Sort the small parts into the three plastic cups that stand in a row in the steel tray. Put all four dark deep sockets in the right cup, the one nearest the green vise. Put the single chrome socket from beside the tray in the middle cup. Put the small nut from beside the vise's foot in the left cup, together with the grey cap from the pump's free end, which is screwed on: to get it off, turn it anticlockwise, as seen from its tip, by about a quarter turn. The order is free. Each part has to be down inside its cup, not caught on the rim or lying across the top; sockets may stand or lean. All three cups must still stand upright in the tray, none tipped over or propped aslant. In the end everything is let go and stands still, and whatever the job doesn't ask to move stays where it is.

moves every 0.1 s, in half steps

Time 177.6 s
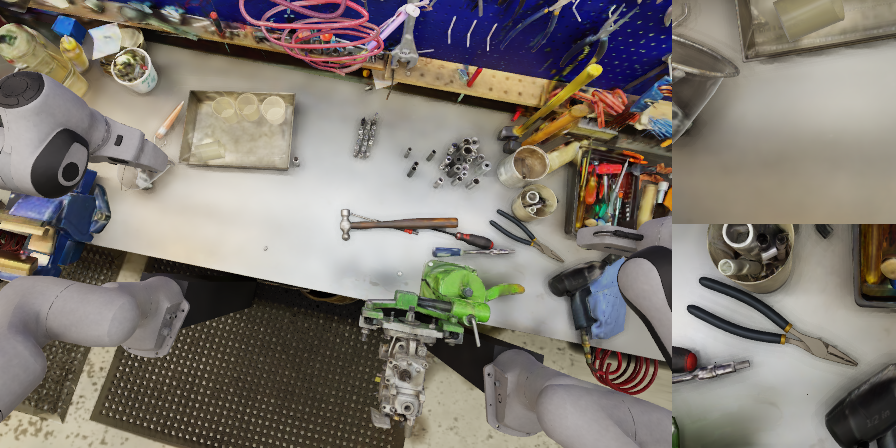C580 R648686269499600500598501480078e625601156 L393689316500600496598500481078e370601206

L535514511500500500474
L568528519500498500474
L618552535503496499487
L659572547499496497509
L686588554496496498500
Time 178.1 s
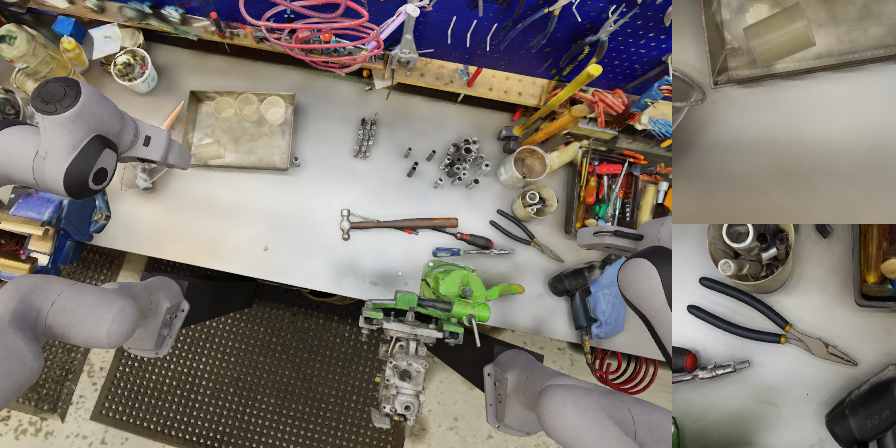C580 R648686269499600500598501480078e625601156 L407693320499600501598502481052e373598214

L696594561495494498500
L681590561493494497500
L663582557491494496500
L641574552491494496500
L629566549495494498500
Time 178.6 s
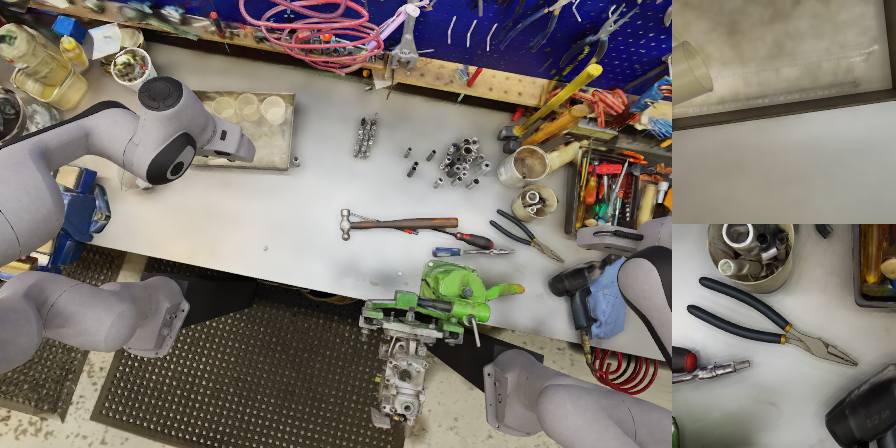C580 R648686269499600500598501480078e625601156 L436706328499600500599501483052e383595240

L618558544496494498500
L611554541
L594548535
L580544531
L559536524502498501500
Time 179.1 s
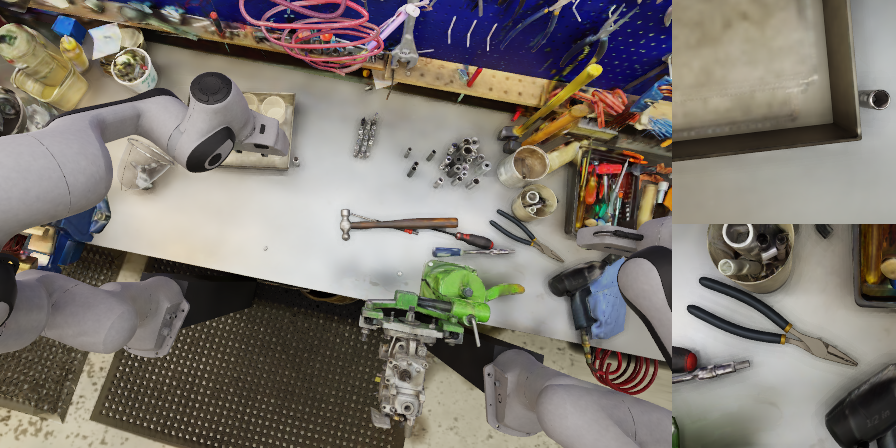C580 R648686269499600500598501480078e625601156 L453713334501600499599499485052e390597257

L544530520
L527520512
L516514507
L511510505
L509510504
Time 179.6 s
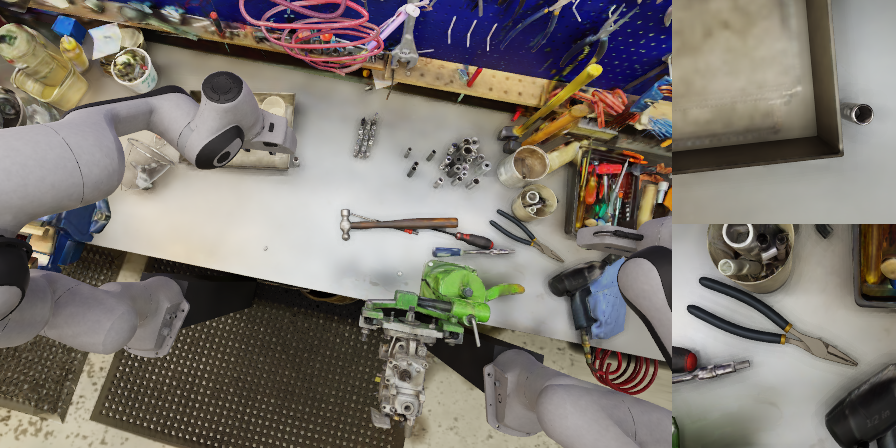C580 R648686269499600500598501480078e625601156 L457715335501600499599499486052e392599261

L507510503
L507510503
L505510502
L503506503
L500504504
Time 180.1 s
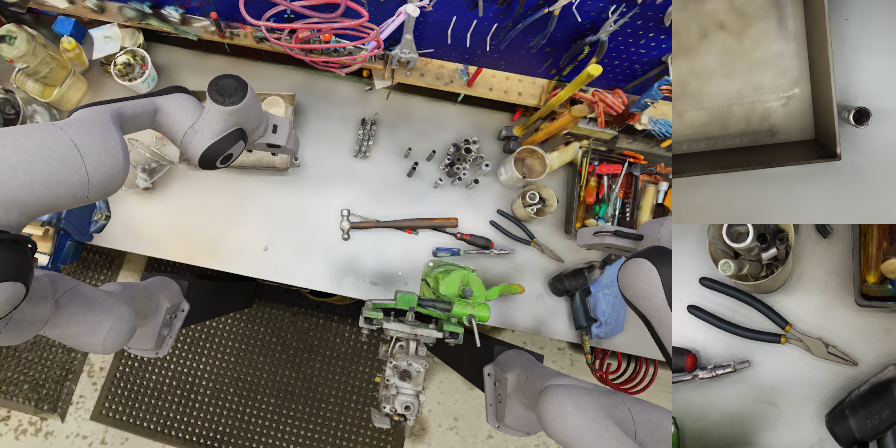C580 R648686269499600500598501480078e625601156 L458717335500600500599500486052e393599262

hold
hold
hold
hold
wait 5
L505516504500530500500
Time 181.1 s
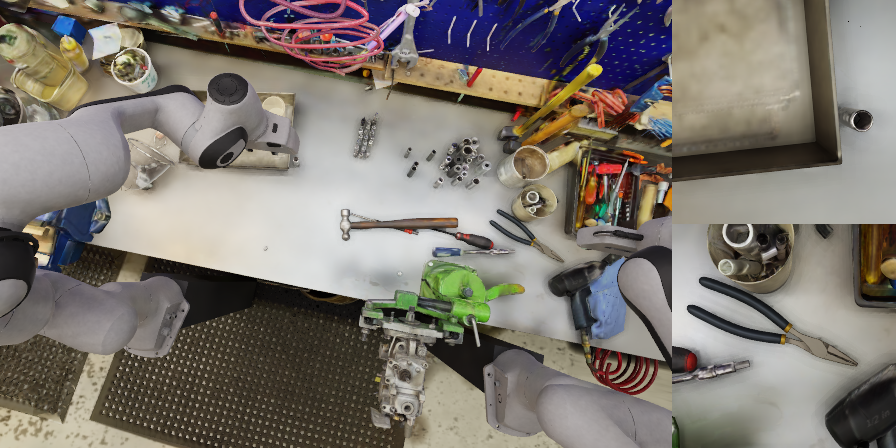C580 R648686269499600500598501480078e625601156 L458717336500600500599500485052e393600263

L509534510500562500500
L517558521498598499500
L523580528497620501500
L527586532496622500500
L528584535496618500500
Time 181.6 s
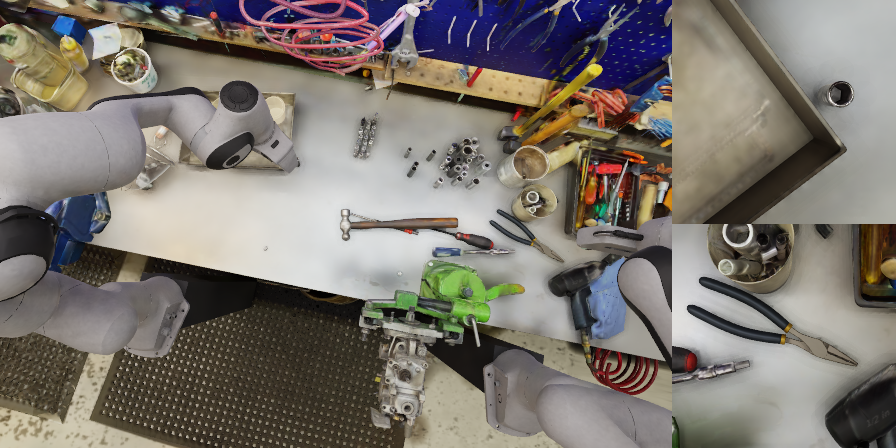C580 R648686269499600500598501480078e625601156 L460726339498600502572502431052e396603270

L527574534495604498500
L524562530495594498500
L523554528497586497500
L522548525497584497500
L521542522497574497500
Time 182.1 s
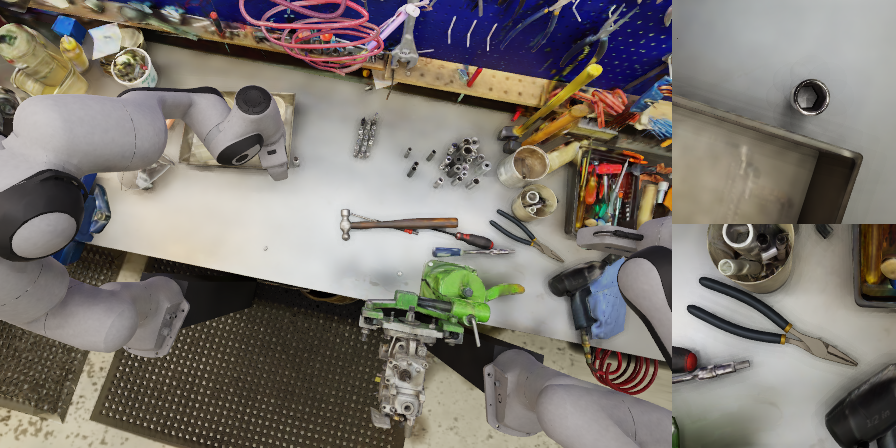C580 R648686269499600500598501480078e625601156 L463737343498600501521501402052e398610282

L517538521497566497500
L514528517497548497500
L513520515497536497500
L510512511497522497500
L508504508497512497500
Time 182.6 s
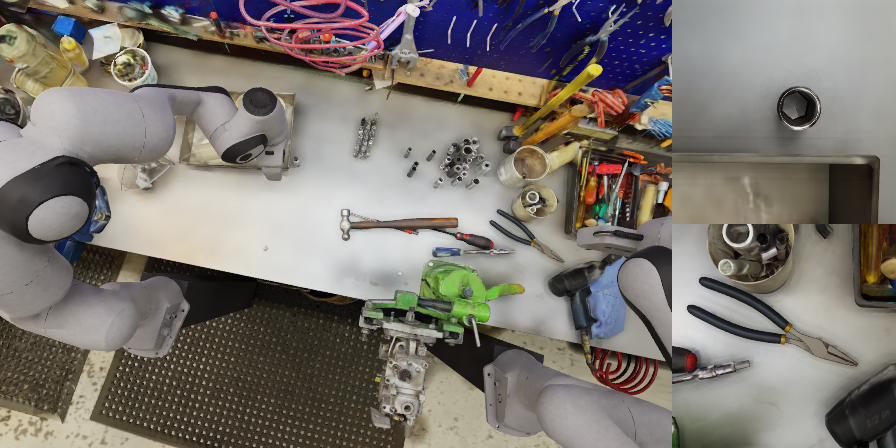C580 R648686269499600500598501480078e625601156 L464742344498600501496501400052e399614286

L506500507497508497500
L504500506497506497500
L502500505497504497500
L502500505
L502500505
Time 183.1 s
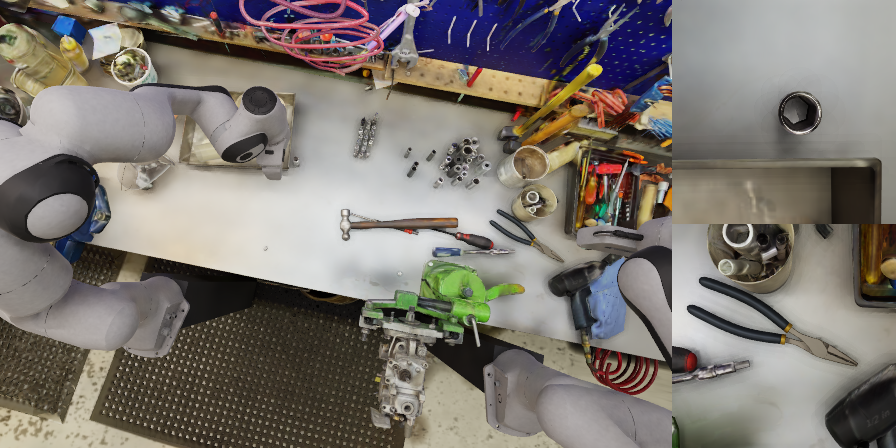C580 R648686269499600500598501480078e625601156 L465742345499600500494500400052e399614287

L500502504
hold
hold
hold
hold
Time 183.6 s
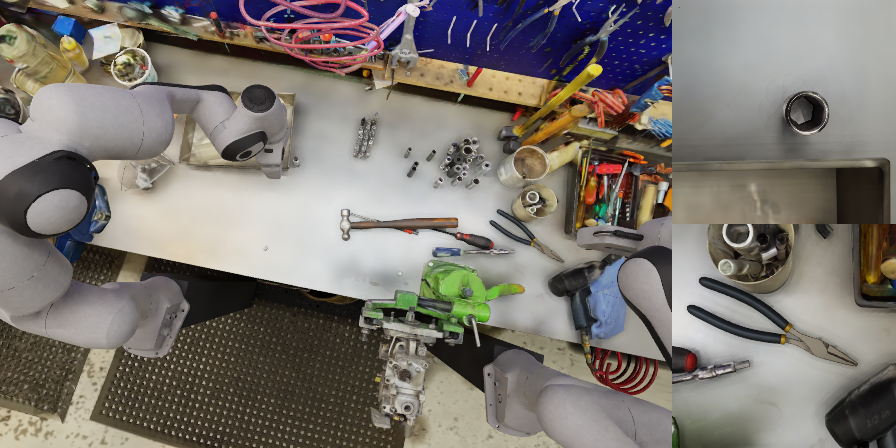C580 R648686269499600500598501480078e625601156 L465742345500600500494500400052e398615288

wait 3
L521498492
L542498484
L555498479
L563500478
L550502481
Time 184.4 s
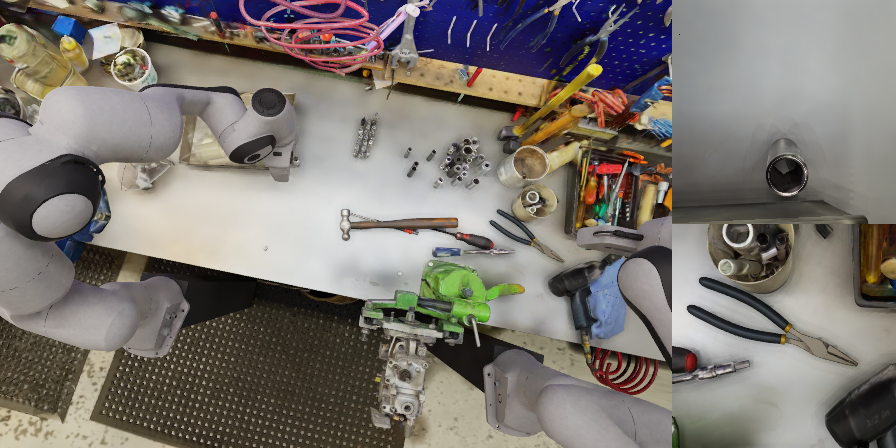C580 R648686269499600500598501480078e625601156 L472741343500600500492500400052e400615288

L538504488
L520504494
L509504500
L502504501
hold
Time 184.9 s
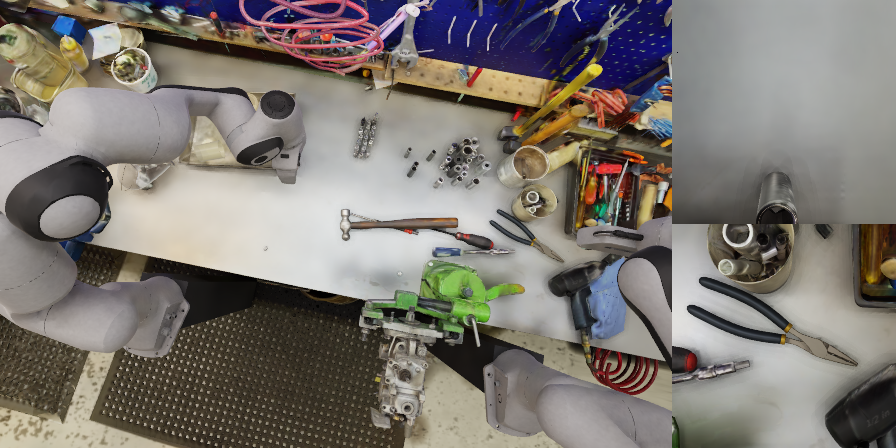C580 R648686269499600500598501480078e625601156 L476742342501600500491500400052e402616288

L502518501
L505534504
L505542504
L505544504
L506538505
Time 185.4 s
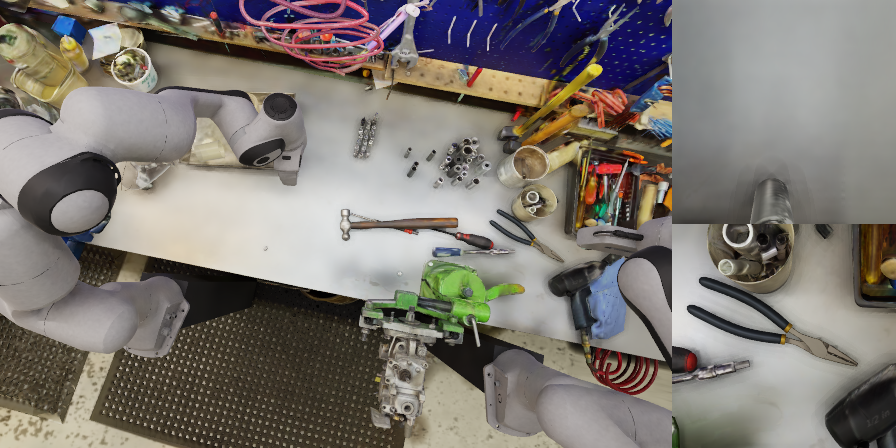C580 R648686269499600500598501480078e625601156 L475747341499600497493497400052e404619290

L506530507
L505518504507500499500
L501510503507500499500
L499504502507498499488
L499502502504498500488
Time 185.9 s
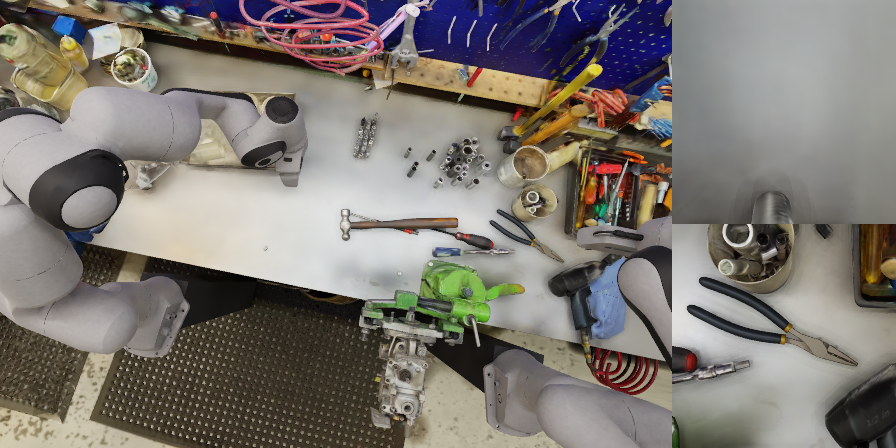C580 R648686269499600500598501480078e625601156 L476749341500600497493497400037e405621292

hold
L499502502504498500507
hold
hold
hold
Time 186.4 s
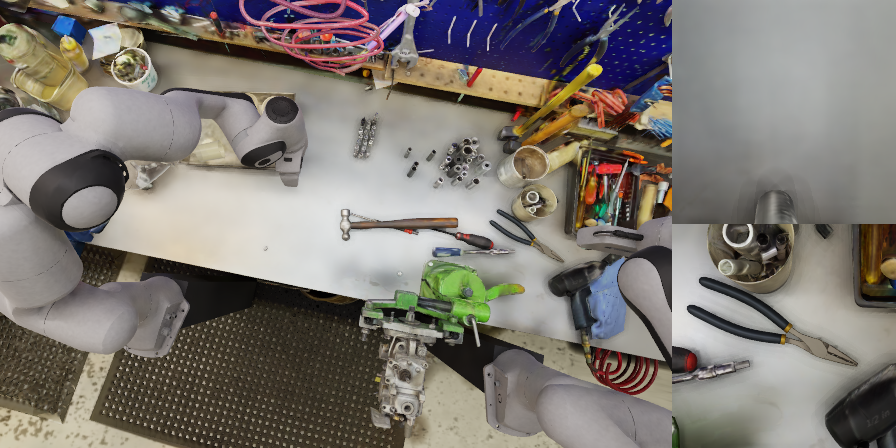C580 R648686269499600500598501480078e625601156 L476750342499600498494498400040e405621292

L500500500504500500488
L499500497503500499488
L497500497
L495500496500500500508
L495500496
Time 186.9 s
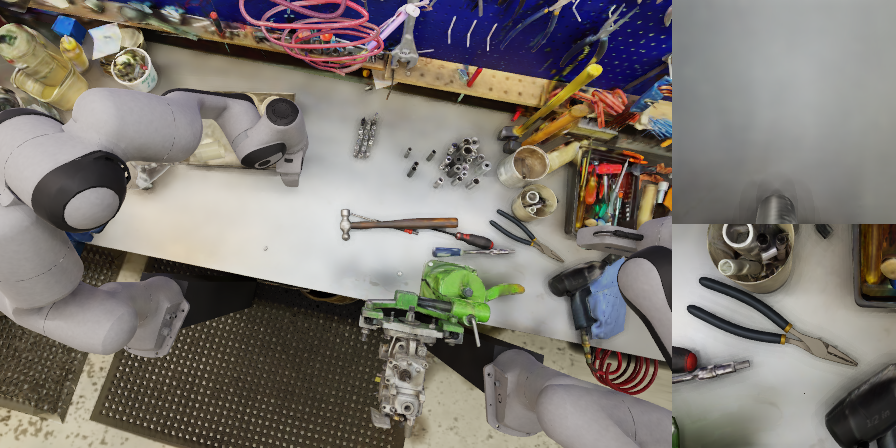C580 R648686269499600500598501480078e625601156 L476750342500600500494500400027e405621292

L497500497
L496498498
L498498499500500500472
L498496499500500500472
L498496499500500500484
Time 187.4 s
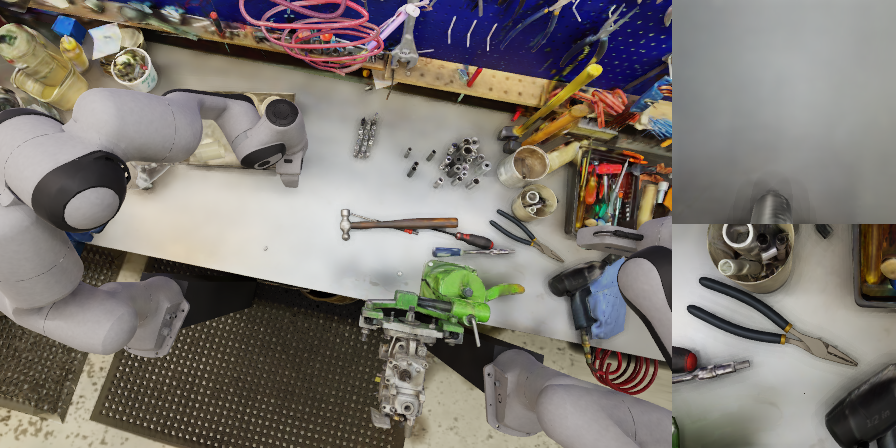C580 R648686269499600500598501480078e625601156 L476750342500600500494500400017e405621292

L498496499500500500484
L498496499500500500483
hold
L498496499
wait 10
L504464500
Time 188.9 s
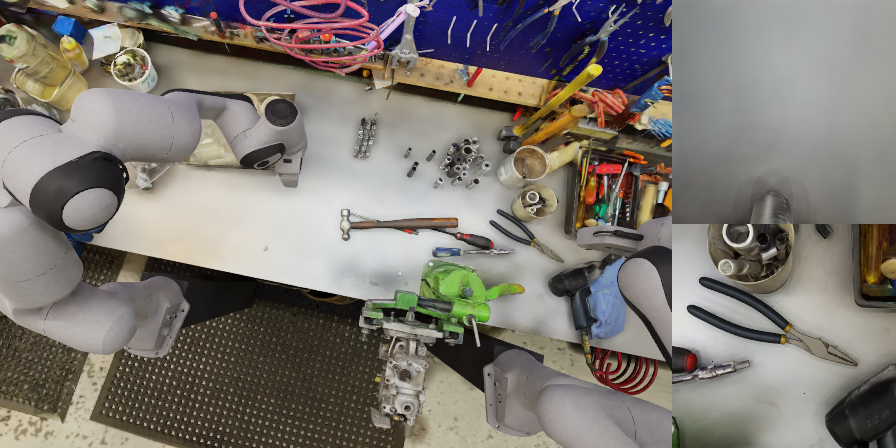C580 R648686269499600500598501480078e625601156 L475749342500600500494500400017e405620291

L507426499
L505378502500496500490
L501342503499492502490
L479342513497474501490
L459356523496458500490
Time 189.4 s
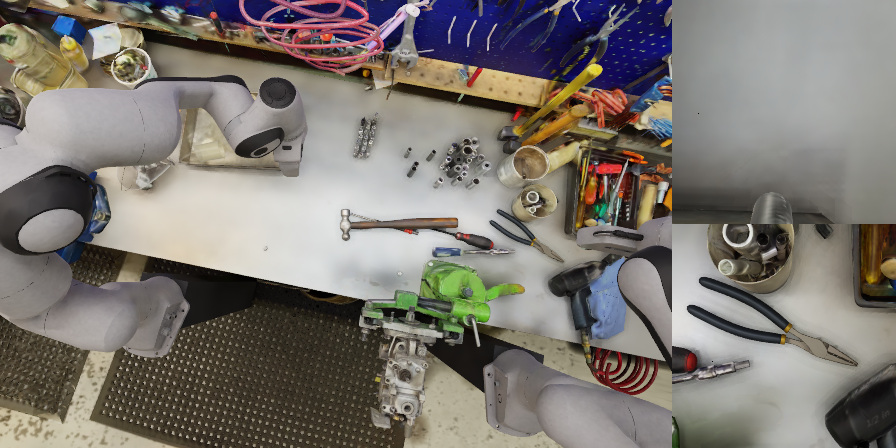C580 R648686269499600500598501480078e625601156 L477731344500600502499502400017e400612284

L426414544494432499490
L404468558494408499490
L398510566493400497490
L403532566491402496490
L418530562492408494490
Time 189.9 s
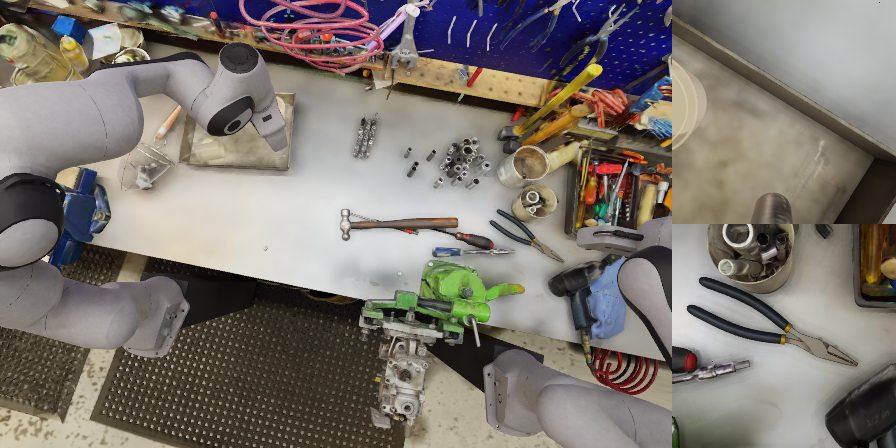C580 R648686269499600500598501480078e625601156 L459720355497600503548503413017e395606278

L432522559494412493490
L447516555496422494490
L457514553497428492490
L461512553497434492490
L464510556497434492490
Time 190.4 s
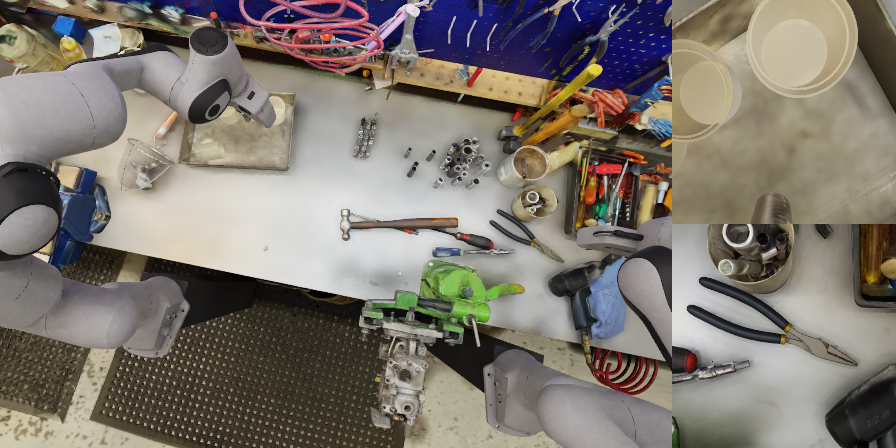C580 R648686269499600500598501480078e625601156 L443722365497600502587504450017e392607279

L467508555497440492490
L471510555496444494490
L483512547494458493490
L495514540494468493490
L509516528494480493490
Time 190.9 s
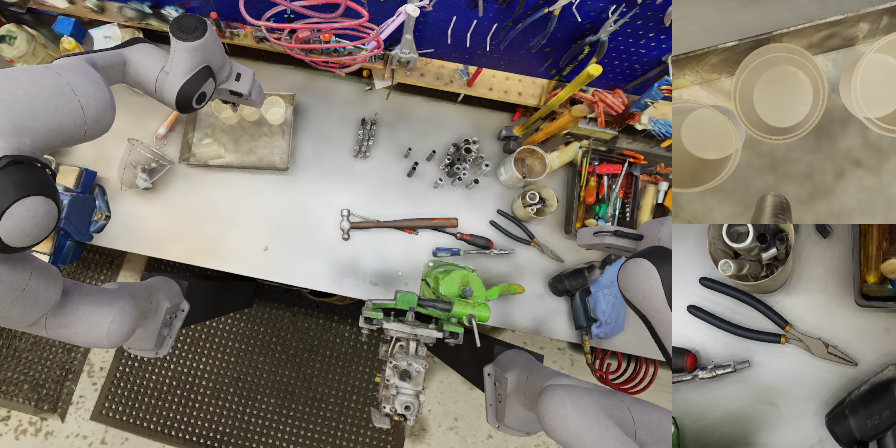C580 R648686269499600500598501480078e625601156 L434721371497600503597503477017e390607280

L517518521494488495490
L520518518494494495490
L521516516494496495490
L521516516494496495490
L521516516494496495490
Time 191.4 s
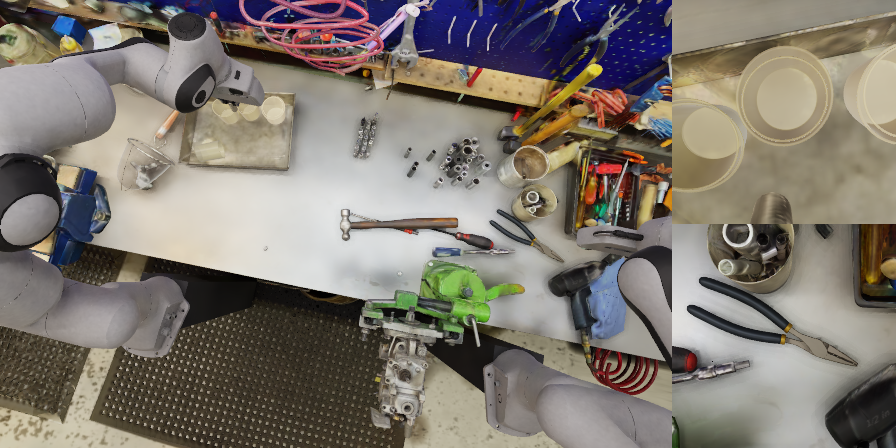C580 R648686269499600500598501480078e625601156 L434721372498600502598502480017e391608281

L519514515495498496490
L516510514
L509504510
L502498505
L497492501
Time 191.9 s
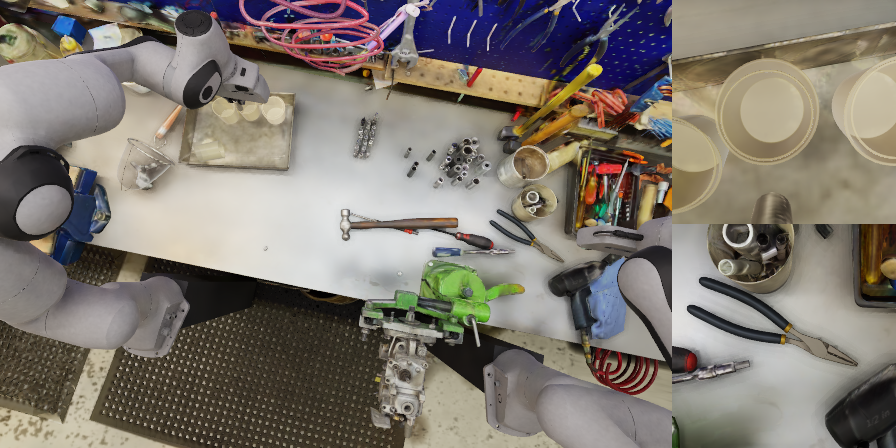C580 R648686269499600500598501480078e625601156 L437724374500600500598500482017e392610284

L496492498
L495494496
L496494494
L496494494
L496494494
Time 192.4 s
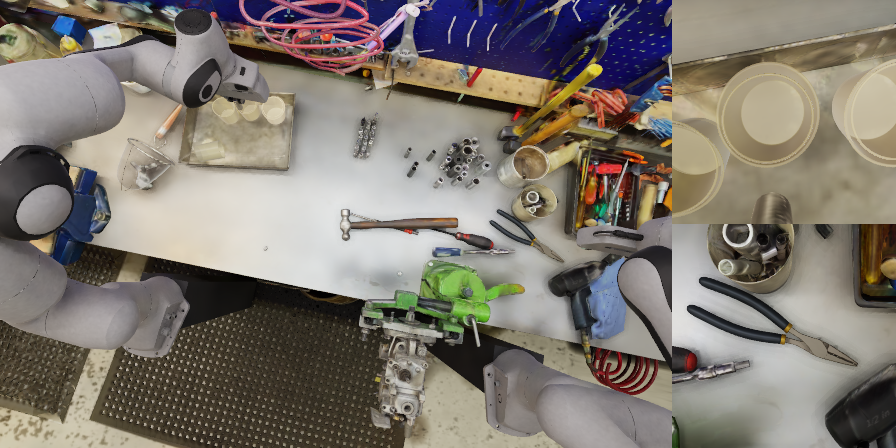C580 R648686269499600500598501480078e625601156 L437723375500600500598500481017e392610284

L496494494
L496494494
L496496494
L496496494
L497498492
L497500492
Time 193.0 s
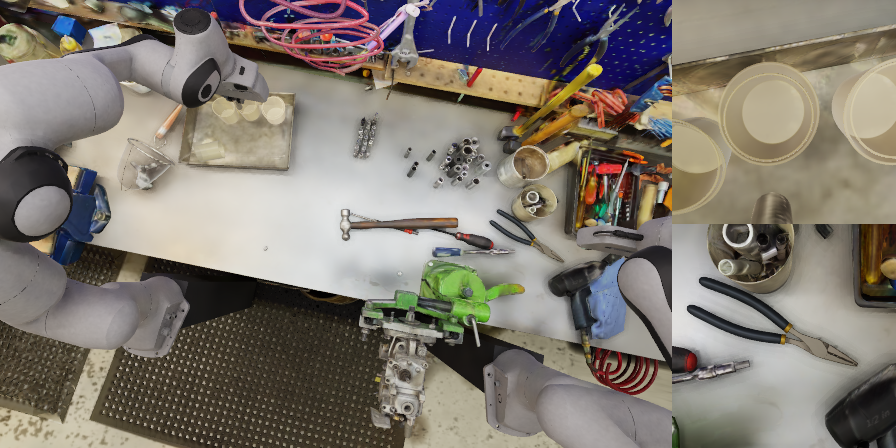C580 R648686269499600500598501480078e625601156 L437723374500600500598500481017e392610284

L498500495
hold
hold
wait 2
L504518530
L509536559
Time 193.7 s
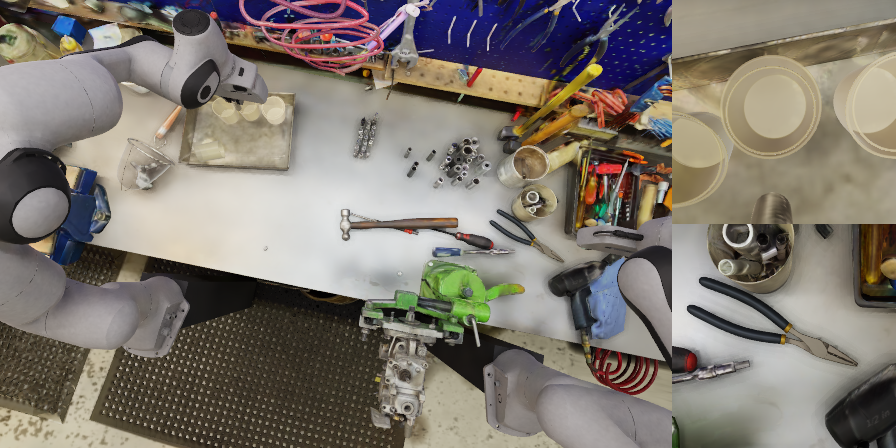C580 R648686269499600500598501480078e625601156 L436723374500600500598500481017e392610284

L511556577
L518574593
L519590574
L518596554
L515592535
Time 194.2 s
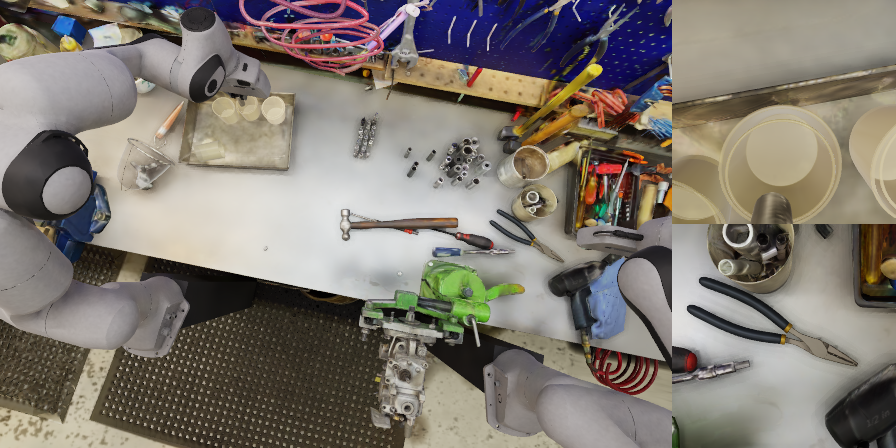C580 R648686269499600500598501480078e625601156 L436731381500600499598499482017e393616291

L513582525
L512564523
L509552524
L508540526
L508534526
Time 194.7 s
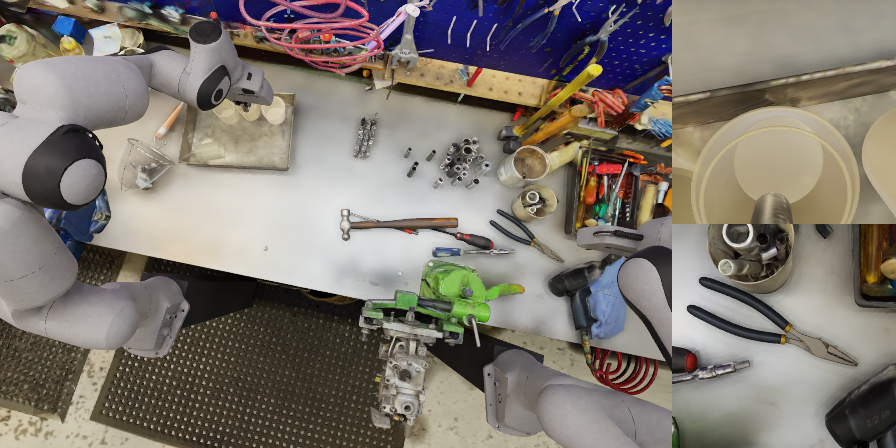C580 R648686269499600500598501480078e625601156 L437740381501600498598499482017e395620295

L507528523
L506526520
L507524518504502502514
L507522518504502502506
L507522518504502502506
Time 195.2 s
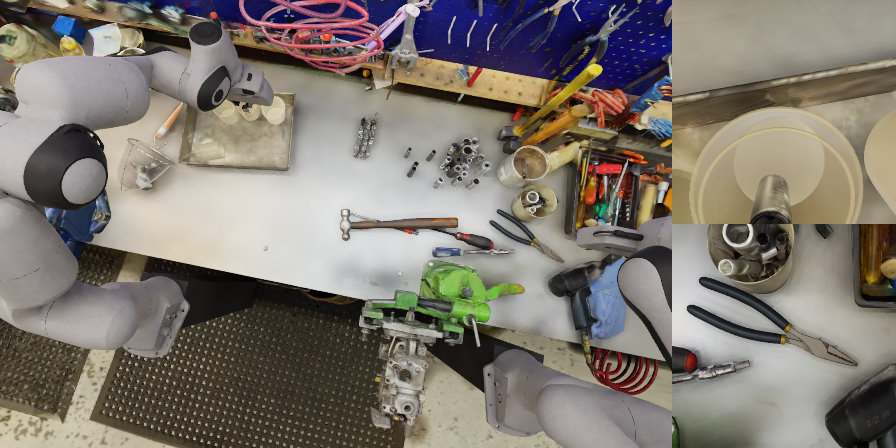C580 R648686269499600500598501480078e625601156 L437741381501600498598499482024e395621296

L507522518
L507522518
L507522518
L505522518
L503518517
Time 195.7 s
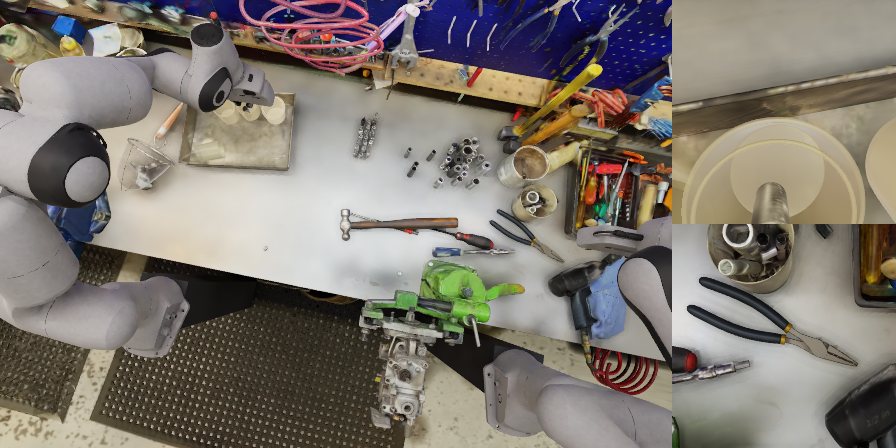C580 R648686269499600500598501480078e625601156 L437743382501600499598499481021e395622297

L503510512
L503504508
L501496503
L500494500
L499494497
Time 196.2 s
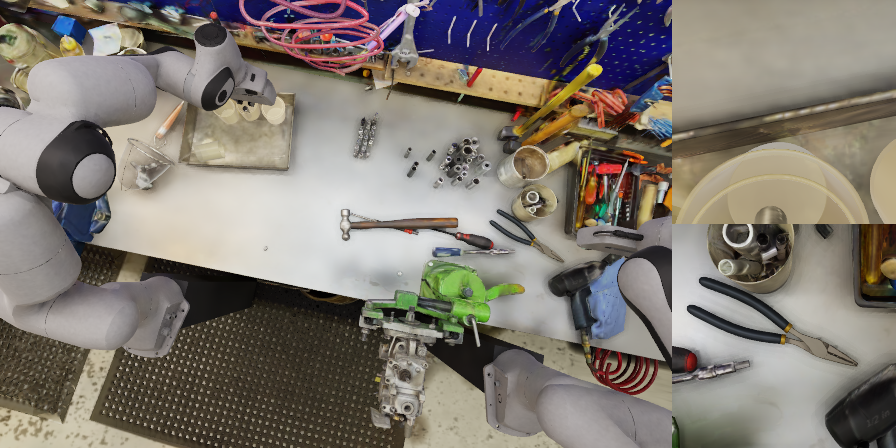C580 R648686269499600500598501480078e625601156 L438744384501600500598499480021e396624298

L498496495
L498496495
L498496495
L498496495
L498496495
L498496495
L498496495
L498496495
L498458495
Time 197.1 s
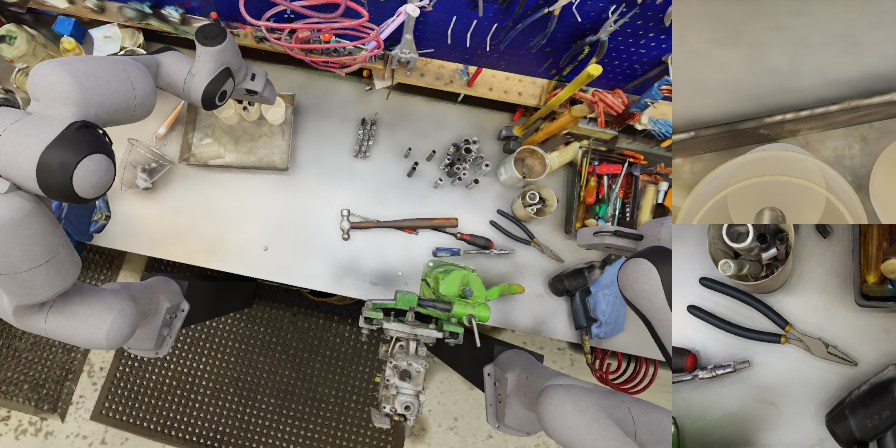C580 R648686269499600500598501480078e625601156 L438744384501600500598500481021e396623298

L499418493
L509382484500508500500
L519358473501516498500
L552392438501540494514
L577436405500562489514
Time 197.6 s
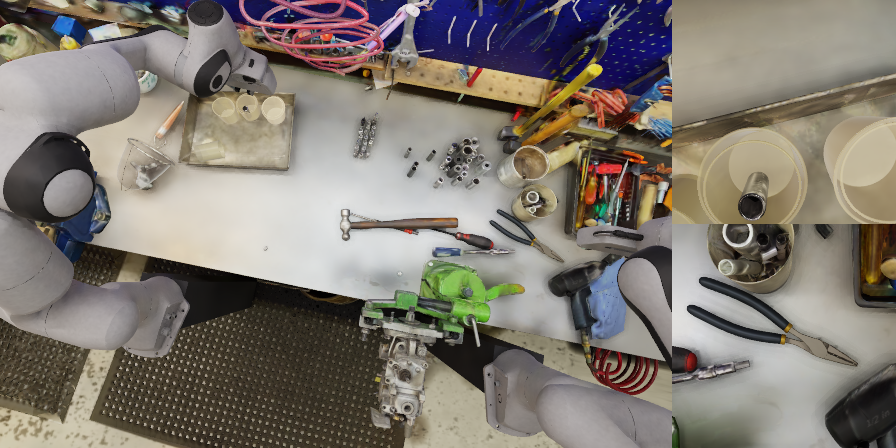C580 R648686269499600500598501480078e625601156 L441727383500600501597501475026e394616291

L607488368500586485510
L628522347500600480500
L629526347501602478500
L623518356502600477500
L616504368503594477500
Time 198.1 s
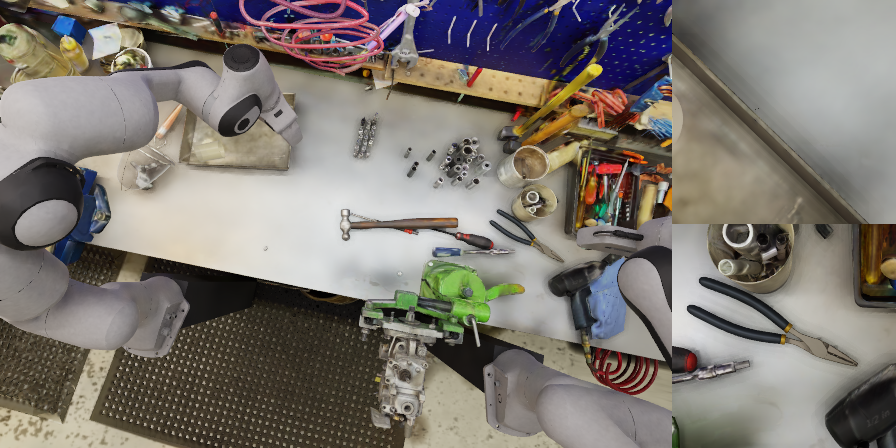C580 R648686269499600500598501480078e625601156 L468727355508600498562494422036e397611284

L613494375503592477500
L611490379503590477500
L613490380502590477500
L615492380502590477500
L617496381501590478500
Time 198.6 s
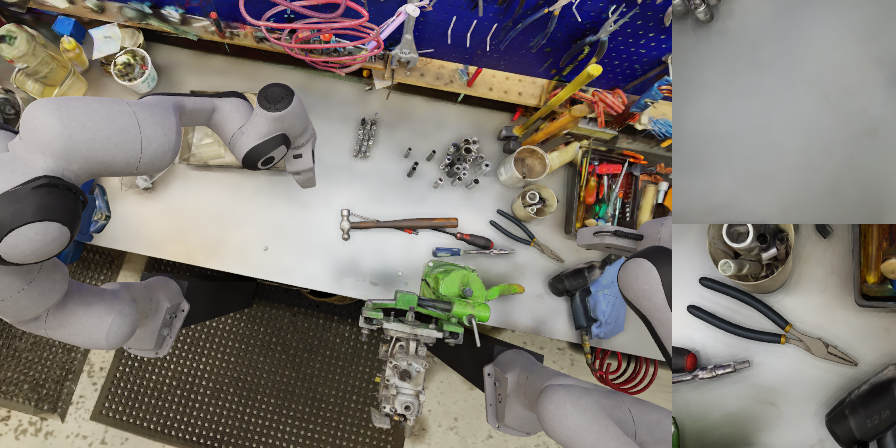C580 R648686269499600500598501480078e625601156 L490726331515599493507492401036e400610281

L623502382499590478500
L628508384499592478500
L634512387497592477500
L640514392499592478500
L639516395498584479500
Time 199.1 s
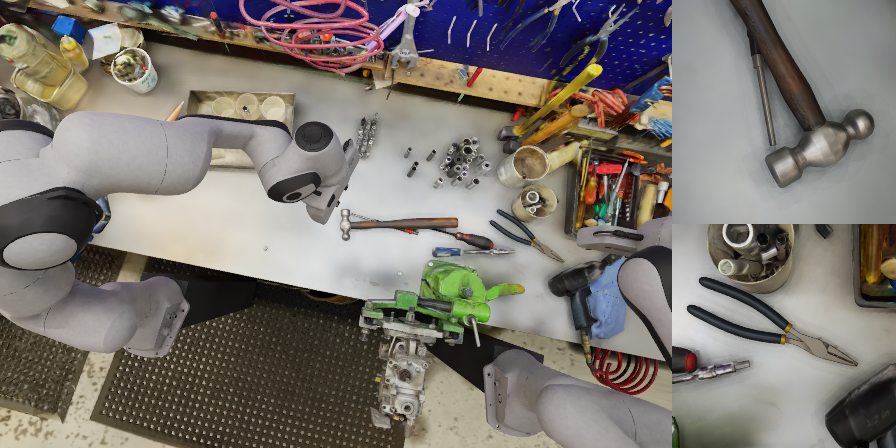C580 R648686269499600500598501480078e625601156 L510725306518597485451496413036e407613281

L636520396497578481500
L624524400496562485500
L616530403495548487500
L606536405493532490500
L599538406494524493500
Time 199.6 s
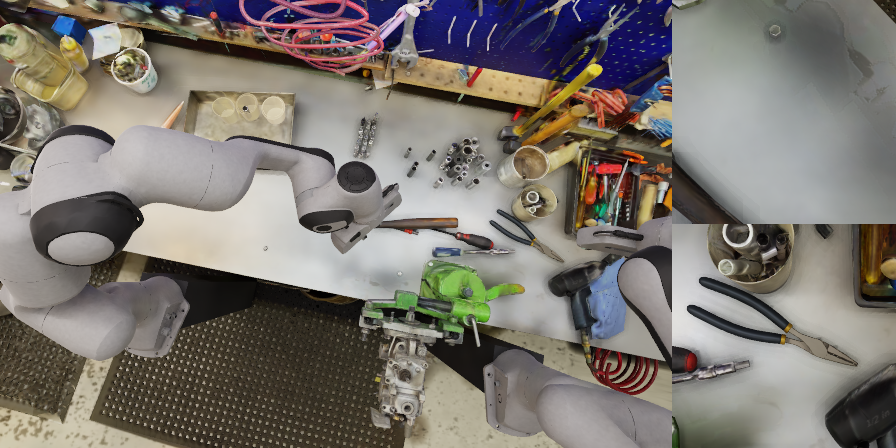C580 R648686269499600500598501480078e625601156 L529728283518596479425500434036e418621283

L589542413494514493500
L584542419495506496500
L573538434
L567534449498498495500
L555526470498496495500
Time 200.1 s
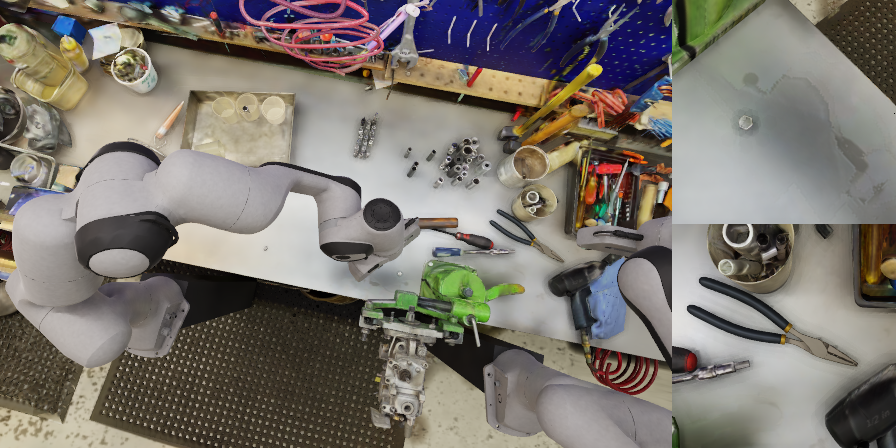C580 R648686269499600500598501480078e625601156 L539734266516596478421499439036e428628279

L546520485496496494500
L535514500496496494500
L529510509496496494500
L525508513496496494500
L523508512496496494500
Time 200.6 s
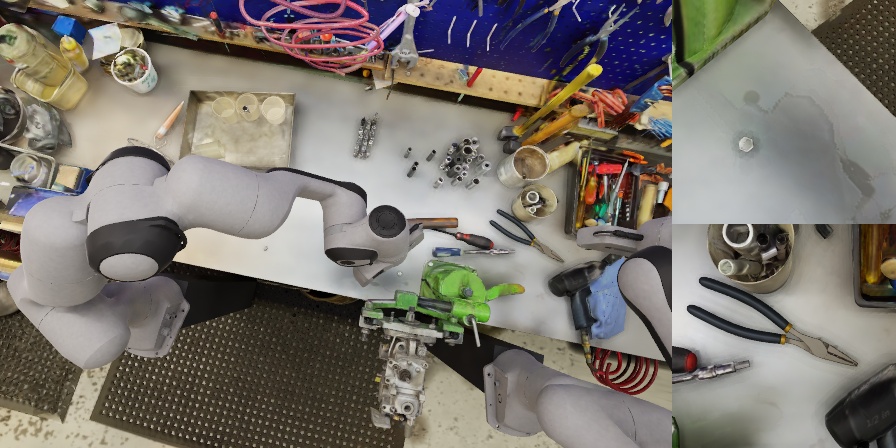C580 R648686269499600500598501480078e625601156 L541736264516596477421499438036e430629278

L524506511496498494500
L523506508496498494500
L521508507498498495500
L515508505
L510506502
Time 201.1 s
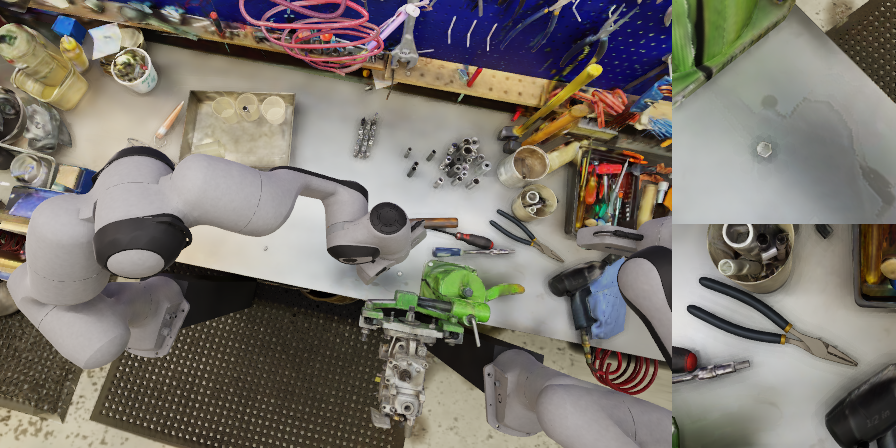C580 R648686269499600500598501480078e625601156 L544737265519595477422500437036e431631279

L504500500
hold
L499494497
L496494498
L496496500
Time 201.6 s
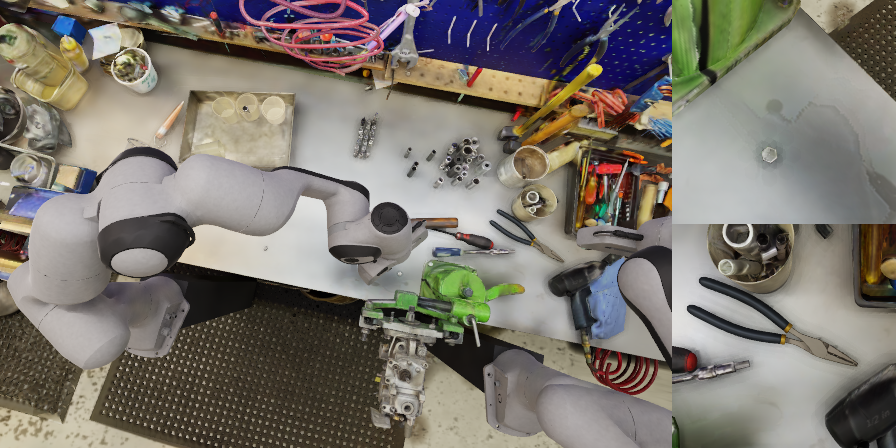C580 R648686269499600500598501480078e625601156 L545737265519595476422500437036e432633279

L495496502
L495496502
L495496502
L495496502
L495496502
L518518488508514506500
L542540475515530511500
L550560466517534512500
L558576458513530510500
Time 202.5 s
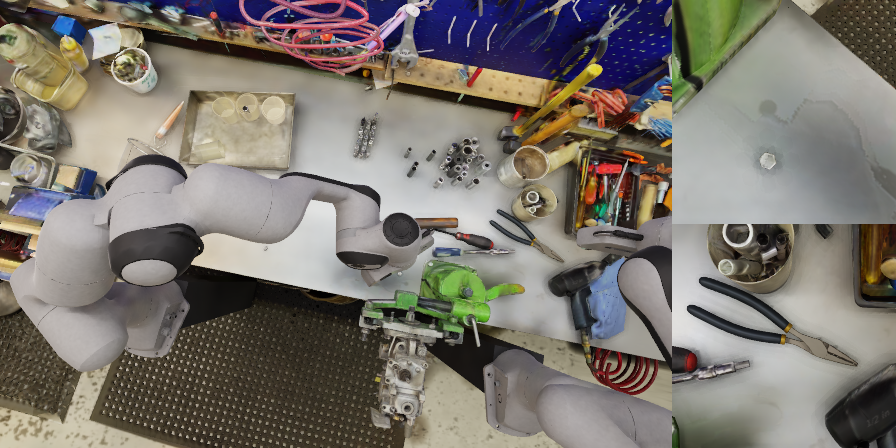C580 R648686269499600500598501480078e625601156 L548739262513598482415502447036e436635276

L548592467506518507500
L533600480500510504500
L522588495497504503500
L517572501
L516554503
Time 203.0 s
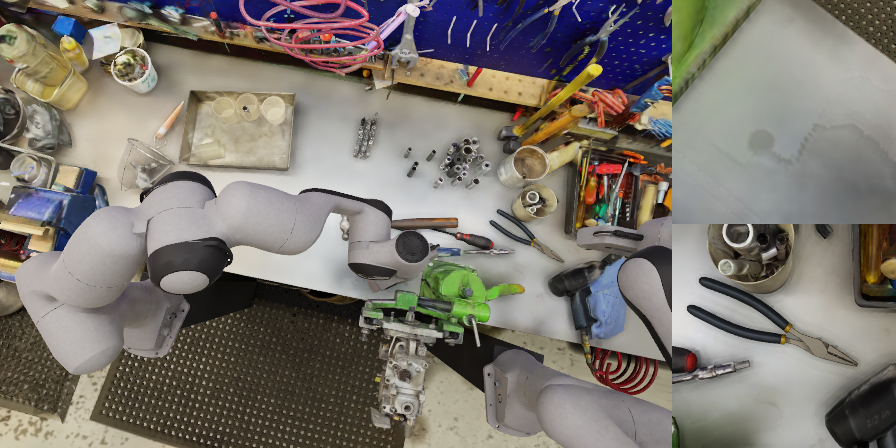C580 R648686269499600500598501480078e625601156 L551752258509598484412500452036e443645274

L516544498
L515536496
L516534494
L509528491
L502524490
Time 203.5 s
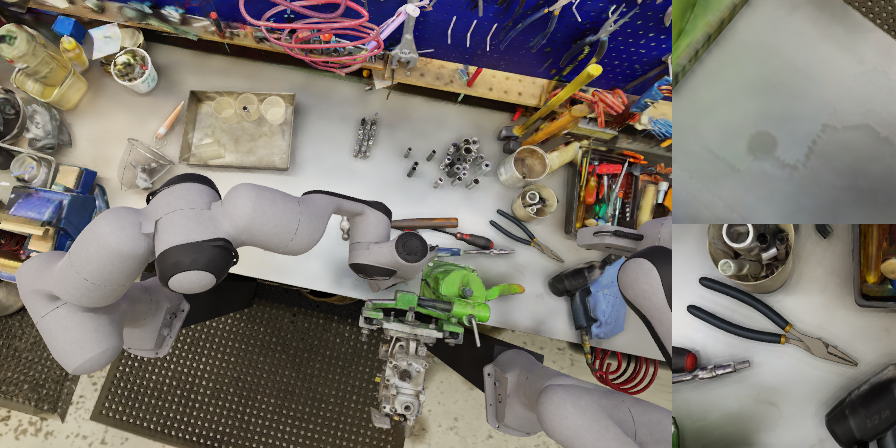C580 R648686269499600500598501480078e625601156 L552756258509598483412500452036e445647274

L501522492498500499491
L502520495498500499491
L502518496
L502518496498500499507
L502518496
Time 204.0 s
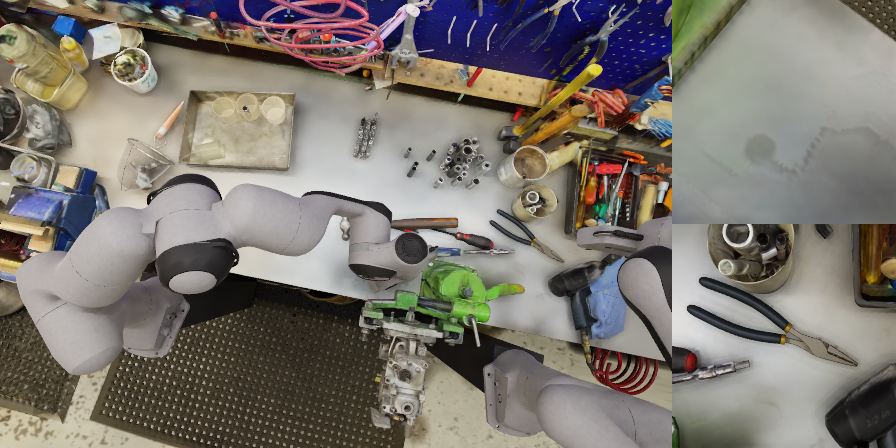C580 R648686269499600500598501480078e625601156 L552756258509598483412500452027e445648273

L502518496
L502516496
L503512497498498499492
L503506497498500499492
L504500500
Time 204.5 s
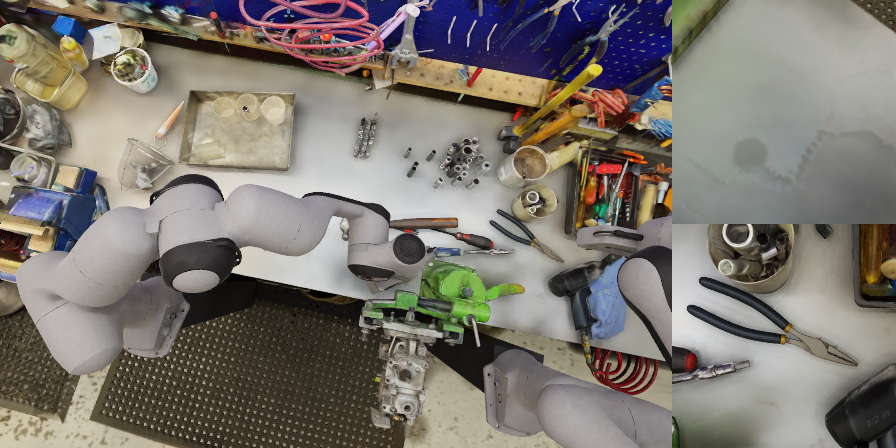C580 R648686269499600500598501480078e625601156 L551759257510598482412500452014e445649274

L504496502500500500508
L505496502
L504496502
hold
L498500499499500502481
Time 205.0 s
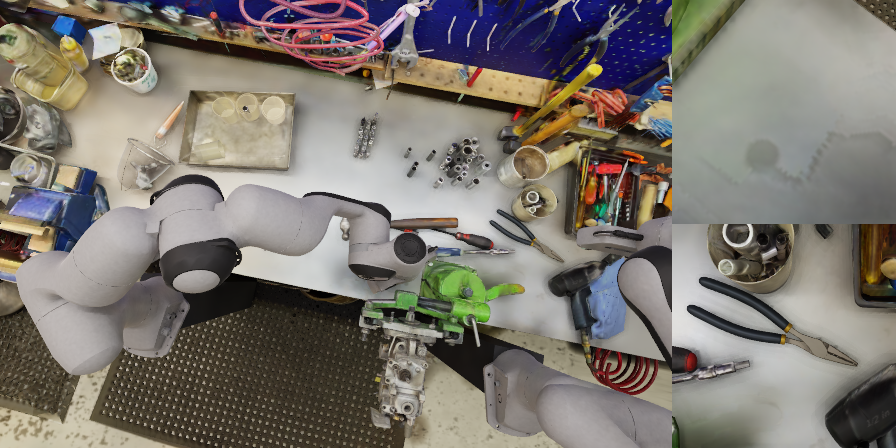C580 R648686269499600500598501480078e625601156 L552758257510598483412501452012e445649274

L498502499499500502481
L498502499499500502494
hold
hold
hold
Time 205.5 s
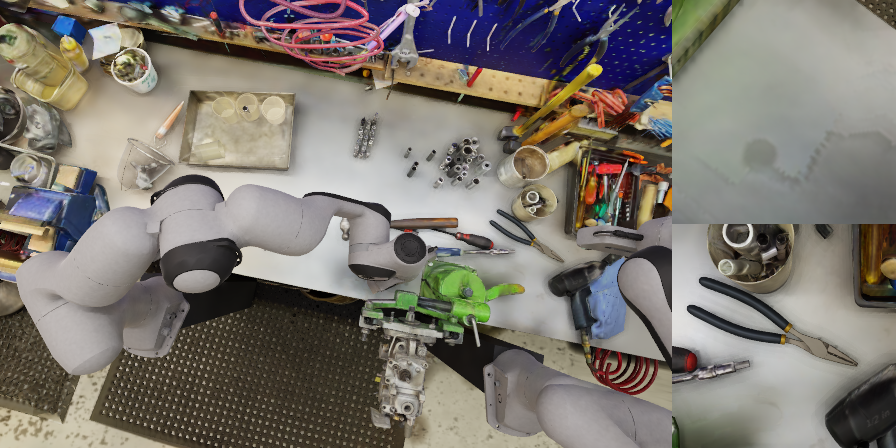C580 R648686269499600500598501480078e625601156 L552759257510598483412500452000e445649274

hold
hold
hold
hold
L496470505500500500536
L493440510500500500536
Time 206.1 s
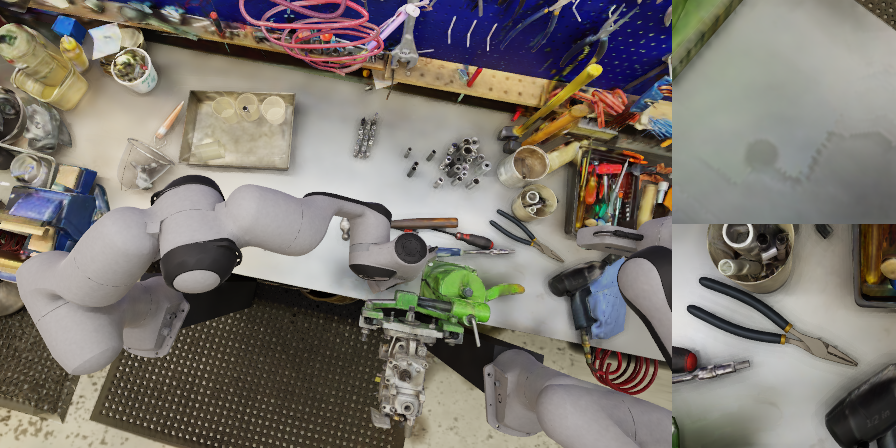C580 R648686269499600500598501480078e625601156 L552758257510598482412500452017e445649274

L488416517500500500529
L480398526500500500507
L470398533
L459406532
L452422529
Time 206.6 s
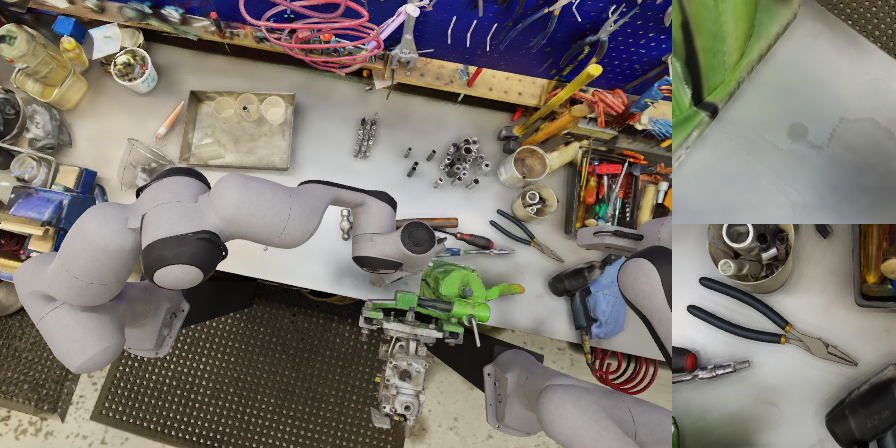C580 R648686269499600500598501480078e625601156 L554743262511598483412502452033e441643275

L448436523
L451452516
L457462509
L461474500
L465482495
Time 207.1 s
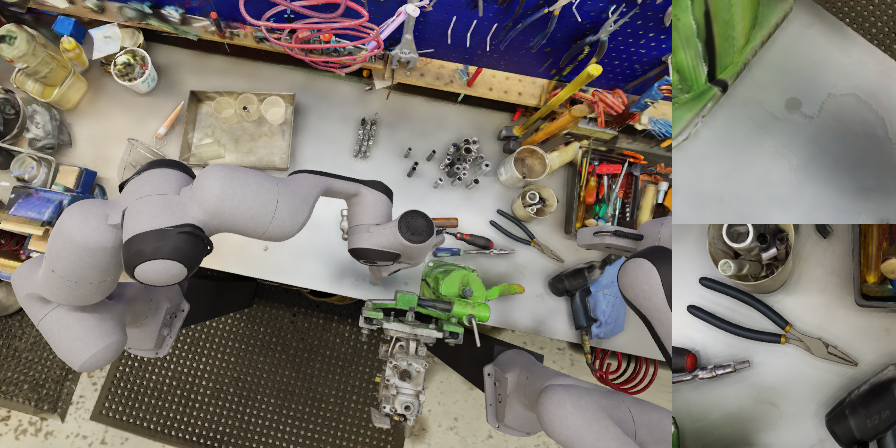C580 R648686269499600500598501480078e625601156 L551737266511598484412502452033e438638277

L468486494
L469488495
L469486495
L471488496
L476492496
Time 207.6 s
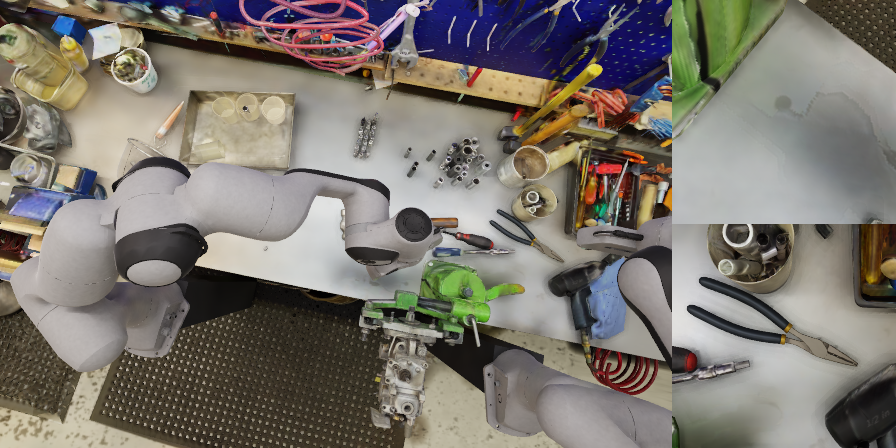C580 R648686269499600500598501480078e625601156 L549735266511598482412501452033e436635277

L483498494
L490504493
L498508495
L506508496
L509506500
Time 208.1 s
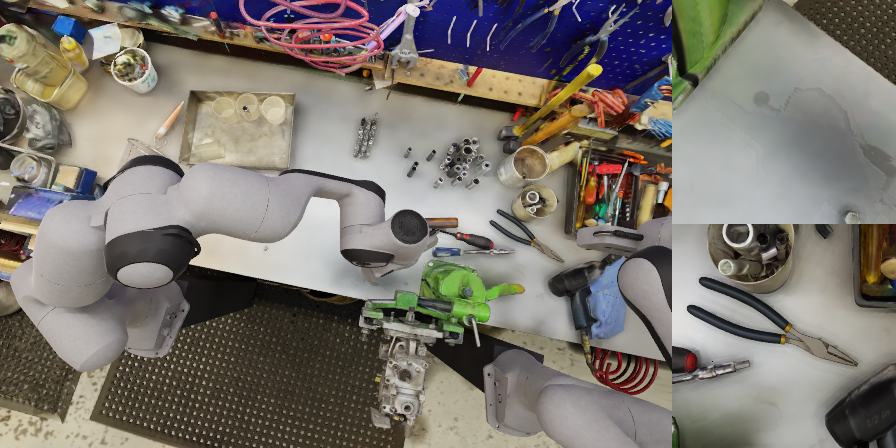C580 R648686269499600500598501480078e625601156 L546735265509598483412500452033e435633276

L510504502
L508504501
L508506501
L506506501
L506506501
L506506501
L506504501
L507504499
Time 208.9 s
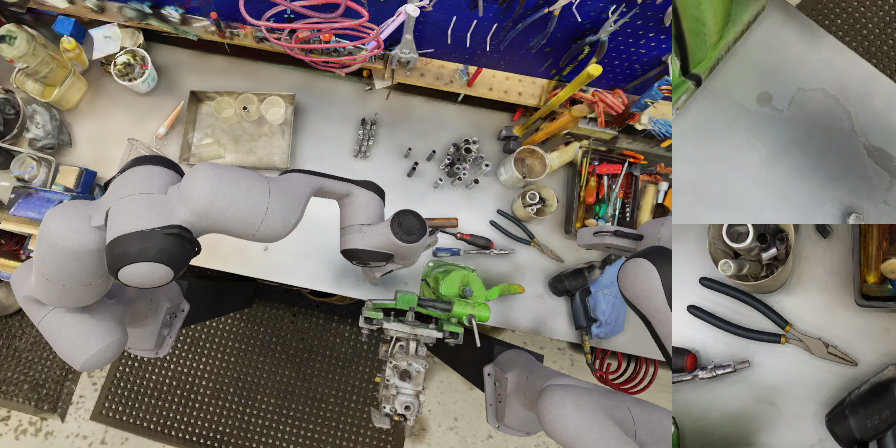C580 R648686269499600500598501480078e625601156 L547735265510598483412500452033e435633276

L506502501
L506500501
L506500501
L505498498
L503498497
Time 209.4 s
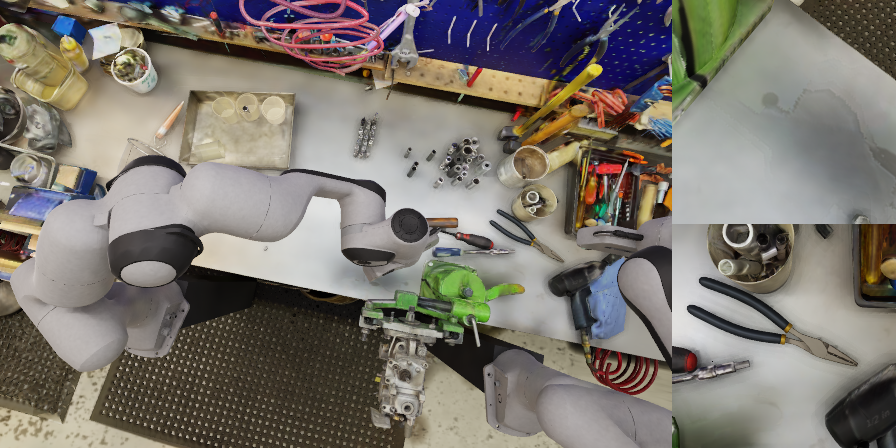C580 R648686269499600500598501480078e625601156 L547735265511598482412501452033e435634276

L501500498
hold
hold
L497500503
L497500503
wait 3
L470514504503500503500
L442528507506500505500
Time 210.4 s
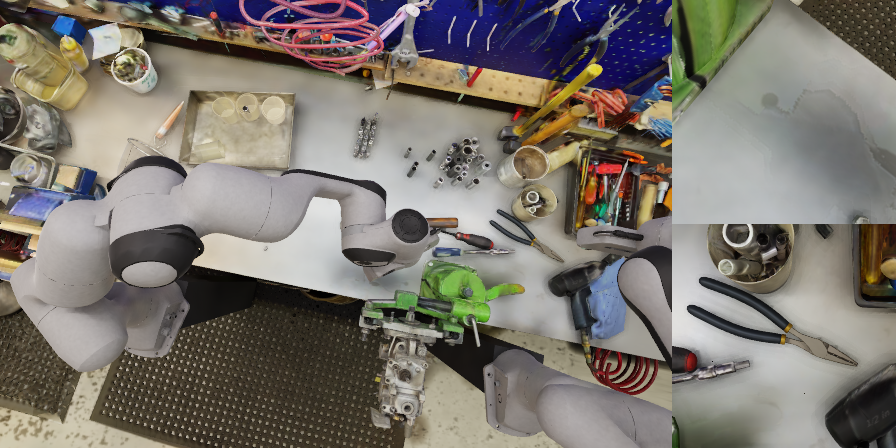C580 R648686269499600500598501480078e625601156 L547736265510598482412500452033e436634276

L424538508508500506500
L413540509509500504500
L414528510511500500500
L416518511513500499500
L430506510513500499500
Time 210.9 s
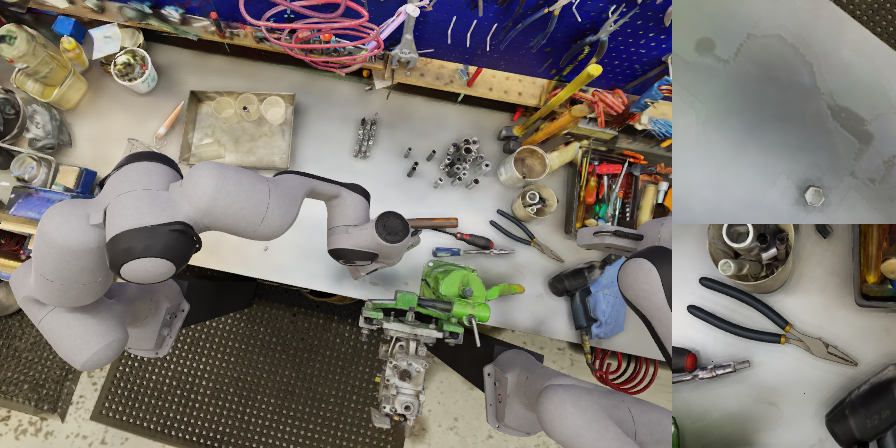C580 R648686269499600500598501480078e625601156 L537746266506598483412497452033e434633278

L441498509513500499500
L456490505512500499500
L468486503510500498500
L475486502510498498500
L477486503508498497500
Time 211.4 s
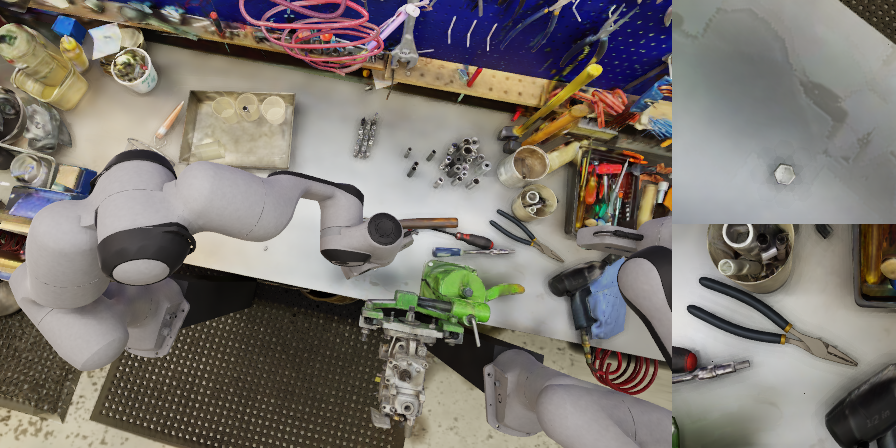C580 R648686269499600500598501480078e625601156 L533746267505599484412497453033e432630277

L479488504508498497500
L479488504508498497500
L478490501507498499500
L479494497
L485498495
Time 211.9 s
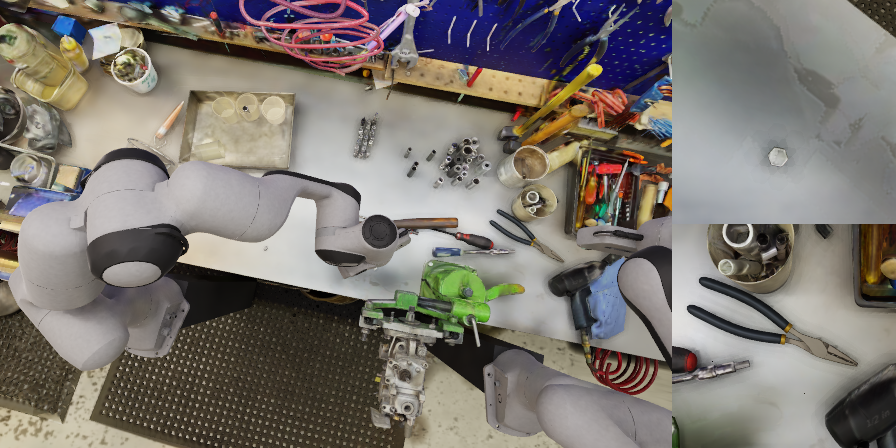C580 R648686269499600500598501480078e625601156 L531744268506599488412500452033e431628277

L494500495
L499504497
L504504500
L506504501
L506504501
L506504501
L507504499
L507504499
L507504499
L507504499
L515524491497480497500
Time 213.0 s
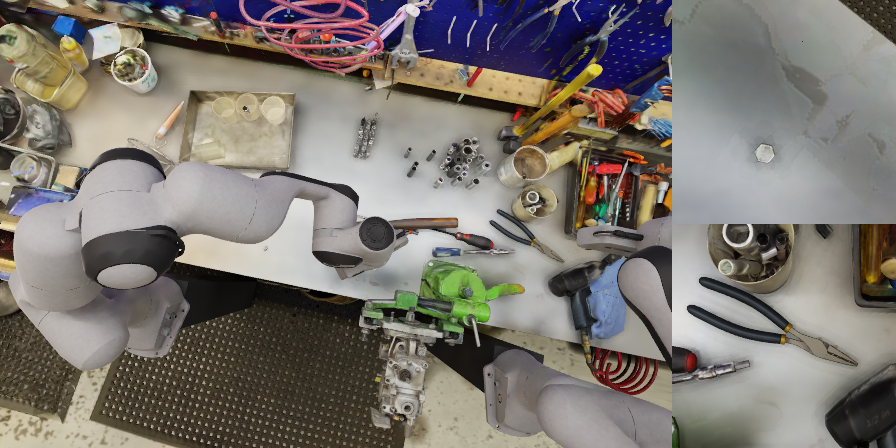C580 R648686269499600500598501480078e625601156 L530744267506599489413500451033e430627276

L523544482495462496500
L524558476495454496500
L521564472495456498500
L518556475496470498500
L518544484498480499500
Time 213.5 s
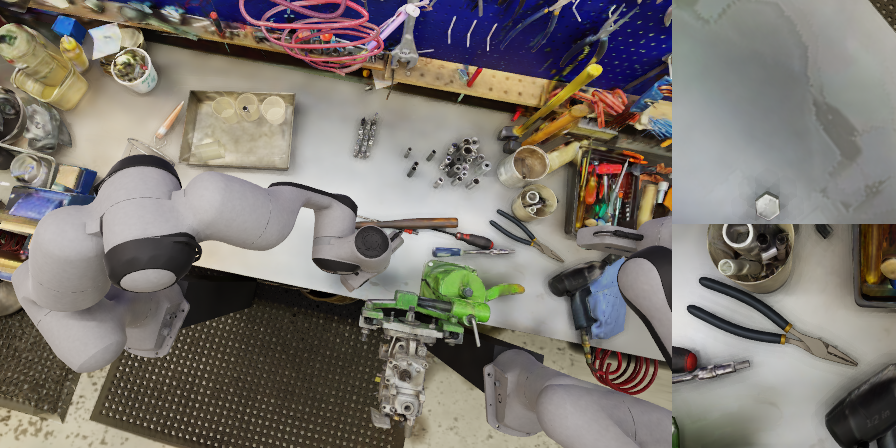C580 R648686269499600500598501480078e625601156 L532753263512599487427500432033e435631275

L518534493500490500500
L518530499
L518526499
L515524500
L510518498
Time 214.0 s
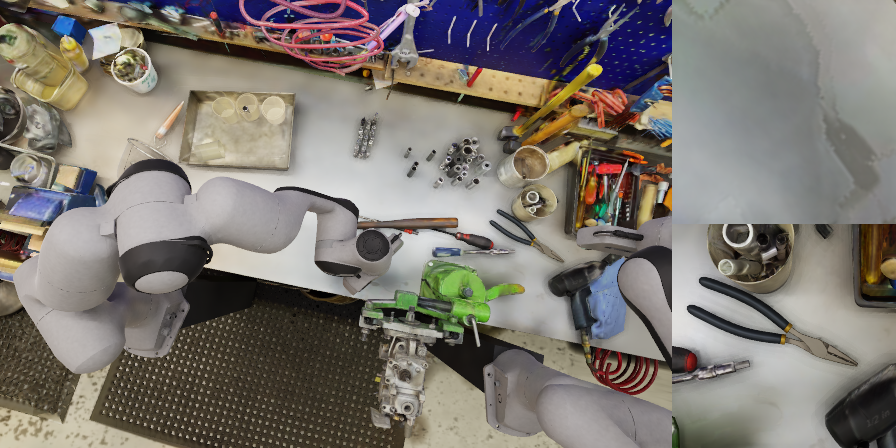C580 R648686269499600500598501480078e625601156 L533757262512598487429499430033e437635274

L506514496
L505508498503500499495
L505506498503500499495
L506504501502498501495
L504506502502498501505
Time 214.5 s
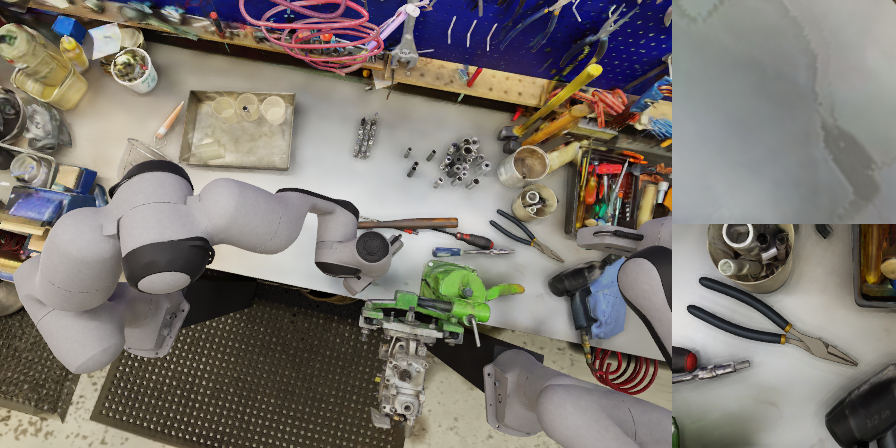C580 R648686269499600500598501480078e625601156 L533758261512598487429499430026e438635274

L504506502
L504506502
L504504502
L506502501502500501493
L506500501500500500493
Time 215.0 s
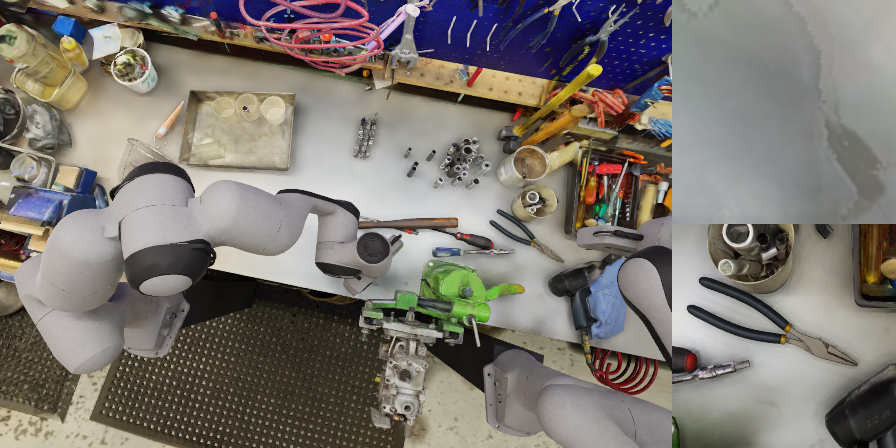C580 R648686269499600500598501480078e625601156 L533759261512599488429500430025e438635274

L504500500500500500494
L502502501500500500508
hold
hold
hold
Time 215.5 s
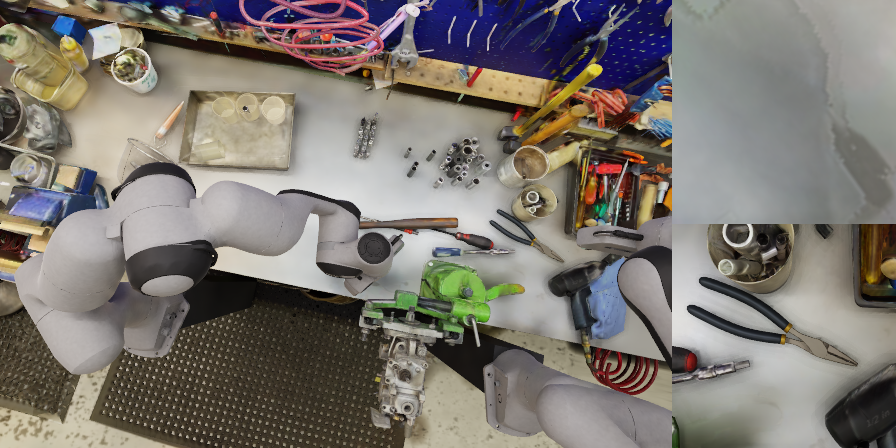C580 R648686269499600500598501480078e625601156 L534759261512599488429500430018e439636273

L498498499500500500482
L498498499500500500482
L498498499500500500491
L498498499500500500491
L498498499500500500491
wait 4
L489462510
L477424523
L455384548
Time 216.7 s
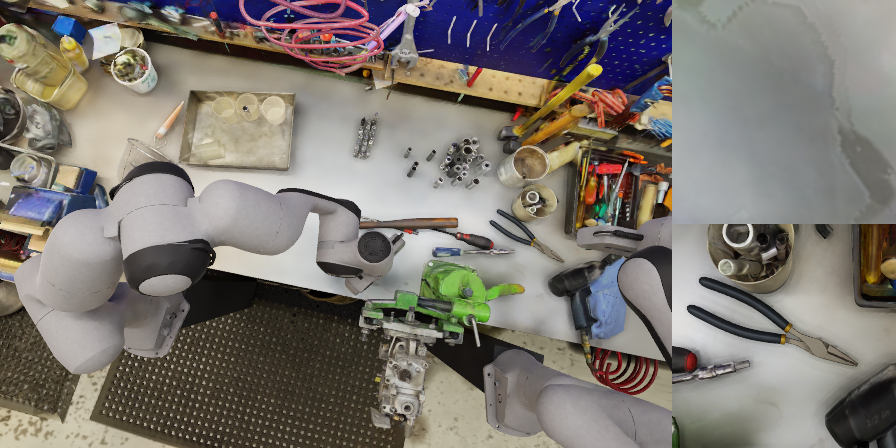C580 R648686269499600500598501480078e625601156 L535757262513598488429501429009e438635274

L428354569
L387356601
L358372623499504506492
L338398633499498506492
L330418635499494506492
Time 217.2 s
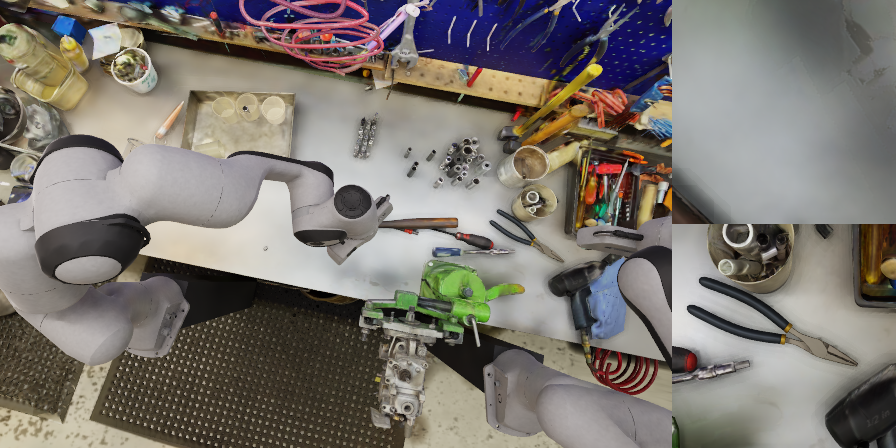C580 R648686269499600500598501480078e625601156 L523735281514598489431502428009e420619278

L331438624497476507492
L333450614496460509492
L333466605497438512492
L333480599496422514492
L335490595496408514492
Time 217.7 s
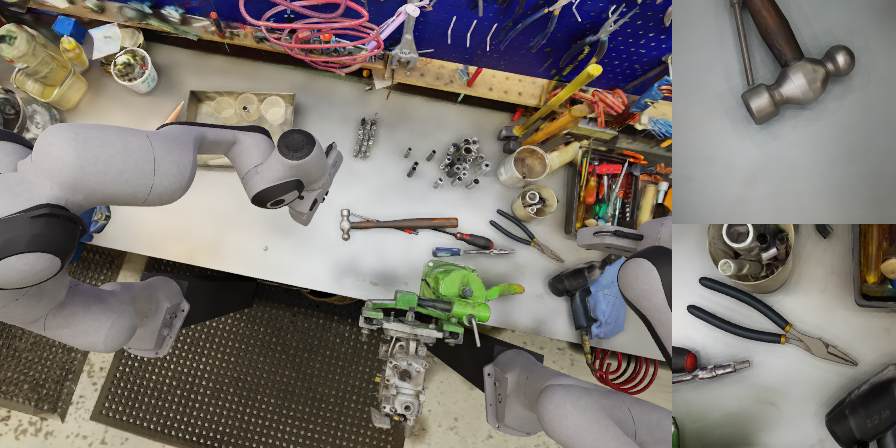C580 R648686269499600500598501480078e625601156 L494727310513599491460497408009e402608275

L338496592496400514492
L342496594498400510492
L347494594498400510492
L348490594499402508492
L350490595499404508492
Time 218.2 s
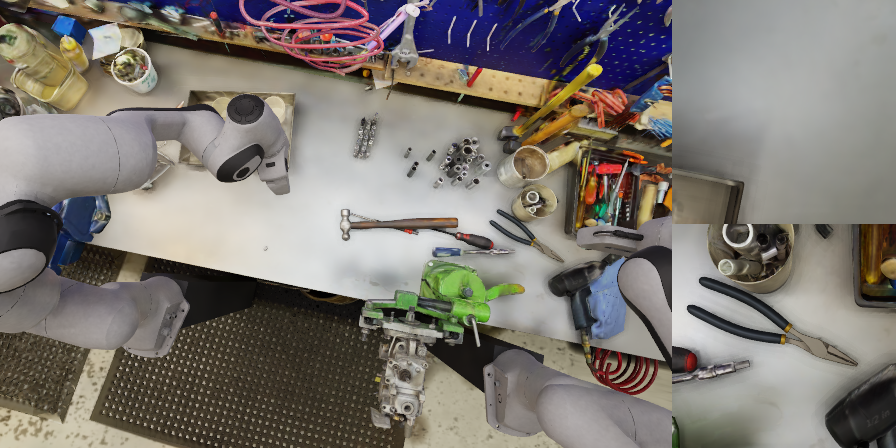C580 R648686269499600500598501480078e625601156 L467728332509600497522495403009e395604272

L353488594497404507492
L355490593497406507492
L366490585495412506492
L376490581495418506492
L390488574495424506492
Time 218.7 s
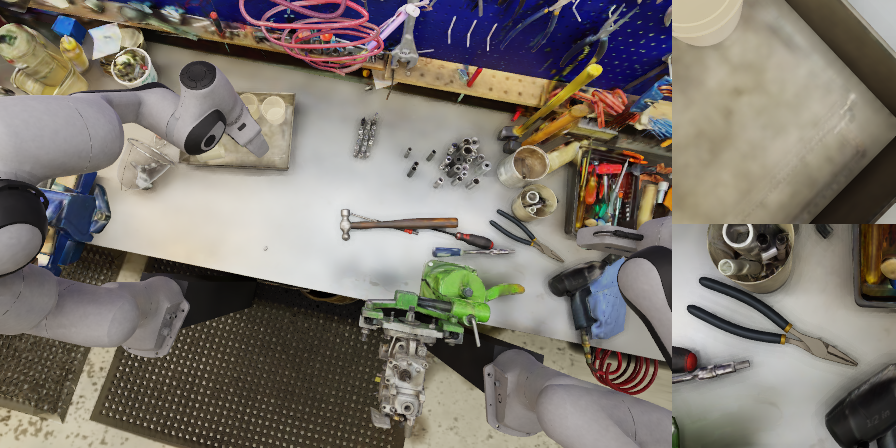C580 R648686269499600500598501480078e625601156 L441727352505600502572497431009e390603274

L400488572493428506492
L408492569493434506492
L413496568493438506492
L427504560493446506492
L437510553493454506492
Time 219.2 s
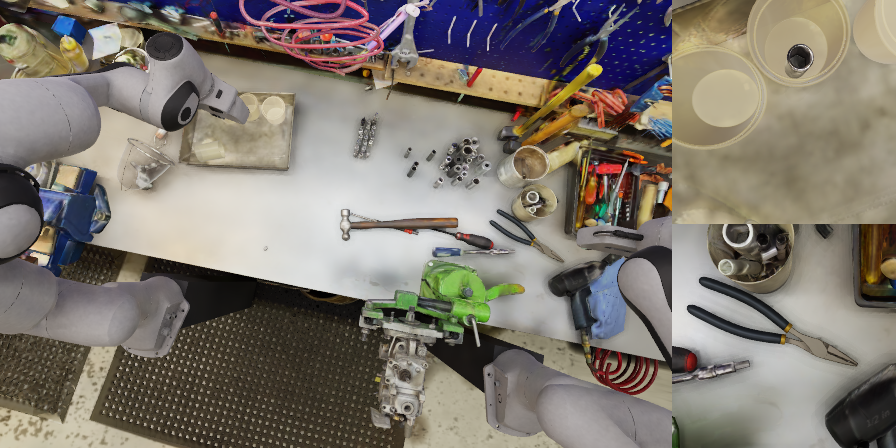C580 R648686269499600500598501480078e625601156 L424724365502600503594499466009e387604276

L457514538492468503492
L470514528492478503492
L485512515494488504492
L490510507495494502492
L495508502495498502492
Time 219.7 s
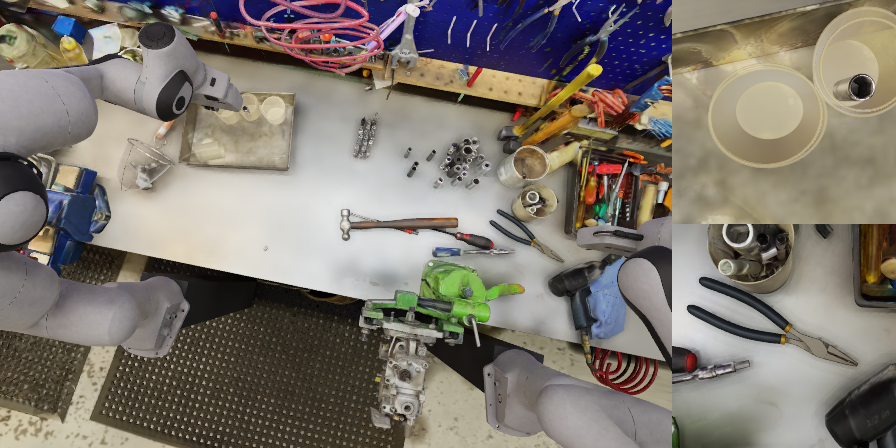C580 R648686269499600500598501480078e625601156 L420725370501600502598500478009e387606279

L495508498
L495508498
L495508498
L496508500
L497506503
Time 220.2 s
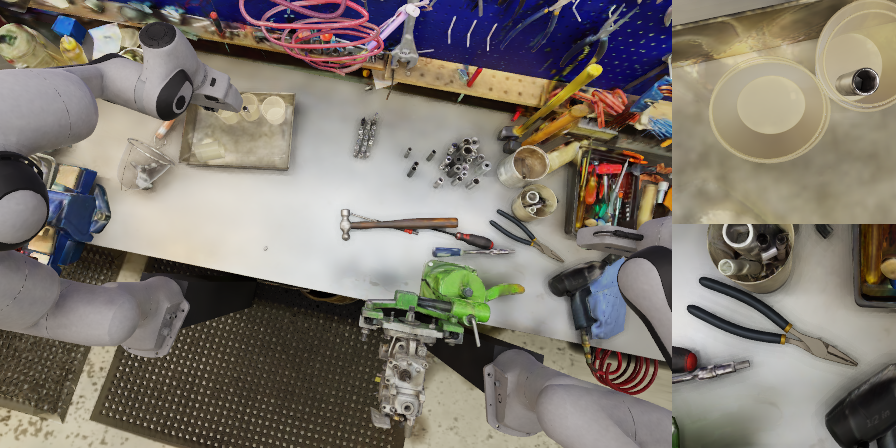C580 R648686269499600500598501480078e625601156 L420725369500600500598500479009e387606279

L497504503
hold
hold
hold
L503498497
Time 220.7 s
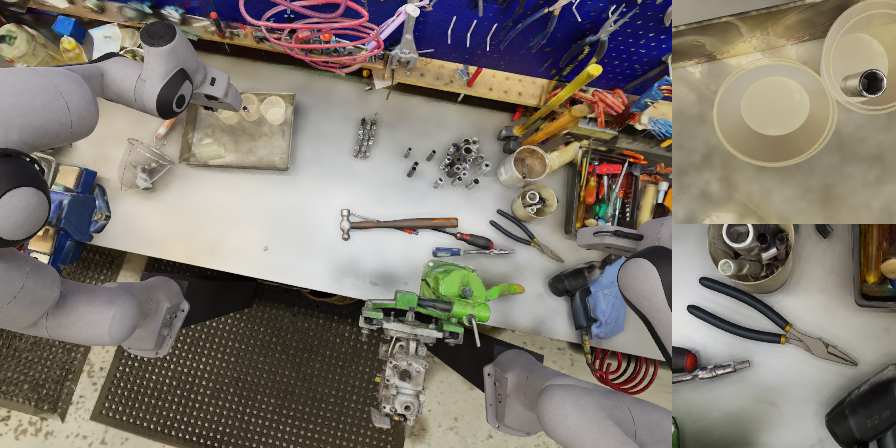C580 R648686269499600500598501480078e625601156 L419726370500600499598500479009e387606280

L503498497
hold
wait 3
L502522516
L507544534
L509562548
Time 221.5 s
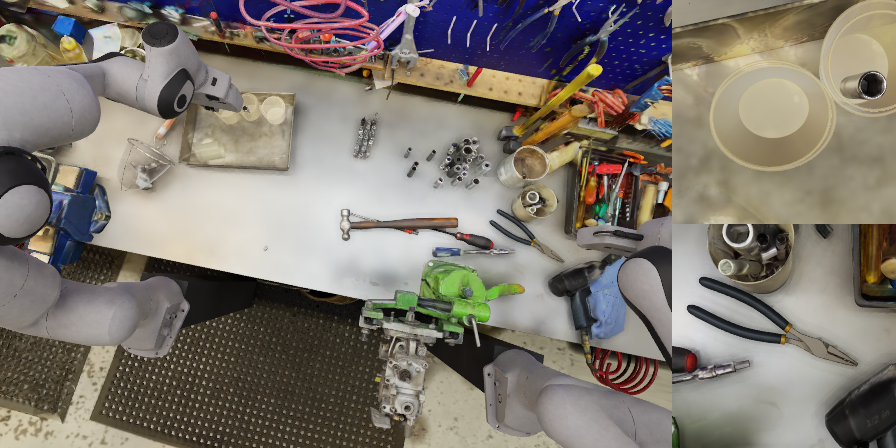C580 R648686269499600500598501480078e625601156 L420728371499600499598500478009e387607282

L513574559
L513568554
L510556546
L508534532
L504516521
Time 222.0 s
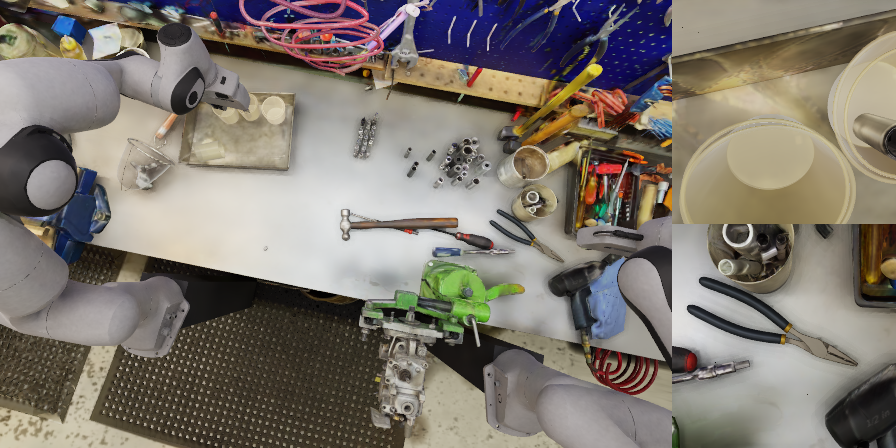C580 R648686269499600500598501480078e625601156 L421738377500600497598500478009e389614291

L502504514
L500500511
L500500509
L499502506
L503520503
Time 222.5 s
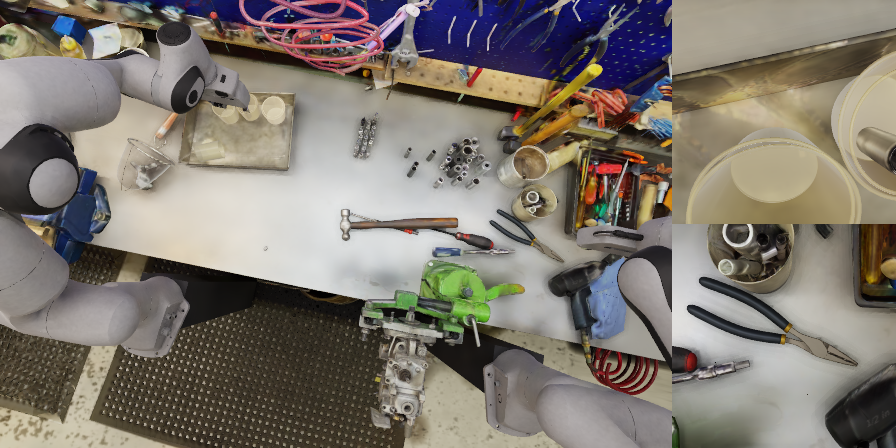C580 R648686269499600500598501480078e625601156 L421737379500600499598500478009e389615291

L504540502
L504548500
L503550499
L502540501
L501528503
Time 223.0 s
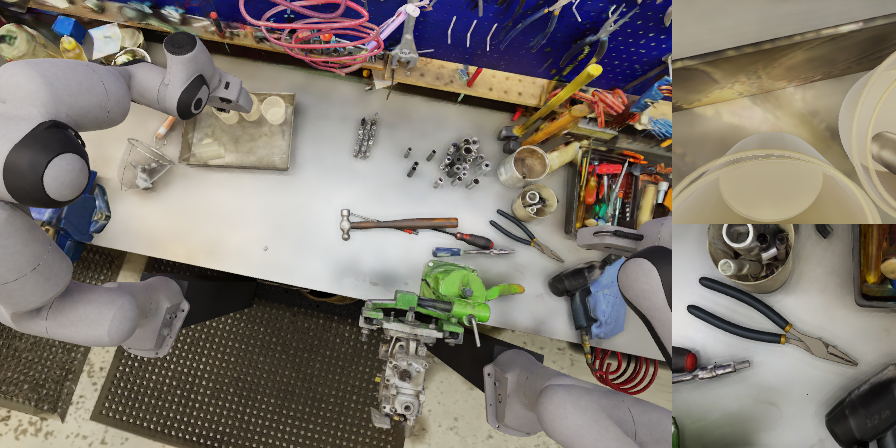C580 R648686269499600500598501480078e625601156 L421744378500600499598500478009e390618294

L501514503
L501506503
L501502503500500500514
L501502503500500500507
L501502503500500500506
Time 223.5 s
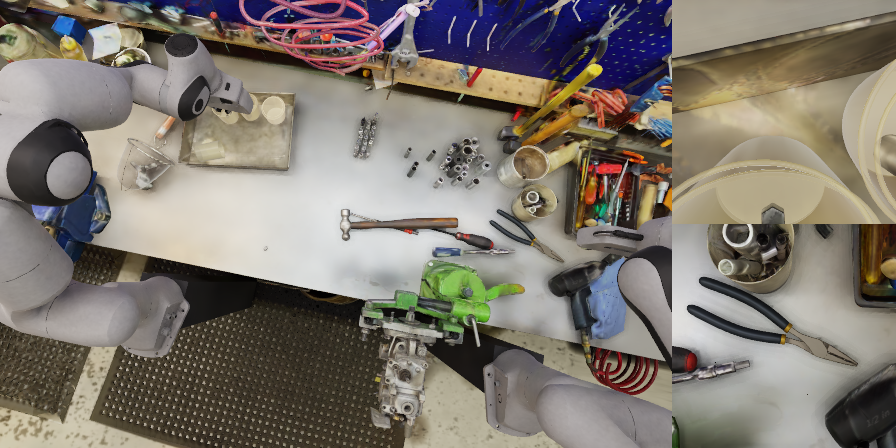C580 R648686269499600500598501480078e625601156 L421746379500600500598500478017e390619295

hold
hold
hold
hold
hold
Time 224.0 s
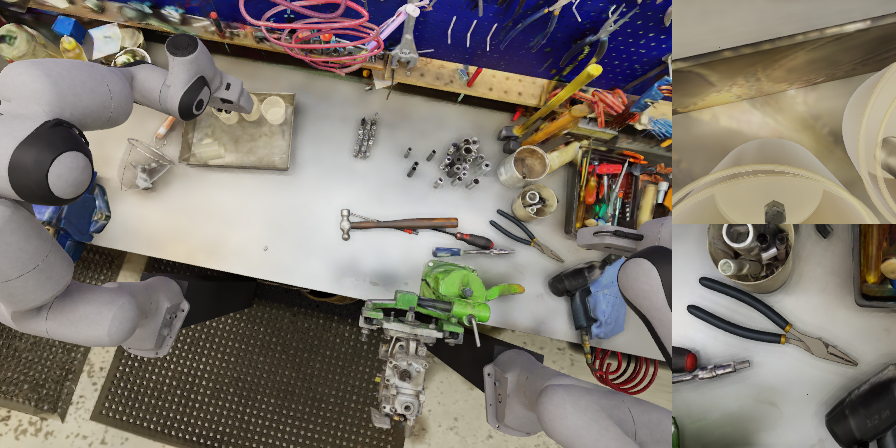C580 R648686269499600500598501480078e625601156 L421746379500600499598500478013e390619295

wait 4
L501458498
L501418498
L505372485
L507334466
L523340414501502498517
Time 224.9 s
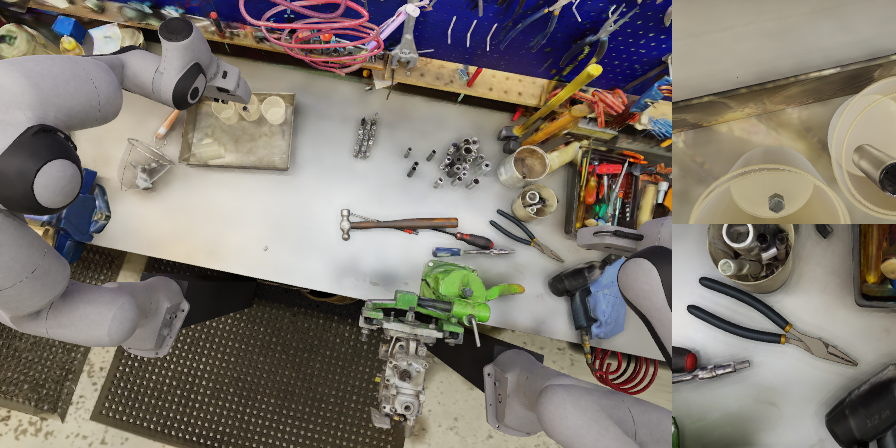C580 R648686269499600500598501480078e625601156 L423732381499600501597501478016e390614289

L537362368503502497517
L553408307504504495510
L559444266505504494500
L557456260508504492500
L547454267510504493500
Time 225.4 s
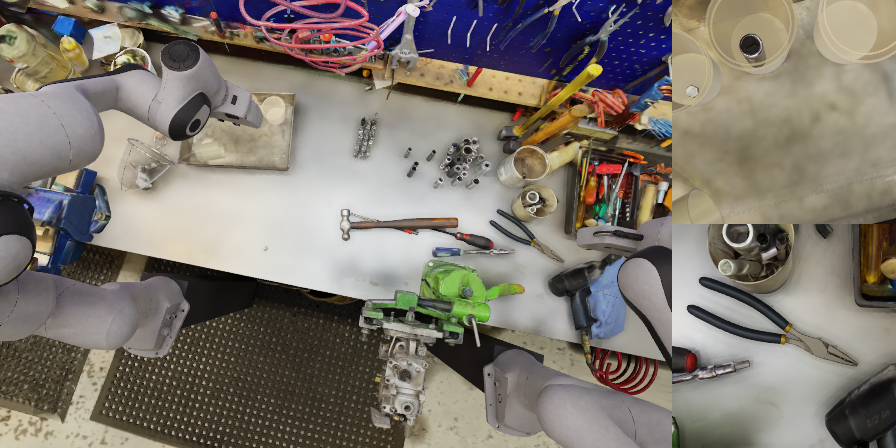C580 R648686269499600500598501480078e625601156 L436718353500600506596501474029e389600266

L538446283510504493500
L533438294510502493500
L532436302511502494500
L531438303511502494500
L530442305511502494500
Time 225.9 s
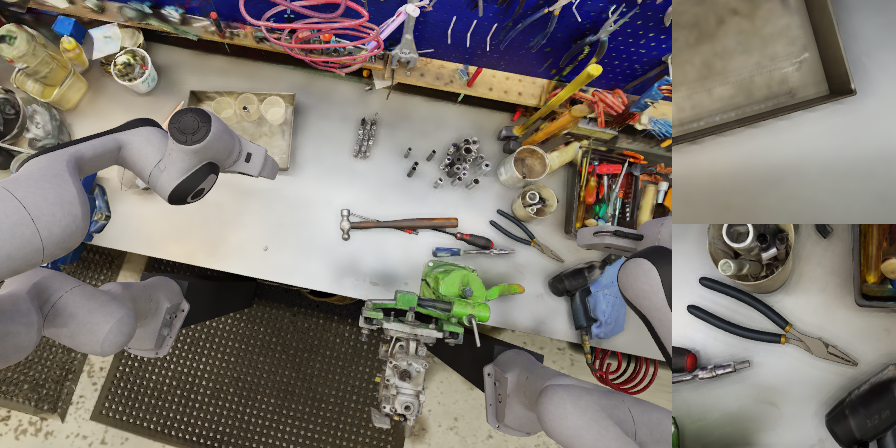C580 R648686269499600500598501480078e625601156 L449708320504599511595500470029e383595239

L527446306511502496500
L522448308512502497500
L520448312512502497500
L519452316514504498500
L517454319517504497500
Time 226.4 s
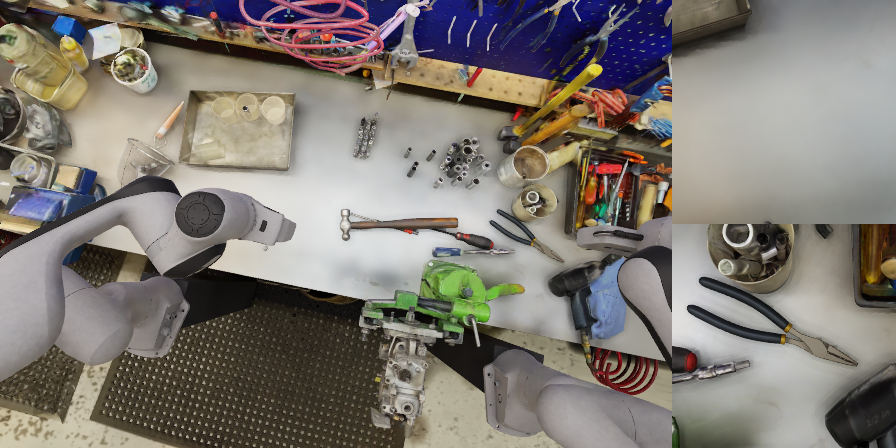C580 R648686269499600500598501480078e625601156 L462698286507598518594500465029e371598215

L514460322521504496500
L512464326524506495500
L510470329530506496500
L511472334533508495500
L512474337537508495500
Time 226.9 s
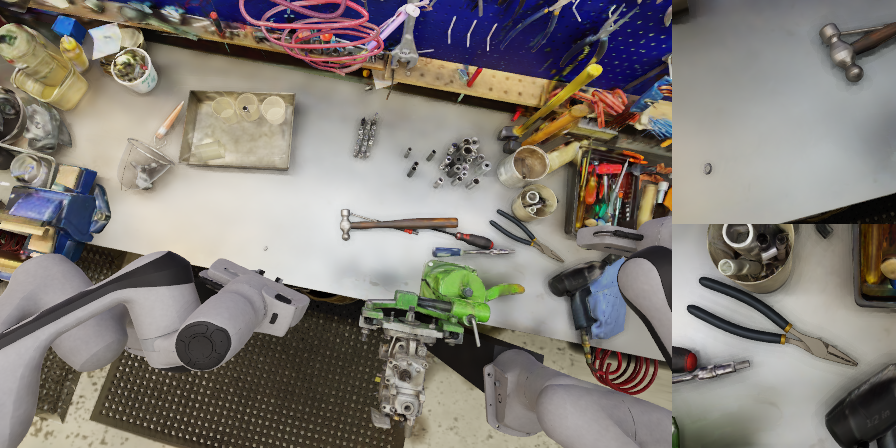C580 R648686269499600500598501480078e625601156 L471691251513593534591502459029e357606200

L516472341540510494500
L517474343546510494500
L520476347550510496500
L520478351557510495500
L524478357563510495500
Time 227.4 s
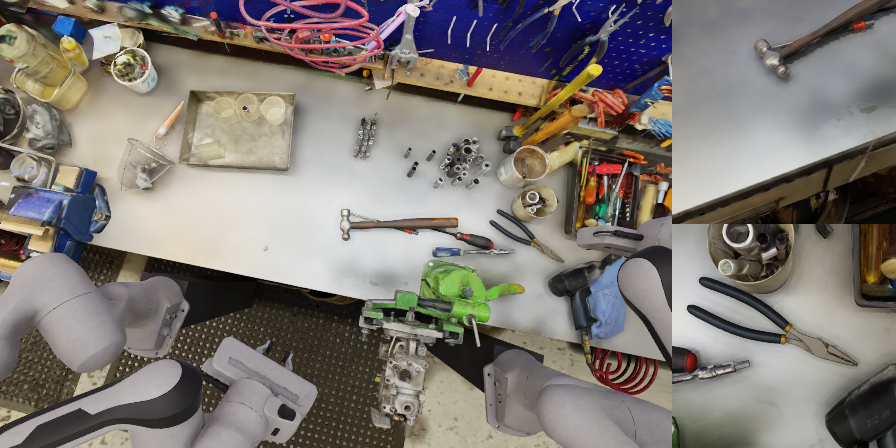C580 R648686269499600500598501480078e625601156 L478686216524581554586508450029e349617189

L528480364569512493500
L533484368573512493500
L544488371580510498500
L556490374584510503500
L587498388591504517500
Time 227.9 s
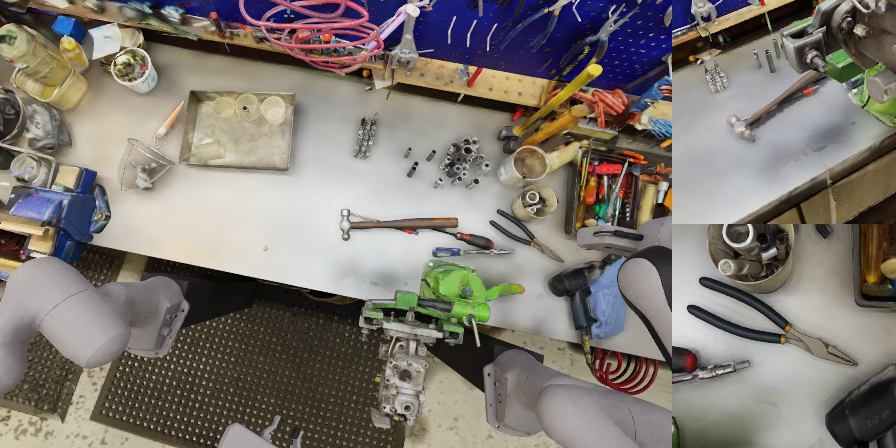C580 R648686269499600500598501480078e625601156 L485681183537553576579526444029e353631175

L614504402595500527500
L638516437592492543500
L652526465587486554500
L647534494578480557500
L638540509571476558500
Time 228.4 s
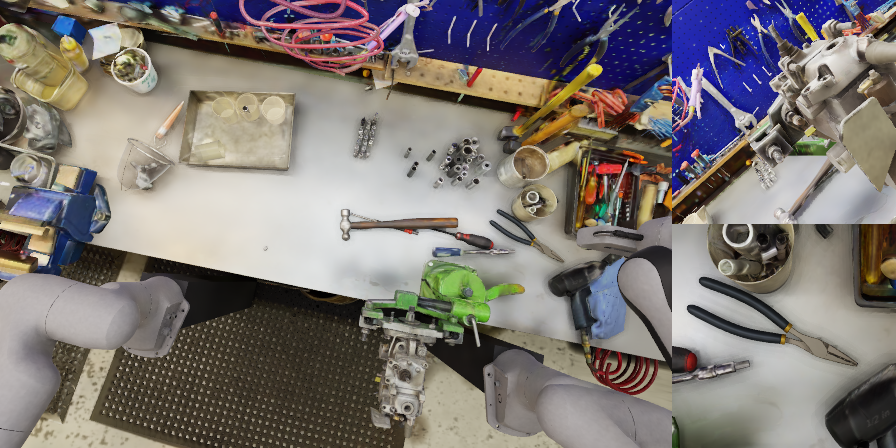C580 R648686269499600500598501480078e625601156 L508678168530519593569564465029e381649162

L624544512564476557500
L614548509561476556500
L598550506554480550500
L584554507549480546500
L563556511538484537500
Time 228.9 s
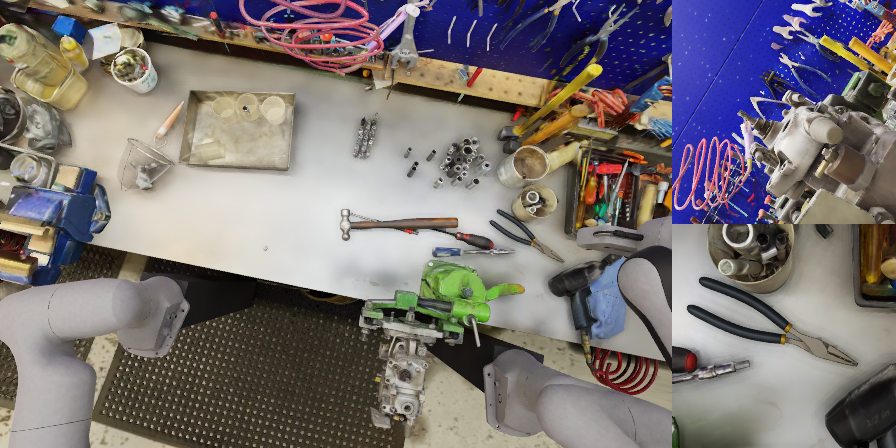C580 R648686269499600500598501480078e625601156 L526678166521497598552585492029e408665164

L545554516531484529500
L528552521523486523500
L515548526515486520500
L508544532512488518500e528524515
L504542535511488516500e521518512
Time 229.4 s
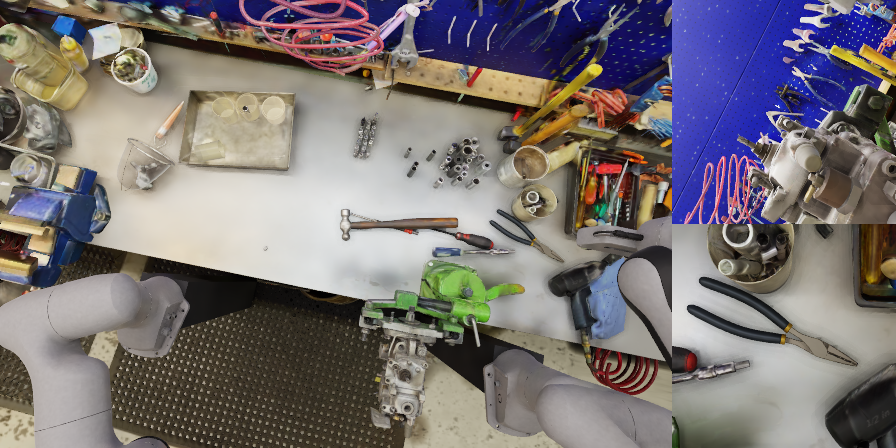C580 R648686269499600500598501480078e625601156 L531679163520490597548588499029e416672167

L504544539508488517500
L504546541504486515500
L507538538503488512500
L506524527505492509500
L503512512505496504500
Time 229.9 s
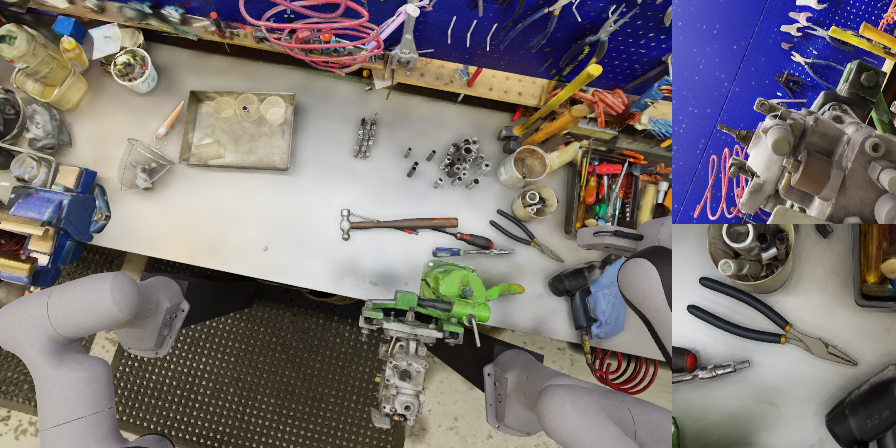C580 R648686269499600500598501480078e625601156 L531685169515489598542591504029e419673168

L497504497
L494500489
L496500489
L498500495
hold
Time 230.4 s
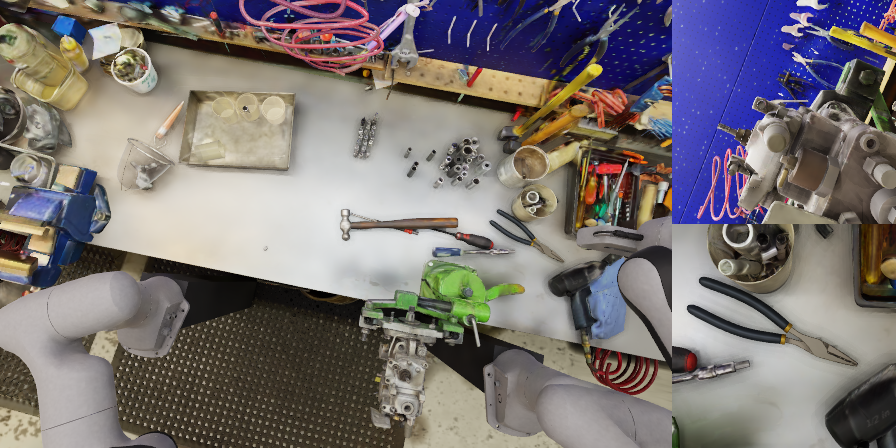C580 R648686269499600500598501480078e625601156 L531685168515488598542591505029e419674169

hold
L498496504
L498496504
hold
hold
hold
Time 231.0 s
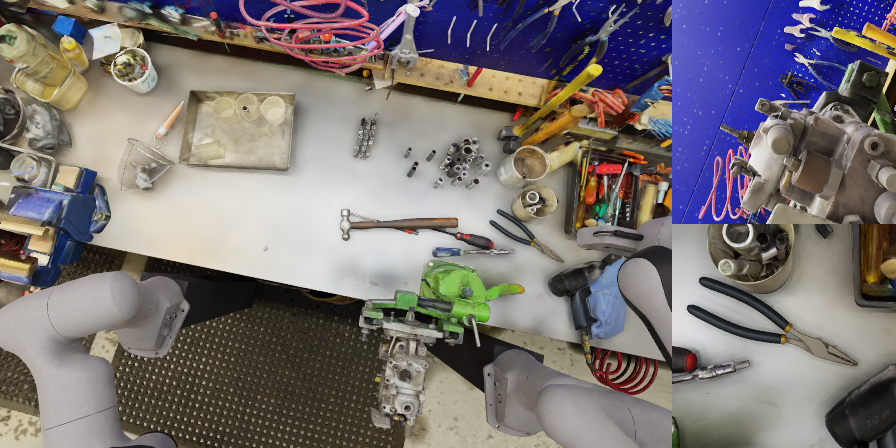C580 R648686269499600500598501480078e625601156 L531685168515487598542591505029e419674169

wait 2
L515494520
L533488539
L545482551497502501500
L554482557
L543486550
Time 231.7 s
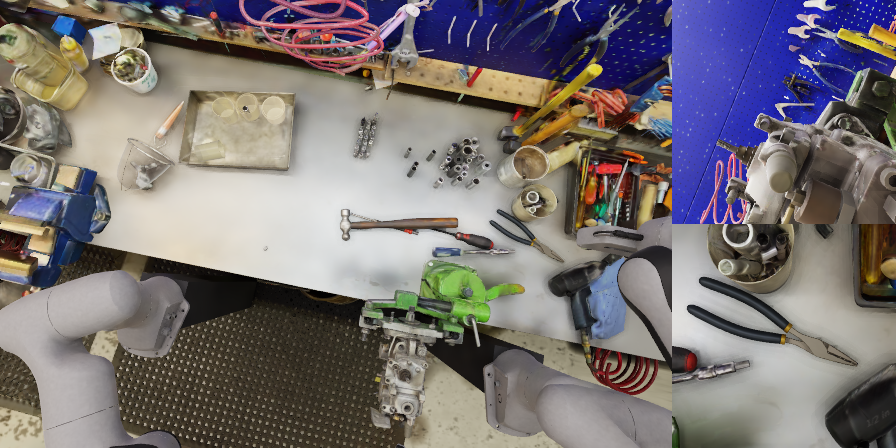C580 R648686269499600500598501480078e625601156 L536683174514486598543590507029e420673169

L531490542
L518492532497504503500
L511494529495504502500
L507494527495504502500
L505494528493504501500
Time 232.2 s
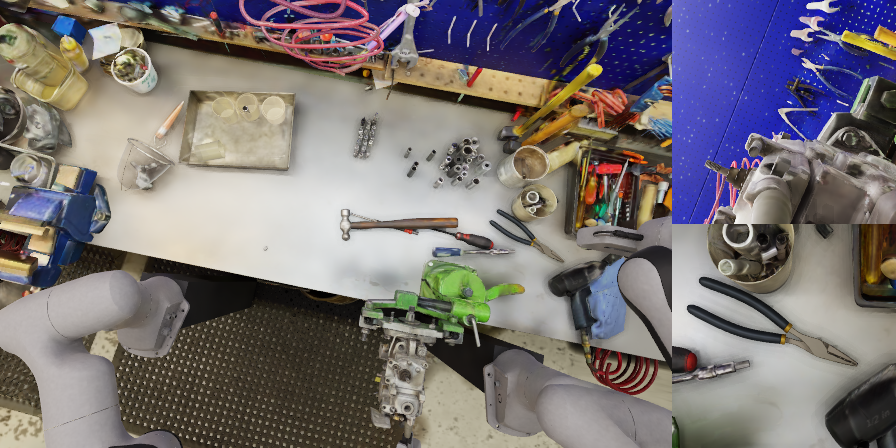C580 R648686269499600500598501480078e625601156 L539682180515484598542590509029e421673170

L505494524493504501500e488458497
L504494521491504500500e492458499
L502500514489504500500
L503504508487504501500
L503504503487504499496
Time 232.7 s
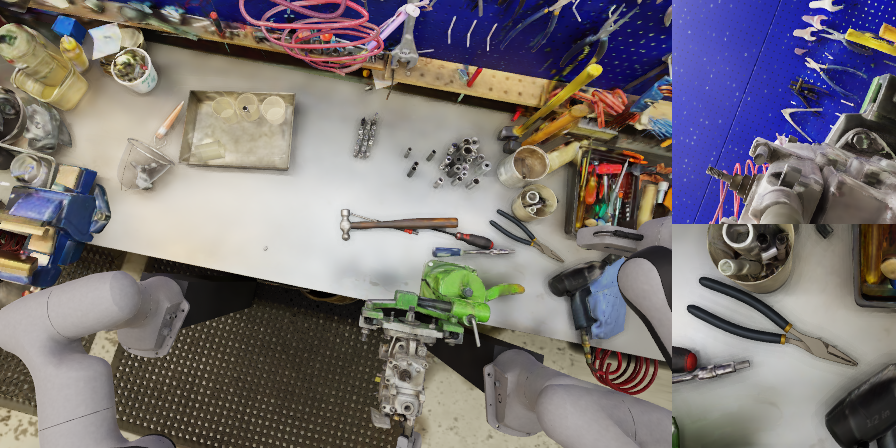C580 R648686269499600500598501480078e625601156 L539680184514483598541591510029e420670169

L502506501489504500500
L503506499489504500500
L504506500489504500500
L504502502490504498500
L504498502492502499500
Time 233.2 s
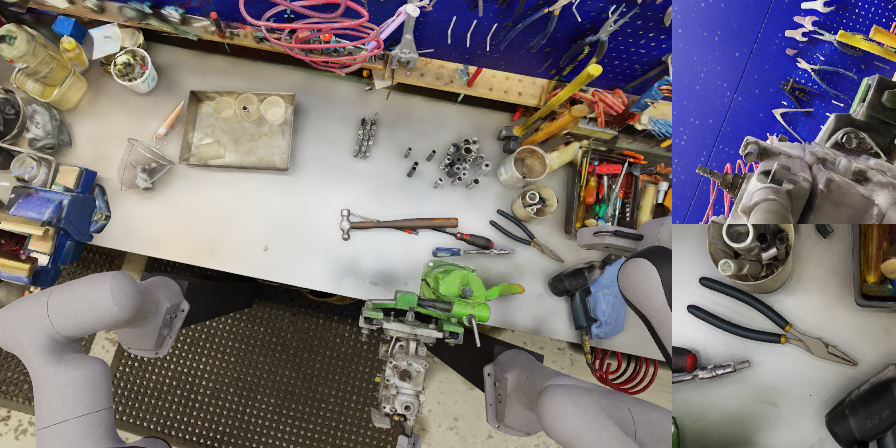C580 R648686269499600500598501480078e625601156 L539681183516486598541591506023e420669169

L501498503
L501500503498500499496
hold
hold
hold
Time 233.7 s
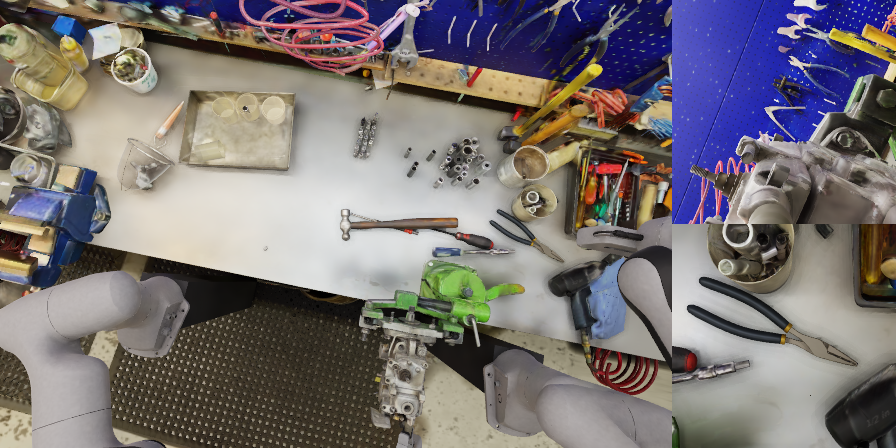C580 R648686269499600500598501480078e625601156 L539681184516489598542591503016e419666169

hold
hold
L501498498504500500483
L501498498503500499483
L501498498503500499488
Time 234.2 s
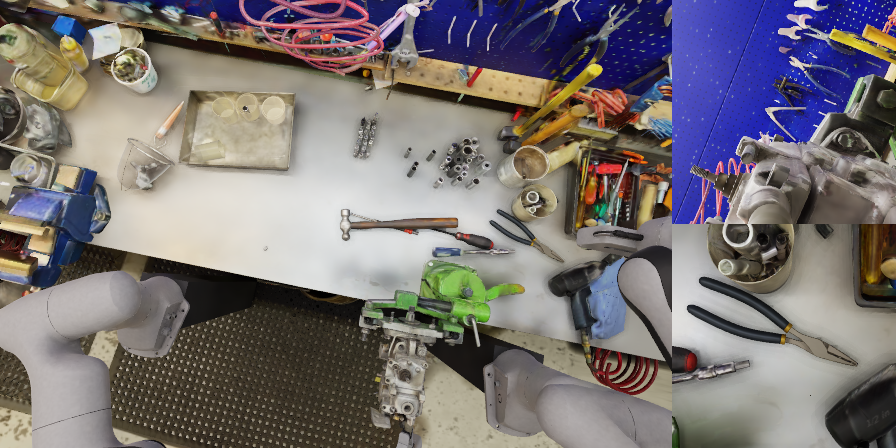C580 R648686269499600500598501480078e625601156 L539681184516489598542591503012e419666169

L501498498503500499488
L501498498503500499488
hold
hold
hold
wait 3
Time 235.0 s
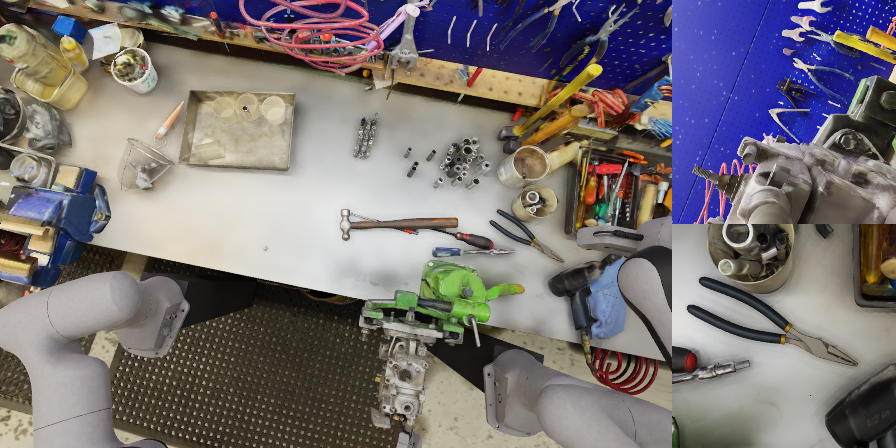C580 R648686269499600500598501480078e625601156 L539681184516487598542591505012e419667169

hold
L501498498496502480490
L501498498493504462490
L501498498487508431490
L501498498483512411490
L501498498481514400490
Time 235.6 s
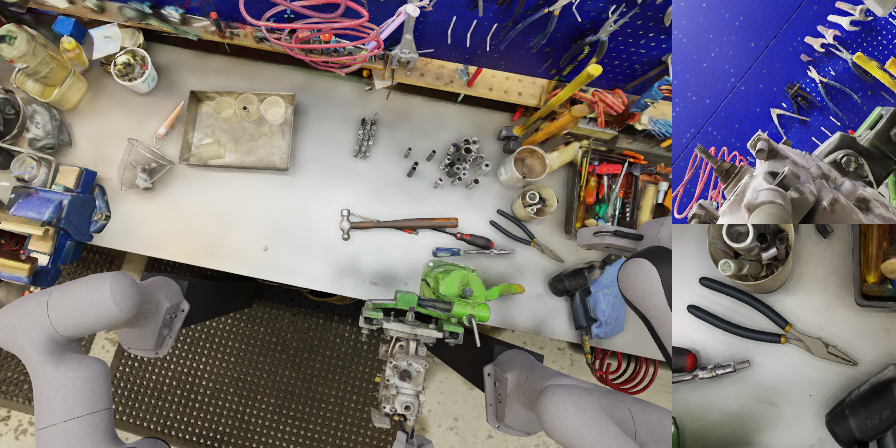C580 R648686269499600500598501480078e625601156 L539681184516487598570571498012e419669169

L501498498480514397490
L498498499480514397490
L498498499480514397490
L498496499479514399490
L498496499479514399490e495510496
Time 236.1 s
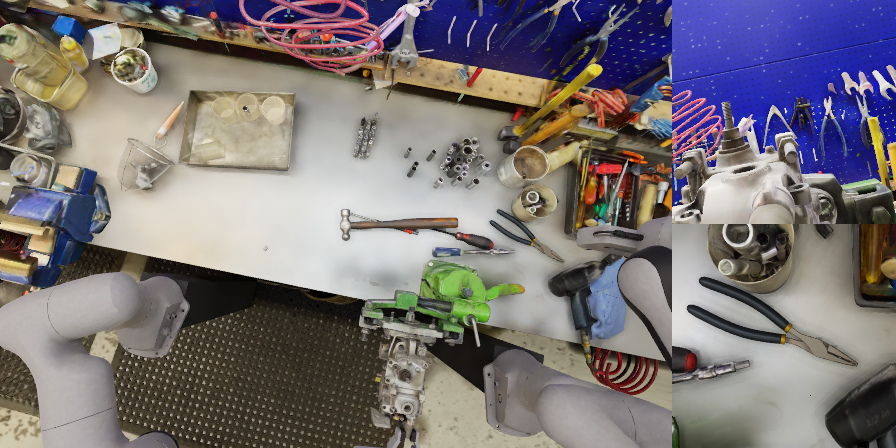C580 R648686269499600500598501480078e625601156 L540681184516486598597518486012e418673168

L498496499481512400490e495506498
L497496501479512399490
L497496503481512406490
L497496503480510412490
L497496503485508425490e496500498
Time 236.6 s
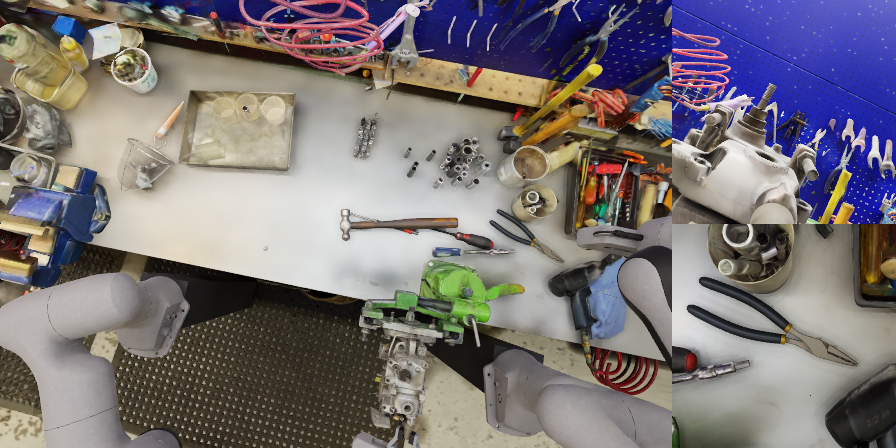C580 R648686269499600500598501480078e625601156 L540681183517487598587455479012e418675168

L496496505486506437490e498494499
L496496505490504454490
L496496505491502467490
L496496505493500482490
L496496505495500491490e500482500
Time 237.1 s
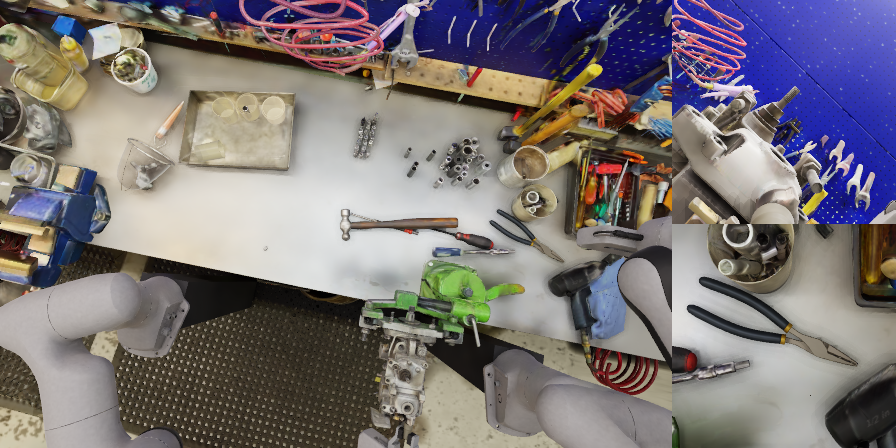C580 R648686269499600500598501480078e625601156 L540681183517486598568430478012e418676168

L496498500e502480501
L495498498
L494498495
L494498493495498502490
L494498495495496502490
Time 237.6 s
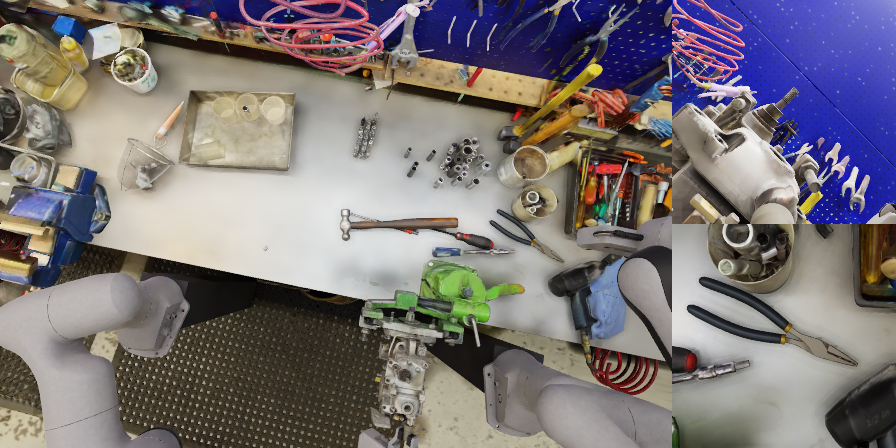C580 R648686269499600500598501480078e625601156 L540681182518485597566429477012e418676168

L495498498495496502490e508470506
L496498500495496502490e508470506
L497500503492496503490
L500504504490498502490
L502504505490498502490
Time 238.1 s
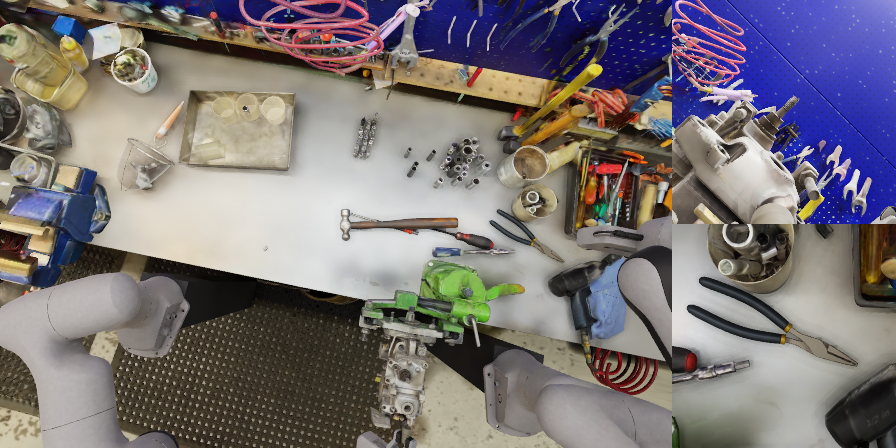C580 R648686269499600500598501480078e625601156 L539681181517486598567429478012e418674168

L503504503493498501490
L503504503
L503502503
L500502504
L498502504
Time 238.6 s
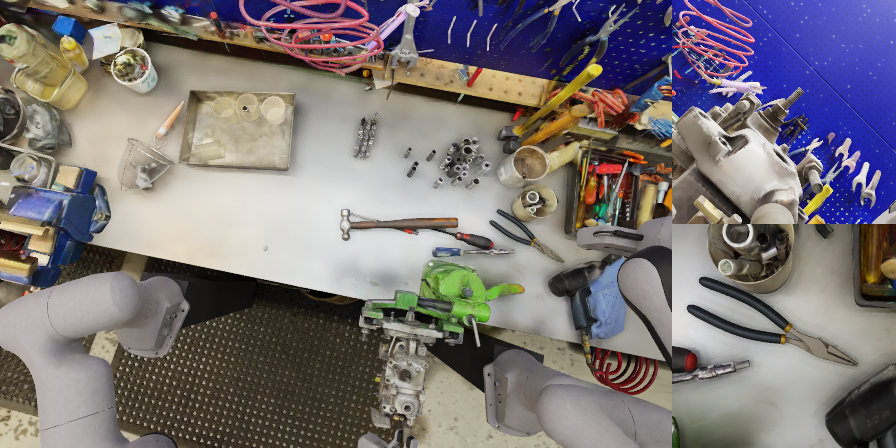C580 R648686269499600500598501480078e625601156 L539681182516489598568429481012e419671168

hold
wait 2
L488504468504502502490
L477508435
L444510414502510514490
L419514402501520527490
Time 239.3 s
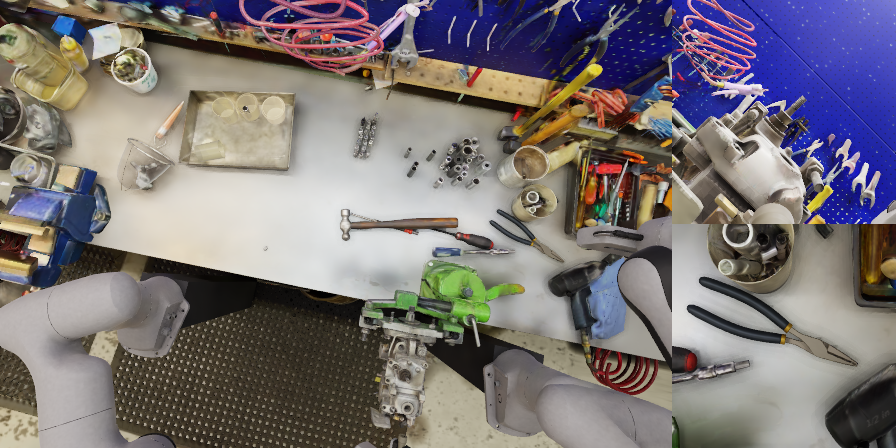C580 R648686269499600500598501480078e625601156 L537681177516489598568429481012e418672168

L396508434500526539490
L387506478499528546490
L369500523494530557490
L382504548491526555490
L360508564486532566490
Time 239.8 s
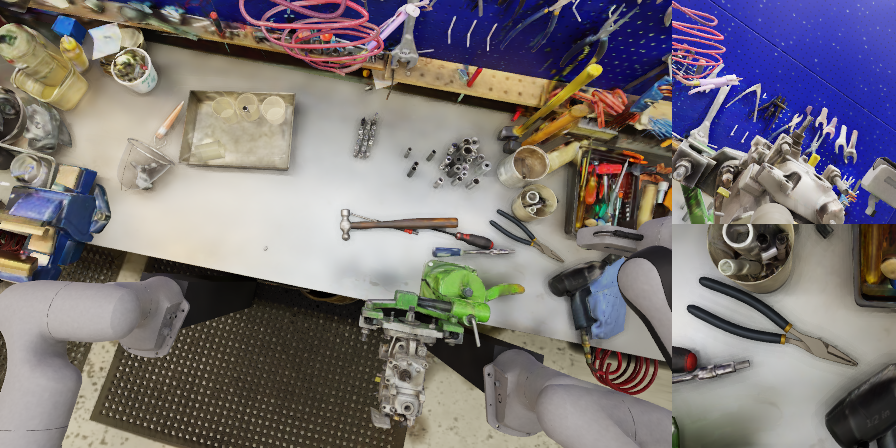C580 R648686269499600500598501480078e625601156 L518680169534491593578447466012e389660160

L390512556484526554490
L362516559481534566490
L352520576475536572490
L339524595466540581490e339298645
L345534632450534583490e366288683
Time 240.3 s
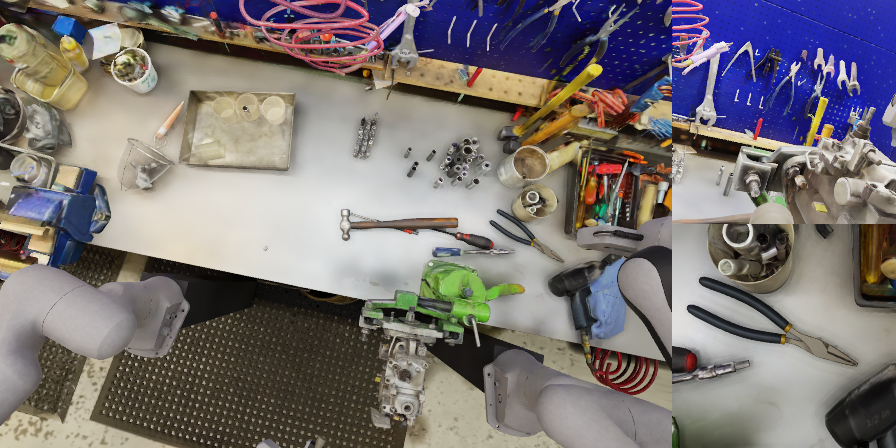C580 R648686269499600500598501480078e625601156 L495677180549512586585472456012e361636170

L360550657439530582490
L394564678429520576490
L421578686423512569490
L445582681423504560490
L458576672424500552490
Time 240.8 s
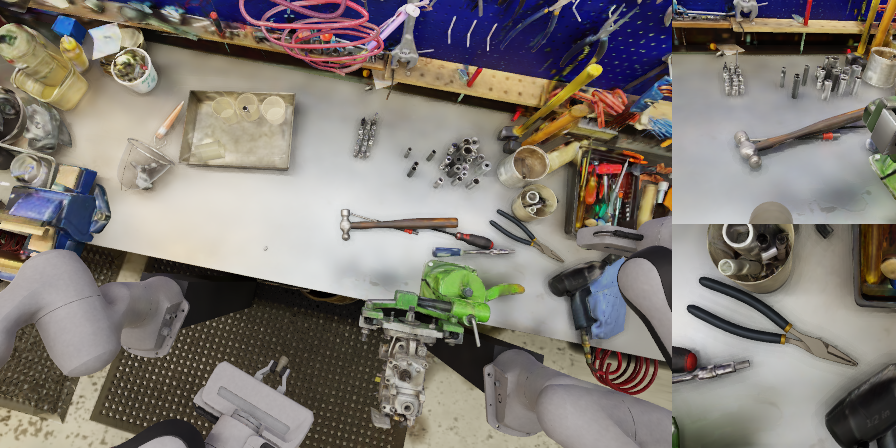C580 R648686269499600500598501480078e625601156 L478681216540559570590489458012e348609201

L459564657428498544490
L454552648433498538490
L450544642439498530490
L447542638443498525490
L448544637447498520490
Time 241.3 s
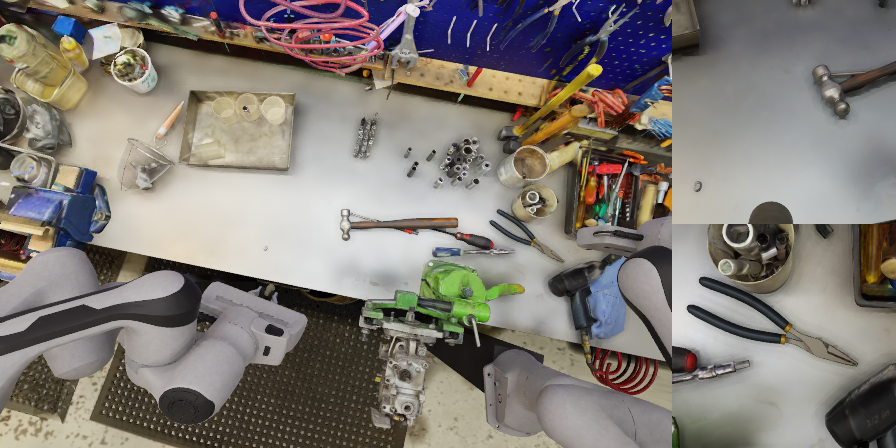C580 R648686269499600500598501480078e625601156 L469689250518587546594499466012e350602217

L450544637450496515490
L451546638454496510490
L453548644457494509490
L454550648463492505490
L457552650465490504490
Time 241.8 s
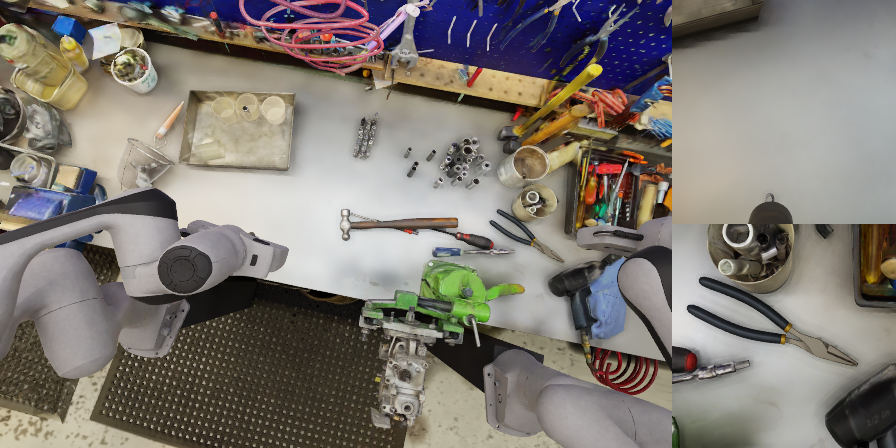C580 R648686269499600500598501480078e625601156 L456696279505596526596502471012e353599225

L458554652471490500490
L459554655476488500490
L461554660479488497490
L462554665484488497490
L462556669486488496490
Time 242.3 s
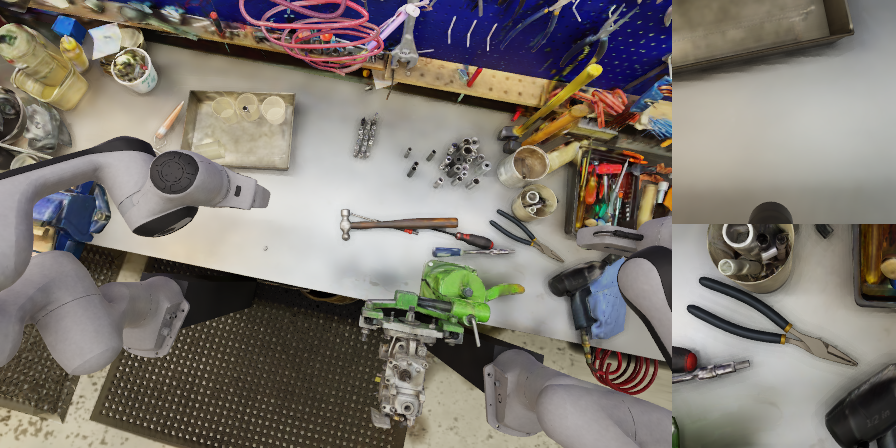C580 R648686269499600500598501480078e625601156 L443705307501599514598502478012e365595234

L460556673488486497490
L459558675488486497490
L459558676488486497490
L462556669489488495490
L466554660491488496490
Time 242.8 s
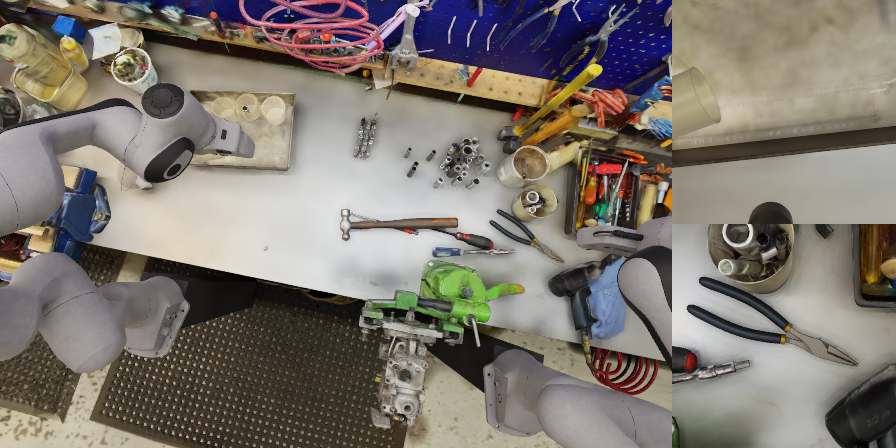C580 R648686269499600500598501480078e625601156 L432712333500600507599501486012e379595249

L470550651493488497490
L473546644495490498490
L473542635495490498490
L474538626495492498490
L477532610495492498490
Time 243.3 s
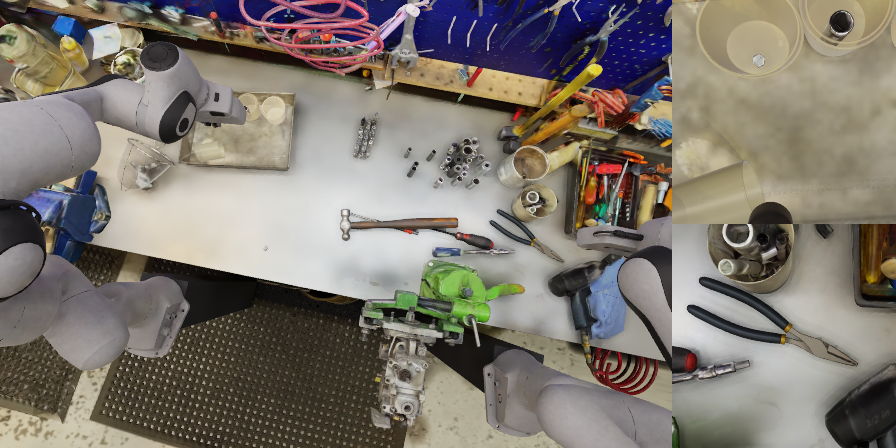C580 R648686269499600500598501480078e625601156 L423721358498600502600502493012e392601266

L484526596495494496490
L494520572495496496490
L502514555498496495490
L510508537499498493490
L513504525499498493490
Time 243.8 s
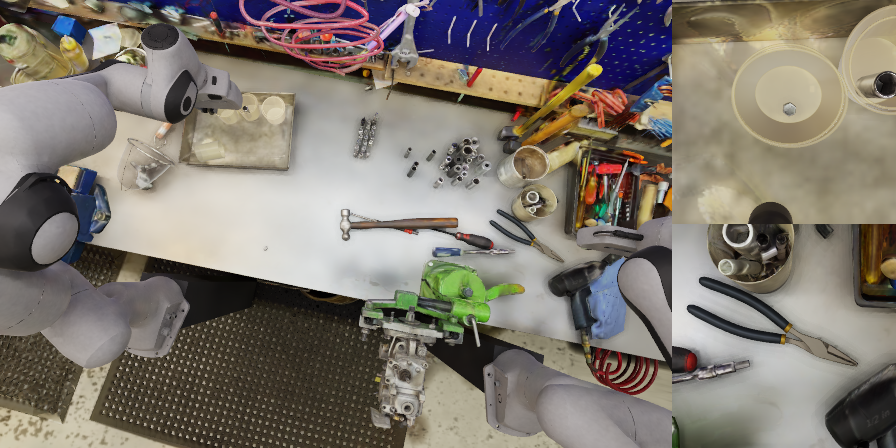C580 R648686269499600500598501480078e625601156 L419724367497600500600503495012e397605274

L514502517500500491490
L513500515500500491490
L511500514500500491490
L511500514501498492490
L510500513501498494490
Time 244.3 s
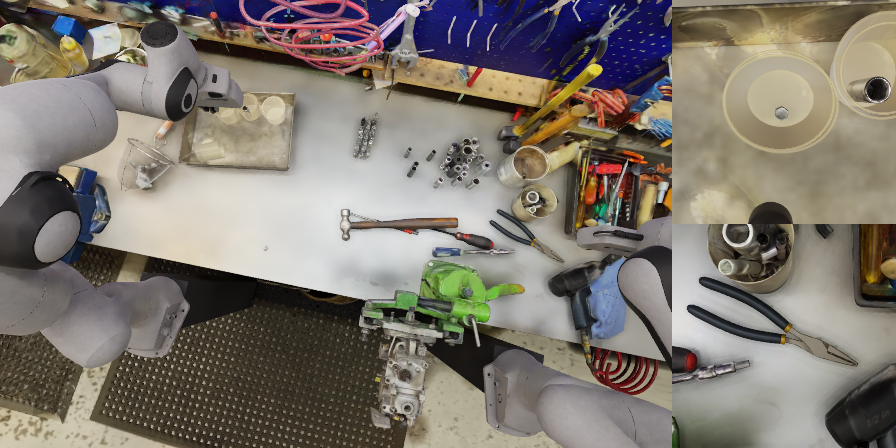C580 R648686269499600500598501480078e625601156 L420724368499600500600501495012e397605274

L507502510
L504502506
L501502503
hold
hold
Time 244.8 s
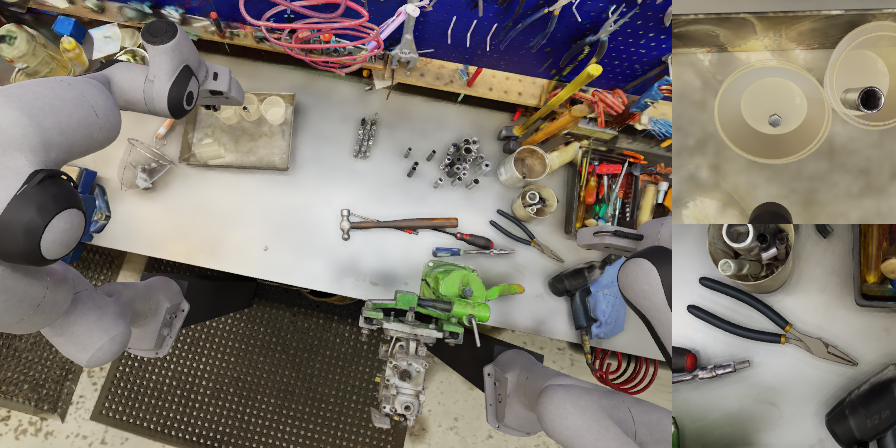C580 R648686269499600500598501480078e625601156 L421724370500600500600500496012e398606276

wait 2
L501518518
L502538534
L505552548
L505562557
L506556551
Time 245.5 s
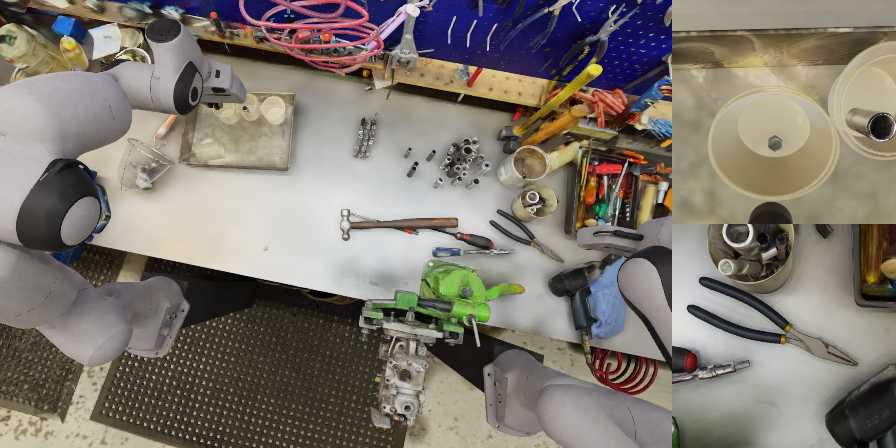C580 R648686269499600500598501480078e625601156 L421730374501600499600499496012e400610280

L505544542
L506526527
L505510518
L504500511
L504496506
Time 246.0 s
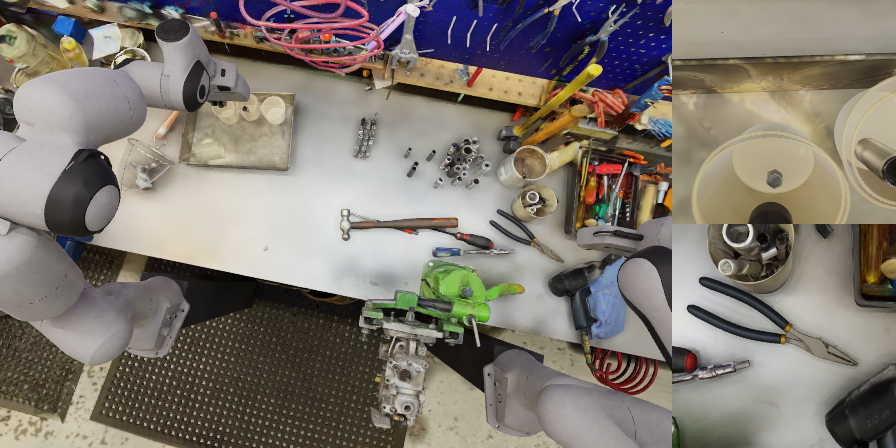C580 R648686269499600500598501480078e625601156 L421734378500600499600500496012e403614285

L503496503
L501498503
L501516503
L501536503
L499546502
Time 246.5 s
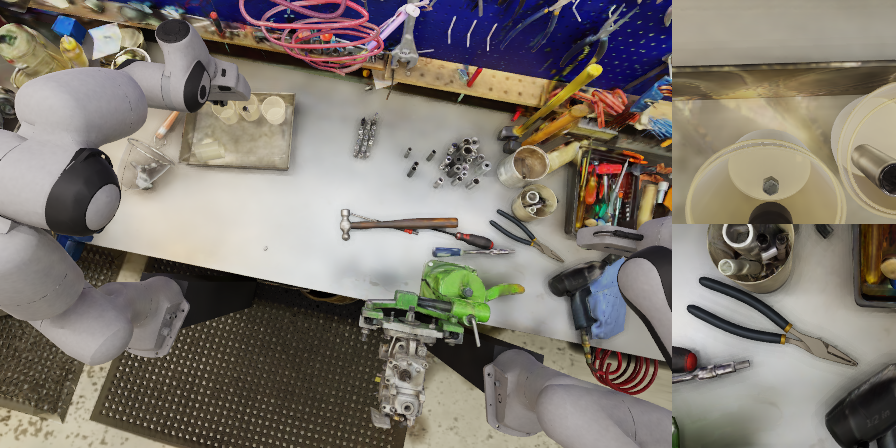C580 R648686269499600500598501480078e625601156 L422735379500600500600500496012e403615286

L498552499
L498546499
L499536502
L501524503
L503516503
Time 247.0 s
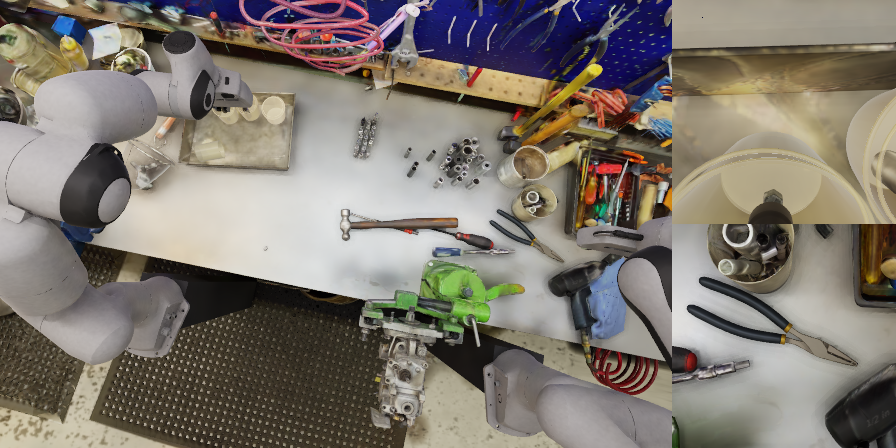C580 R648686269499600500598501480078e625601156 L421743378500600499600500496012e404618289

L503510503
L501506503
L501504503500500500514
L501504503500500500506
L501502503500500500506
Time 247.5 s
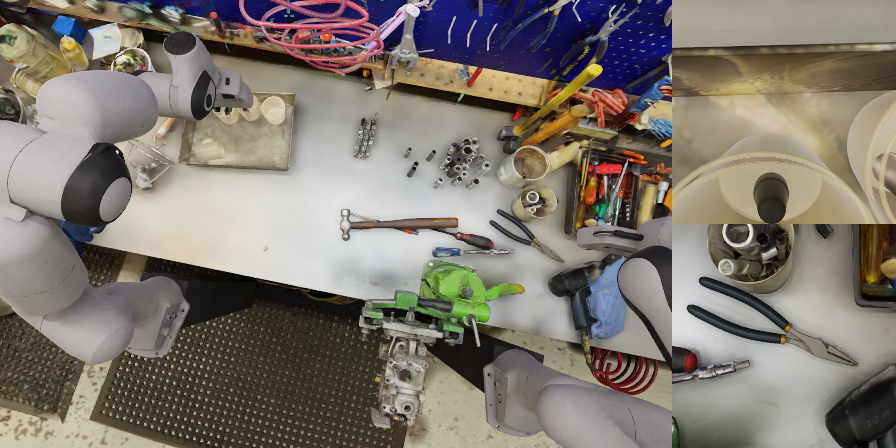C580 R648686269499600500598501480078e625601156 L421744378500600500600500496020e404618289

hold
hold
hold
hold
hold
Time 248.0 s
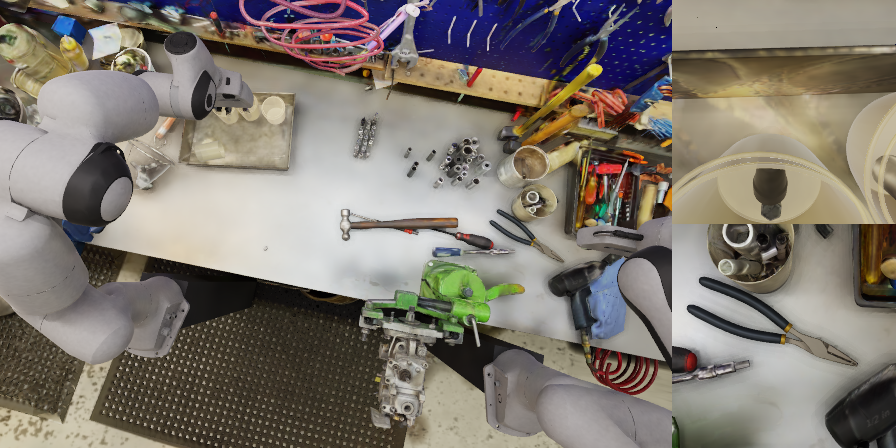C580 R648686269499600500598501480078e625601156 L422744379500600500600500496015e404618289

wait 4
L501462498
L501426498
L510388491503502499500
L518358480504504500500
L553378456511508500517
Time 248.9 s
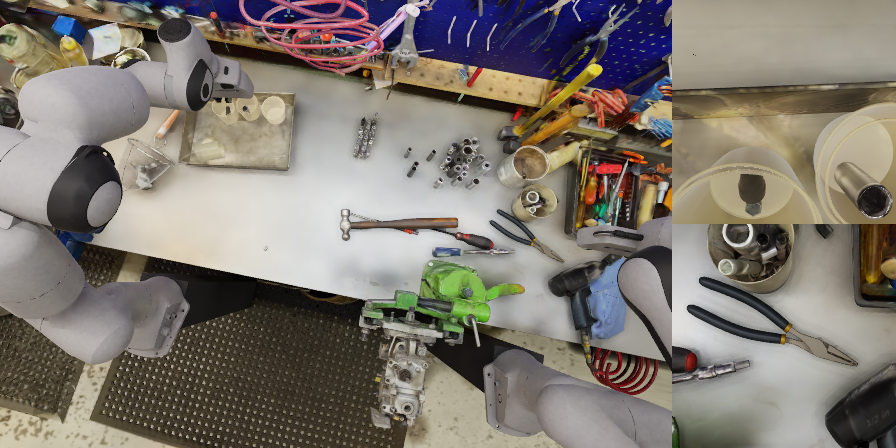C580 R648686269499600500598501480078e625601156 L425733382503600503600497494019e403615286

L585414433517510501517
L631468403526512501510
L662508386534516498500
L670520383537518497500
L665516385535518496500e557494442
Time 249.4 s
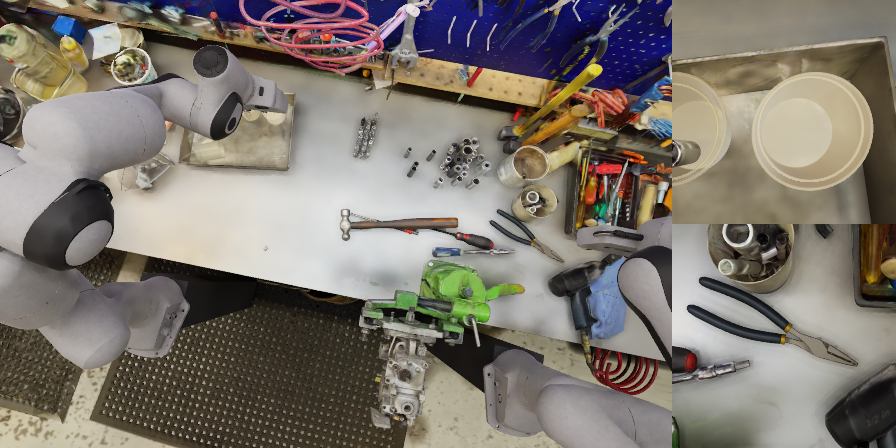C580 R648686269499600500598501480078e625601156 L454728369509598520598495484032e407610276

L650504398535516496500e562500440
L645500411536516494500
L643502419537516495500
L644506422536516494500
L646508423536516494500
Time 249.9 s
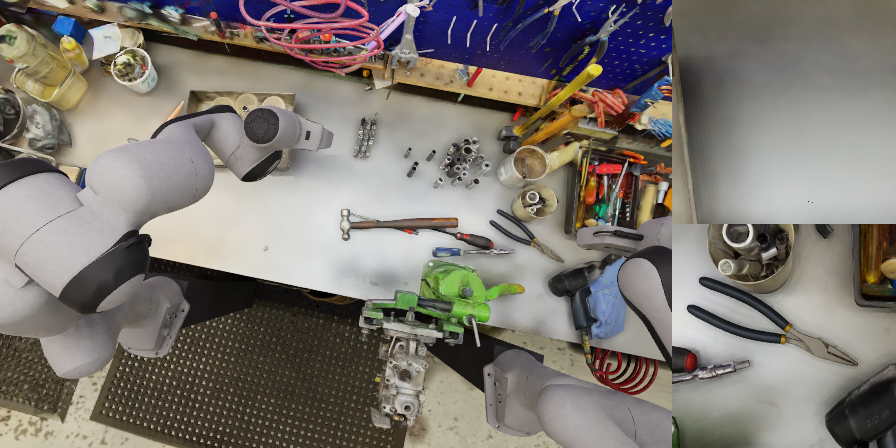C580 R648686269499600500598501480078e625601156 L484728352517591539596494471032e421613265

L652510425536516494500
L655508431537516495500
L663508435537516495500
L663510439537516495500
L663514439538516493500
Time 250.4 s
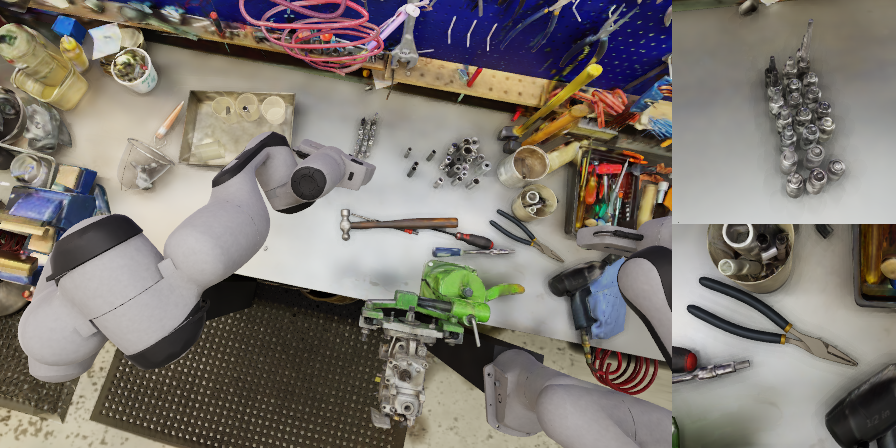C580 R648686269499600500598501480078e625601156 L513728337526580553591497460032e438624248

L650518449531512494500
L637522454527508494500
L625526460520504496500
L619528463515500496500
L610530466510496498500
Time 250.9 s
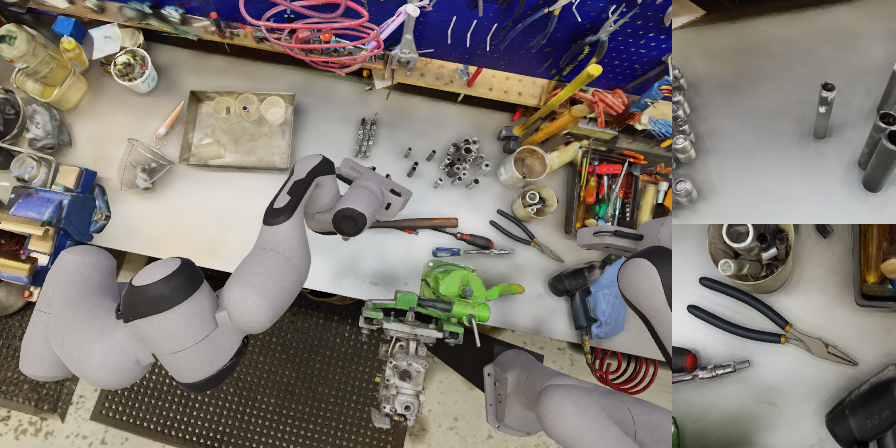C580 R648686269499600500598501480078e625601156 L538733326533573560588500452032e450640236

L605530466508494497500
L589526472505494498500
L576522477503494497500
L554516487503494499500
L536510492501492498500
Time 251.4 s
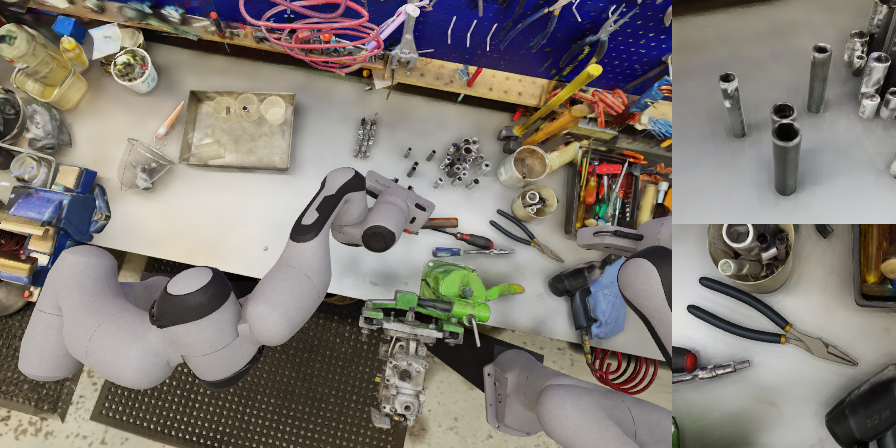C580 R648686269499600500598501480078e625601156 L553738320534571562587501451032e454651233

L520504500501492498500
L509498504501492498500
L503496508501492498500
L499494508501492498500
L499494508499492497500
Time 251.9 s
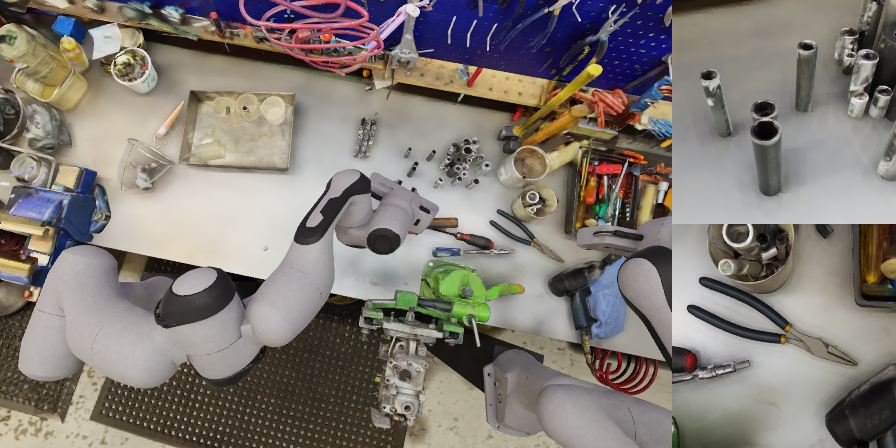C580 R648686269499600500598501480078e625601156 L555739319533571562588501452032e455653233

L499496508499492497500
L499496506501494498500
L500496504
hold
hold
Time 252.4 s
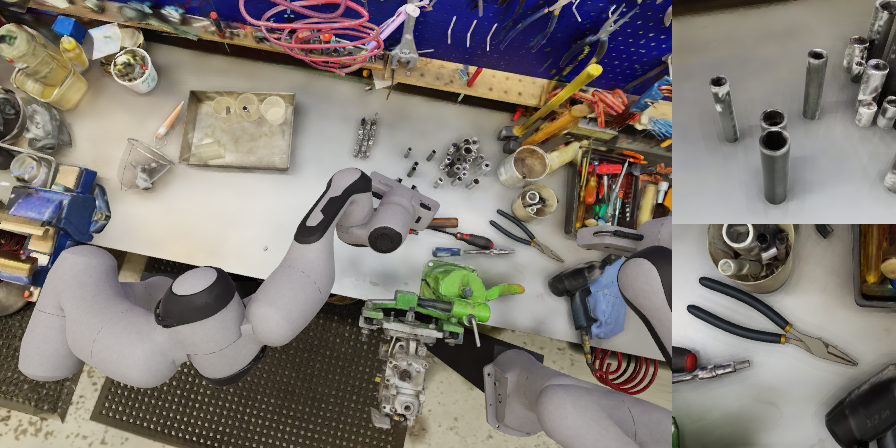C580 R648686269499600500598501480078e625601156 L555738320532571563589500455032e455653233

hold
hold
hold
hold
hold
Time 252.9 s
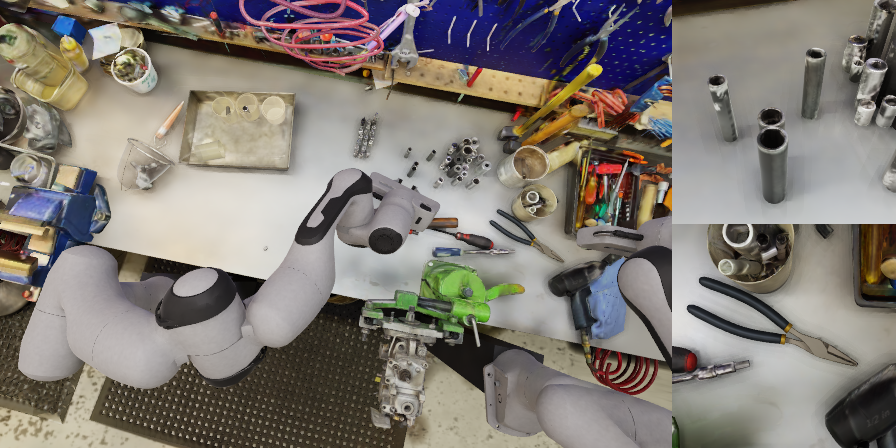C580 R648686269499600500598501480078e625601156 L555738320532571563589500454032e455653233

hold
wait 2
L515506520500500500507
L532514541500500500507
L538518552500500500505
L541522560
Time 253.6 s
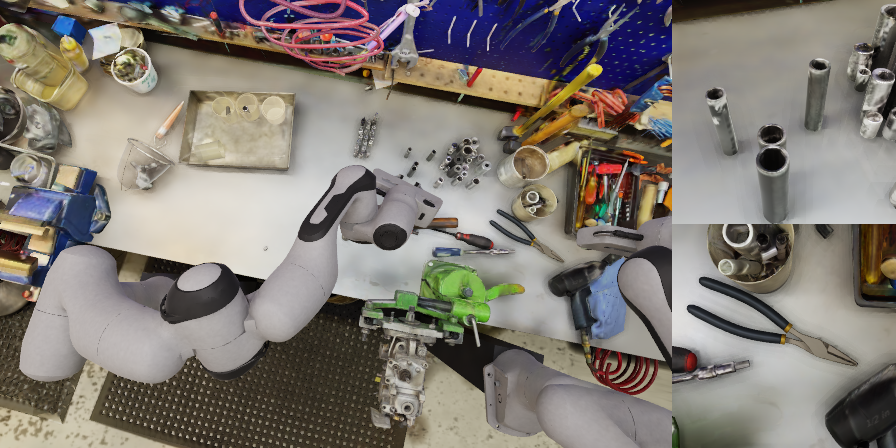C580 R648686269499600500598501480078e625601156 L557739324531570564590501456038e456656236

L533524548
L527524534
L523520521
L519518515
L518514514
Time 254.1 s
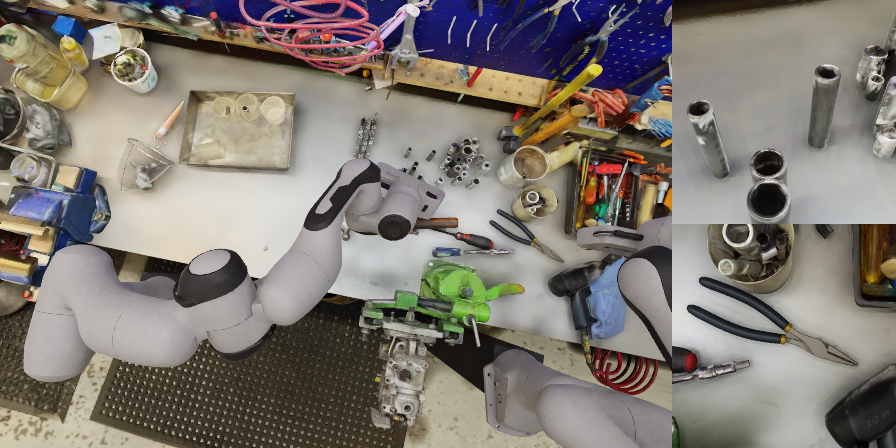C580 R648686269499600500598501480078e625601156 L560743329531570564590501456038e457662242

L517512516
L516512518
L515512520
L515510520
L513510519
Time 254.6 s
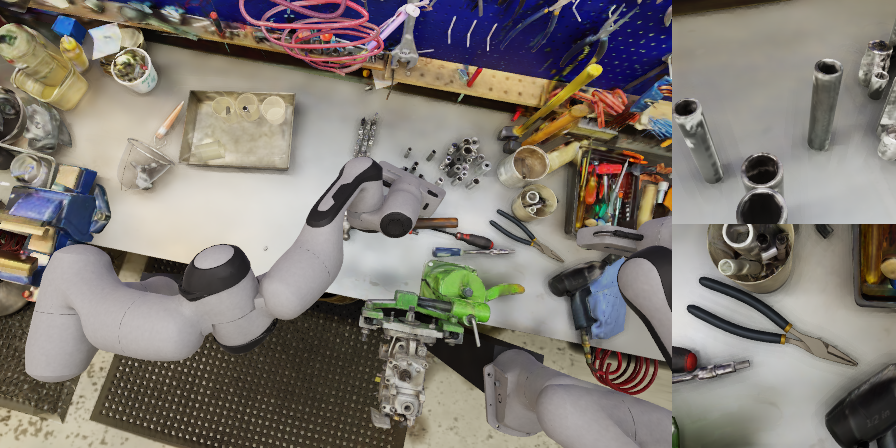C580 R648686269499600500598501480078e625601156 L561746331531570564590501456038e457665244

L508506517
L499502517
L499498513
L500496511
L503496508
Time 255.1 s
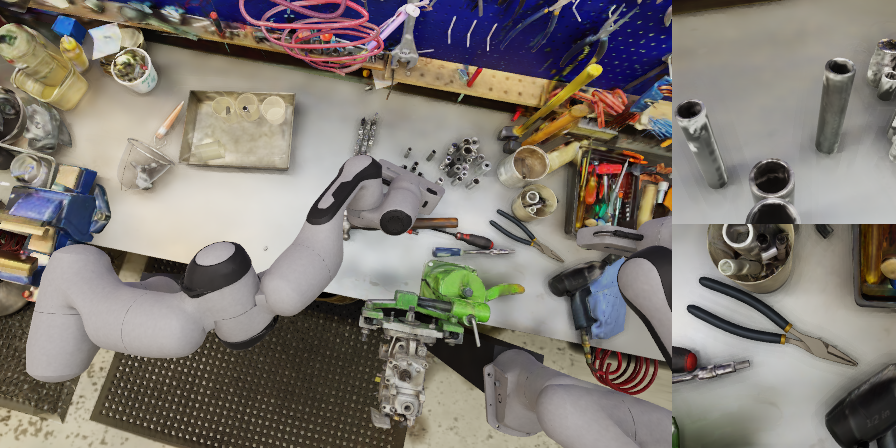C580 R648686269499600500598501480078e625601156 L561747333531570565590502456038e457667245

L504496506
L504496506
L504496506496504498487
L504494506496504498487
L503494503498504499495
L502492501498504499507
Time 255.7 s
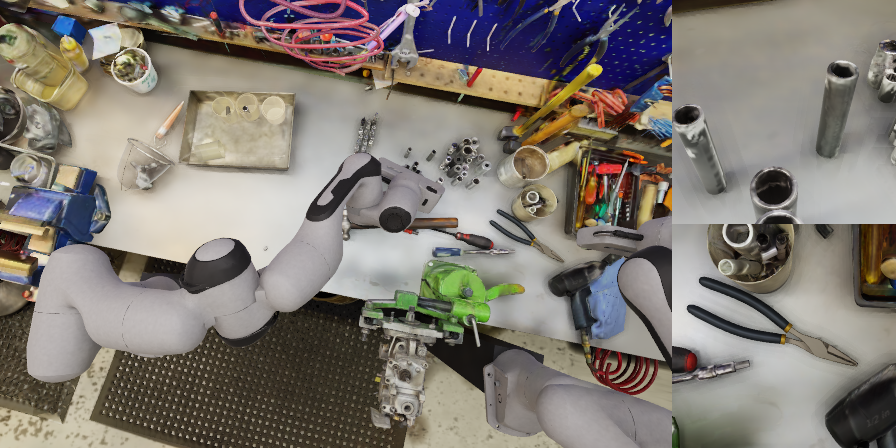C580 R648686269499600500598501480078e625601156 L561747334532570564589501455024e457667247

L501494498
L500494496
L498494495
L497496497500500500475
L496498498500498500475
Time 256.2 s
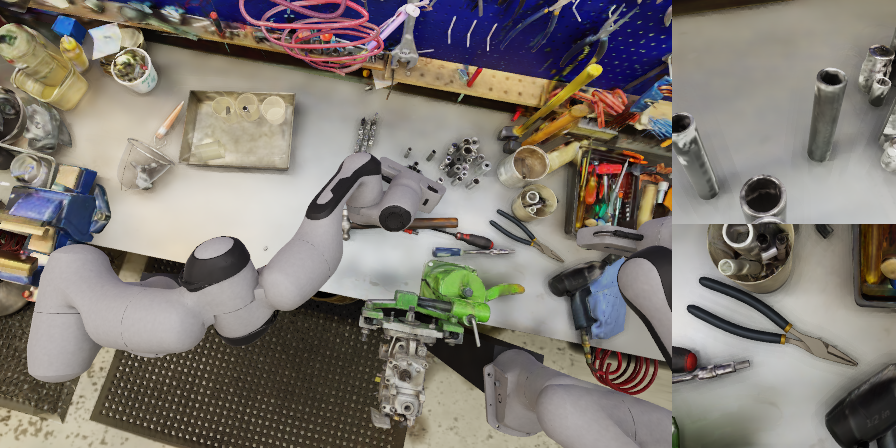C580 R648686269499600500598501480078e625601156 L562746333533571563589500454017e457666247

L494502499499498502484
L494502499499498502484
L494502499499498502484
L494502499
L494500499
L494500499
L496500500
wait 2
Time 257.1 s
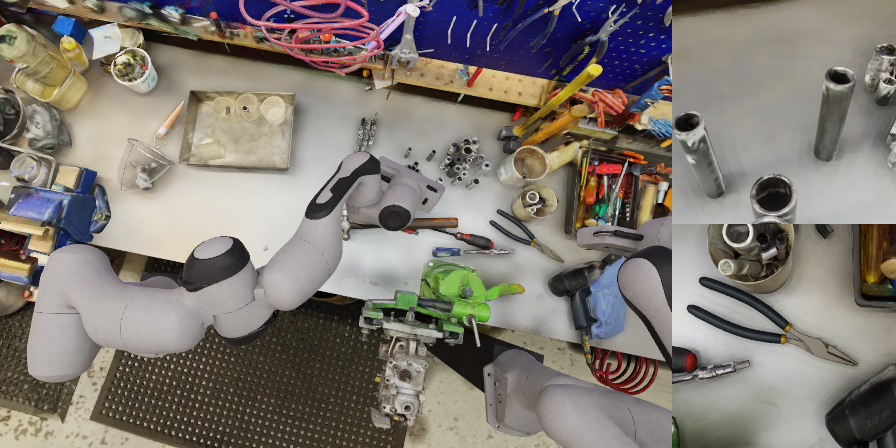C580 R648686269499600500598501480078e625601156 L561746334532571563589500454017e457666247

hold
hold
hold
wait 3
L490484487
L482466477
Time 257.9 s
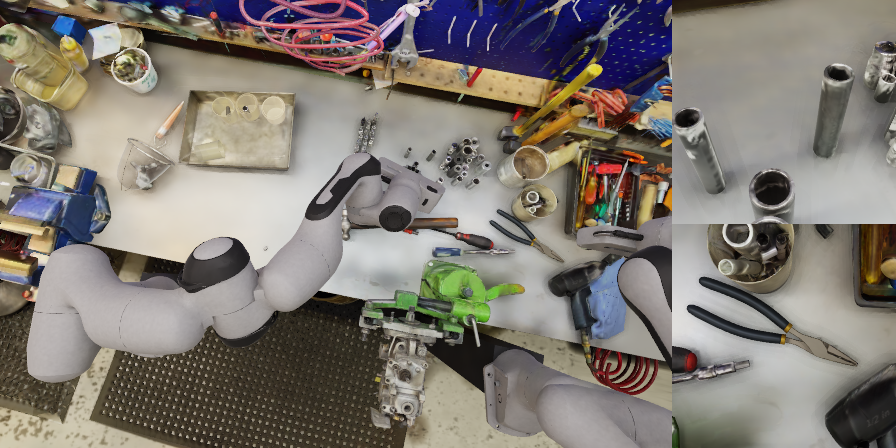C580 R648686269499600500598501480078e625601156 L561746333532571563589500455016e457665247

L477434468
L473408466
L463374470
L450352474503500499490
L417370494501494498490
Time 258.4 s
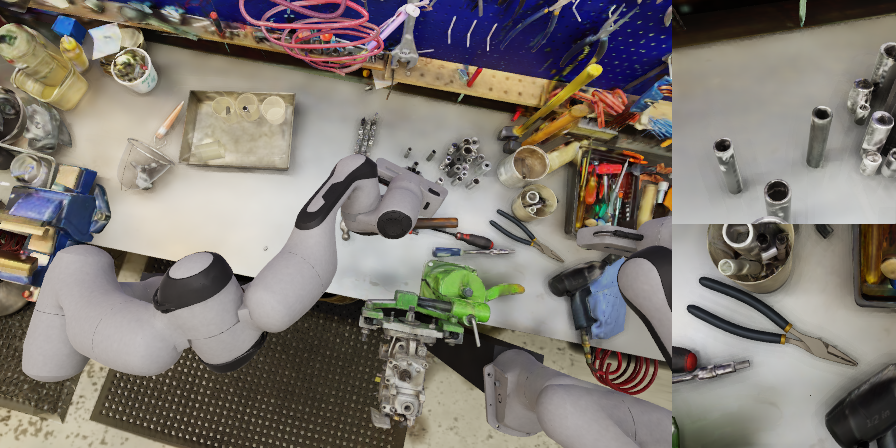C580 R648686269499600500598501480078e625601156 L557729327531571563590500455016e454650239

L387394509501488498490
L345450538502480501490
L318490559502476501490
L310512568503474499490
L313514570504474495490
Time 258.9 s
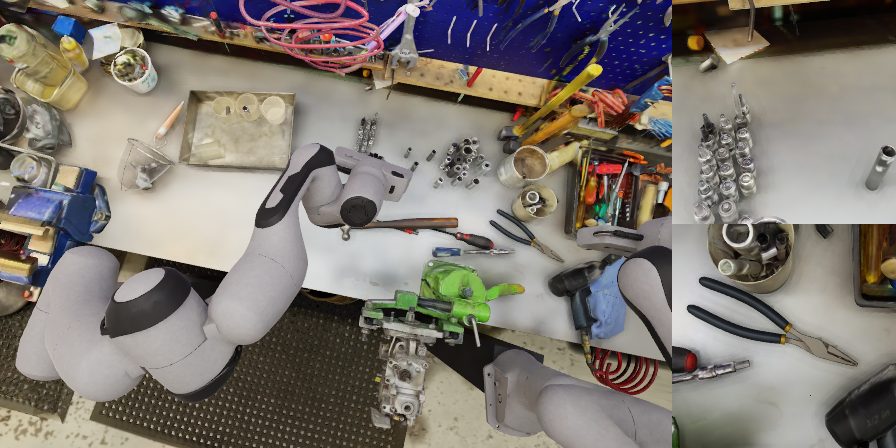C580 R648686269499600500598501480078e625601156 L527723336519573566595503469016e447635233

L326502567505474494490
L337490561505474494490
L346482556504474491490
L350478556504474491490
L365478552502476490490
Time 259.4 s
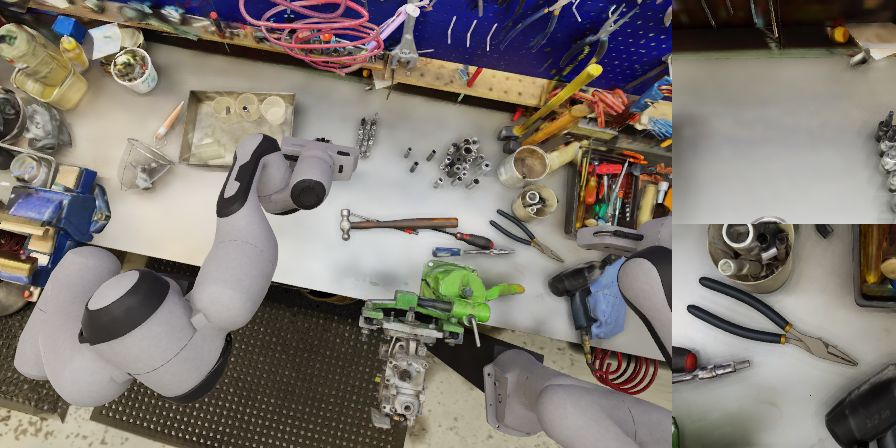C580 R648686269499600500598501480078e625601156 L493725347506572569599505486016e444630233

L379478551505478489490
L394476547505480489490
L401476550505482489490
L412476550505482489490
L418476551506484487490
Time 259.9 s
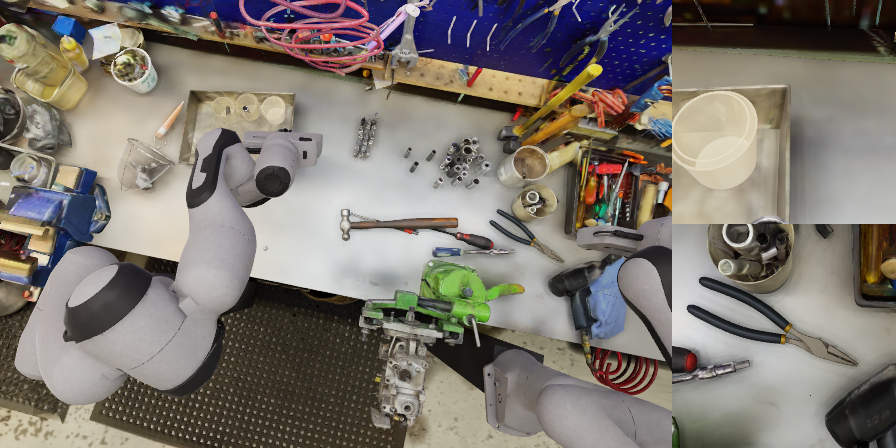C580 R648686269499600500598501480078e625601156 L469726354496572569600506500016e442627236

L435476548506486487490
L448474543506488487490
L470474537506492487490
L488472532507496490490
L504472526507498490490
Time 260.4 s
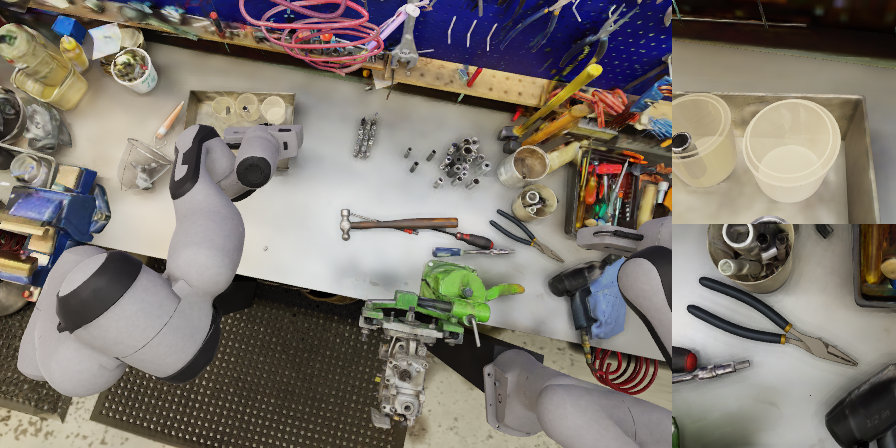C580 R648686269499600500598501480078e625601156 L457726357492573568600505507016e441625239

L514472524507500490490
L518472523507500490490
L518472523507502490490
L518472523509502491490
L518472523509502491490
L516474523506500492490
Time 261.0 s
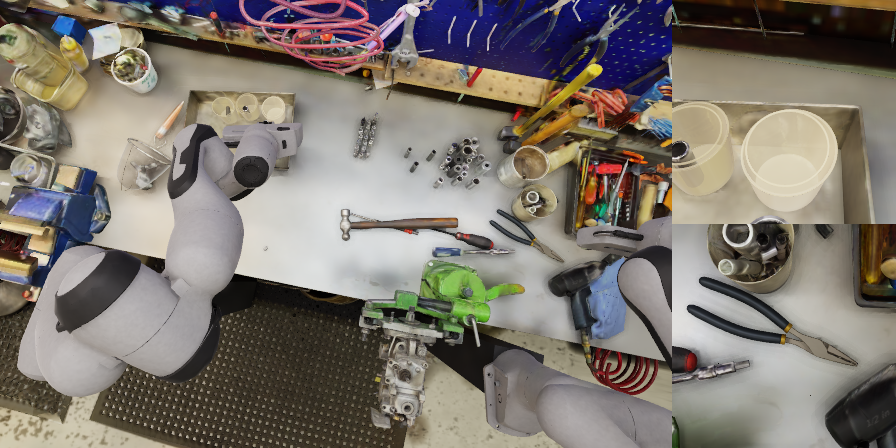C580 R648686269499600500598501480078e625601156 L458725359494572570600502506016e441625240

L514482517504500495490
L512488512
L509496509
L505500504
hold
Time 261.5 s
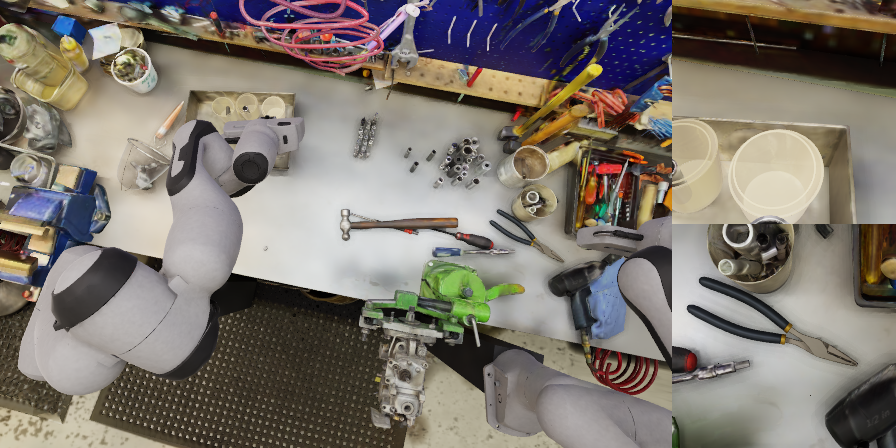C580 R648686269499600500598501480078e625601156 L459722361496571571600500506016e440625241

L500504500
L498504499
L498504499
L498504499
L498504499
L498504499
L498504499
L498504499
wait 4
L492506538
L484510574
L482512599
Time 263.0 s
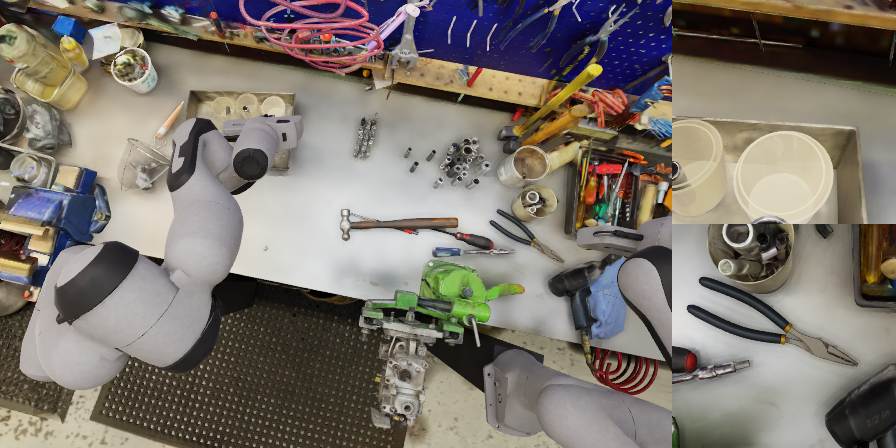C580 R648686269499600500598501480078e625601156 L457724364494571570600500508016e440625244

L485508612
L491506603
L499504590503506499490
L506502564503506499490
L510500546504508502490
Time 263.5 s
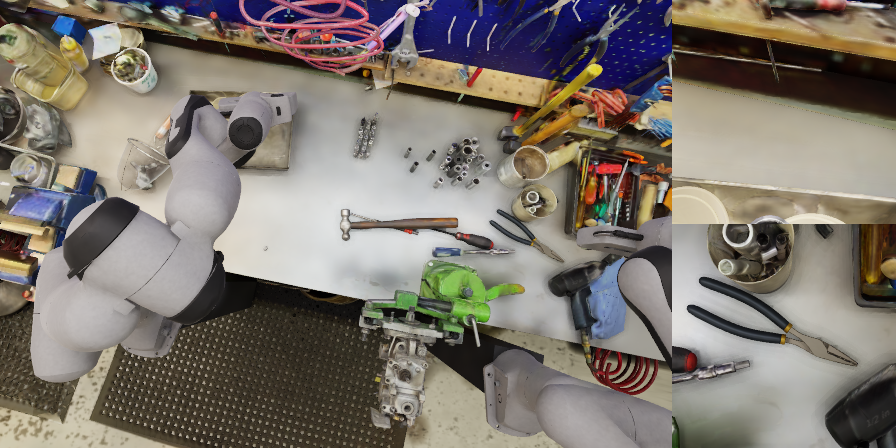C580 R648686269499600500598501480078e625601156 L453726380493572569600500510016e440628259

L511498529504508502490
L514496517504508502490
L513494510504506502490
L511494509504506502490
L510520511504506502490
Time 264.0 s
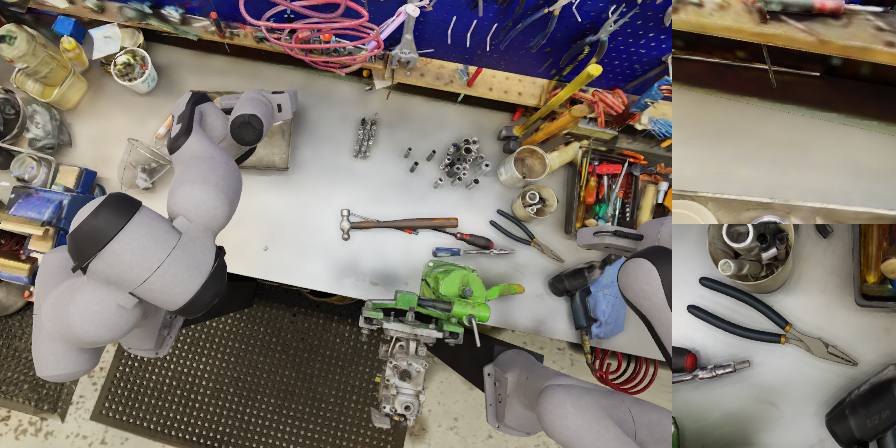C580 R648686269499600500598501480078e625601156 L454727382494572570600500509016e440630261

L511548514504506502490
L511564514
L509570515
L507558514
L507544514
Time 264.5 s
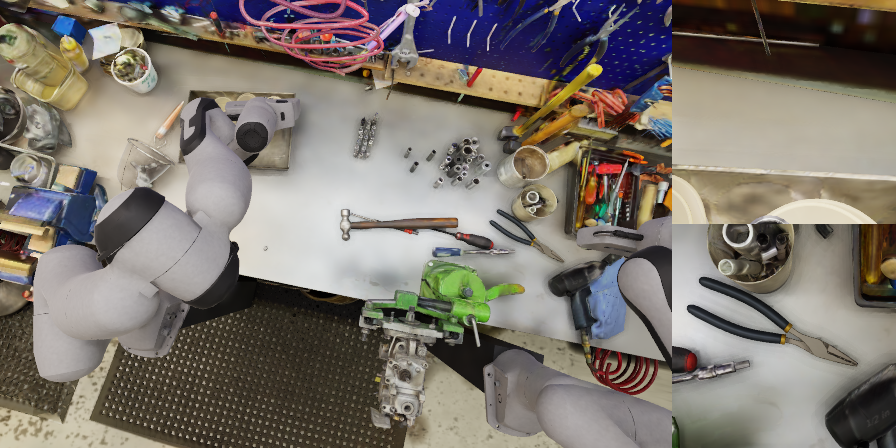C580 R648686269499600500598501480078e625601156 L454738382493572569600503507016e443636264

L510526513504500495490
L510516511502500495490
L510504507503500493490
L507498503503500493490
L505494502503500493514
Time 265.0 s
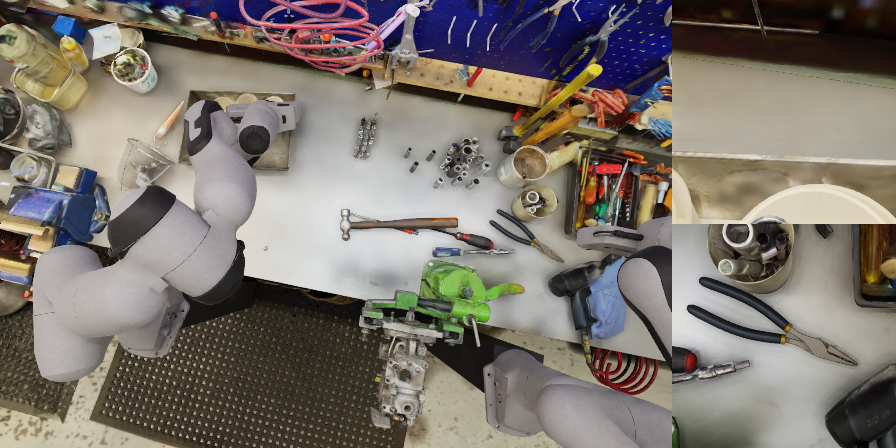C580 R648686269499600500598501480078e625601156 L454741382494572570600503506016e445640266

L505494502502500495507
L504494502502498495506
L504494502502498495500
L504494502502498495500
L504494502
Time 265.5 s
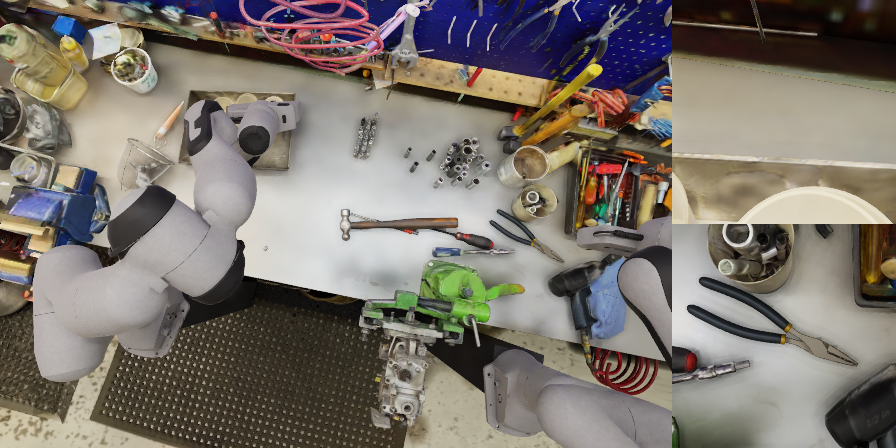C580 R648686269499600500598501480078e625601156 L455741382494571570600502507020e445640266

L501496503
hold
hold
hold
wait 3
L506470483
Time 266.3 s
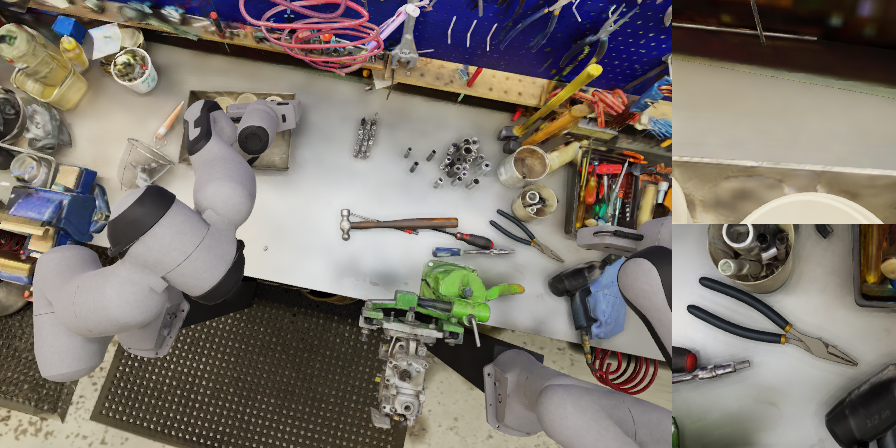C580 R648686269499600500598501480078e625601156 L455740383495571570600500507020e445639265

L510438467500504500500
L535418441500510500525
L557410416497514501525
L600444394493526501514
L633480384490538502500
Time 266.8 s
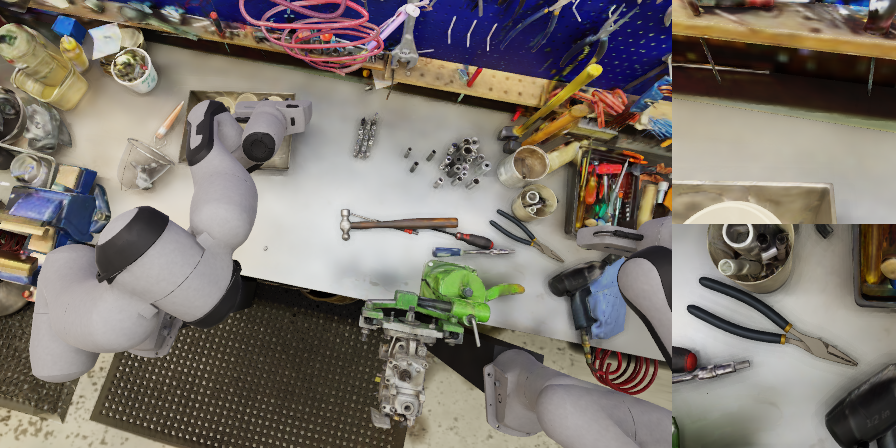C580 R648686269499600500598501480078e625601156 L467729376502567574600498498044e445635256

L653504382489544506500
L659512389490548507500
L661504399493548506500
L661494410496546505500
L658488415498546504500
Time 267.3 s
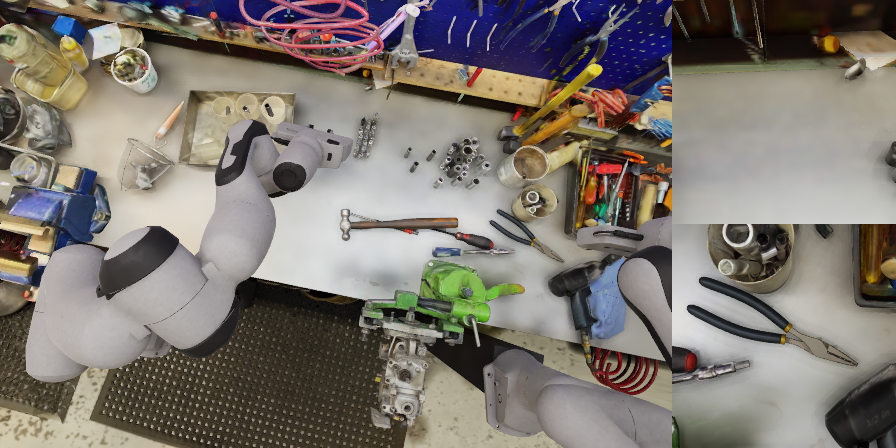C580 R648686269499600500598501480078e625601156 L497731356521570568596499471042e446634248

L656486416498546504500
L654488415498544504500
L653492417498542504500
L641498425500534504500
L630506435499526506500
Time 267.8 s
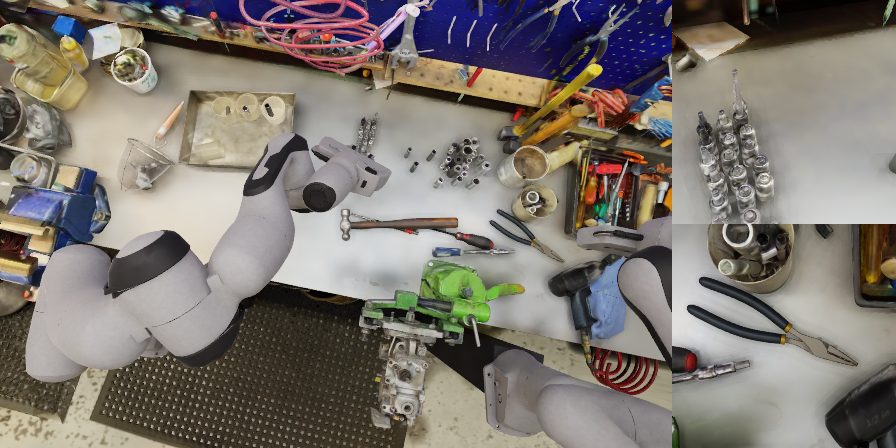C580 R648686269499600500598501480078e625601156 L523731341537570561587497450042e447635246

L619518444501518507500
L618528447501514507500
L612534451504510506500
L606536453504506506500
L590532459
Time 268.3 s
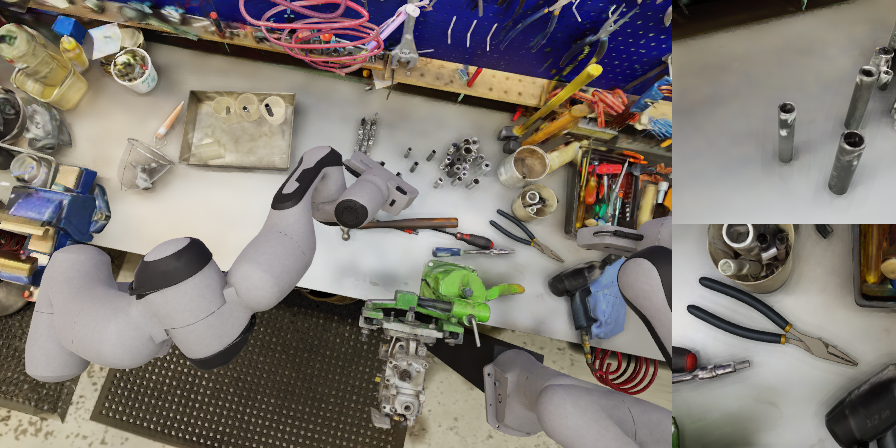C580 R648686269499600500598501480078e625601156 L545735329541571557581500442042e451643243

L579528465
L559520476
L544512485
L527504494
L516500498
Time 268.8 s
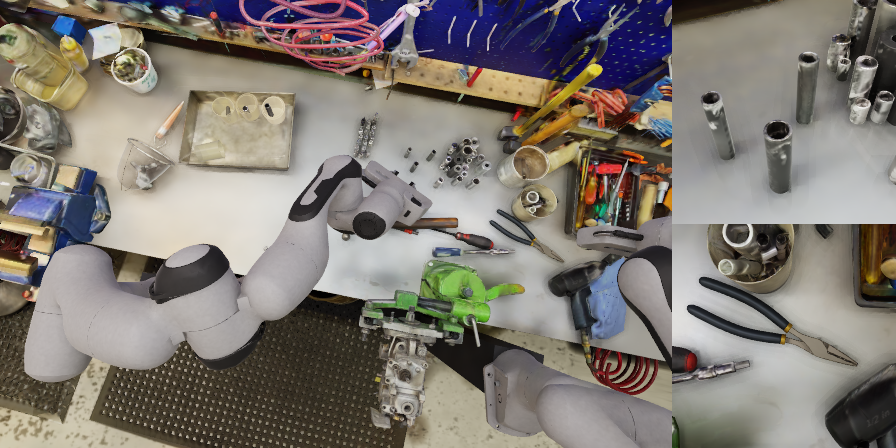C580 R648686269499600500598501480078e625601156 L553739324542570557580501441042e454650242

L511498500
L508496501
L506496501
L505496502
L506498501
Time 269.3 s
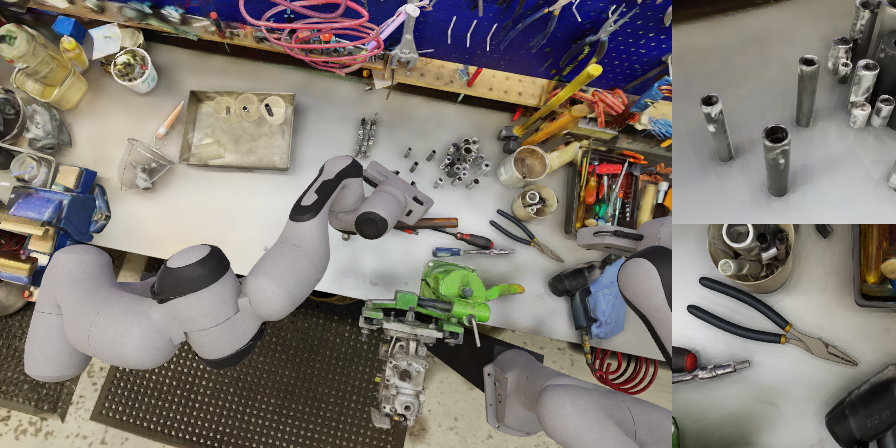C580 R648686269499600500598501480078e625601156 L554739325541571558582500442042e454650242

L504498500
hold
hold
hold
hold
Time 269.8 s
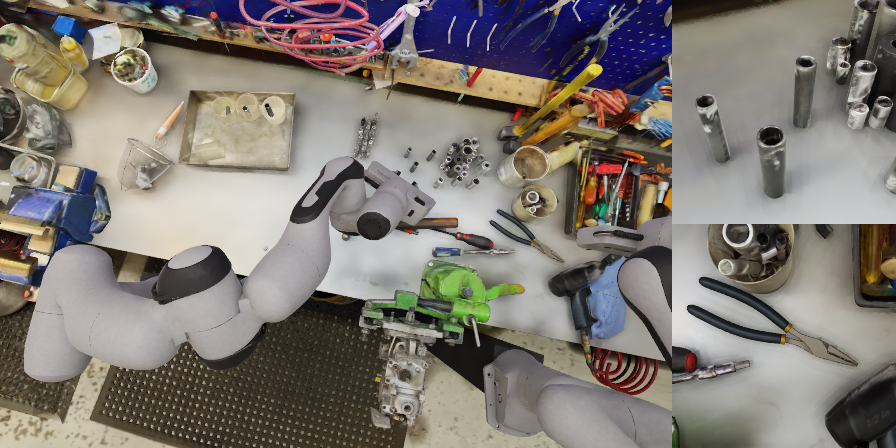C580 R648686269499600500598501480078e625601156 L555739324540571558582500443042e454651241

hold
hold
hold
hold
L522508519
L545514542
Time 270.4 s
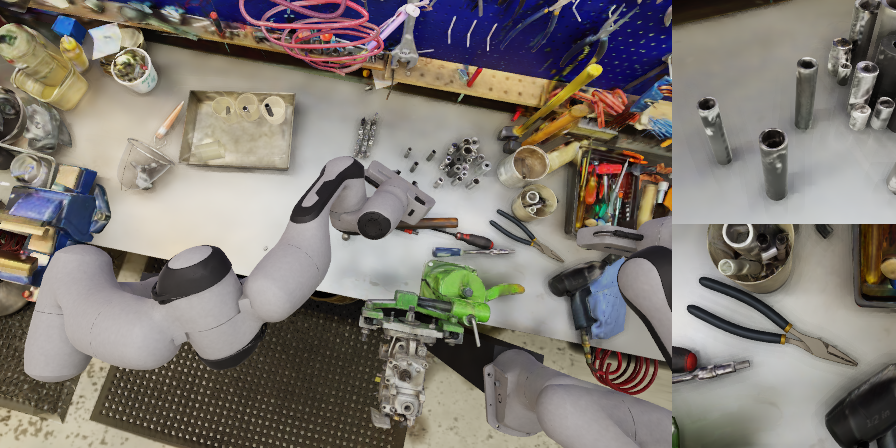C580 R648686269499600500598501480078e625601156 L555738325540571558582501442042e454651241

L555520553
L555526559
L544530553
L534532541
L528530530
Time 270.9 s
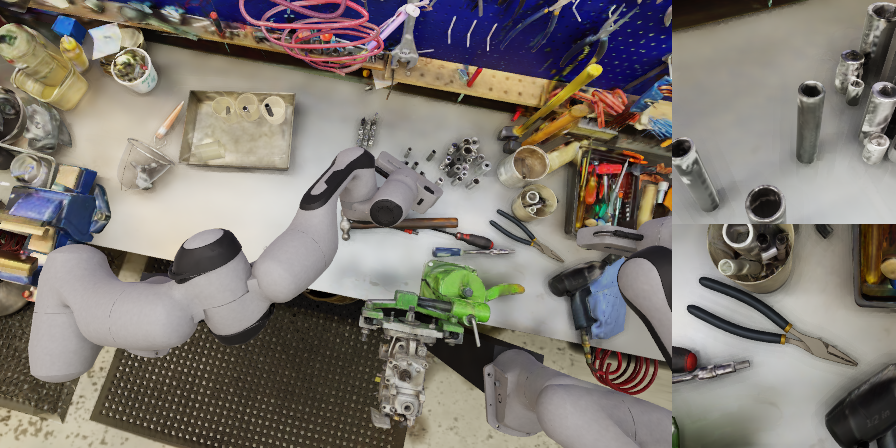C580 R648686269499600500598501480078e625601156 L561743333539571559582502443042e456660250

L526526525
L523520521
L521514521
L512506523
L500500524
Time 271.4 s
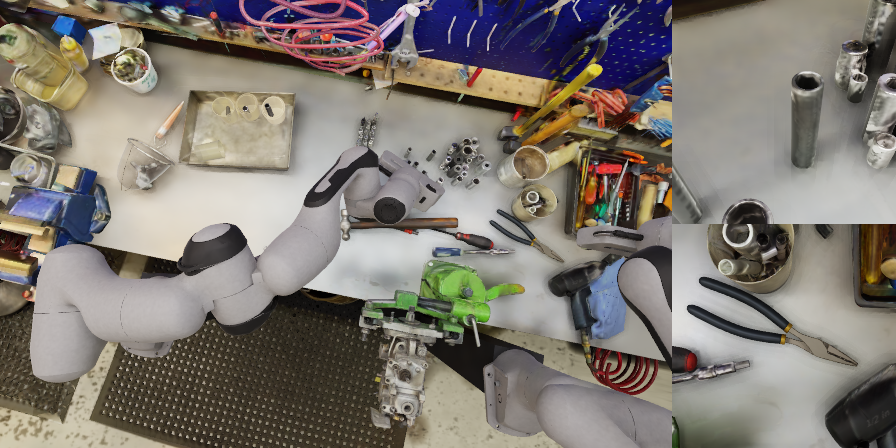C580 R648686269499600500598501480078e625601156 L564747335539571559582502442042e456666253

L497498521497500497491
L499494517497500497491
L501494512497500497494
L503494508497502497509
L504494506
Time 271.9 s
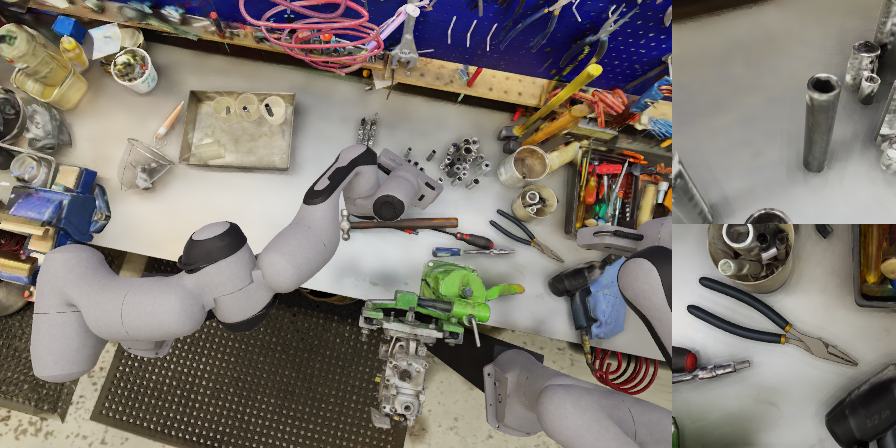C580 R648686269499600500598501480078e625601156 L563747337539571559582503443033e456667254

L504494506
L503494508
L501492507497500497491
L501494503499500497491
L500494500
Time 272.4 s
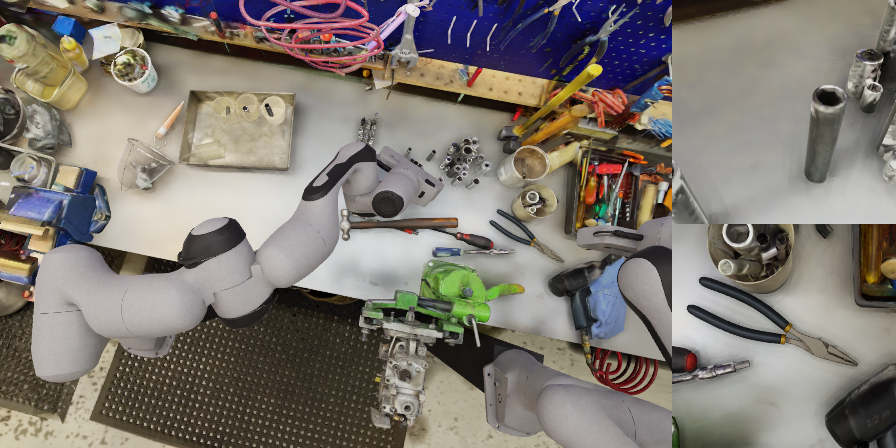C580 R648686269499600500598501480078e625601156 L564747338540571558582500443020e456667256

L500496496500500500507
L500498496
L500498496
L497498497
L497498497500500500476
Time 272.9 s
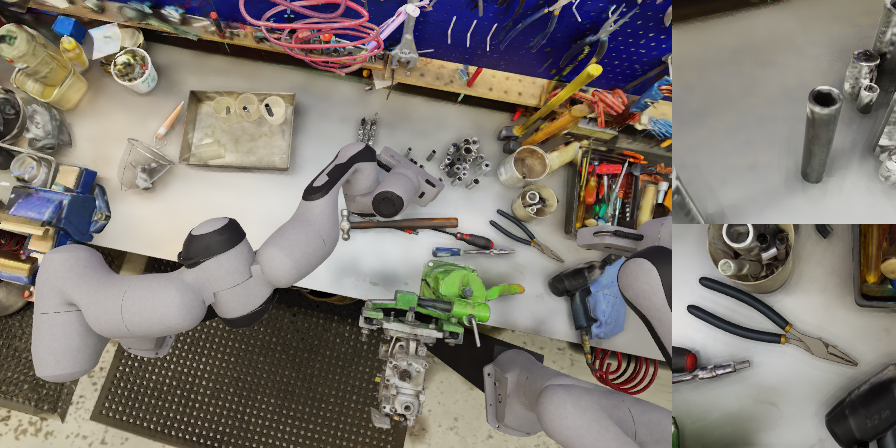C580 R648686269499600500598501480078e625601156 L564747338541571558582500442023e456667256

L496498498500500500476
L496498498500500500485
L496498498500500500485
L496498498500500500485
hold
L496500498
L496500500
L496500500
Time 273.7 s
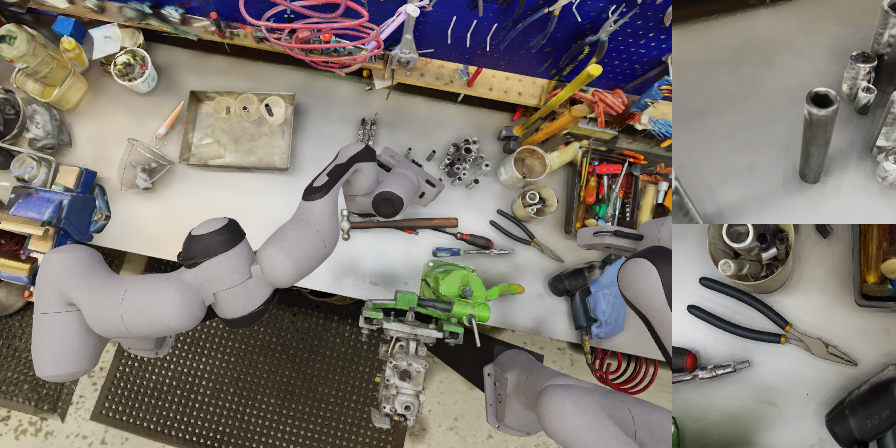C580 R648686269499600500598501480078e625601156 L564747338541571558582500442015e456667256

hold
hold
hold
hold
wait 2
L485482493
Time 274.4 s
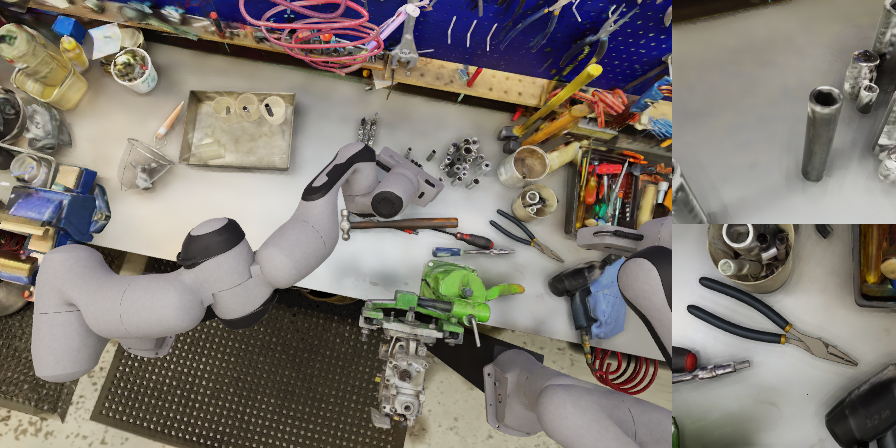C580 R648686269499600500598501480078e625601156 L564746338541571558582500442015e456665255

L471462487
L462428483
L454398481
L437368483500496504490
L421348485500494504490
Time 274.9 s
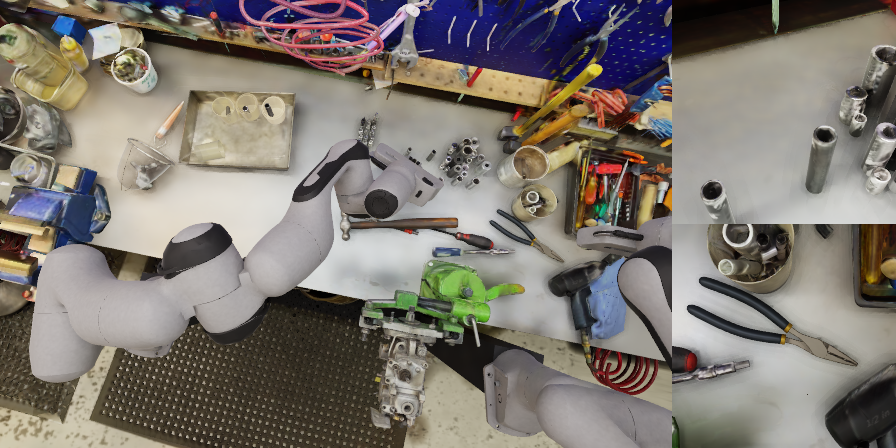C580 R648686269499600500598501480078e625601156 L560735336542570558582499442015e454654251

L378376503500484504490
L341414517498476504490
L304474537498466504490
L285516549499458502490
L288526552498456499490
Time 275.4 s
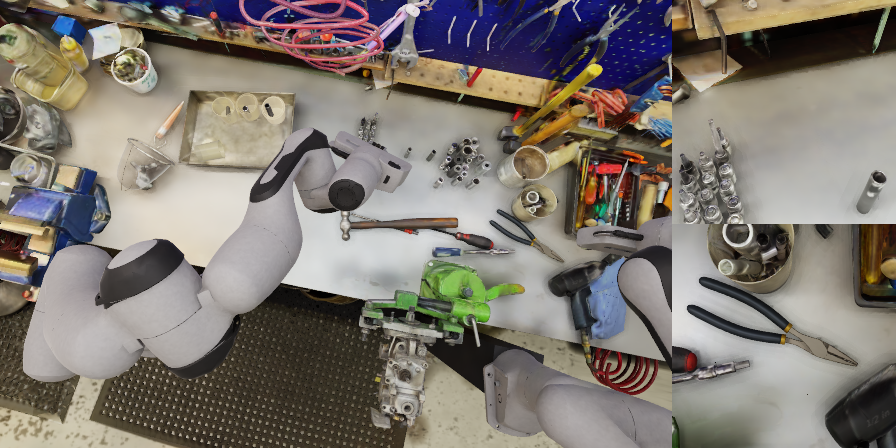C580 R648686269499600500598501480078e625601156 L529721341529571564590502457015e446633242

L302520552501456498490
L316504549500458496490
L326490547501458494490
L343484544501462492490
L359480542501464492490
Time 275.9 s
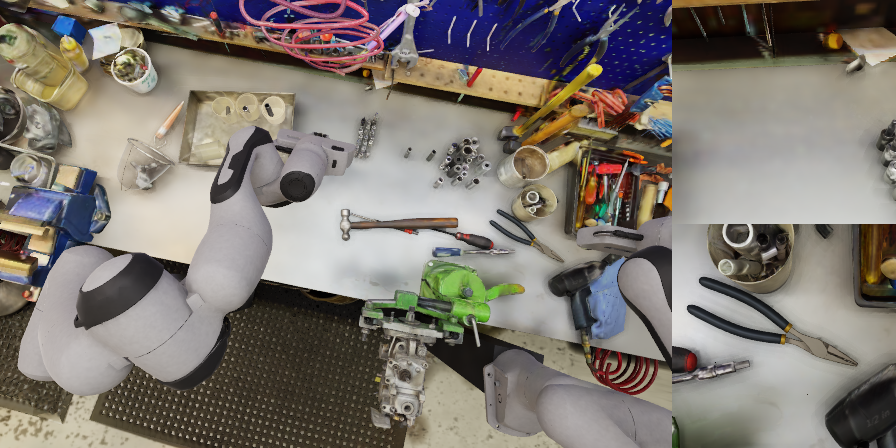C580 R648686269499600500598501480078e625601156 L491725351511572569598504481015e443628238

L375480539501468492490
L386480539503470493490
L396480537504472491490
L402480537504472491490
L421480535504476491490
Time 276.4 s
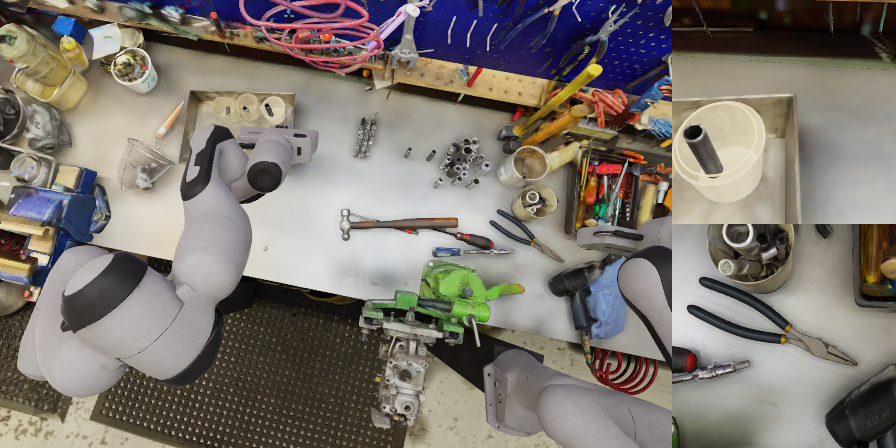C580 R648686269499600500598501480078e625601156 L469726356500572569600504496015e441626239

L437478533504480491490
L462476531504484491490
L481476529504488491490
L499476526504492491490
L510476522506494492490
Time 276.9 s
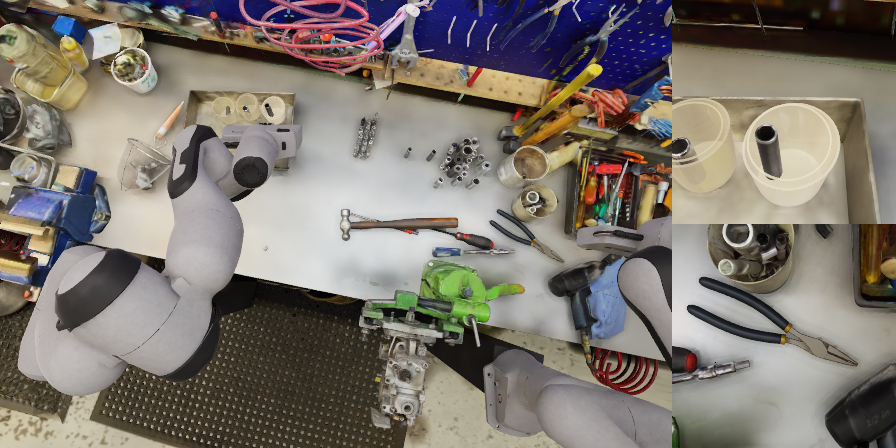C580 R648686269499600500598501480078e625601156 L457726358494572569600504505015e441625240

L516476523506496492490
L517476521506496492490
L517476521506496492490
L517476521506496492490
L517478521505498494490
L517482516504498495490
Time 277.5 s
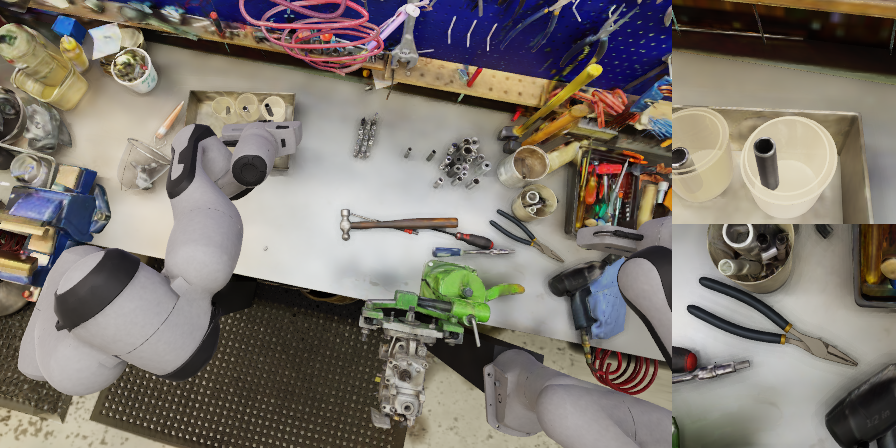C580 R648686269499600500598501480078e625601156 L458724359495571570600501506015e441625240

L515490511
L508496506
L503502503
L497504501
L497504501
L497504501
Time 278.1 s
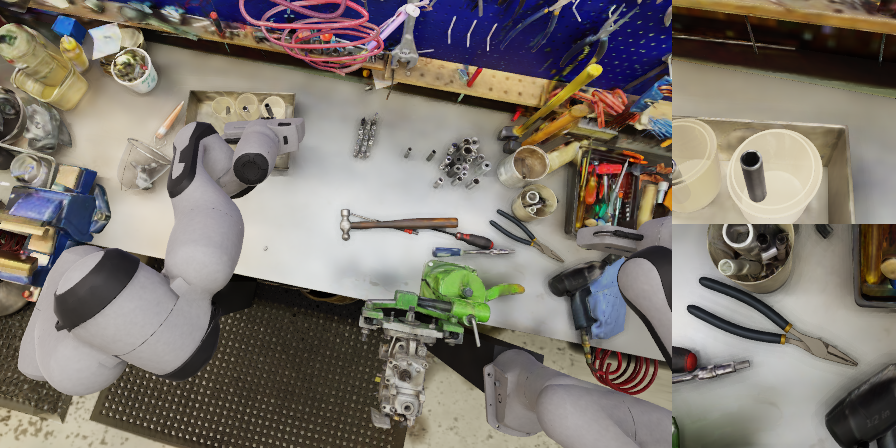C580 R648686269499600500598501480078e625601156 L459722360496570571600499506015e441625240

L497504501
L497504501
hold
hold
hold
L499506541
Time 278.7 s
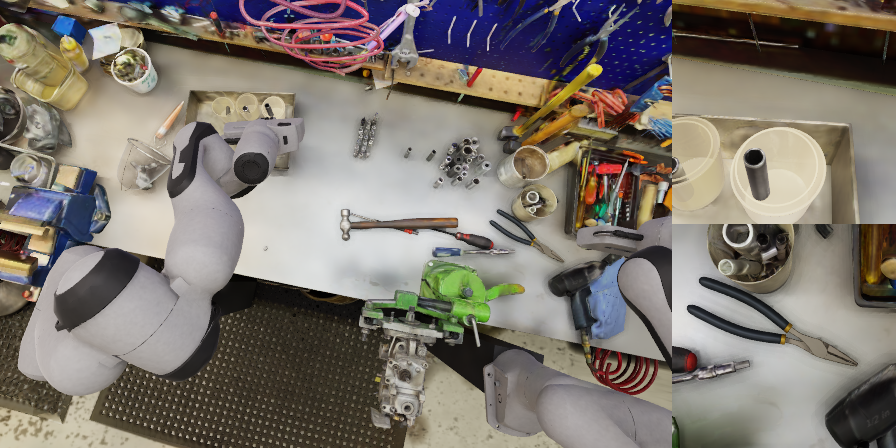C580 R648686269499600500598501480078e625601156 L459723361495571571600500507015e441625242

L498512582
L498514607
L497514619
L499514609502504505490
L504516594501506507490
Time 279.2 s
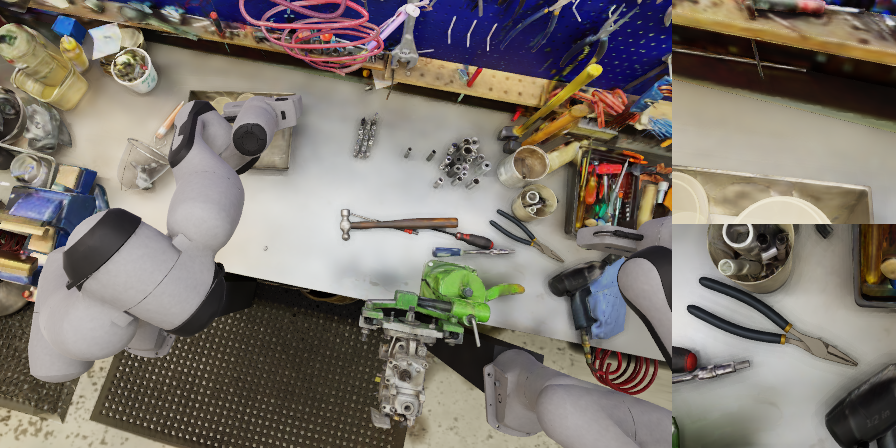C580 R648686269499600500598501480078e625601156 L457724377495571570599497510015e440627255

L509514568501508507490
L511512549501508507490
L509510528501508507490
L509506515500508509490
L506506507500508509490
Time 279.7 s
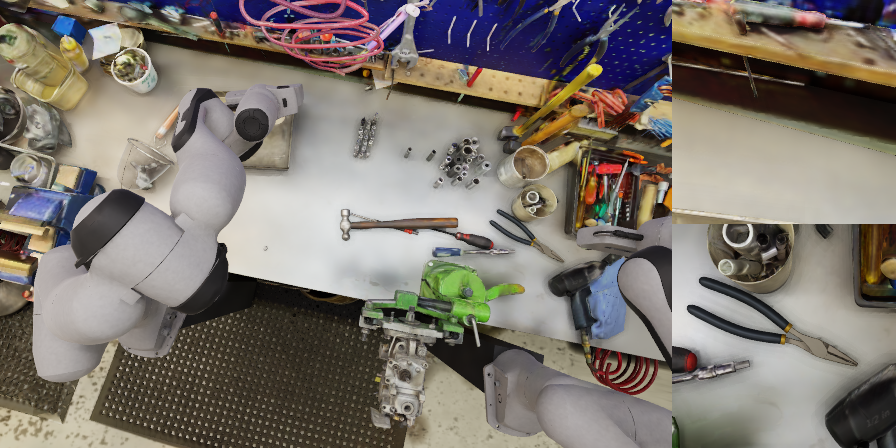C580 R648686269499600500598501480078e625601156 L458725384495571570599497510015e440630262

L505504504500508509490
L505504504501508507490
L502502505501508507490
L502502505501506507490
L499500506502504505490
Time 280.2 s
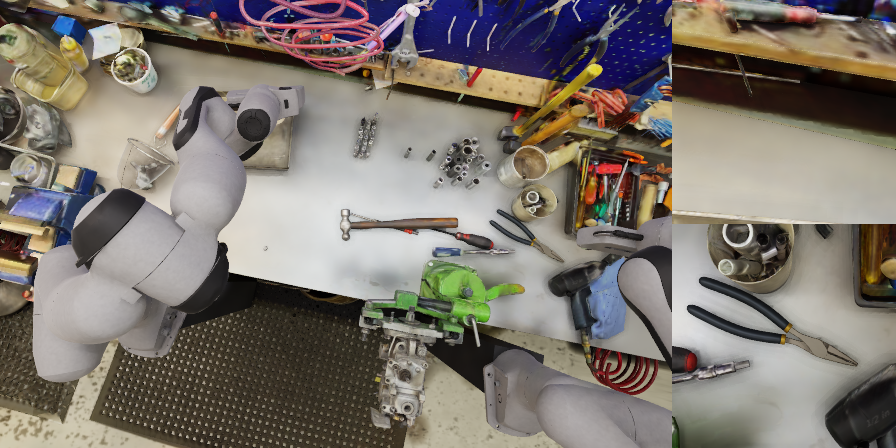C580 R648686269499600500598501480078e625601156 L459726384495571570600500507015e440631263

L501526507
L500552509
L501568507
L504574506
L505562504502500495490
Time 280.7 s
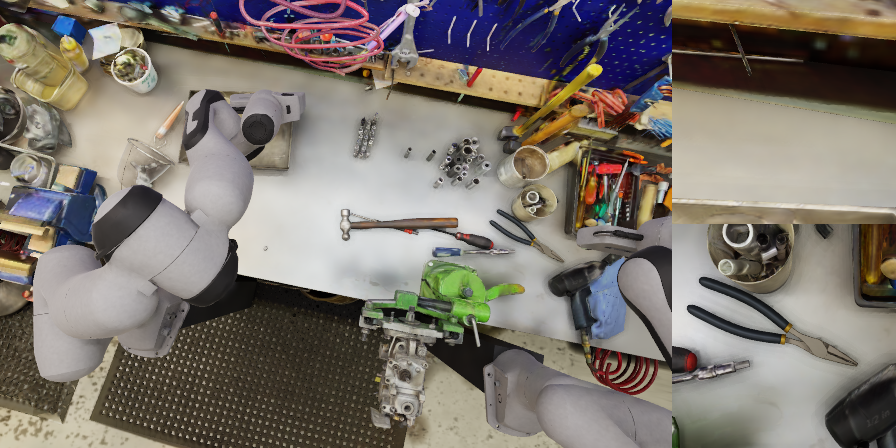C580 R648686269499600500598501480078e625601156 L458735385493572569600504505015e443636265

L506548505503498493490
L507530503504498491490
L507518503504496491490
L505506498504496491490
L505500494504496491490
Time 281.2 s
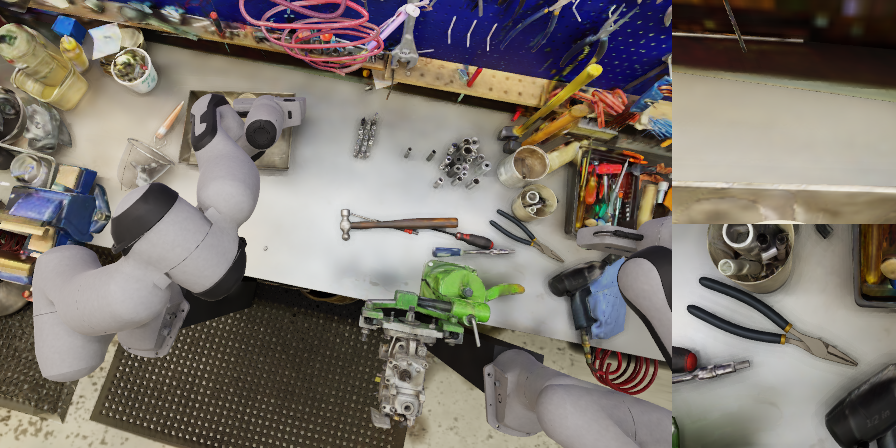C580 R648686269499600500598501480078e625601156 L458741386494571570600504505015e445641267

L505498494502496490514
L503496493502496490506
L503496493502496490506
L503496493502496490500
L503498493502496490500
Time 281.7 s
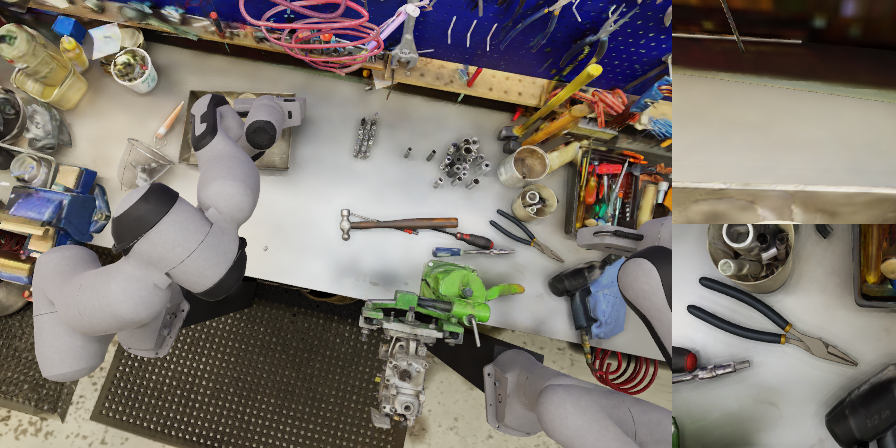C580 R648686269499600500598501480078e625601156 L458741386494571570600504505019e445641267

L503498493501496492500
L501498494501496492500
L499500493501496494500
L496500494
L494500493
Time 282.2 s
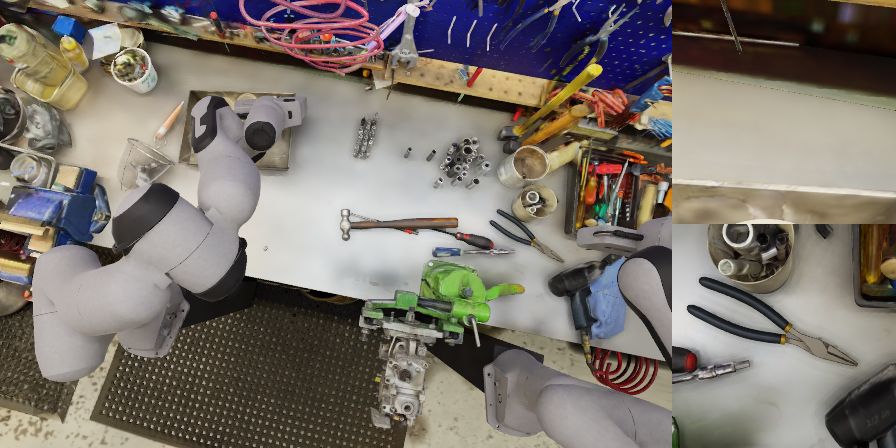C580 R648686269499600500598501480078e625601156 L459741386496571571600500506019e445641267

L495500496
L497498497
hold
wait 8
L506466481
L509436465499502502500
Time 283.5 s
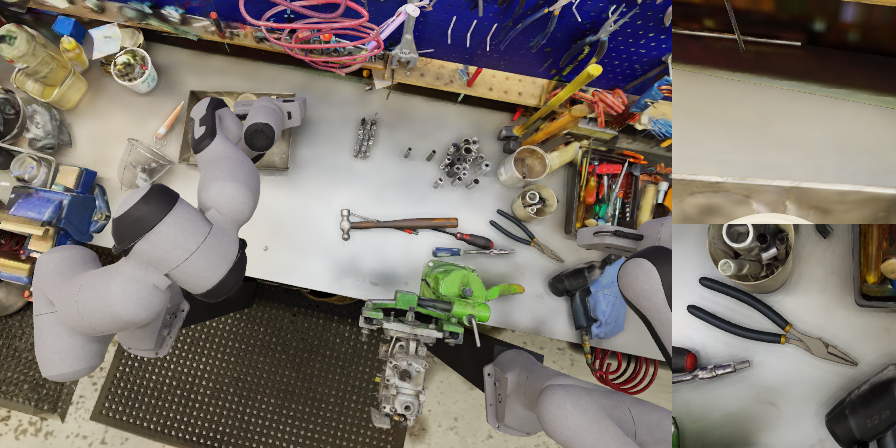C580 R648686269499600500598501480078e625601156 L459740385496570571600499506019e445640265

L536416444499510502523
L557410427497518501523
L605444417497534503514
L640480416496548505500
L666502418496558505500
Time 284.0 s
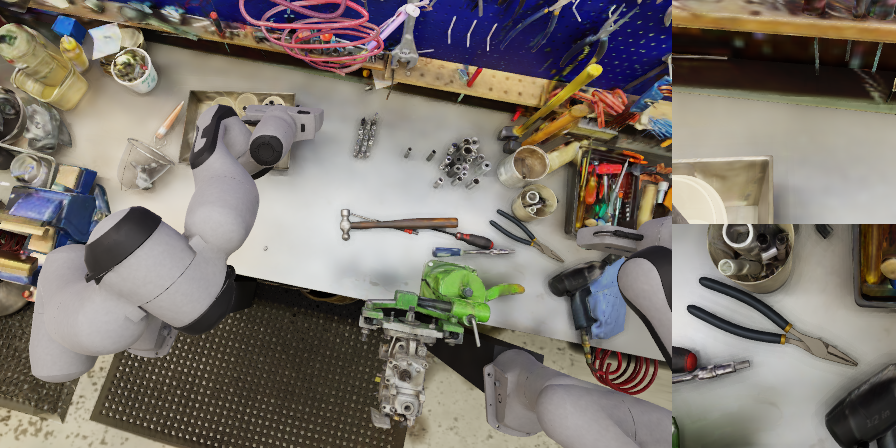C580 R648686269499600500598501480078e625601156 L473728373506570571600498493041e443632255

L679512422498564505500
L679504433500562504500
L677496443503560503500
L669492450503558503500
L665492453504554502500
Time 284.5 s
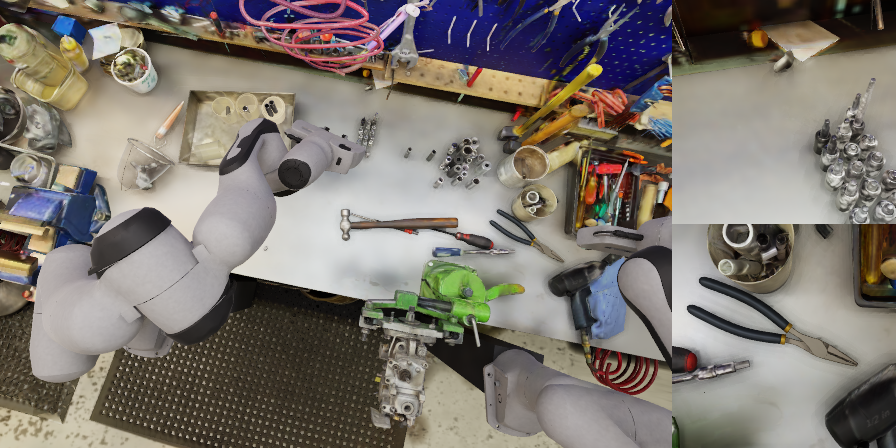C580 R648686269499600500598501480078e625601156 L508731353532572562589499455041e444632254

L650498459504544502500
L639504463504536502500
L628516467505526502500
L626530469505520504500
L620542472506514505500
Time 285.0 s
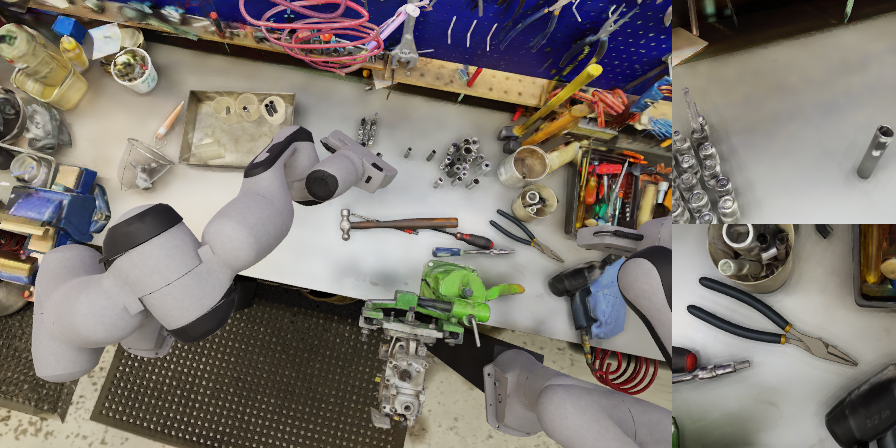C580 R648686269499600500598501480078e625601156 L531731341544571554580497440041e445635255

L616550475506510505500
L602548482506506505500
L589544487505502502500
L568536500
L551528508
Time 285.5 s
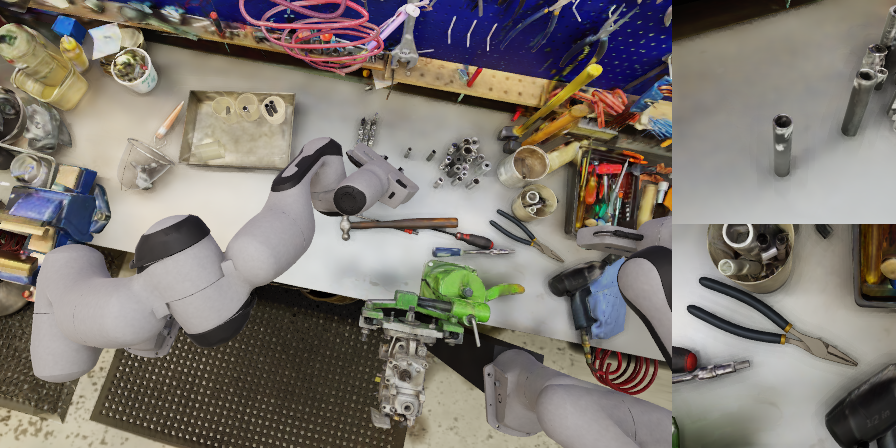C580 R648686269499600500598501480078e625601156 L546736334545572553576499436041e450643252

L535520515
L523516521
L517514521
L513512521
L513512521
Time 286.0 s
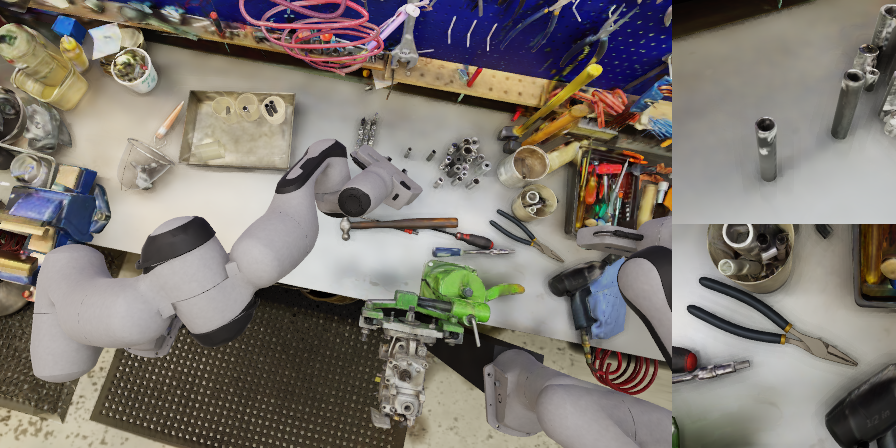C580 R648686269499600500598501480078e625601156 L548737333545572553576499435041e451645252

L513512521
L513512519
L513508515
L509504509
L506498505
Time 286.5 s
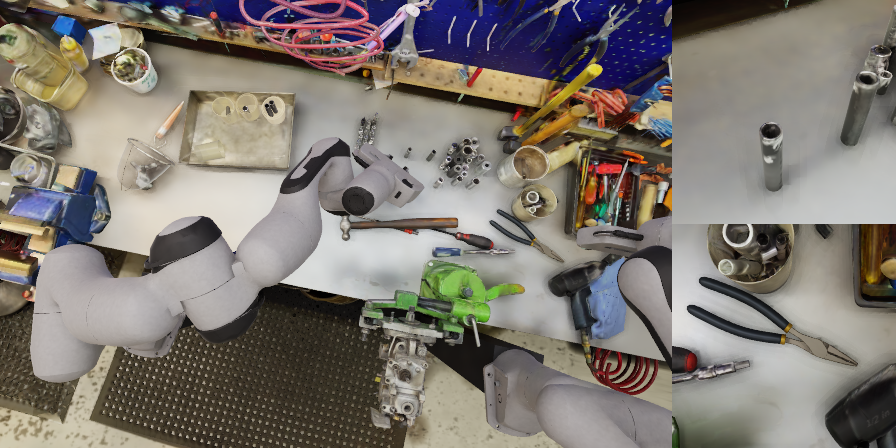C580 R648686269499600500598501480078e625601156 L550739336545571555577500437041e452649253

L501494503
L498494499
L496496498
L495496498
L495498498
L495498498
L495498498
L495498498
L495498498
L519504517
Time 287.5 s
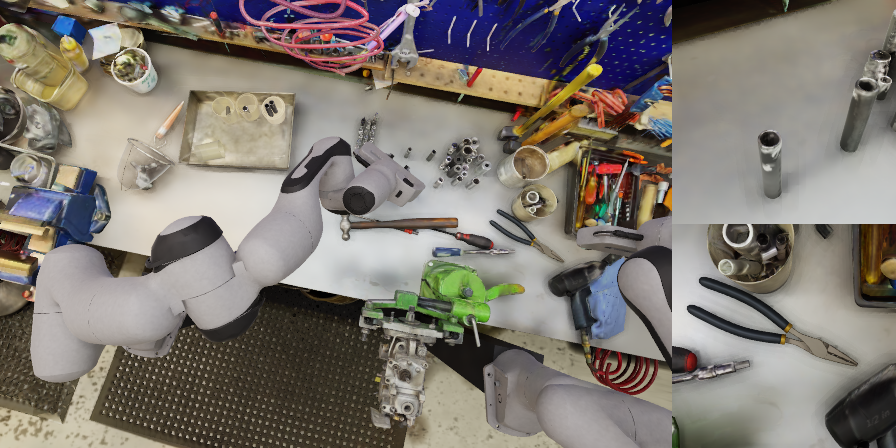C580 R648686269499600500598501480078e625601156 L550739336545571555577500437041e452650254

L542510538
L552516550
L559522555
L551532547504506500500
L545540537504506500500
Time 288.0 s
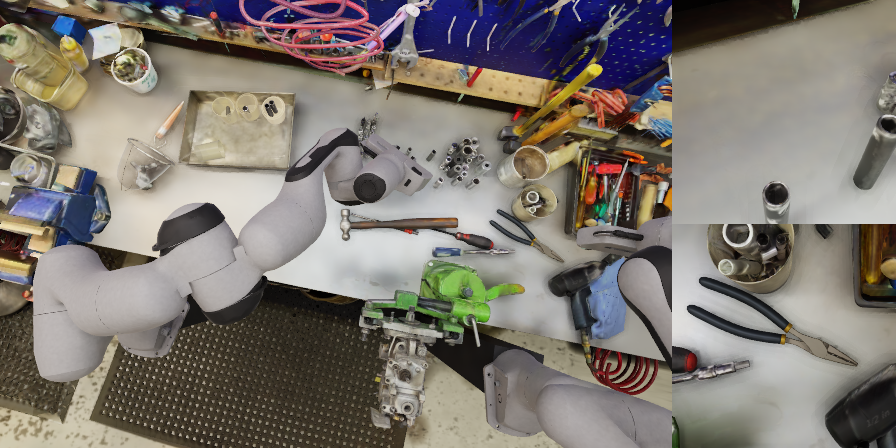C580 R648686269499600500598501480078e625601156 L555740344543572555579499439041e452654260

L539542526504506500500
L537540521504506500500
L533534519504506500500
L531528518504506500500
L520520520503506499500
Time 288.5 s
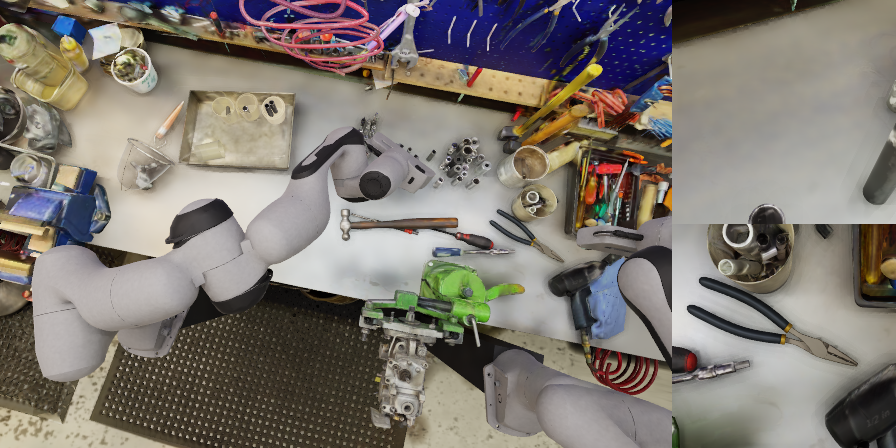C580 R648686269499600500598501480078e625601156 L558745347543572555579500439041e453662264

L512514518503506499500
L509510515503506499489
L509508510503506499489
L510506507503506499495
L512508503503506499509
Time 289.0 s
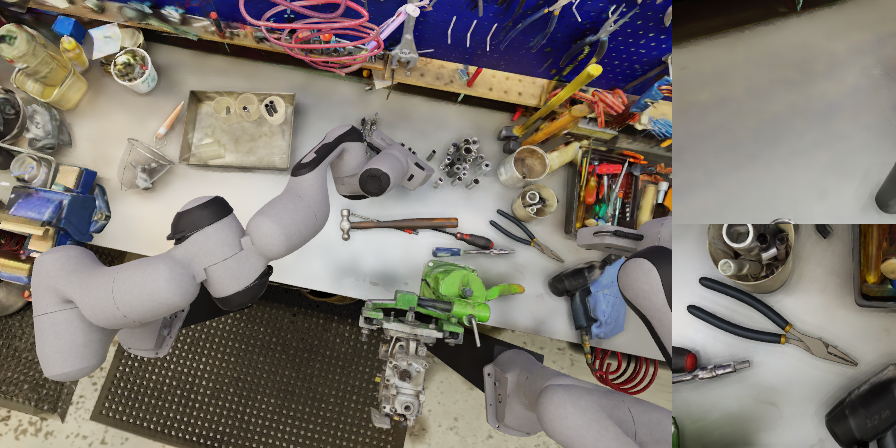C580 R648686269499600500598501480078e625601156 L558746348543572555579499439031e453664265

L512508503503506499500
L512508503504506500500
L509506504
L507506503503504499491
L505504502501502498491
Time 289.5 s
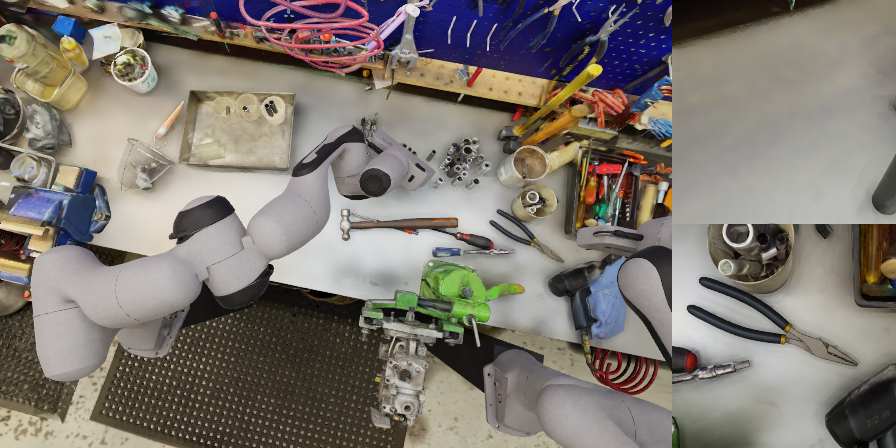C580 R648686269499600500598501480078e625601156 L559747348544571555578501437020e453665266

hold
L502498501501500498507
hold
hold
hold
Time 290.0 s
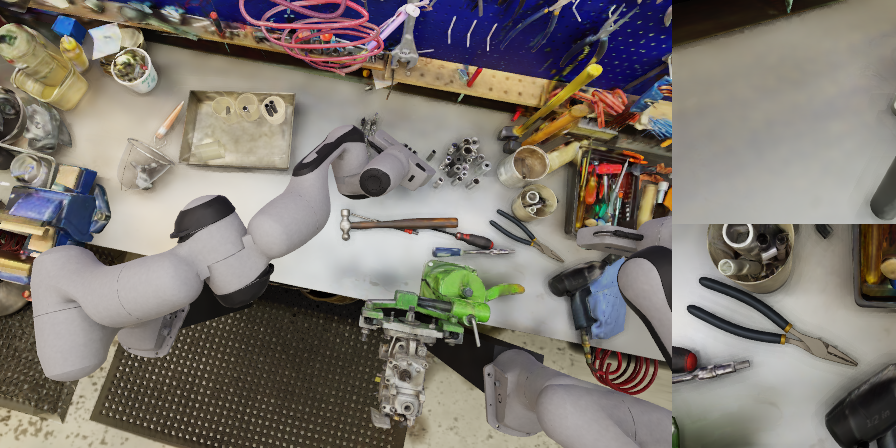C580 R648686269499600500598501480078e625601156 L560747349545571555577500437021e453666266

L498498499500500500478
L498498499500500500478
L498500499499500502488
L498500499499500502488
L496500498499500502488
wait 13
L484480493
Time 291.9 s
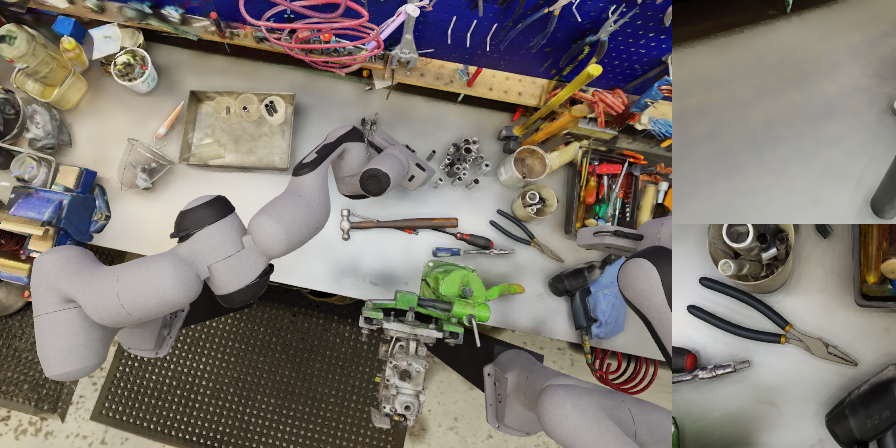C580 R648686269499600500598501480078e625601156 L560747349545571555577500437012e453665266

L470462489
L461430485
L461402480
L448368479501498498490
L435346480503496499490
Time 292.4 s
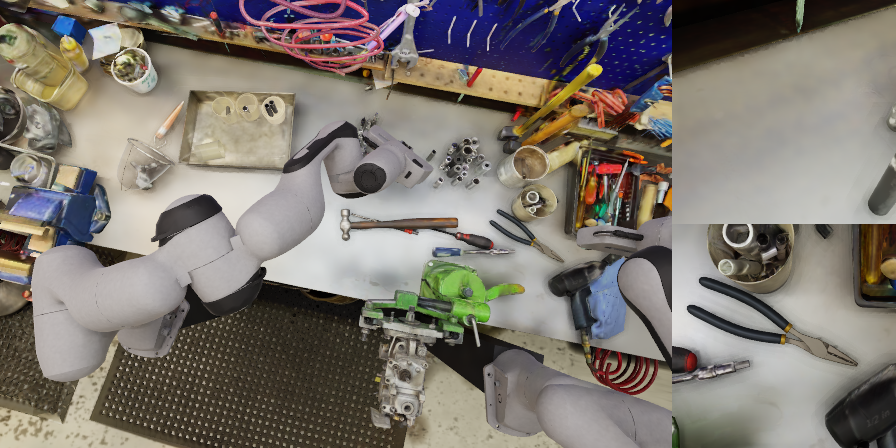C580 R648686269499600500598501480078e625601156 L554734347544572554578500437012e450652263

L395366490503486499490
L360392499503478499490
L320450512503466499490
L296494521502456496490
L292514523501452494490
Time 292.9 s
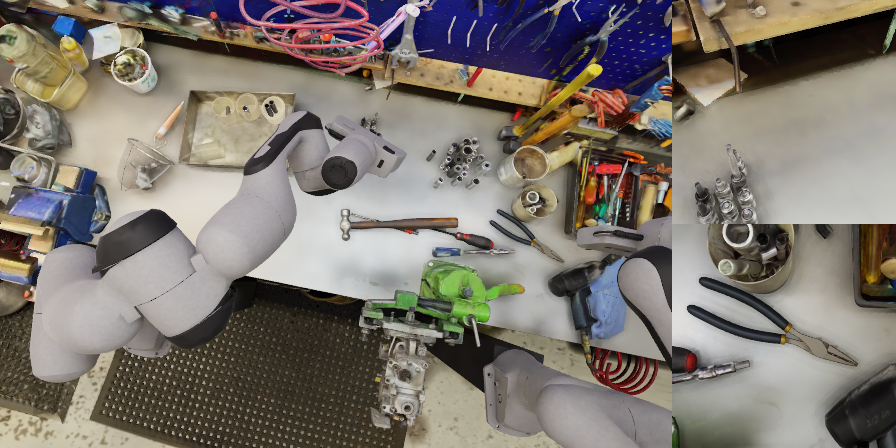C580 R648686269499600500598501480078e625601156 L527721350531573561588503452012e444632252

L303514524503452493490
L318500524503454493490
L332486524504456491490
L352476522505460489490
L368472520505464489490
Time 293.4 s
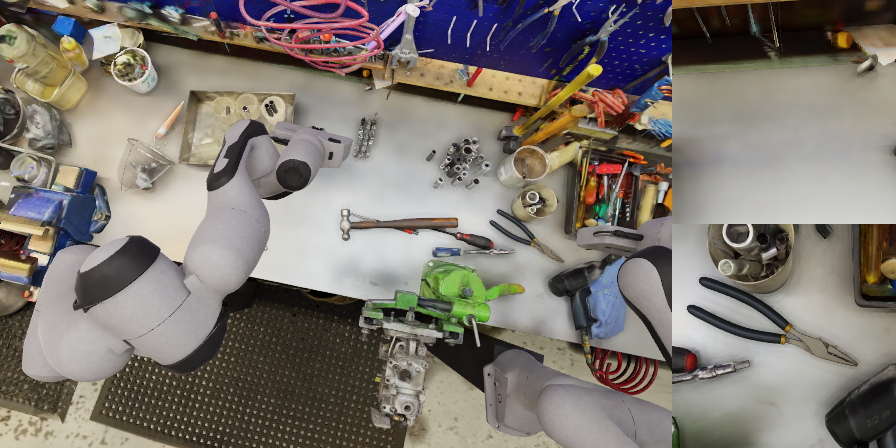C580 R648686269499600500598501480078e625601156 L490726355511573567598505479012e443628243

L382472520507468490490
L393472520507470490490
L406472519508472488490
L414472521508474488490
L435470519508478488490
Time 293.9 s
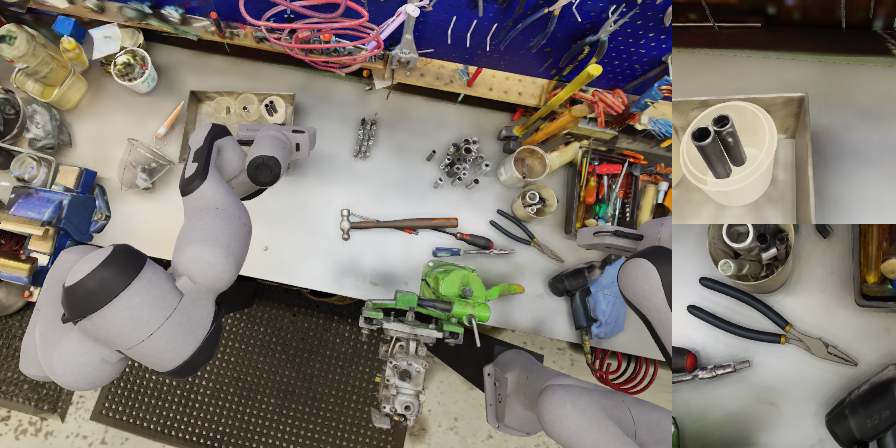C580 R648686269499600500598501480078e625601156 L465727358497573568600505499012e441626241

L450470519509482489490
L476468515509488489490
L492468514509492489490
L510466511509496489490
L521466512509500489490
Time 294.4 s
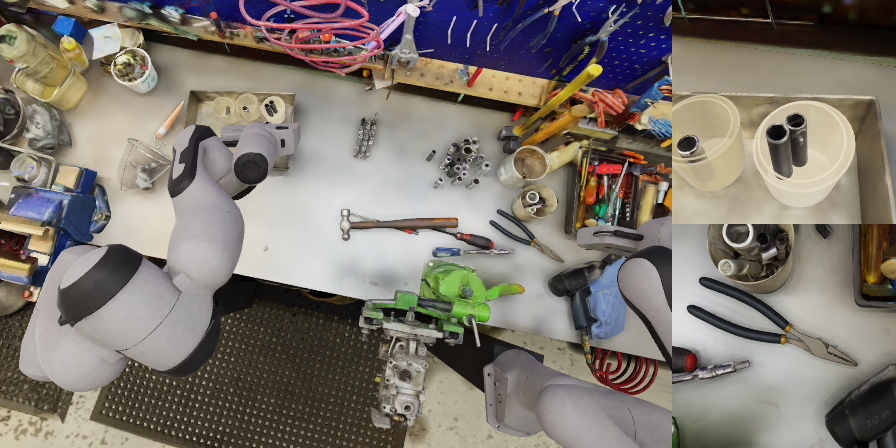C580 R648686269499600500598501480078e625601156 L455727359491573568600505507012e441625241

L527466512509500489490
L530466511509502489490
L529466513509502489490
L529466513509502489490
L526470511508500492490
L518480508504500495490
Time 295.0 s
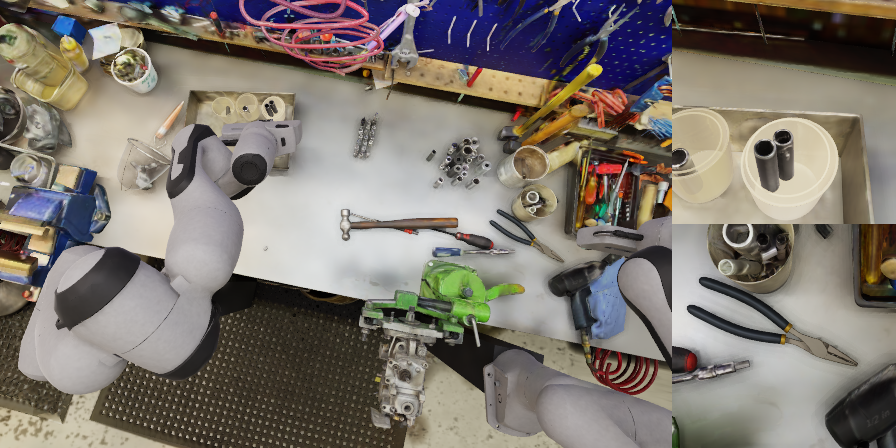C580 R648686269499600500598501480078e625601156 L457724360495571570600501507012e441625241

L515488507
L508496506
L504500506
L500502504
L498504504
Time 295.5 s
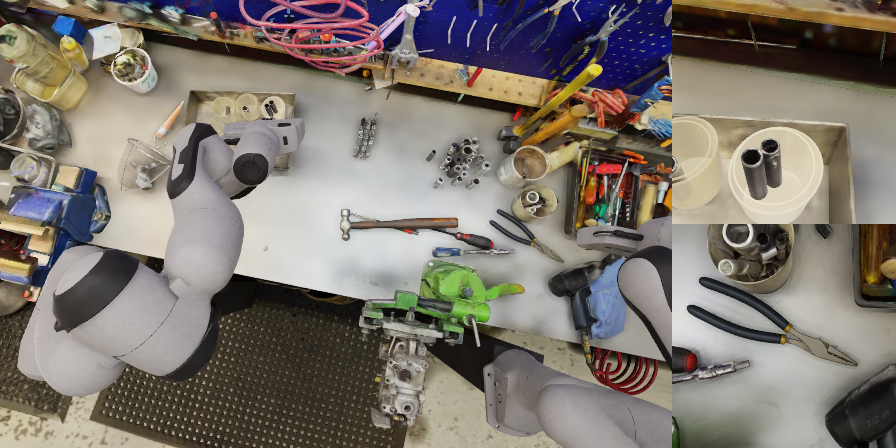C580 R648686269499600500598501480078e625601156 L459722360496571571600499506012e440625240

L498504504
L498504504
L498504504
L498504504
L499504502
L501504503
L502504501
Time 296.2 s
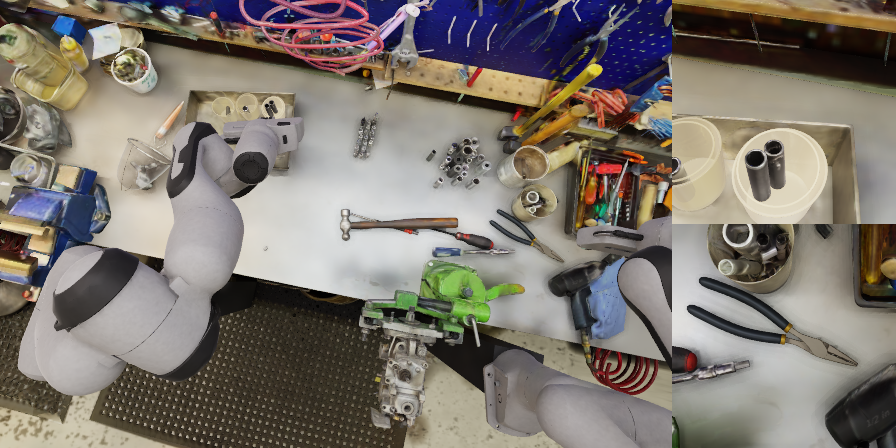C580 R648686269499600500598501480078e625601156 L459722360495571570600500507012e440625240

L502504501
hold
hold
hold
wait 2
L504506535
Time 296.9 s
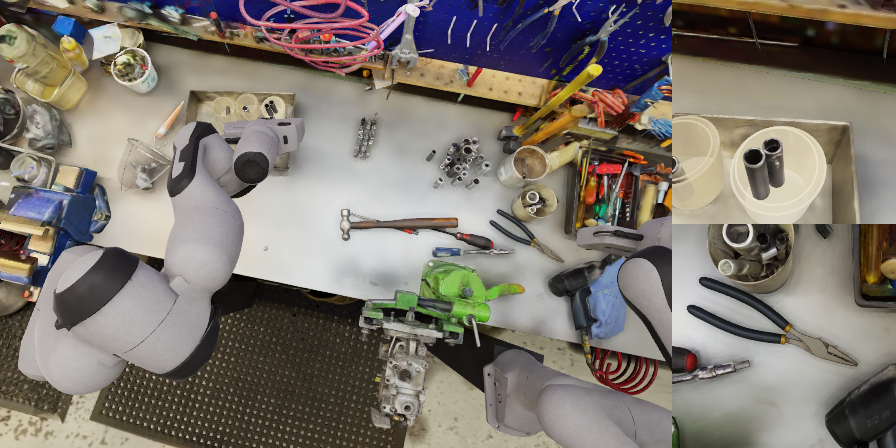C580 R648686269499600500598501480078e625601156 L459723361495571570600500507012e440625242

L506510570
L507512593
L506514604
L508514595
L512514582
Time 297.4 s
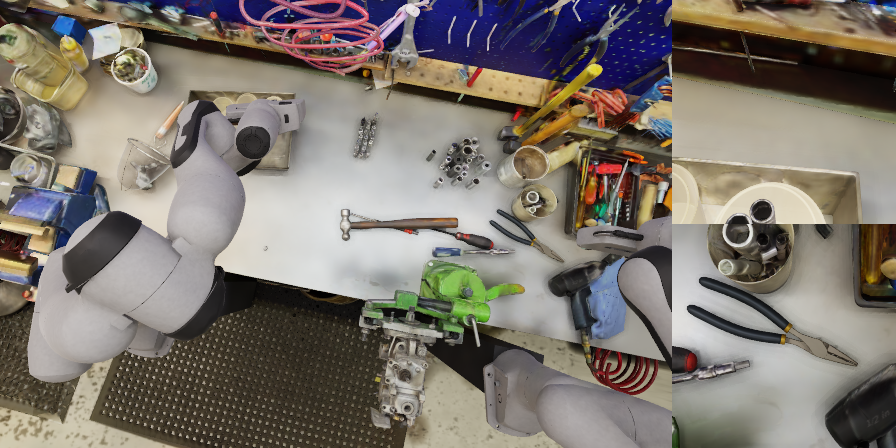C580 R648686269499600500598501480078e625601156 L459724375496572570600498508012e440627254

L513512559502504505490
L513510541502504505490
L509508524502504505490
L506506511
L504504506
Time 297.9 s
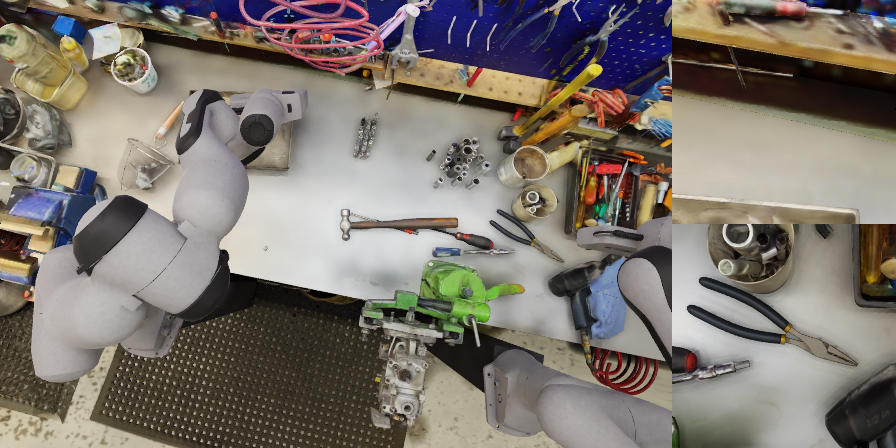C580 R648686269499600500598501480078e625601156 L461726382496571570600499508012e441630260

L503502503
hold
hold
hold
hold
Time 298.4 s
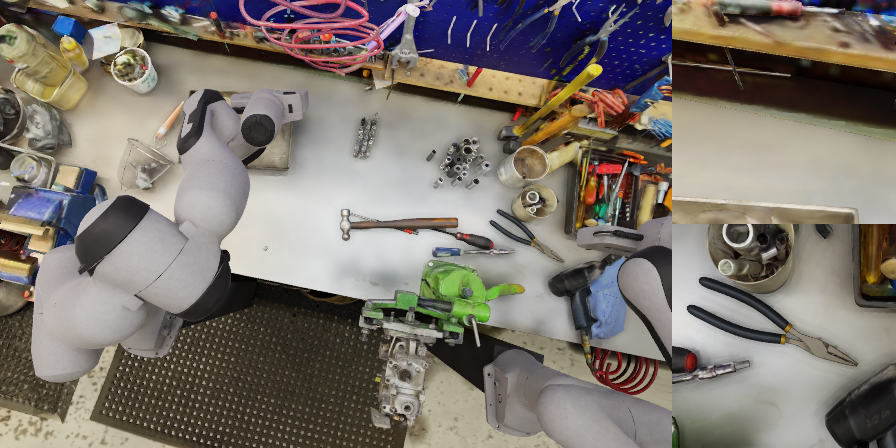C580 R648686269499600500598501480078e625601156 L461726382495571570600500506012e441631260

L500526504
L501552507
L502568505
L501572507
L503558508504498495490
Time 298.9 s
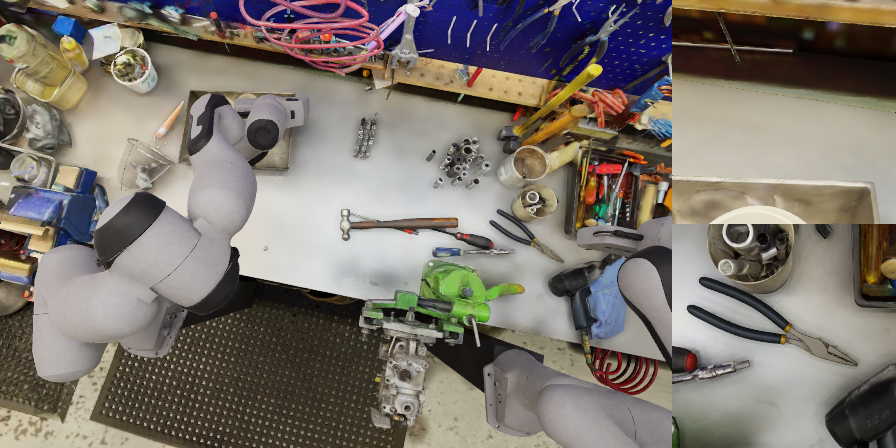C580 R648686269499600500598501480078e625601156 L461735382494572569600504505012e444636262

L504544506506496492490
L506528505504496491490
L507518503504496491490
L504506500505496489490
L503500497505496489490
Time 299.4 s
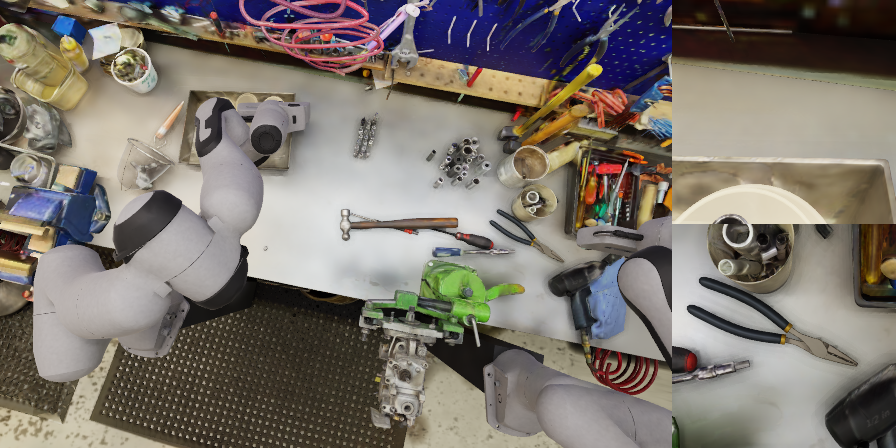C580 R648686269499600500598501480078e625601156 L461741382493572569600505505012e446641264

L502496496505496489514
L502496496502494490506
L500496496502494490506
L500496496502494490500
L500496496502494490500
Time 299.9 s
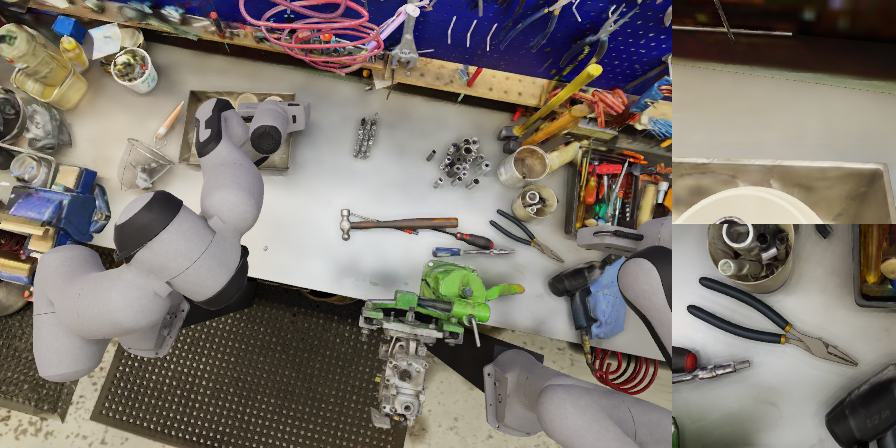C580 R648686269499600500598501480078e625601156 L461741383494571570600504505016e446641264

L500498496503496493500
L501500494502498495500
L498502495
L496502494
L495502496
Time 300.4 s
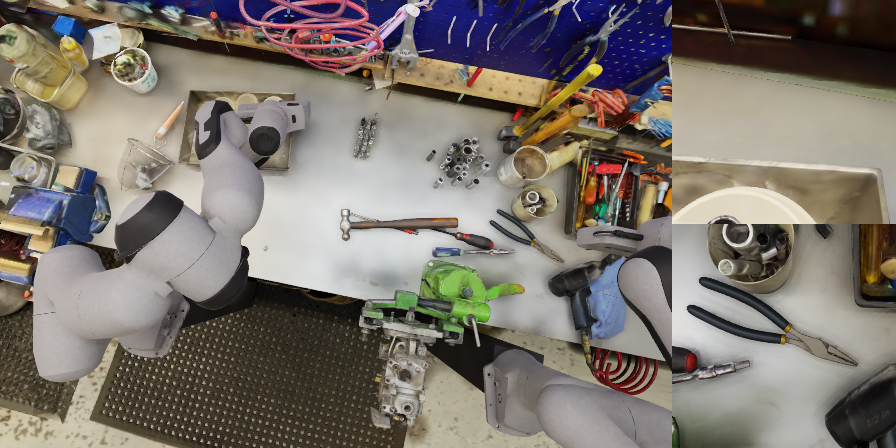C580 R648686269499600500598501480078e625601156 L461741382495571570600500507016e446641264

L497500497
hold
hold
hold
hold
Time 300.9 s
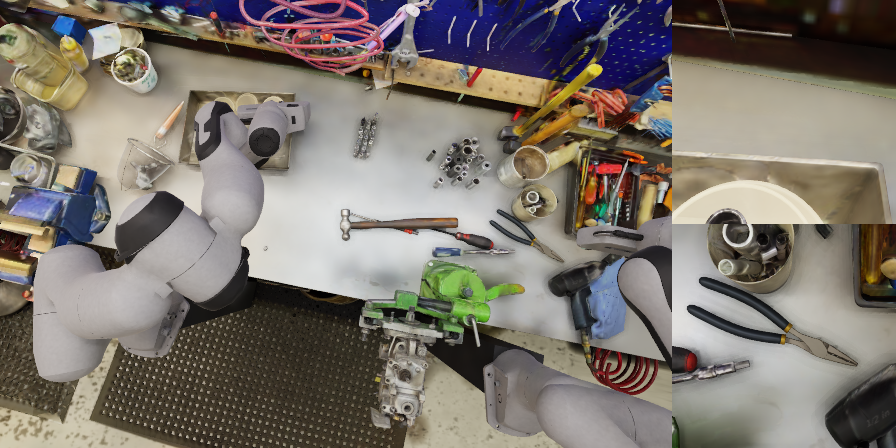C580 R648686269499600500598501480078e625601156 L461741382495571570600500507016e446641263

hold
hold
R476510529500480500467
R454520558500462500467
R419536602500434500482
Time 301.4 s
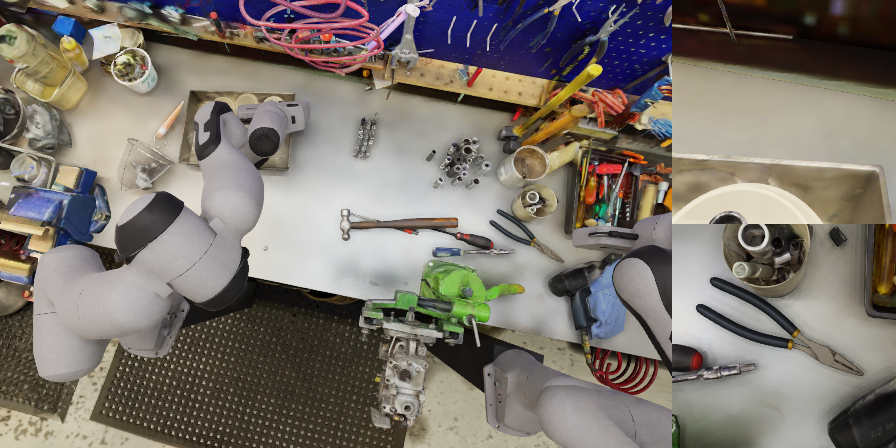C580 R645687272499600501600501490040e626600160 L461740382495571571600500507016e446641263

R396550640498416499500
R381562664496406500506
R377570677493400501500
R381572679493402501500
R387570675495404502500
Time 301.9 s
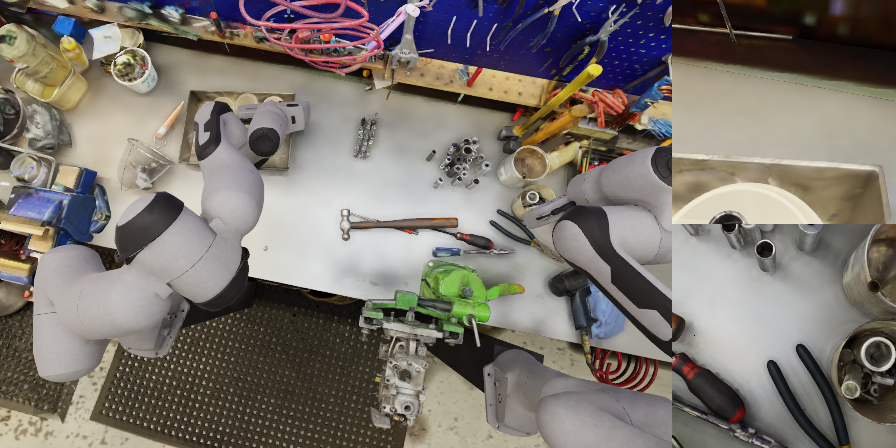C580 R623695297500600501588499548045e630595187 L461740382495571571600500507016e446641263

R390564668496408500500
R392560664497408501500
R393556660498410499500
R395554657500410500500
R404552646501418498500
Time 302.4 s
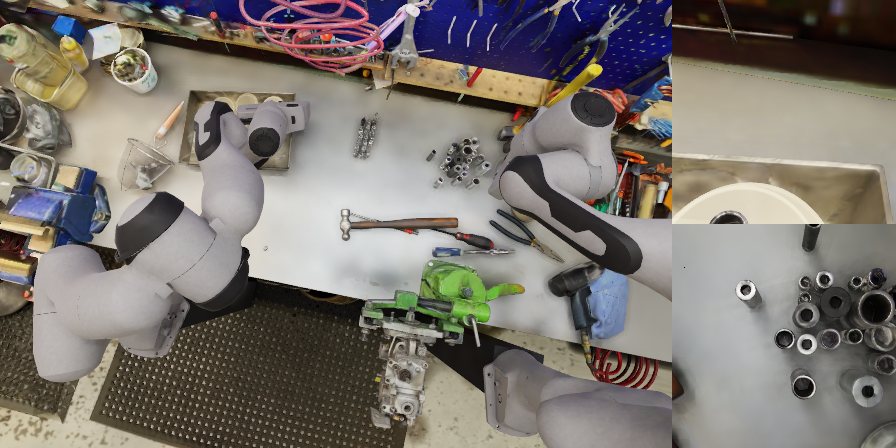C580 R603705323498600500548501588045e627600218 L461740382495571571600500507016e446641263

R414552635499426497500
R424558622500432496500
R430562613500436496500
R443580593499448497500
R455596576497460497500
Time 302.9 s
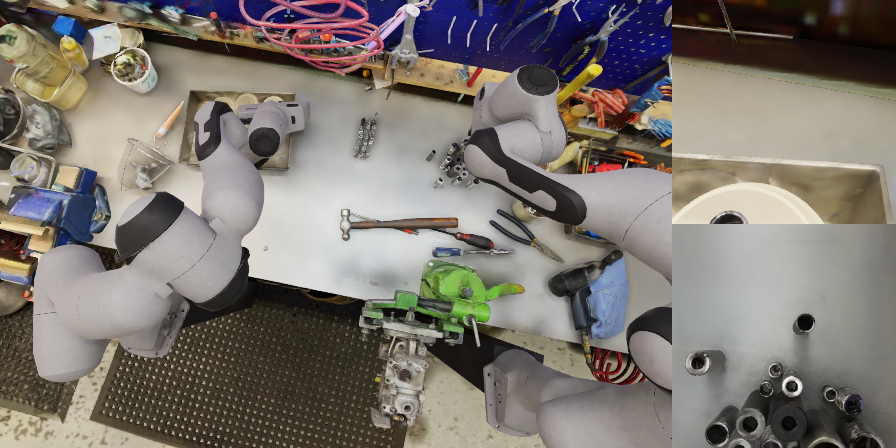C580 R590716340498600501511500599045e623612237 L461740382495571571600500507016e446641263

R475598552497474497500
R486592537499484497500
R492566527503490497500
R496544520503494497500
R497520516503496497500
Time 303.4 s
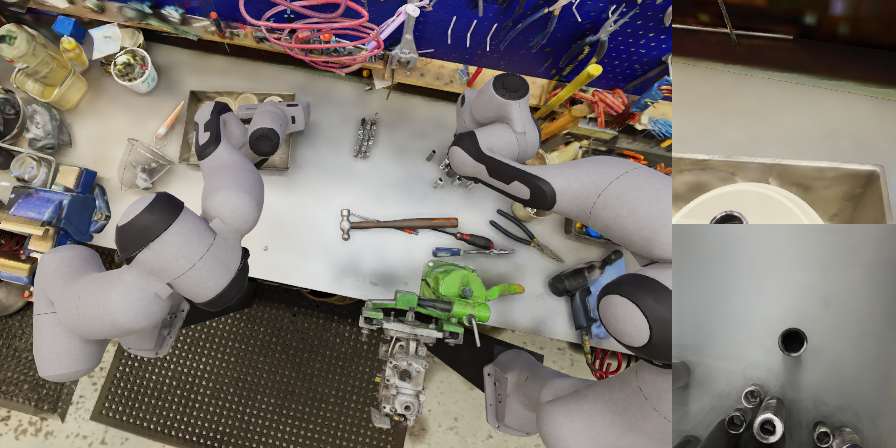C580 R587730344499600498504502600045e621620247 L461740382495571571600500507016e446641263

R498506514
R498500514503496497500
R498500514503496497500
R499502513
R498504510
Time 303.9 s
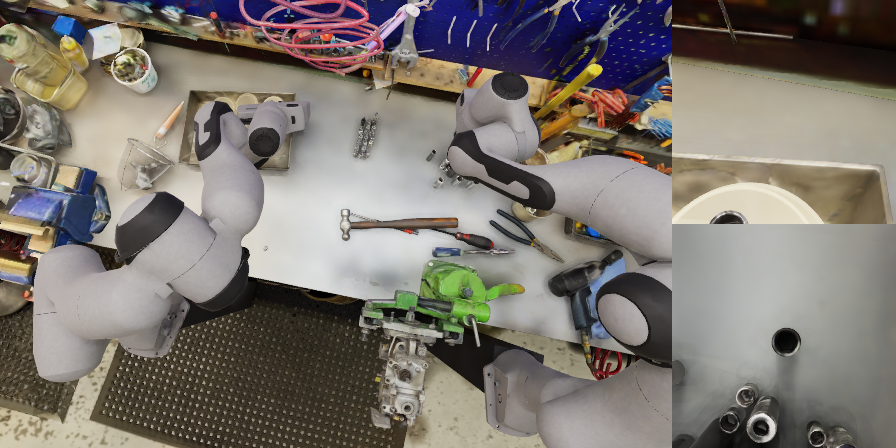C580 R587730345500600499503501600045e621620247 L461740382495571571600500507016e446641263

R499506508
R499506506
R500504504
hold
hold
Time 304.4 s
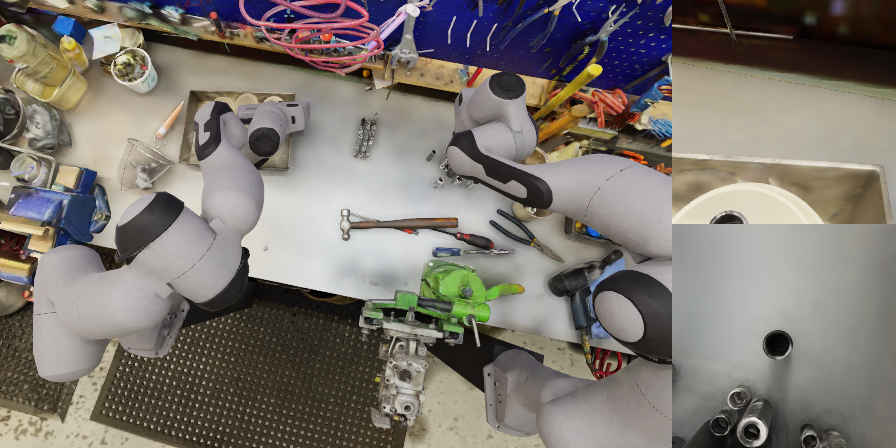C580 R587731346500600500502500600045e620622248 L461740382495571571600500507016e446641263

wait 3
R479518497
R457536498
R444550499
R438558501
R452550505
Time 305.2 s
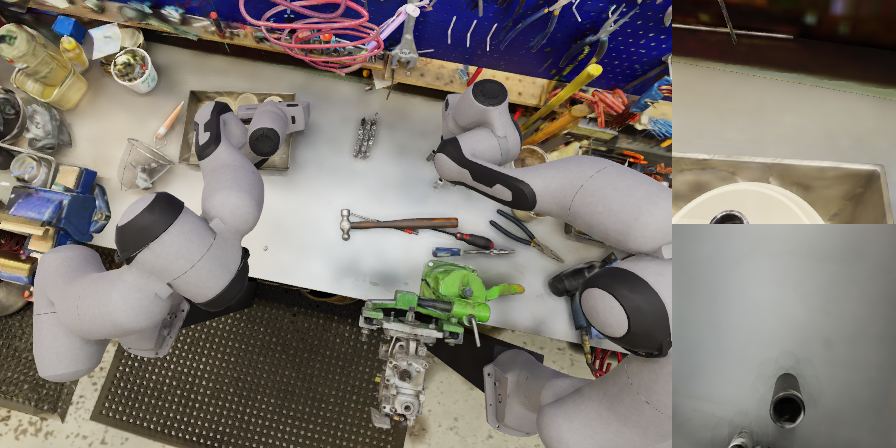C580 R579737345500600500500500600045e618625250 L461741382495571571600500507016e446641263

R466538507
R483520508
R495508506
R499500506
R501498503
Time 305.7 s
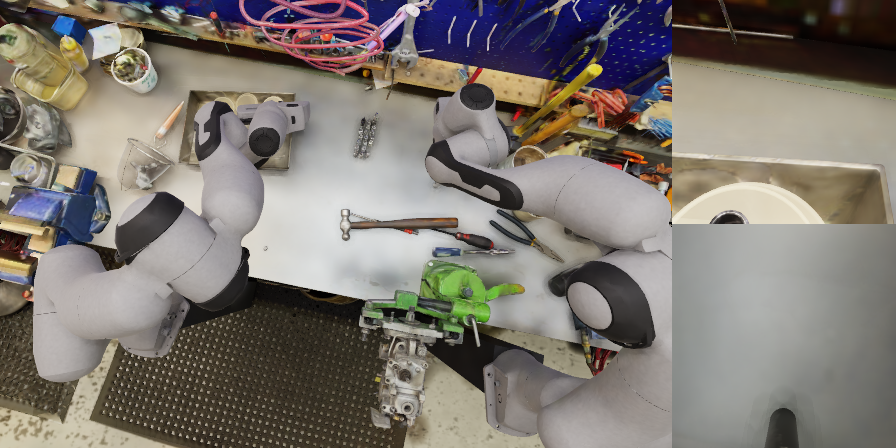C580 R576740346500600500500500600045e616628252 L461741382495571571600500507016e446641263

R501498503
hold
R498514504
R498528505
R498536505
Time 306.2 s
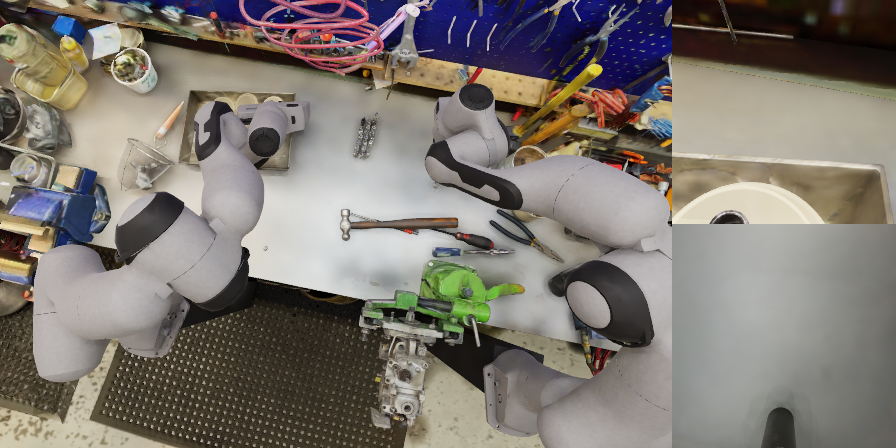C580 R576742346500600500502500600045e616629253 L461741382495571571600500507016e446641263

R497540507
R498534505
R498526505
R499516502
R501506498
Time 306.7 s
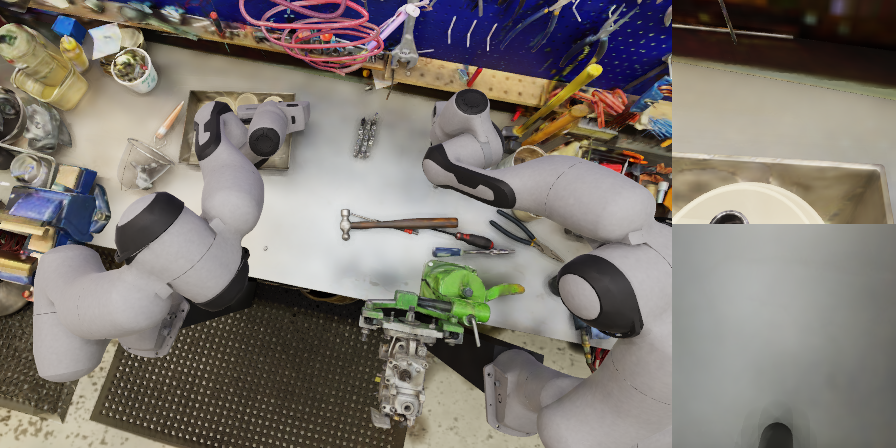C580 R576747346500600499502501600045e615632255 L461741382495571571600500507016e446641263

R502502496502500501492
R502500496502500501492
R500500496
R501500494500500500505
R502500495
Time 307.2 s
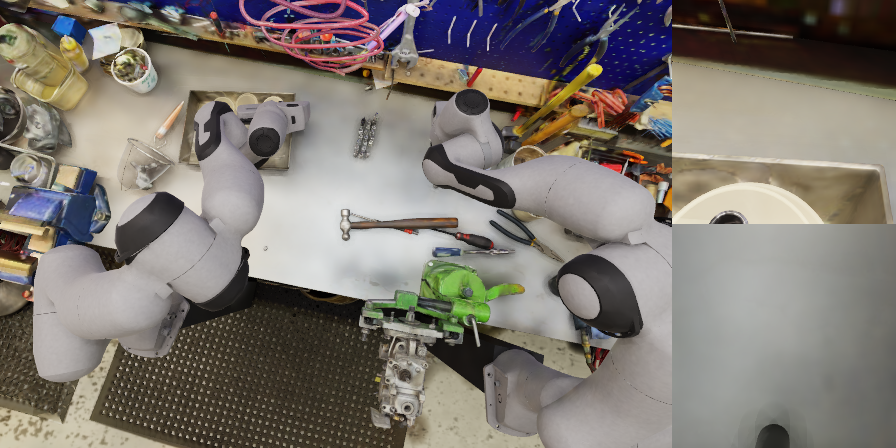C580 R576747346500600500502500600037e615632255 L461740382495571571600500507016e446641263

R502500495
R502500495
R502500495500500500484
R502498496500500500484
R501496498
R501496498500500500505
R501496498
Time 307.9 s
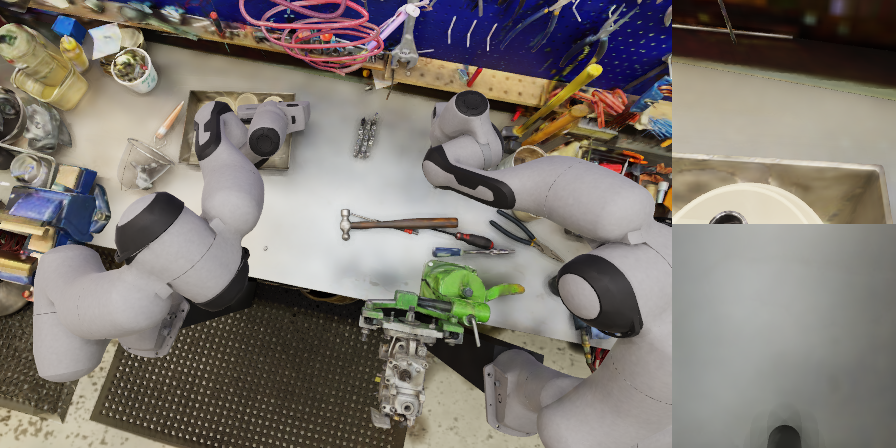C580 R576748346500600500502500600021e615632255 L461740382495571571600500507016e446641263

R501496498
R501496498
R501496498500500500479
R501496498500500500479
R501496498500500500487
R501498498500500500487
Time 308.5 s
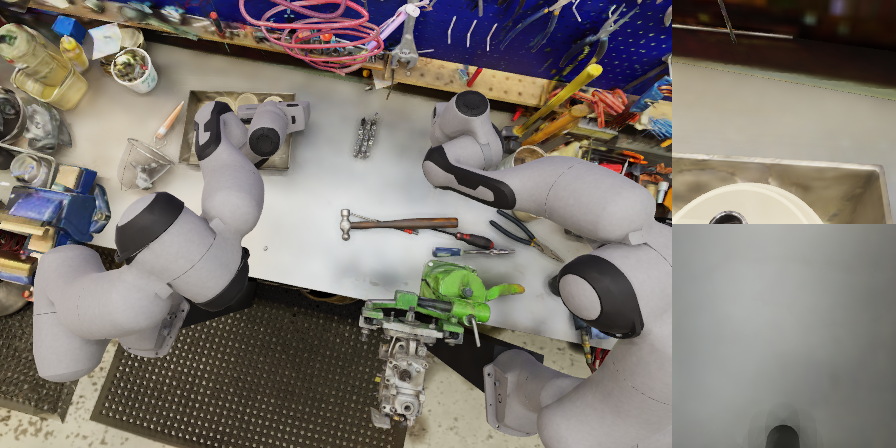C580 R576747346500600500502500600014e615632255 L461740382495571571600500507016e446641263

R500498500500500500486
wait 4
R484482493
R468464484
R452468474
R443478466
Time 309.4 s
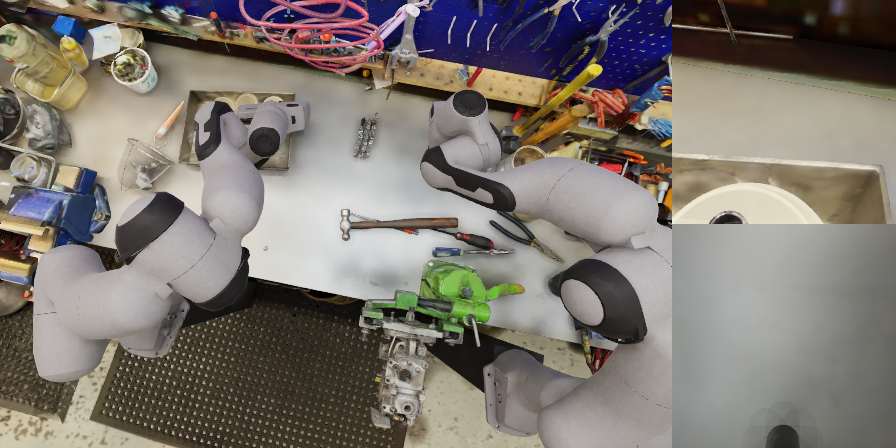C580 R572744345499600501502499600014e614630253 L461740382495571571600500507016e446641263

R443492461
R446502463
R460506471
R470504480
R483502488
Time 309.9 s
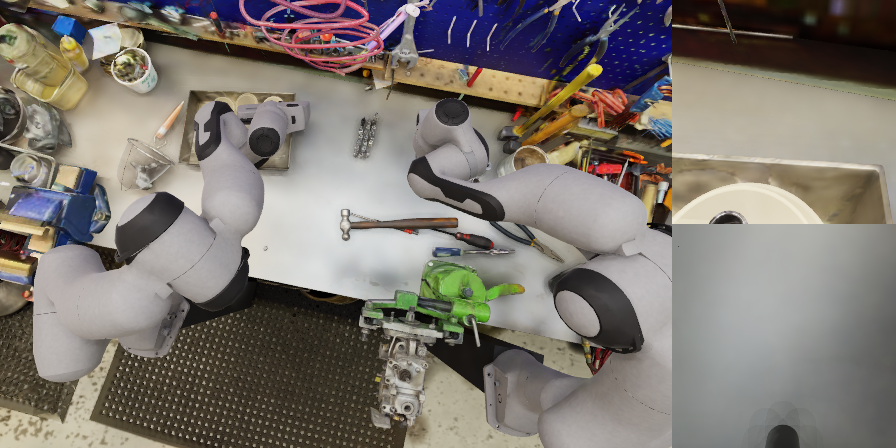C580 R564744339500600501502499600014e611629251 L461740382495571571600500507016e446641263

R492500494
R496500498
hold
R496506498
R496514498
R498518499
R498520499
R497520503
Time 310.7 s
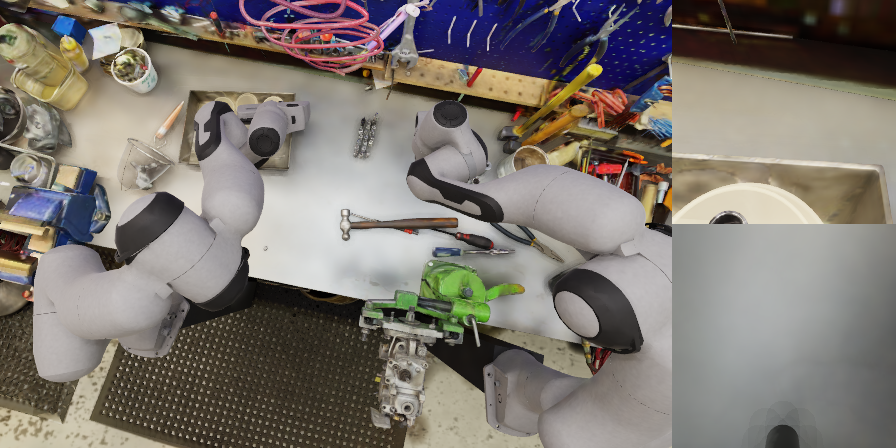C580 R564745338500600500502500600014e611629251 L461740382495571571600500507016e446641263

R496522505
R495520506
R495518506
R494516508
R494516508
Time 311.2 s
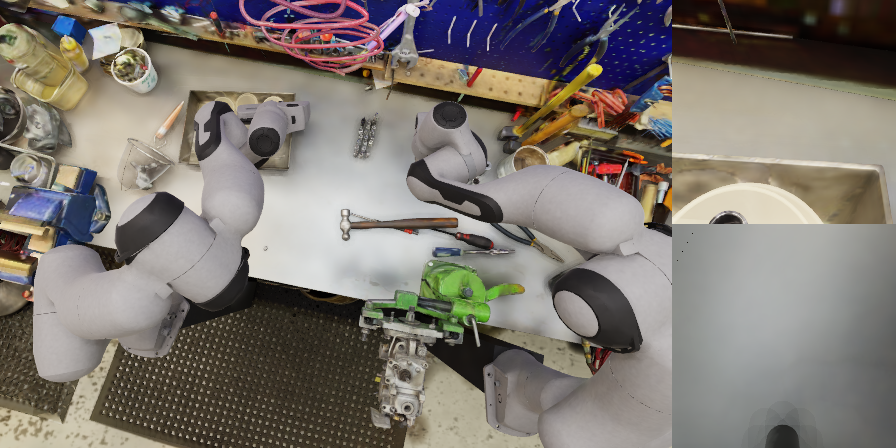C580 R564745338501600500502500600014e611629251 L461740382495571571600500507016e446641263

R494514508502500501514
R494514508502500501507
R495514506499500502507
R495510506
R495506506
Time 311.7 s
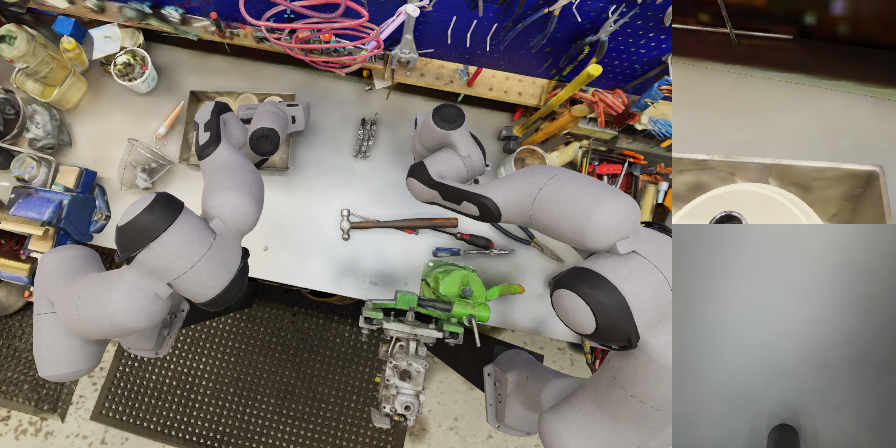C580 R564747338500600500502500600019e610630252 L461740382495571571600500507016e446641263

R495502506
R498500505
R499498502500500500526
R500498500500500500526
R501498498500500500514
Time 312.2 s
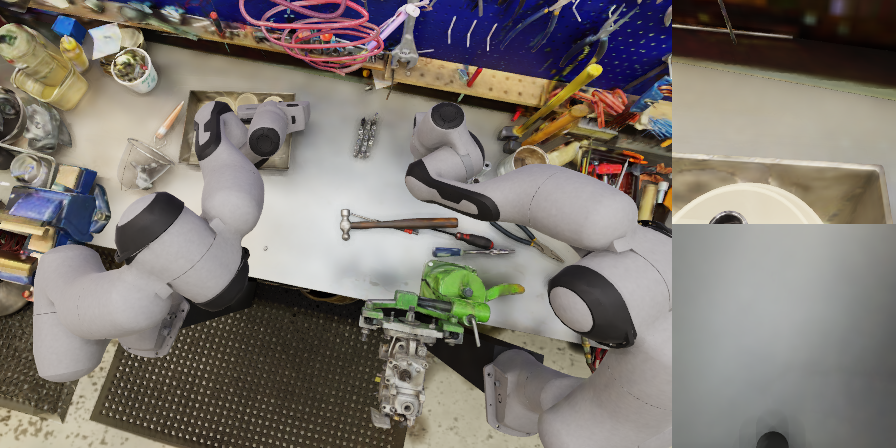C580 R563747339500600500502500600047e610631252 L461740382495571571600500507016e446641263

hold
hold
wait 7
R501460498
R502420496
R510372491498506499500
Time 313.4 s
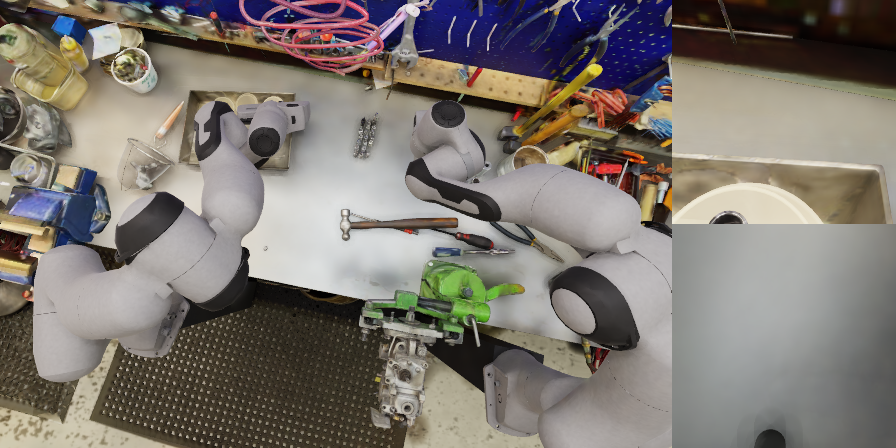C580 R563744340500600501502499600044e611628251 L461740382495571571600500507016e446641263

R520334485498512499500
R552332457497534501500
R579348430497552501500
R622386394497578503500
R651416368497598503500
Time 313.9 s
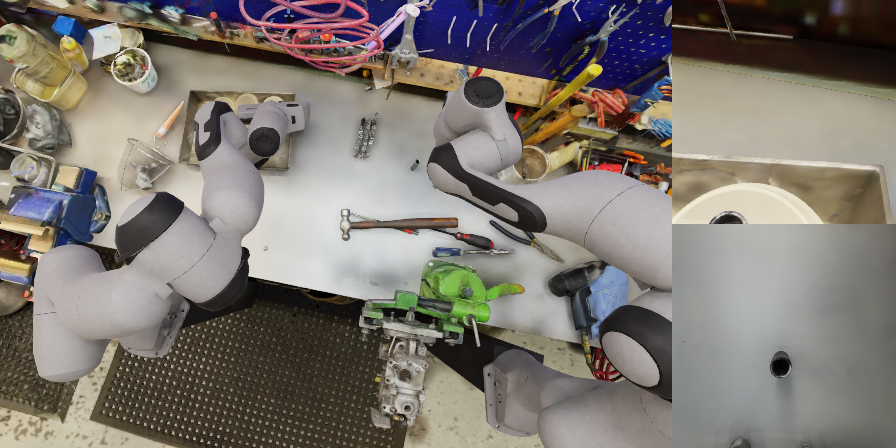C580 R573717335501600501529499596044e617613237 L461740382495571571600500507016e446641263

R661434360497604503500
R659438361500602504500
R637438375503592503500
R619438386505584504500
R602440399504576506500
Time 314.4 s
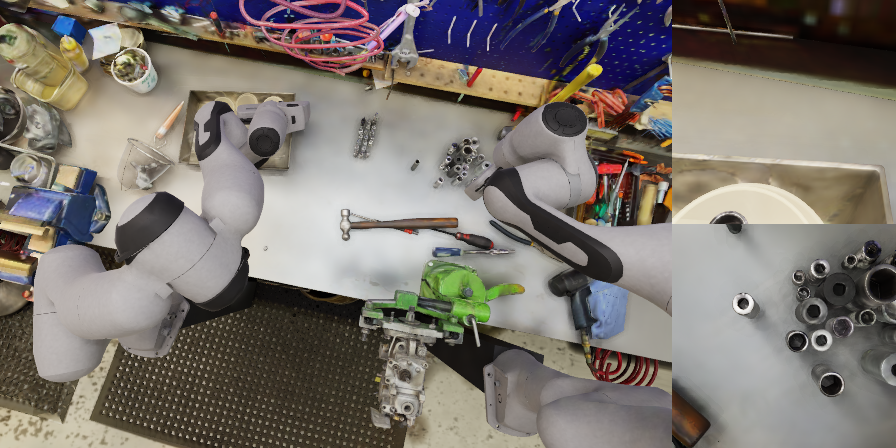C580 R598707317503600499575498567044e625599216 L461740382495571571600500507016e446641263

R593444406504572506500
R587448412502566505500
R583452417501564507500
R570458426501554507500
R558462434501546507500
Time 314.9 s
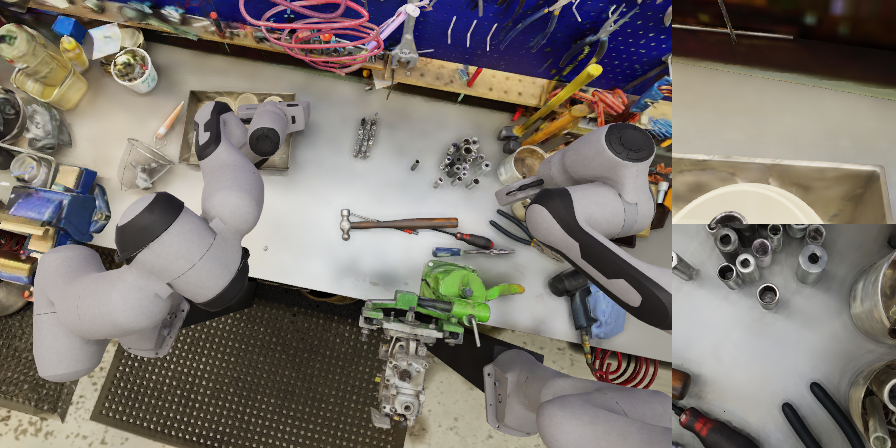C580 R617698303503600500596497529044e630595197 L461740382495571571600500507016e446641263

R539472447499534506500
R525480459499526506500
R511488470499516506500
R503494479499510506500
R498496484499508506500
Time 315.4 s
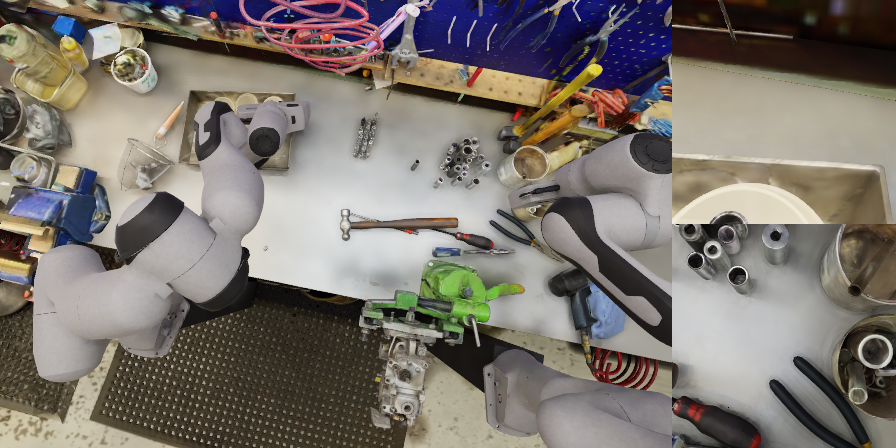C580 R621695299503600501598497518044e631594190 L461740382495571571600500507016e446641263

R498498486499506506500
R498496486499506506500
R498496486499504506500
R499496487499504506500
R500494489
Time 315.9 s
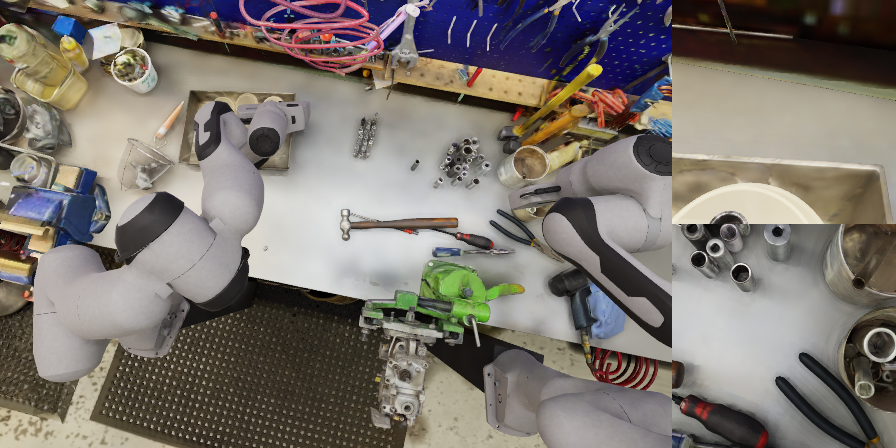C580 R621695298501600500599499515044e631594189 L461740382495571571600500507016e446641263

R501496494
hold
hold
hold
hold
hold
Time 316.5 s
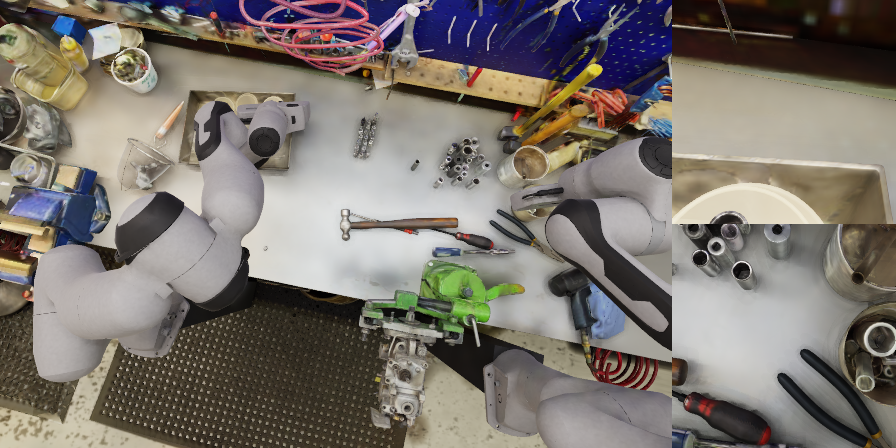C580 R621694297500600500599500514044e631594188 L461740382495571571600500507016e446641263

hold
hold
hold
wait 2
L506468483
L511436465500502500500
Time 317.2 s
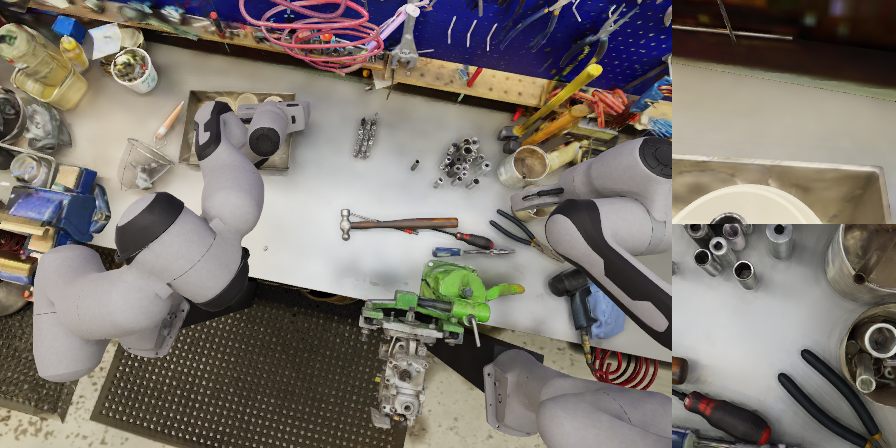C580 R621694297500600500599500515044e631594188 L461740382495570571600500506016e446641262

L538416438500512500526
L563408412496520500526
L607442388494534499516
L640478378491546500500
L658500378491554500500
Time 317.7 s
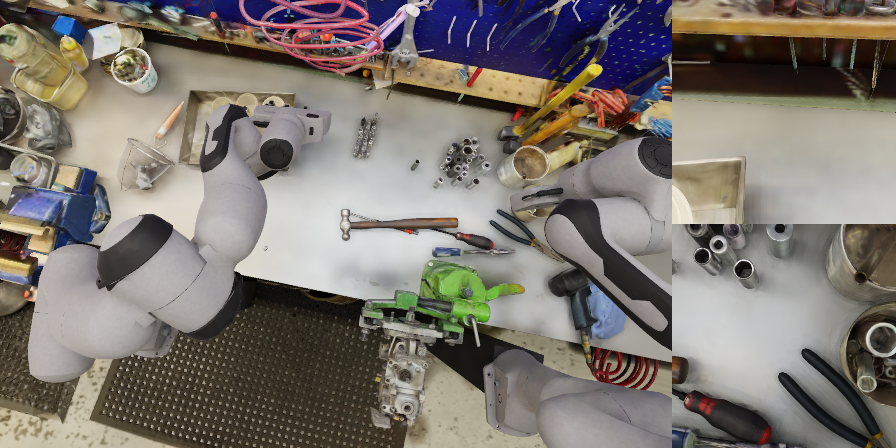C580 R621694297500600500599500515044e631594188 L481729370508569572599502487042e446634253

L666508383494556499500
R500498504 L666500397496556498500
R500498504 L664490407497554497500
R500498504 L660484411497552497500
L656484414497550497500
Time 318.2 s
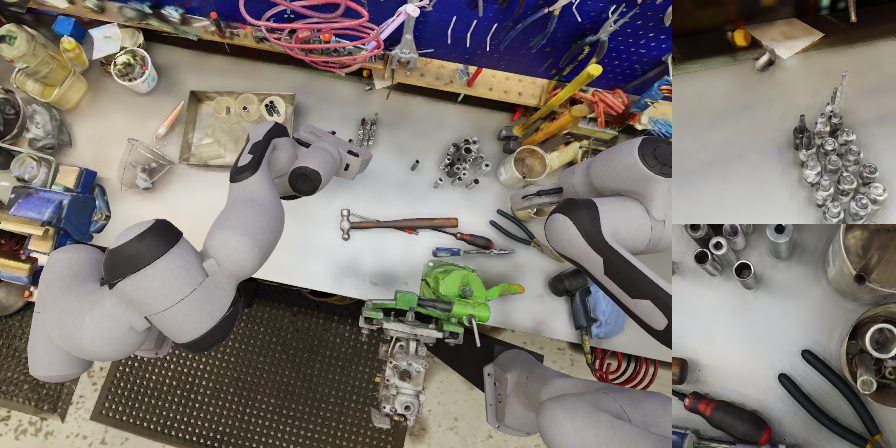C580 R621694297500600500599500515044e631594188 L513732350531571563589502454042e446635250

L643488424498540495500
L632492430498532495500
L622504434499524497500
L618516437500518500500
L612528440502510501500
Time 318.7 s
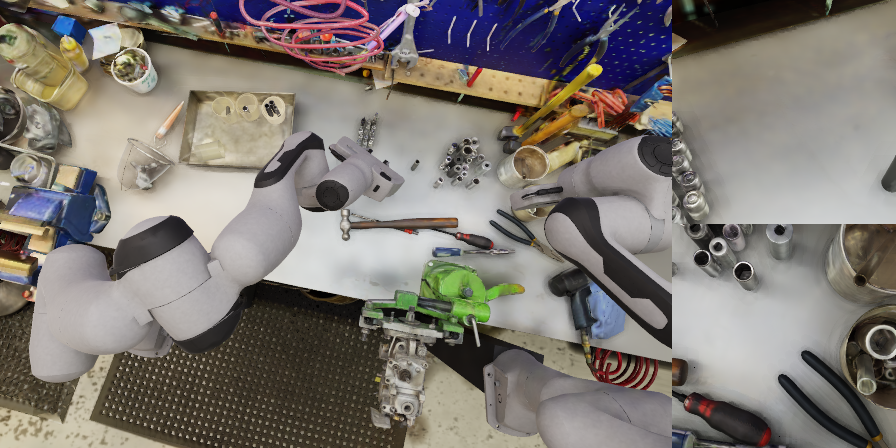C580 R621694297500600500599500515044e631594188 L536732336543572555579500438042e448637251

L610536444503506499500
L596536453
L584534459
L561526470500496496500
L546516481498494495500
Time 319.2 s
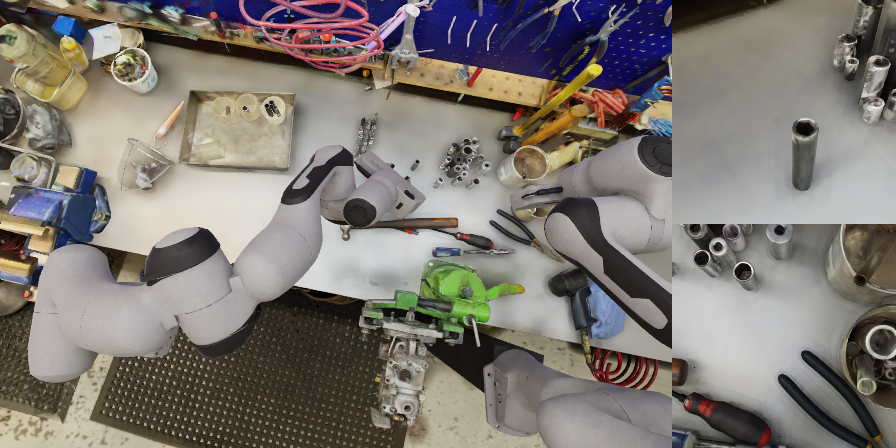C580 R621694297500600500599500515044e631594188 L551738328544571554575503434042e452646248

L528506491498494495500
L517500497498492495500
L510498498496492494500
L505498498496492494500
L505498498496492494500
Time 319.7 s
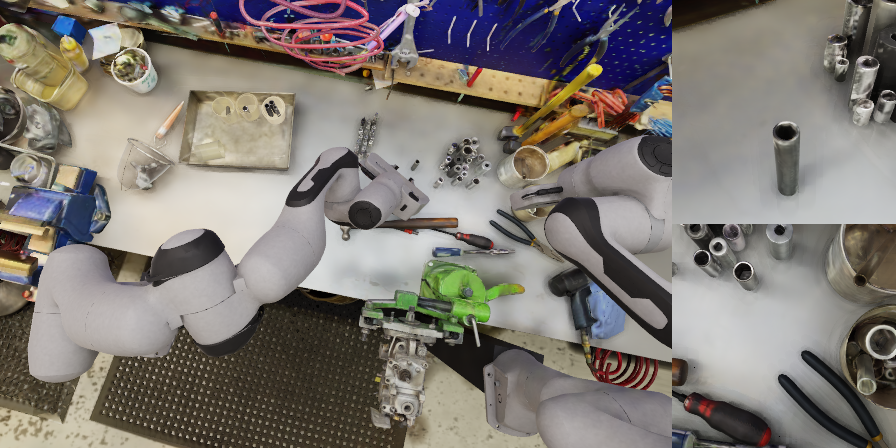C580 R621694297500600500599500515044e631594188 L553739328544571554576503435042e453648248

L505500498496492494500
L504500495498494495500
L504502495
L502500495
L501500498
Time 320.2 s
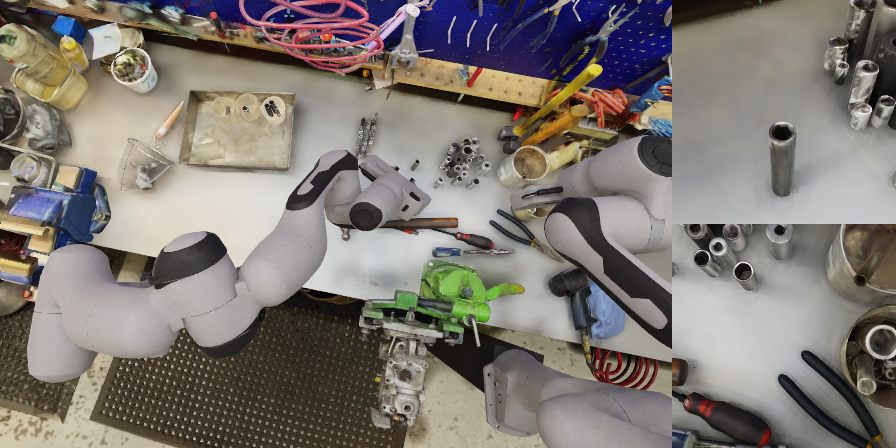C580 R621694297500600500599500515044e631594188 L553739327544571555578500437042e453649247

hold
hold
hold
hold
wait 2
L527508519
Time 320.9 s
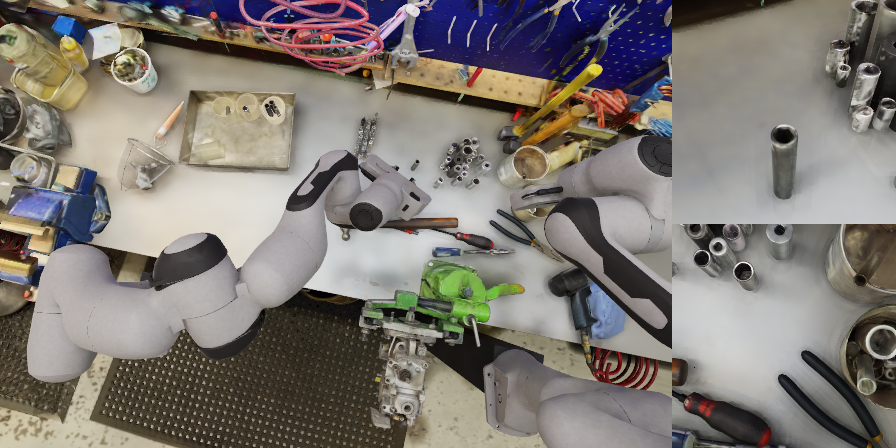C580 R621694297500600500599500515044e631594188 L554738327544571555578500437042e454650247

L554514535
L565520546
L565524551
L549528546
L536530538
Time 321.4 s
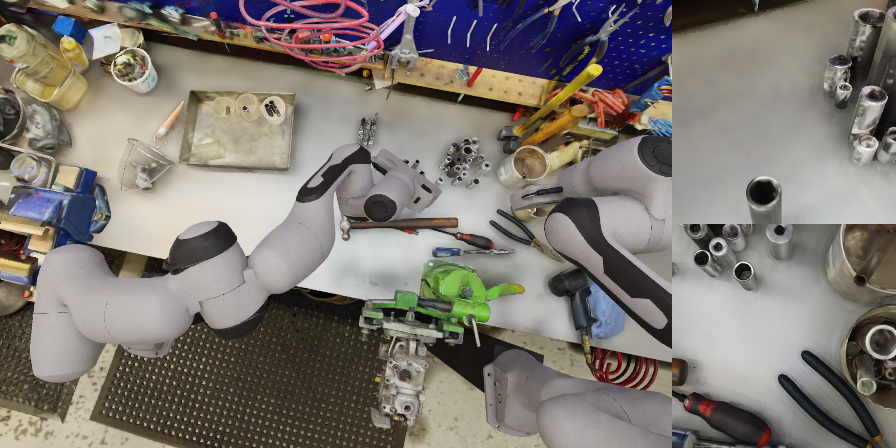C580 R621694297500600500599500515044e631594188 L562742334544571556579500438042e455658253

L528528530
L526524525
L523516523
L521512522
L510504522
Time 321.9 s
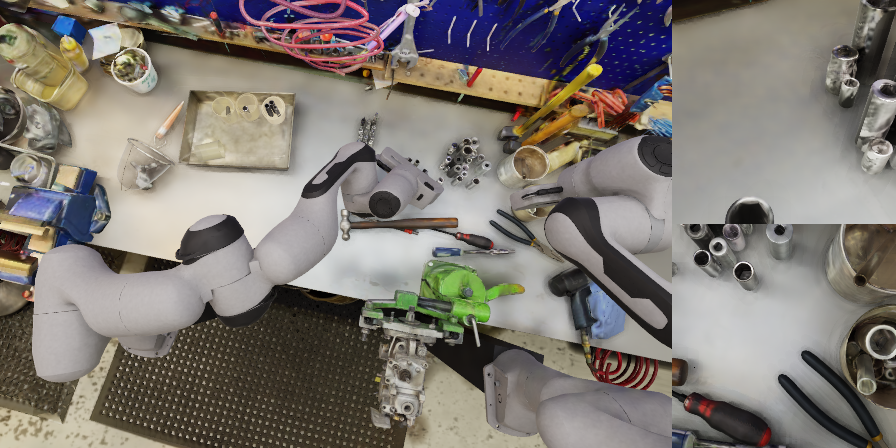C580 R621694297500600500599500515044e631594188 L565747337544570556578500438042e455666257

L501498522
L498494519499504502488
L498492514499504502488
L501490512
L502490510499504502509
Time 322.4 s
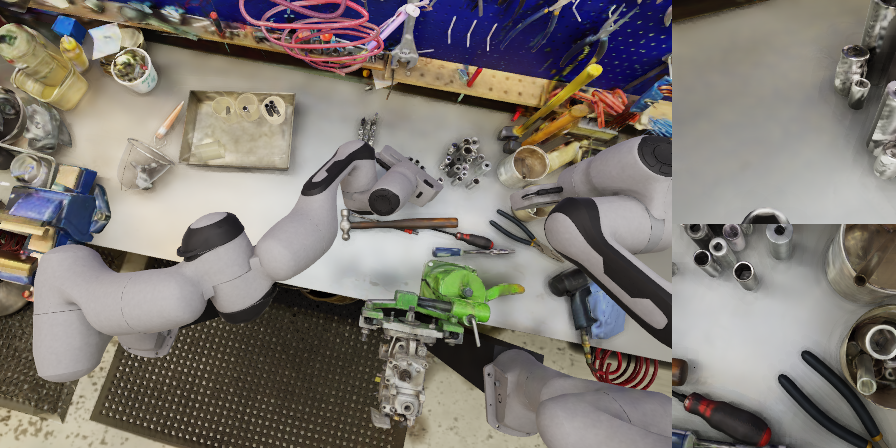C580 R621694297500600500599500515044e631594188 L564748338544570556578500438030e455667259

L503490508
L500492509
L500492509
L499492506497502501491
L499494502497500501491
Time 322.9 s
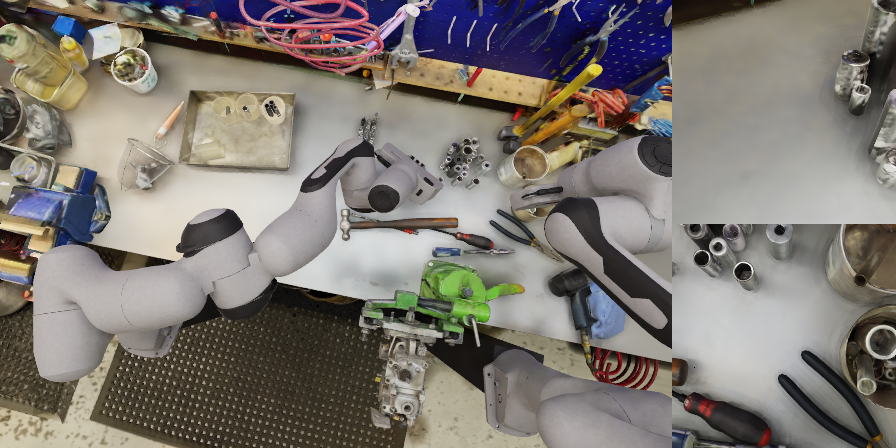C580 R621694297500600500599500515044e631594188 L565747340545571555577500437026e455667260

L499494497
L498494495500498500505
L498496495
L497496497
L495498496
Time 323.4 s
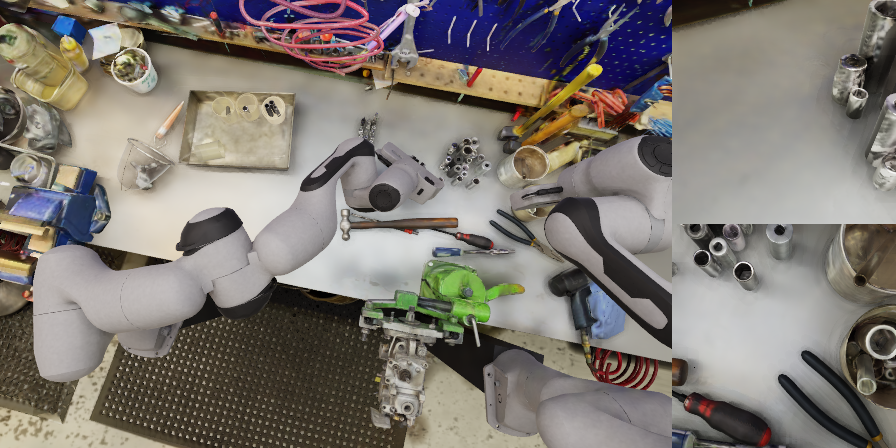C580 R621694297500600500599500515044e631594188 L565747339545571554577500436020e455667261

L495500498499500502479
L494500499499500502479
L494500499500500500486
L494500499500500500486
L494500499500500500486
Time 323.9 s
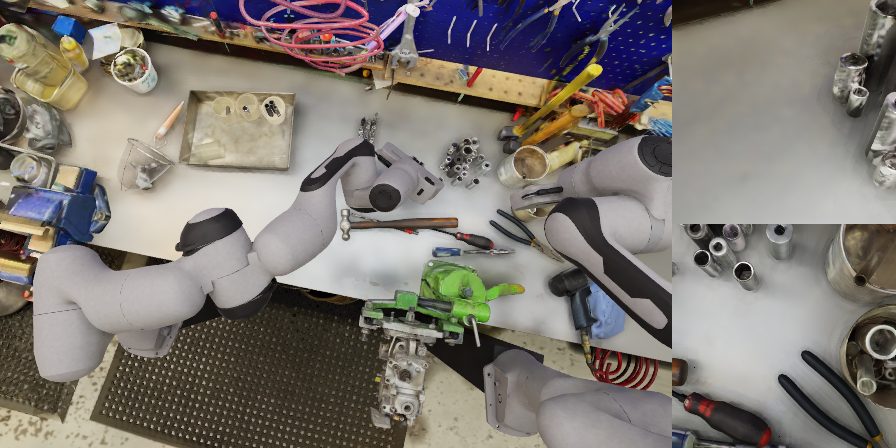C580 R621694297500600500599500515044e631594188 L565747339544571554577500437014e455667260

hold
hold
hold
hold
hold
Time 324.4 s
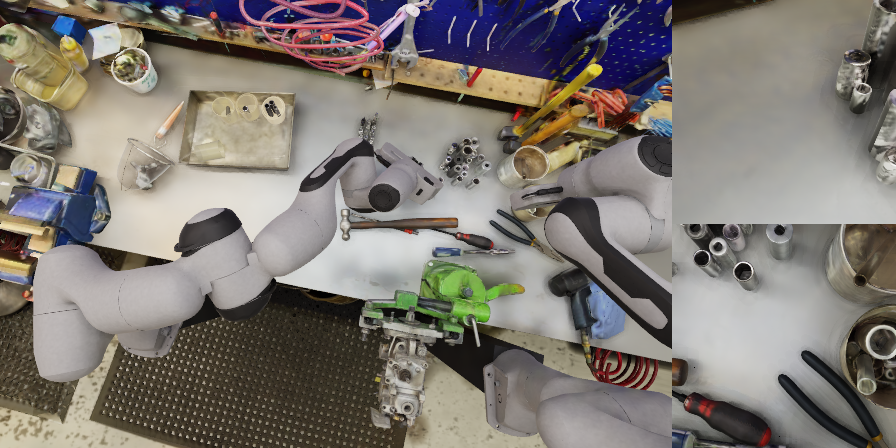C580 R621694297500600500599500515044e631594188 L564747339544571554578500437014e455666260

hold
hold
hold
L489480495
L474460490
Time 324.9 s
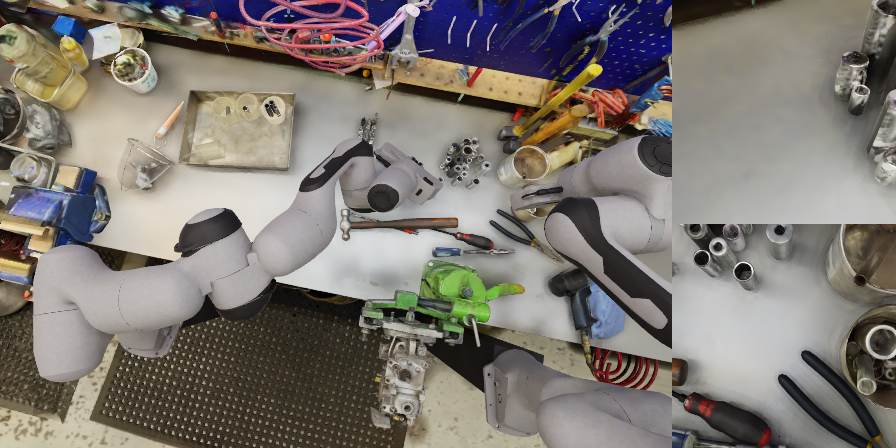C580 R621694297500600500599500515044e631594188 L564746339545571554577500437014e454664259

L463426486
L454400481
L436368482498496504490
L420350482498494504490
L379378496498484504490
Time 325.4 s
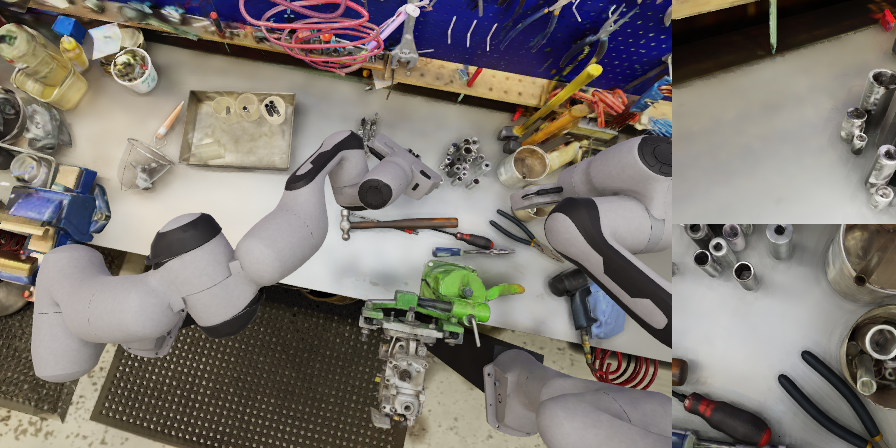C580 R621694297500600500599500515044e631594188 L558729339545569556578499438014e452649255

L342414506498474505490
L304474522496464505490
L284518533495456502490
L289532537496454498490
L300528536497454497490
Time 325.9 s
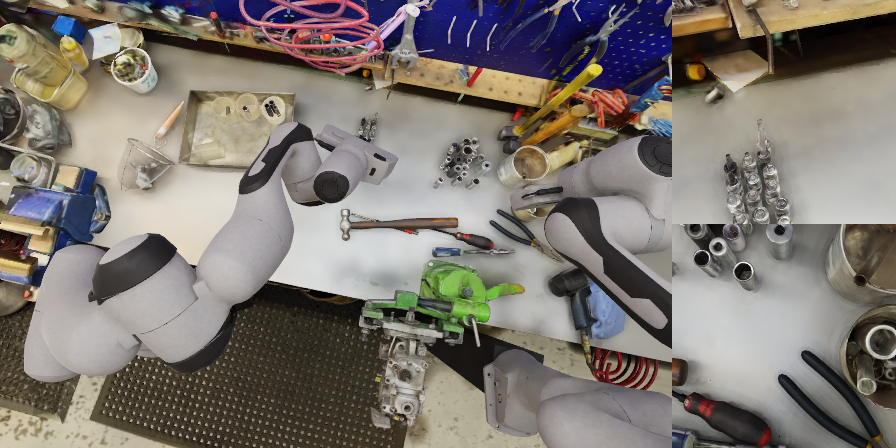C580 R621694297500600500599500515044e631594188 L524721346530571564590502456014e445631244

L317514532497456497490
L329504531497458497490
L345496527498462495490
L360494525498464495490
L377494522498468495490
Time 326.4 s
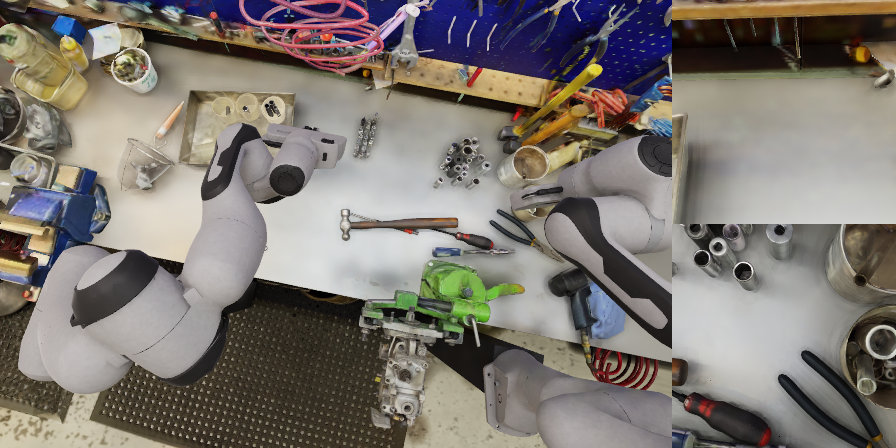C580 R621694297500600500599500515044e631594188 L485723355509571570599503484014e443628239

L387496522498470495490
L399496521499474493490
L407494522501474494490
L426494519501478494490
L442494518501482494490
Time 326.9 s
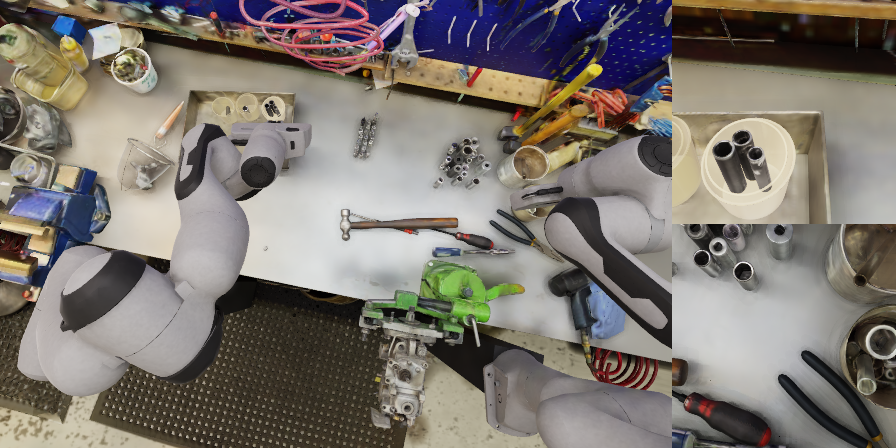C580 R621694297500600500599500515044e631594188 L464724359497571571600503500014e441626239

L468494512501488494490
L487492510501492494490
L505492509501496494490
L516492507501498494490
L521492507501500494490
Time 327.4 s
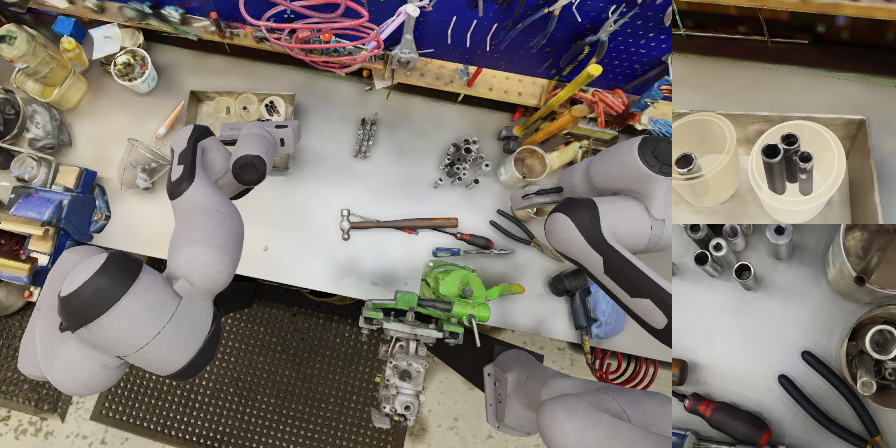C580 R621694297500600500599500515044e631594188 L456724360493571570600503506014e441626240

L524492506501500494490
L524492506501500494490
L524492506501500494490
L524492506
L521494507
L517496506
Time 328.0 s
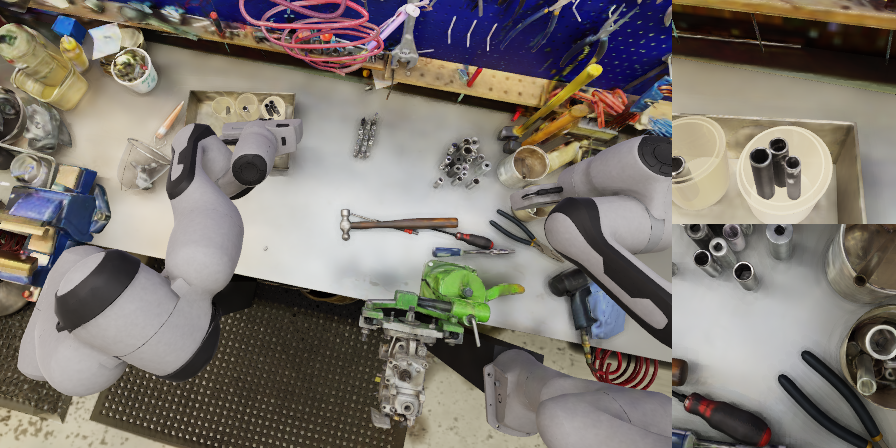C580 R621694297500600500599500515044e631594188 L458723360495570571600500506014e441625240

L509500504
L503504503
L498506504
L497506503
L497504503
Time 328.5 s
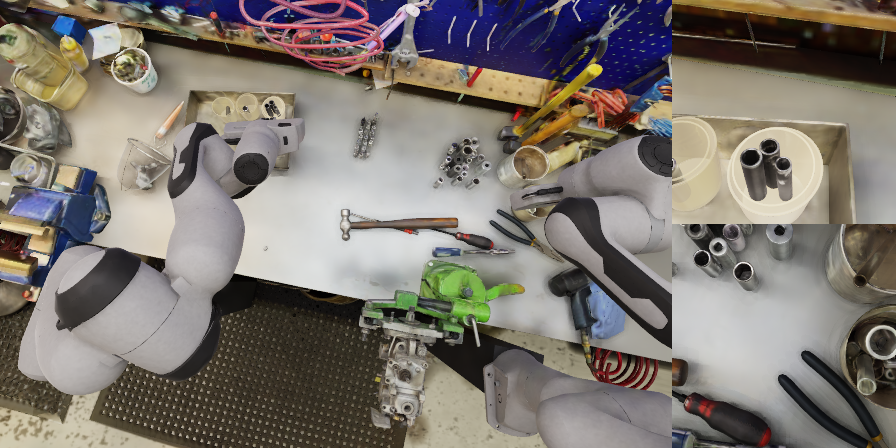C580 R621694297500600500599500515044e631594188 L459723360496571571600500506014e441625240

hold
hold
hold
hold
L496504529
L493510556
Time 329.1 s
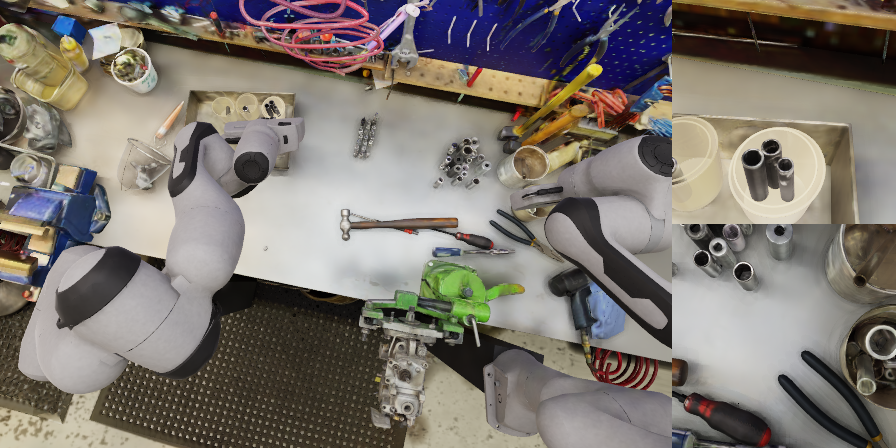C580 R621694297500600500599500515044e631594188 L459723361495571570600500507014e441625242

L491512575
L489512583
L490512577502504505490
L494512567502506505490
L498514549502506505490
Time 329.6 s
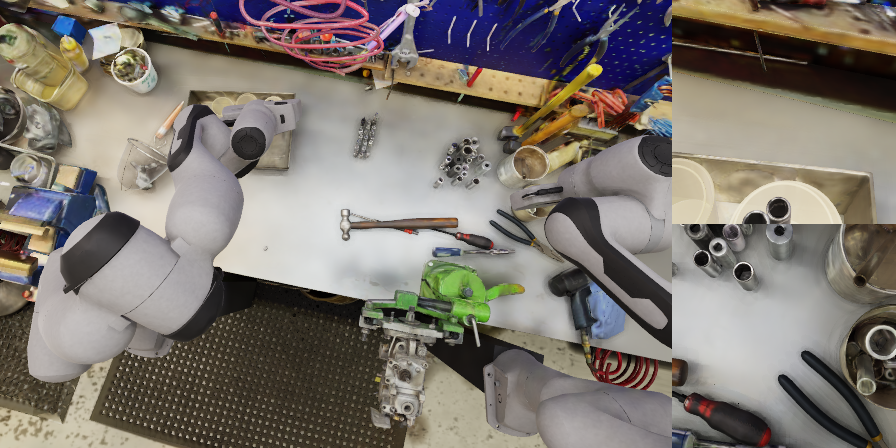C580 R621694297500600500599500515044e631594188 L457724374495572570599497510014e440627253

L500514535503508508490
L502512521503508508490
L501512512503508508490
L501512507502508510490
L499510506502508510490
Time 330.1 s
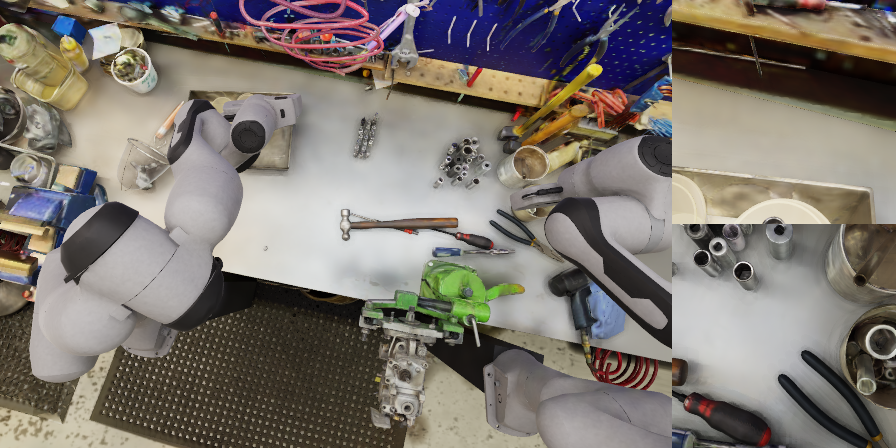C580 R621694297500600500599500515044e631594188 L457725377496572569599496509014e440627257

L499510508502506510490
L497510507503506508490
L496508509503504508490
L497506507504504506490
L500530509
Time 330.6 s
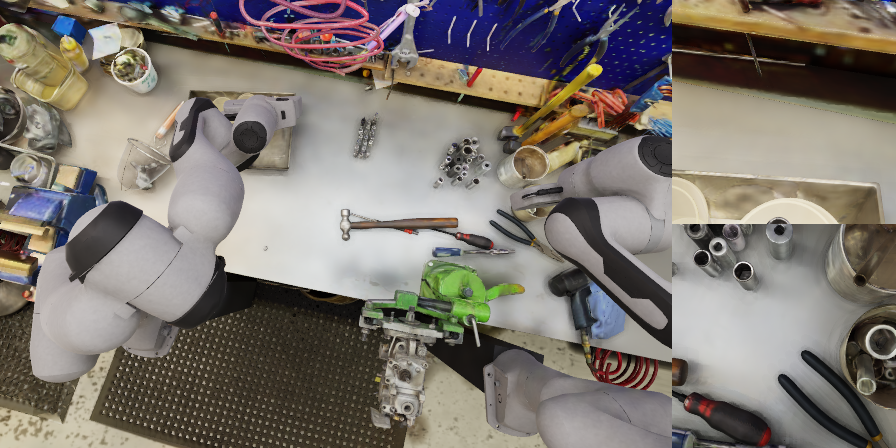C580 R621694297500600500599500515044e631594188 L457726377495572569600501507014e441629257

L503552508
L504566506
L505572504
L505560504502498495490
L505544504503496493490
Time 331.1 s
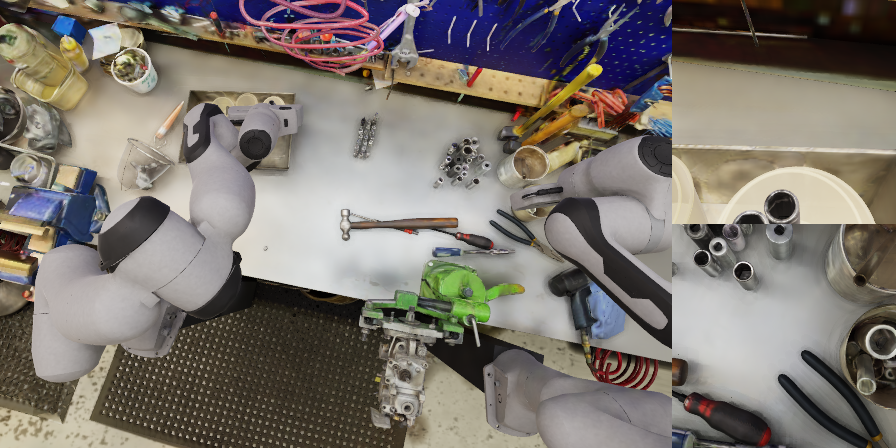C580 R621694297500600500599500515044e631594188 L456738378494571570600504505014e445636260

L507526503503496493490
L508514501503496493490
L505504498501496492490
L505500494501496492490
L503496493501496492514
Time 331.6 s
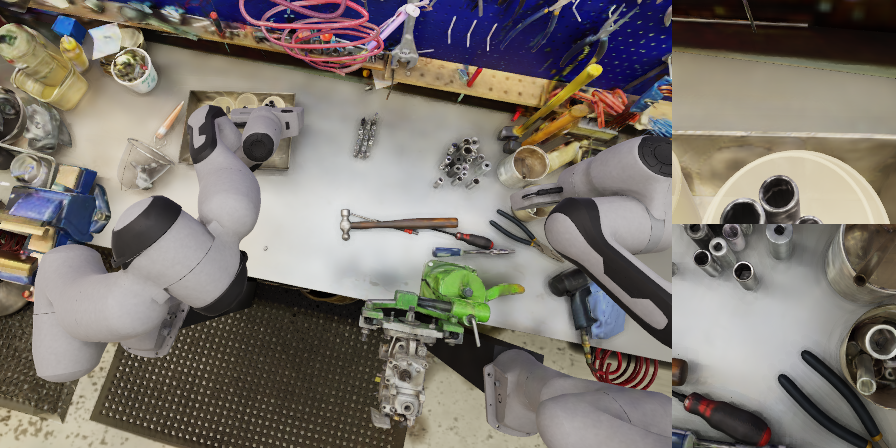C580 R621694297500600500599500515044e631594188 L456741378494571570600504505014e446640261

L502496495502496490506
L502496495502496490506
L502496495501496492500
L501496494501496492500
L501498494501496494500
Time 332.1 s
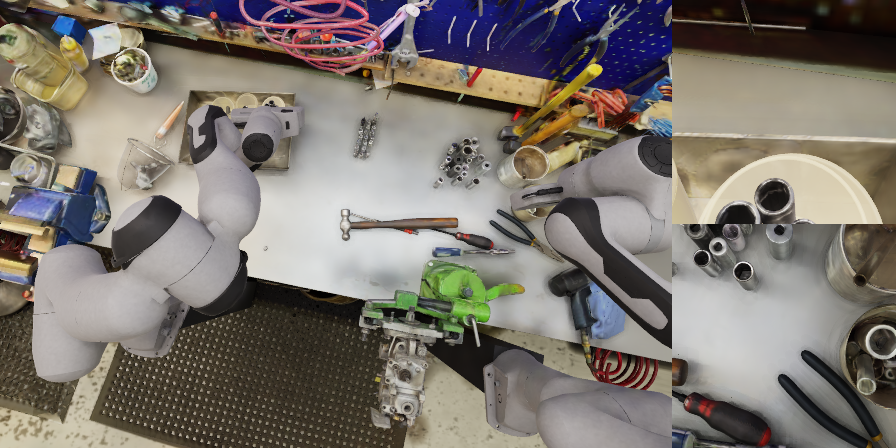C580 R621694297500600500599500515044e631594188 L457741379495571570600502505018e446640261

L499498493501496494500
L497500492
L496500494
L496498494
L497498497
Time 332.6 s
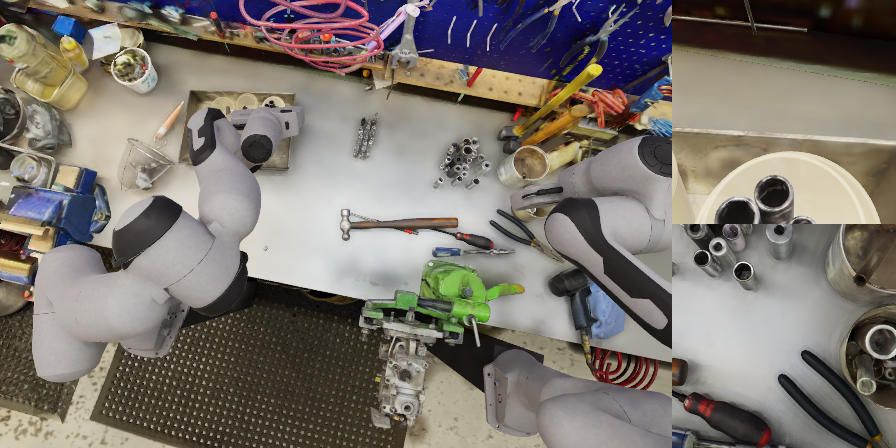C580 R621694297500600500599500515044e631594188 L457741378495570571600500507018e446640261

L500498496
L500498496
L500498496
L500498496
L500498496
L500498496
L500498496
L499498497
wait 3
L497462483495502502500
L494428469490504502500
L471394457470510504540
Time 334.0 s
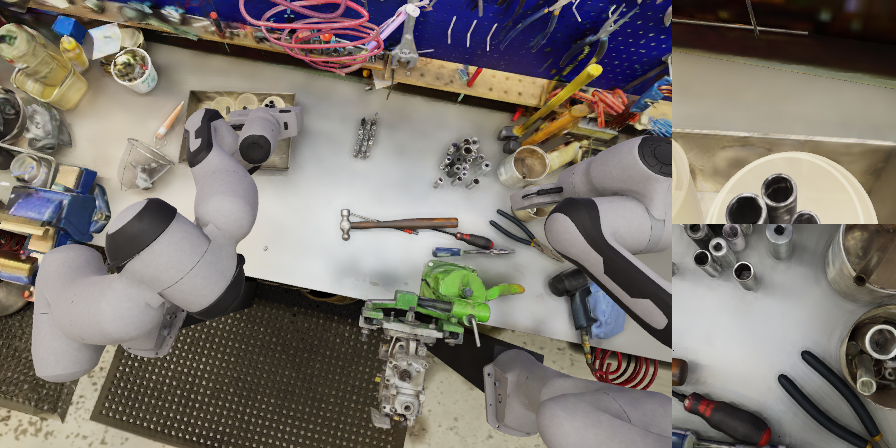C580 R621694297500600500599500515044e631594188 L457739377495571571600500507018e446638260

L449372447448516503540
L429394457431522502540
L439412475440522497525
L434426495442526494512
L451442507460520495500
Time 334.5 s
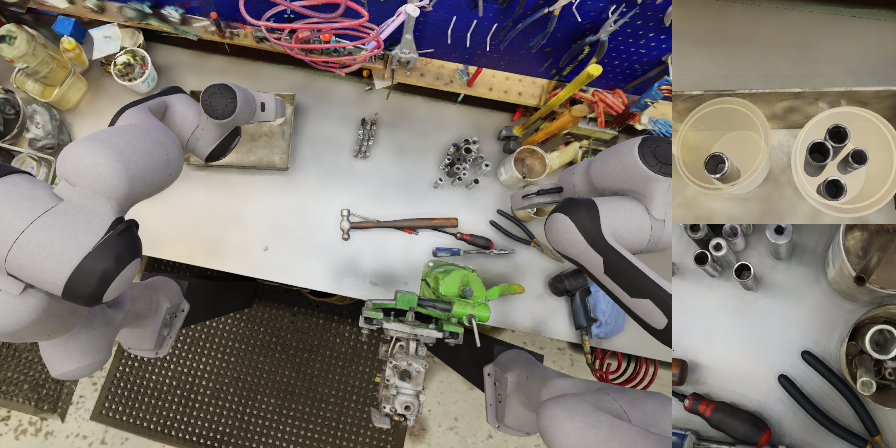C580 R621694297500600500599500515044e631594188 L446724369499592540600503496076e414609266

L448456508458520501500
L447462507455518504500
L448462509450520504500
L446454518451518502500
L456456524462514501500
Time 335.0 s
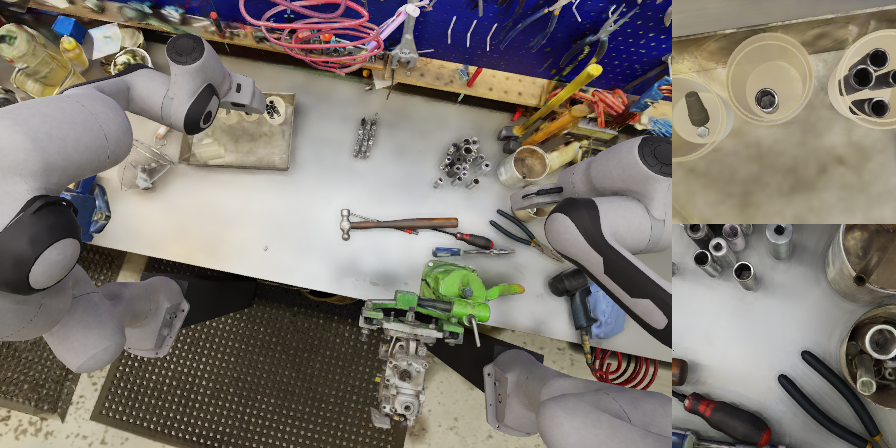C580 R621694297500600500599500515044e631594188 L436719365500599511599502484076e400604269

L466464527473508501500
L481476527487504501500
L493486525494502499500
L498490525
L495492526
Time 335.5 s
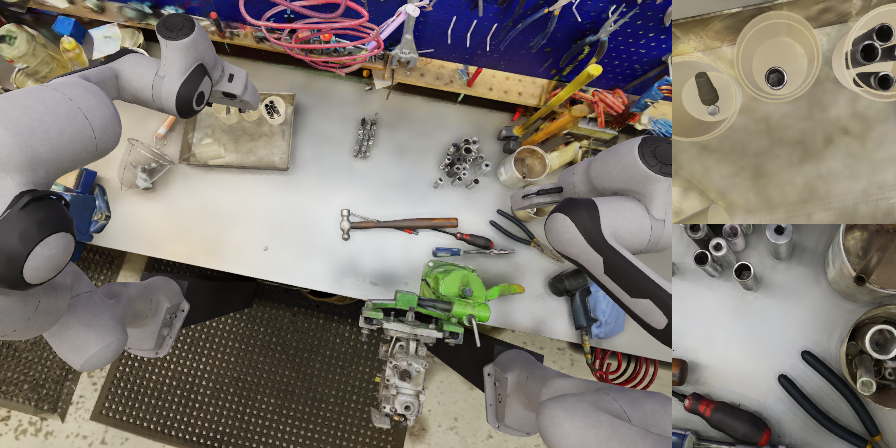C580 R621694297500600500599500515044e631594188 L433715365500600499598500480076e398603270

L491492529
L491492531
L492492527
L495498522
L501504513
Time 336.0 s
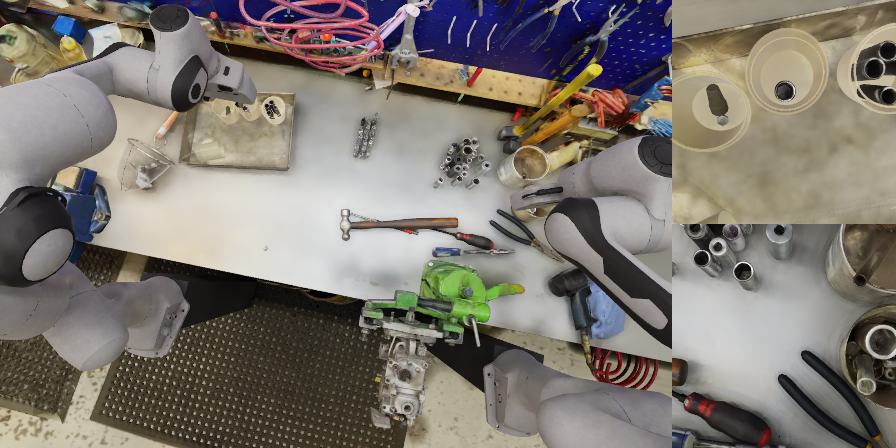C580 R621694297500600500599500515044e631594188 L432713368501600500598499480076e397604270

L503510508
L505510504
L502508501
hold
hold
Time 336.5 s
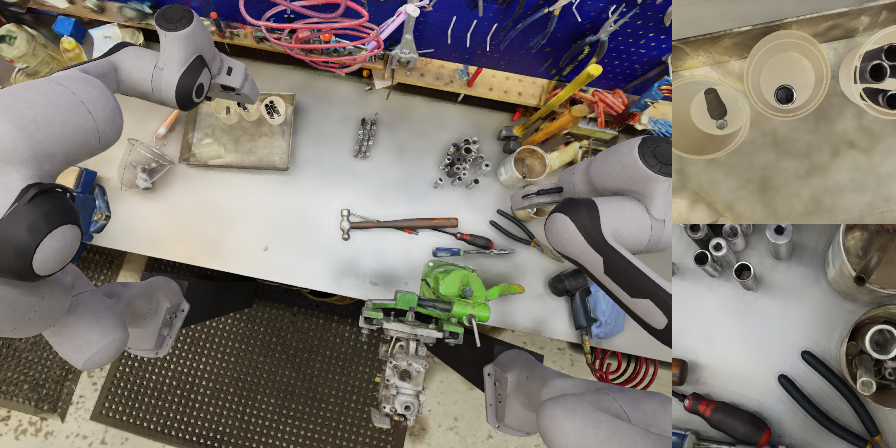C580 R621694297500600500599500515044e631594188 L432715369500600499598500480076e399605272

L500496500
L498494499
L499496497
L499496497
L499496497
L499496497
L499496497
L499496497
L499496497
L499496497
L499496497
L500496496
L500498496
L500500496
L500502496
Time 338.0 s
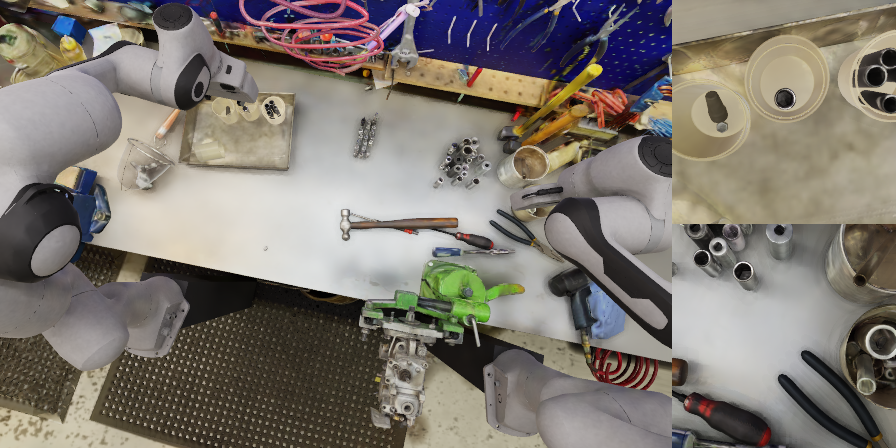C580 R621694297500600500599500515044e631594188 L432714369500600500598500480076e399604271

L500502496
L498502495
L498502495
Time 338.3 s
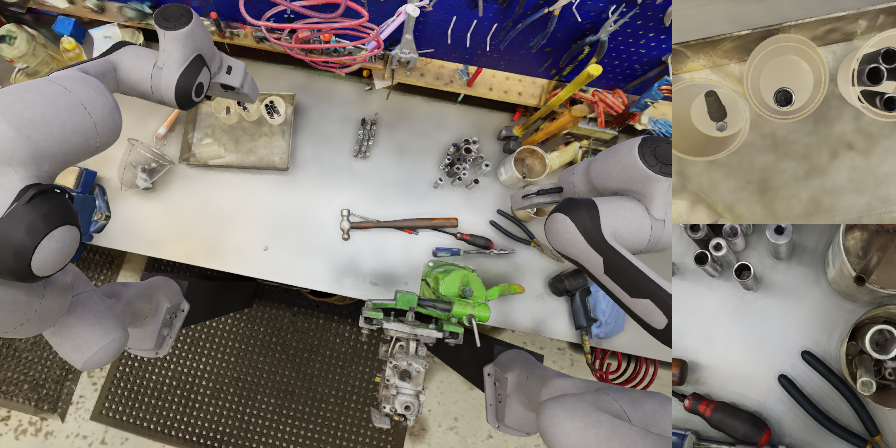C580 R621694297500600500599500515044e631594188 L432714369500600500598500480076e399604271

done
